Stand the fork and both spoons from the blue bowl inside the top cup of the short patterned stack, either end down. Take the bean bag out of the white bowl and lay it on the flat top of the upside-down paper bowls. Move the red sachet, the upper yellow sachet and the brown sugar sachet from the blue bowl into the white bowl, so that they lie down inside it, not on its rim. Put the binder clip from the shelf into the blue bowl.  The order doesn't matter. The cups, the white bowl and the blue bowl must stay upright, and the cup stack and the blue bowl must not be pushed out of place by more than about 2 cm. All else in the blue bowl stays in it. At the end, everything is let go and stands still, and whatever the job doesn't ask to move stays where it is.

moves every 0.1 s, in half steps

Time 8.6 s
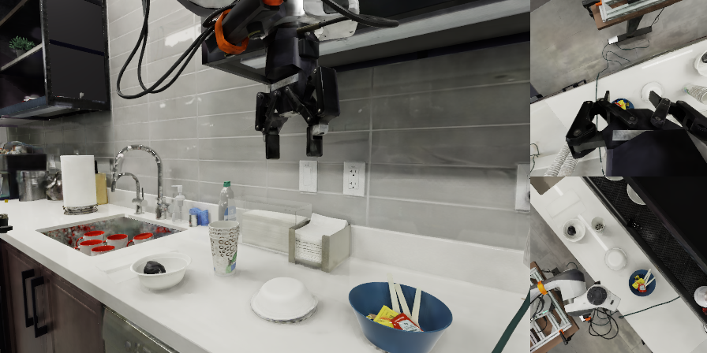C505 R508506350502600493444507583089e403440298

R482510522
R463520542
R453526554
R442530566
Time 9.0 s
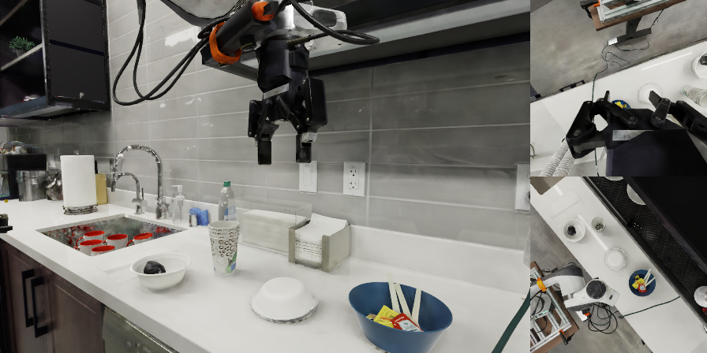C505 R505508355501600491443508582089e402440298

R437532569
R433532568
R446522552505504497500
R446522550505504497500
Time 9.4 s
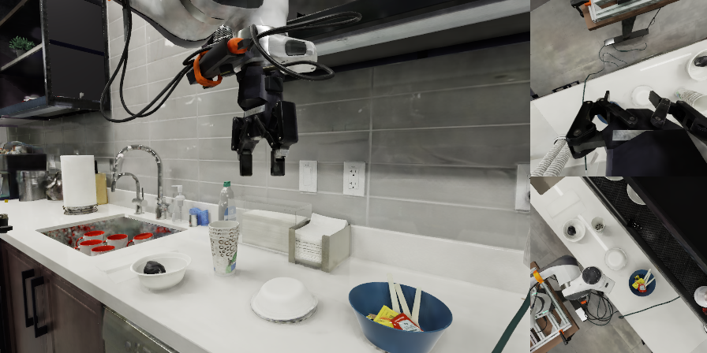C505 R497514365501600491443508582089e401440299

R443522554505504497500
R437526562504504499500
R446522550504504499500
R446524552504504499500
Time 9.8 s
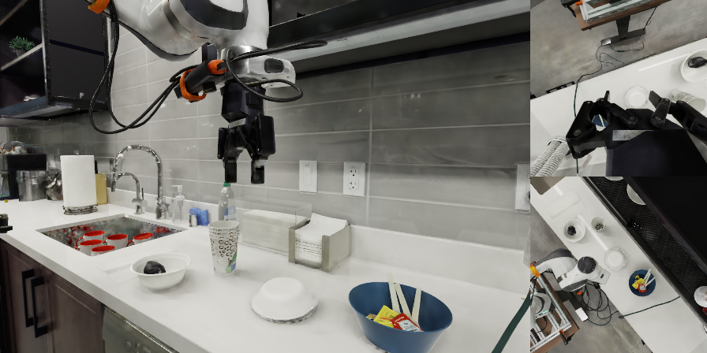C505 R489517373501600491443508582089e400440299

R445526556505504497500
R439528563504504499500
R447522553504504499500
R447524555504504499500
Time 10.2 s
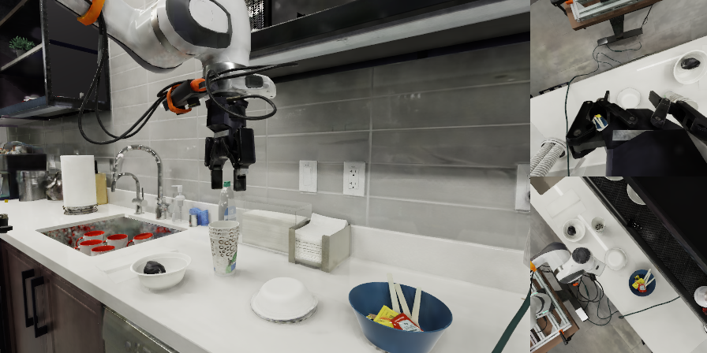C505 R481521382502600491443508582089e400440300

R448526557504504499500
R444532566504504499500
R453528556
R452528558
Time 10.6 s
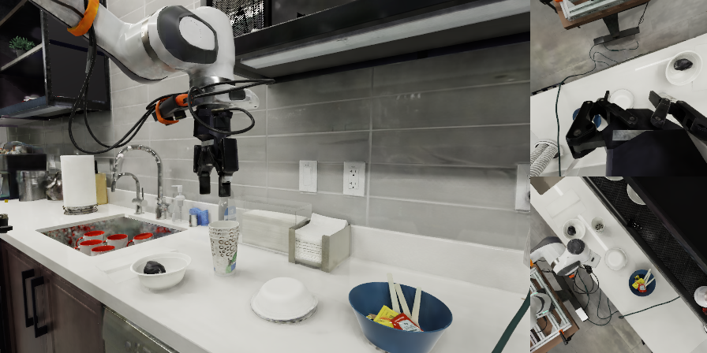C505 R473525390502600492443508581089e399440301

R449530561
R444532568
R455528557
R452530560
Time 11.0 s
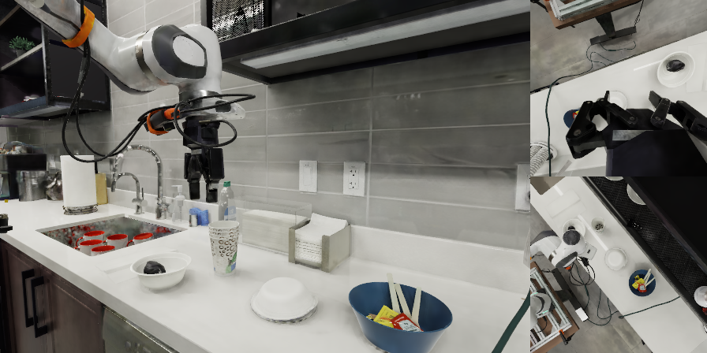C505 R466530398503600492442508581089e401440304

R451530562502500500500
R445532571
R454526559
R453528562501490502500
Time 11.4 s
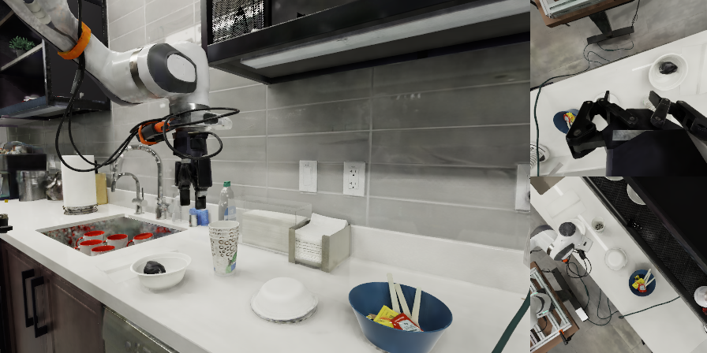C505 R458535406503600492441508580089e402441308

R452528566503480503500
R454526569503476503500
R457526563503464503500
R463524557501454502500
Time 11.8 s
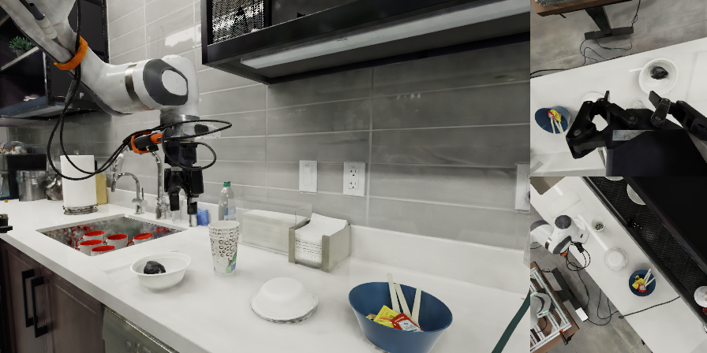C505 R451539414503600493431507572089e404441312

R470522552501448502494
R475522549502444500494
R478520548502442500494
R478520546502440499500
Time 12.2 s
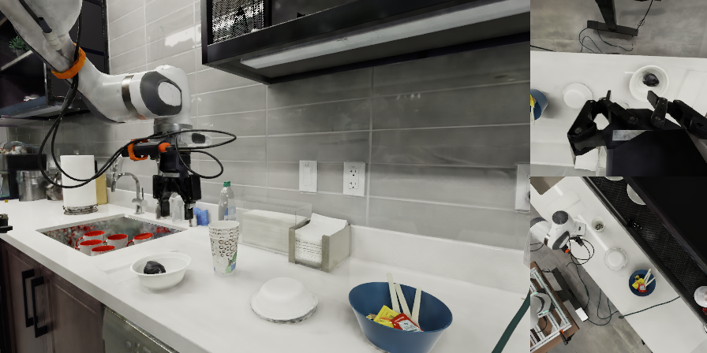C505 R446543419503600495417506555083e405442315

R478520546502440499500
R478520546502440499500
R478522546502440499500
R478522546502440499500
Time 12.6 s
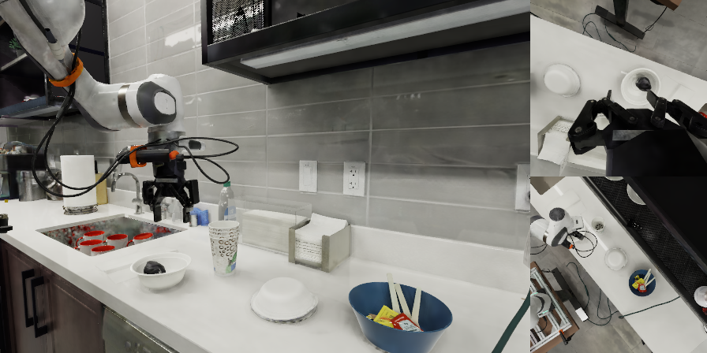C505 R440547425504600497403505526081e406442318

R478522546500440498495
R478522548500440498495
R477522550502440499495
R479520548502442499500
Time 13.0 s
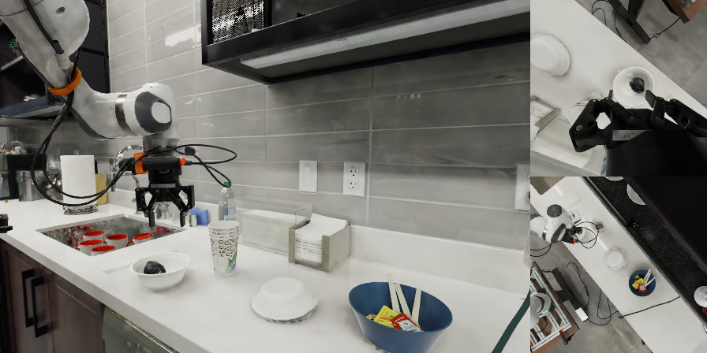C505 R436551431505600499400505498075e407443322

R488514538502456499500
R491510535500462498500
R492508531500464498500
R492506531502466499500
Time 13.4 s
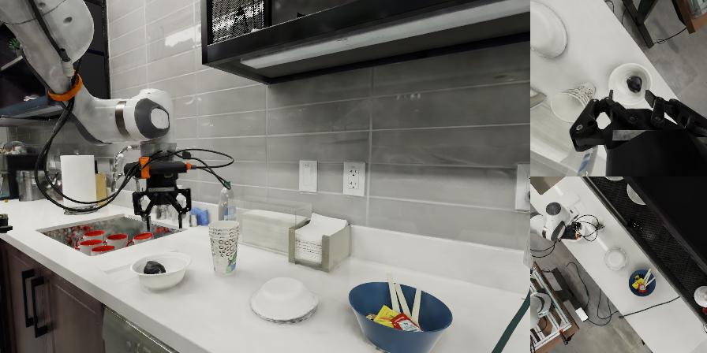C505 R433553434505600500402504479074e408444325

R493506529502470499500
R496504524502478499500
R498504524502478499500
R498504524502478499500
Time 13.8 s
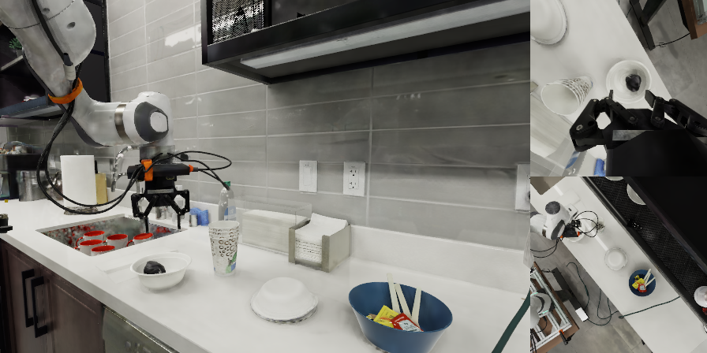C505 R431555436504600501405504469074e409445326

R496504526500476498500
R496502524500480498500
R499500520500484498500
R502498517502490499500
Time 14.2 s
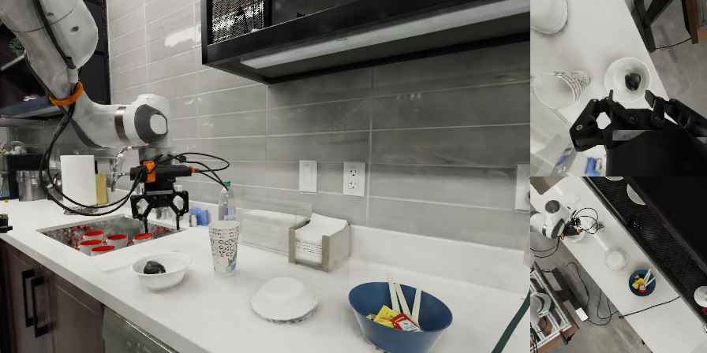C505 R430556437504600501407504463074e409445327

R505496514502492499500
R507496512502494499500
R505496512502494499500
R506496510
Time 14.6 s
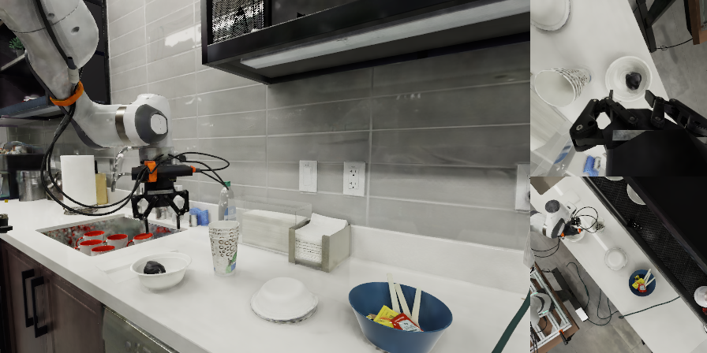C505 R430555438504600502408505461074e409445328

R504498507
R503500505
hold
hold
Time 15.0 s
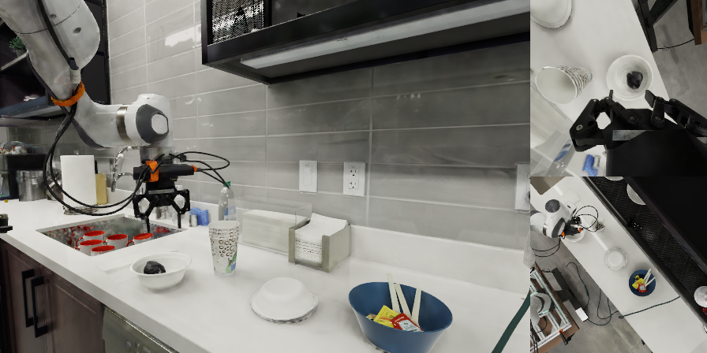C505 R431555439504600502409505460074e409445328

hold
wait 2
R493526488497498503493
R486552476496496507493
R484556475496496507495
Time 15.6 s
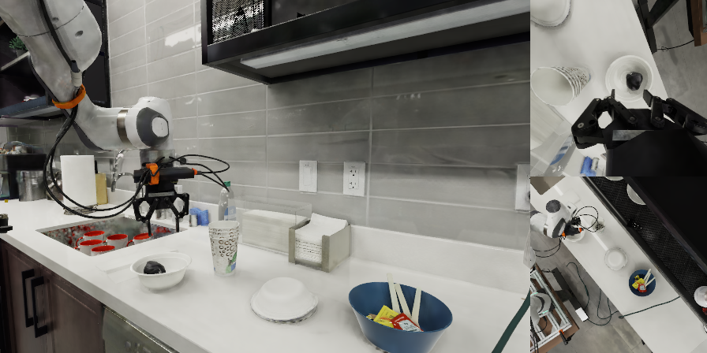C505 R430557439504600501409504459067e410446329

R479572468496496509500
R475576467498496510500
R475572467497496512500
R478570472498498510500
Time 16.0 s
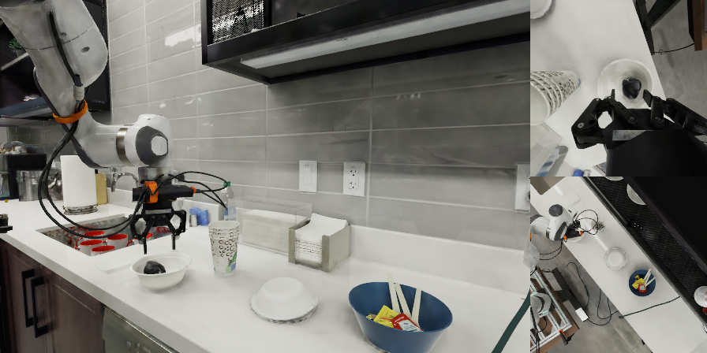C505 R428569435501600499411500455067e412447332

R483562479500500508500
R485554486500500506500
R489544487
R492534490
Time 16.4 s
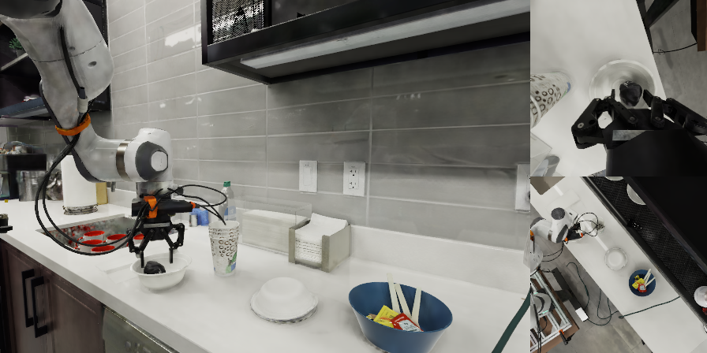C505 R427577434499600498411498455067e413449335

R494528490
R496524491
R499522489
R499522489
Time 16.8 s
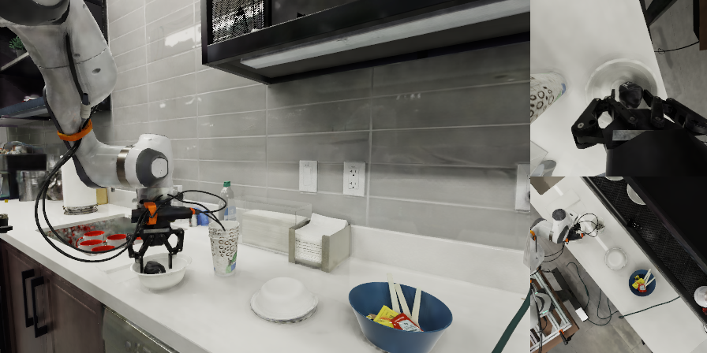C505 R426580434498600499411497455067e414450337

R501524490
R501520490
R502514490
R503508488
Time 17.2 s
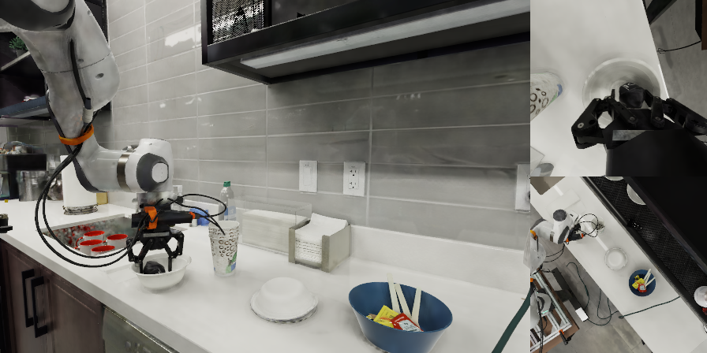C505 R426583434497600499411497454067e415450338

R503506488
R503504488
R503504488
R503502488
R502500490
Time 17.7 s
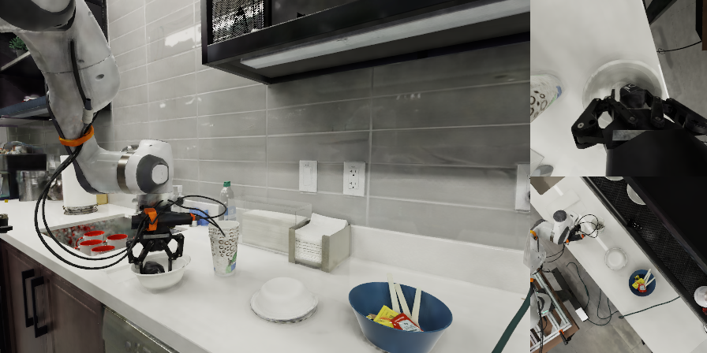C505 R426584433497600499411497454067e415450338

R501498494
R499496496
R499494498
R499494498
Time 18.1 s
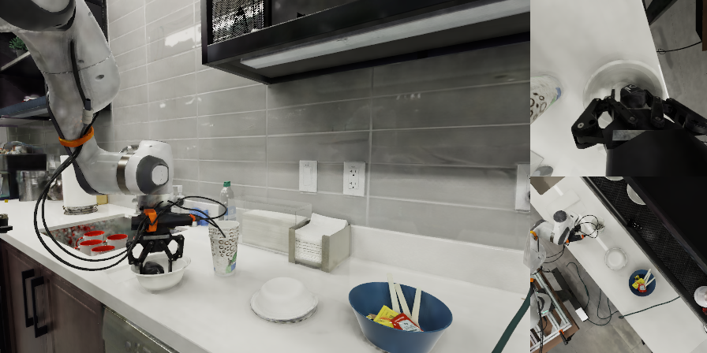C505 R426584433497600498411497455067e415450338

R499494498
R499496498
hold
hold
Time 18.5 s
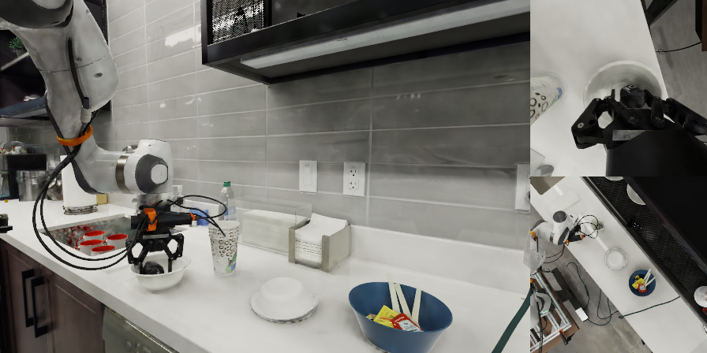C505 R426583432498600499411497455067e415450337

hold
hold
hold
R500500502500500500460
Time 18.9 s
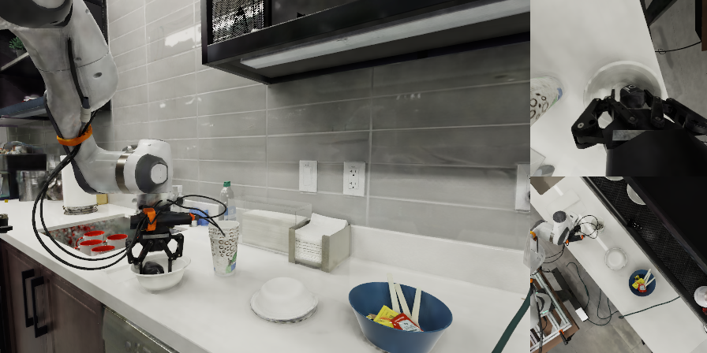C505 R426583432498600499411497455065e415450337

R500500502500500500460
R500500502500500500460
R500500502500500500460
R500502500500500500460
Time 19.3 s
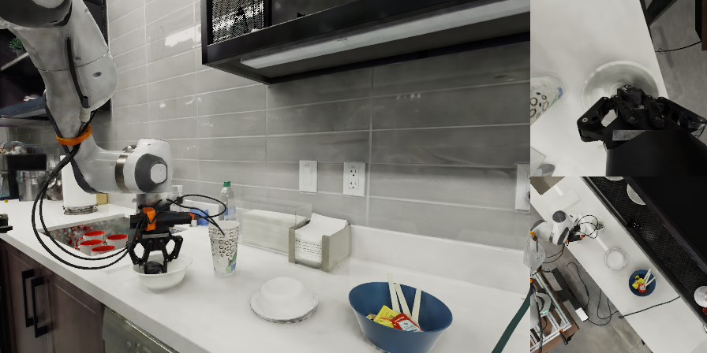C505 R426583433498600499411498455044e415450337

R500502500500500500460
R500502500500500500460
R500502500500500500460
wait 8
R500464500
R500426500
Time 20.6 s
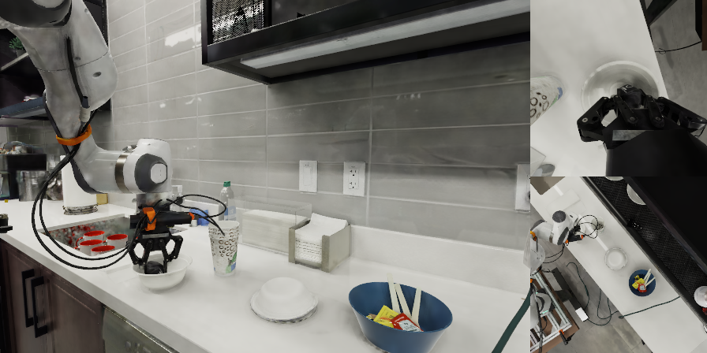C505 R426582433498600499411498455044e414449336

R518388494
R532358487
R555380477
R576416470
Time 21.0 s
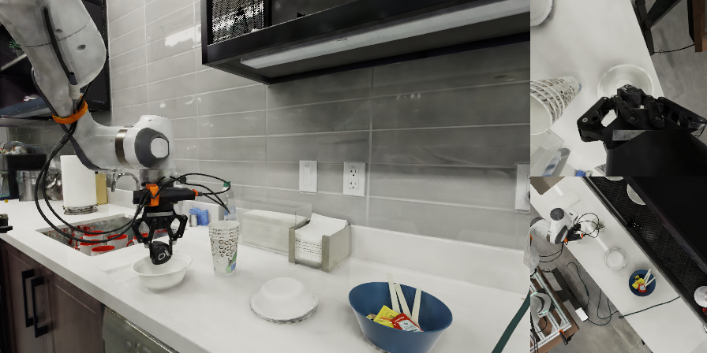C505 R430569433501600500410500457044e411446330

R587456464499496506490
R565480471496496507490
R563492473496496507490
R563492473498494508490
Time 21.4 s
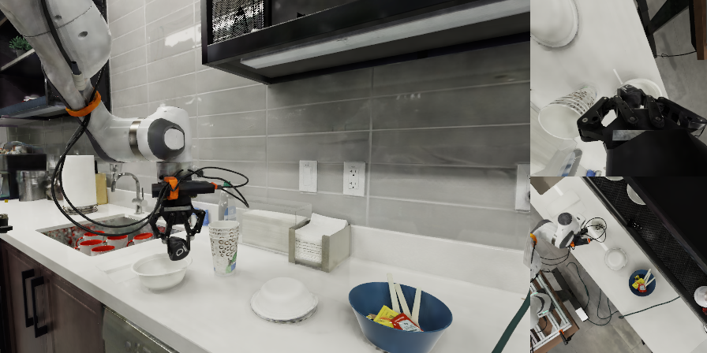C505 R444564428502600500409501458044e412445326

R571490473498494508490
R557490477498494508490
R561490478498494508490
R565490479500494508490
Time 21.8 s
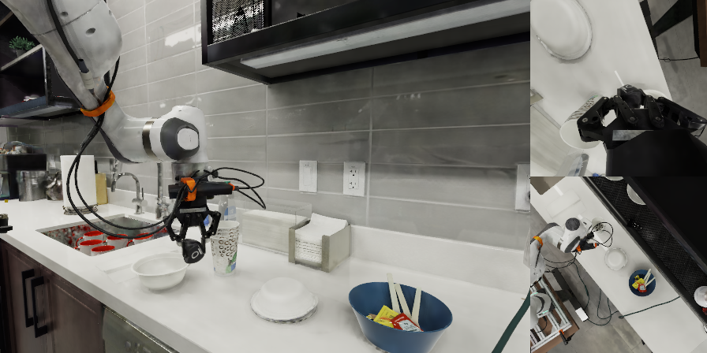C505 R455564424502600499409501458044e414445325

R576490478500494508490
R562490485500494508490
R567490488500494508490
R569492489500494508490
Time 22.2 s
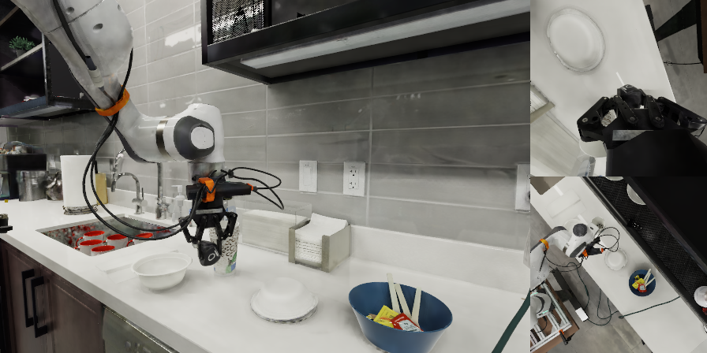C505 R466564419502600499409502458044e416445325

R580492487500494508490
R564494491500494508490
R568494490498494508490
R573494490498494508490
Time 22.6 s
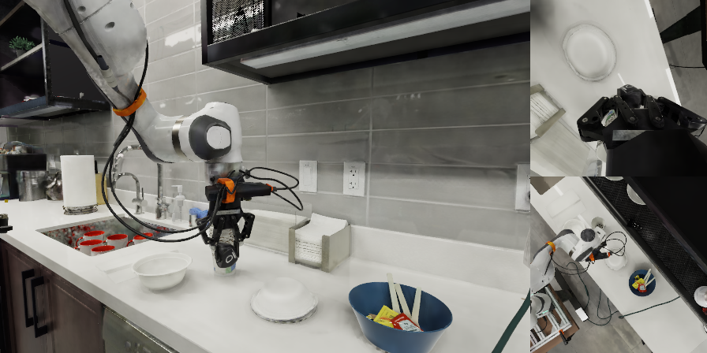C505 R477564416502600500409502458044e419446325

R582494486498494508490
R568494490500494506490
R573496488500494506490
R575496488500492506490
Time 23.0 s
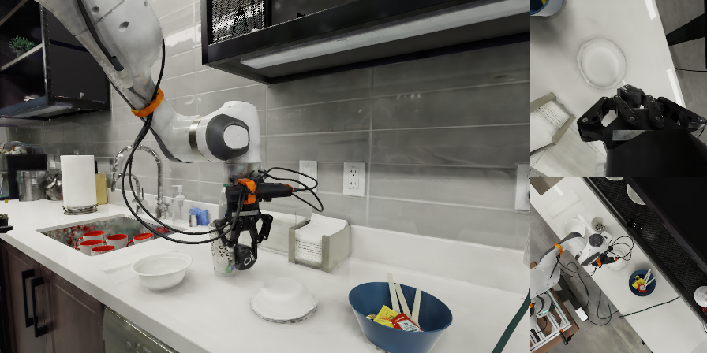C505 R487564413502600500409502458044e422447326

R586496487500492506490
R570496491499492506490
R570500491498494508490
R564504493498494508490
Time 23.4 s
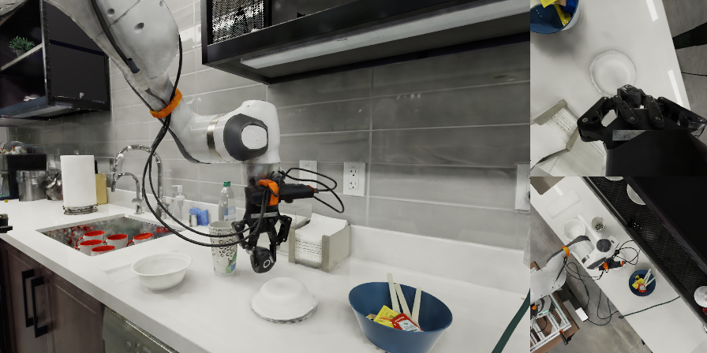C505 R499564409503600500409502458044e426448327

R564506493499494506490
R559506494500492506490
R546504497500492506490
R533508500500492506490
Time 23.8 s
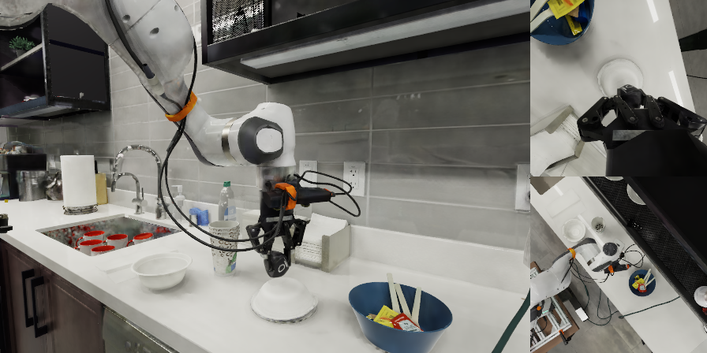C505 R506566407503600500409502458044e430450328

R521512505500494506490
R515516508500494506490
R512516509500494506490
R515516508501494504490
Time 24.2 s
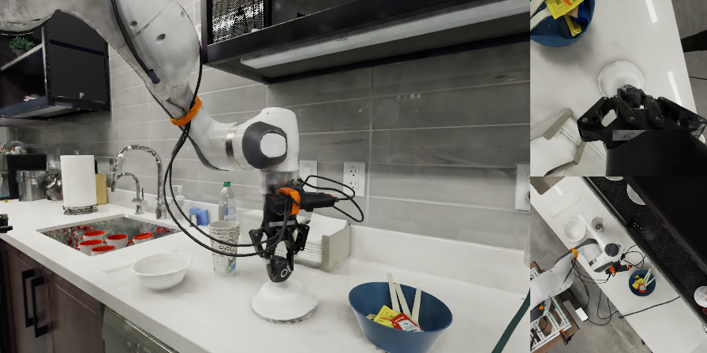C505 R507568407501600499409501458044e431451329

R516516508501494504490
R518516509503494503490
R518512511503494503490
R516506510503492503490
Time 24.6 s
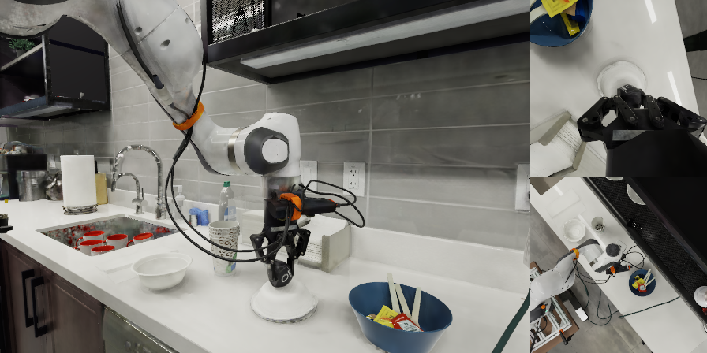C505 R507571406501600498409500458044e432452330

R514500510503492503490
R514498510503492503490
R514496510503494503490
R514496510503494503490
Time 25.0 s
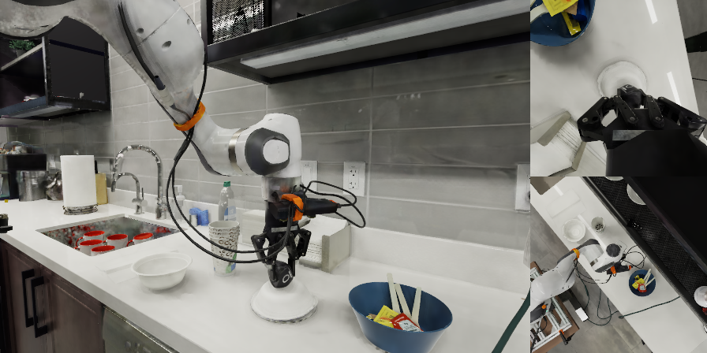C505 R508571406501600498410500457044e433452331

R510498509503496503490
R504500509
R496500507
R494500507
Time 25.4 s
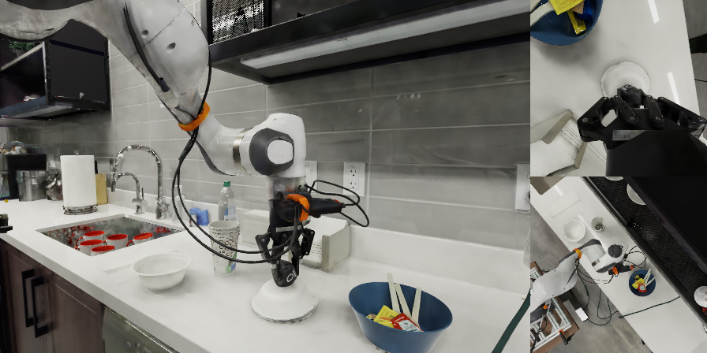C505 R510571407501600500411500455044e434453331

R493500502
R494498500
R497498497
R497498495
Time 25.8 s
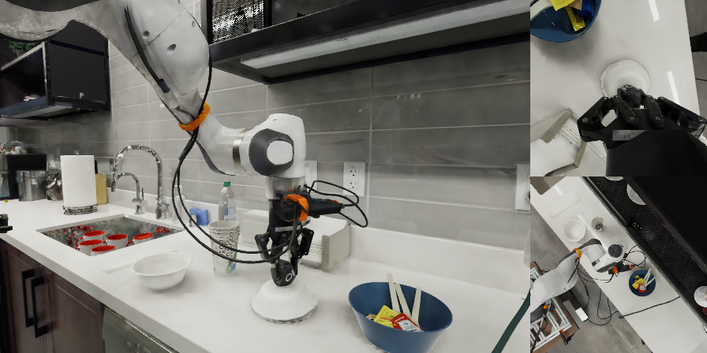C505 R510571408500600500411500455044e434453331

R497498495
R497498497
hold
hold
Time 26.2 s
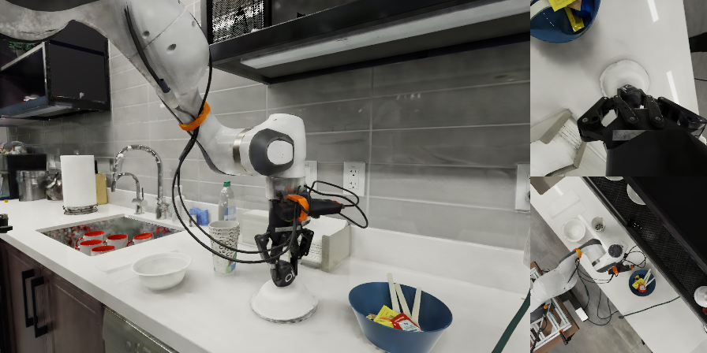C505 R509571408500600500411500455043e434453331

hold
hold
R500498498500500500522
R500498498500500500522
R500498498500500500522
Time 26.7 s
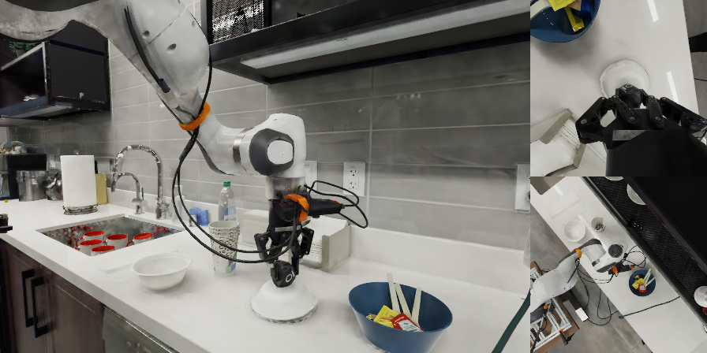C505 R509571408500600500411500455055e434453331

R500498498500500500515
R499498498500500500506
hold
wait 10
R499466498
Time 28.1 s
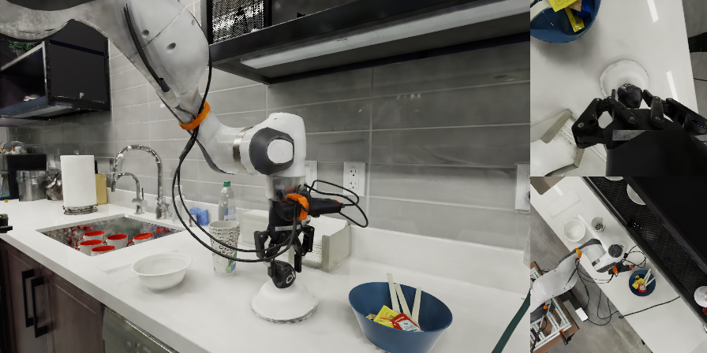C505 R509571408500600500410499455066e434453331

R500430500
R520402486500490498500
R543384476503482495500
R566416461503474495500
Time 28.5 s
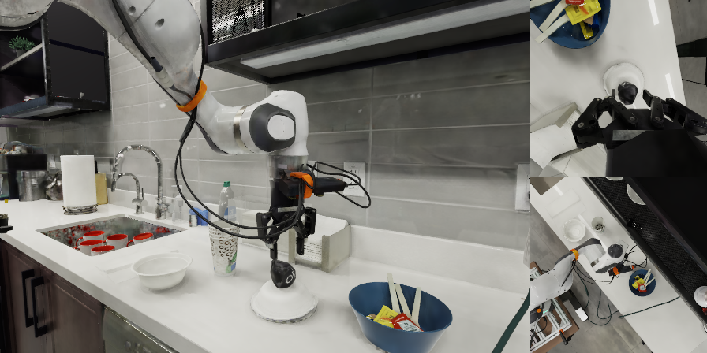C505 R512558405501600500413501451066e431450327

R578452452503468495500
R578486452503468495500
R582504455503468495500
R585508459505466495500
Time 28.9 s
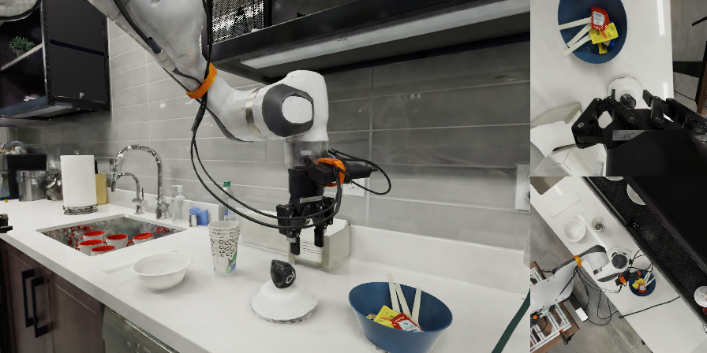C505 R522553395503600502422503438066e431449323

R584508468506468493500
R592510470508466492500
R597510469508464492500
R596512473508466492500
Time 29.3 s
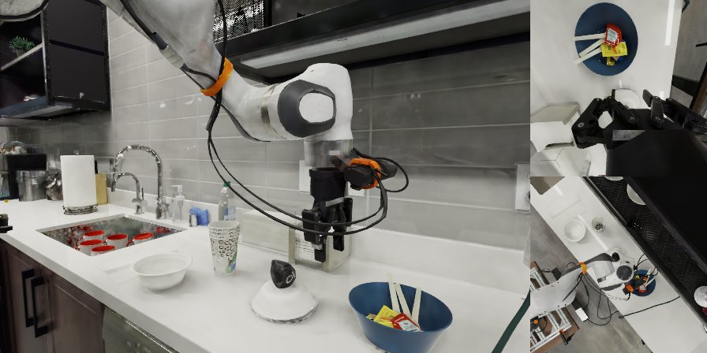C505 R530552388504600505432506427066e433449321

R599516469508468492500
R600518470508468492500
R600522470508470494500
R598534473508476494500
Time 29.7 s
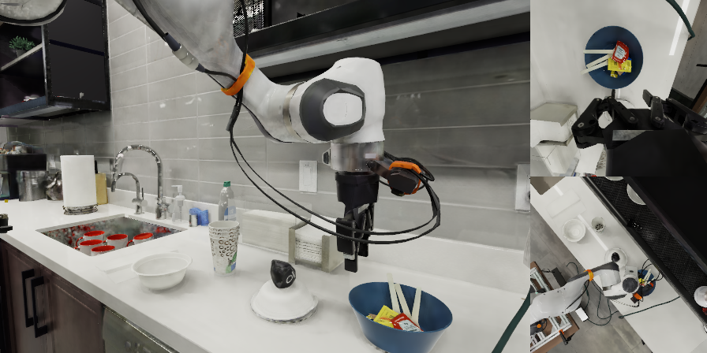C505 R542553379505599509447510416066e438451320

R592542478505482495500
R583548484505486495500
R574546492503488495500
R562536499503492495500
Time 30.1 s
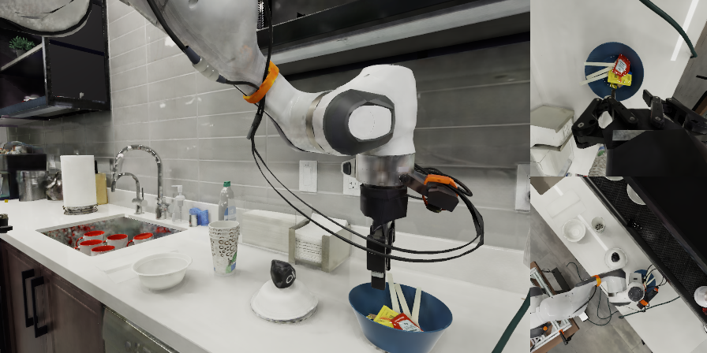C505 R550557374505599511452512413066e443454319

R553532503503496497500
R546530505
R544528505
R542528504
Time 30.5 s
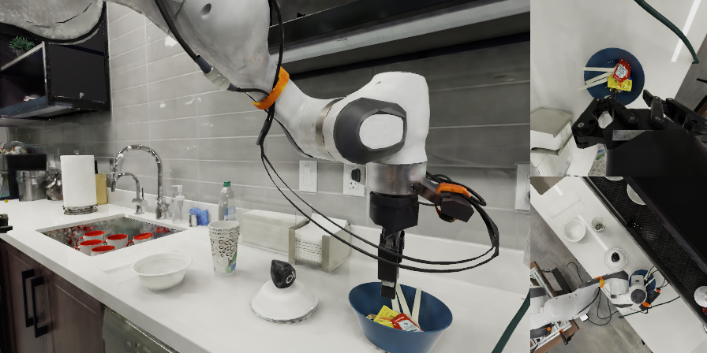C505 R554560373504599511454512412066e446456320

R540528504
R540528504
R540528504
R538524505
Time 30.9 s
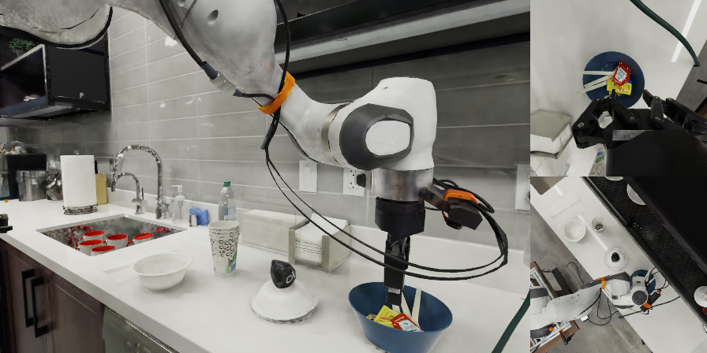C505 R556563371504599511454512412065e448458320

R535520509
R531516510
R528514511
R526514511
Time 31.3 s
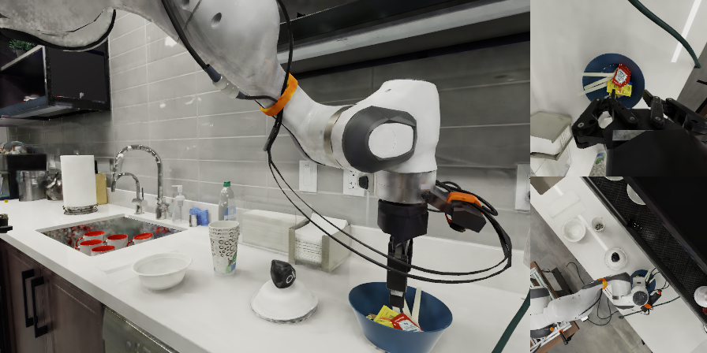C505 R557563371504599512454512412065e449458320

R526514511
R522514510
R516512508
R509506504
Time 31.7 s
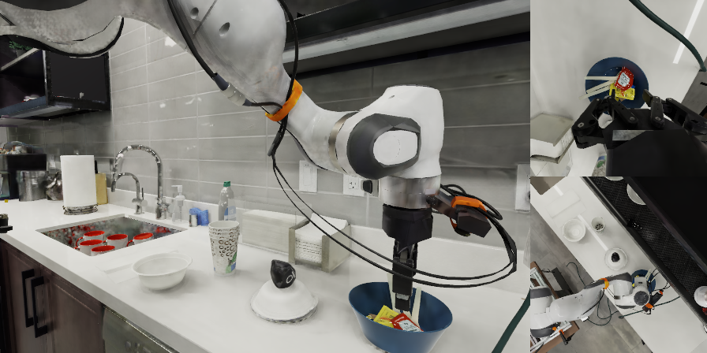C505 R559565372506599512454514412065e451460321

R503500503
R500496502
R496494501
R496496501
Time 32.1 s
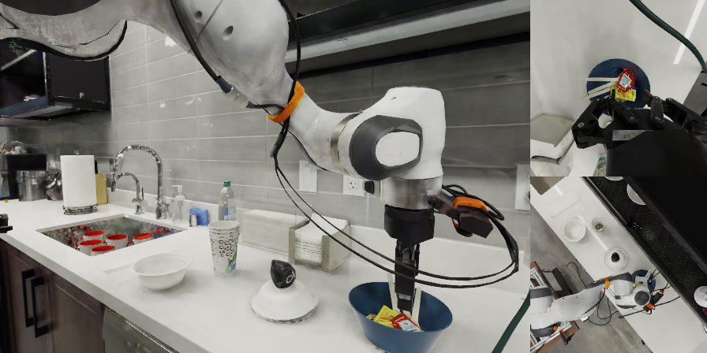C505 R560565373506599512454514412065e452461321

R494498499
R494498499
R495498497
R495498497
R495498497
R494498499
R494498499
R494498499
R494498499
R494498499
R494498499
R494500499
R496500499
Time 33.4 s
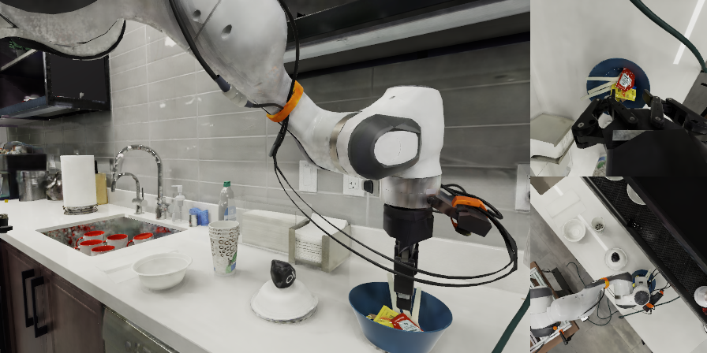C505 R560565373506599512454514412065e451460321

hold
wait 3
R501518504
R504534507498504500500
R506544510
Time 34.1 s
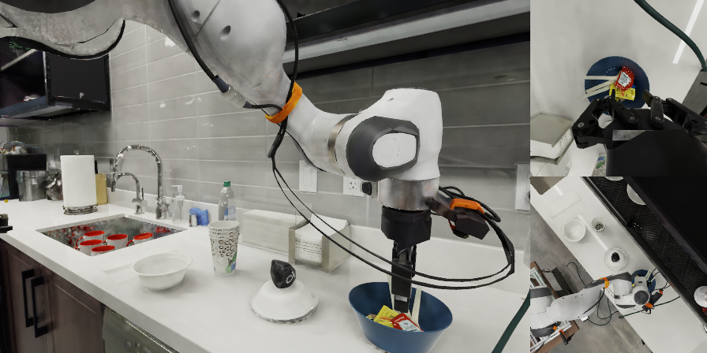C505 R559567373505599512454513412065e451460321

R513548514498506500500
R519546513499506498500
R524542510499506496500
R525538508499506496500
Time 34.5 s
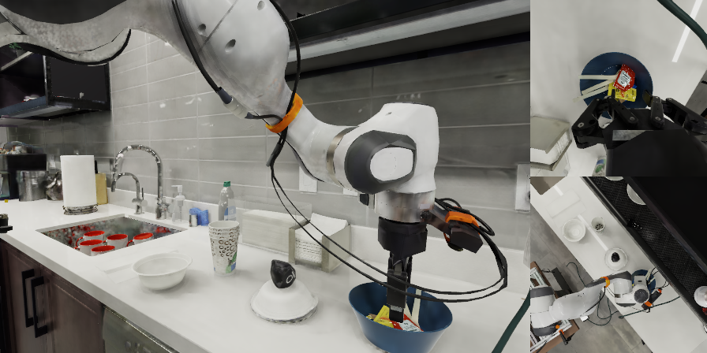C505 R558571374504599511454512412065e453462322

R525534508499506496500
R525532508499506496500
R526532511500504494500
R527528509500504494500
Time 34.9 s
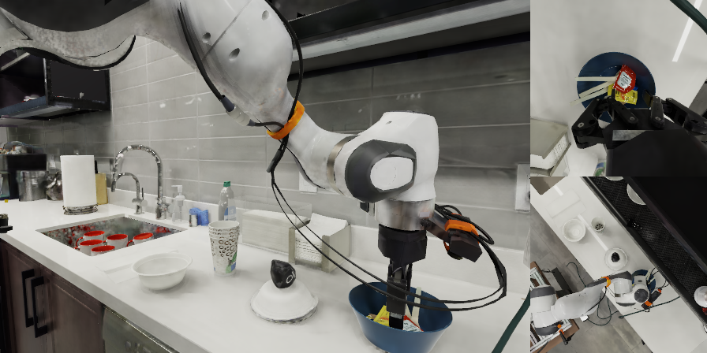C505 R558574374504599511453512412065e454463323

R525524508500504494500
R523518506499504496500
R523514506499504496500
R523512506499504496500
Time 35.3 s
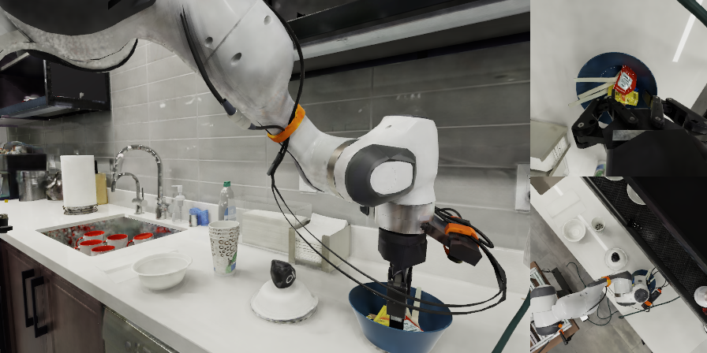C505 R558576374504599511453512413065e454464323

R523512506499504496500
R521512505
R517508504
R512506503
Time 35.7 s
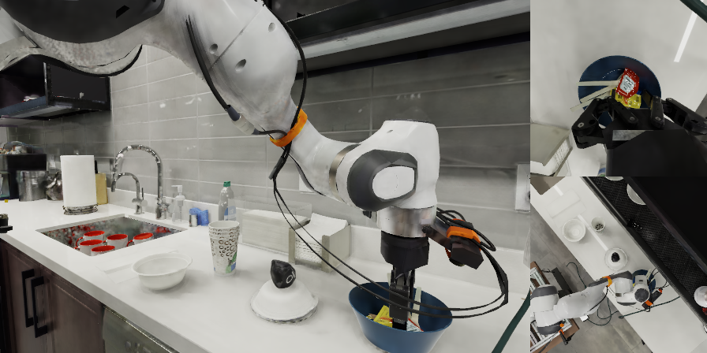C505 R560577375506599511452513413065e455465324

R508500500
hold
hold
R497498497
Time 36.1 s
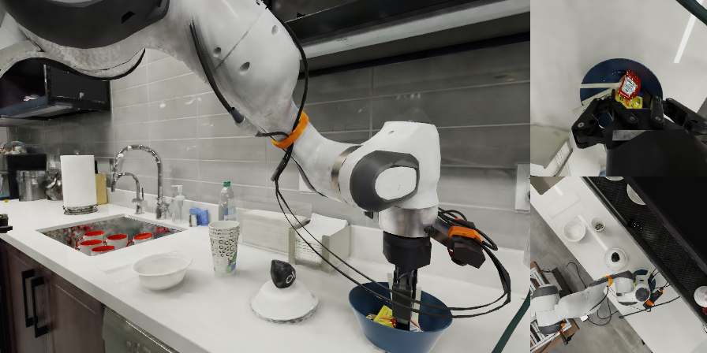C505 R561577375506599511452513413065e456466324

R494500499
R494500499
R494500499
R494500499
R494500499
R494500499
R494500499
R494500499
R494500499
R496498499
R496498499
R498496500
R498496500
R498502500
R500508500
R500514502
R501518502
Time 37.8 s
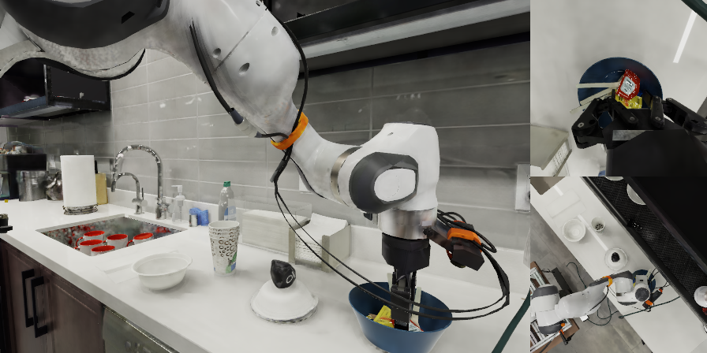C505 R561578375506599511452512413065e456466324

R503516503
R507512504
R509510504
R511510505
R511510505
R511510505
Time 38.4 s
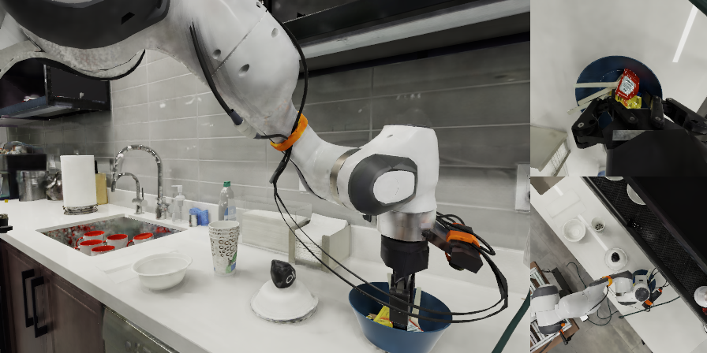C505 R560579375505599510452511413065e456466324

R511508505
R511506505
R509502504
R507500504
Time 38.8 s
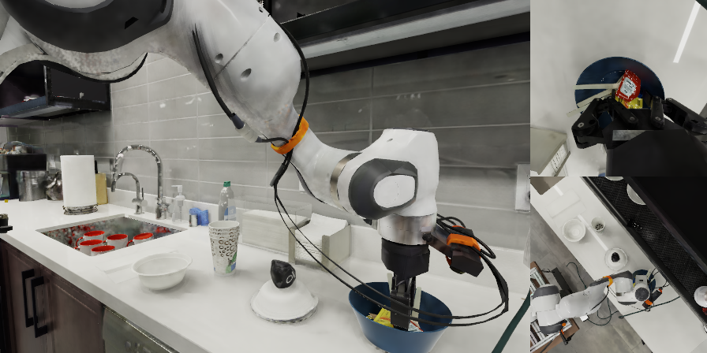C505 R561580375506599511452512413065e457466324

R505498503
R503498503
hold
hold
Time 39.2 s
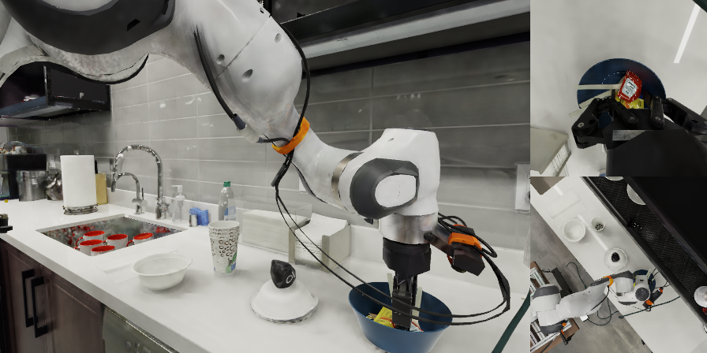C505 R562580375506599511452513413065e457467324

hold
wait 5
R499500498502500500460
R499500498502500500460
R499500498502500500460
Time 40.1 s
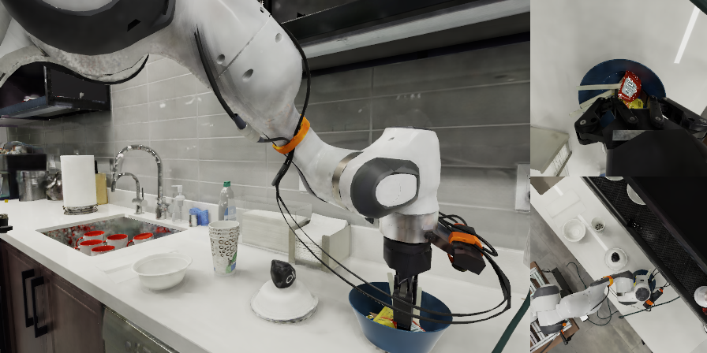C505 R562580375507599511452513413054e457467324

R495504497500500500460
R494504499500500500460
R494504499500500500460
R494504499
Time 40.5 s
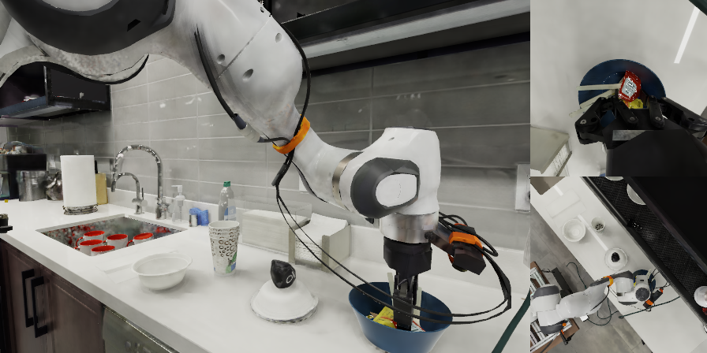C505 R562580375507599511452513413052e457467324

R494504499
R494502499
R494502499
R492464500
R487424503
R471380509500502500490
R455344513
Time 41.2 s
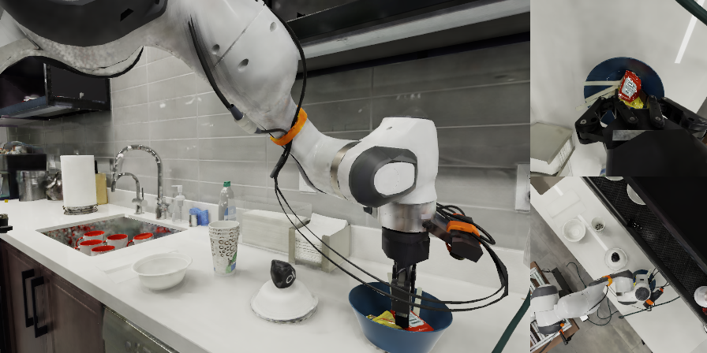C505 R561573377507599512452514413052e455464324

R435356519499508504490
R418384523497512503490
R407416524495514503490
R424450516495510503490
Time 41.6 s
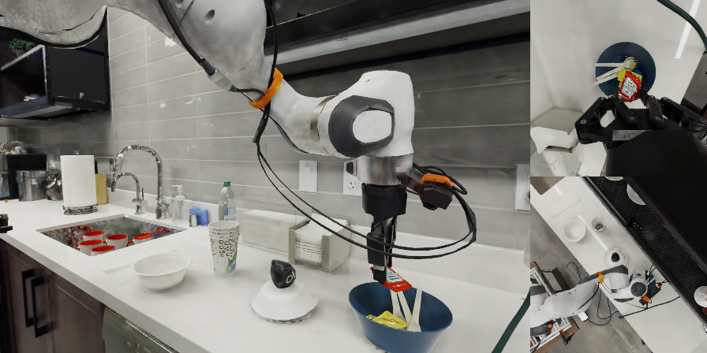C505 R552557382507599512448514416052e446456322

R421468517495512503490
R417478518495514503490
R410482523495516503490
R425480518496514501490
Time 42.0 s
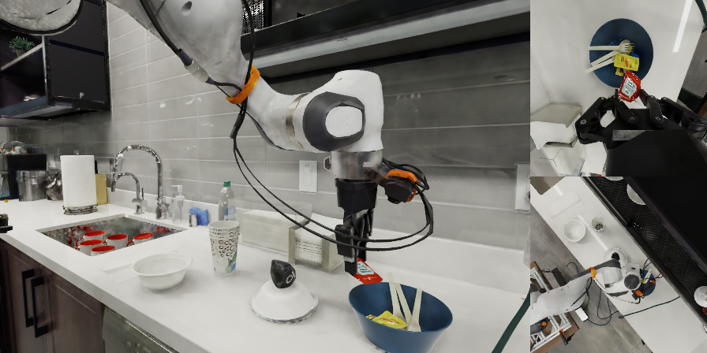C505 R541556387505599510442511419052e440453322

R422478522496514501490
R422476522496516499490
R415478526498516500490
R431478520499514498490
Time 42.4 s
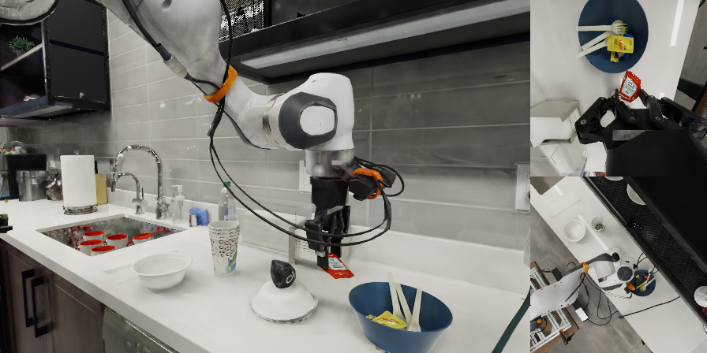C505 R529556392503600508437509423052e434450322

R431478522499514498490
R428478523499516498490
R420480529499516498490
R434480525499514496490
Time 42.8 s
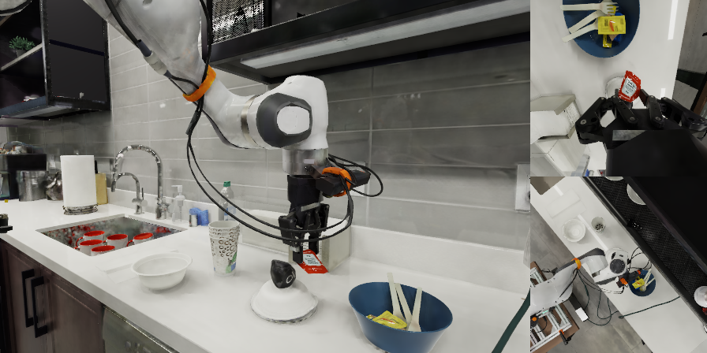C505 R518556397502600507432507427052e429448322

R432480524499514496490
R430480526499516498490
R422480530500518498490
R438478524500514498490
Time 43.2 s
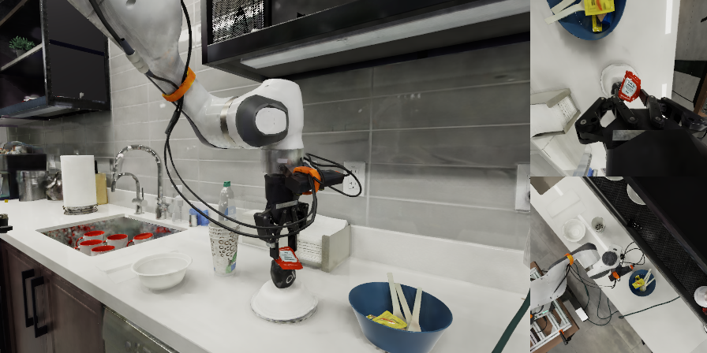C505 R507556402502600506427506432052e425446321

R434478525501514496490
R432478526500514498490
R424480530500516498490
R438480524500514498490
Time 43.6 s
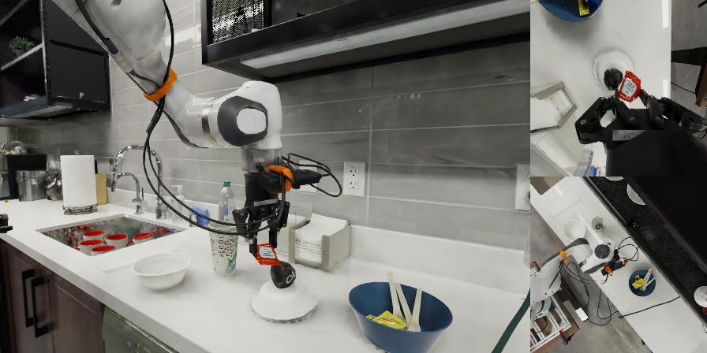C505 R496556407501600506422505437052e421445321

R436480525500514498490
R433478526500516498490
R424480532500518498490
R437478527500514498490
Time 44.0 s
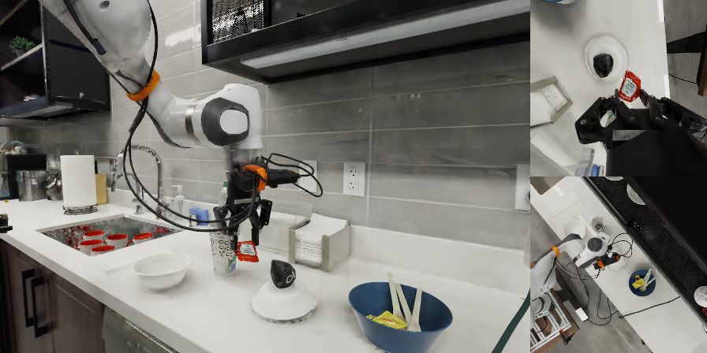C505 R485556412501600505418503443052e418444321

R433478526500514498490
R433478528500516498490
R424480530500518498490
R438480526500514498490
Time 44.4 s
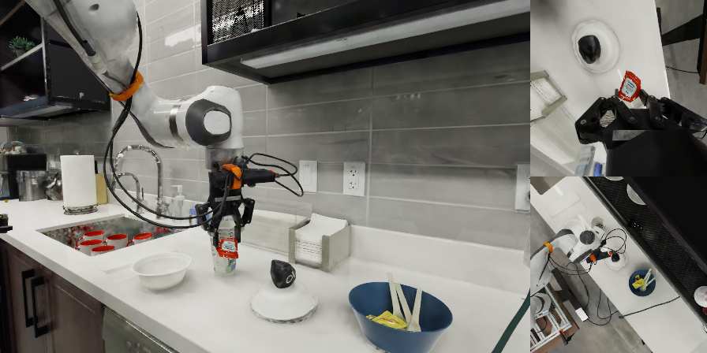C505 R474556418500600505414503448052e415444321

R435480527500514498490
R433480528500516500490
R426480533500518500490
R438480526500514500490
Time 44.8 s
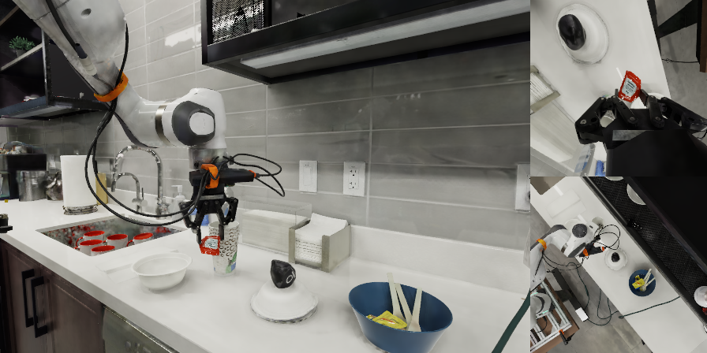C505 R465556422500600505411502454052e413444321

R435478527500514500490
R433478528500516500490
R424478532500518500490
R438478526500514500490
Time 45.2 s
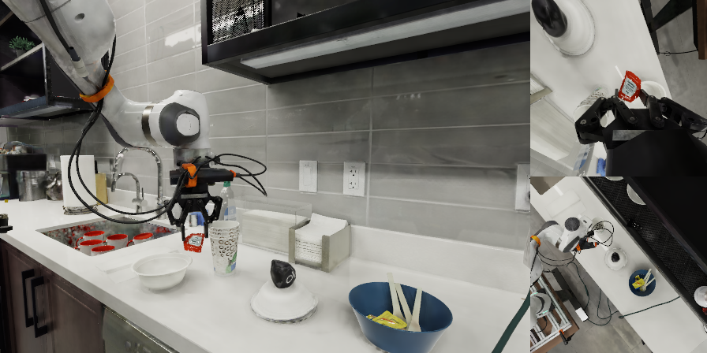C505 R452556428500600505408501461052e411444322

R435482529500514502490
R432484530500516502490
R425486537500518502490
R438486532500514502490
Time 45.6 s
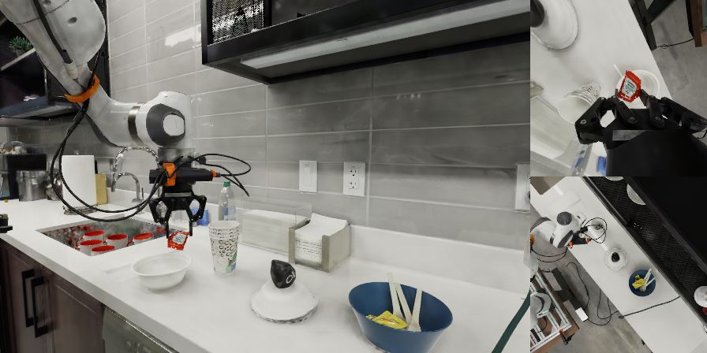C505 R443556431499600505406501466052e410444323

R447510532500512502490
R455532532500510502490
R454554536500510502490
R467546533500506500490
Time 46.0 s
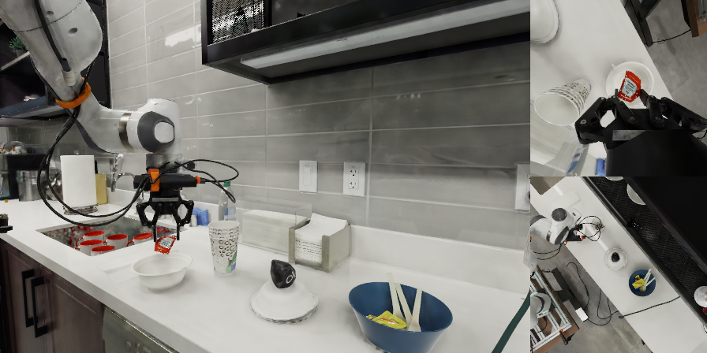C505 R433561435498600504404499471052e410445326

R477556527
R488554524
R495554521
R496550517
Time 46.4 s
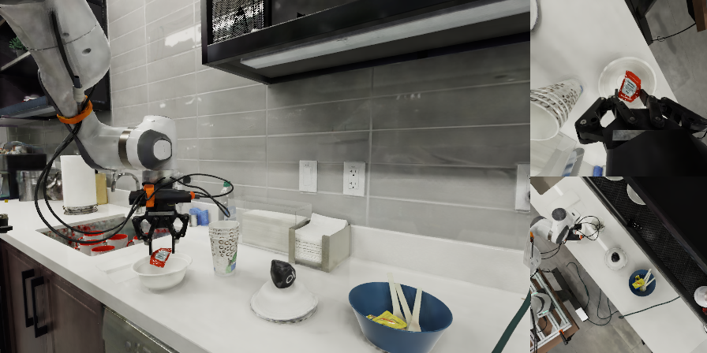C505 R429570436498600504404499472052e413447331

R498540518
R500532515
R505524514
R507518512
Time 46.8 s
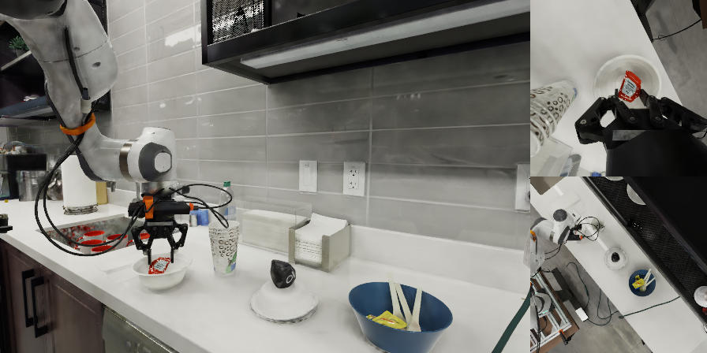C505 R428576437497600504404498472052e415449335

R507514512
R507512512
R508512510
R508514510
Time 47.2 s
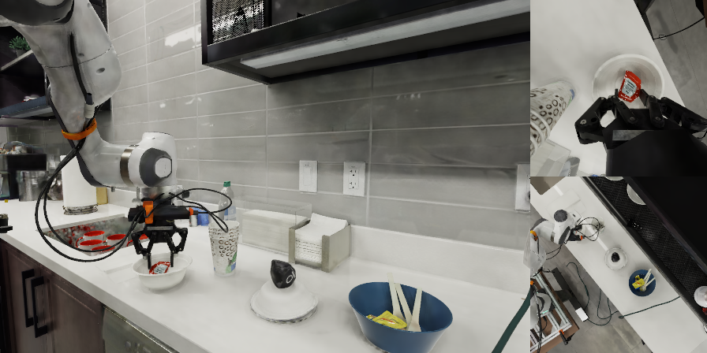C505 R428579437497600504404498472052e416450336

R510508511
R510502511
R512498511
R512494511
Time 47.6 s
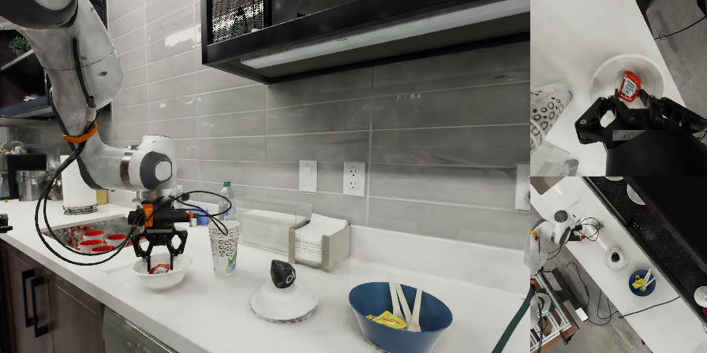C505 R428580437497600504404498472052e417450337

R512494511
R510494511
R506494508
R504494507
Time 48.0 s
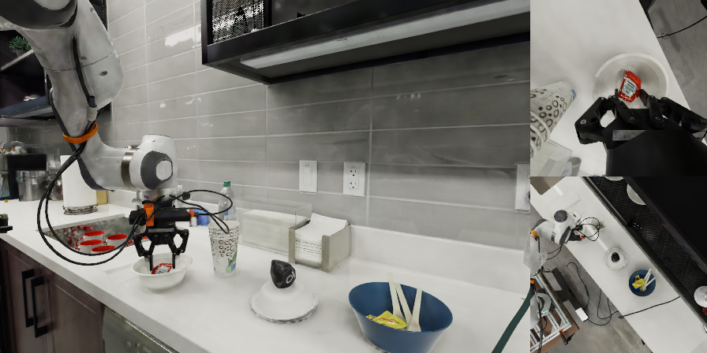C505 R429580438499600505404500472052e416450337

R501496504
hold
hold
hold
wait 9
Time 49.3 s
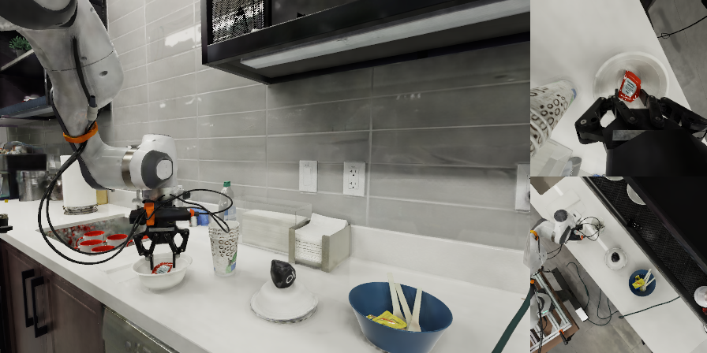C505 R429580438499600504404500472052e416450337

R500500500500500500514
R500500500500500500511
R500500500500500500511
hold
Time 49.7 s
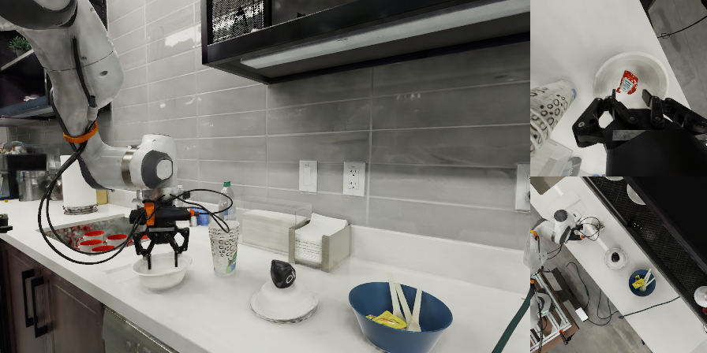C505 R429580438499600504404500472063e416450337

hold
hold
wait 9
R504462499
R509426496
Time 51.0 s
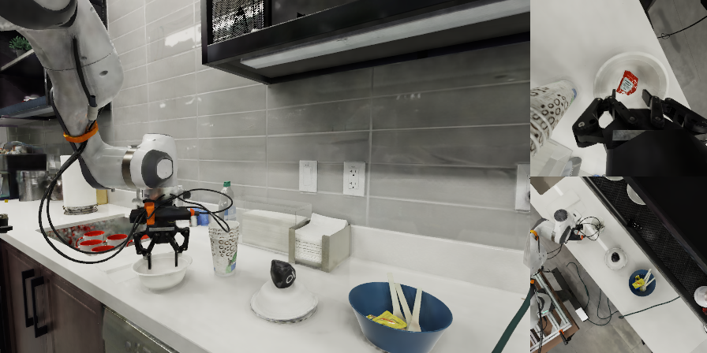C505 R429579439499600504404500472063e416450336

R519384490502502500500
R527354482501504502500
R553360462501510504500
R577376447500516506500
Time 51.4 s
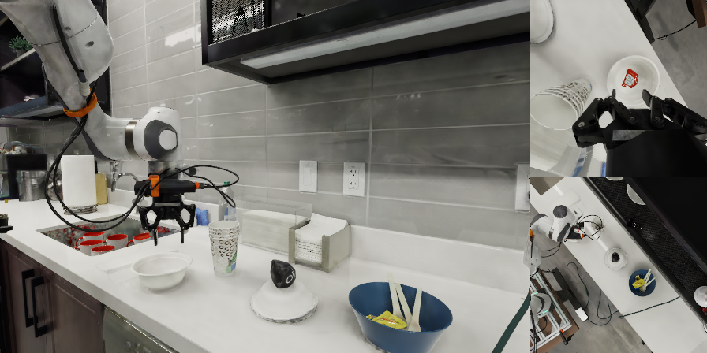C505 R435561437500600503402501478063e413446330

R589420442502518509500
R591458443501518511500
R584484445501518511500
R553496462502512509500
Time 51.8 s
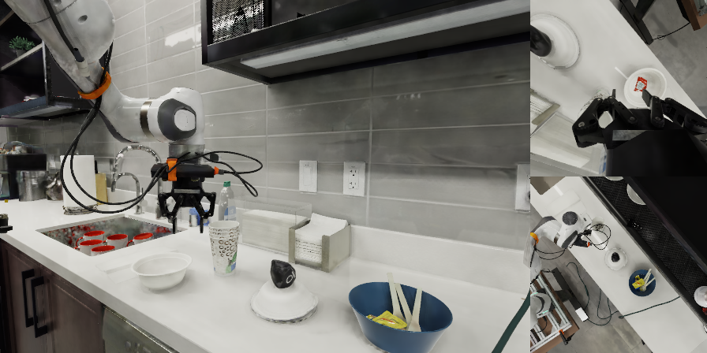C505 R451554430498600502400499490063e412444324

R549496463502512509500
R551496463504512509500
R565496457503516511500
R550494465504510509500
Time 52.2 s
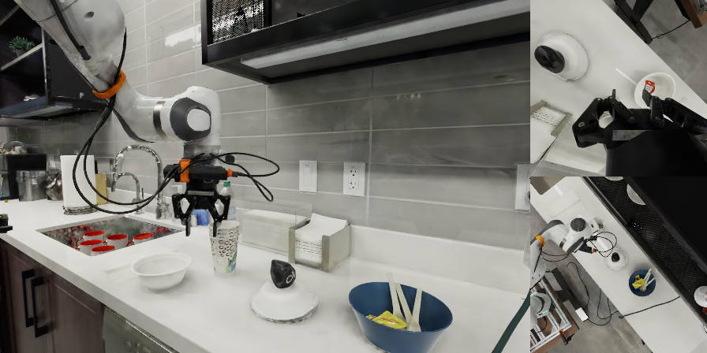C505 R460554425497600502400497500063e414444323

R554494464504512509500
R558492465504512509500
R568492461504516509500
R552492472504512509500
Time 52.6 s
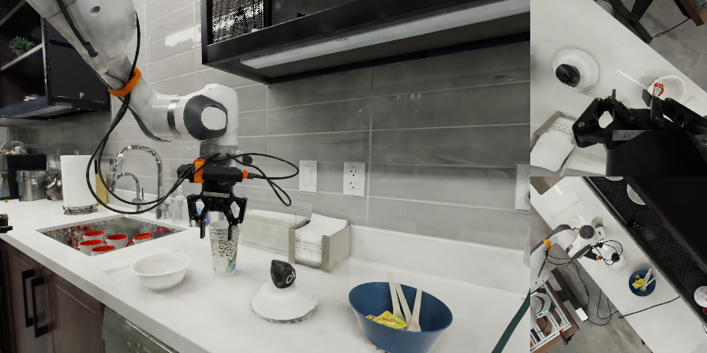C505 R470554419495600502401495509063e416444322

R556494473506512510495
R560496474505512512495
R571498471505516512500
R555500479506510510500
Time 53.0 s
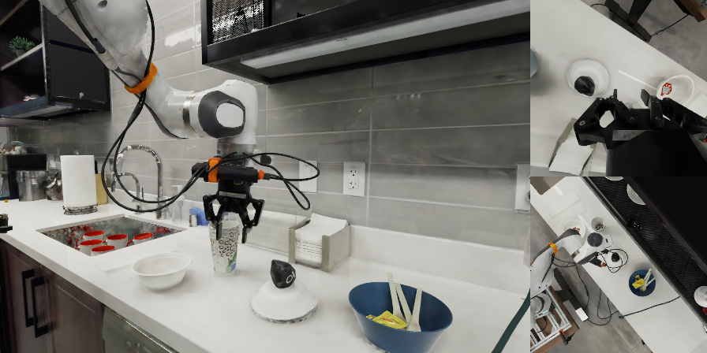C505 R480553413493600502402493518058e418445322

R559500480506512510500
R561500478506512510500
R572498475505516512500
R558498482506512510500
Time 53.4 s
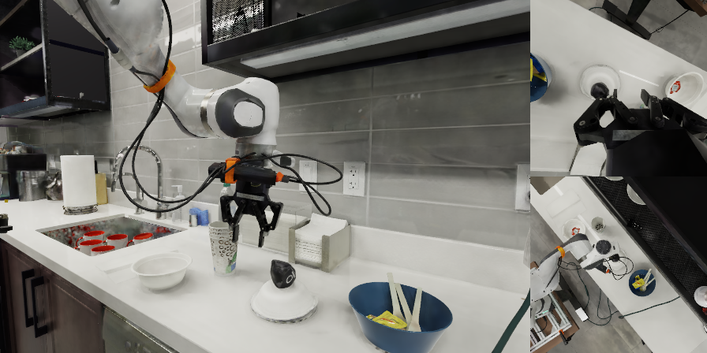C505 R490553408491600503404491527058e421446322

R563500481508512510500
R565500481508514510500
R574500475508516510500
R558498484508512508500
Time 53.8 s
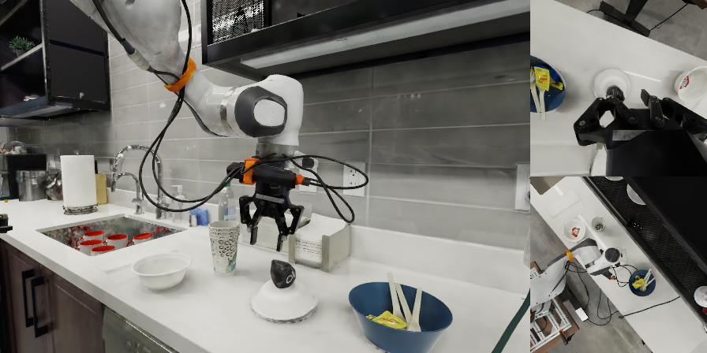C505 R500553403489599504407489536058e425447322

R563500481508512508500
R567500482508514508500
R576498476508516510500
R560498484508512508500
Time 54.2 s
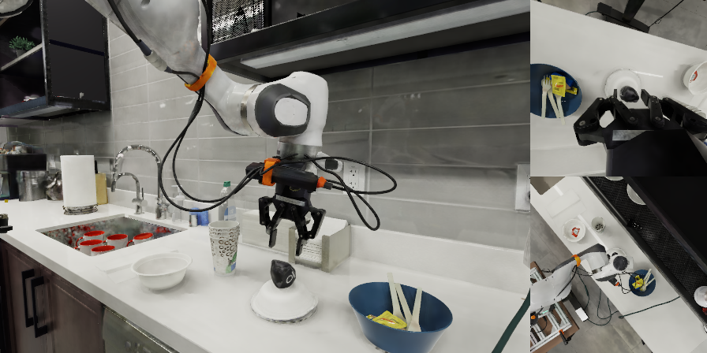C505 R509553399488599506411487543058e429448323

R564500483508514508500
R568500482508514508500
R580498477508518508500
R564498485508514508500
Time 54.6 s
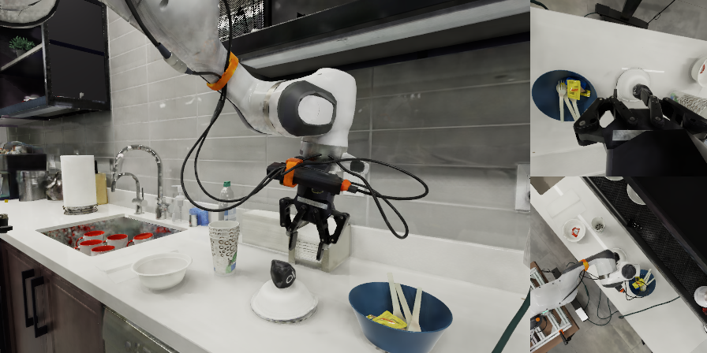C505 R520553393486599508416484551058e435451324

R568500484508516508495
R570500485508516508495
R582500479508520508500
R565498488509516506500
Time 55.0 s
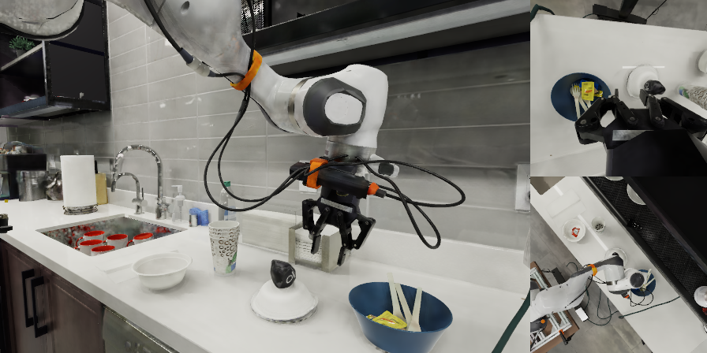C505 R530553388485598510421482558053e440454324

R569502487509518506500
R572504485509518506500
R583506480509520506500
R565506488509516506500
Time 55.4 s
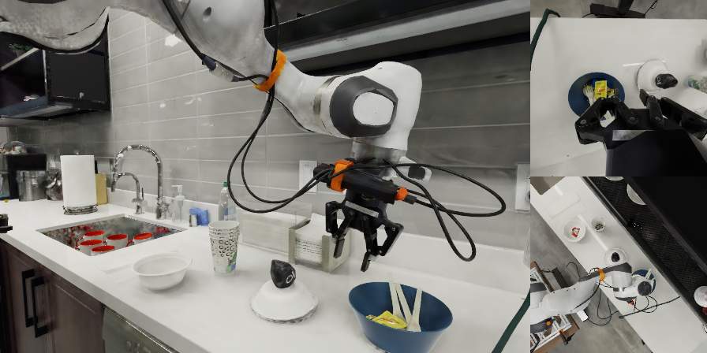C505 R540554383484598512426480565053e446458325

R567518488509512504500
R562526491507510504500
R562530493507508504500
R557530494507508504500
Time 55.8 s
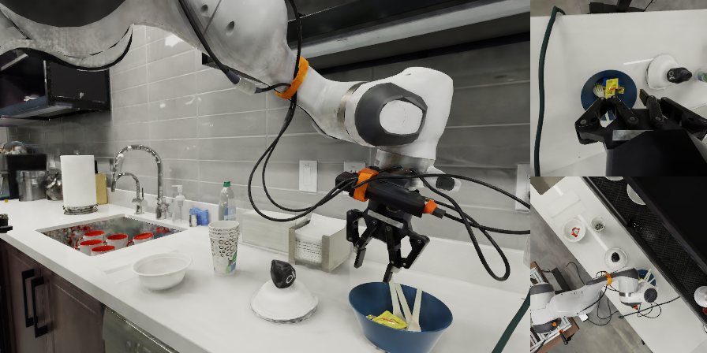C505 R548558379484598513430479568053e452462325

R546522497508506502500
R539518502508502502500
R530514503508500502500
R526512504508500502500
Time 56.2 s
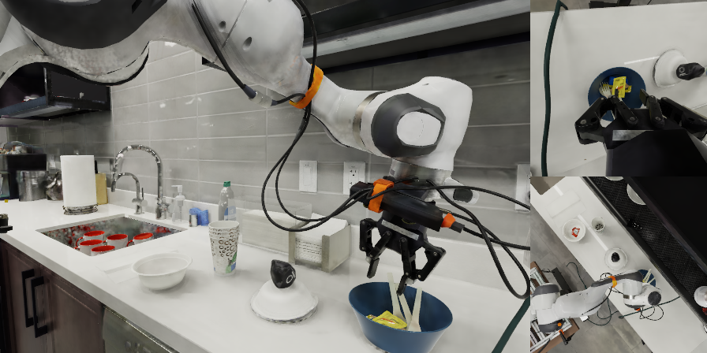C505 R553561377483598514432478570053e456466325

R523512506508500502500
R522512503508498500500
R522512503508498500500
R522510503508498500500
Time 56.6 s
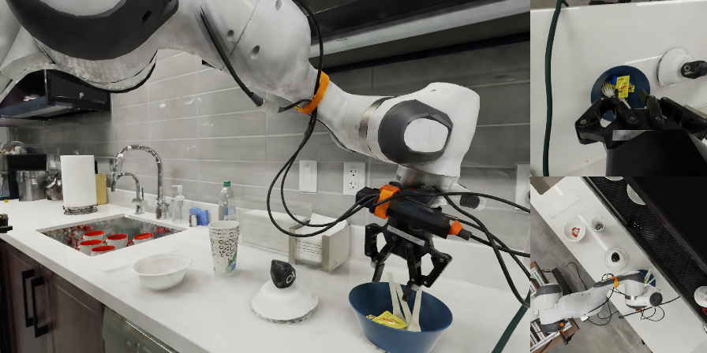C505 R555564377483598514432478570053e458469326

R519508505508498500500
R517506506508496500500
R513502507508496500500
R510500509508496500500
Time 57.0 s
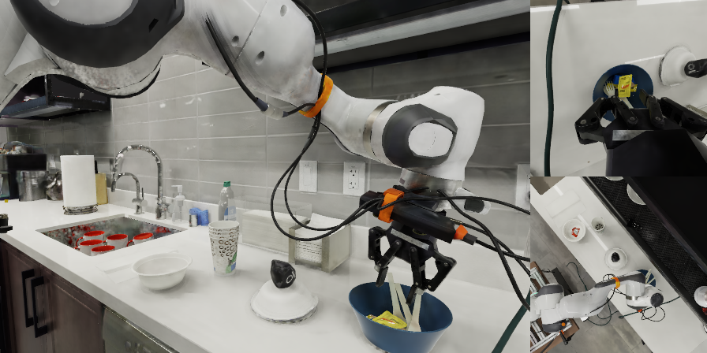C505 R557565376483598514433479571053e459470326

R508498508508496500500
R506496508508496500500
R506496508508496500500
R505498505508496500500
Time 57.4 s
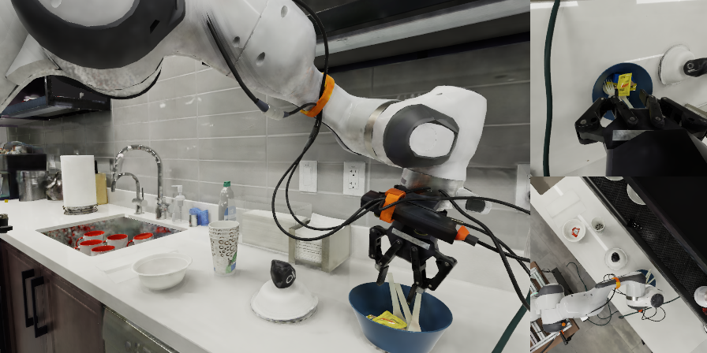C505 R557564377483597516432477570053e460470326

R503500503
hold
hold
hold
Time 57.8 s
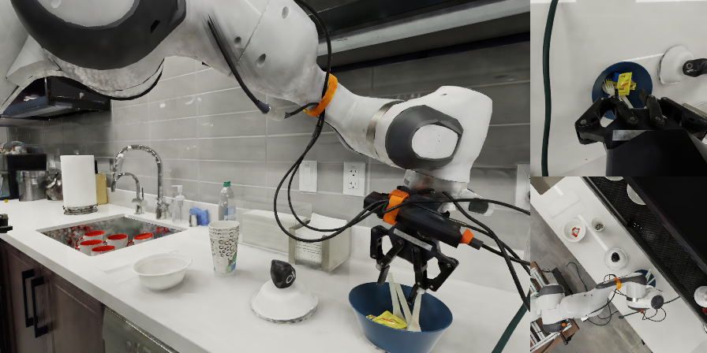C505 R558565377483597517431475569053e460470326

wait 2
R498520500500506500500
R496536499500508500500
R496548499498510500500
R497548497498512500500
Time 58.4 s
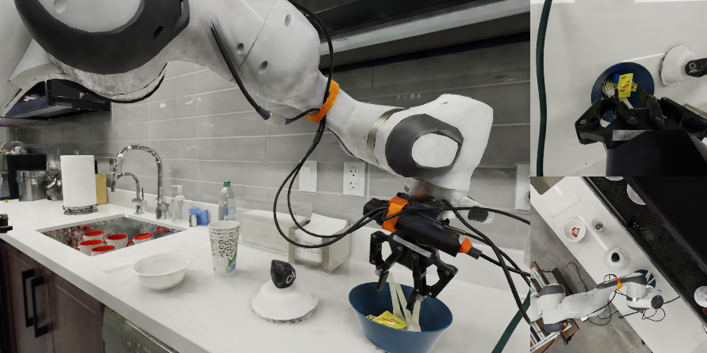C505 R557568377482597518432475569053e461471326

R496544499499512498500
R495534503499510498500
R495526503499510498500
R495522505499508498500
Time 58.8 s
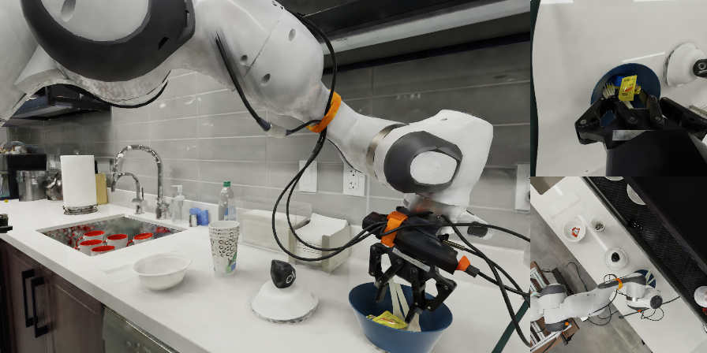C505 R557573377481597518433474570053e462473326

R494522507499508496500
R494524507499508496500
R492522506499508498500
R492516506499506498500
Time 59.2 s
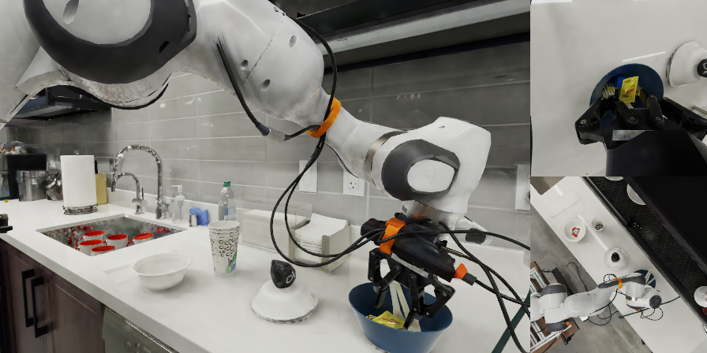C505 R557576377482597518434474570053e462473327

R495510505499506498500
R497506505499506496500
R497504505499506496500
R497504505499506498500
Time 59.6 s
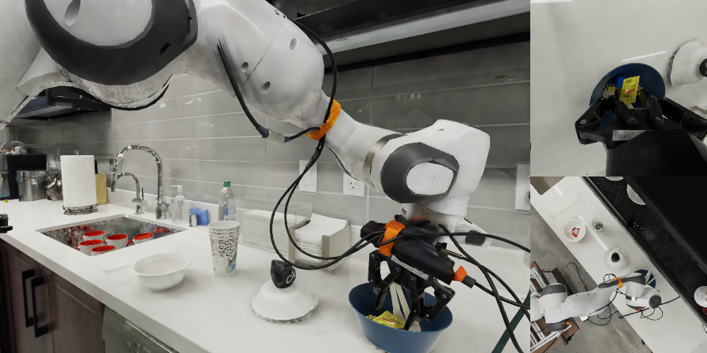C505 R557577378482597518434475571053e462473327

R493502504499506498500
R493500502
R494496500
R495494497
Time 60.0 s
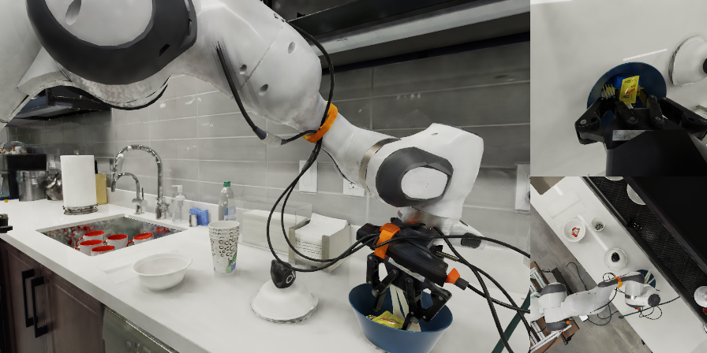C505 R556578379484597518435475572053e461473327

R495492497
R497492497
R499496498
hold
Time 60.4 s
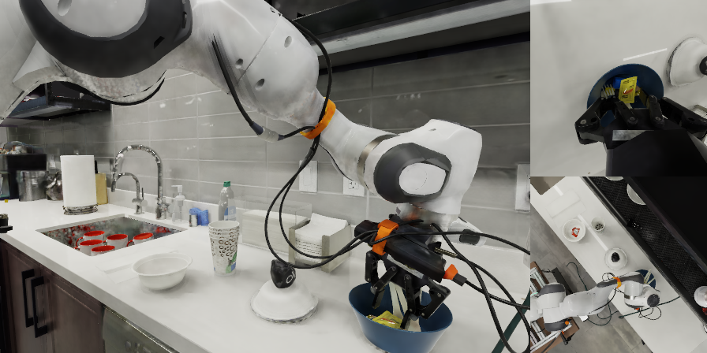C505 R556577378484597519436475572053e461472327

hold
R502504499
R502504499
R502502499
R502502499
R502502499
R502502499
R502502499
R502502499
R502502499
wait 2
R501508502
R501514504
R501514504
R501518504
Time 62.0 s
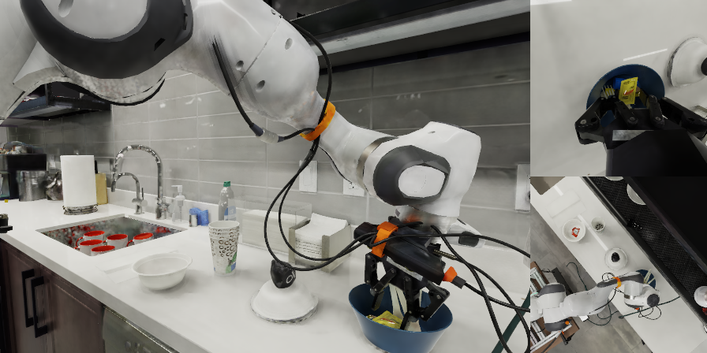C505 R556578378484597518435476572053e461472327

R501520504
R501516504
R501510502
R501506502
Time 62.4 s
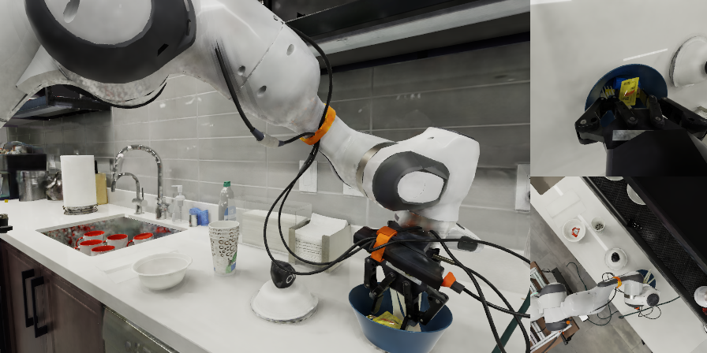C505 R556580379484597518435476572053e461473327

R502504500
hold
hold
hold
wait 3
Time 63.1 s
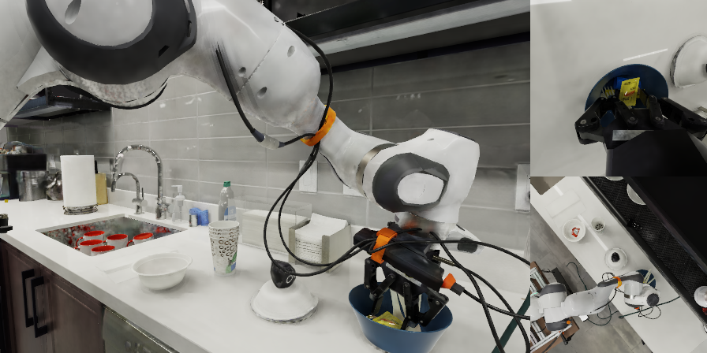C505 R556580379484597518436476572053e461473327

hold
hold
R502498500500500500460
R500498500500500500460
R500498500500500500460
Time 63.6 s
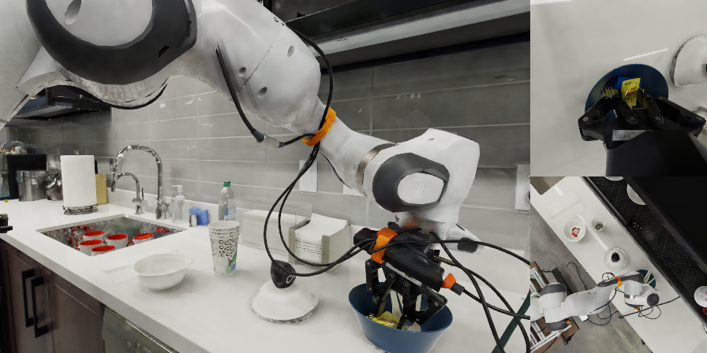C505 R556580379484597518436476572039e461473327

R498500500500500500460
R498500500500500502462
R498500500500500502463
R494462500500500502463
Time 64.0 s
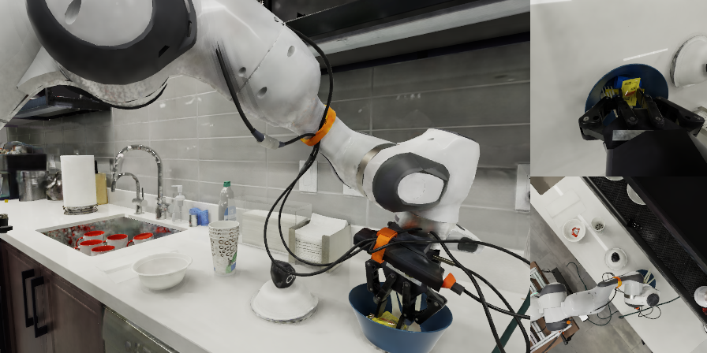C505 R556580379484597518435476572037e461473327

R489424503
R475382510
R458350512498500501490
R422356524496502499490
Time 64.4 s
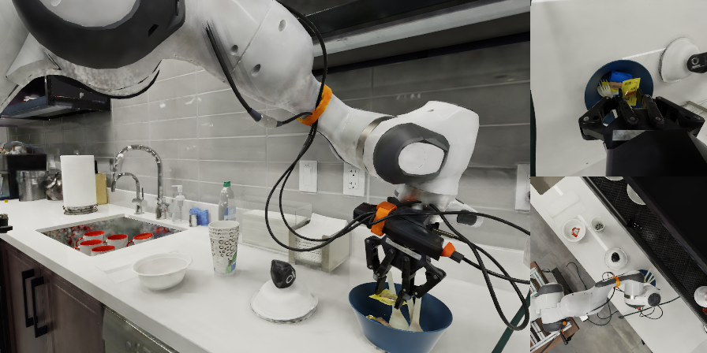C505 R555567381485597519435475572037e458469327

R390374534494502499490
R371422536492502498490
R364460532492502500490
R368484524492502500490
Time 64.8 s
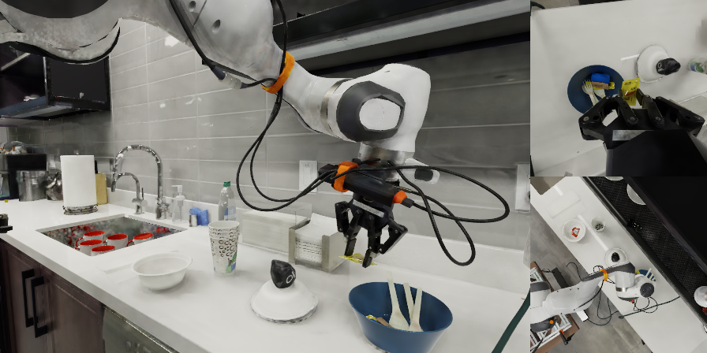C505 R542554389486597518434478572037e447459326

R402496510494504499490
R409498508495504497490
R409498510495504495490
R399496518495504495490
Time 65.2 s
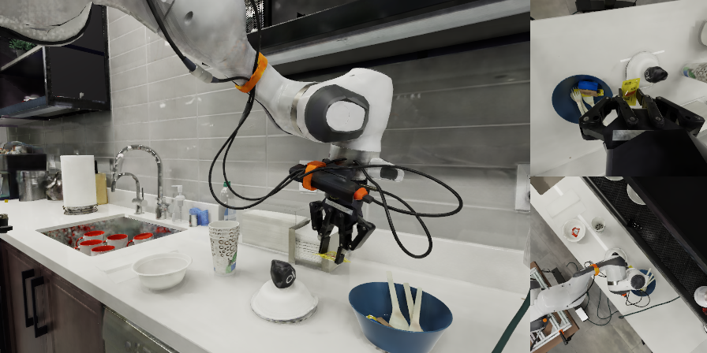C505 R530554394487598516434479573037e440454325

R414494513495504495490
R410492514495504495490
R408490514496504493490
R401492518496504493490
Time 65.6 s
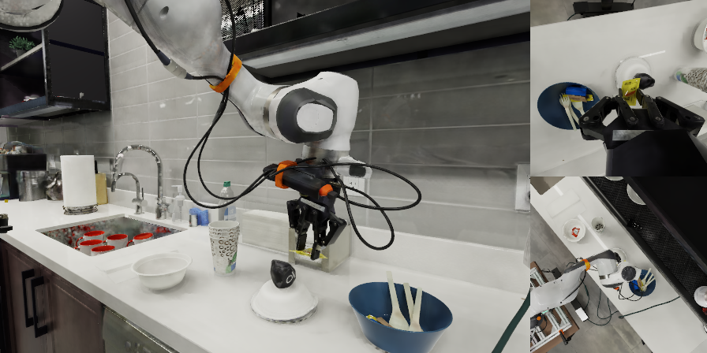C505 R519554399488598514434482573037e434451324

R417492510495504495490
R415492511495504495490
R412492513495504495490
R405494517496504493490
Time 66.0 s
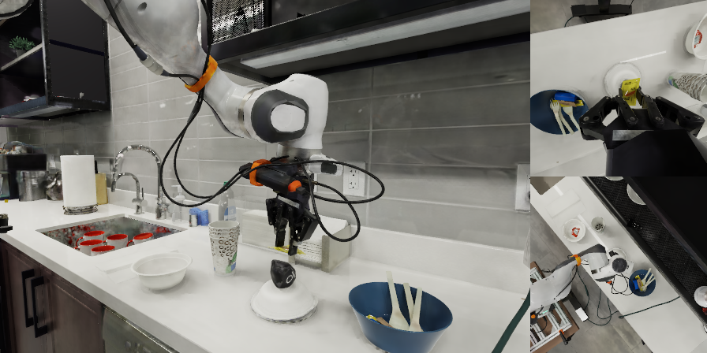C505 R508554403490599513434484574037e428448323

R419494510498504493490
R417494512498504493490
R415494511498504493490
R407494516496504493490
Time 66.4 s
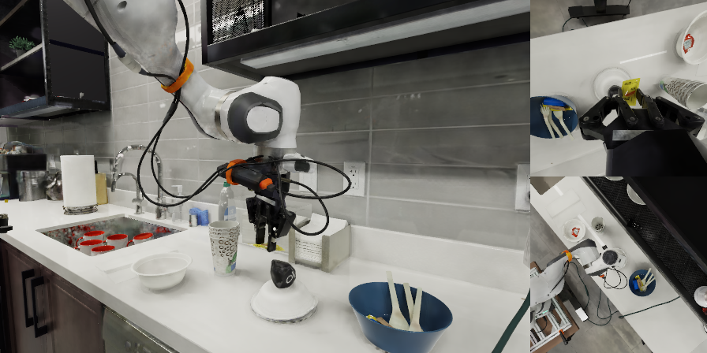C505 R497554408492599512434486574037e423446322

R423494509495504495490
R419494510495504495490
R418494512498504493490
R409496516498504493490
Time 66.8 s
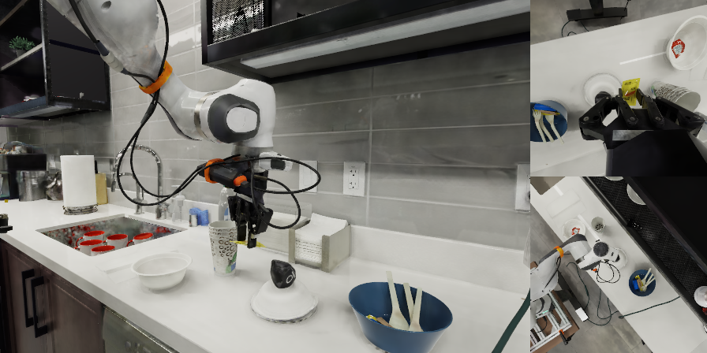C505 R486554413493599510435488575037e419445321

R425496510498504493490
R423494509496504493490
R421494511496504493490
R413494517496504493490
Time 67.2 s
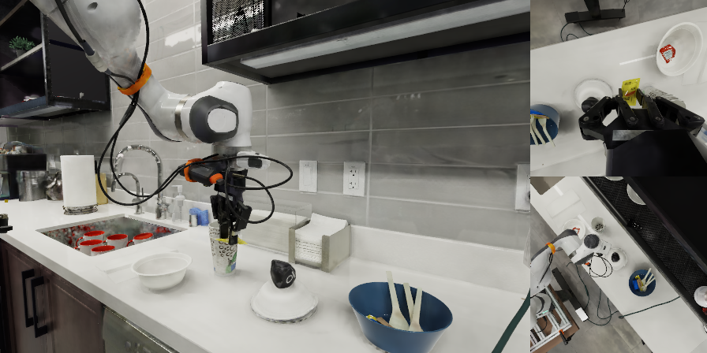C505 R475554418495600509435491575037e415444321

R427496510498504493490
R425496510498504493490
R425496512498504493490
R416496516496504493490
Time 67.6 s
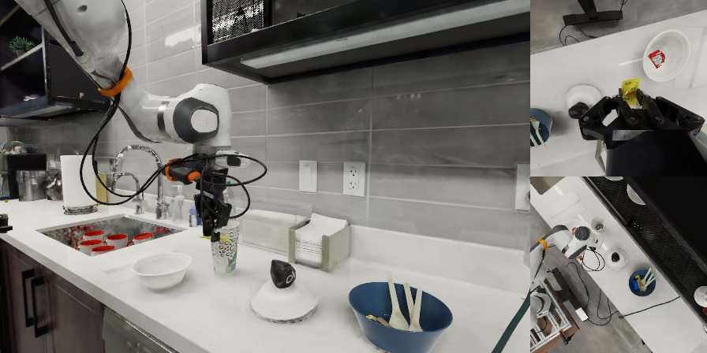C505 R464554423497600507435493576037e413443321

R432496510498504493490
R429496511498504493490
R427496512498504493490
R417496516496504493490
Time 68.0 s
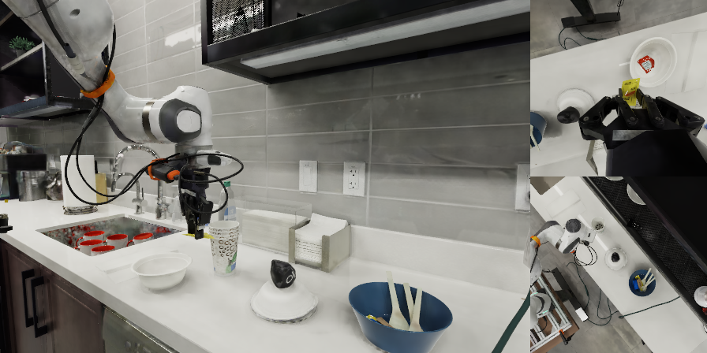C505 R453554428499600506435495576037e411443321

R434496510498504493490
R431502511498504493490
R431508513498504493490
R423514520496504493490
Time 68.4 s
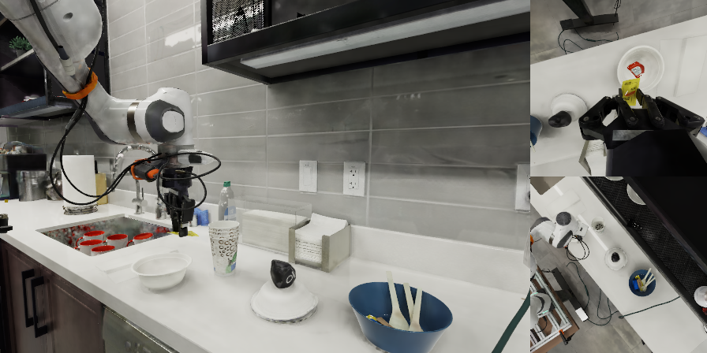C505 R444554431501600505435497576037e409443322

R438514515497504495490
R449538514497504495490
R462560513
R464582513
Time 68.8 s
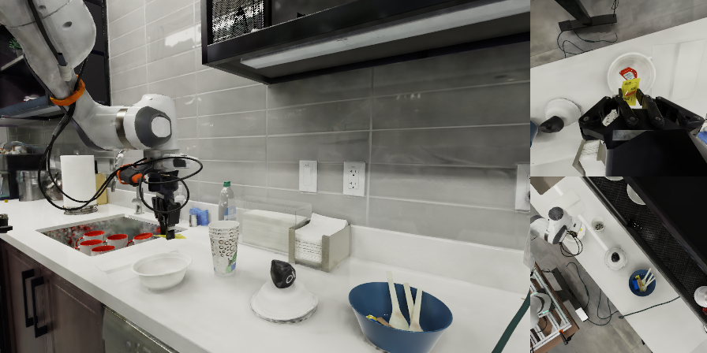C505 R434558435503600504436499577037e409444325

R471570509
R474572504
R481568501
R486566499
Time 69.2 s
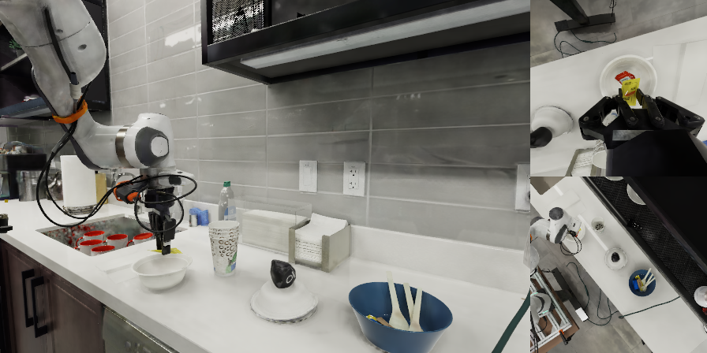C505 R430568436503600504436499577037e411446330

R486560497
R488550497
R491540496
R493534494
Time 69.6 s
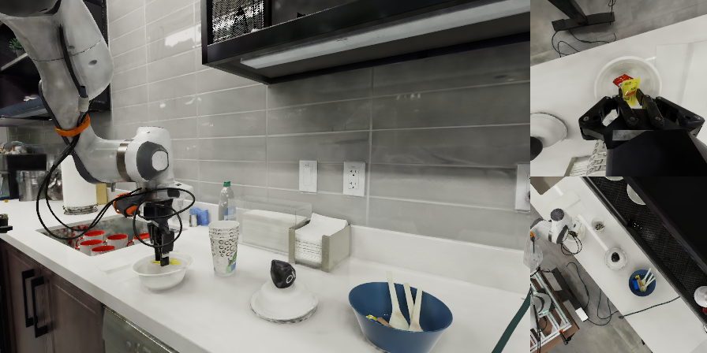C505 R429576437503600504436499577037e413448334

R496528493
R498526491
R498524491
R498524491
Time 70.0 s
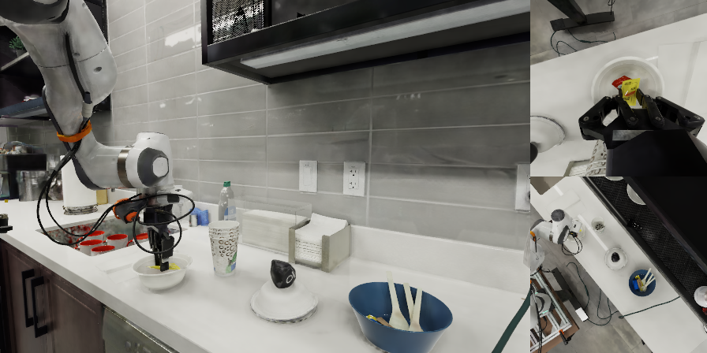C505 R429579437503600504436499577037e414449336

R499524489
R501518490
R501512490
R501506490
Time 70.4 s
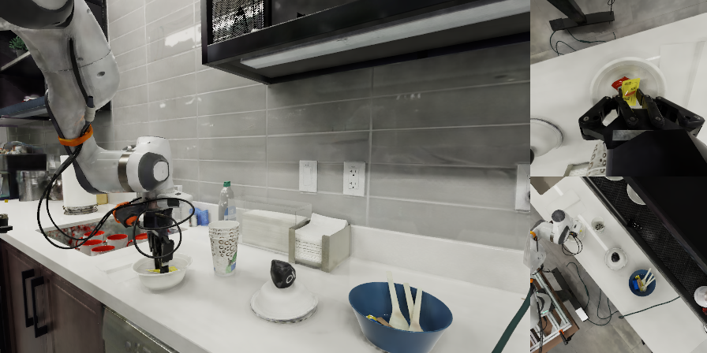C505 R429581437503600504436499577037e415450337

R501504490
R501504490
R501502490
R500500492
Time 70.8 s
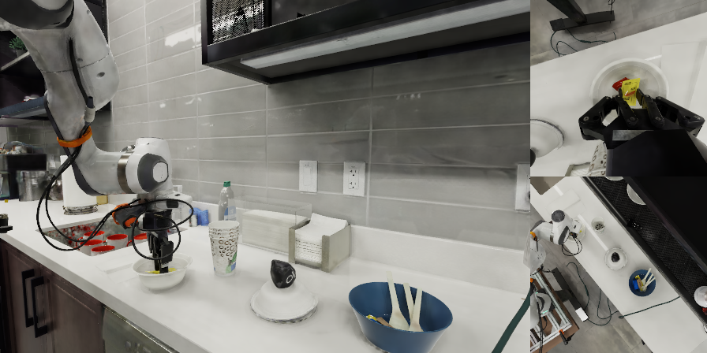C505 R429582437503600503437500577037e415450338

R500498494
R501496496
R501494496
R500494498
R500494498
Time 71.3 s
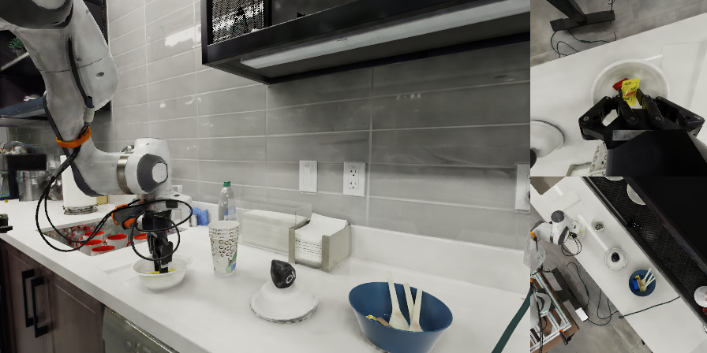C505 R429582436504600503437500578037e415450337

R500496498
hold
hold
hold
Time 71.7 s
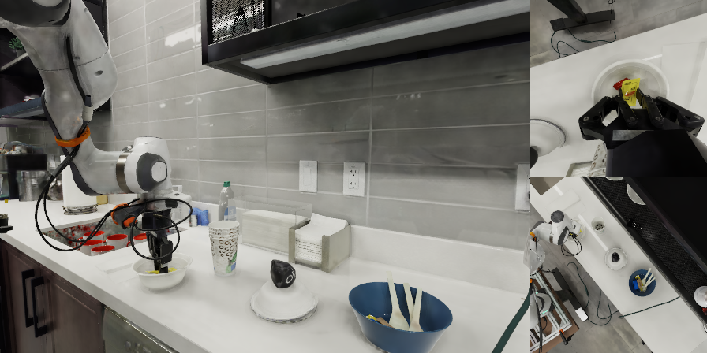C505 R429582436504600504437500577037e414450337

hold
hold
R500500500500500500514
R500500500500500500511
R500500500500500500511
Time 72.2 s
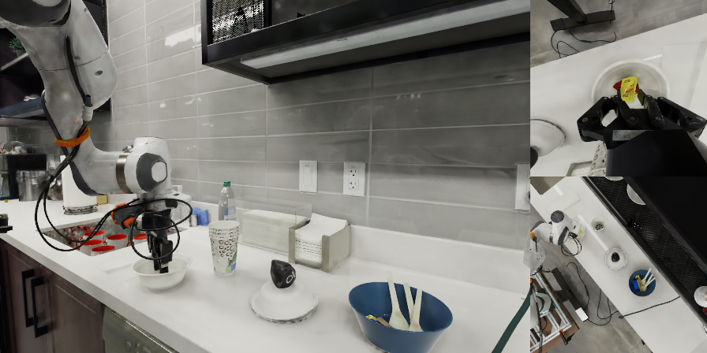C505 R429582436504600504437500577046e414450337

R500500500500500500505
hold
hold
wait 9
R504462499
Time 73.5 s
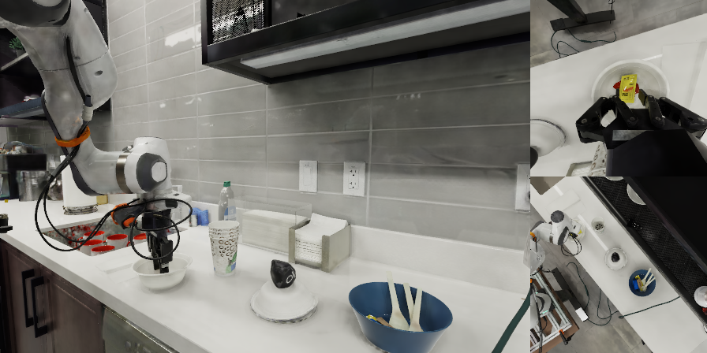C505 R429581436504600504437500577048e414449336

R507422496
R519378490
R527348484
R555354469
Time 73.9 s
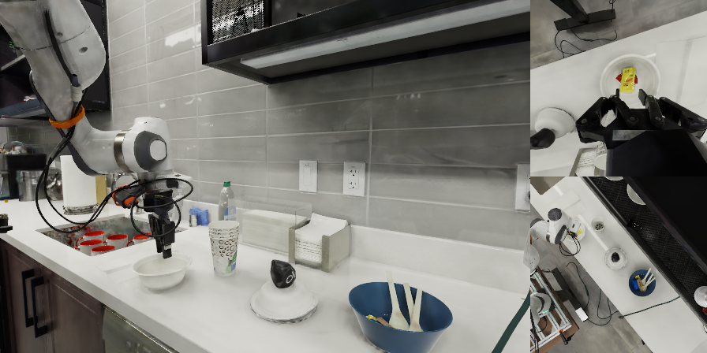C505 R432566436506600504438501579048e411446329

R581374457497496505500
R593422449496496507500
R595460452496496509500
R587488458496496509500
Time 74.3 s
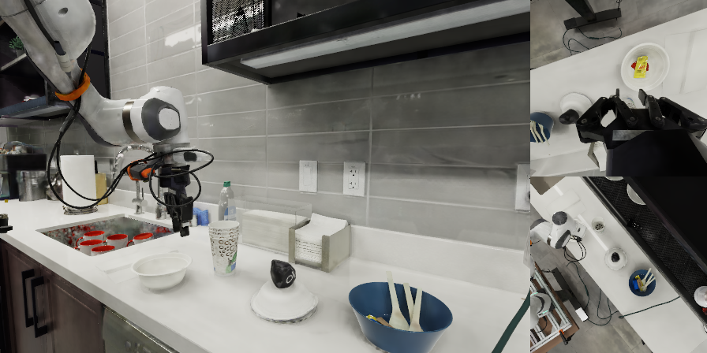C505 R447553428507600504439501579048e408443320

R559500472498494510500
R556504473498494510506
R559502472498494510506
R570502466498494510500
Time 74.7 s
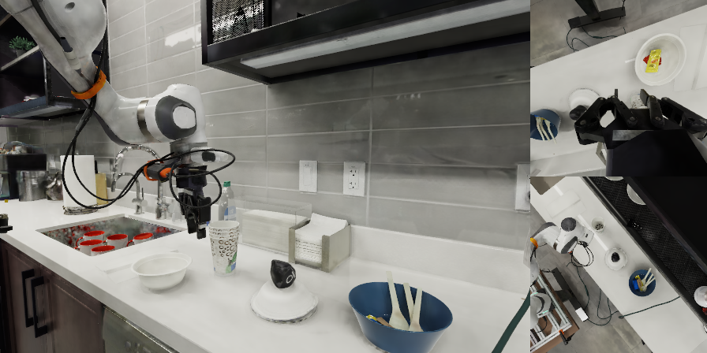C505 R458553423506600503439502580054e410443319

R559502472498496508500
R561502472498496508500
R563502473498494508500
R572502469499494510500
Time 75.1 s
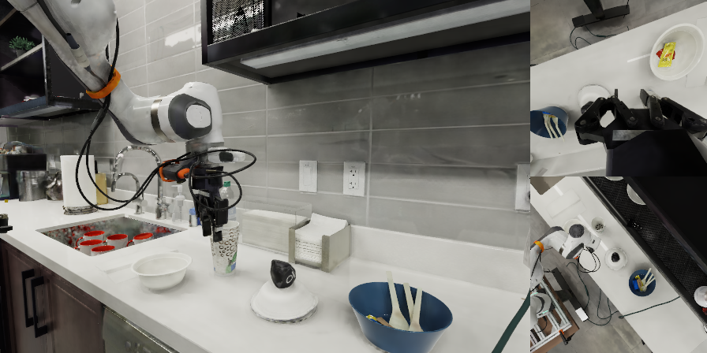C505 R468553418506600502440502580054e411443319

R562502476499494510500
R566502477499494510500
R569502480498494510500
R578502478498494510500
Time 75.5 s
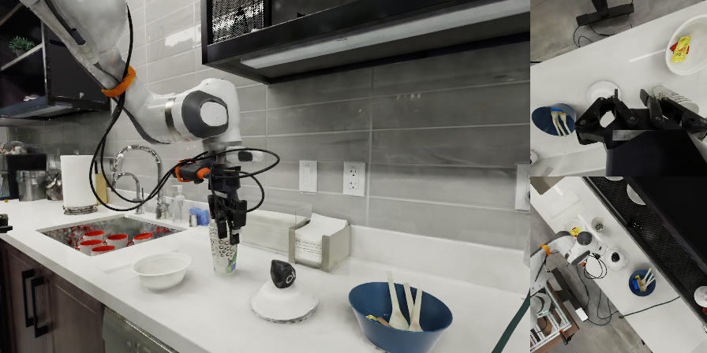C505 R479553412506600502440502580054e413443318

R565504488500496508500
R569506487500496508506
R574508484499494510506
R583508480499494510500
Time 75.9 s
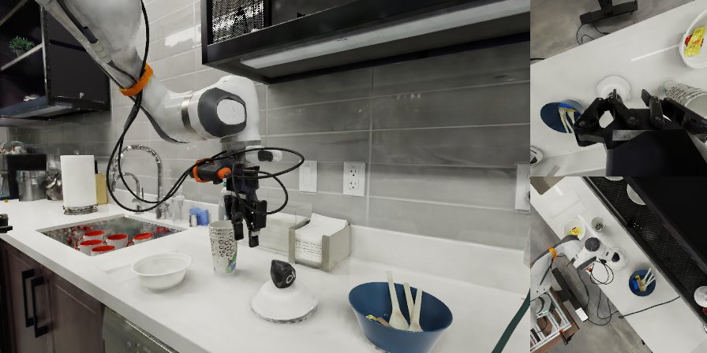C505 R490552407506600501441502580060e416444319

R569508487499494510500
R571508487499494510500
R574508486499494510500
R583506482499494510500
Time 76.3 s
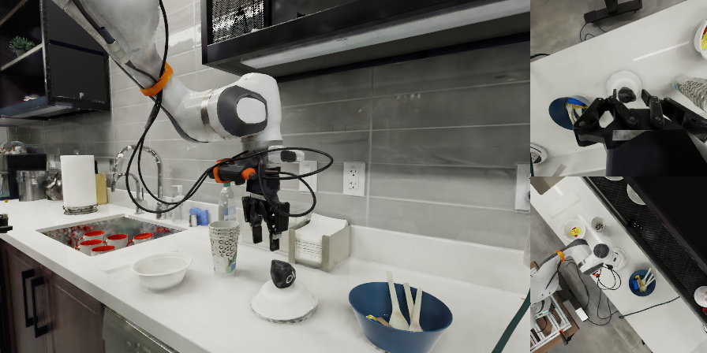C505 R500552402505600501441503581060e420445320

R571506489500496508500
R573508488502496509500
R576510486502494509500
R585508482501494511500
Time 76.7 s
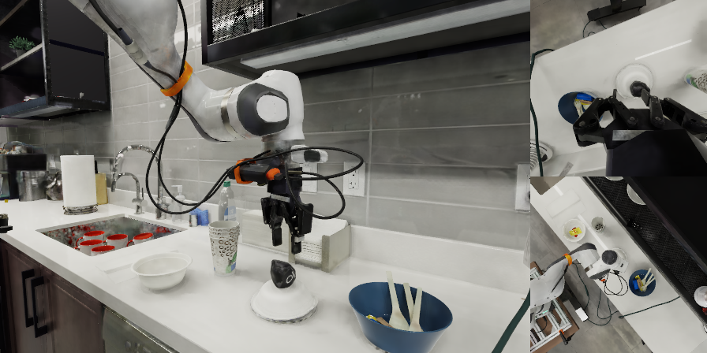C505 R511552397505600500441503581060e424446321

R571508487499494510500
R576510486501494511506
R580510487502494509506
R589510483502494509500
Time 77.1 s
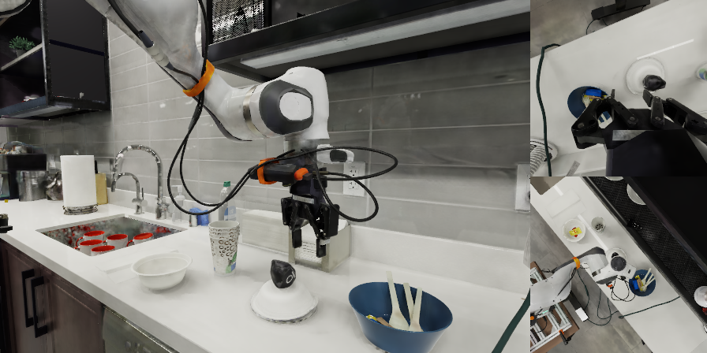C505 R522552392504600500442503581066e429448323

R575510488502494509500
R578512487502494509500
R580516487501494511500
R589516483501496511500
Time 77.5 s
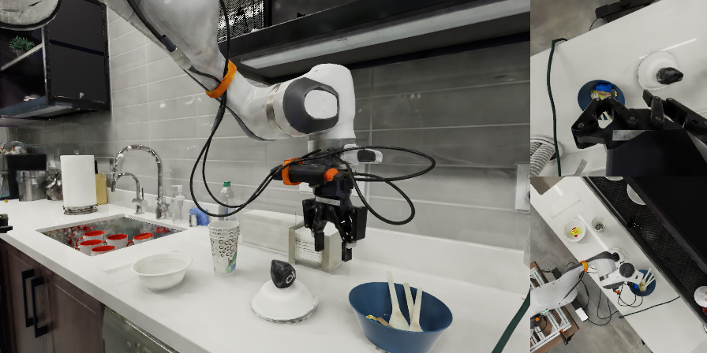C505 R533552387504600499442503581066e435451324

R575516490502496509500
R577530489504494509500
R572540491504494509500
R570544491504494509500
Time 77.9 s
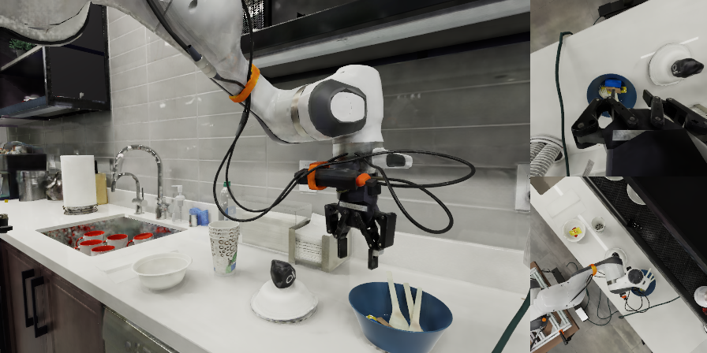C505 R543554382503600498443503582066e441455326

R566544494504494509500
R551536501504494507500
R542534504504492507500
R533532506504492507500
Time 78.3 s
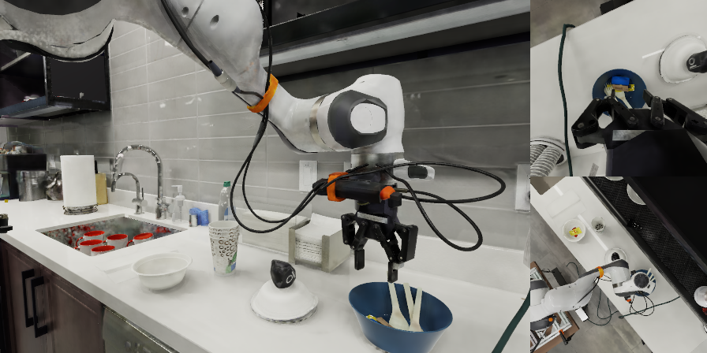C505 R550559380503600498442503582066e446459327

R529530507504494507500
R525530506504494507500
R523528506504494507500
R523528508505494505500
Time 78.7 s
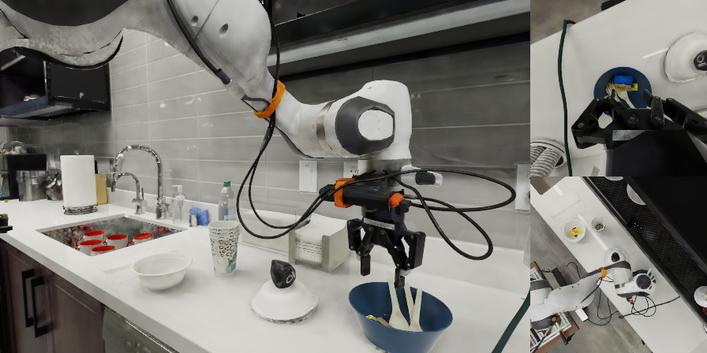C505 R552561379502600498442503582066e448461328

R523526508505494505500
R523526508505494505500
R520522509505494505500
R518520511505494505500
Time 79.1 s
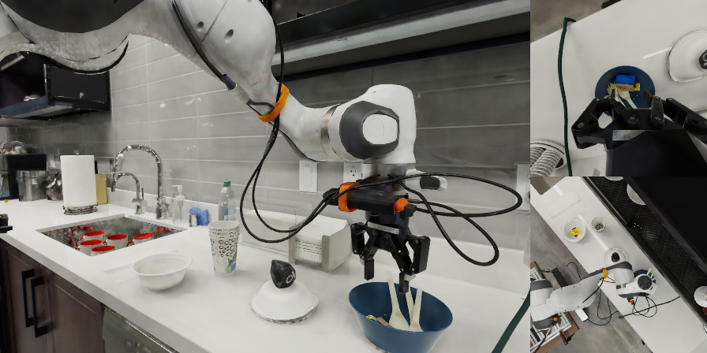C505 R554563378502600497442503582066e450462328

R514518512505494505500
R512516511505494505500
R510514511505494505500
R510514511507494506500
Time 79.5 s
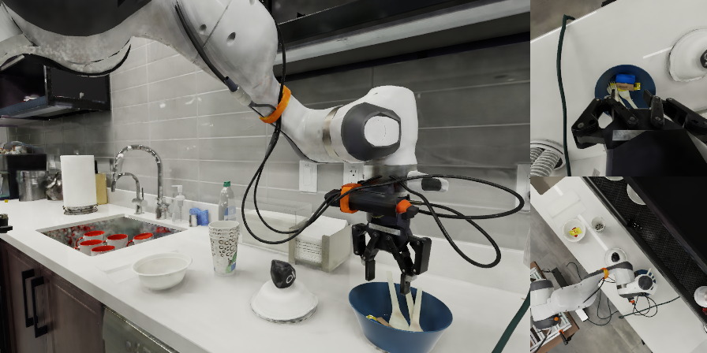C505 R554563378502600498442503581066e450462329

R508512508505494505500
R507510506503496505500
R503504503
R499500504
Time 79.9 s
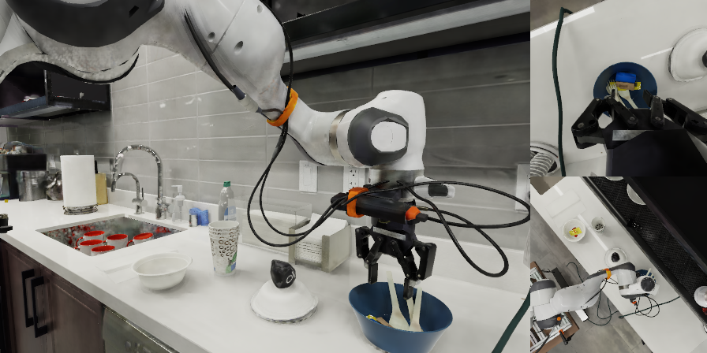C505 R556565379500600500440500580066e453465329

R497496503
R495496503
R496498501
R496498499
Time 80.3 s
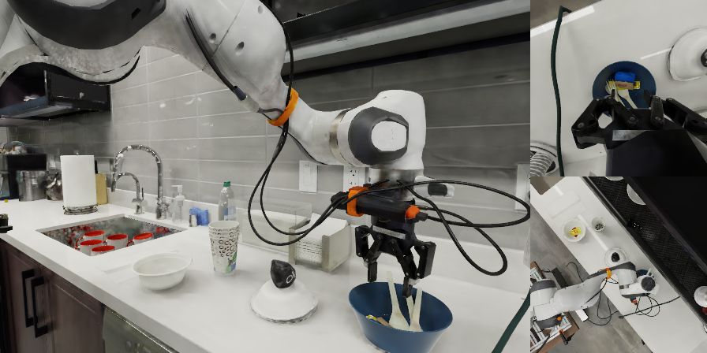C505 R556565380499600500440500580066e453465329

R497498497
R497498497
R497498497
R497498497
R496498499
R496498499
R496498499
R497498497
R497498497
R497498497
R497500497
R497500497
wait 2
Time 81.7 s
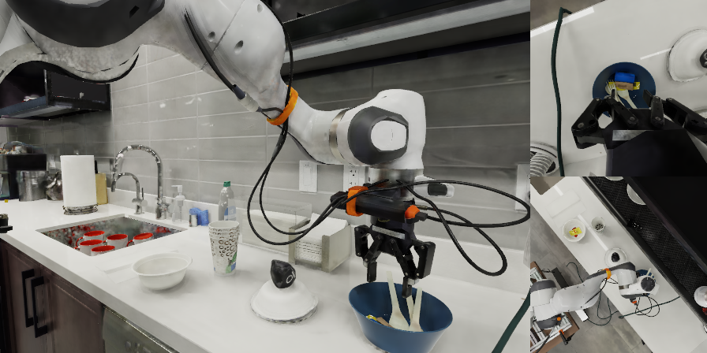C505 R555565379499600500440499580066e453465329

hold
hold
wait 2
R504518499506508493500
R507536498513516489500
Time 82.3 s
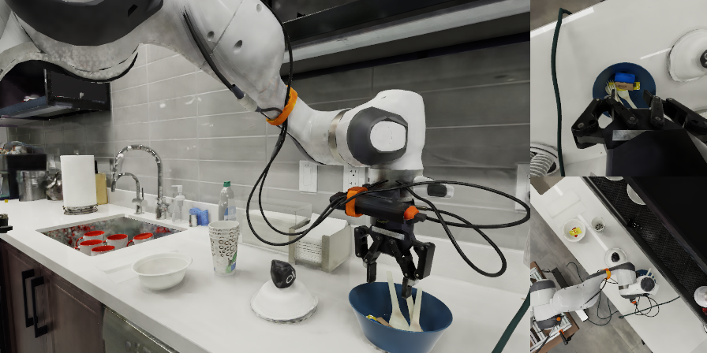C505 R556566379500600501441499581066e452464329

R509554498518520486506
R507560498518520486506
R504554499516516487500
R501540502513514489500
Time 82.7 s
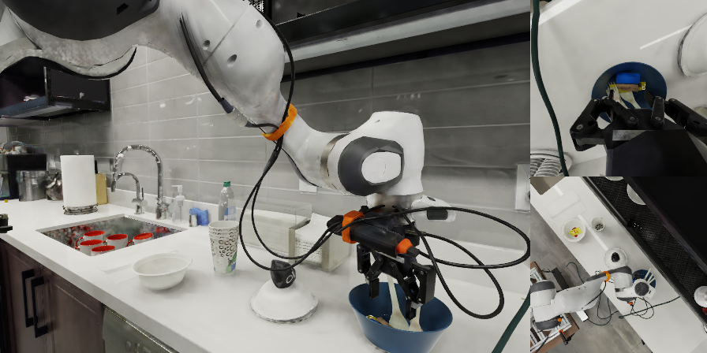C505 R557574378507599508448497585073e452464328

R500530506510508492500
R502522507507506496500
R504518507505504497500
R506518508
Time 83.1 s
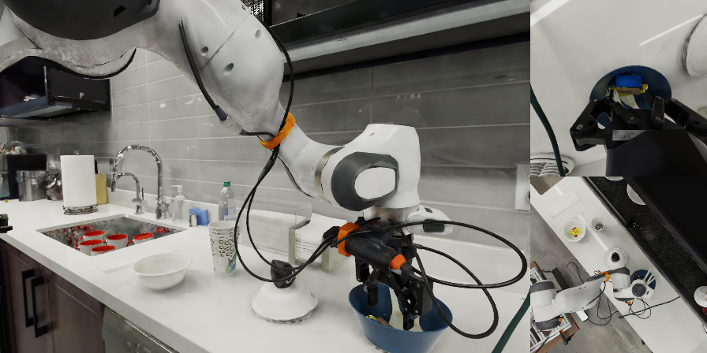C505 R556578378508599510450496586072e452464328

R510520511
R512522511
R514524512
R514522510
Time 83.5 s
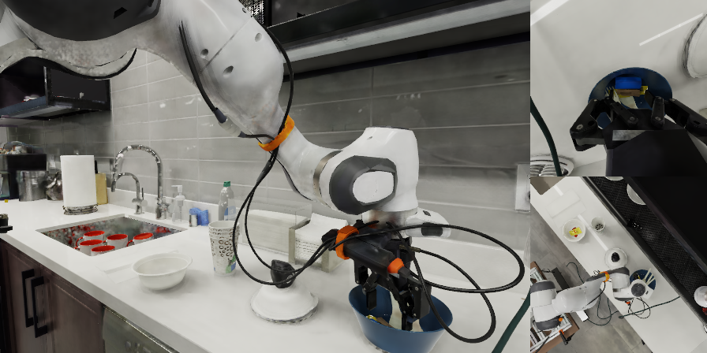C505 R556579378508599510450496586072e452464328

R514520510
R516516510
R516512510
R516512510
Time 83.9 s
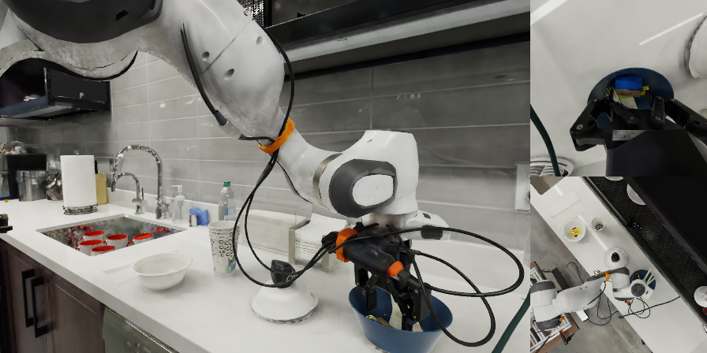C505 R556580379509599510450495587072e453464328

R514510510
R511508507
R509504506
R507500504
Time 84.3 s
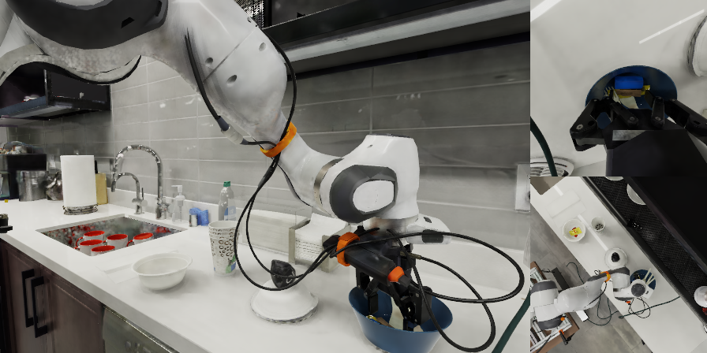C505 R557582379509599511451495587072e454465329

R505498503
hold
hold
hold
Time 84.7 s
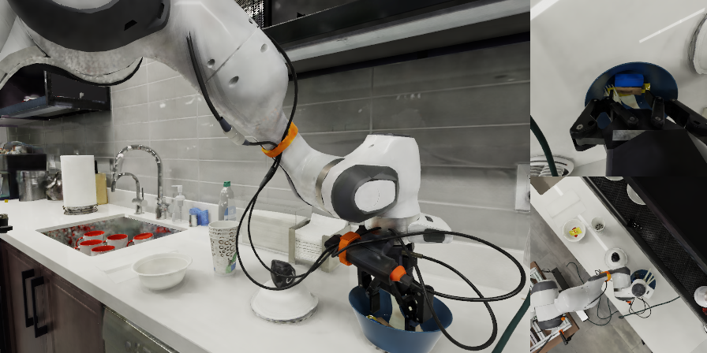C505 R558582380510599511451495587072e454466329

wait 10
R498504500501498502500
R500510500
R502510500504496501500
R504514501506496501500
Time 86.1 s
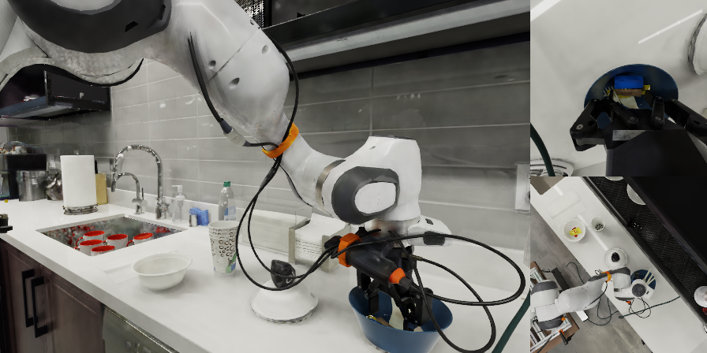C505 R557583380508599512451494587072e454466328

R505518503506494501500
R507514504504492501500
R509510504504492499500
R509504504502492499500
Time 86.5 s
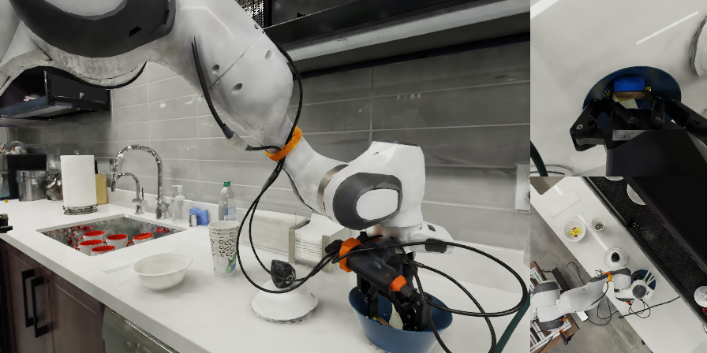C505 R557585380507599513451492587072e455467328

R509502504502492499500
R510500502502494499500
R510500502502494499500
R508500502
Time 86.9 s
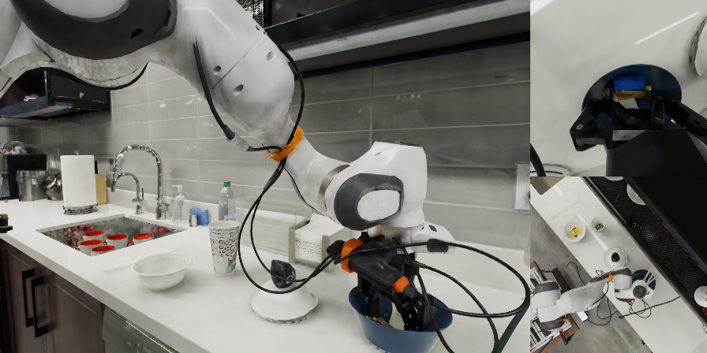C505 R558585380507599514450491586072e456467328

R506500501
R502502500
hold
hold
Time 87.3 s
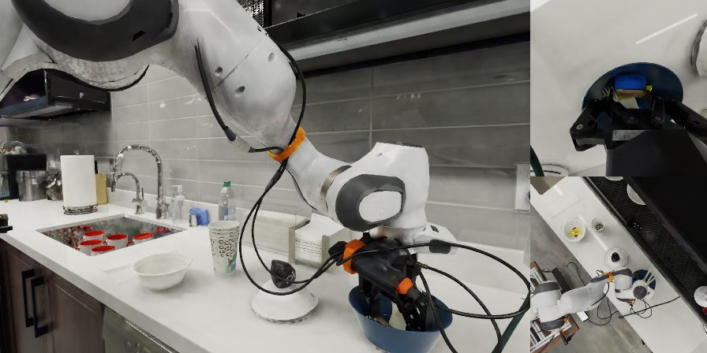C505 R558585380507599515449491585072e456468328

hold
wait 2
R500498500500500498460
R500498498500500498460
R500498498500500498460
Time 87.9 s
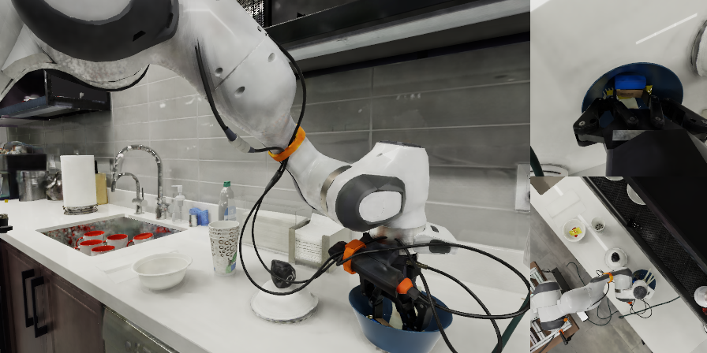C505 R558585380507599515449491585059e456468328

R500498498500500498460
R499498498500500500460
R498500500500500500460
R498500500500500500460
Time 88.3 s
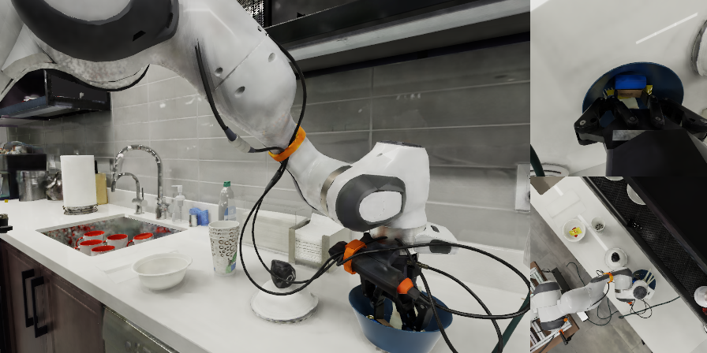C505 R558585380507599515449491585056e456467328

R494460500
R489422503
R482376506
R469344507
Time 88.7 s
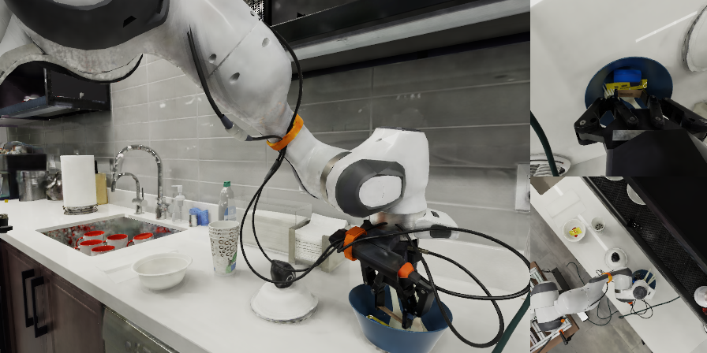C505 R559576381508598516448490585055e453464327

R438342515495498503490
R412354523493496502490
R394402527491496504490
R384446524489496503490
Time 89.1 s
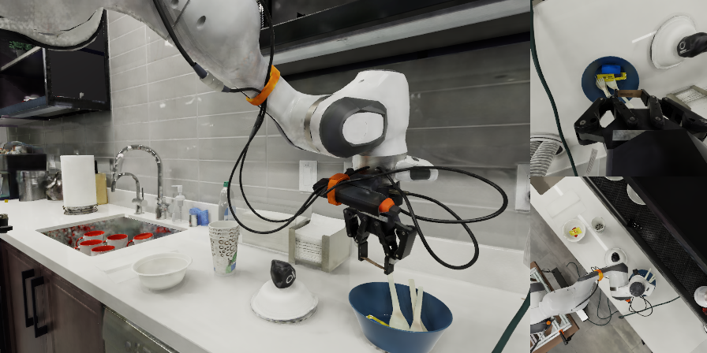C505 R550555388508598518444489582055e444456324

R384478520489498503490
R410494506489500503490
R412498505489500503490
R414498507489500501490
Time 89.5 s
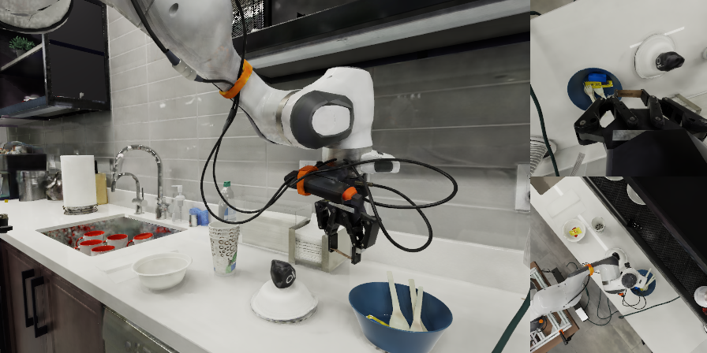C505 R537554393505599516441490580055e437452323

R406496513490500499490
R421494509492500498490
R419492510492500498490
R417494512493500496490
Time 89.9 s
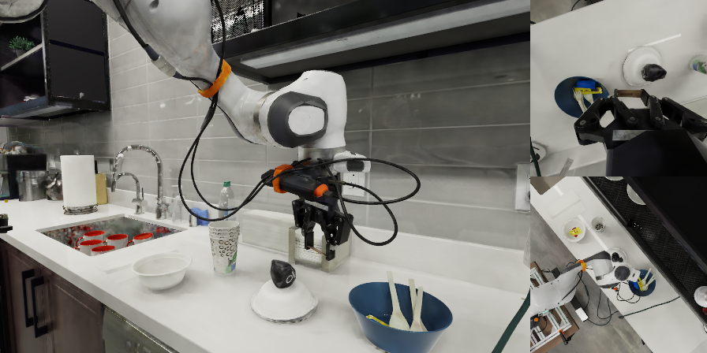C505 R525554397503599515438490578055e431449322

R410494514493500496490
R425494510493500496490
R423494511493500496490
R422494513493500496490
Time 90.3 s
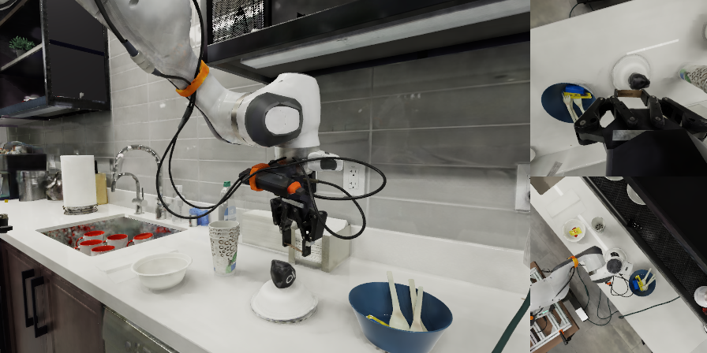C505 R514554402502599514435491576055e426447321

R415494518493500496490
R429494511493500496490
R427494512493500494490
R424494514493500494490
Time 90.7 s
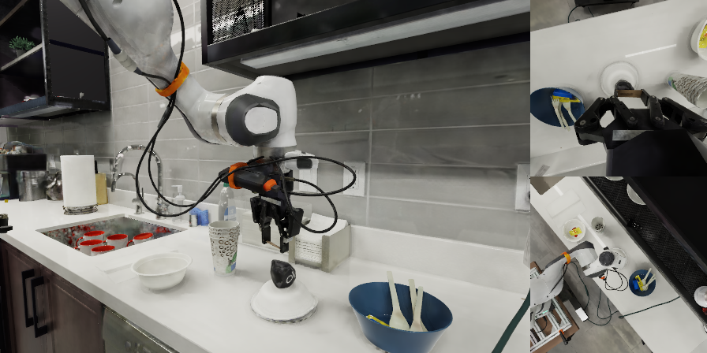C505 R503554407501599512432492573055e422445321

R415496518493500494490
R431494511493500494490
R429494513493500494490
R429494513493500494490
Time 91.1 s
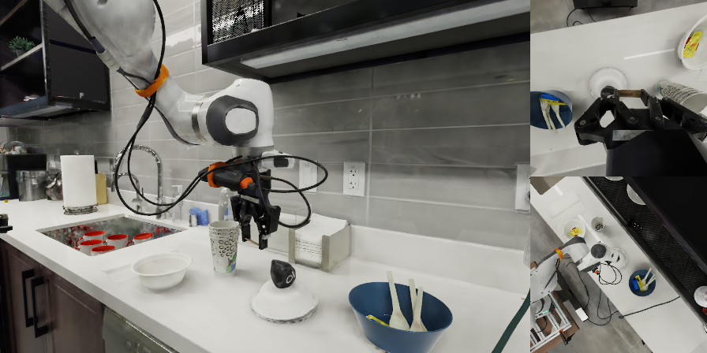C505 R492554411501599511430493571055e419444320

R419494517493500494490
R435494512493500494490
R433494514495500495490
R431494513495500495490
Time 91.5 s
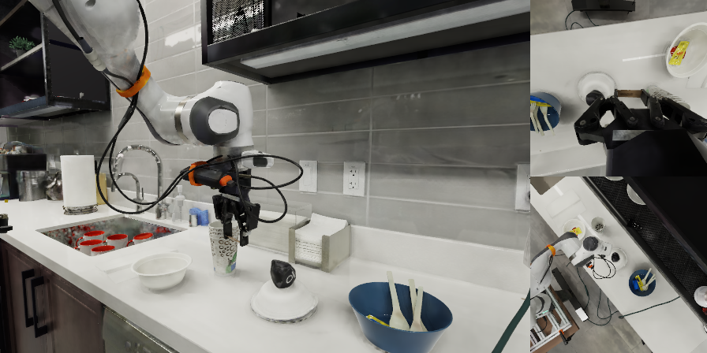C505 R480554416501599510427494568055e415444320

R421494517493500494490
R435494512493500494490
R433494514493500494490
R430494515493500494490
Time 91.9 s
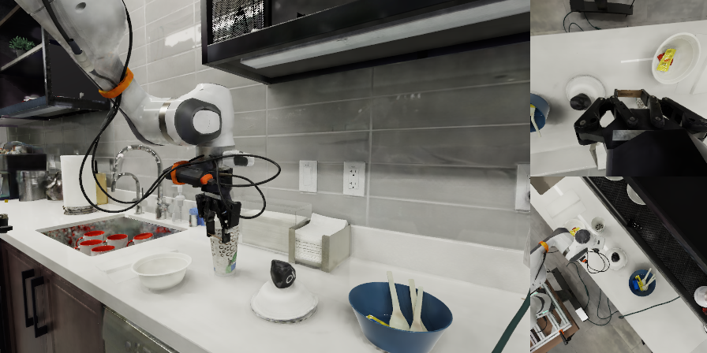C505 R469554421501600509425494565055e413443320

R423494518493500494490
R437494511493500494490
R434492510493500494490
R431492511493500494490
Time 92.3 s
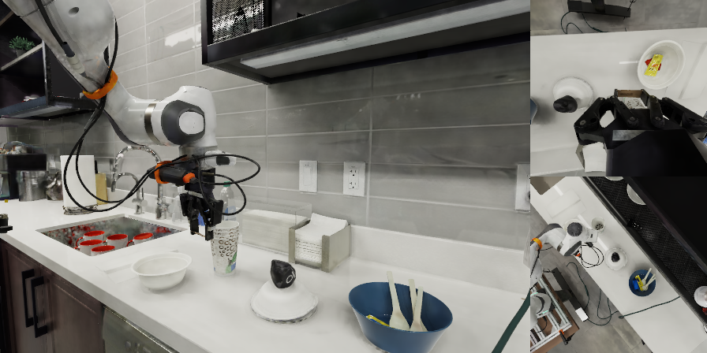C505 R458554426501600509422495563055e411443320

R424492516493500494490
R438492509493500494490
R435496510491500494490
R435498512491500494490
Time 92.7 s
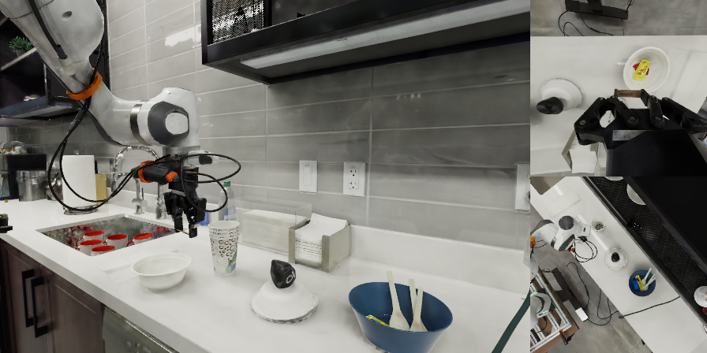C505 R448554430501600508420495560055e409443321

R426502516491500496490
R441502512491500496490
R450526512491502496490
R460548513493504496490
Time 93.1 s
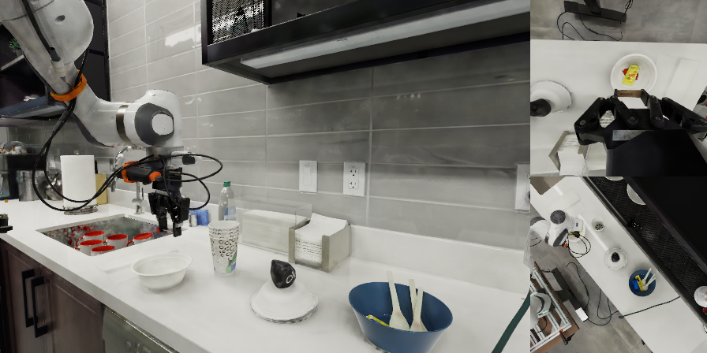C505 R436555433501600507418497557055e408443322

R459570516493504496490
R471560515495504495490
R480570514497504495490
R489568510497506495490
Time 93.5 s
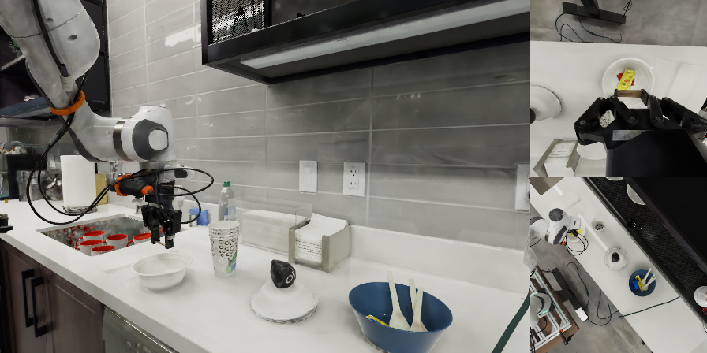C505 R430564435501600505417498556055e410445327

R494568507497506495490
R494564507497506495490
R494552507499506496490
R497542505499506496490
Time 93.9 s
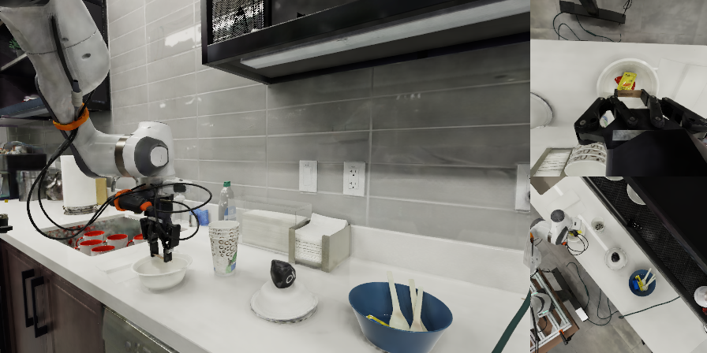C505 R429572436500600505418498556055e412447332

R501534502500506494490
R504528501500506494490
R504526499500506494490
R504524499497506495490
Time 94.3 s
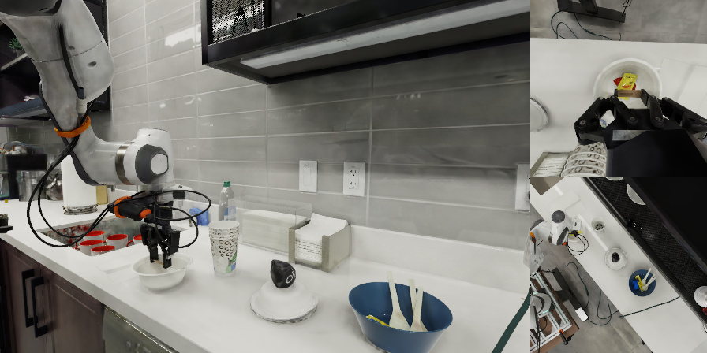C505 R428577436500600505418498557055e414448334

R504524499497506495490
R506526500499506496490
R506520501500506494490
R506514500500506494490
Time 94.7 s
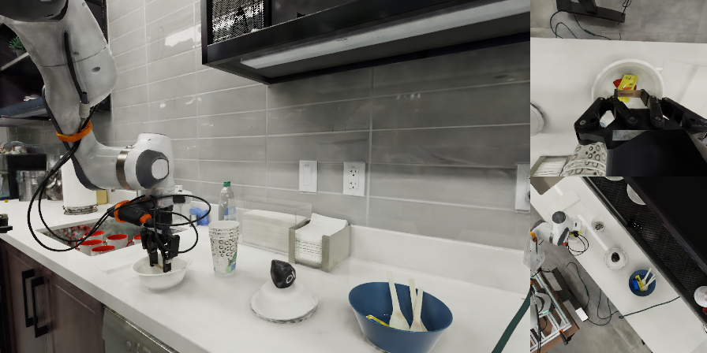C505 R428580436500600505418497557055e415449335

R506510500498506493490
R506506500498506493490
R506504500500506494490
R508504500500506494490
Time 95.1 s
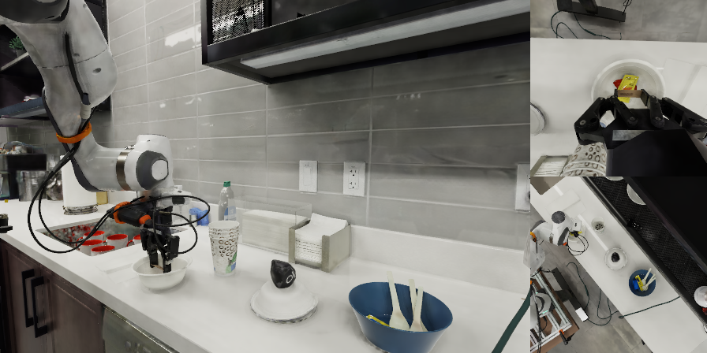C505 R428580436501600505418498557055e415449336

R506504500499504496490
R504504499
hold
hold
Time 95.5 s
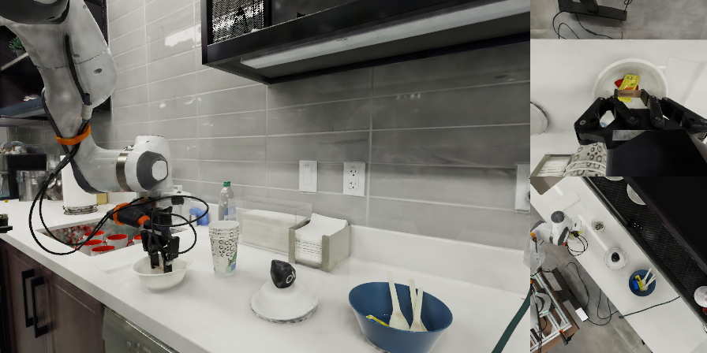C505 R429581436503600504419500559055e414449336

hold
hold
hold
R500498500500500500514
R500498500500500500511
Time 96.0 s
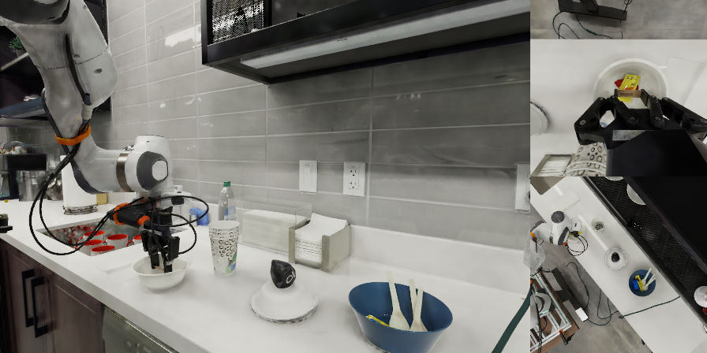C505 R429581436503600504419500559058e415449336

R500498500500500500511
hold
hold
hold
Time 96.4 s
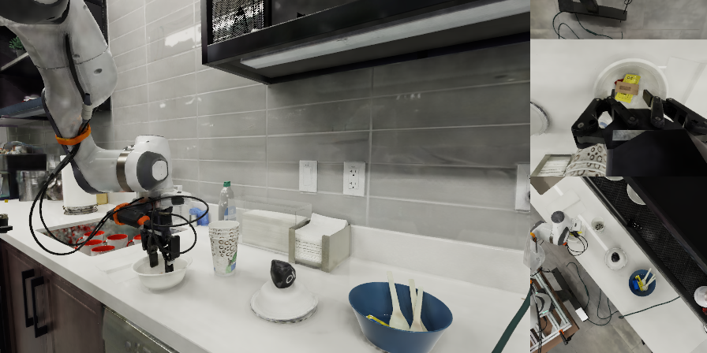C505 R429581436503600504419500559066e414449336

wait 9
R502460499
R507420496
R521378489
R530350481498498501500
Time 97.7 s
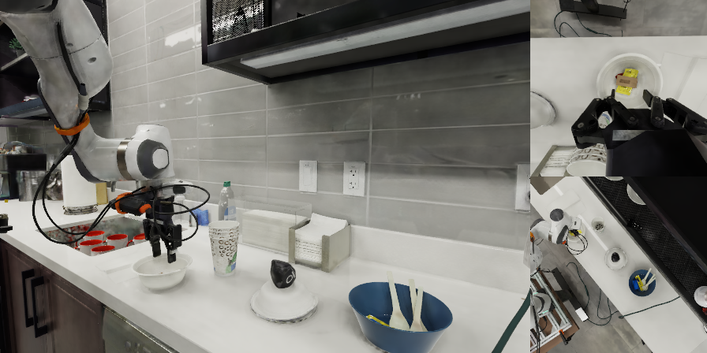C505 R431571437505600505420501560066e412447332

R549368471500492502500
R562398466500490502500
R573432463499488504500
R555464469499490506500
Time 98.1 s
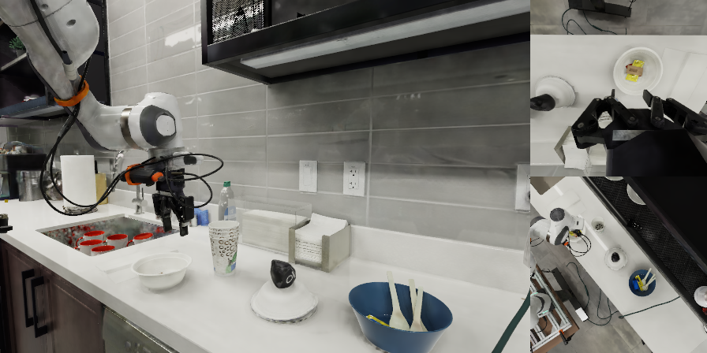C505 R440555435507600506419502558066e409444324

R559484472499488506491
R565494473499488506491
R575496472499486506494
R562496476499488506500
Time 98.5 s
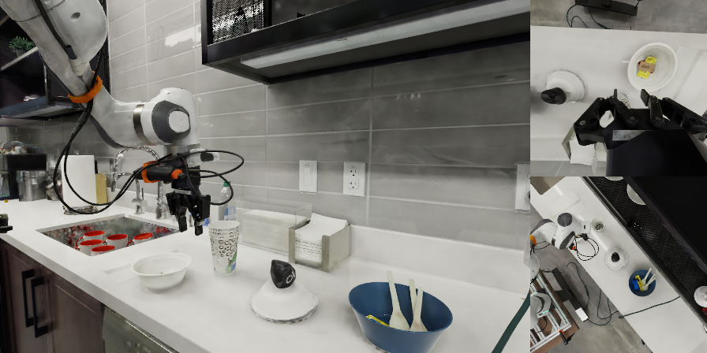C505 R452553431507600507417502555057e410444322

R565496479501488504500
R568498482501486504500
R579500481503486505500
R565500488503488505500
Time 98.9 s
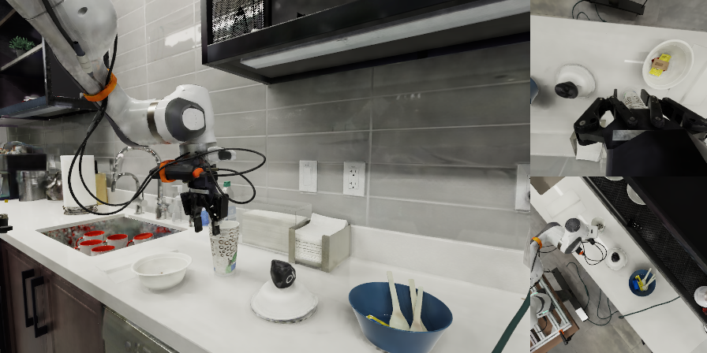C505 R464552427508599507415503552057e412444322

R569504489503486505492
R572506491505486505492
R582508492505484505495
R569508497505488505500
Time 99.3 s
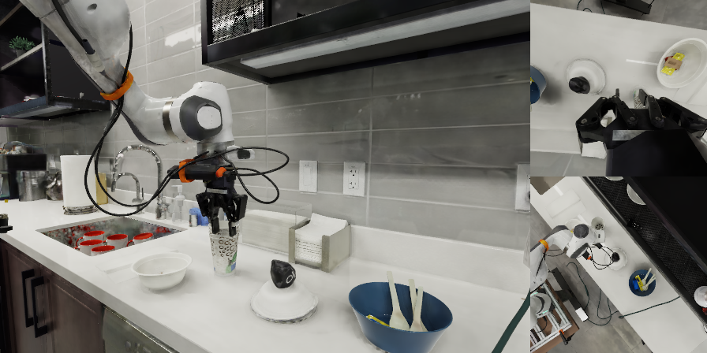C505 R475552424507599508413503548049e415444322

R575508496505488505495
R577508497505486503495
R586508495505484503500
R572508500505488503500
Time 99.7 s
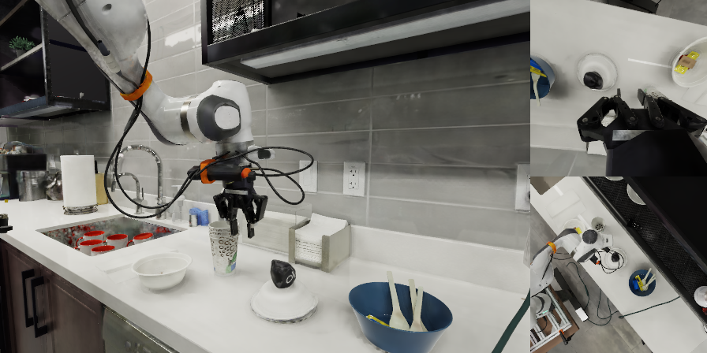C505 R487552421508599509411503545044e418445323

R575510498507488504500
R579510499507486504500
R590508496507484504500
R575508498505488503500
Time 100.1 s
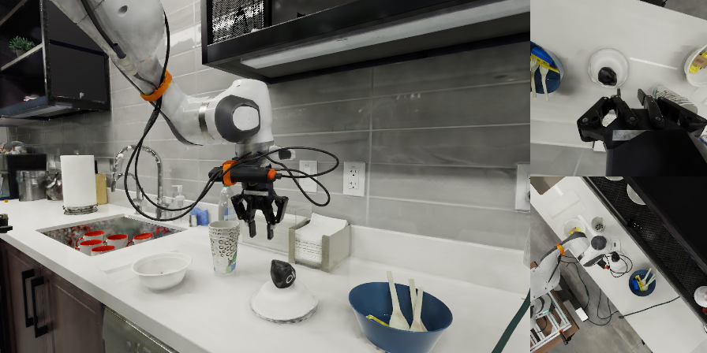C505 R498552418508599511409503541044e422446324

R579508499505488503492
R579508499505486503492
R587508497507484504494
R573508498505486505500
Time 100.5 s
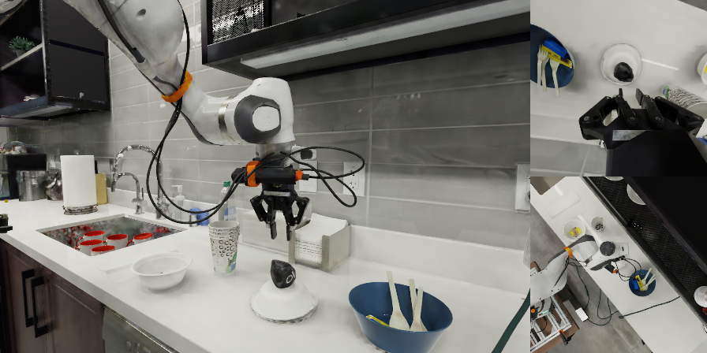C505 R510552416508599513407503538035e427448326

R578510495505486505500
R580510493505486505500
R588508493505486505500
R571508495504488507500
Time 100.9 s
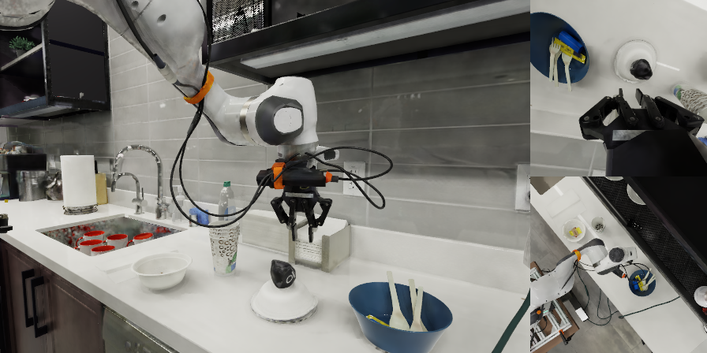C505 R522552414509599514406503534035e432451327

R576508494504486507491
R578508495504486507491
R588508493505484505495
R573508496505486505500
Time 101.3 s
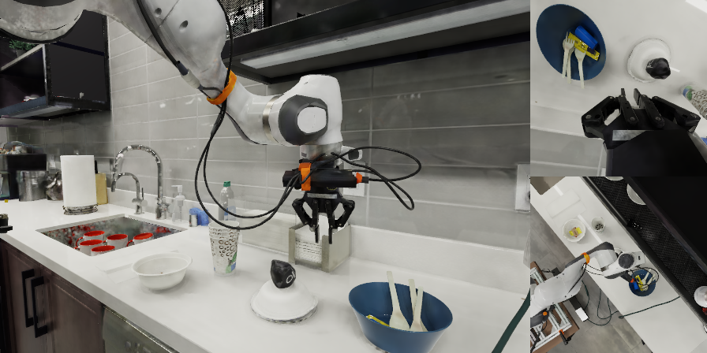C505 R534552411508598516405503531026e438454329

R576510494505486505500
R580510495505486505500
R588510493507484506500
R573510496507486506500
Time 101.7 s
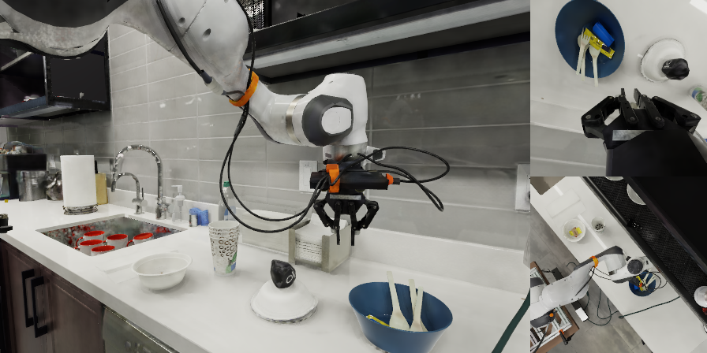C505 R545552408508598517404503527026e445459330

R578520495506488508494
R575526496504488507494
R574528500505488505500
R570530501505490505500
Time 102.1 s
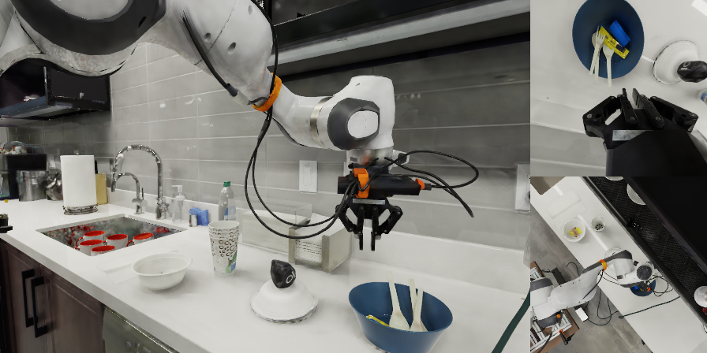C505 R555554406507598518403503524020e452465331

R552524505505490505500
R542524506505492505500
R533522506505492505500
R530520505505492505500
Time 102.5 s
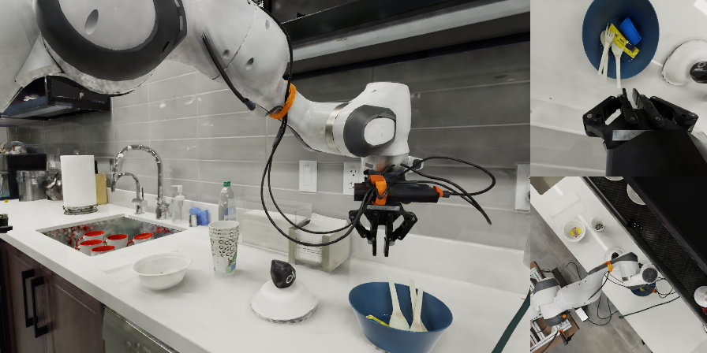C505 R562557405507598518403502524020e456470332

R526520504505492505500
R522518503505494505500
R520518503505494505500
R518518502505494505500
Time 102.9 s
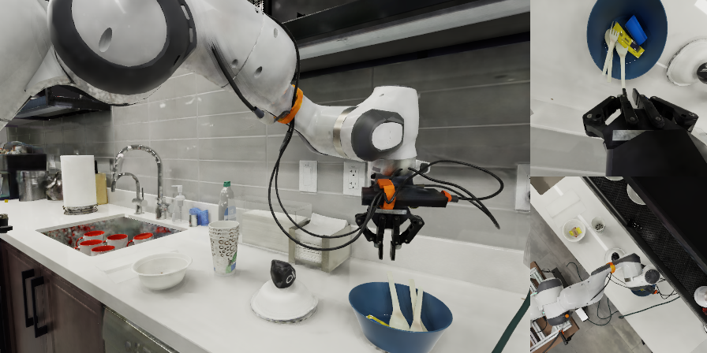C505 R565558405507598518403502524020e459473333

R518518502505492505500
R514514503505492505500
R509512504505492505500
R505508505505494505500
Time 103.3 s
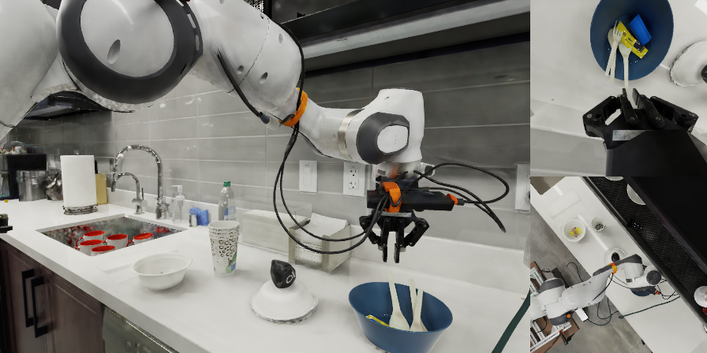C505 R567560404507598518403502523020e460475333

R500508506505494505500
R500506506505494505500
R499508506503494505500
R501508504503494503500
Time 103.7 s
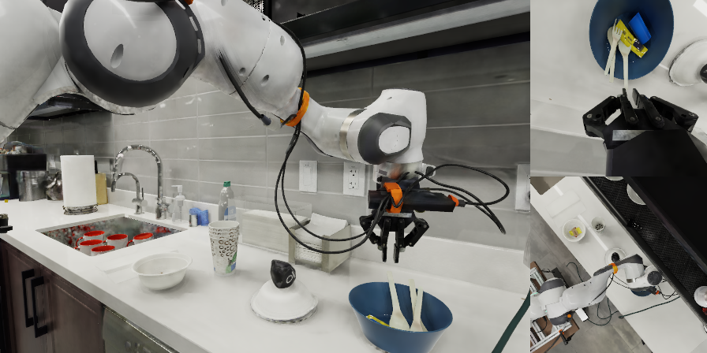C505 R567560405505598519402501522020e461475333

R501506502
hold
hold
hold
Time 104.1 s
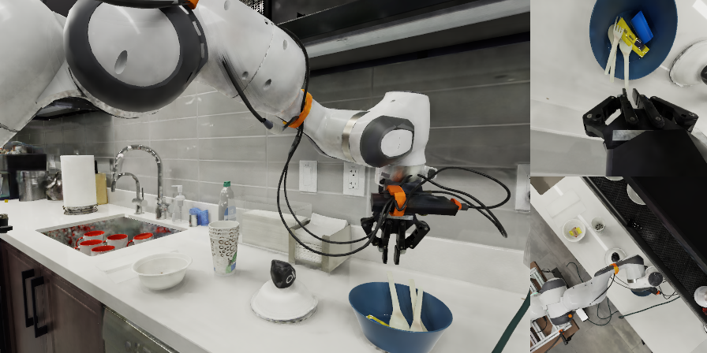C505 R567561405504598520402500520020e461476333

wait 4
R500508500
R500516502
R501520502
R501524504
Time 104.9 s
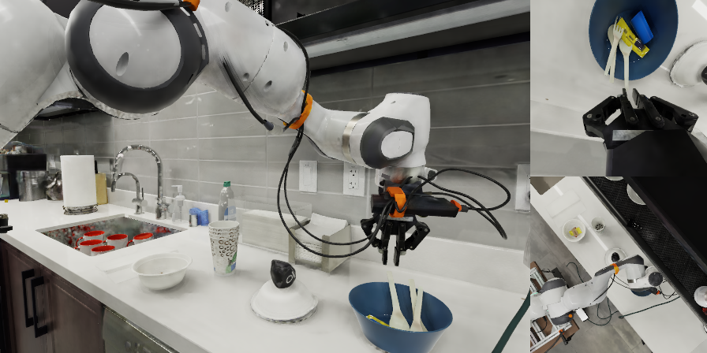C505 R567562405504598520402499520020e462477333

R503526505
R504524507
R506524508
R508516510
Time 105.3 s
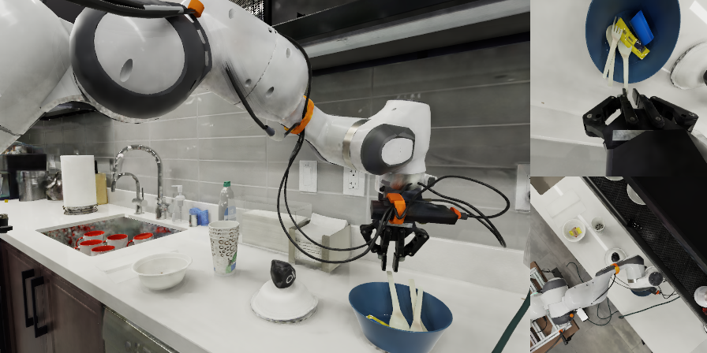C505 R566565405502598520402498520020e462478334

R510510511
R510506511
R510504511
R510502511
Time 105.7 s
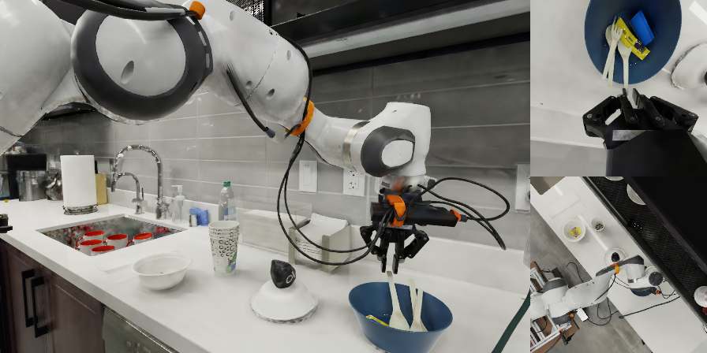C505 R566566405502598519402498520020e462478334

R510502511
R508504508
R505504505
R501502502
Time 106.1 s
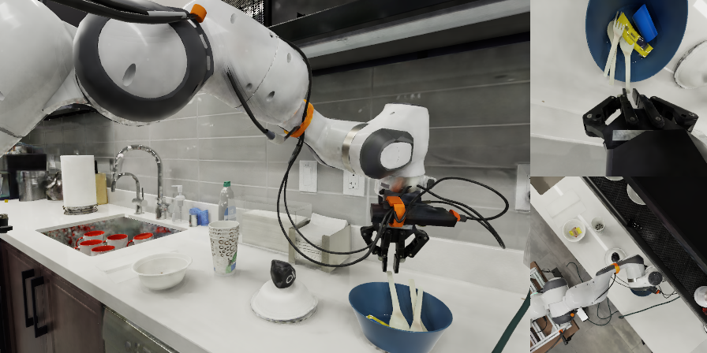C505 R567566406504598520402500520020e463479334

R500500500
R500500498
hold
R499504498
R499510498
R499516498
R499522498
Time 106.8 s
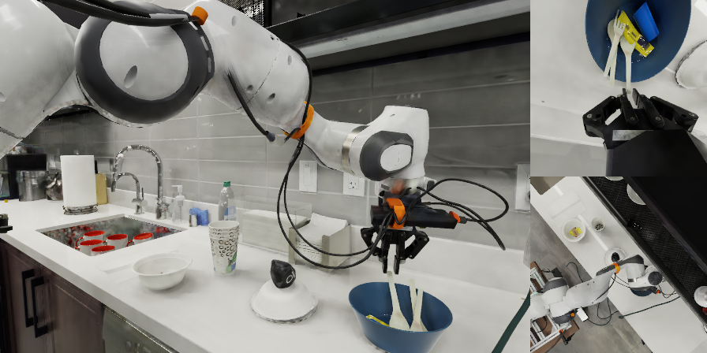C505 R568567406504598521402500520020e463479334

R497518497
R497512497
R497506497
R495502497
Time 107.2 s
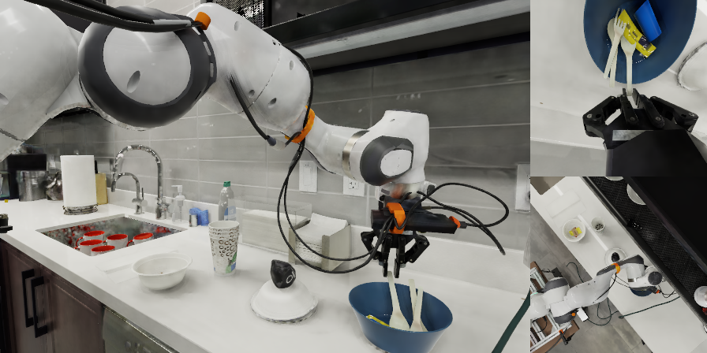C505 R568569406504598521402500520020e463480334

R495502497
R495502497498498501480
R495502497498498501480
R495500497498498501483
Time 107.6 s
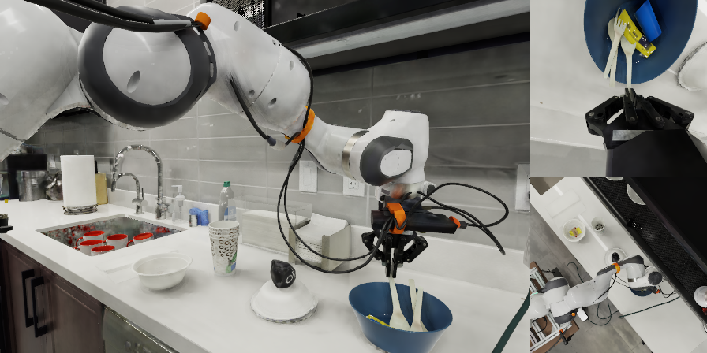C505 R568569406504598521402500520009e463480334

R495500495500498502491
R495500495500498502491
R495500495500500502491
R495500495
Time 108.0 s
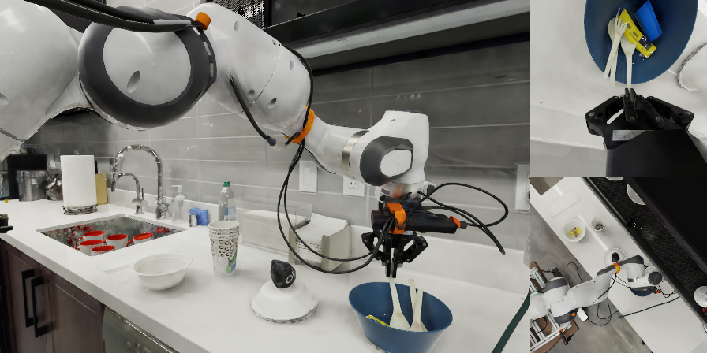C505 R568569406504598520402500520009e463480334

R495500495
R495500497
R495500497
R497500497
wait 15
R501464504
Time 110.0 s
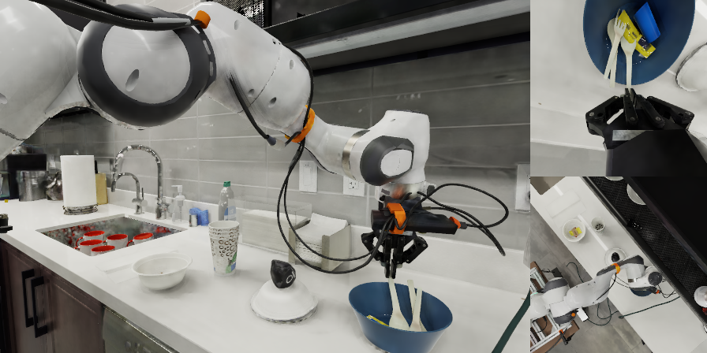C505 R567569406503598520402499520009e463479334

R501428511
R493384519502498499491
R487356528503496497491
R451366539511488497491
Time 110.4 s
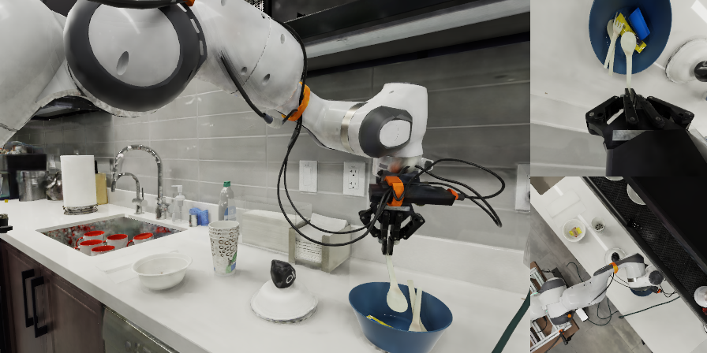C505 R565554408503597522402499517009e460475333

R419388550516480496491
R405422550517478498491
R401448541517476498491
R411460533517476496491
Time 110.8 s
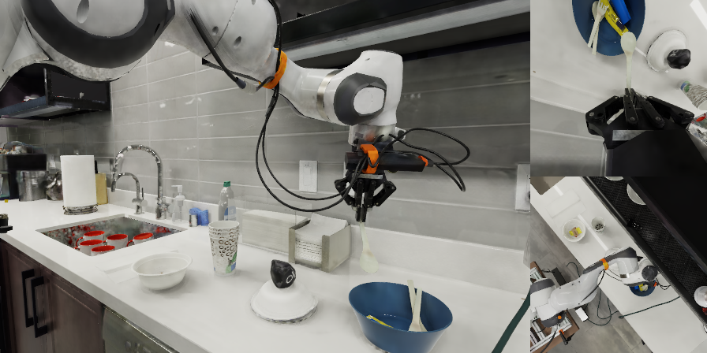C505 R553540416501596529400498509009e453466331

R439476520516482496491
R444476517516482496491
R443474521517482496491
R435468529520480495491
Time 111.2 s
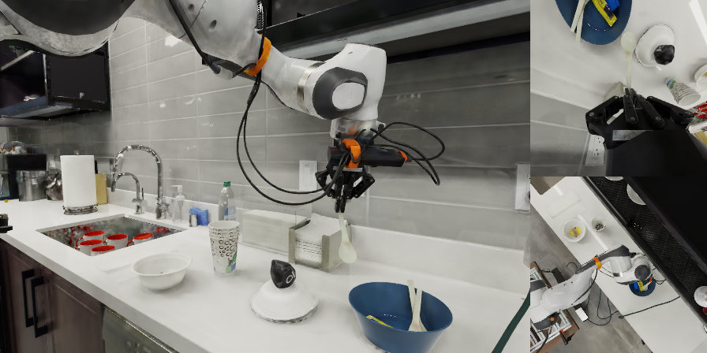C505 R541535421496593536400497499009e446459327

R449472524516484494491
R444472525516482494491
R442472527518482494491
R434470531520480495491
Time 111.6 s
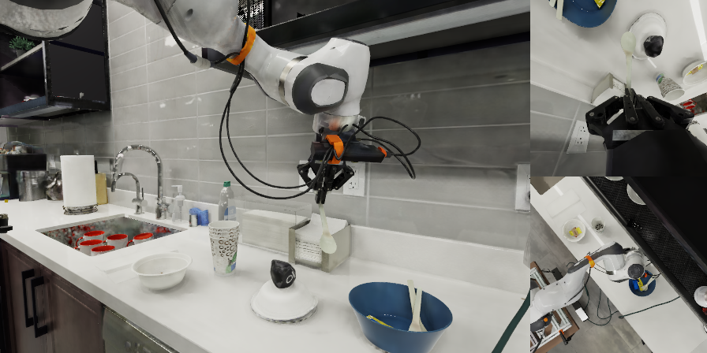C505 R530530426492590542401496489009e441455325

R451476523516484496491
R449474524516484496491
R446474527517482496491
R438472534521480497491
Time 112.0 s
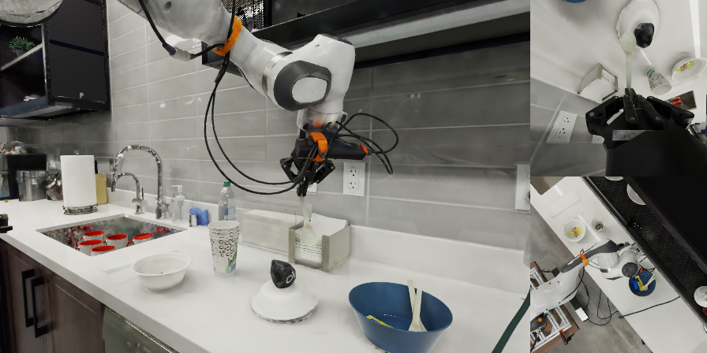C505 R519527430487587547402496480009e436451323

R452478527517484496491
R450478527517484496491
R447478530519484497491
R437476536521482497491
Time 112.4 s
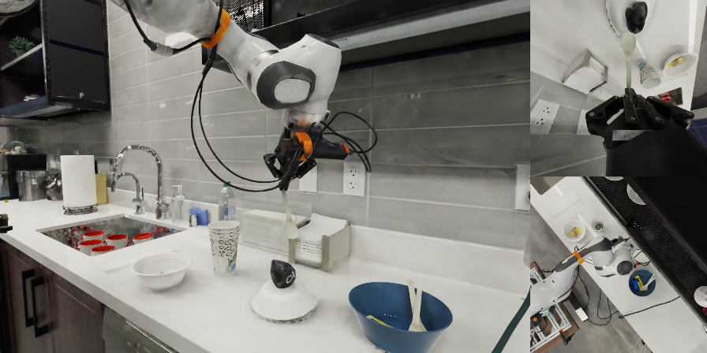C505 R508524435480583552404496471009e432449322

R454480528517486496491
R452480527517484496491
R449478530519484499491
R439476536520480501491
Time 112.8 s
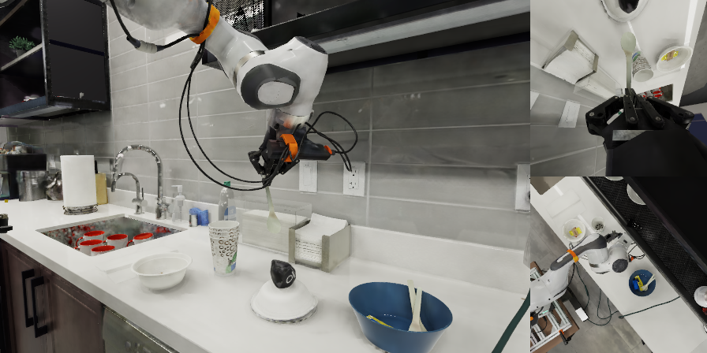C505 R498522439475579556407496464009e429448322

R453480529516484500491
R449478528516484500491
R443476531518482502491
R432472534520480503491
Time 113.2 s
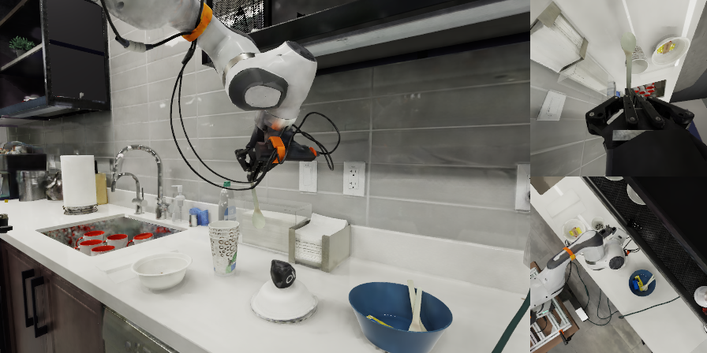C505 R487519445467574559411497455009e426447321

R448476528516484502491
R445478529516482502491
R440478532517480504491
R431478538519478505491
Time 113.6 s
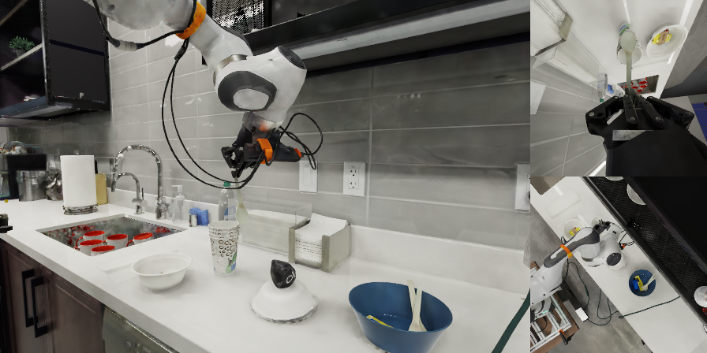C505 R475517449459568560416497446009e424446322

R447482532517484504491
R469516523514488501491
R489548512510492501491
R499576506508494500491
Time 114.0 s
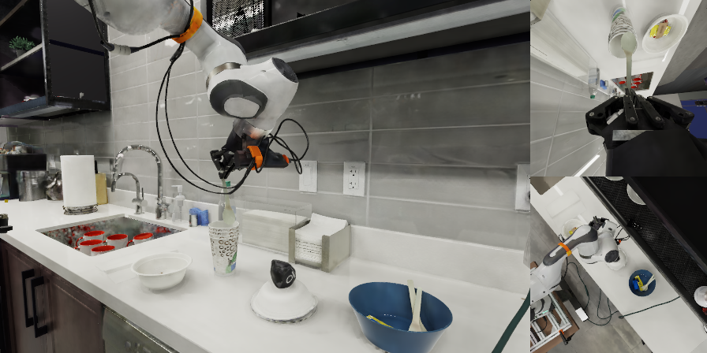C505 R467519451453565560420497441009e424446322

R508562510509498498491
R519570515509500498491
R525568517509502496491
R525568517507502496491
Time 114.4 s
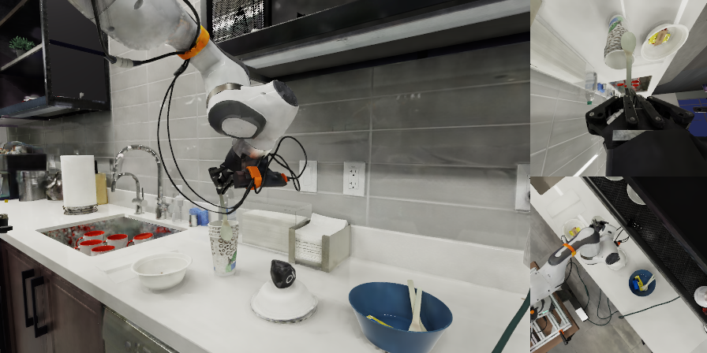C505 R466530450451564560421496439009e426447323

R525564517507502496491
R524550518507502496491
R524542520507502496491
R524534520507502496491
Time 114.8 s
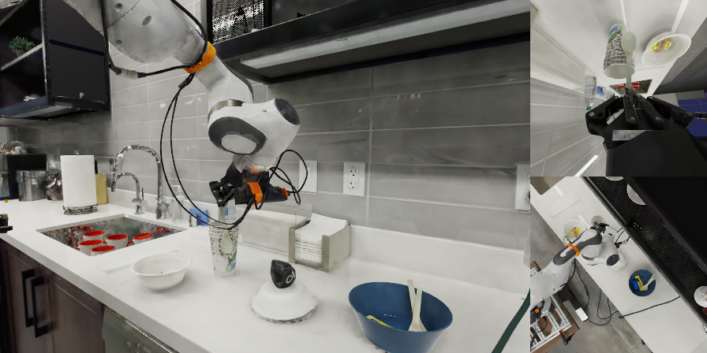C505 R467538449451564560421496439009e429449325

R523530522507502496491
R523526522506502493491
R523524522506504493491
R524524520506504493491
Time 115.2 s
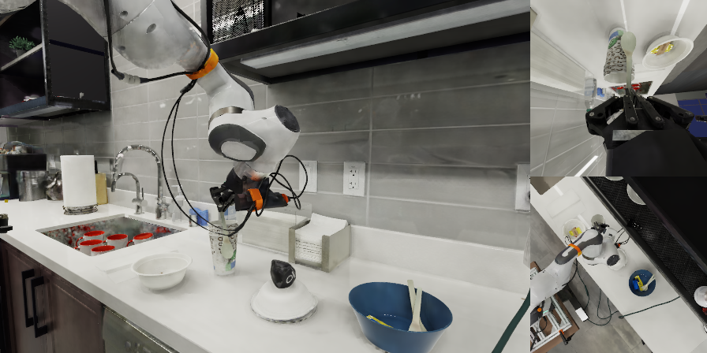C505 R467541449451564560421496439009e430449325

R522524520505502495491
R522522520507502496491
R524516520507502496491
R524512520507502496491
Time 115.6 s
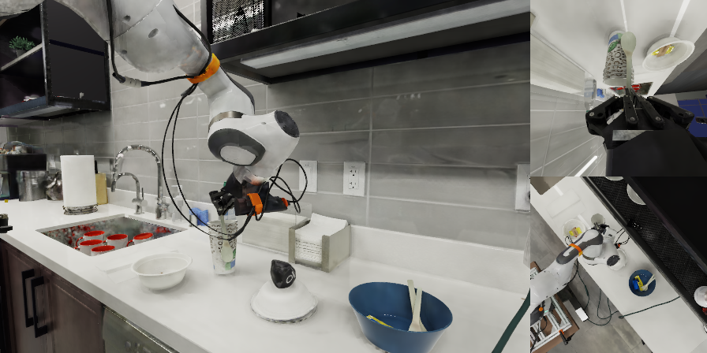C505 R466543449451563560421496439009e431450326

R524508520505504495491
R524506520505504495491
R524504520505504495491
R524504520505504495491
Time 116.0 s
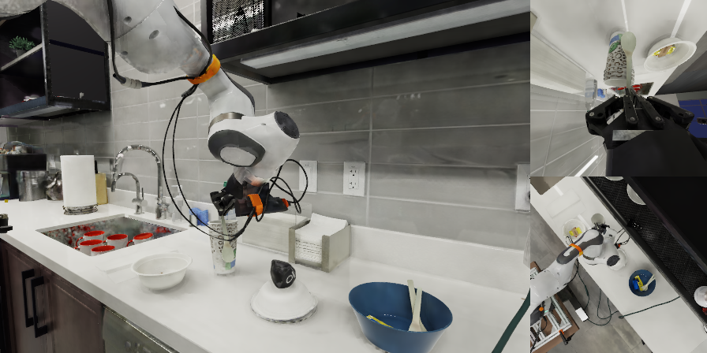C505 R467544450452563561420497440009e431450326

R520504518505502495491
R515502514
R512500511
R509498506
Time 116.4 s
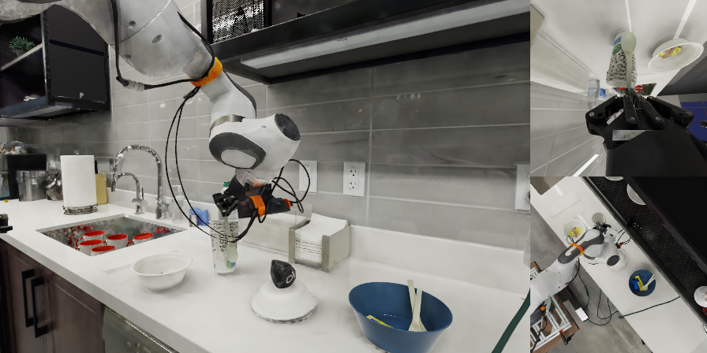C505 R469544451454563562420500440009e432451327

R503498503
hold
hold
hold
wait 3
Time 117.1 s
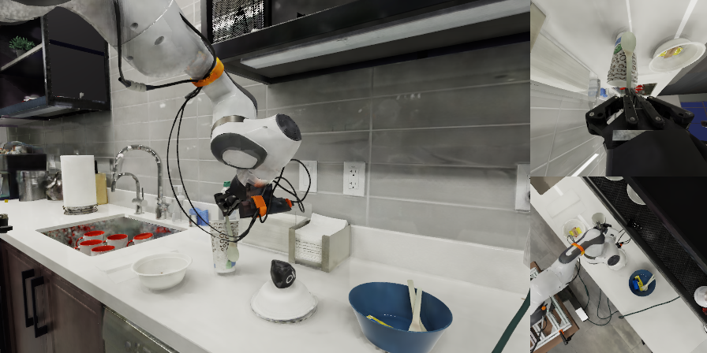C505 R470544452454563562420500440009e433451327

R499498498500500500517
R499498498500500500517
R499498498500500500516
R499498498500500500508
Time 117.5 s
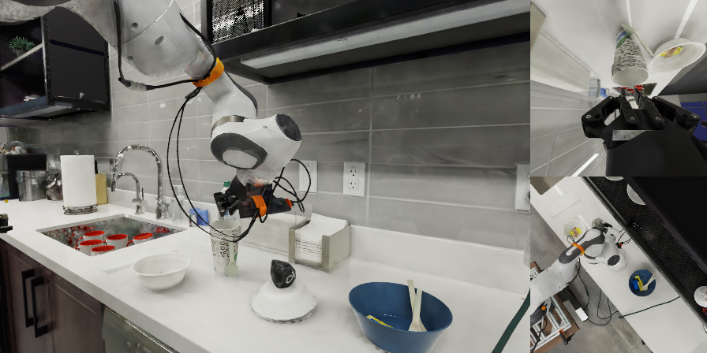C505 R470544452454563562420500440026e433451327

hold
hold
hold
hold
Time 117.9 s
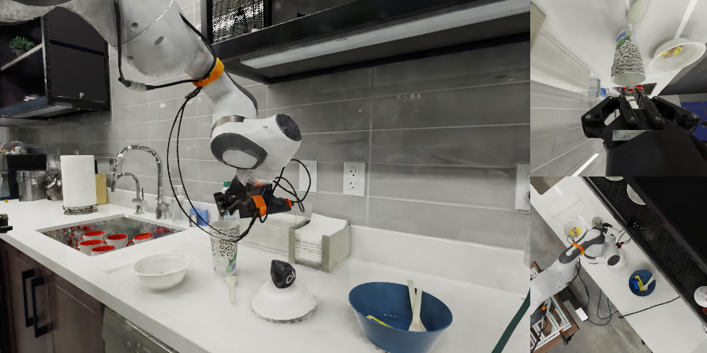C505 R470544452454563562420500440026e433451327

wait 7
R499502498
R499502498
R499502498
hold
hold
hold
hold
R518472476
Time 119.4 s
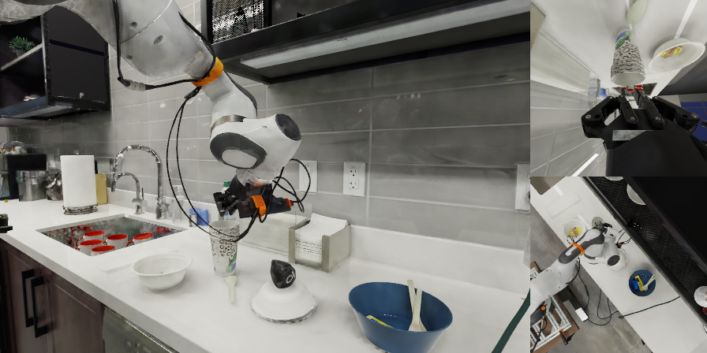C505 R470544452454563562420500440026e432451327

R537446454
R557442438496506499500
R573450432493514496500
R576466435489518495500
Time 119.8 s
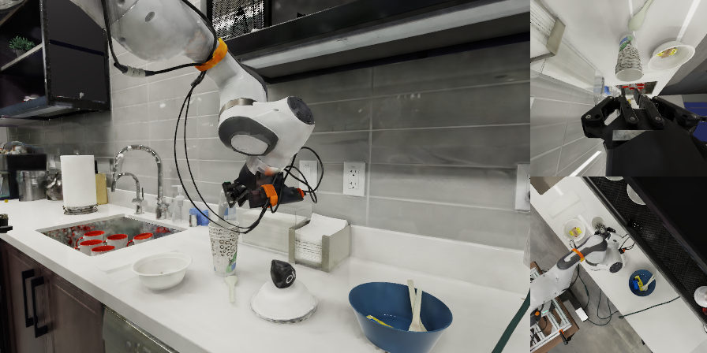C505 R479536444457563565417502444026e430448323

R549486453488514497500
R550506457484520498500
R558518459482524498500
R573526455480532497500
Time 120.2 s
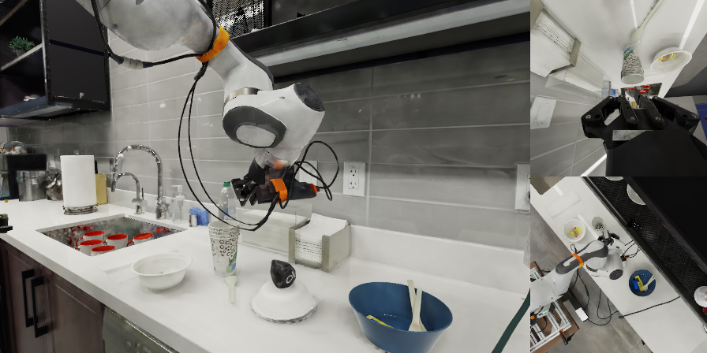C505 R487535438464566566413501451026e428447321

R586528452479536495500
R591528451479538495500
R590526453479536495500
R590524455478536497500
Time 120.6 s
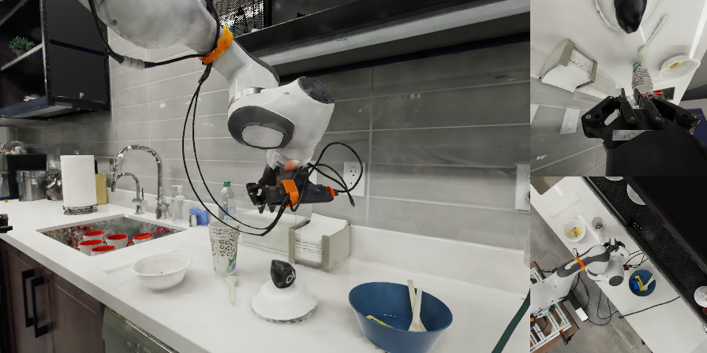C505 R500538431477571566406501466026e428447319

R590524455478538497500
R589526457478538497500
R591526457478538497500
R593528458480538499500
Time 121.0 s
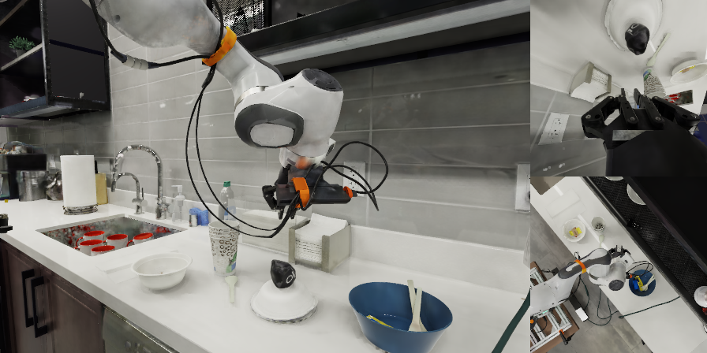C505 R512540423489577563401500483026e428447319

R595530460480538499500
R598532463480538499500
R601532468482538499500
R601530474481538501500
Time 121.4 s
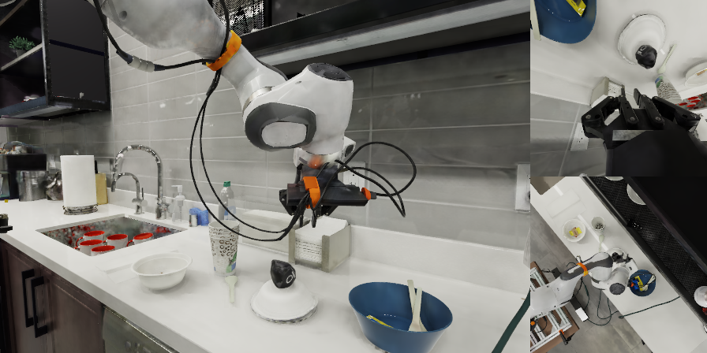C505 R524543414500583556400500500026e430448318

R605530477483538502495
R607530477483538502495
R608532480483538502500
R609532478483538502500
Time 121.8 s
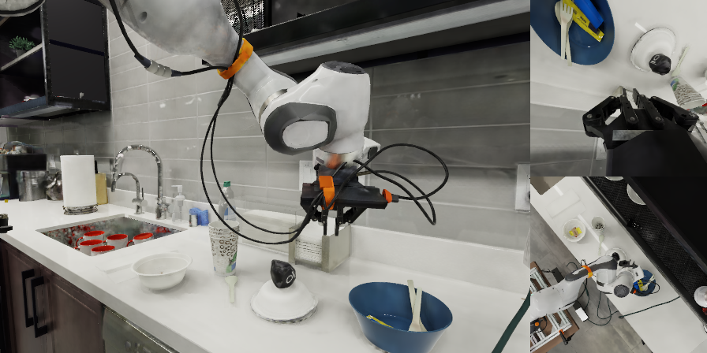C505 R536546407508587549402499517021e435450320

R610532480483538502500
R610532480483538502500
R612532481483536504500
R610534480484536504500
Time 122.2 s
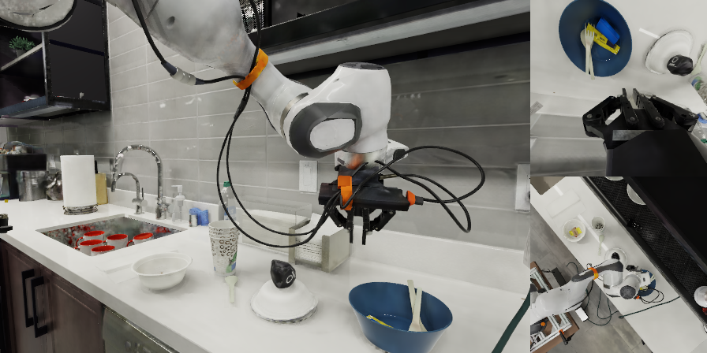C505 R549548400514590541406499534021e440453322

R611536478484536506500
R583532490486526505500
R581538490488522505500
R579542491489518503500
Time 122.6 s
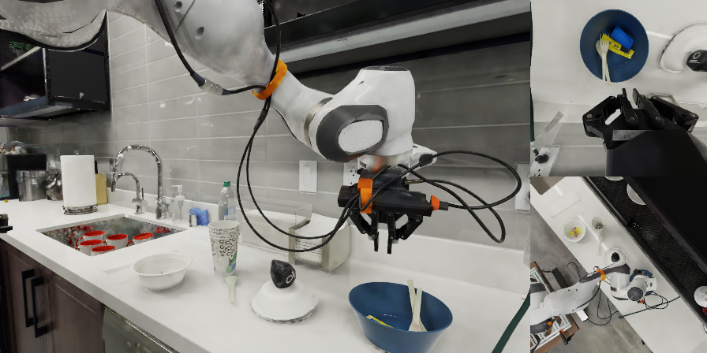C505 R560551395517592535411499546021e446457324

R579546489489516503500
R575546490491514504500
R561540497491512502500
R551536501493508502500
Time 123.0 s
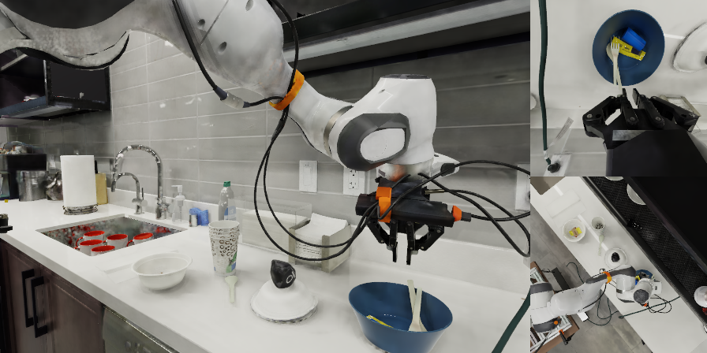C505 R568555392518593532414499550021e451462326

R545534501493506502500
R541532502493506502500
R539530500496506501500
R537530501496504501500
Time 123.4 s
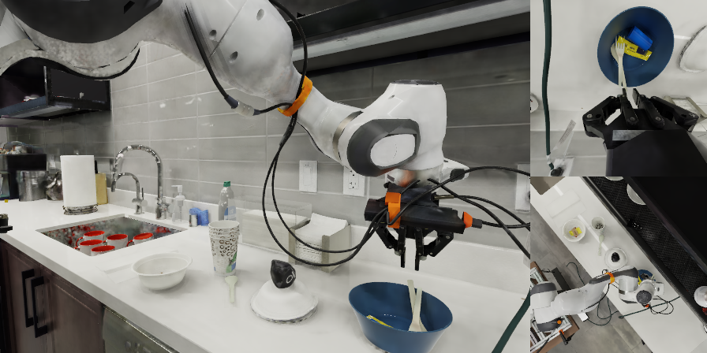C505 R571558391518593531414499551021e454465327

R535528501496504501500
R532528502496504501500
R531528502
R526526504
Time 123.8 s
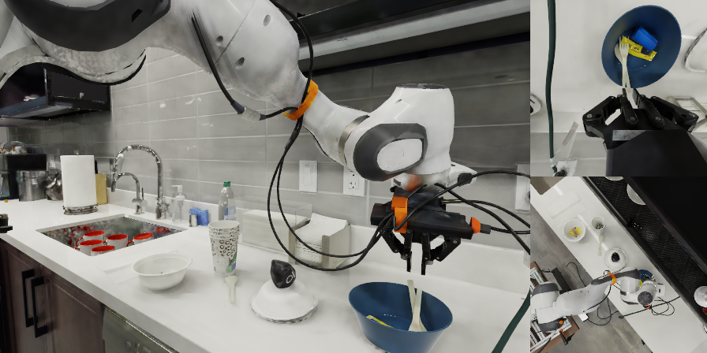C505 R574559390518593531415499552021e455466327

R523522506
R518520509
R516518508
R516518508
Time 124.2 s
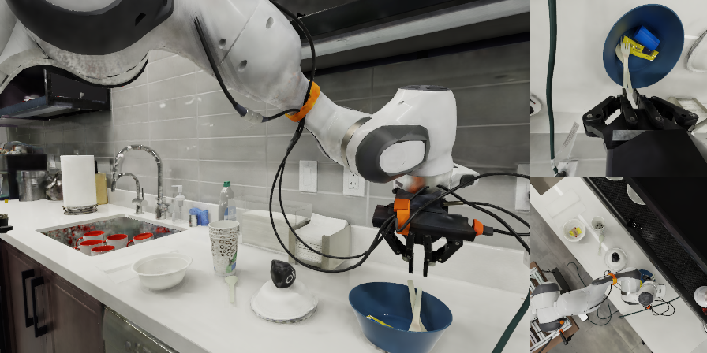C505 R574560390518593531415499552021e456467327

R515518508
R515516508
R513510507
R506504508
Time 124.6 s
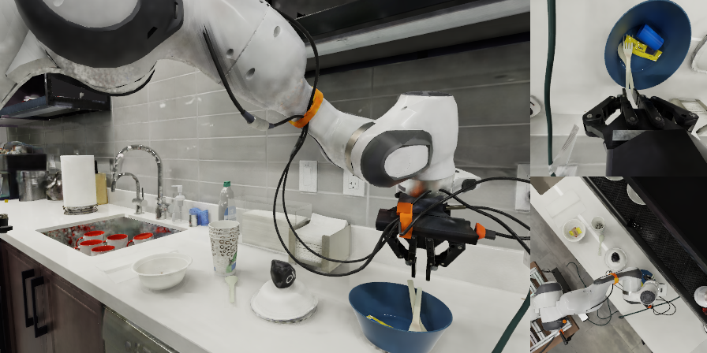C505 R576562390518594529415500553021e458469328

R503498505
R500496502
R496496499
R497498497
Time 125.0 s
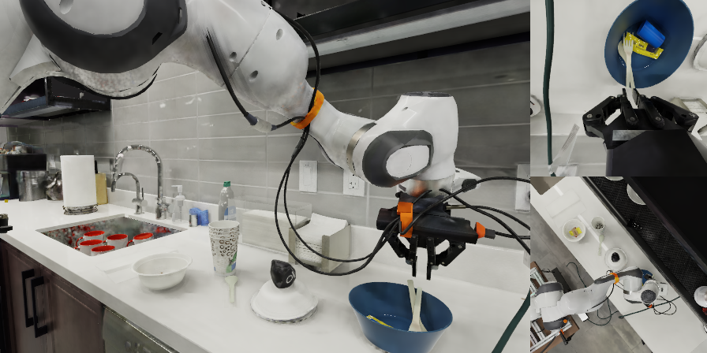C505 R577562391518594529415500553021e459470328

R495498497
R495498497
R494498499
R494498499
R494498499
R494498499
R495498497
R495498497
R495498497
R495498497
R497500497
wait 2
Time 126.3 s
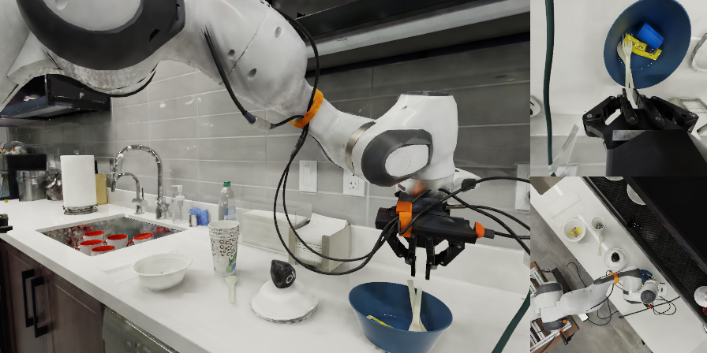C505 R576562391518594529415500553021e458469328

hold
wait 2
R497516495502500499500
R494528490503500497500
R493536488505500495500
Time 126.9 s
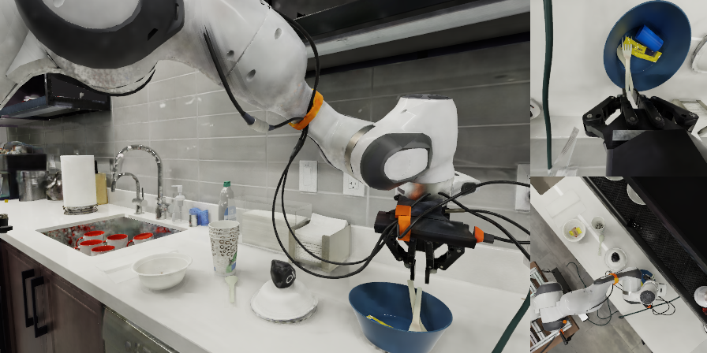C505 R575564389517594528416499554021e458469327

R494534492508498494500
R497528497507498496500
R498520501507498496500
R501516504505498495500
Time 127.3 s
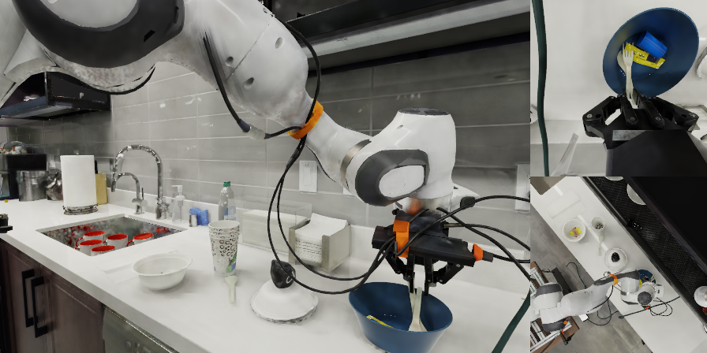C505 R574569387518594529416500554021e458469327

R502516509505498495500
R502516509505498495500
R504518509507498498500
R506514508507498498500
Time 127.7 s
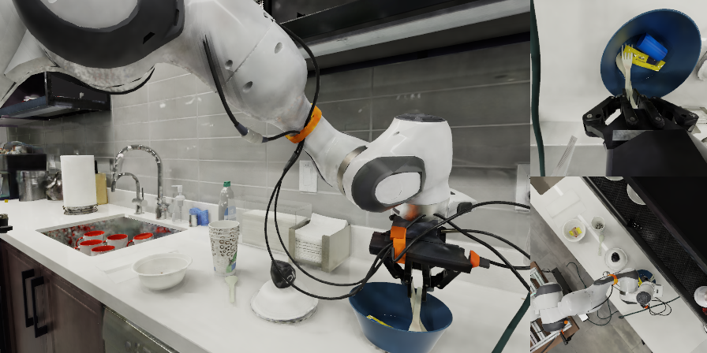C505 R573571387518594529415500553021e458469327

R508508508507498498500
R512506509505498495500
R512504509505498495500
R512504509505498495500
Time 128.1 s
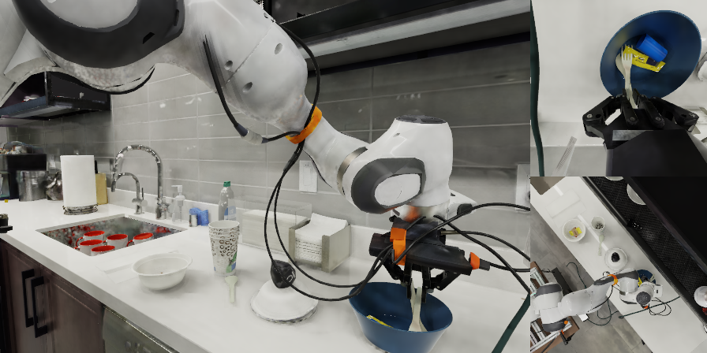C505 R573572387518594529415500553021e458469327

R512504509505498495500
R510504509
R509506506
R505506503
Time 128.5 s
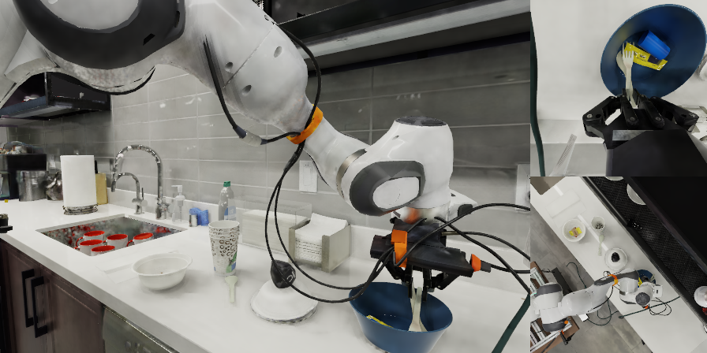C505 R574572388520593531415500553021e458469327

R505506503
R503502503
hold
R504498501
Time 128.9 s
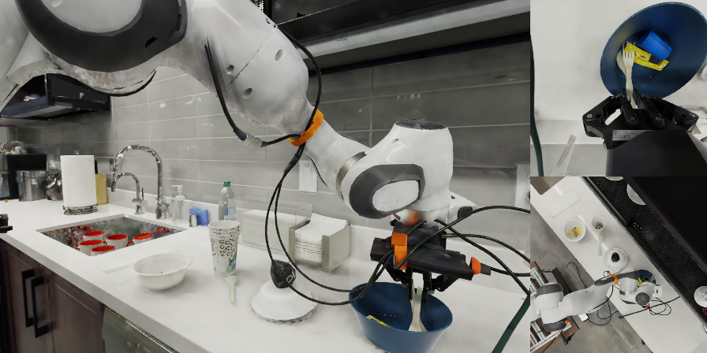C505 R574572388520593531415500553021e459470327

R504498501
R504498501
hold
hold
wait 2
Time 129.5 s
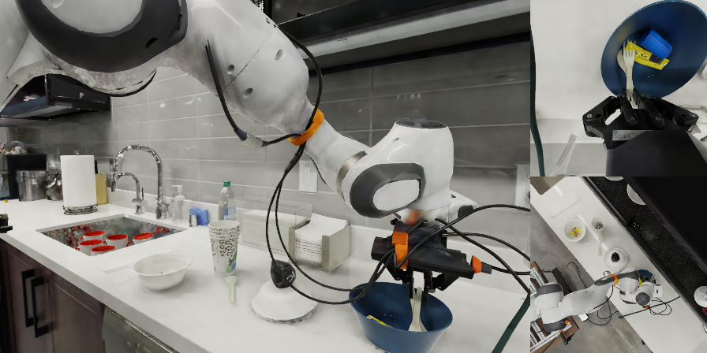C505 R575572389520593532415501553021e459470327

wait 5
R498504500
R498510500
R498514500
R498518500
R500514500
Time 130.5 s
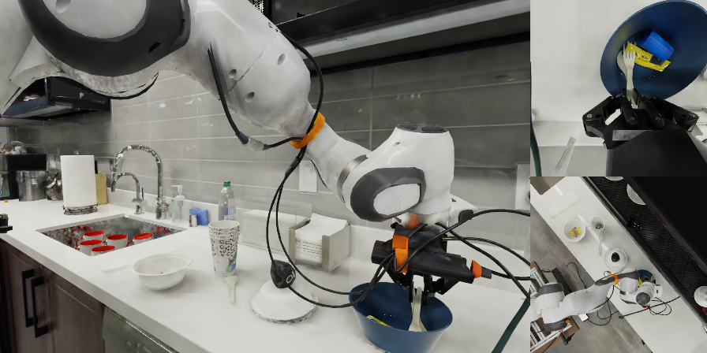C505 R574574388519593531415500553021e460471327

R500508500
hold
hold
hold
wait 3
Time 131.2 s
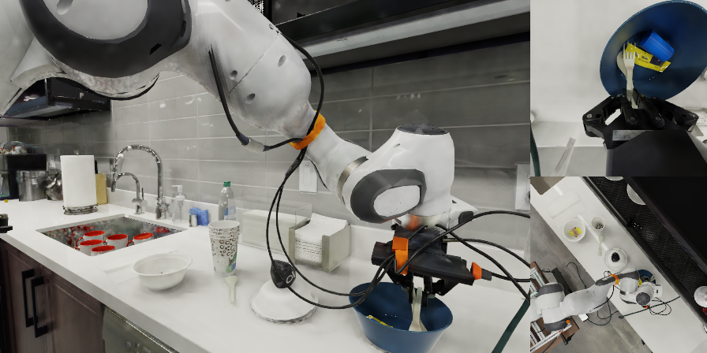C505 R574574388519593531415500553021e460471327

R500502500500500500479
R499502498500502500479
R499504498500502500483
R499504496500502500491
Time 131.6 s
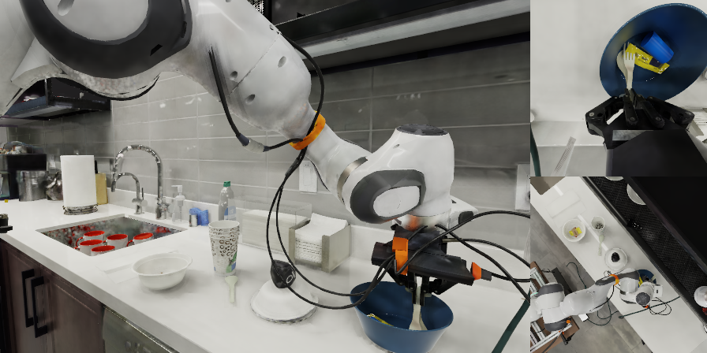C505 R575574389520593532415500553009e460471327

R497502497500500502491
R497502497500500502491
R497502497
R497502497
R497502497
R497502497
R497502497
R497502497
R497502497
R497502497
R497502497
R497502497
R500468502
R503434505
R496390516500498500491
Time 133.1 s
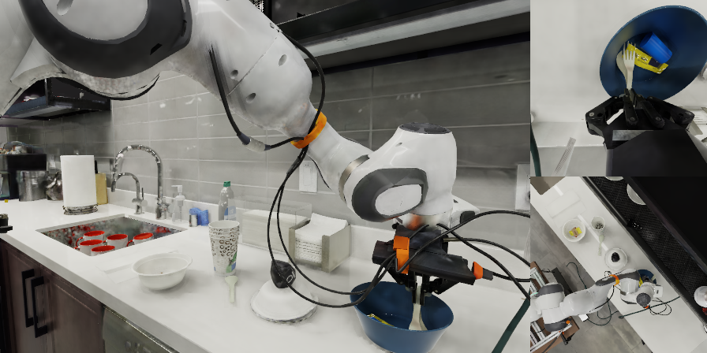C505 R574573389518593532415499552009e459470327

R491350527503496497491
R467358539506492493491
R443382547508488492491
R423412553508486492491
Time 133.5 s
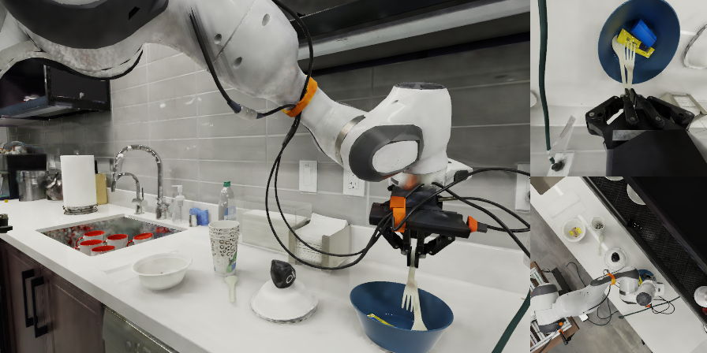C505 R572556394519591536413499549009e455465325

R431446538507488496491
R429452536508488492491
R431450538511486490491
R423444544513484489491
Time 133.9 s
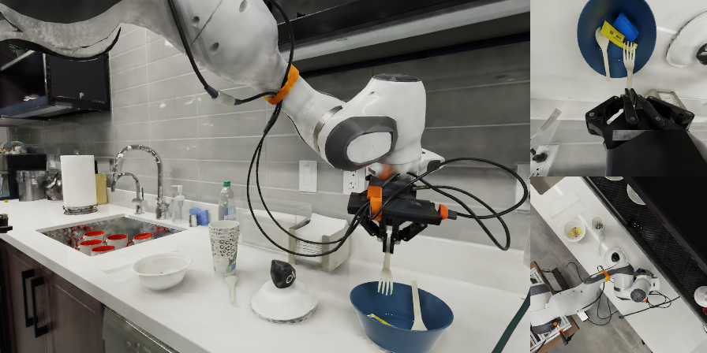C505 R562552401517589542409497542009e449460324

R436448533511488488491
R434446533511486488491
R430444534513486489491
R422442538515484489491
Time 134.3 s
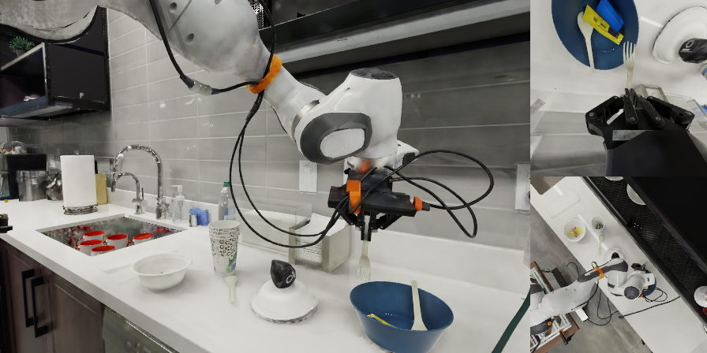C505 R553547408515586548406497535009e444455323

R437448529511488488491
R435448529511488488491
R432448532513486489491
R424446539515484489491
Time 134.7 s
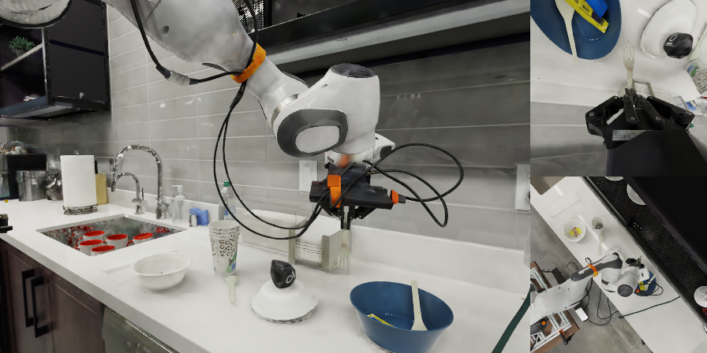C505 R543543414513583555404497527009e438452321

R441454528511488490491
R439454528511488490491
R434454531513488489491
R426452539515486489491
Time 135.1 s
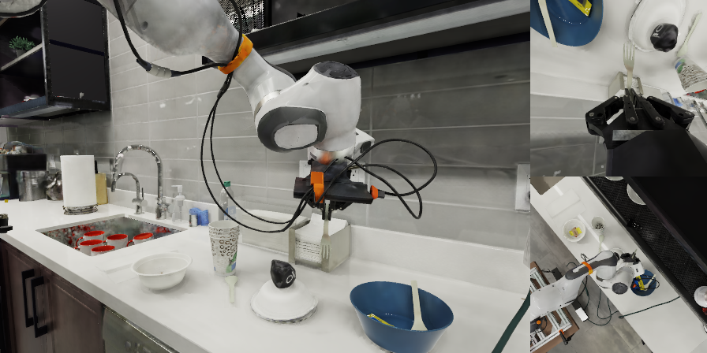C505 R535539419510579560402496521009e434450320

R439458528513490491491
R437458527513488491491
R434458531513488491491
R426458539515484491491
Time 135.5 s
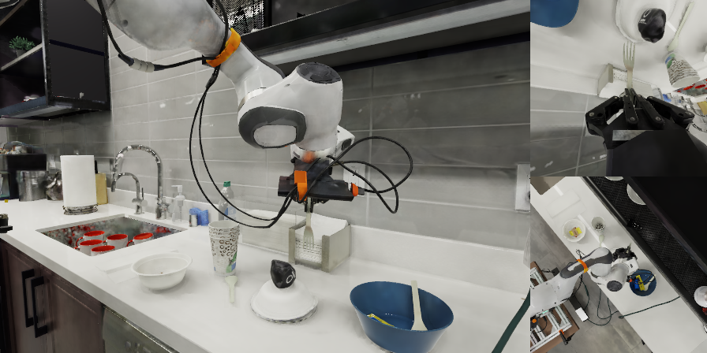C505 R523536427505574567401496512009e430448320

R441462530511488490491
R436464531512488493491
R432464534512486493491
R421462542516484494491
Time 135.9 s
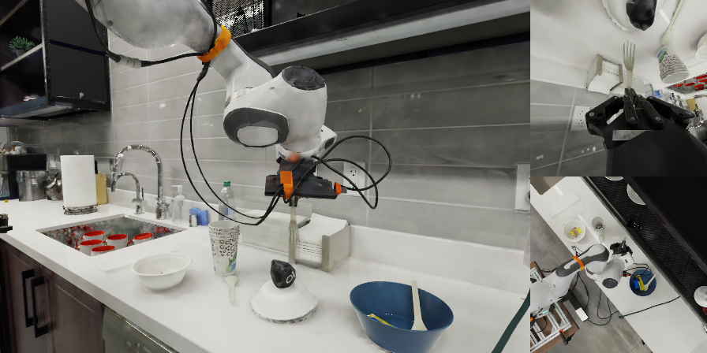C505 R514533433502570572400497505009e427446319

R434466533512488493491
R430464534512486495491
R427464535514484495491
R417462541516482496491
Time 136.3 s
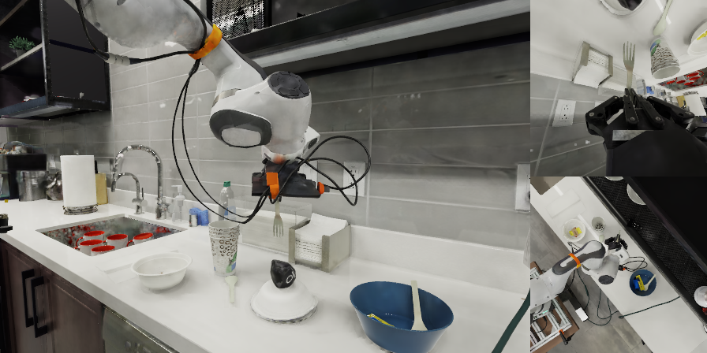C505 R504531439496565576400498497009e424446320

R434466531513486497491
R432466532513486497491
R427464535513484497491
R417462543515482498491
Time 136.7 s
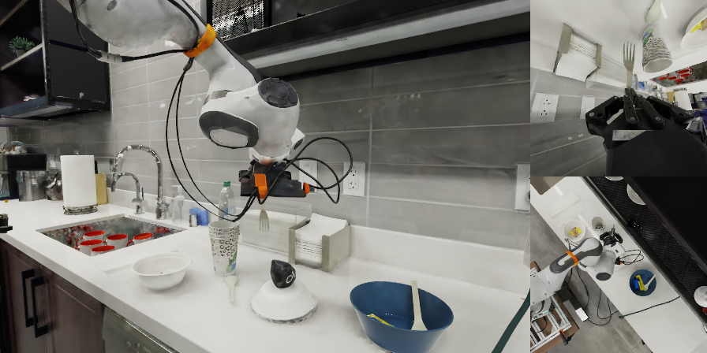C505 R495529446490559580401498489009e422445320

R432466532513486497491
R432464534513486497491
R427464535515484498491
R419462541517482498491
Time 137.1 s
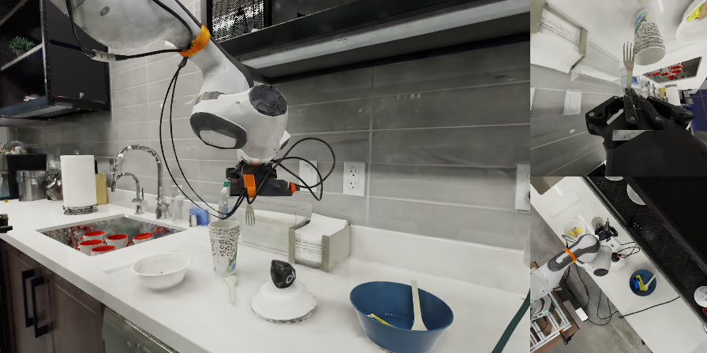C505 R484526452483554583402498481009e421445321

R434468533513486499491
R432468534513486499491
R429468538513484499491
R420468546516482500491
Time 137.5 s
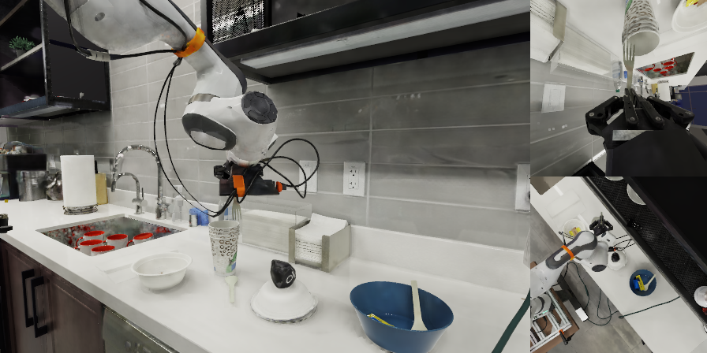C505 R474524458476548584404498473009e420445322

R437472538513486499491
R454506528510490501491
R468540519508492500491
R476564514508492500491
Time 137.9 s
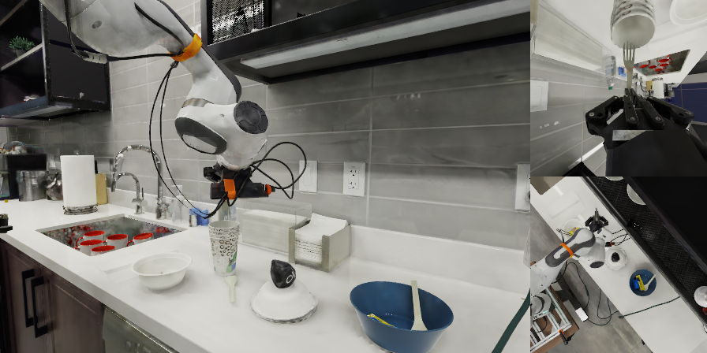C505 R467526461471544585405499468009e420446323

R485580509506494500491
R493578504
R497568503
R501554502
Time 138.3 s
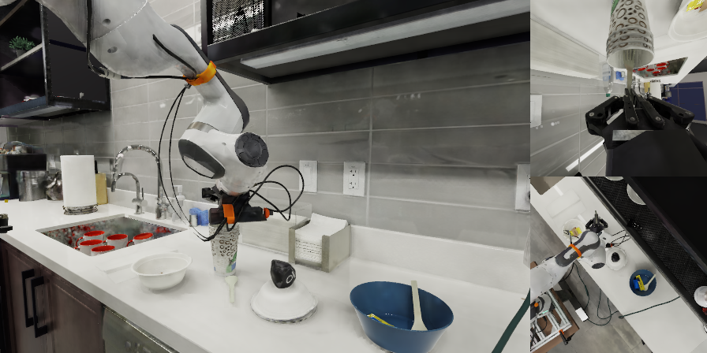C505 R465539461469543585406498466009e426448326

R503538503
R505528503
R507522504
R507518504
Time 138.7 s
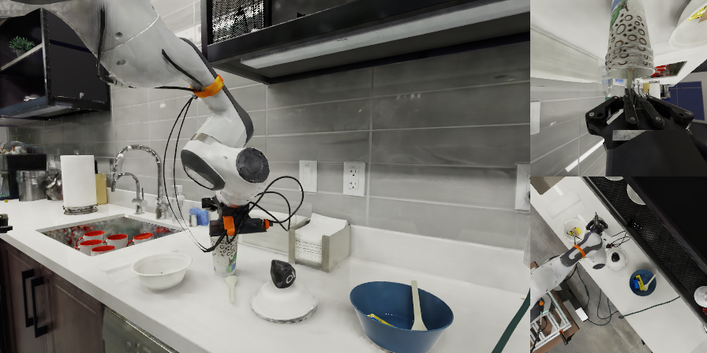C505 R464545461468542585406498465009e429450328

R507516504
R507514504
R507514504
R508516502
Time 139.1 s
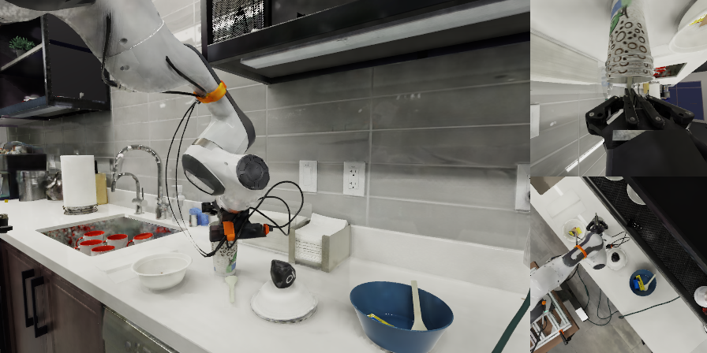C505 R464547461467541585406498465009e431451329

R510512502
R510508502
R509502504
R507498504
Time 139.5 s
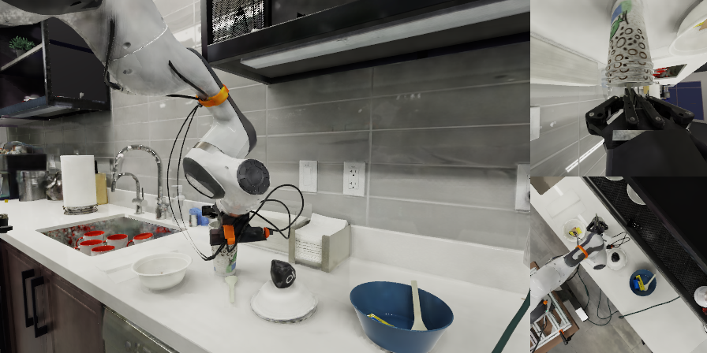C505 R464549461467541585406498465009e431451329

R507496504
R507496504
R505496505
R503494505
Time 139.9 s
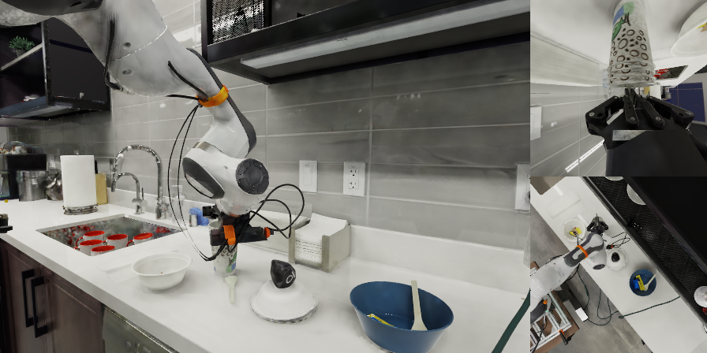C505 R465550461469542585406499466009e431451330

R503492505
R501494502
R502494499
R500496498
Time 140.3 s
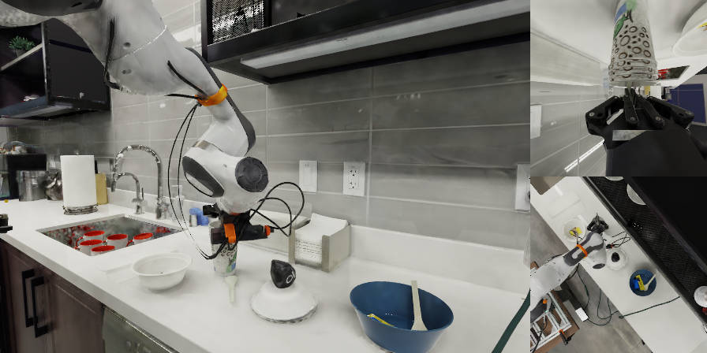C505 R465549462469542585406500466009e431451330

hold
hold
hold
hold
hold
hold
R497502497
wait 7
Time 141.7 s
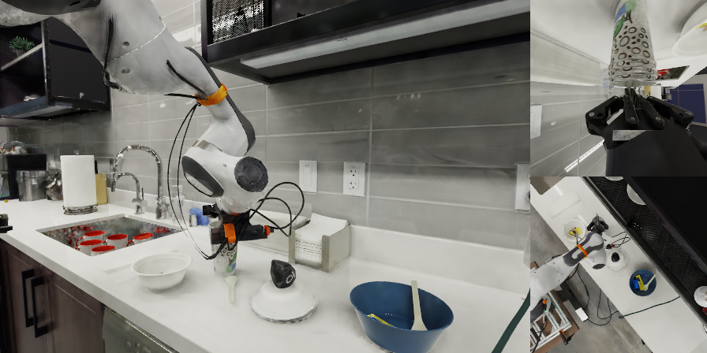C505 R465549461470542585406500466009e431451330

hold
R500498500500500500517
R500498500500500502517
R500500500500500502515
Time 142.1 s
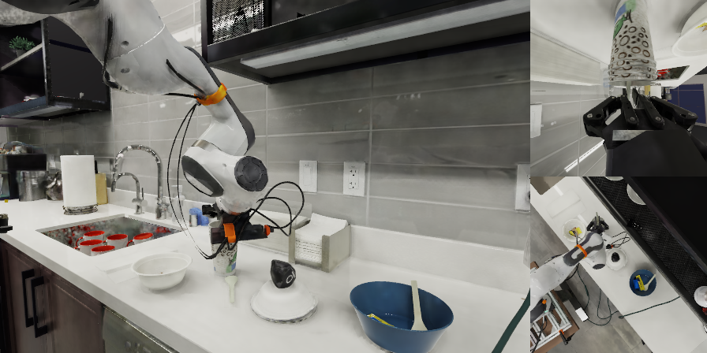C505 R465549461470542585406500466023e431451330

R500500500500500502507
hold
hold
hold
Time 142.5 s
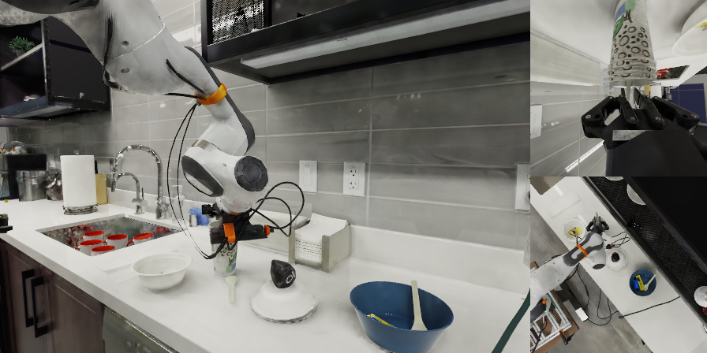C505 R465549461470542585406500467026e430451330

hold
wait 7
R511482472
R522464444
R529462417497500497500
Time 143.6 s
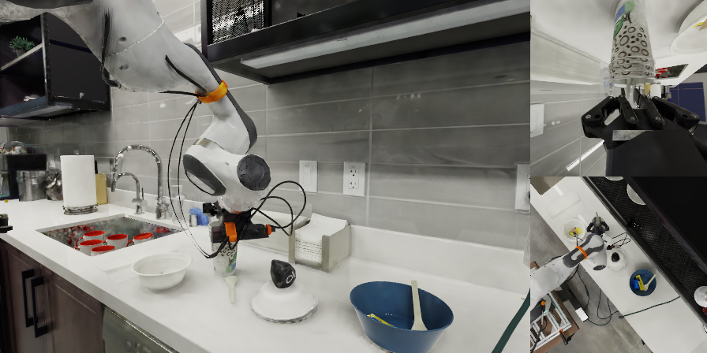C505 R467547459469542585406499466026e429450328

R532466399491502496500
R525474395489504495500
R518492395483504494500
R514508396479504493500
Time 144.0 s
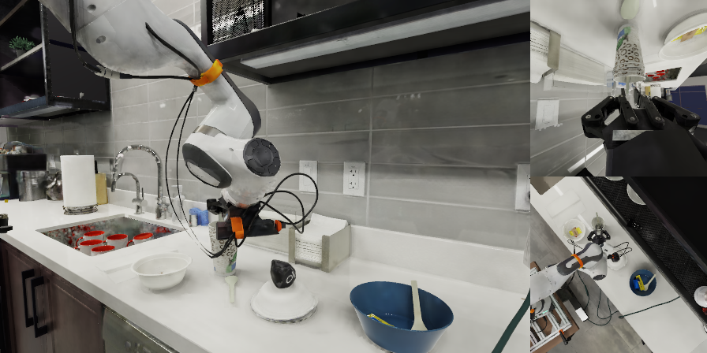C505 R473544445472547584405499468026e423446321

R511518398475506492500
R513524398473506491495
R515528399474508489495
R521528400472510489495
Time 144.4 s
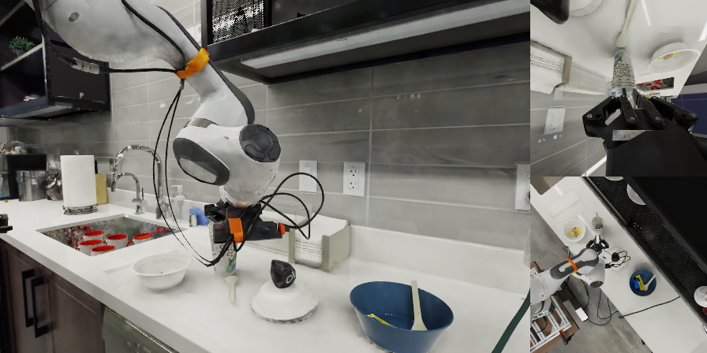C505 R475547431475557578404498470021e417443317

R522538405470512488500
R523546409466512487500
R520546421468510488500
R517558432464512487500
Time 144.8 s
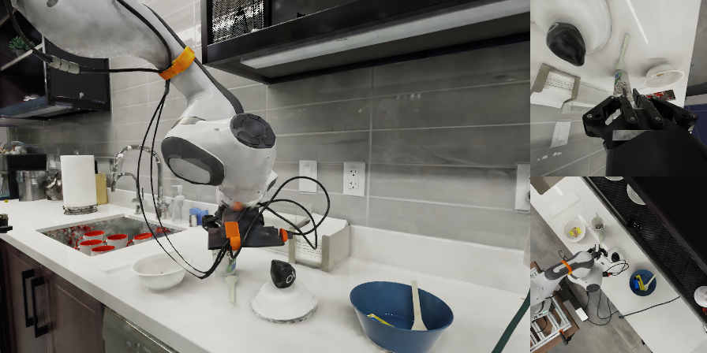C505 R477554418481570569403498475021e413442314

R517568442462512486500
R514558460470510488500
R508558477472510489500
R509556490474508489500
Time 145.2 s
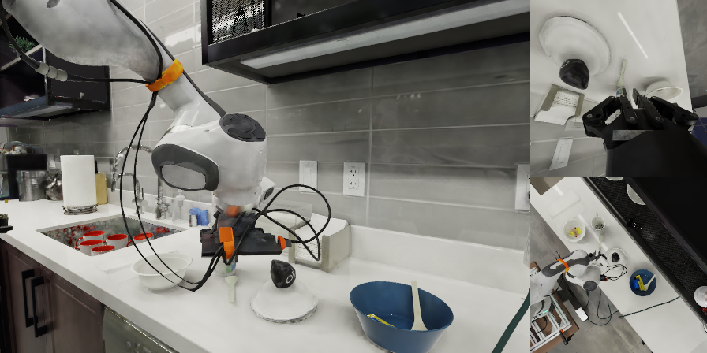C505 R478563410487581557402498480021e412442315

R509556496476508490500
R510552502479506493500
R509542506485506494500
R511536507487504495500
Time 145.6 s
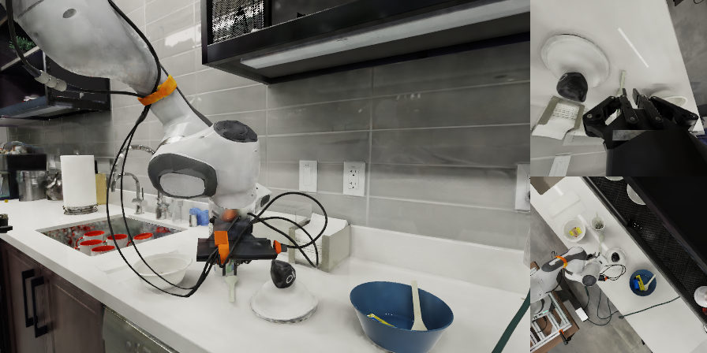C505 R478569409490586550401498483021e414443316

R513532507489504493500
R512528509489504493500
R510528511491504494500
R510526511491502494500
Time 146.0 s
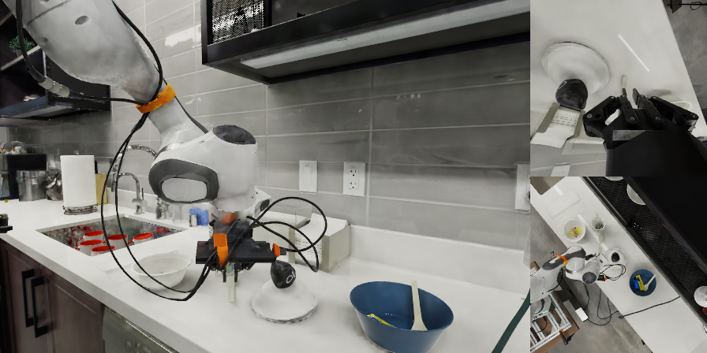C505 R479572408491589545401498485021e416443317

R510526511491502494500
R510522511493502494500
R509516513497502495500
R509510515
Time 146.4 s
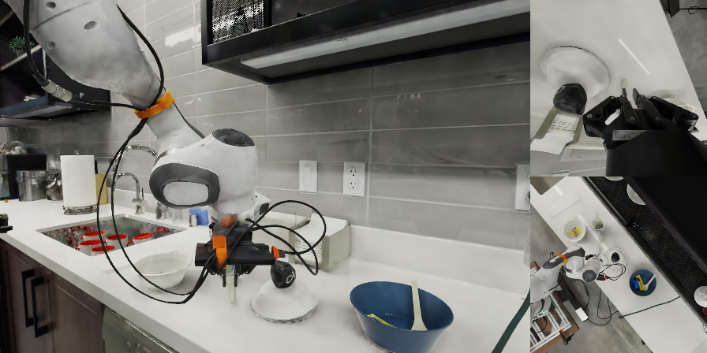C505 R478575407492591542401497487021e418444318

R509506515
R509506515
R509504515
R507504514
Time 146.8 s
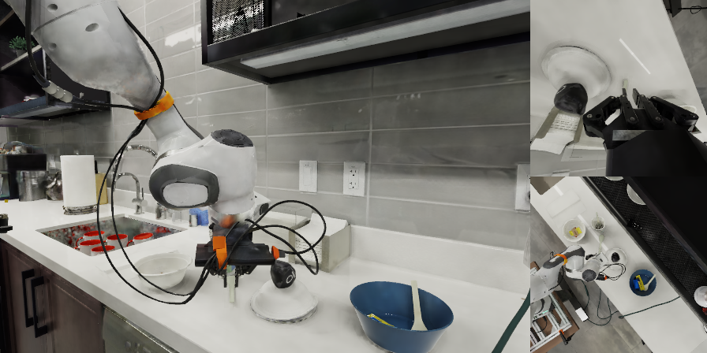C505 R479575407493591542401498487021e418444319

R505504512
R506502510
R505500505
R503500503
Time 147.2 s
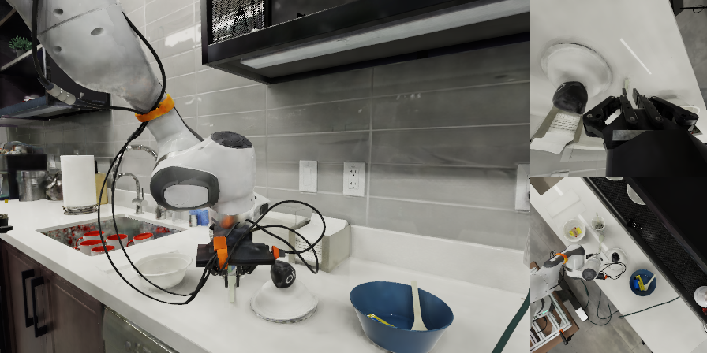C505 R479576409494591542401500487021e419444320

hold
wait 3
R498512500498500500500
R498522500
R498528500496500499500
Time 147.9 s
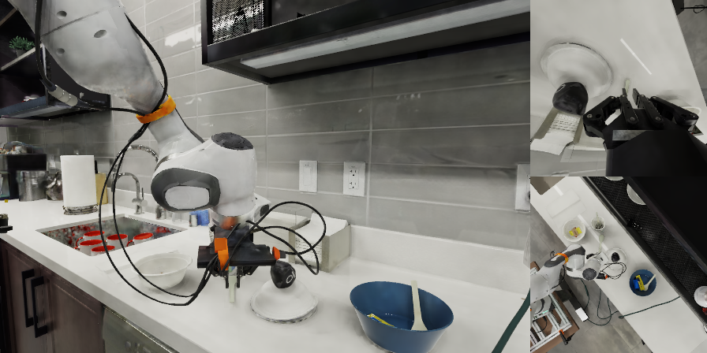C505 R480577409494591541401500487021e420445320

R496530501
R495528503496500499500
R495524505
R495522505496502499500
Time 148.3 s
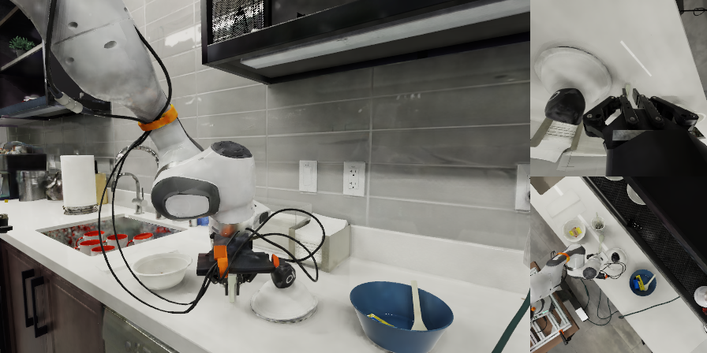C505 R479581409495592540401500487021e423446322

R497520505
R497518505
R497512503
R499506504
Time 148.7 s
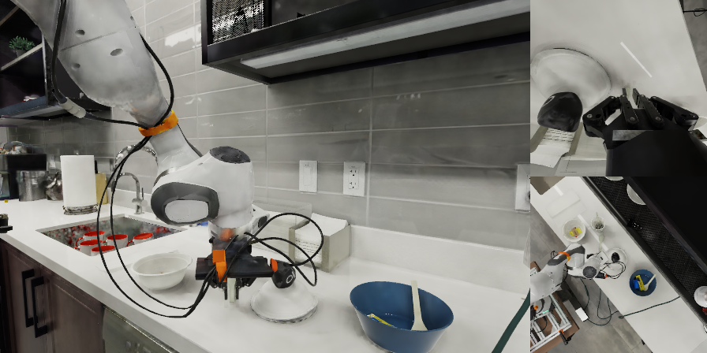C505 R479583409495592539401500487021e424447323

R499502504
hold
hold
hold
hold
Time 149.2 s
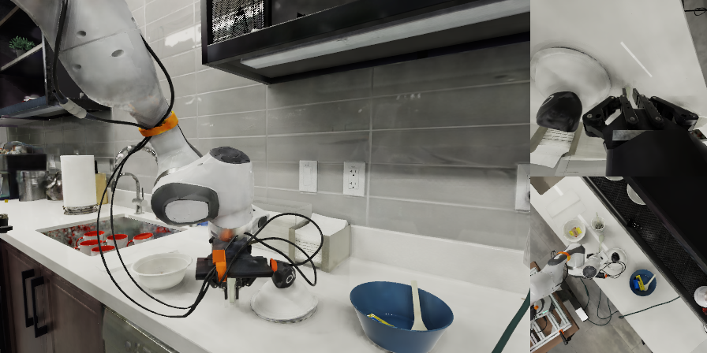C505 R479583410495592539401500488021e424447323

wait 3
R500506502
R501510504
R501510504
R500514508
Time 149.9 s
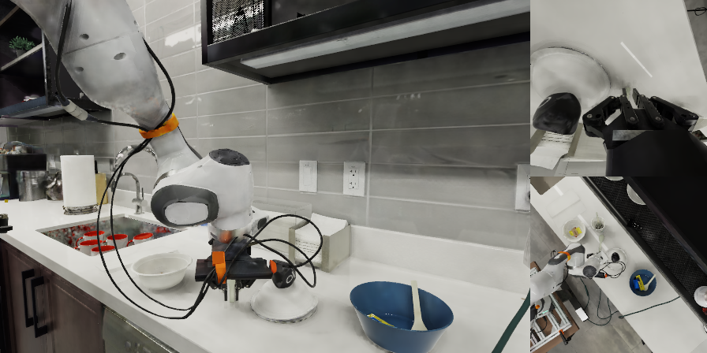C505 R479585410495592539401500488021e425447324

R501514511
R502512509
R500508506
R501504504
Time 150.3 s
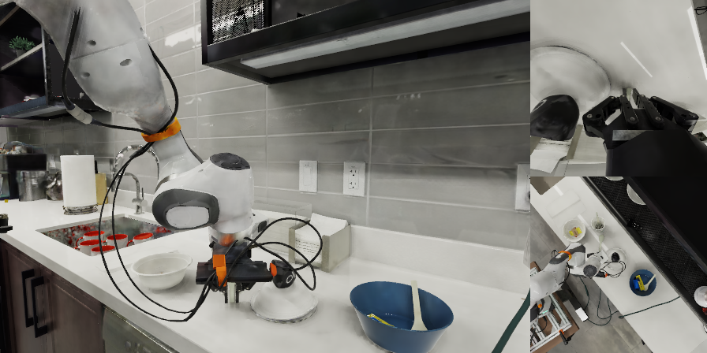C505 R479586411495592539401500488021e427448325

hold
hold
hold
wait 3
R500500500500500500479
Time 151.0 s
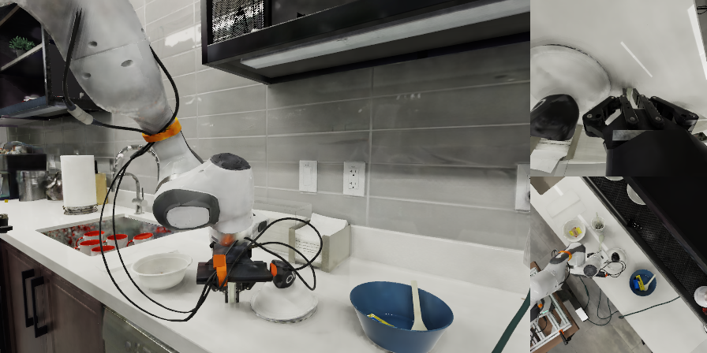C505 R479586411495592539401500488021e427448325

R500500500500500500479
R500500500500500500483
R500500500500500500491
R500500500500500500491
R500500500500500500491
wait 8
R505468489496496499491
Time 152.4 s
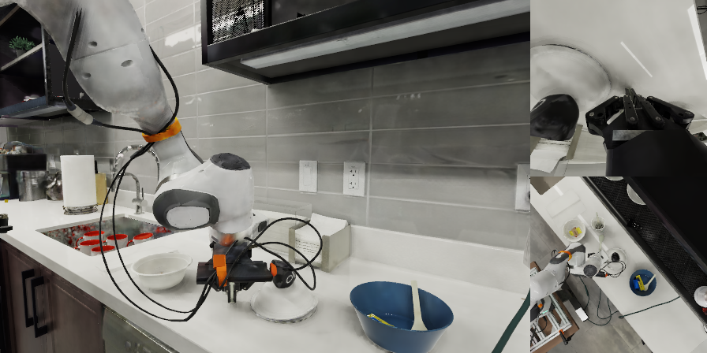C505 R479586411495592539401500487008e426448325

R510438478492492500491
R519412482482482498491
R524396487474474498491
R526388496468468494491
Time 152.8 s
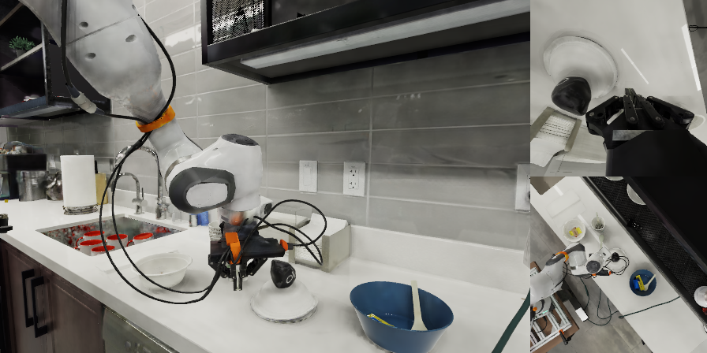C505 R483577411494595530403502477008e424446322

R527392501467464494491
R528398503465464493491
R530404503465464491491
R532406504466464489491
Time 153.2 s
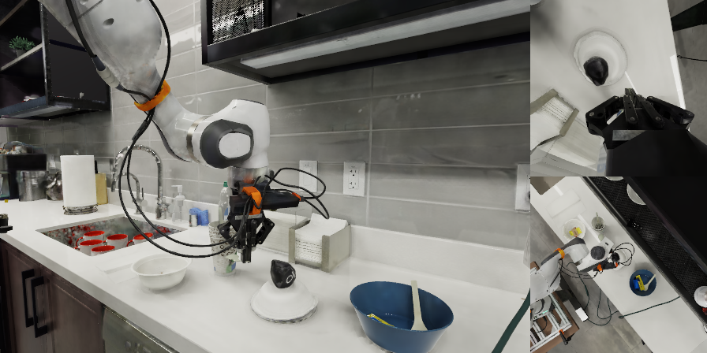C505 R488562413497599513410502457008e422445321

R533408506466464487491
R530414514466464487491
R526418519467462485491
R518424527467462483491
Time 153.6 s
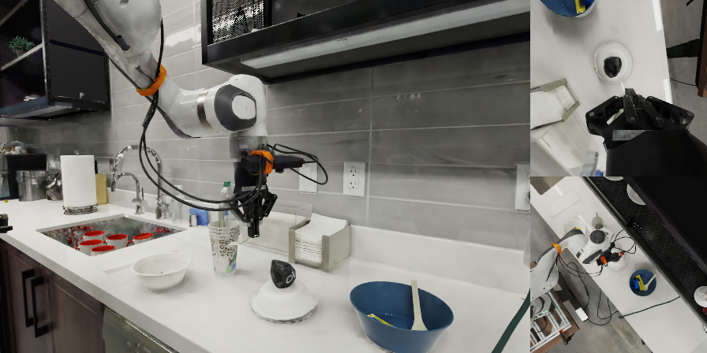C505 R492548415506600497419503441008e422446323

R510426533467460483491
R503428538468460481491
R498428541469458482491
R497428543470458480491
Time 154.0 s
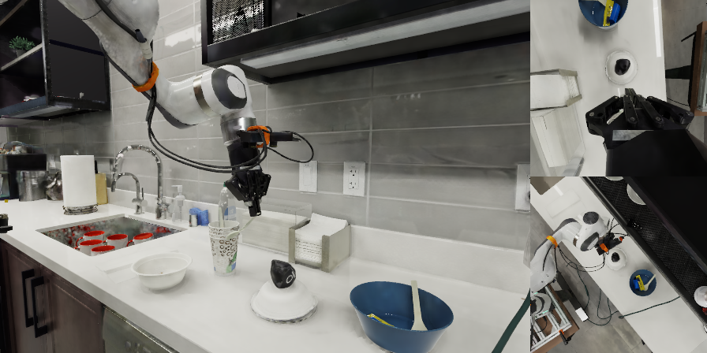C505 R493538421521597486433504426008e422448328

R496428540472458479491
R498426539473458477491
R496426538473458477491
R496426538475458475491
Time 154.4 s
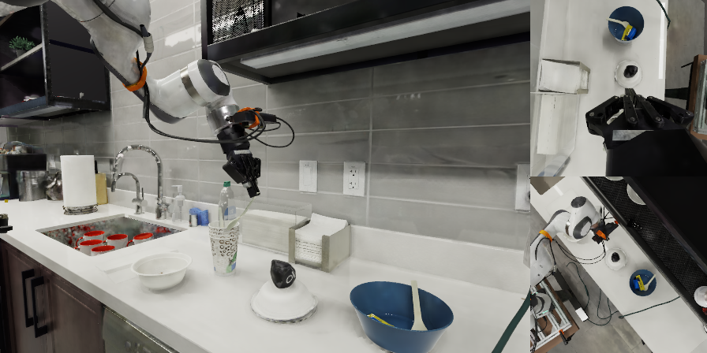C505 R492527429539590482450504414008e421449331

R496426538476458473491
R484438547478460474491
R471450557478460472491
R473470541482472481491
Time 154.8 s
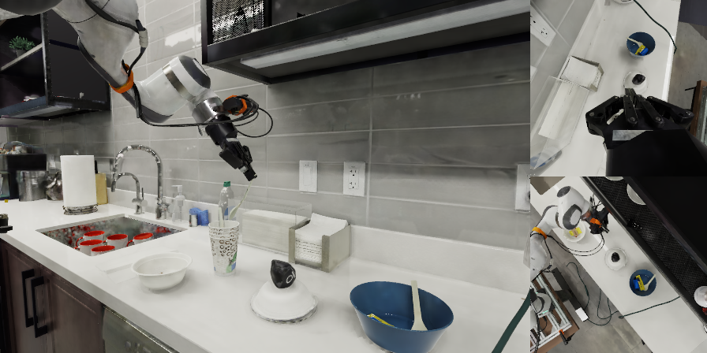C505 R489518438556581485469504405008e419449334

R464484545484474483491
R463492548485476484491
R462492552486476482491
R466524543489480487491
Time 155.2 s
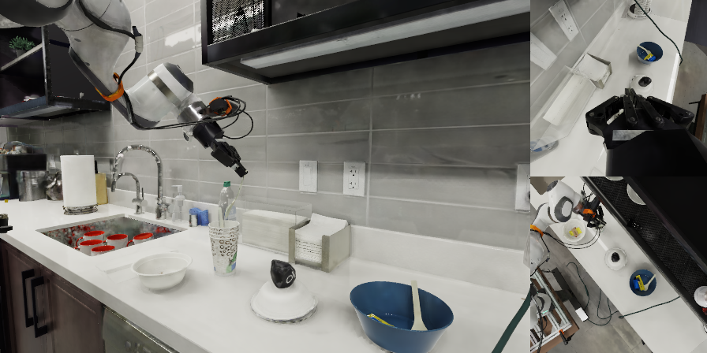C505 R483517447566575490482502402008e417450337

R476554529490486489491
R487576517494492492491
R497590505497496495491
R500588498
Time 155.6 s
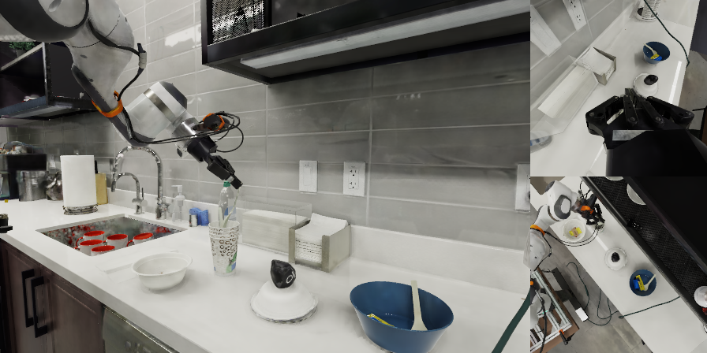C505 R480527451569572492488500401008e418452341

R502576492
R505560489
R505544489
R503534488
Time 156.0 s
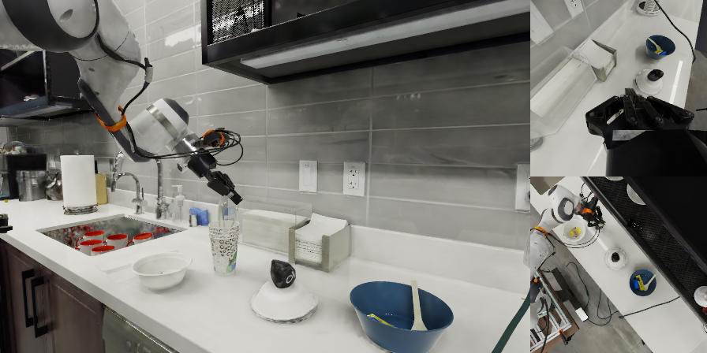C505 R480537451569572492488500401008e420454343

R503526488
R503522488
R503522488
R503520488
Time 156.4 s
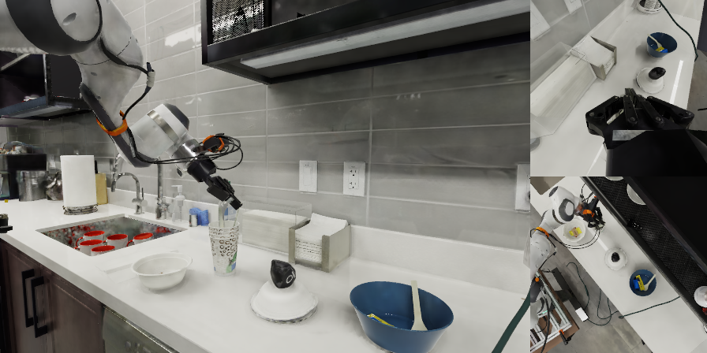C505 R480540451569572492488500401008e420455344

R503522488
R503520488
R502514490
R502508490
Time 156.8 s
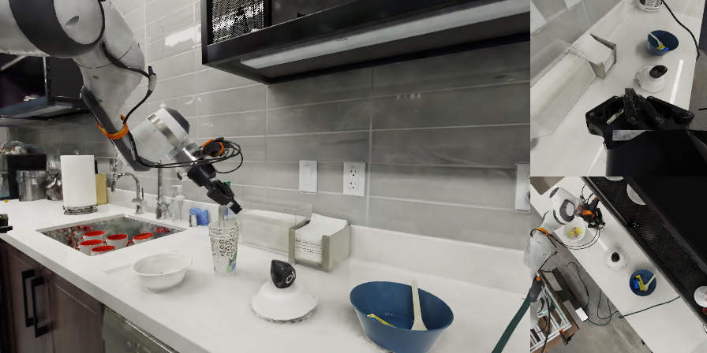C505 R480543451569572492488500401008e421455344

R502502490
R505500489
R505500489
R502500490
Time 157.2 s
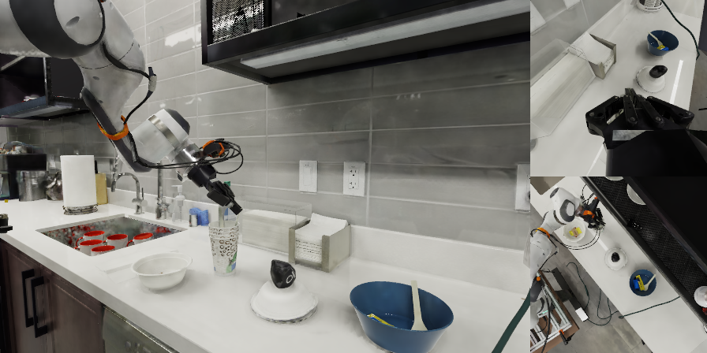C505 R480544451569572492488500401008e421455344

R500498492
R500496494
R500496494
R499494496
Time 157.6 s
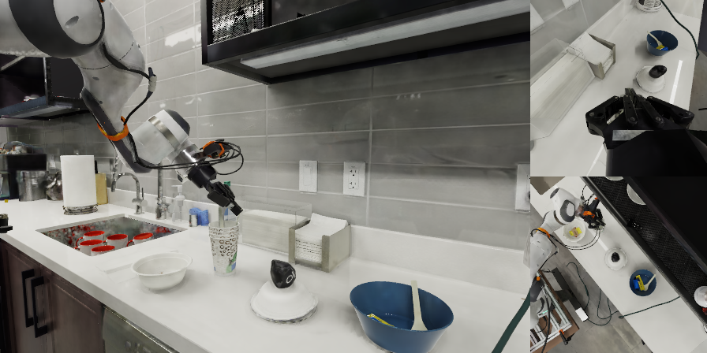C505 R480544450569571491488500401008e420455344

R499494496
R499496496
hold
hold
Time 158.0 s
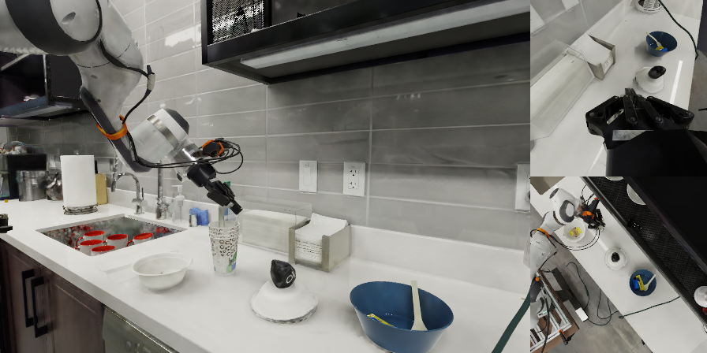C505 R480543450570571491488500401008e420455344

hold
hold
hold
R500502502500502502517
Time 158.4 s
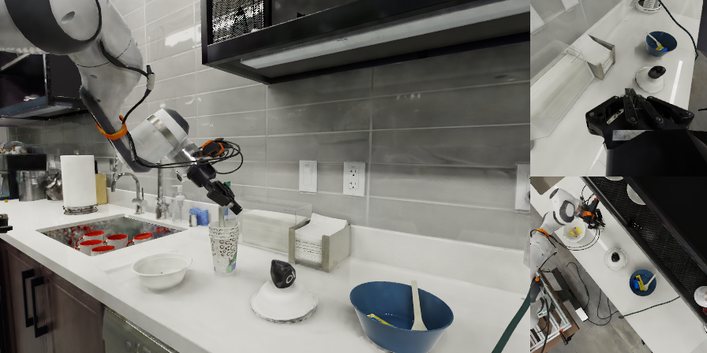C505 R480543450570571491488500401009e420455344

R500502502500502502517
R500502502500502502517
R500502502500502502508
hold
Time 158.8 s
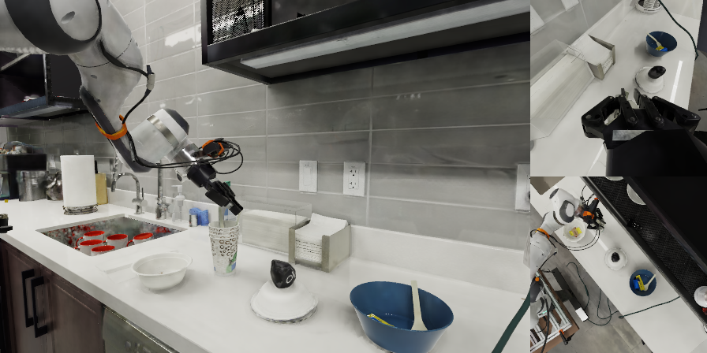C505 R480543450570571491488500401026e420455344

hold
hold
hold
hold
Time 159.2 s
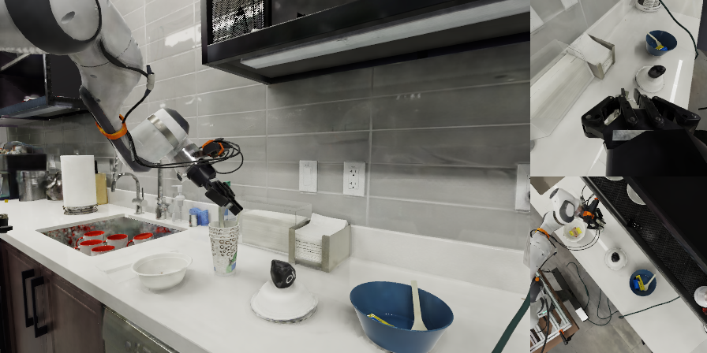C505 R480543450569572491487500401026e420455344

hold
hold
hold
hold
hold
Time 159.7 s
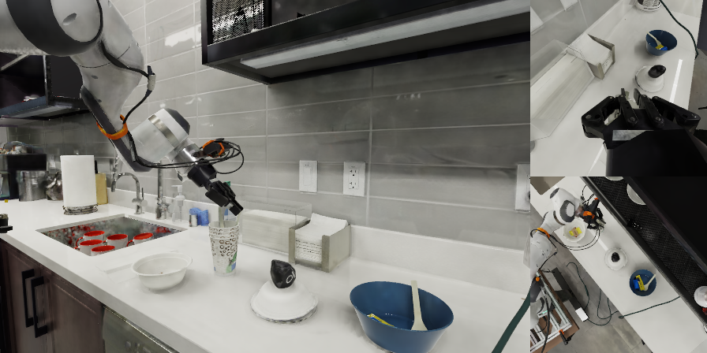C505 R480543450569572491487500401026e420455344

hold
hold
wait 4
R506460493500502502500
R516424487500504502500
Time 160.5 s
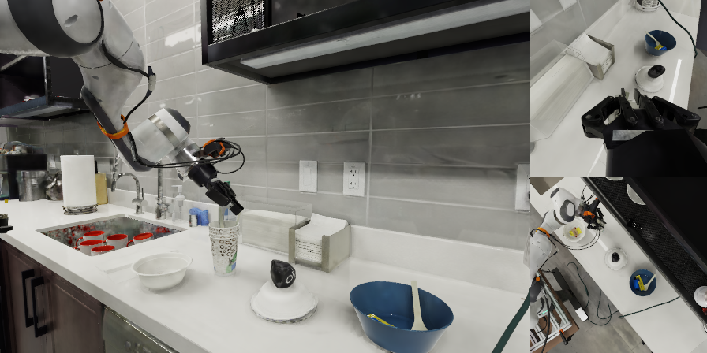C505 R481542450569572490485500401026e421455344

R537426474501518511500
R559442461504530517500
R576472453506540524500
R586496452508544525500
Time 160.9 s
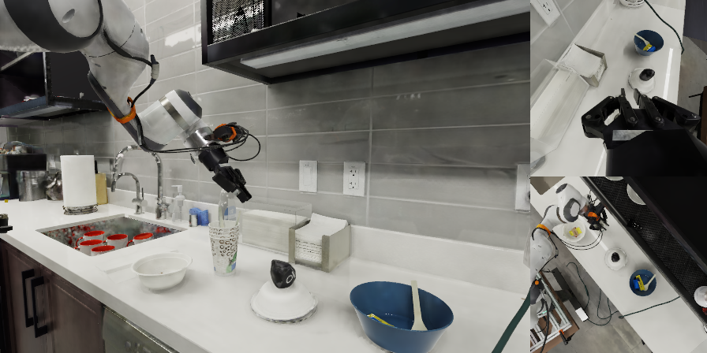C505 R486534445562576483473500404026e421454343

R589512459510544525500
R587520464512544526500
R584522468513546524500
R584520468514548524500
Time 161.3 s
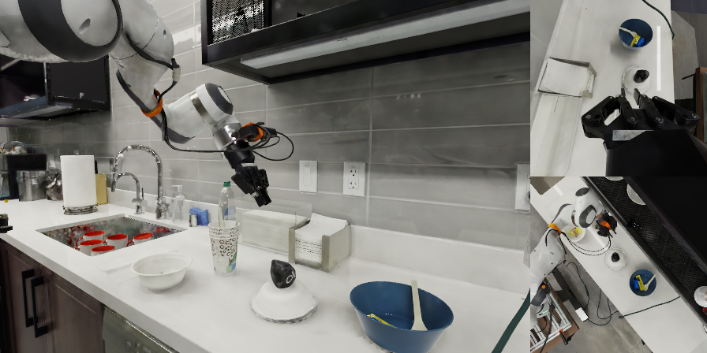C505 R500536437544585473449499414026e429458344

R584516468517550521500
R584516470520552519500
R584514470522552518500
R584514468523552516500
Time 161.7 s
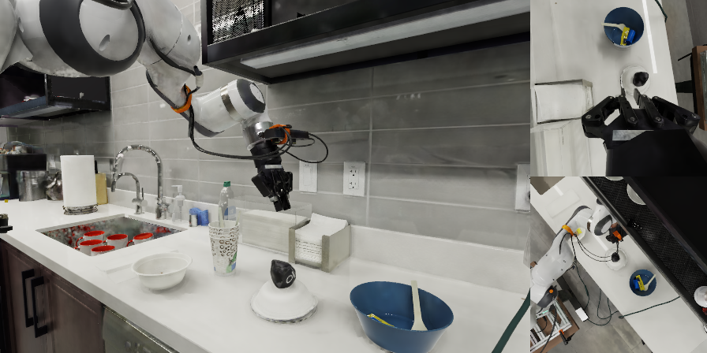C505 R511538431527592472430499428026e436462345

R584514468523554514500
R585514466523554514500
R587514466524554512500
R587514466524554510500
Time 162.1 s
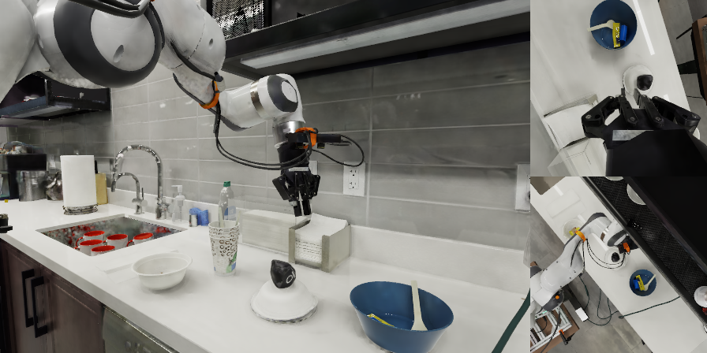C505 R523540425513597478415500448026e444466344

R587512466527554509495
R587512466527554507495
R590512469528556505500
R594512470528556503500
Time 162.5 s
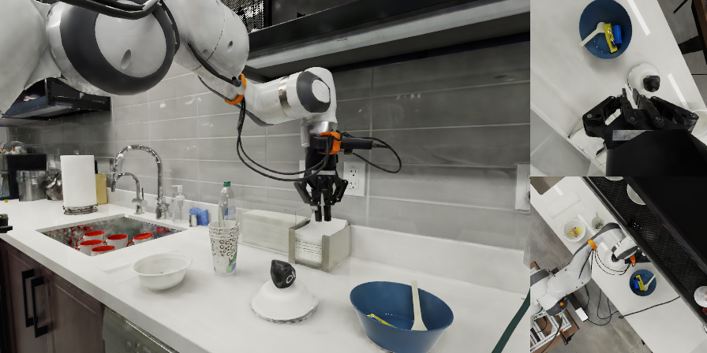C505 R534542419503599487404499471021e450469340

R596514471529556499500
R597516469530554497500
R597518467528552497500
R598522463526550496500
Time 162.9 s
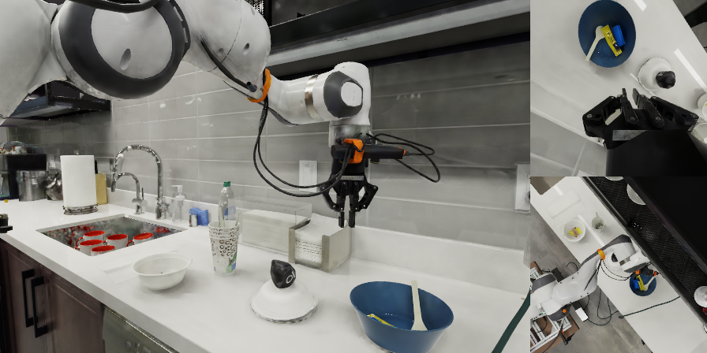C505 R547544413500600501400500495021e455471336

R583520467522542495500
R583524467518538494500
R583528467518536494500
R590532463518536492500
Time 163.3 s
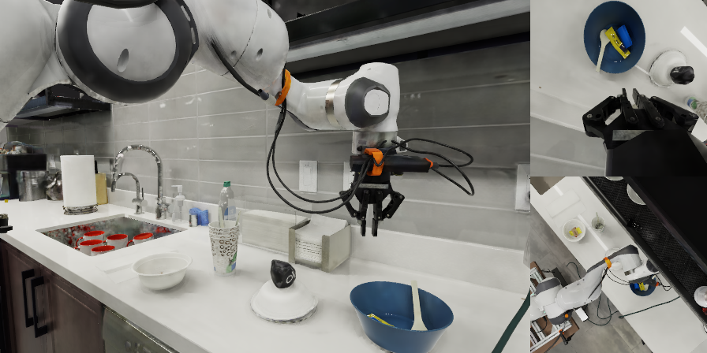C505 R556547409501600509400500510021e458473333

R573526471514530493500
R575528465512528493500
R574526467512528493500
R576526470512528493500
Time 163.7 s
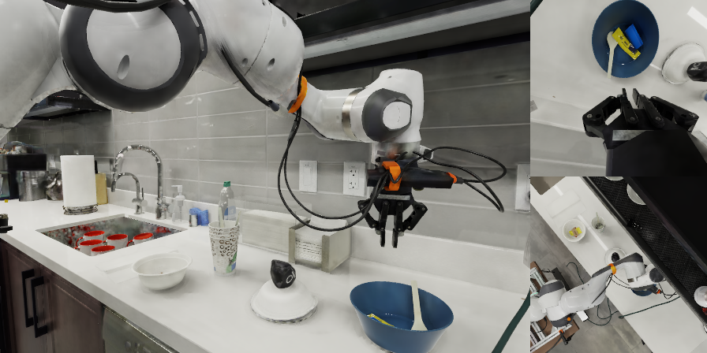C505 R566552404504599516403500523021e462475331

R573524471510526492500
R562520476510522494500
R550520482508518494500
R540520487505514495500
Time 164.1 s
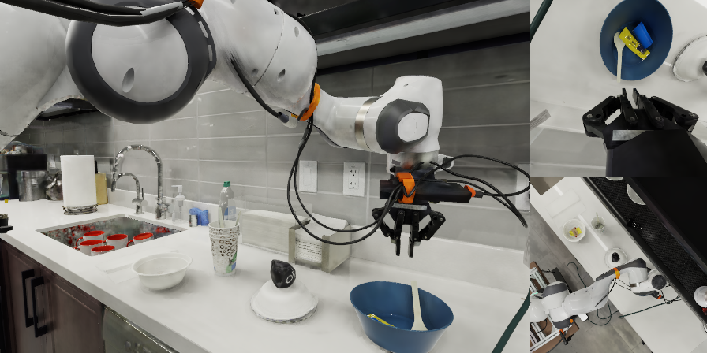C505 R573555401506598519405500530021e465478330

R536520488503512495500
R532520489503512495500
R532518489503510495500
R530518487503510495500
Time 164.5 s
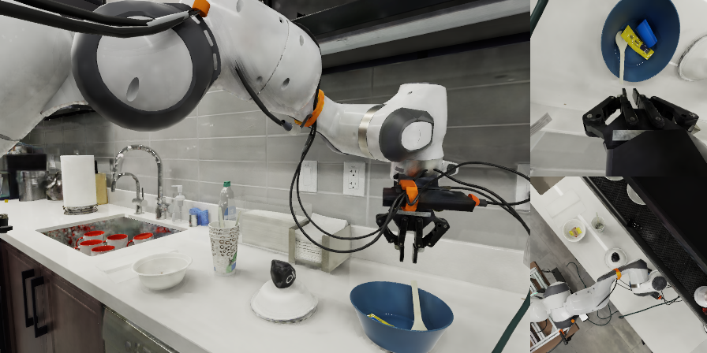C505 R574558401507598520405500532021e466480330

R530516487503510495500
R530514487503510495500
R526510488503510495500
R523506489501510494500
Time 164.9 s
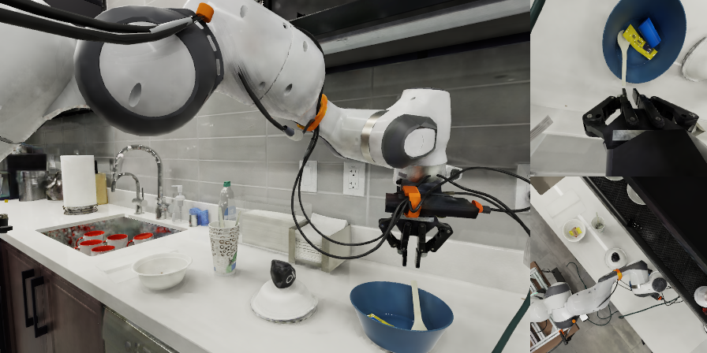C505 R575560400507598520406500533021e466481329

R521502491501508494500
R519500490501508494500
R519500490501508494500
R519500490501508496500
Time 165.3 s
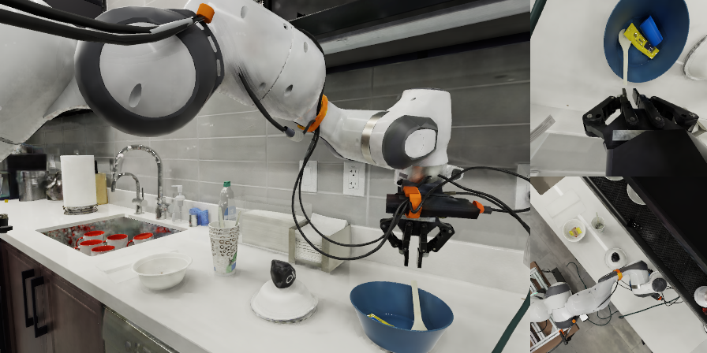C505 R577560400509597521406501534021e466481329

R513502489501506496500
R508502492
R503502495
hold
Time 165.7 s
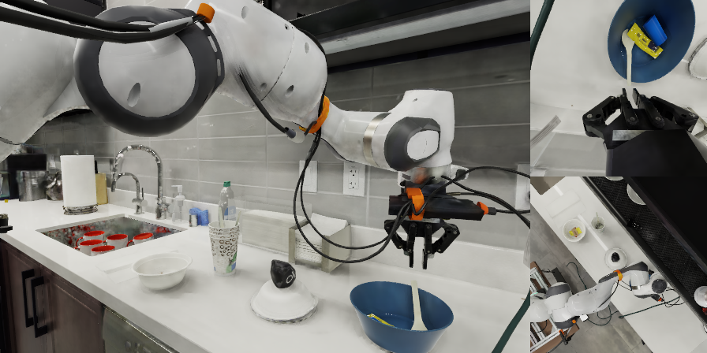C505 R579561399511597521407502536021e467481329

R496500499
R496500499
R496498499
R496498499
R496496499
R496496499
R496496499
R496496499
R496496499
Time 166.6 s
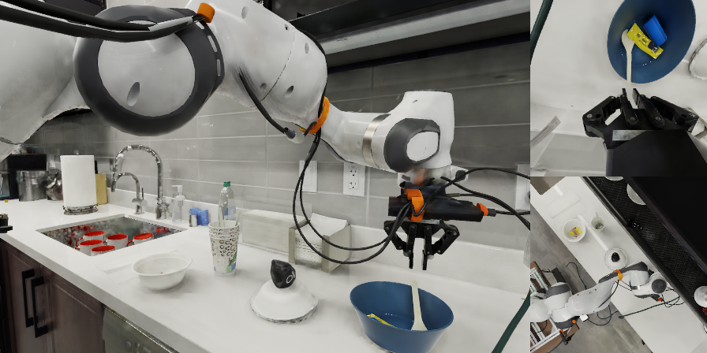C505 R578561399511597521407502537021e467481329

R498496500
hold
hold
hold
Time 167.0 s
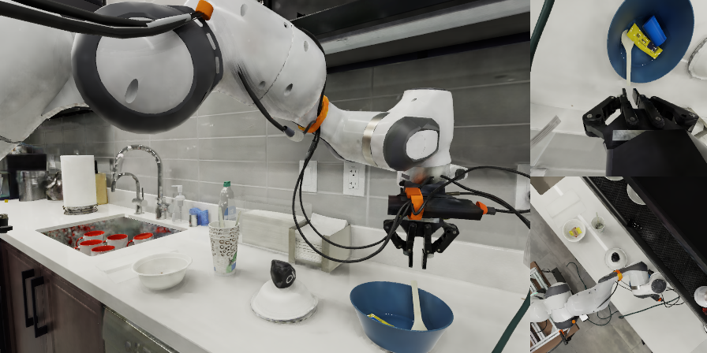C505 R578560399511597521407502536021e466481329

hold
R498514501497498503500
R499522506497498505500
R498528508496498507500
R500532508496496507500
R503526511497498505500
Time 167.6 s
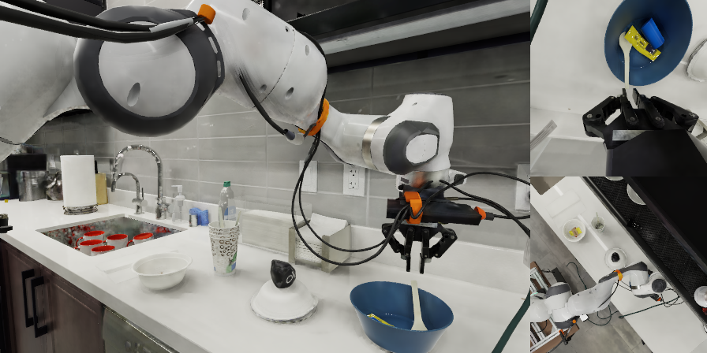C505 R577563398508598520407500536021e467481329

R508524510
R508522510
R508524508
R508524508
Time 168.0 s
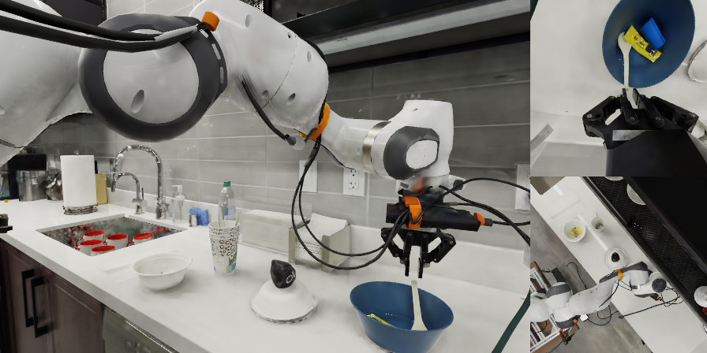C505 R576565399507598520407500536021e467482329

R510520509
R510516509
R512512509
R512510509
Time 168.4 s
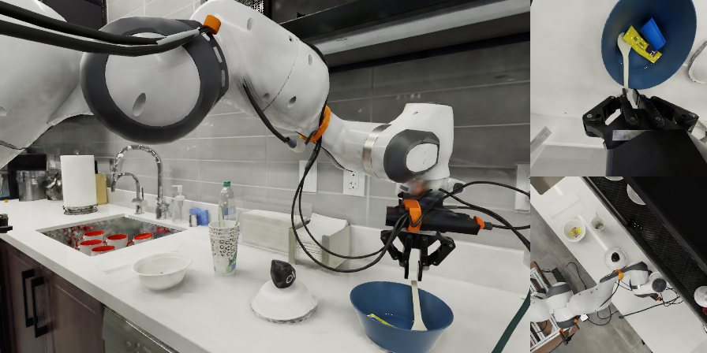C505 R576567399506598519407499536021e468483330

R512508509
R512508509
R512508509
R513504507
R510500502
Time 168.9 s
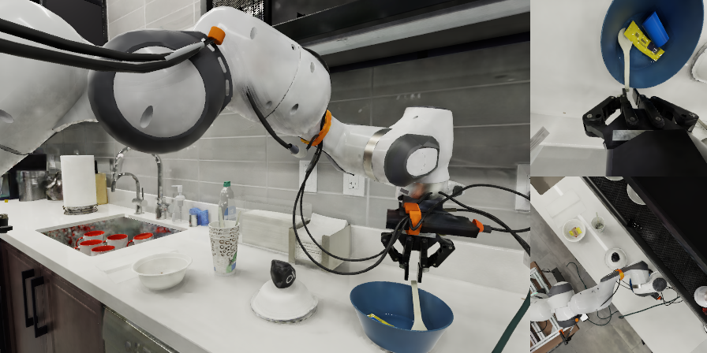C505 R577568400507598520407499536021e468485330

R507498498
R501496494
R500496494
R497498495
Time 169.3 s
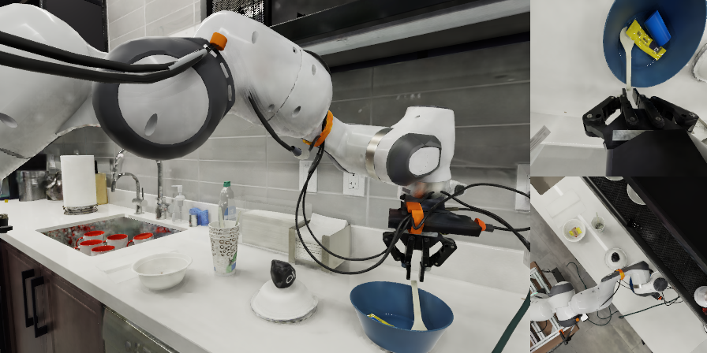C505 R578568400507598520407499536021e469486331

R497500495
R497500497
R497500497
hold
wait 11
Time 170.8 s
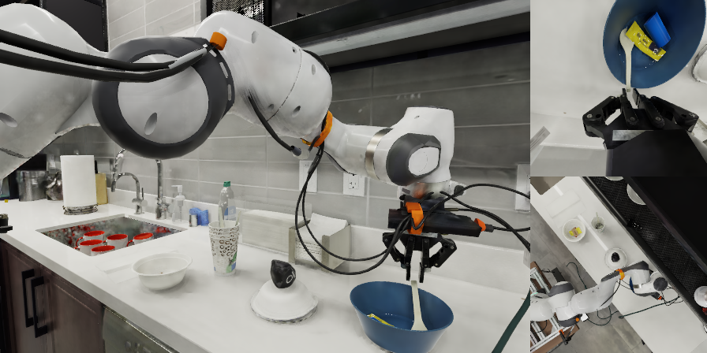C505 R578568400507598519406500535021e469486331

hold
hold
hold
hold
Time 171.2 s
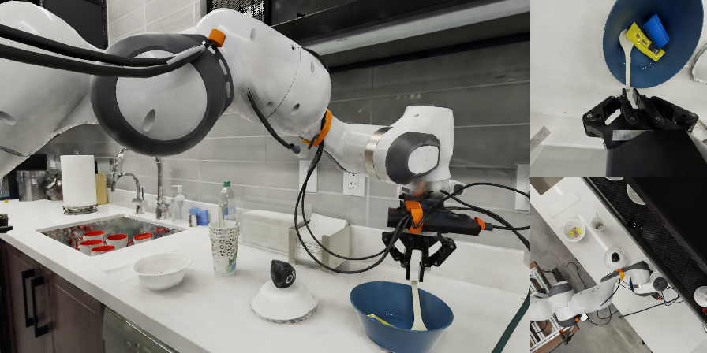C505 R577568400507598519406500535021e468486331

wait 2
R502506500
R501510502
R501516502
R503518503
R505514503
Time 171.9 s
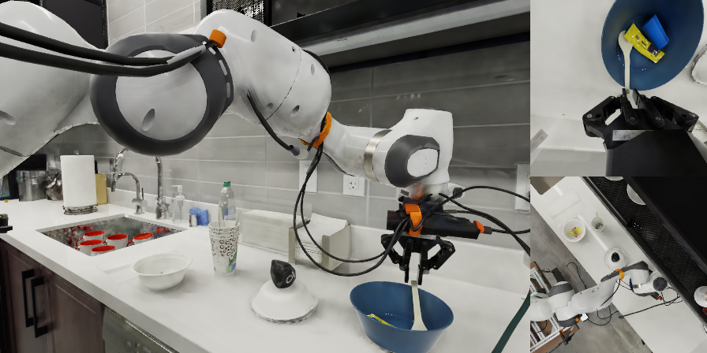C505 R577569399506598518406499535021e468485331

R507510504
R507506504
R507504504
R507504504502498499479
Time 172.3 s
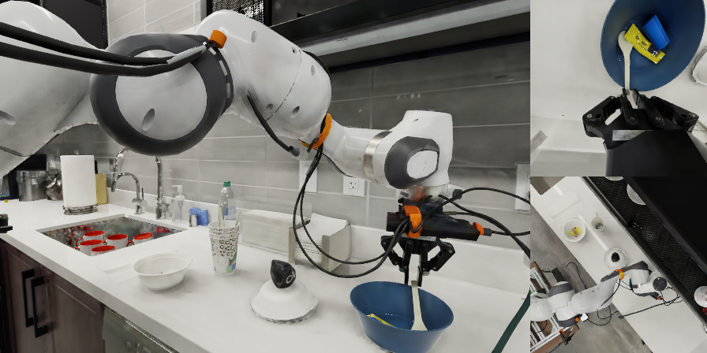C505 R577570399506598518406499535019e468485331

R507504504502498499479
R507504504502498499482
R507504504502498499492
R505506503
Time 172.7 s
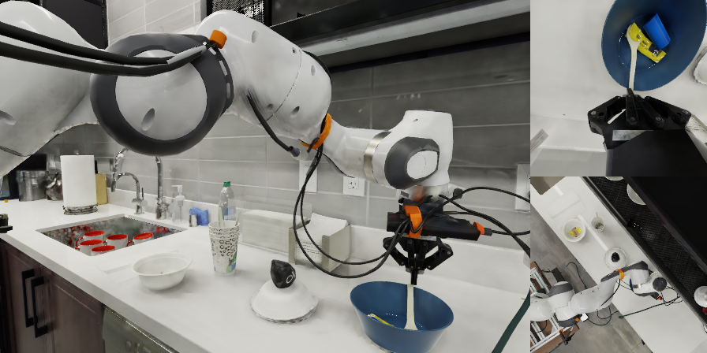C505 R577570399507598519407500536000e468485331

R503506503
R503504503
R501502504
R501500504
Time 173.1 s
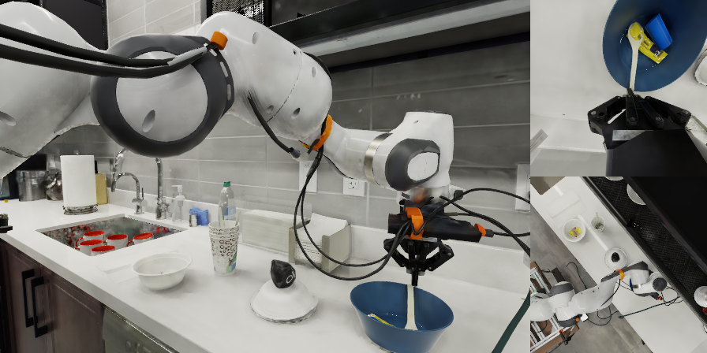C505 R577570399507598519406500535000e469486331

R501500504
R501500504
R501500504
R501500504
R501500504
R501500504
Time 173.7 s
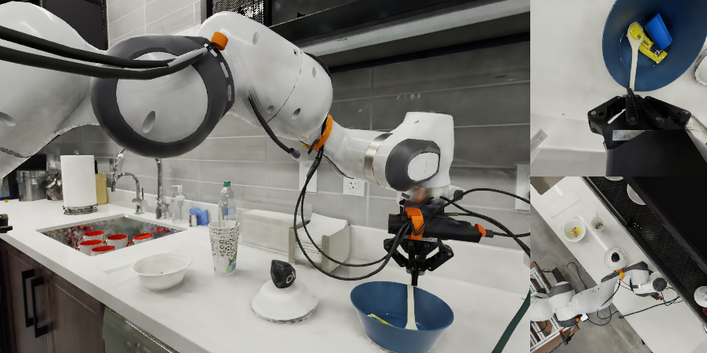C505 R577570399507598519406500535000e469486331

hold
hold
hold
hold
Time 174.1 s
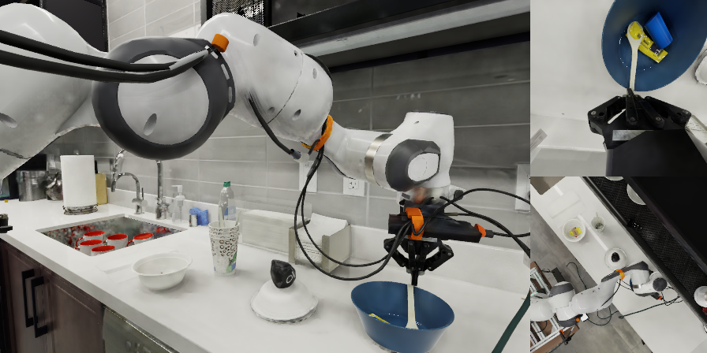C505 R578570400507598519406500534000e469486331

hold
hold
R492488492502502500515
R486478482502504499515
R479482470507506498516
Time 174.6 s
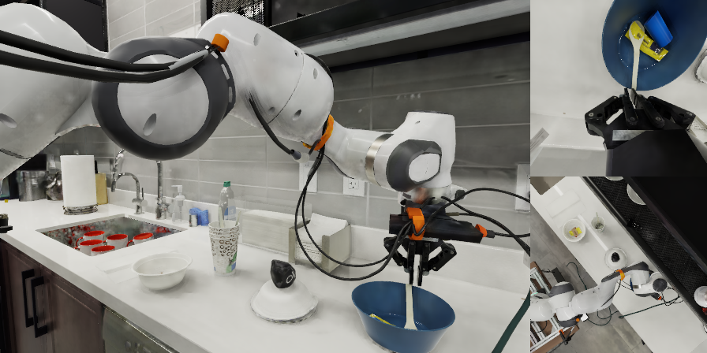C505 R578570400507598520406500535012e469486330

R467486461509508496507
R458490454511508497500
R452492453509506496500
R453498459504504499500
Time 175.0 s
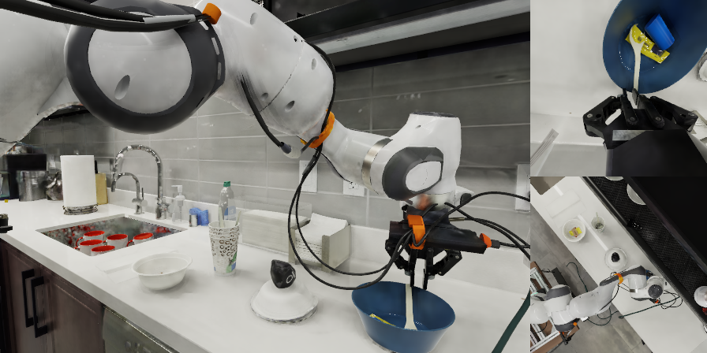C505 R578570396511596527408500539019e467480326

R454502468502502499500
R459506475
R464508480
R468508480500502500500
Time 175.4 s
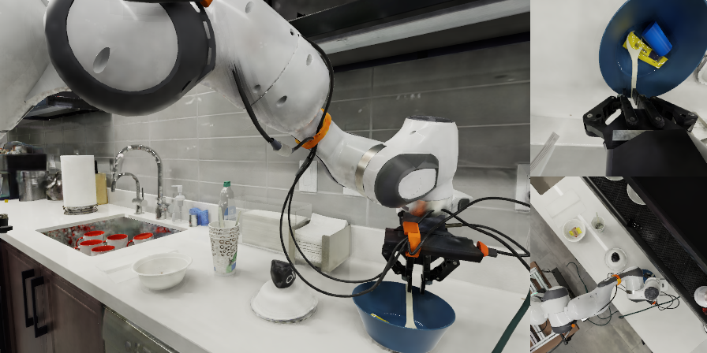C505 R576572395512595528408500540019e466477324

R470508480
R473504483
R475496483
R479490486
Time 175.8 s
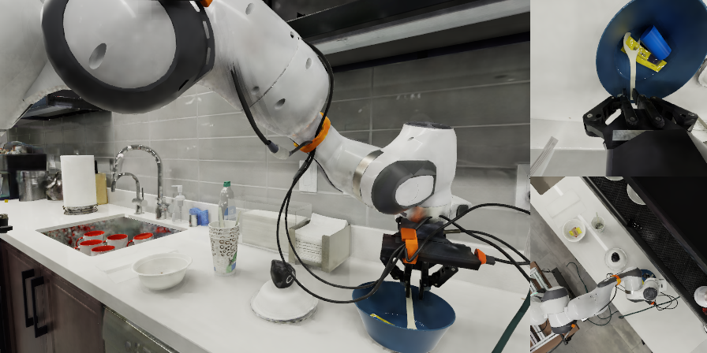C505 R575574394512595528409500541019e465476324

R479488486
R478490488
R480498489
R485504492
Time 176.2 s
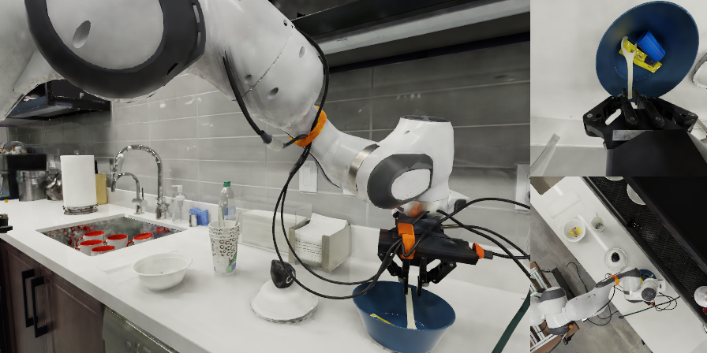C505 R573572392513595528409500541019e464473323

R491508496
R498508500
R501504502
R505502503
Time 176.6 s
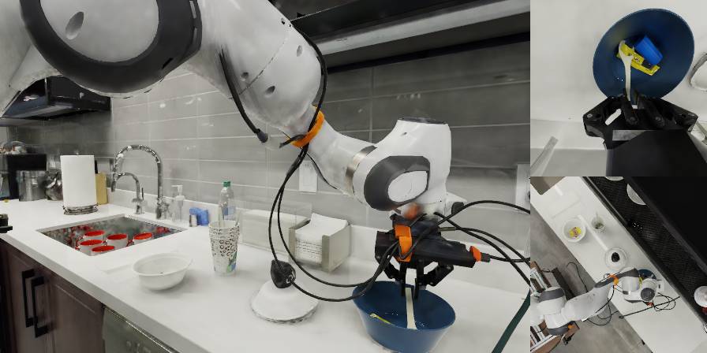C505 R572573392512595528409500541019e463473323

R505500503
R505500503
R505500503
R505500503
R505500503
R505500503
R505500503
R505502503
R503502503
R503504503
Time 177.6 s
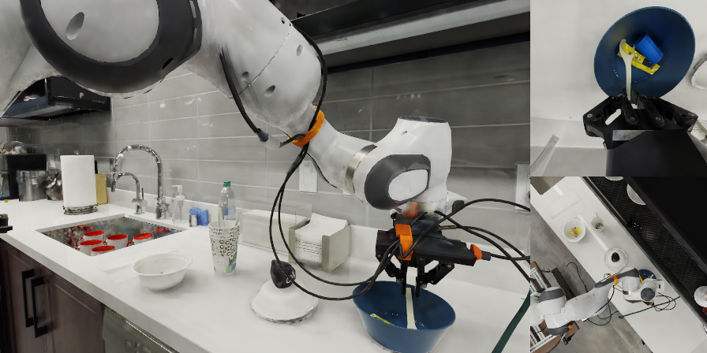C505 R572572392513595528409500541019e463473323

R501504502
R502504500
hold
hold
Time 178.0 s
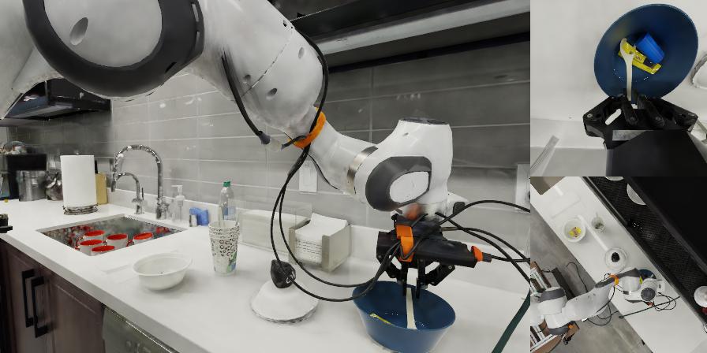C505 R572573392513595528409500541019e463473323

hold
hold
hold
R494506499500494500500
R492514500500488500500
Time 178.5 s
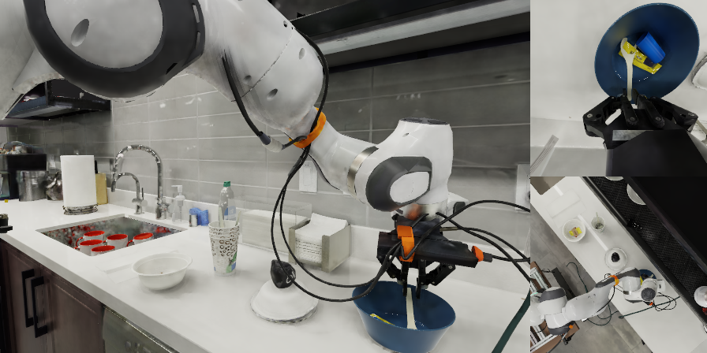C505 R573573392513595528408500540019e464474323

R492514500500488502500
R492518498500490502500
R495518497500492502500
R497516497
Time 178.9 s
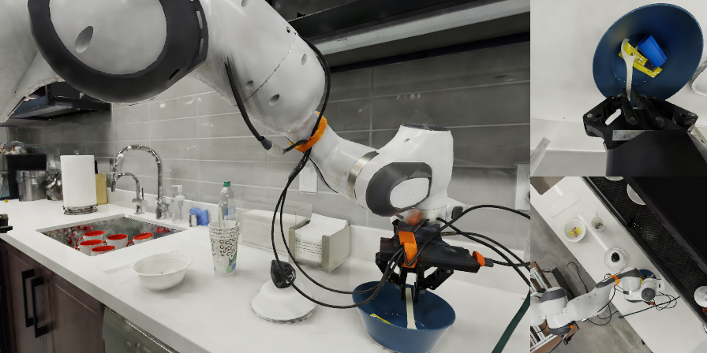C505 R572576392511595528406500535019e464474323

R499516498
R500516498
R500514500
R502510500
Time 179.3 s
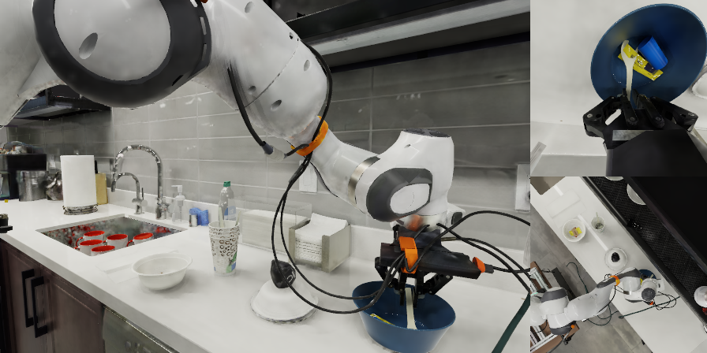C505 R571578392510596528406499534019e465475323

R502504500
hold
hold
hold
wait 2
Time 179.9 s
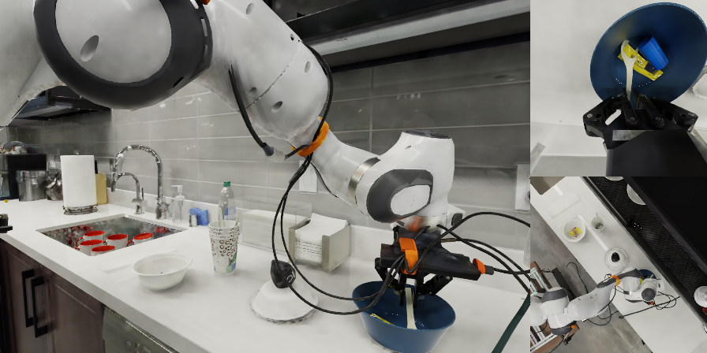C505 R571578392509595528406499534019e465476323

hold
hold
hold
hold
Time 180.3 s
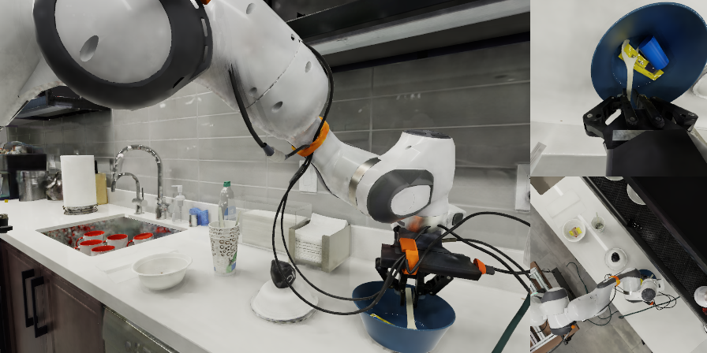C505 R571578392510595529406499534019e465476323

hold
hold
hold
hold
R497500497500500500480
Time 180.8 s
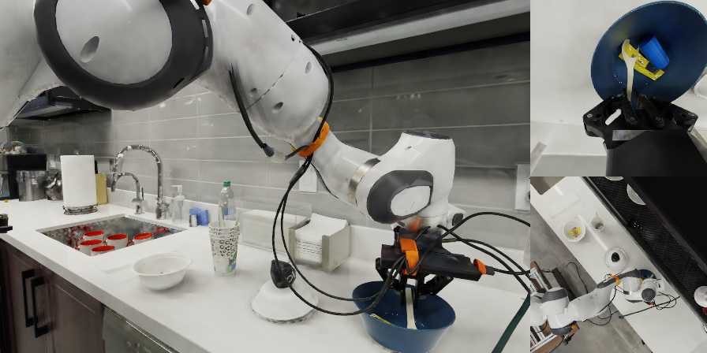C505 R572578392510595529406500534017e465476323

R497500497500500500480
R495500497500500500484
R495500497500500500491
R495500497500500500491
R495500497500500500491
R495500497
R495500497
R495500497
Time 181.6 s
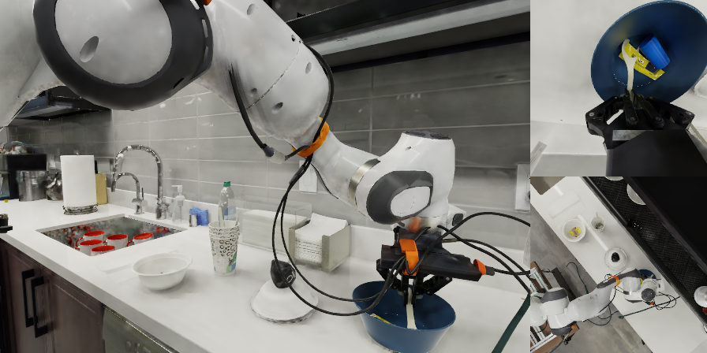C505 R572578393510595529406500534009e465476323

R495500497
R495500497
R495500497
R497500497
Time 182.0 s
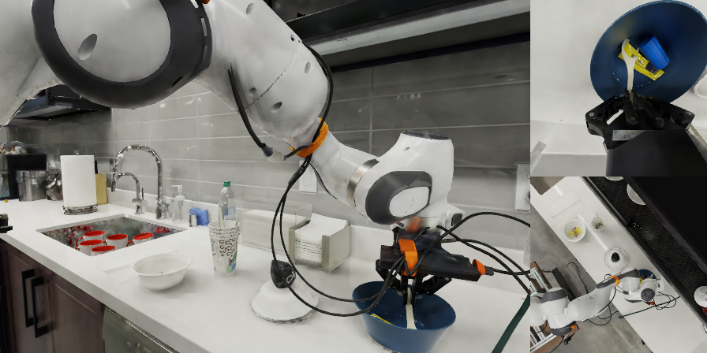C505 R571578393511595529406500534009e465475323

R497500497
hold
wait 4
R500466500
R501432502
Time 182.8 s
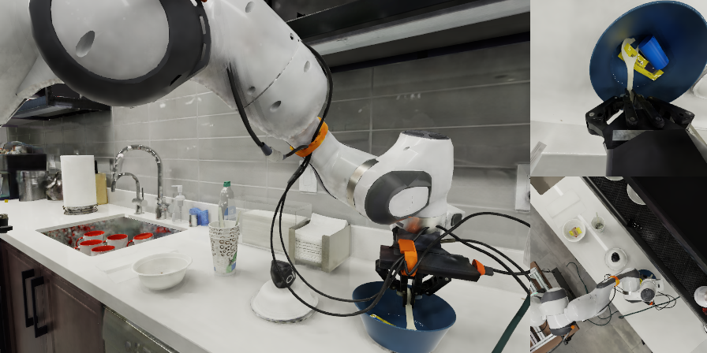C505 R571577392510595529406500534009e464474322

R495388511
R490354522502498500491
R460356545511496499491
R429372567517494496491
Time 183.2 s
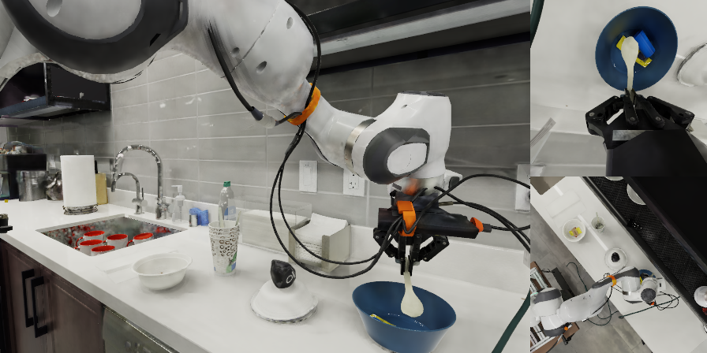C505 R570562394511595530405501533009e460469321

R411408568517492496491
R407434557517490496491
R416448547516490494491
R441464528512494493491
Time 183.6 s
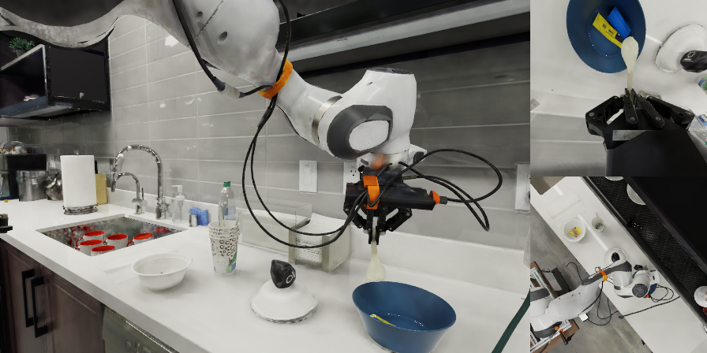C505 R556549406510591540404498527009e451460320

R444462527512494493491
R442458533514494493491
R434450541516494494491
R448456532512494493491
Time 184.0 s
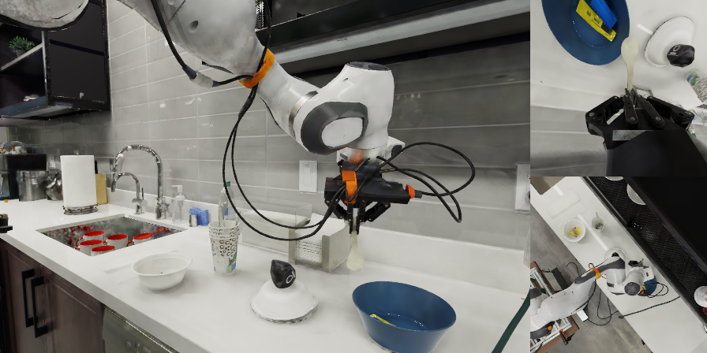C505 R547544411510588547403498524009e445455318

R446456534512494493491
R443454537514494493491
R435452545518494492491
R450458535514494493491
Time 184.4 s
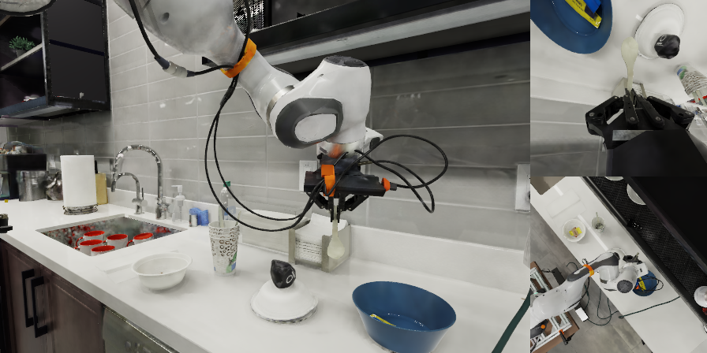C505 R537539417509584553402498520009e438451318

R446458536514494493491
R443458539514494493491
R437454546518494492491
R449462537514496493491
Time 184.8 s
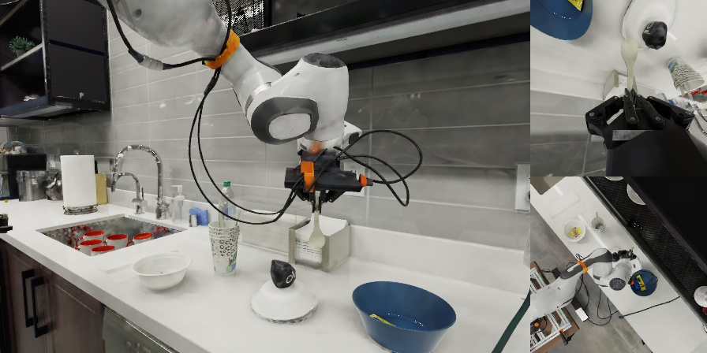C505 R528535423508580559401498516009e432448317

R447462538514494493491
R442462541514494493491
R436458548518492492491
R449464539514494493491
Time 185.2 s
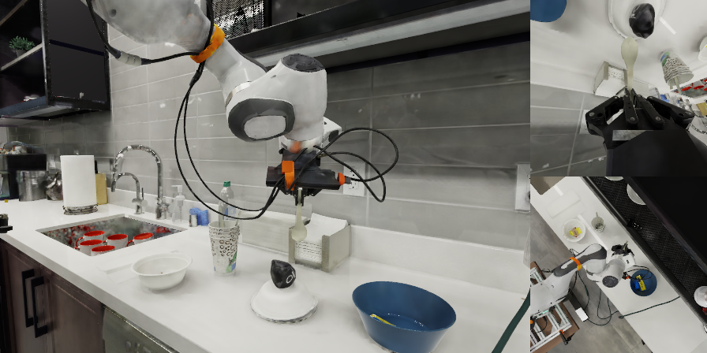C505 R518532429506575565401498512009e427446317

R447464540514494493491
R443464545516494494491
R433460553520494495491
R447466546516494494491
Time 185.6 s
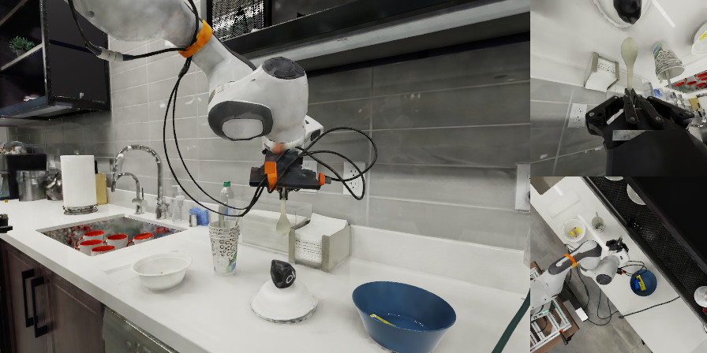C505 R509529434504570571400498508009e422445317

R443464547516494494491
R440462551516494494491
R432460557518494494491
R447464548516494496491
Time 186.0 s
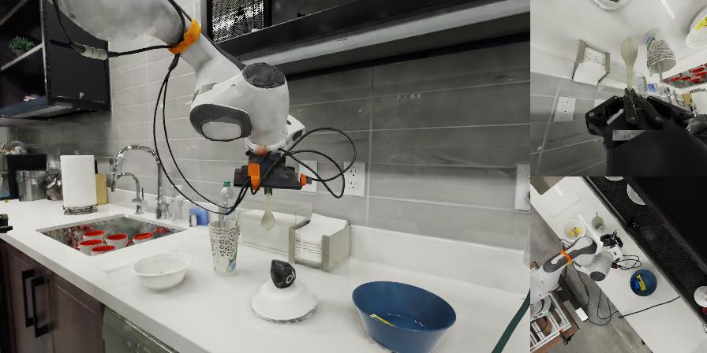C505 R499527441502565576400498505009e418444318

R442464549516494496491
R440462551517494496491
R431460559520492495491
R444464550516494496491
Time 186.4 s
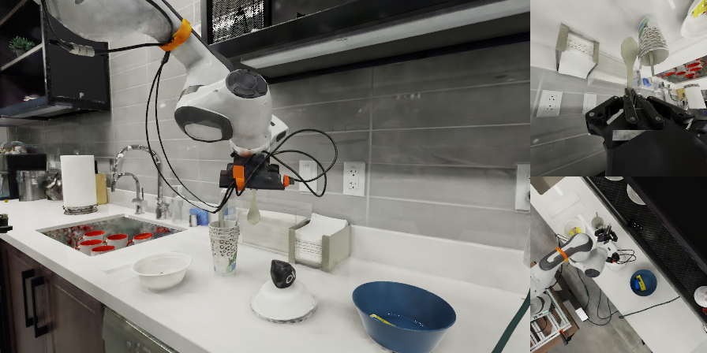C505 R489524447499559581400498500009e415443318

R442464551516494496491
R439460553517494496491
R430458558519492497491
R444462550515494498491
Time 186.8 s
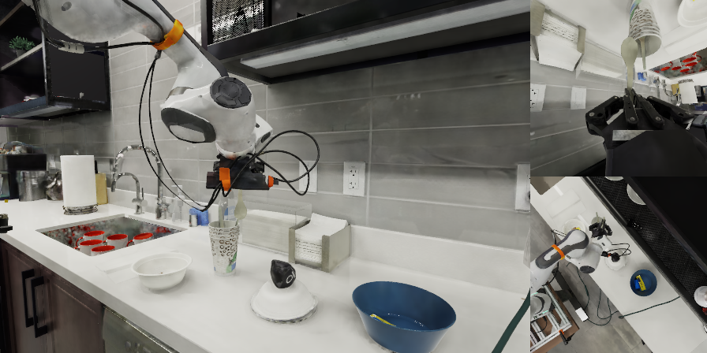C505 R479522453496552585400498496009e412443319

R440468551515494498491
R436474556517494498491
R429478560521492497491
R447510548515494498491
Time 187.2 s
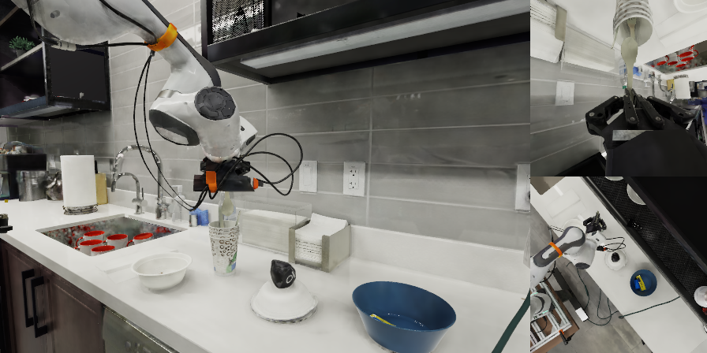C505 R470521458493547588400499493009e411443319

R468542535511496499491
R489568526506498500491
R500558525
R504562524
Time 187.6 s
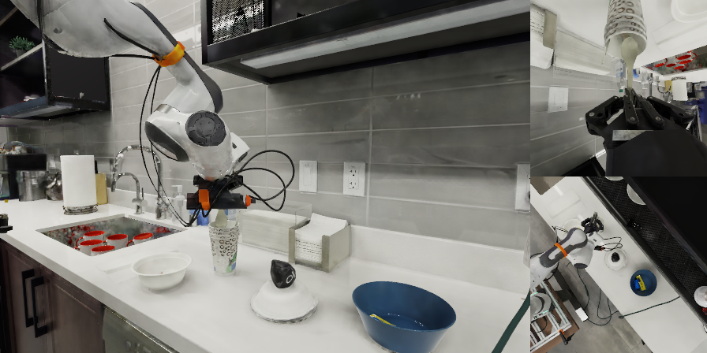C505 R465531459492544589400500491009e415444321

R506558526
R504554526
R504550526
R506536526
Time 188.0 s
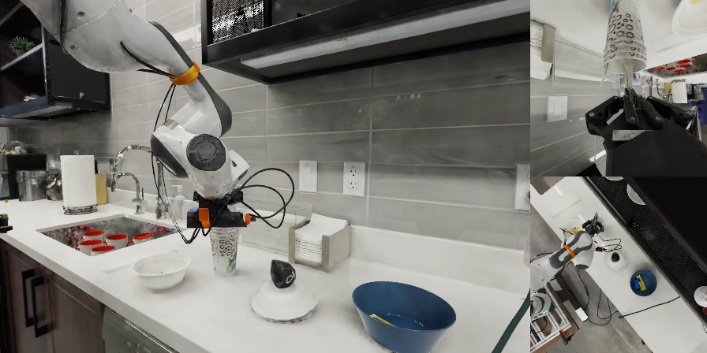C505 R465541459492544589400499491009e421446324

R508526527
R507518529
R507512529
R507510529
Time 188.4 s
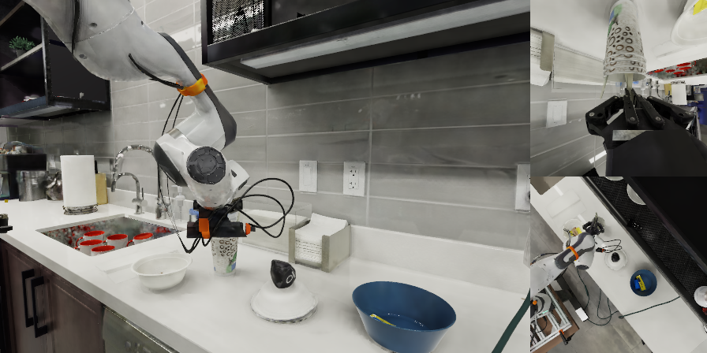C505 R465546458492544589400499491009e424447325

R509508529
R509508529
R509508529
R511504530
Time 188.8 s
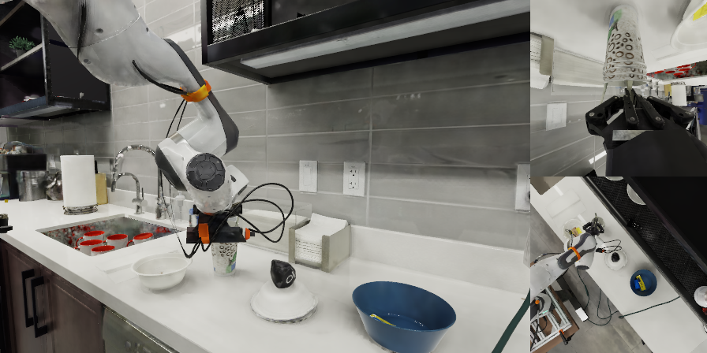C505 R465549458492544589400499491009e425448326

R511498530
R511492532
R511488532
R511486532
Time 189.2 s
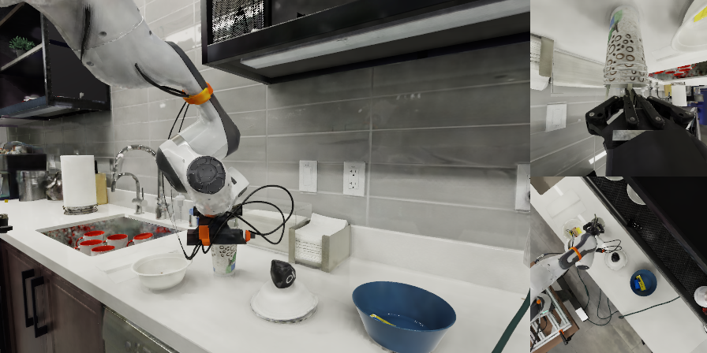C505 R465549459492544590400499491009e426448326

R510488527
R507494520
R505498512
R503500505
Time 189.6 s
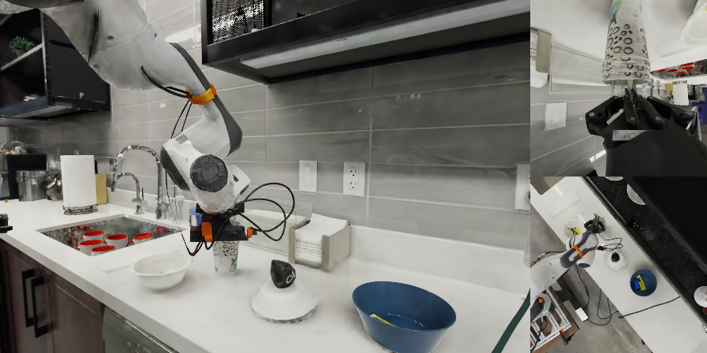C505 R466548462492542590400500491009e428449328

hold
hold
R499498496
R499498496
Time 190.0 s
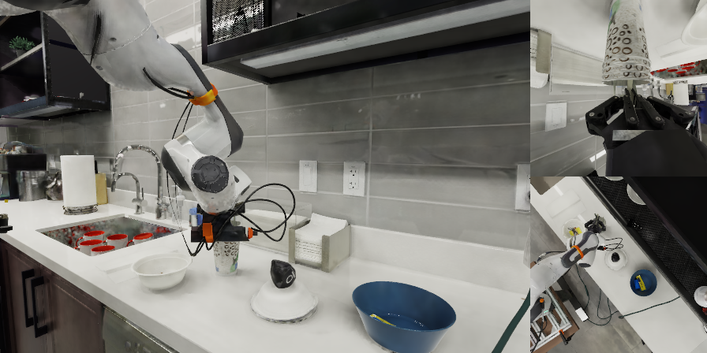C505 R466548462492542590400499491009e428450328

R499498496
R499498496
R499498496
R499498496
R499498496
R499498496
R499498496
R499498496
R499498496
R499498496
R497500497
R497500497
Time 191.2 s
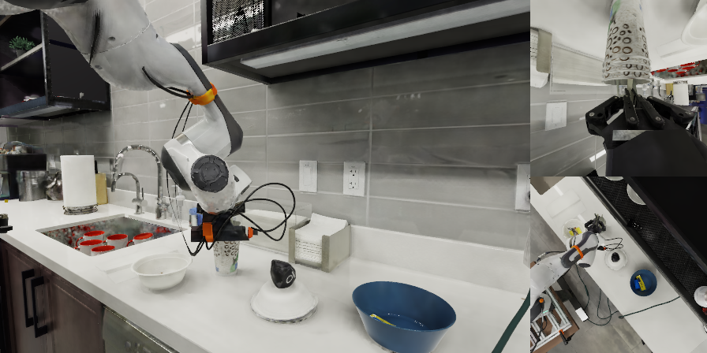C505 R466548462492542590400500491009e428449328

hold
hold
hold
hold
hold
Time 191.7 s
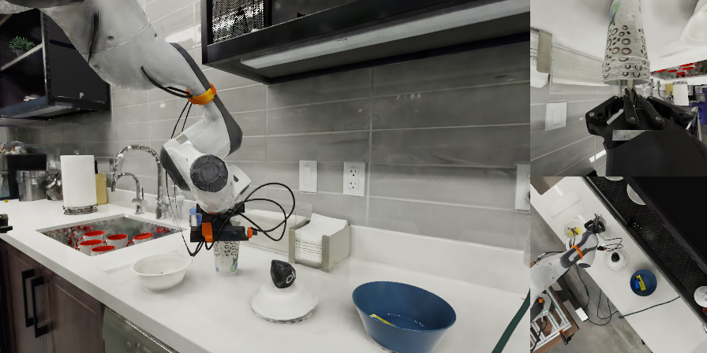C505 R466548462492543590400500491009e428449328

R500500500500500500515
R500500502500500500515
R500500500500500500514
R500500500500500500506
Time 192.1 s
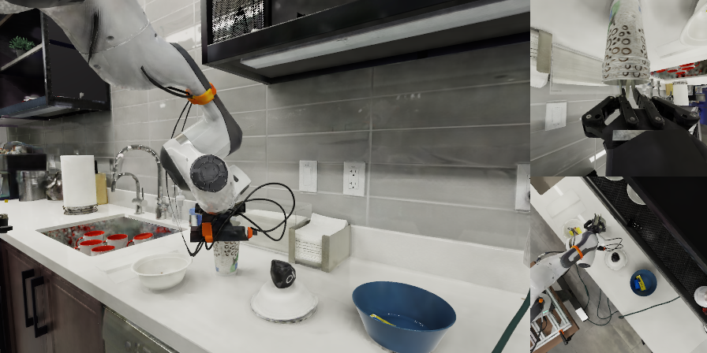C505 R466548462492543590400500491024e428449328

hold
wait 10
R503478470
R506458437
R515424409500502502500
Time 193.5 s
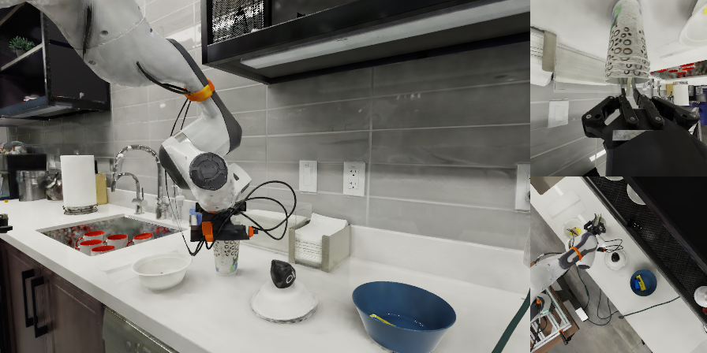C505 R468546459493543590400501492024e424448325

R520398389
R524378388498504501500
R526368395498504501500
R525364403495506503505
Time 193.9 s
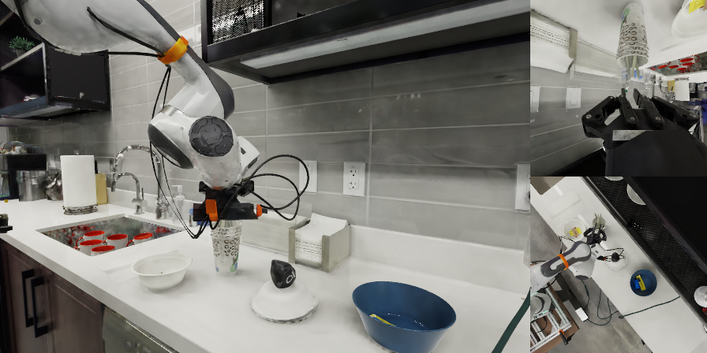C505 R474532447496542591400502494024e410442317

R525366407495506505505
R529370410495506505505
R530374413495504505500
R533378418495504505500
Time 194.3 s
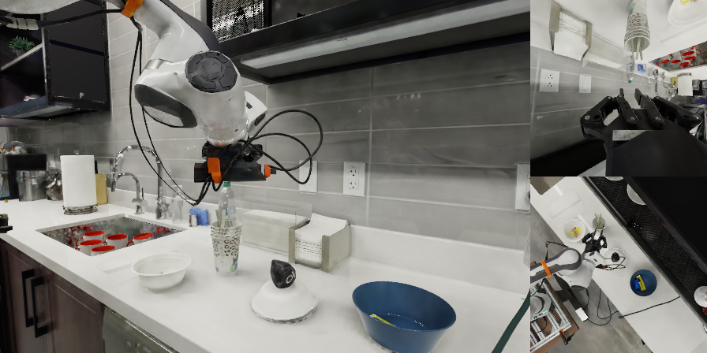C505 R480510434500543590400503498031e393441309

R536378422494506507500
R542376430496506507500
R547372438499506506500
R553368447499504506500
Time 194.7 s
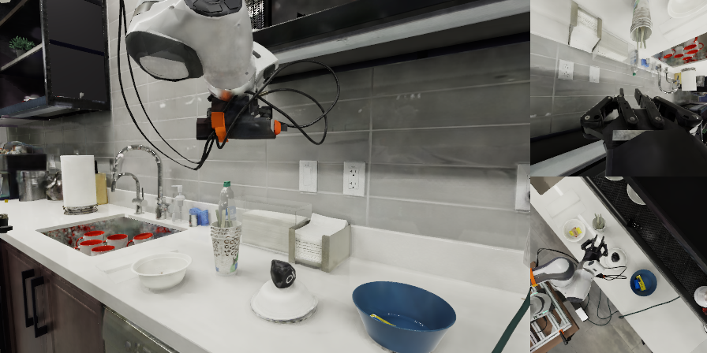C505 R487488422504543590400503503031e383443305

R559368455499504506500
R565368465500504506504
R569368470500504506500
R572368477502504507500
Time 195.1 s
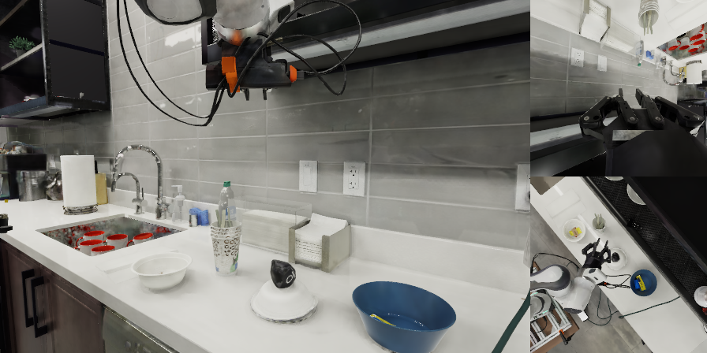C505 R495467415508540591400503507035e383443304

R578368485502502507500
R584370492502502507500
R592370496502502507500
R596372497504502507500
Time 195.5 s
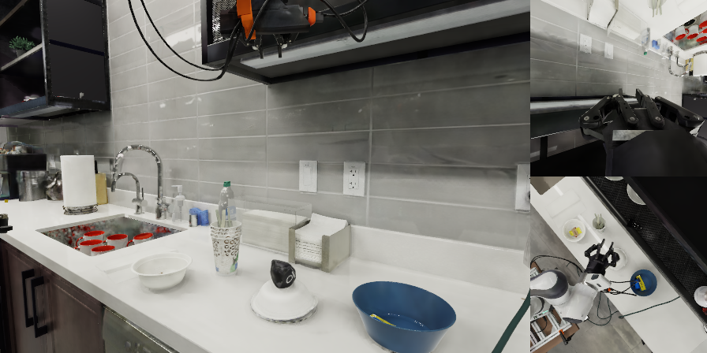C505 R502448412510537592401503510035e387442304

R598370498504502507500
R597370510502502507500
R594370520500500506500
R582386533498498508500
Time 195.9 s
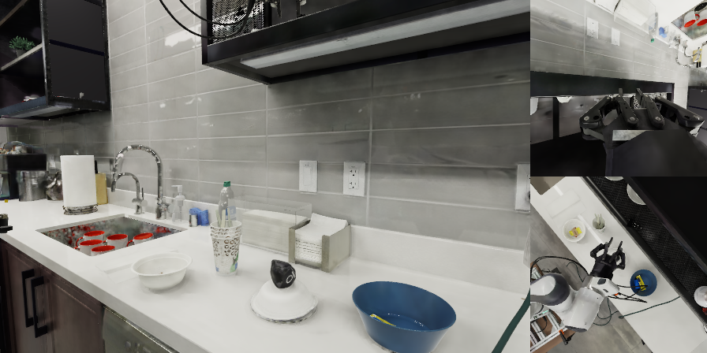C505 R512425412513533594401503513035e399441306

R575404539498498508500
R560442534496498507500
R547474526496498507500
R537498518496496507500
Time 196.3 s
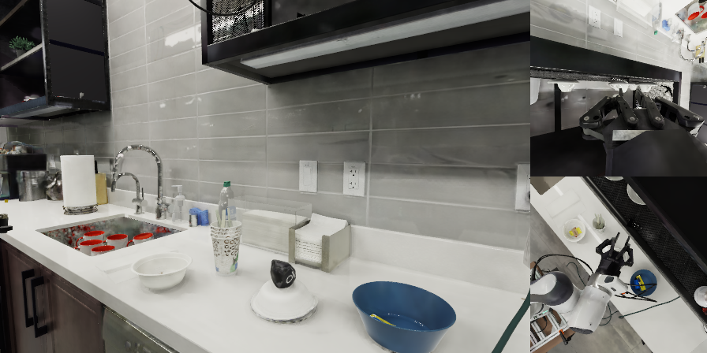C505 R517414415513532594401502513035e409441308

R530508512496498507500
R525510508495498505500
R523512508495498505500
R519508507
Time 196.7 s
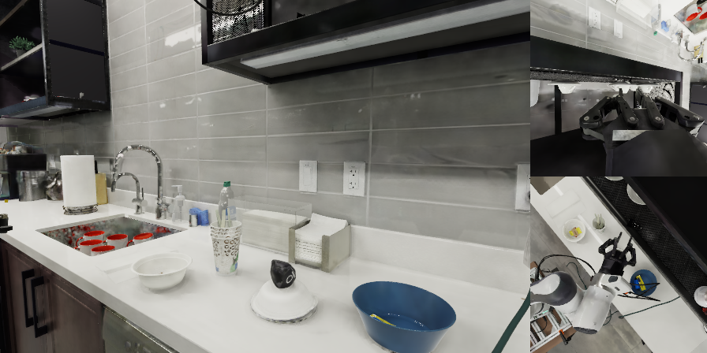C505 R519415416512534593401501512035e412441309

R513504505
R507502504
hold
R496498499
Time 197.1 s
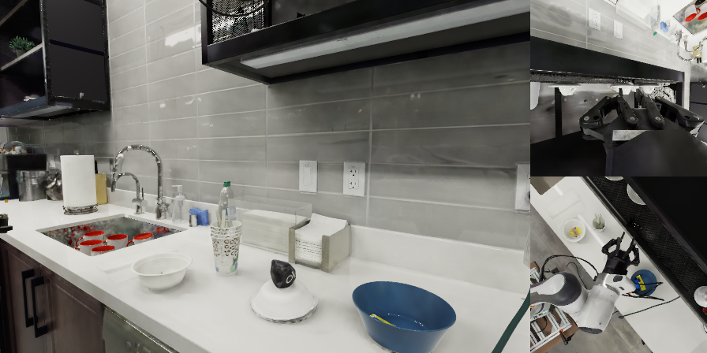C505 R521415417511534593401500511035e415442310

R494498499
R497500497
R497502497
R497502497
R497502497
R497502497
R497502497
R497502497
R497504497
R499504498
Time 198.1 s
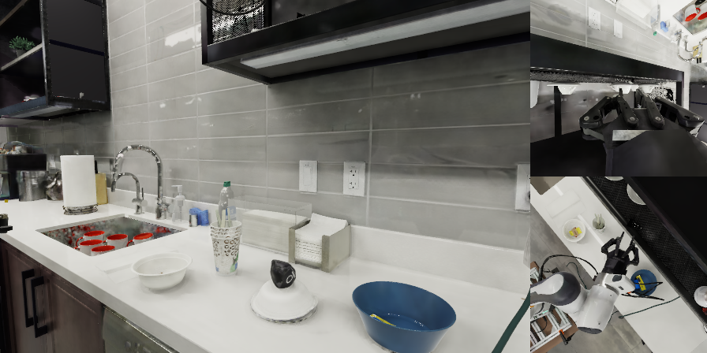C505 R521415417511534593401500511035e415442310

R499504498
R500504498
hold
hold
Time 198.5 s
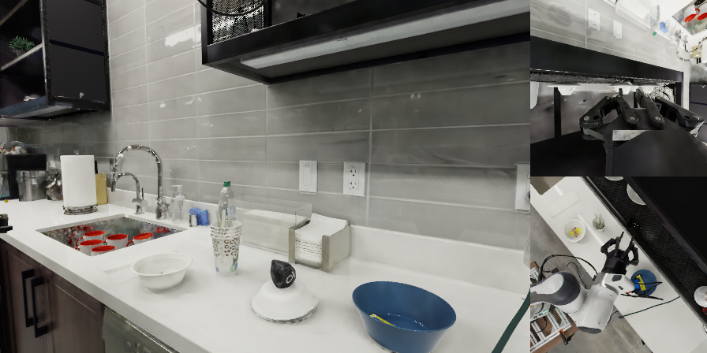C505 R520415417510535593401500511035e415442310

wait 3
R499508514500502500500
R493516529500504500500
R490520539
R489518543
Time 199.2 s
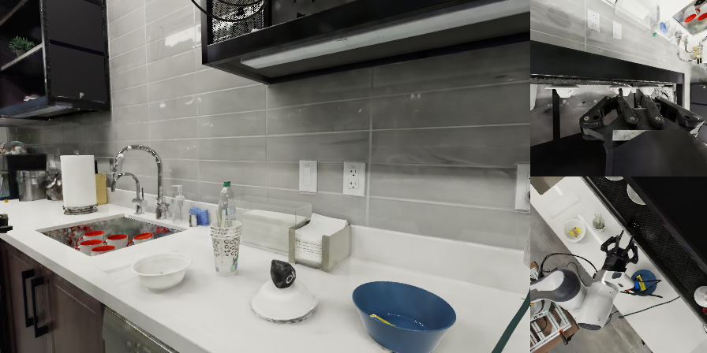C505 R519418420511535593401500512035e414442310

R492516539500506500500
R498512532
R501510529
R502506523
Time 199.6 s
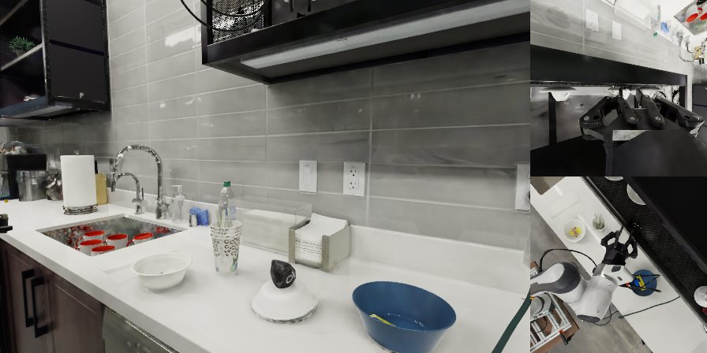C505 R518420424512536593401500513035e413442310

R504506524
R506504524
R508506527
R509502523
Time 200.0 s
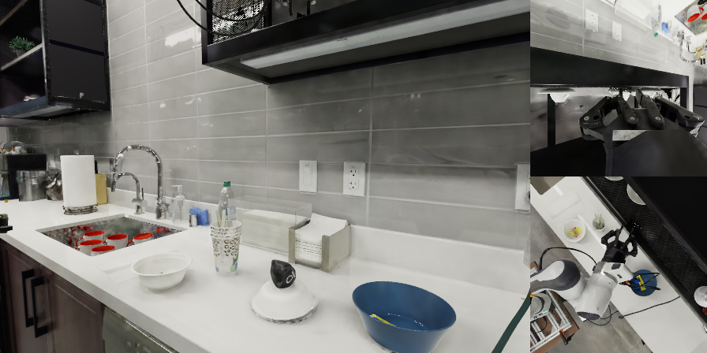C505 R518421425512536592401500513035e413442311

R509500521
R510498517
R511498515
R511498515
R511498515
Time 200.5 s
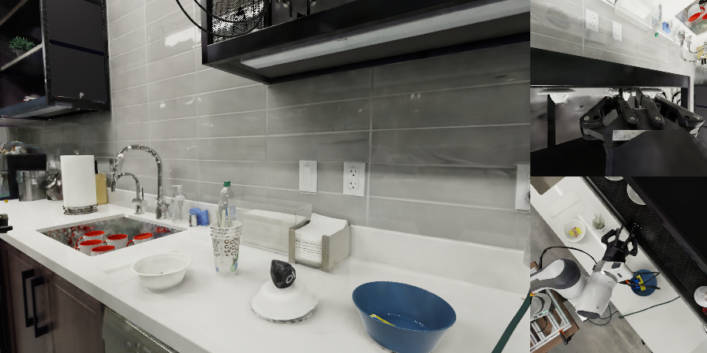C505 R518421426513536592401500514035e413442311

R509498515
R505496512
R504494507
R503494503
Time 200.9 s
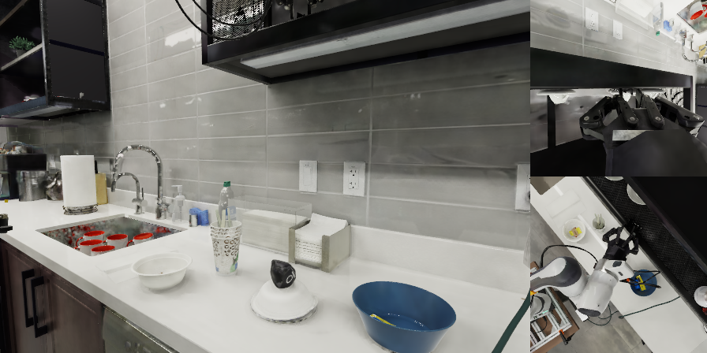C505 R519422427513535593401500514035e414442311

R502494500
R502496500
hold
hold
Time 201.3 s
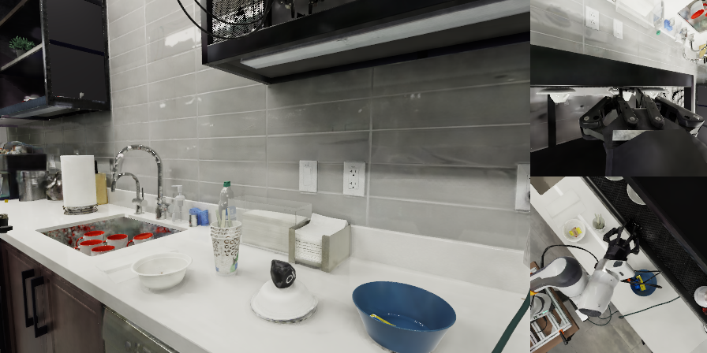C505 R520421428513535593401500514035e415442311

hold
hold
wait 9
R500502498500500500465
R500502498500500500465
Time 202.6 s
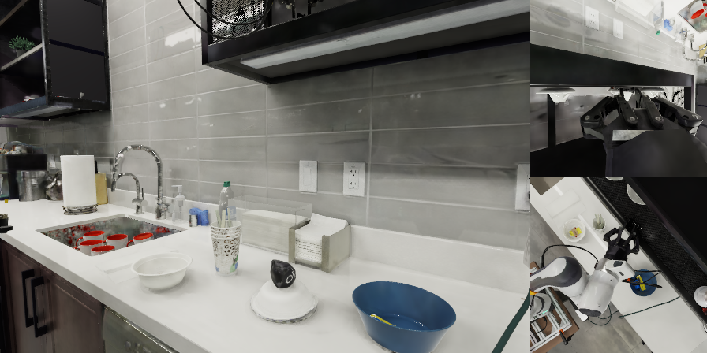C505 R520421428513535593401500514027e415442311

R500502498500500500468
R500502498500500500478
R500502498500500500482
R500502498500500500482
R487482478500500500482
R471462460
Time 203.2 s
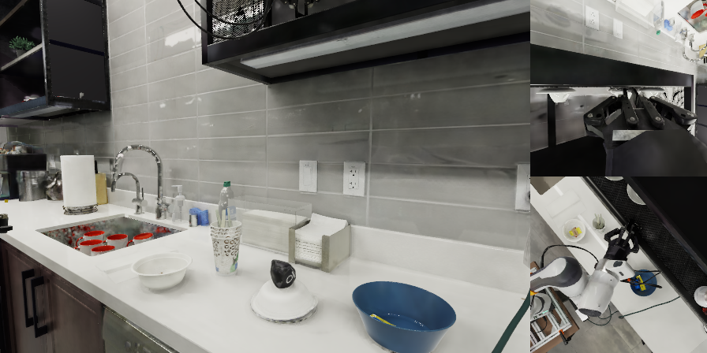C505 R519421427513535593401500514017e414442311

R454468437
R440480419
R432498411
R441510425
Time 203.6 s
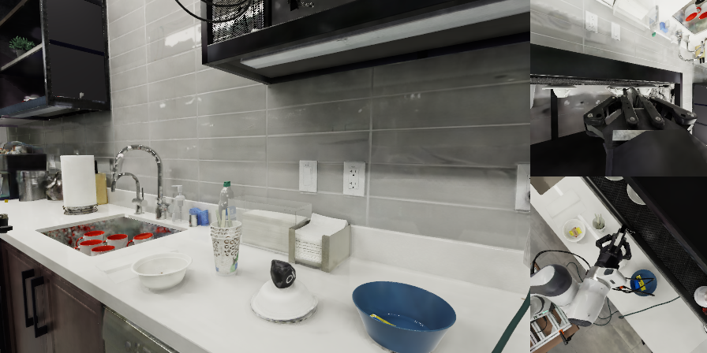C505 R514417418513536592401499515017e407441308

R455540433498502500490
R473564437494502499490
R483584438492502498490
R488568450
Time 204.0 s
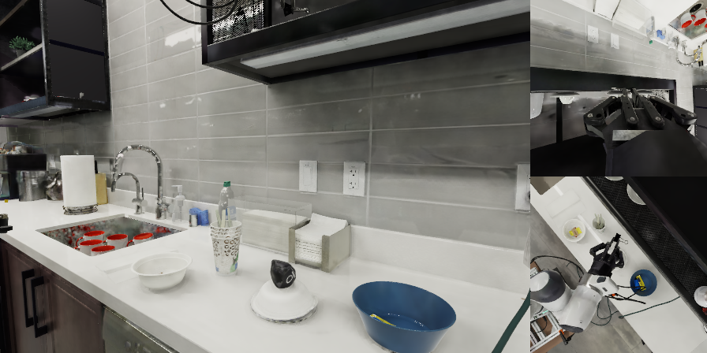C505 R511423411514539591401498517017e399441306

R495572455495502497490
R500574461493502496490
R506584460491502496490
R507570465493502496490
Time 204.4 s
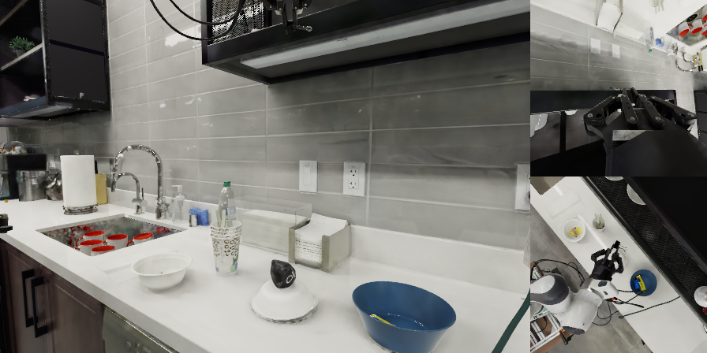C505 R512436406515544589402497518017e396441304

R513574464491504496490
R516578463489506495490
R520586460487508495490
R517570465491506494490
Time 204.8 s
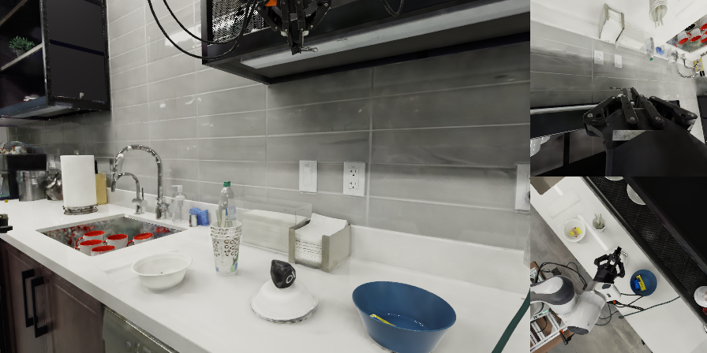C505 R514446403515548586402496519017e396441304

R519570466489506493490
R521574464489506493490
R526582463487508493490
R522568469489506493490
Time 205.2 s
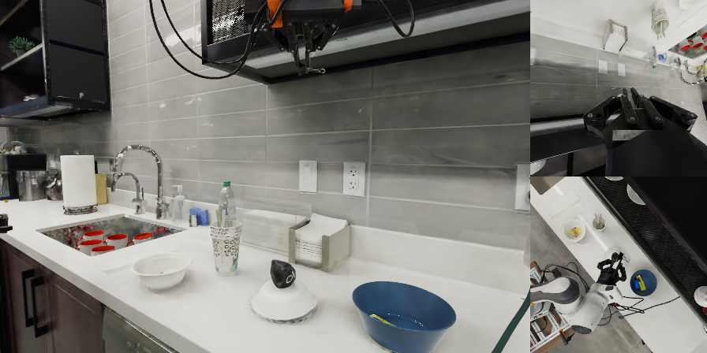C505 R518459399517554582403496523017e396441304

R526572470489506495490
R530574470487506495490
R536584470485508494490
R533570475487506495490
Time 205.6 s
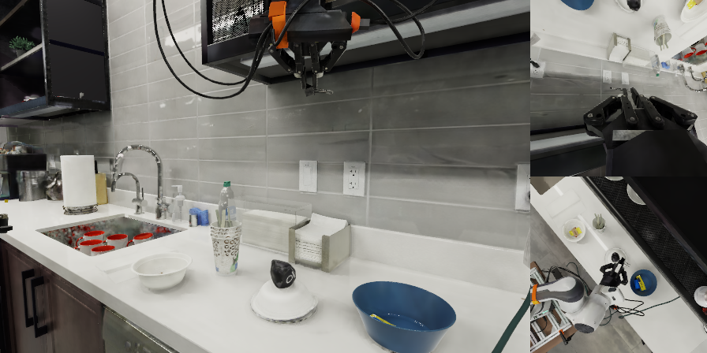C505 R521468396519559579403496526017e396441304

R536572478487506495490
R538574479486506497490
R545584478484506496490
R537570483488504497490
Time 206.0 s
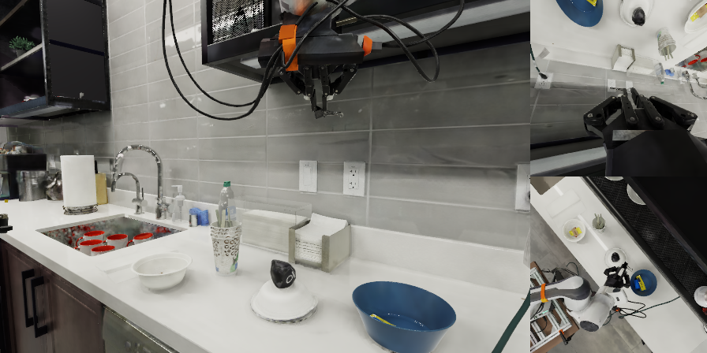C505 R526481393520565573404496529017e400441305

R539572483486506497490
R544574482486506497490
R546580481484506498490
R539566485486506499490
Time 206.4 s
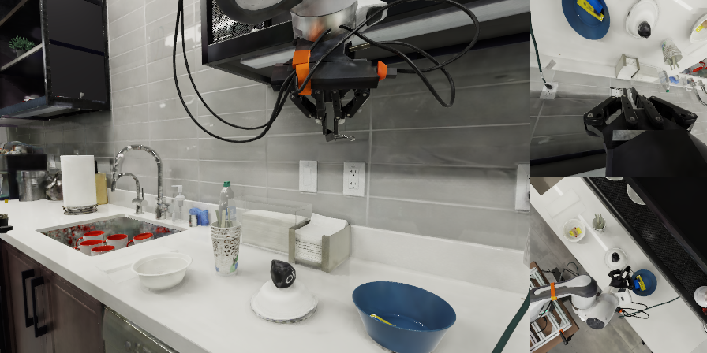C505 R531492391521570568405498531017e405441306

R541568484486508499490
R543572484485508500490
R546578483485510502490
R539564485487508501490
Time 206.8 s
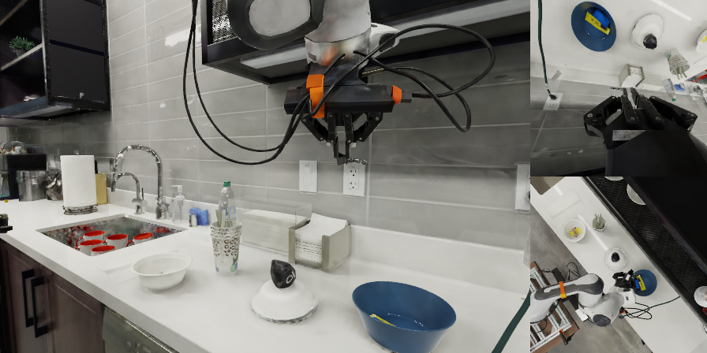C505 R535502388521575563406498533017e410441307

R543568486487510501490
R545570487487510503490
R547576485485510502490
R542560488489508501490
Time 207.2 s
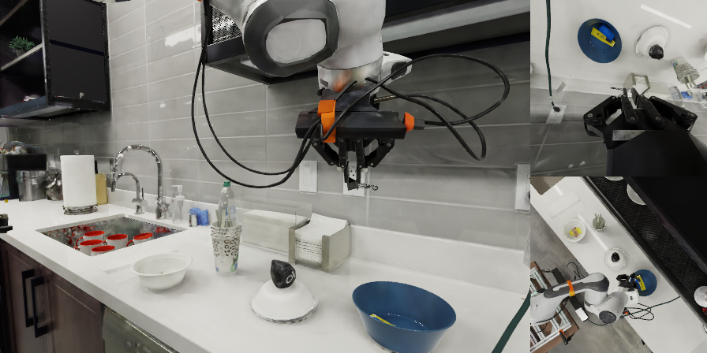C505 R540514386521580556407499537017e416442309

R546562489489508501490
R550564490489510503490
R554572489487510503490
R548558491489508501490
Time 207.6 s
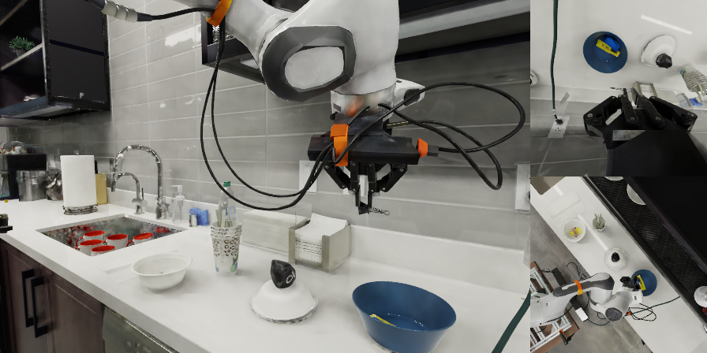C505 R545526383520585549409499540017e424444310

R549562494491508502490
R549566494491508502490
R551574492489508501490
R545562495491506502490
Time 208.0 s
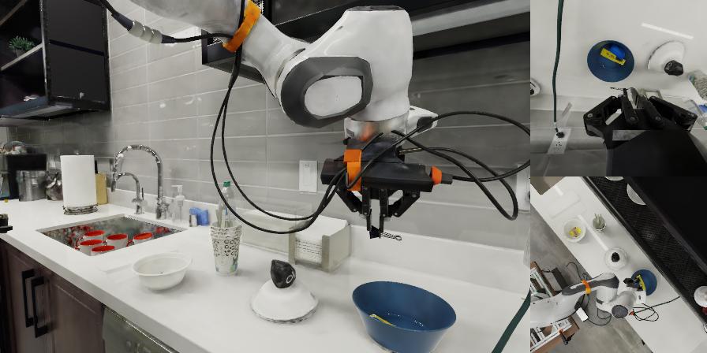C505 R550537381519588543410499543017e431447312

R544566497494506500490
R544570497496506501490
R545578495494506499490
R538566497496504499490
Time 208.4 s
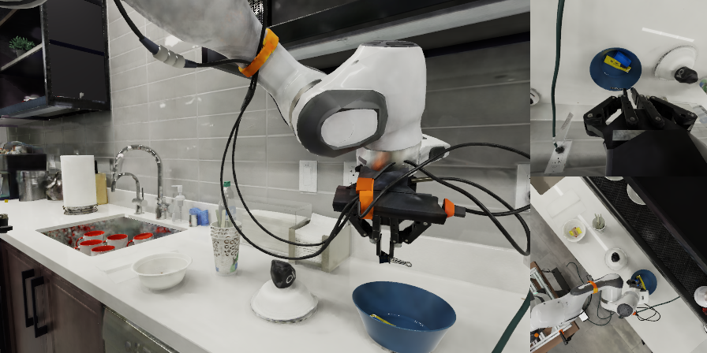C505 R554548380518590540411498545017e438450313

R537570501
R536572503
R537580501
R532566502
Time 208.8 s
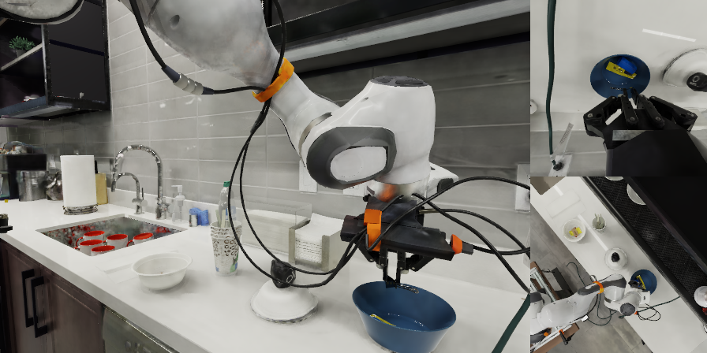C505 R557560379518590539412497547017e445454314

R532566506500498494490
R531560508500498494490
R531554510500496494490
R529548509500496494490
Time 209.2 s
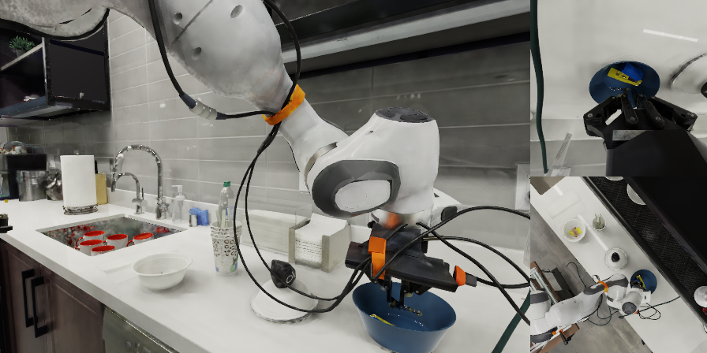C505 R559570380518591538412497548017e450458316

R525536508500496494490
R522528510500496492490
R522520510500496492490
R520516511500496494490
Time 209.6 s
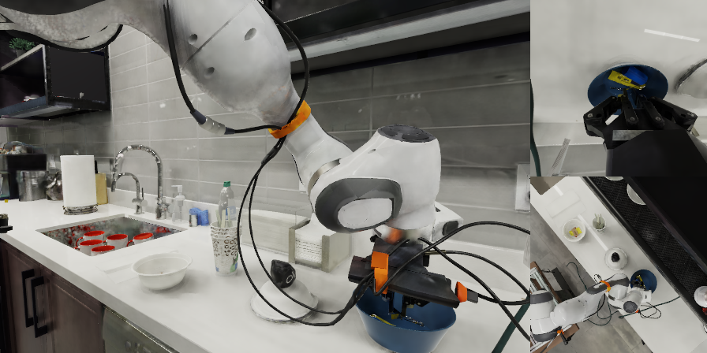C505 R561575380518591538412497548017e453461317

R518514511501496494490
R518514511500496494490
R518516509500496494490
R518516511500496494490
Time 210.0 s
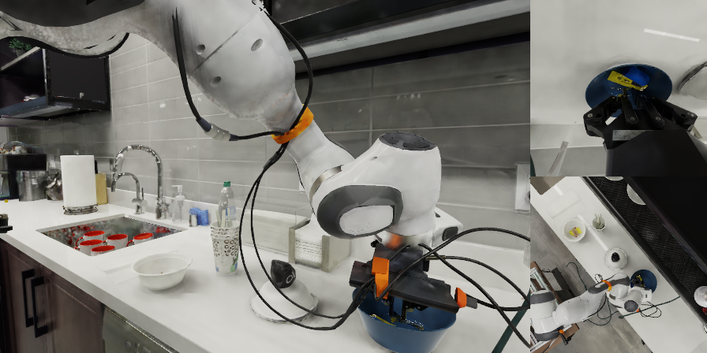C505 R561577382518591538412497547017e455463317

R516512508500496494490
R516506504500496492490
R516500502500496492490
R514498501500496494490
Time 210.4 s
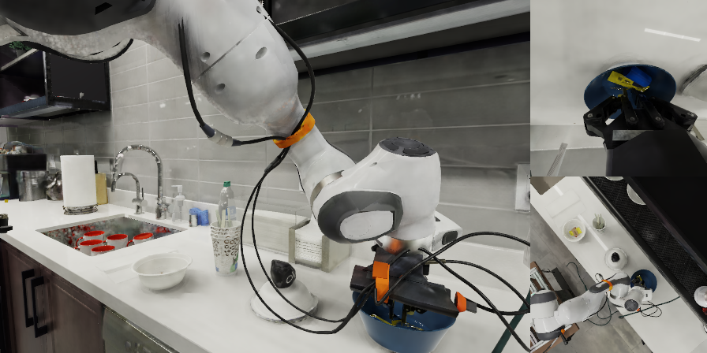C505 R562579382518591539412497547017e456464318

R512496501500496494490
R512498501500496494490
R510498501
R506500501
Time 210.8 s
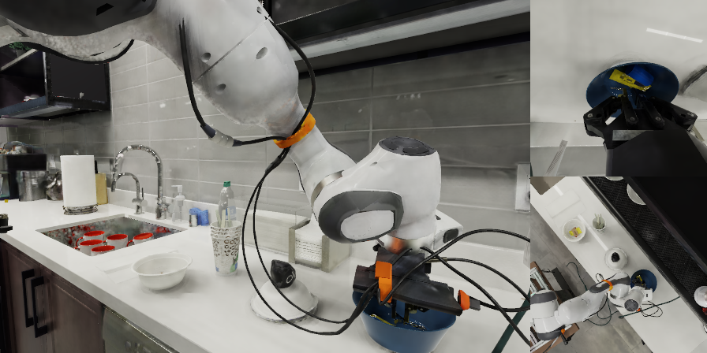C505 R563578382519590539411500546017e456464318

hold
hold
hold
hold
hold
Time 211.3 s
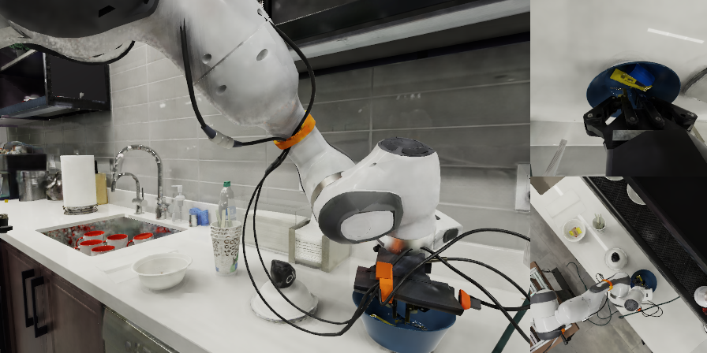C505 R563578383520590538411500545017e456464318

R500500500502502500519
R500500500502500500519
R500500500500500500518
R498500500500500500510
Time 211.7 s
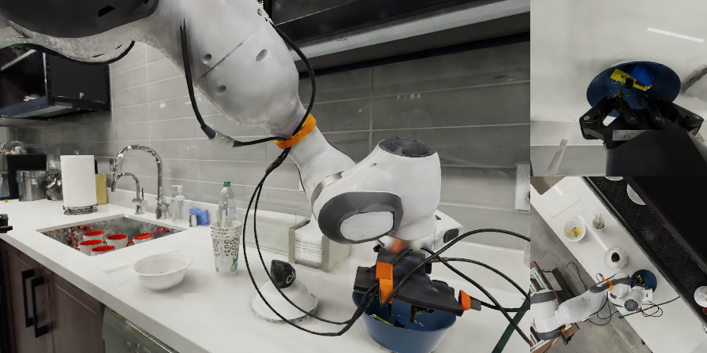C505 R564578383520590539411500546034e456464318

hold
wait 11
R493468488
R487438476
R478398464
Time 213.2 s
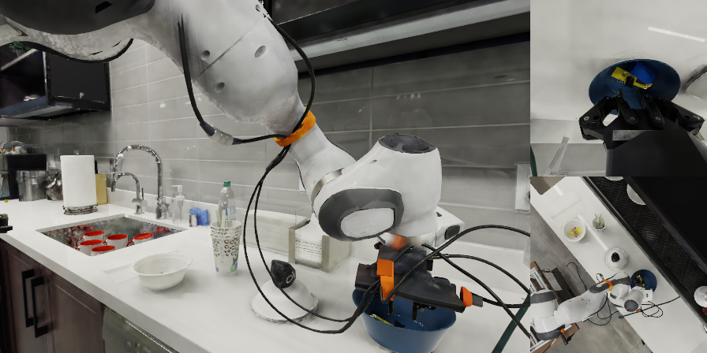C505 R564575382521590539411501546036e455462318

R465370450
R443360438494500507512
R428360432491500510512
R413370428486500513525
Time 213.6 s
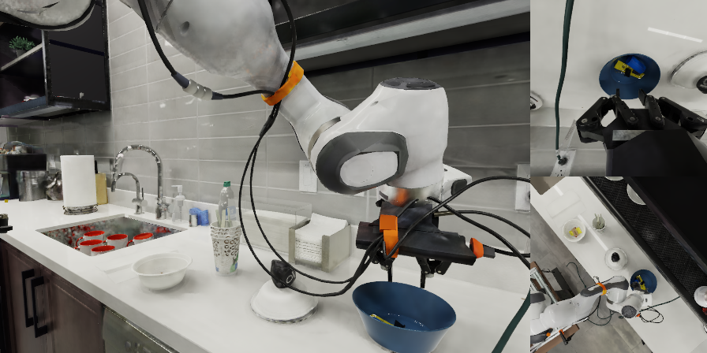C505 R561556376521590539411501545048e445454314

R404378424480502514516
R400386423478504515531
R398390421476504514523
R409404429478504513523
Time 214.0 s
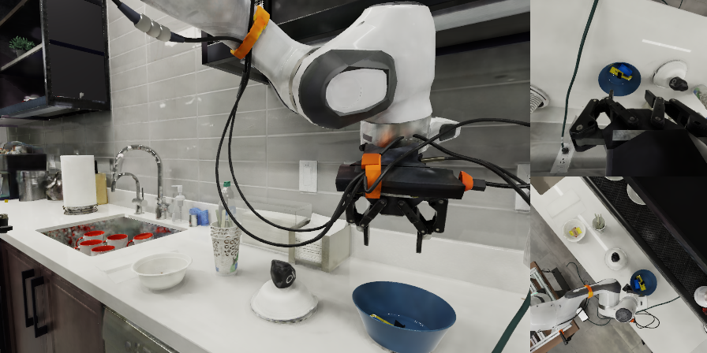C505 R552541369516593533410501544074e433447311

R421420437481506512515
R444450453485506509506
R461478465490506508500
R475496475492506506500
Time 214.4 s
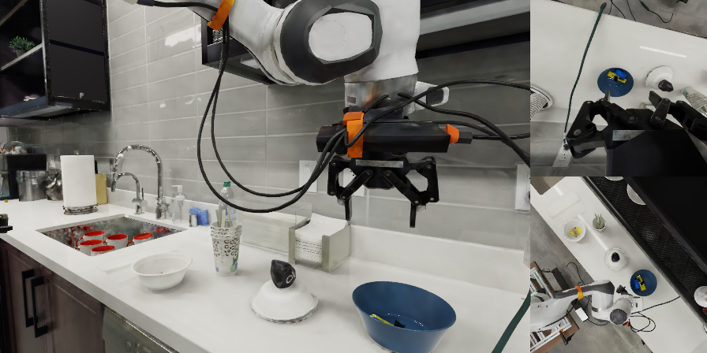C505 R544531363514595528410500544088e423444309

R481504479492504506500
R485502480493504504500
R486498482493504504500
R489496485495504503500
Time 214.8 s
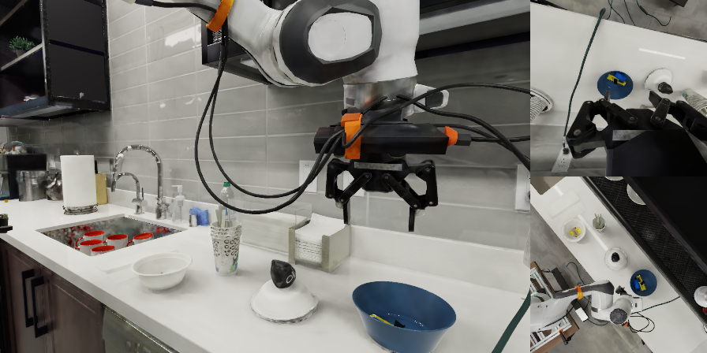C505 R543532362513596526411500545088e423444309

R490494489
R493494494
R497496497
hold
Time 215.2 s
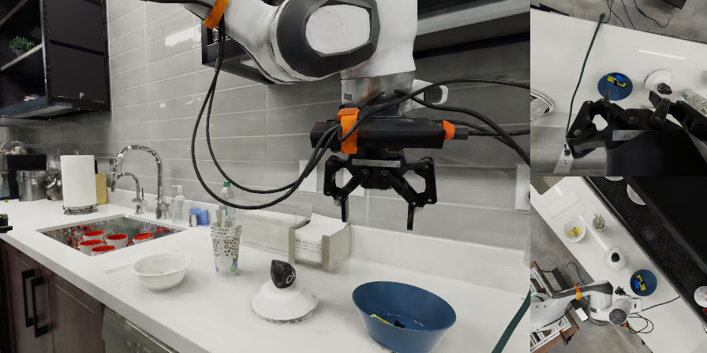C505 R542531361513596524411500546088e422443308

hold
hold
hold
hold
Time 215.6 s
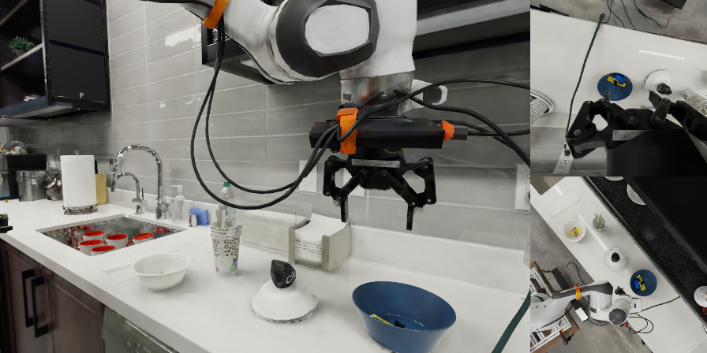C505 R542531360512596524411500546088e422443308

hold
hold
hold
hold
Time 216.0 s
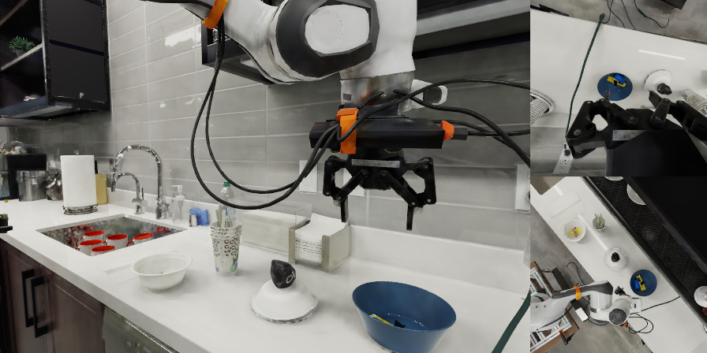C505 R542531360512596524411500546088e422443308

hold
hold
hold
hold
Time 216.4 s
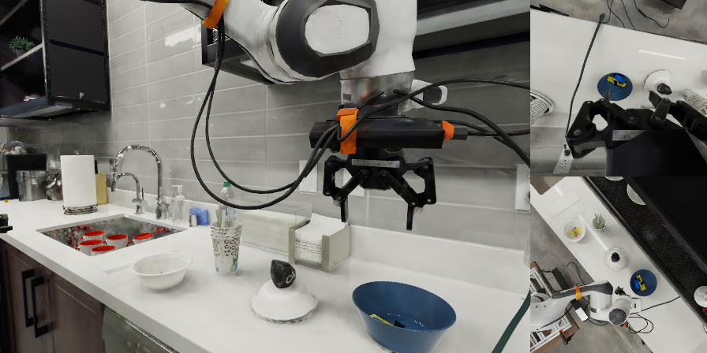C505 R542531360512596524411500546088e422443308

done
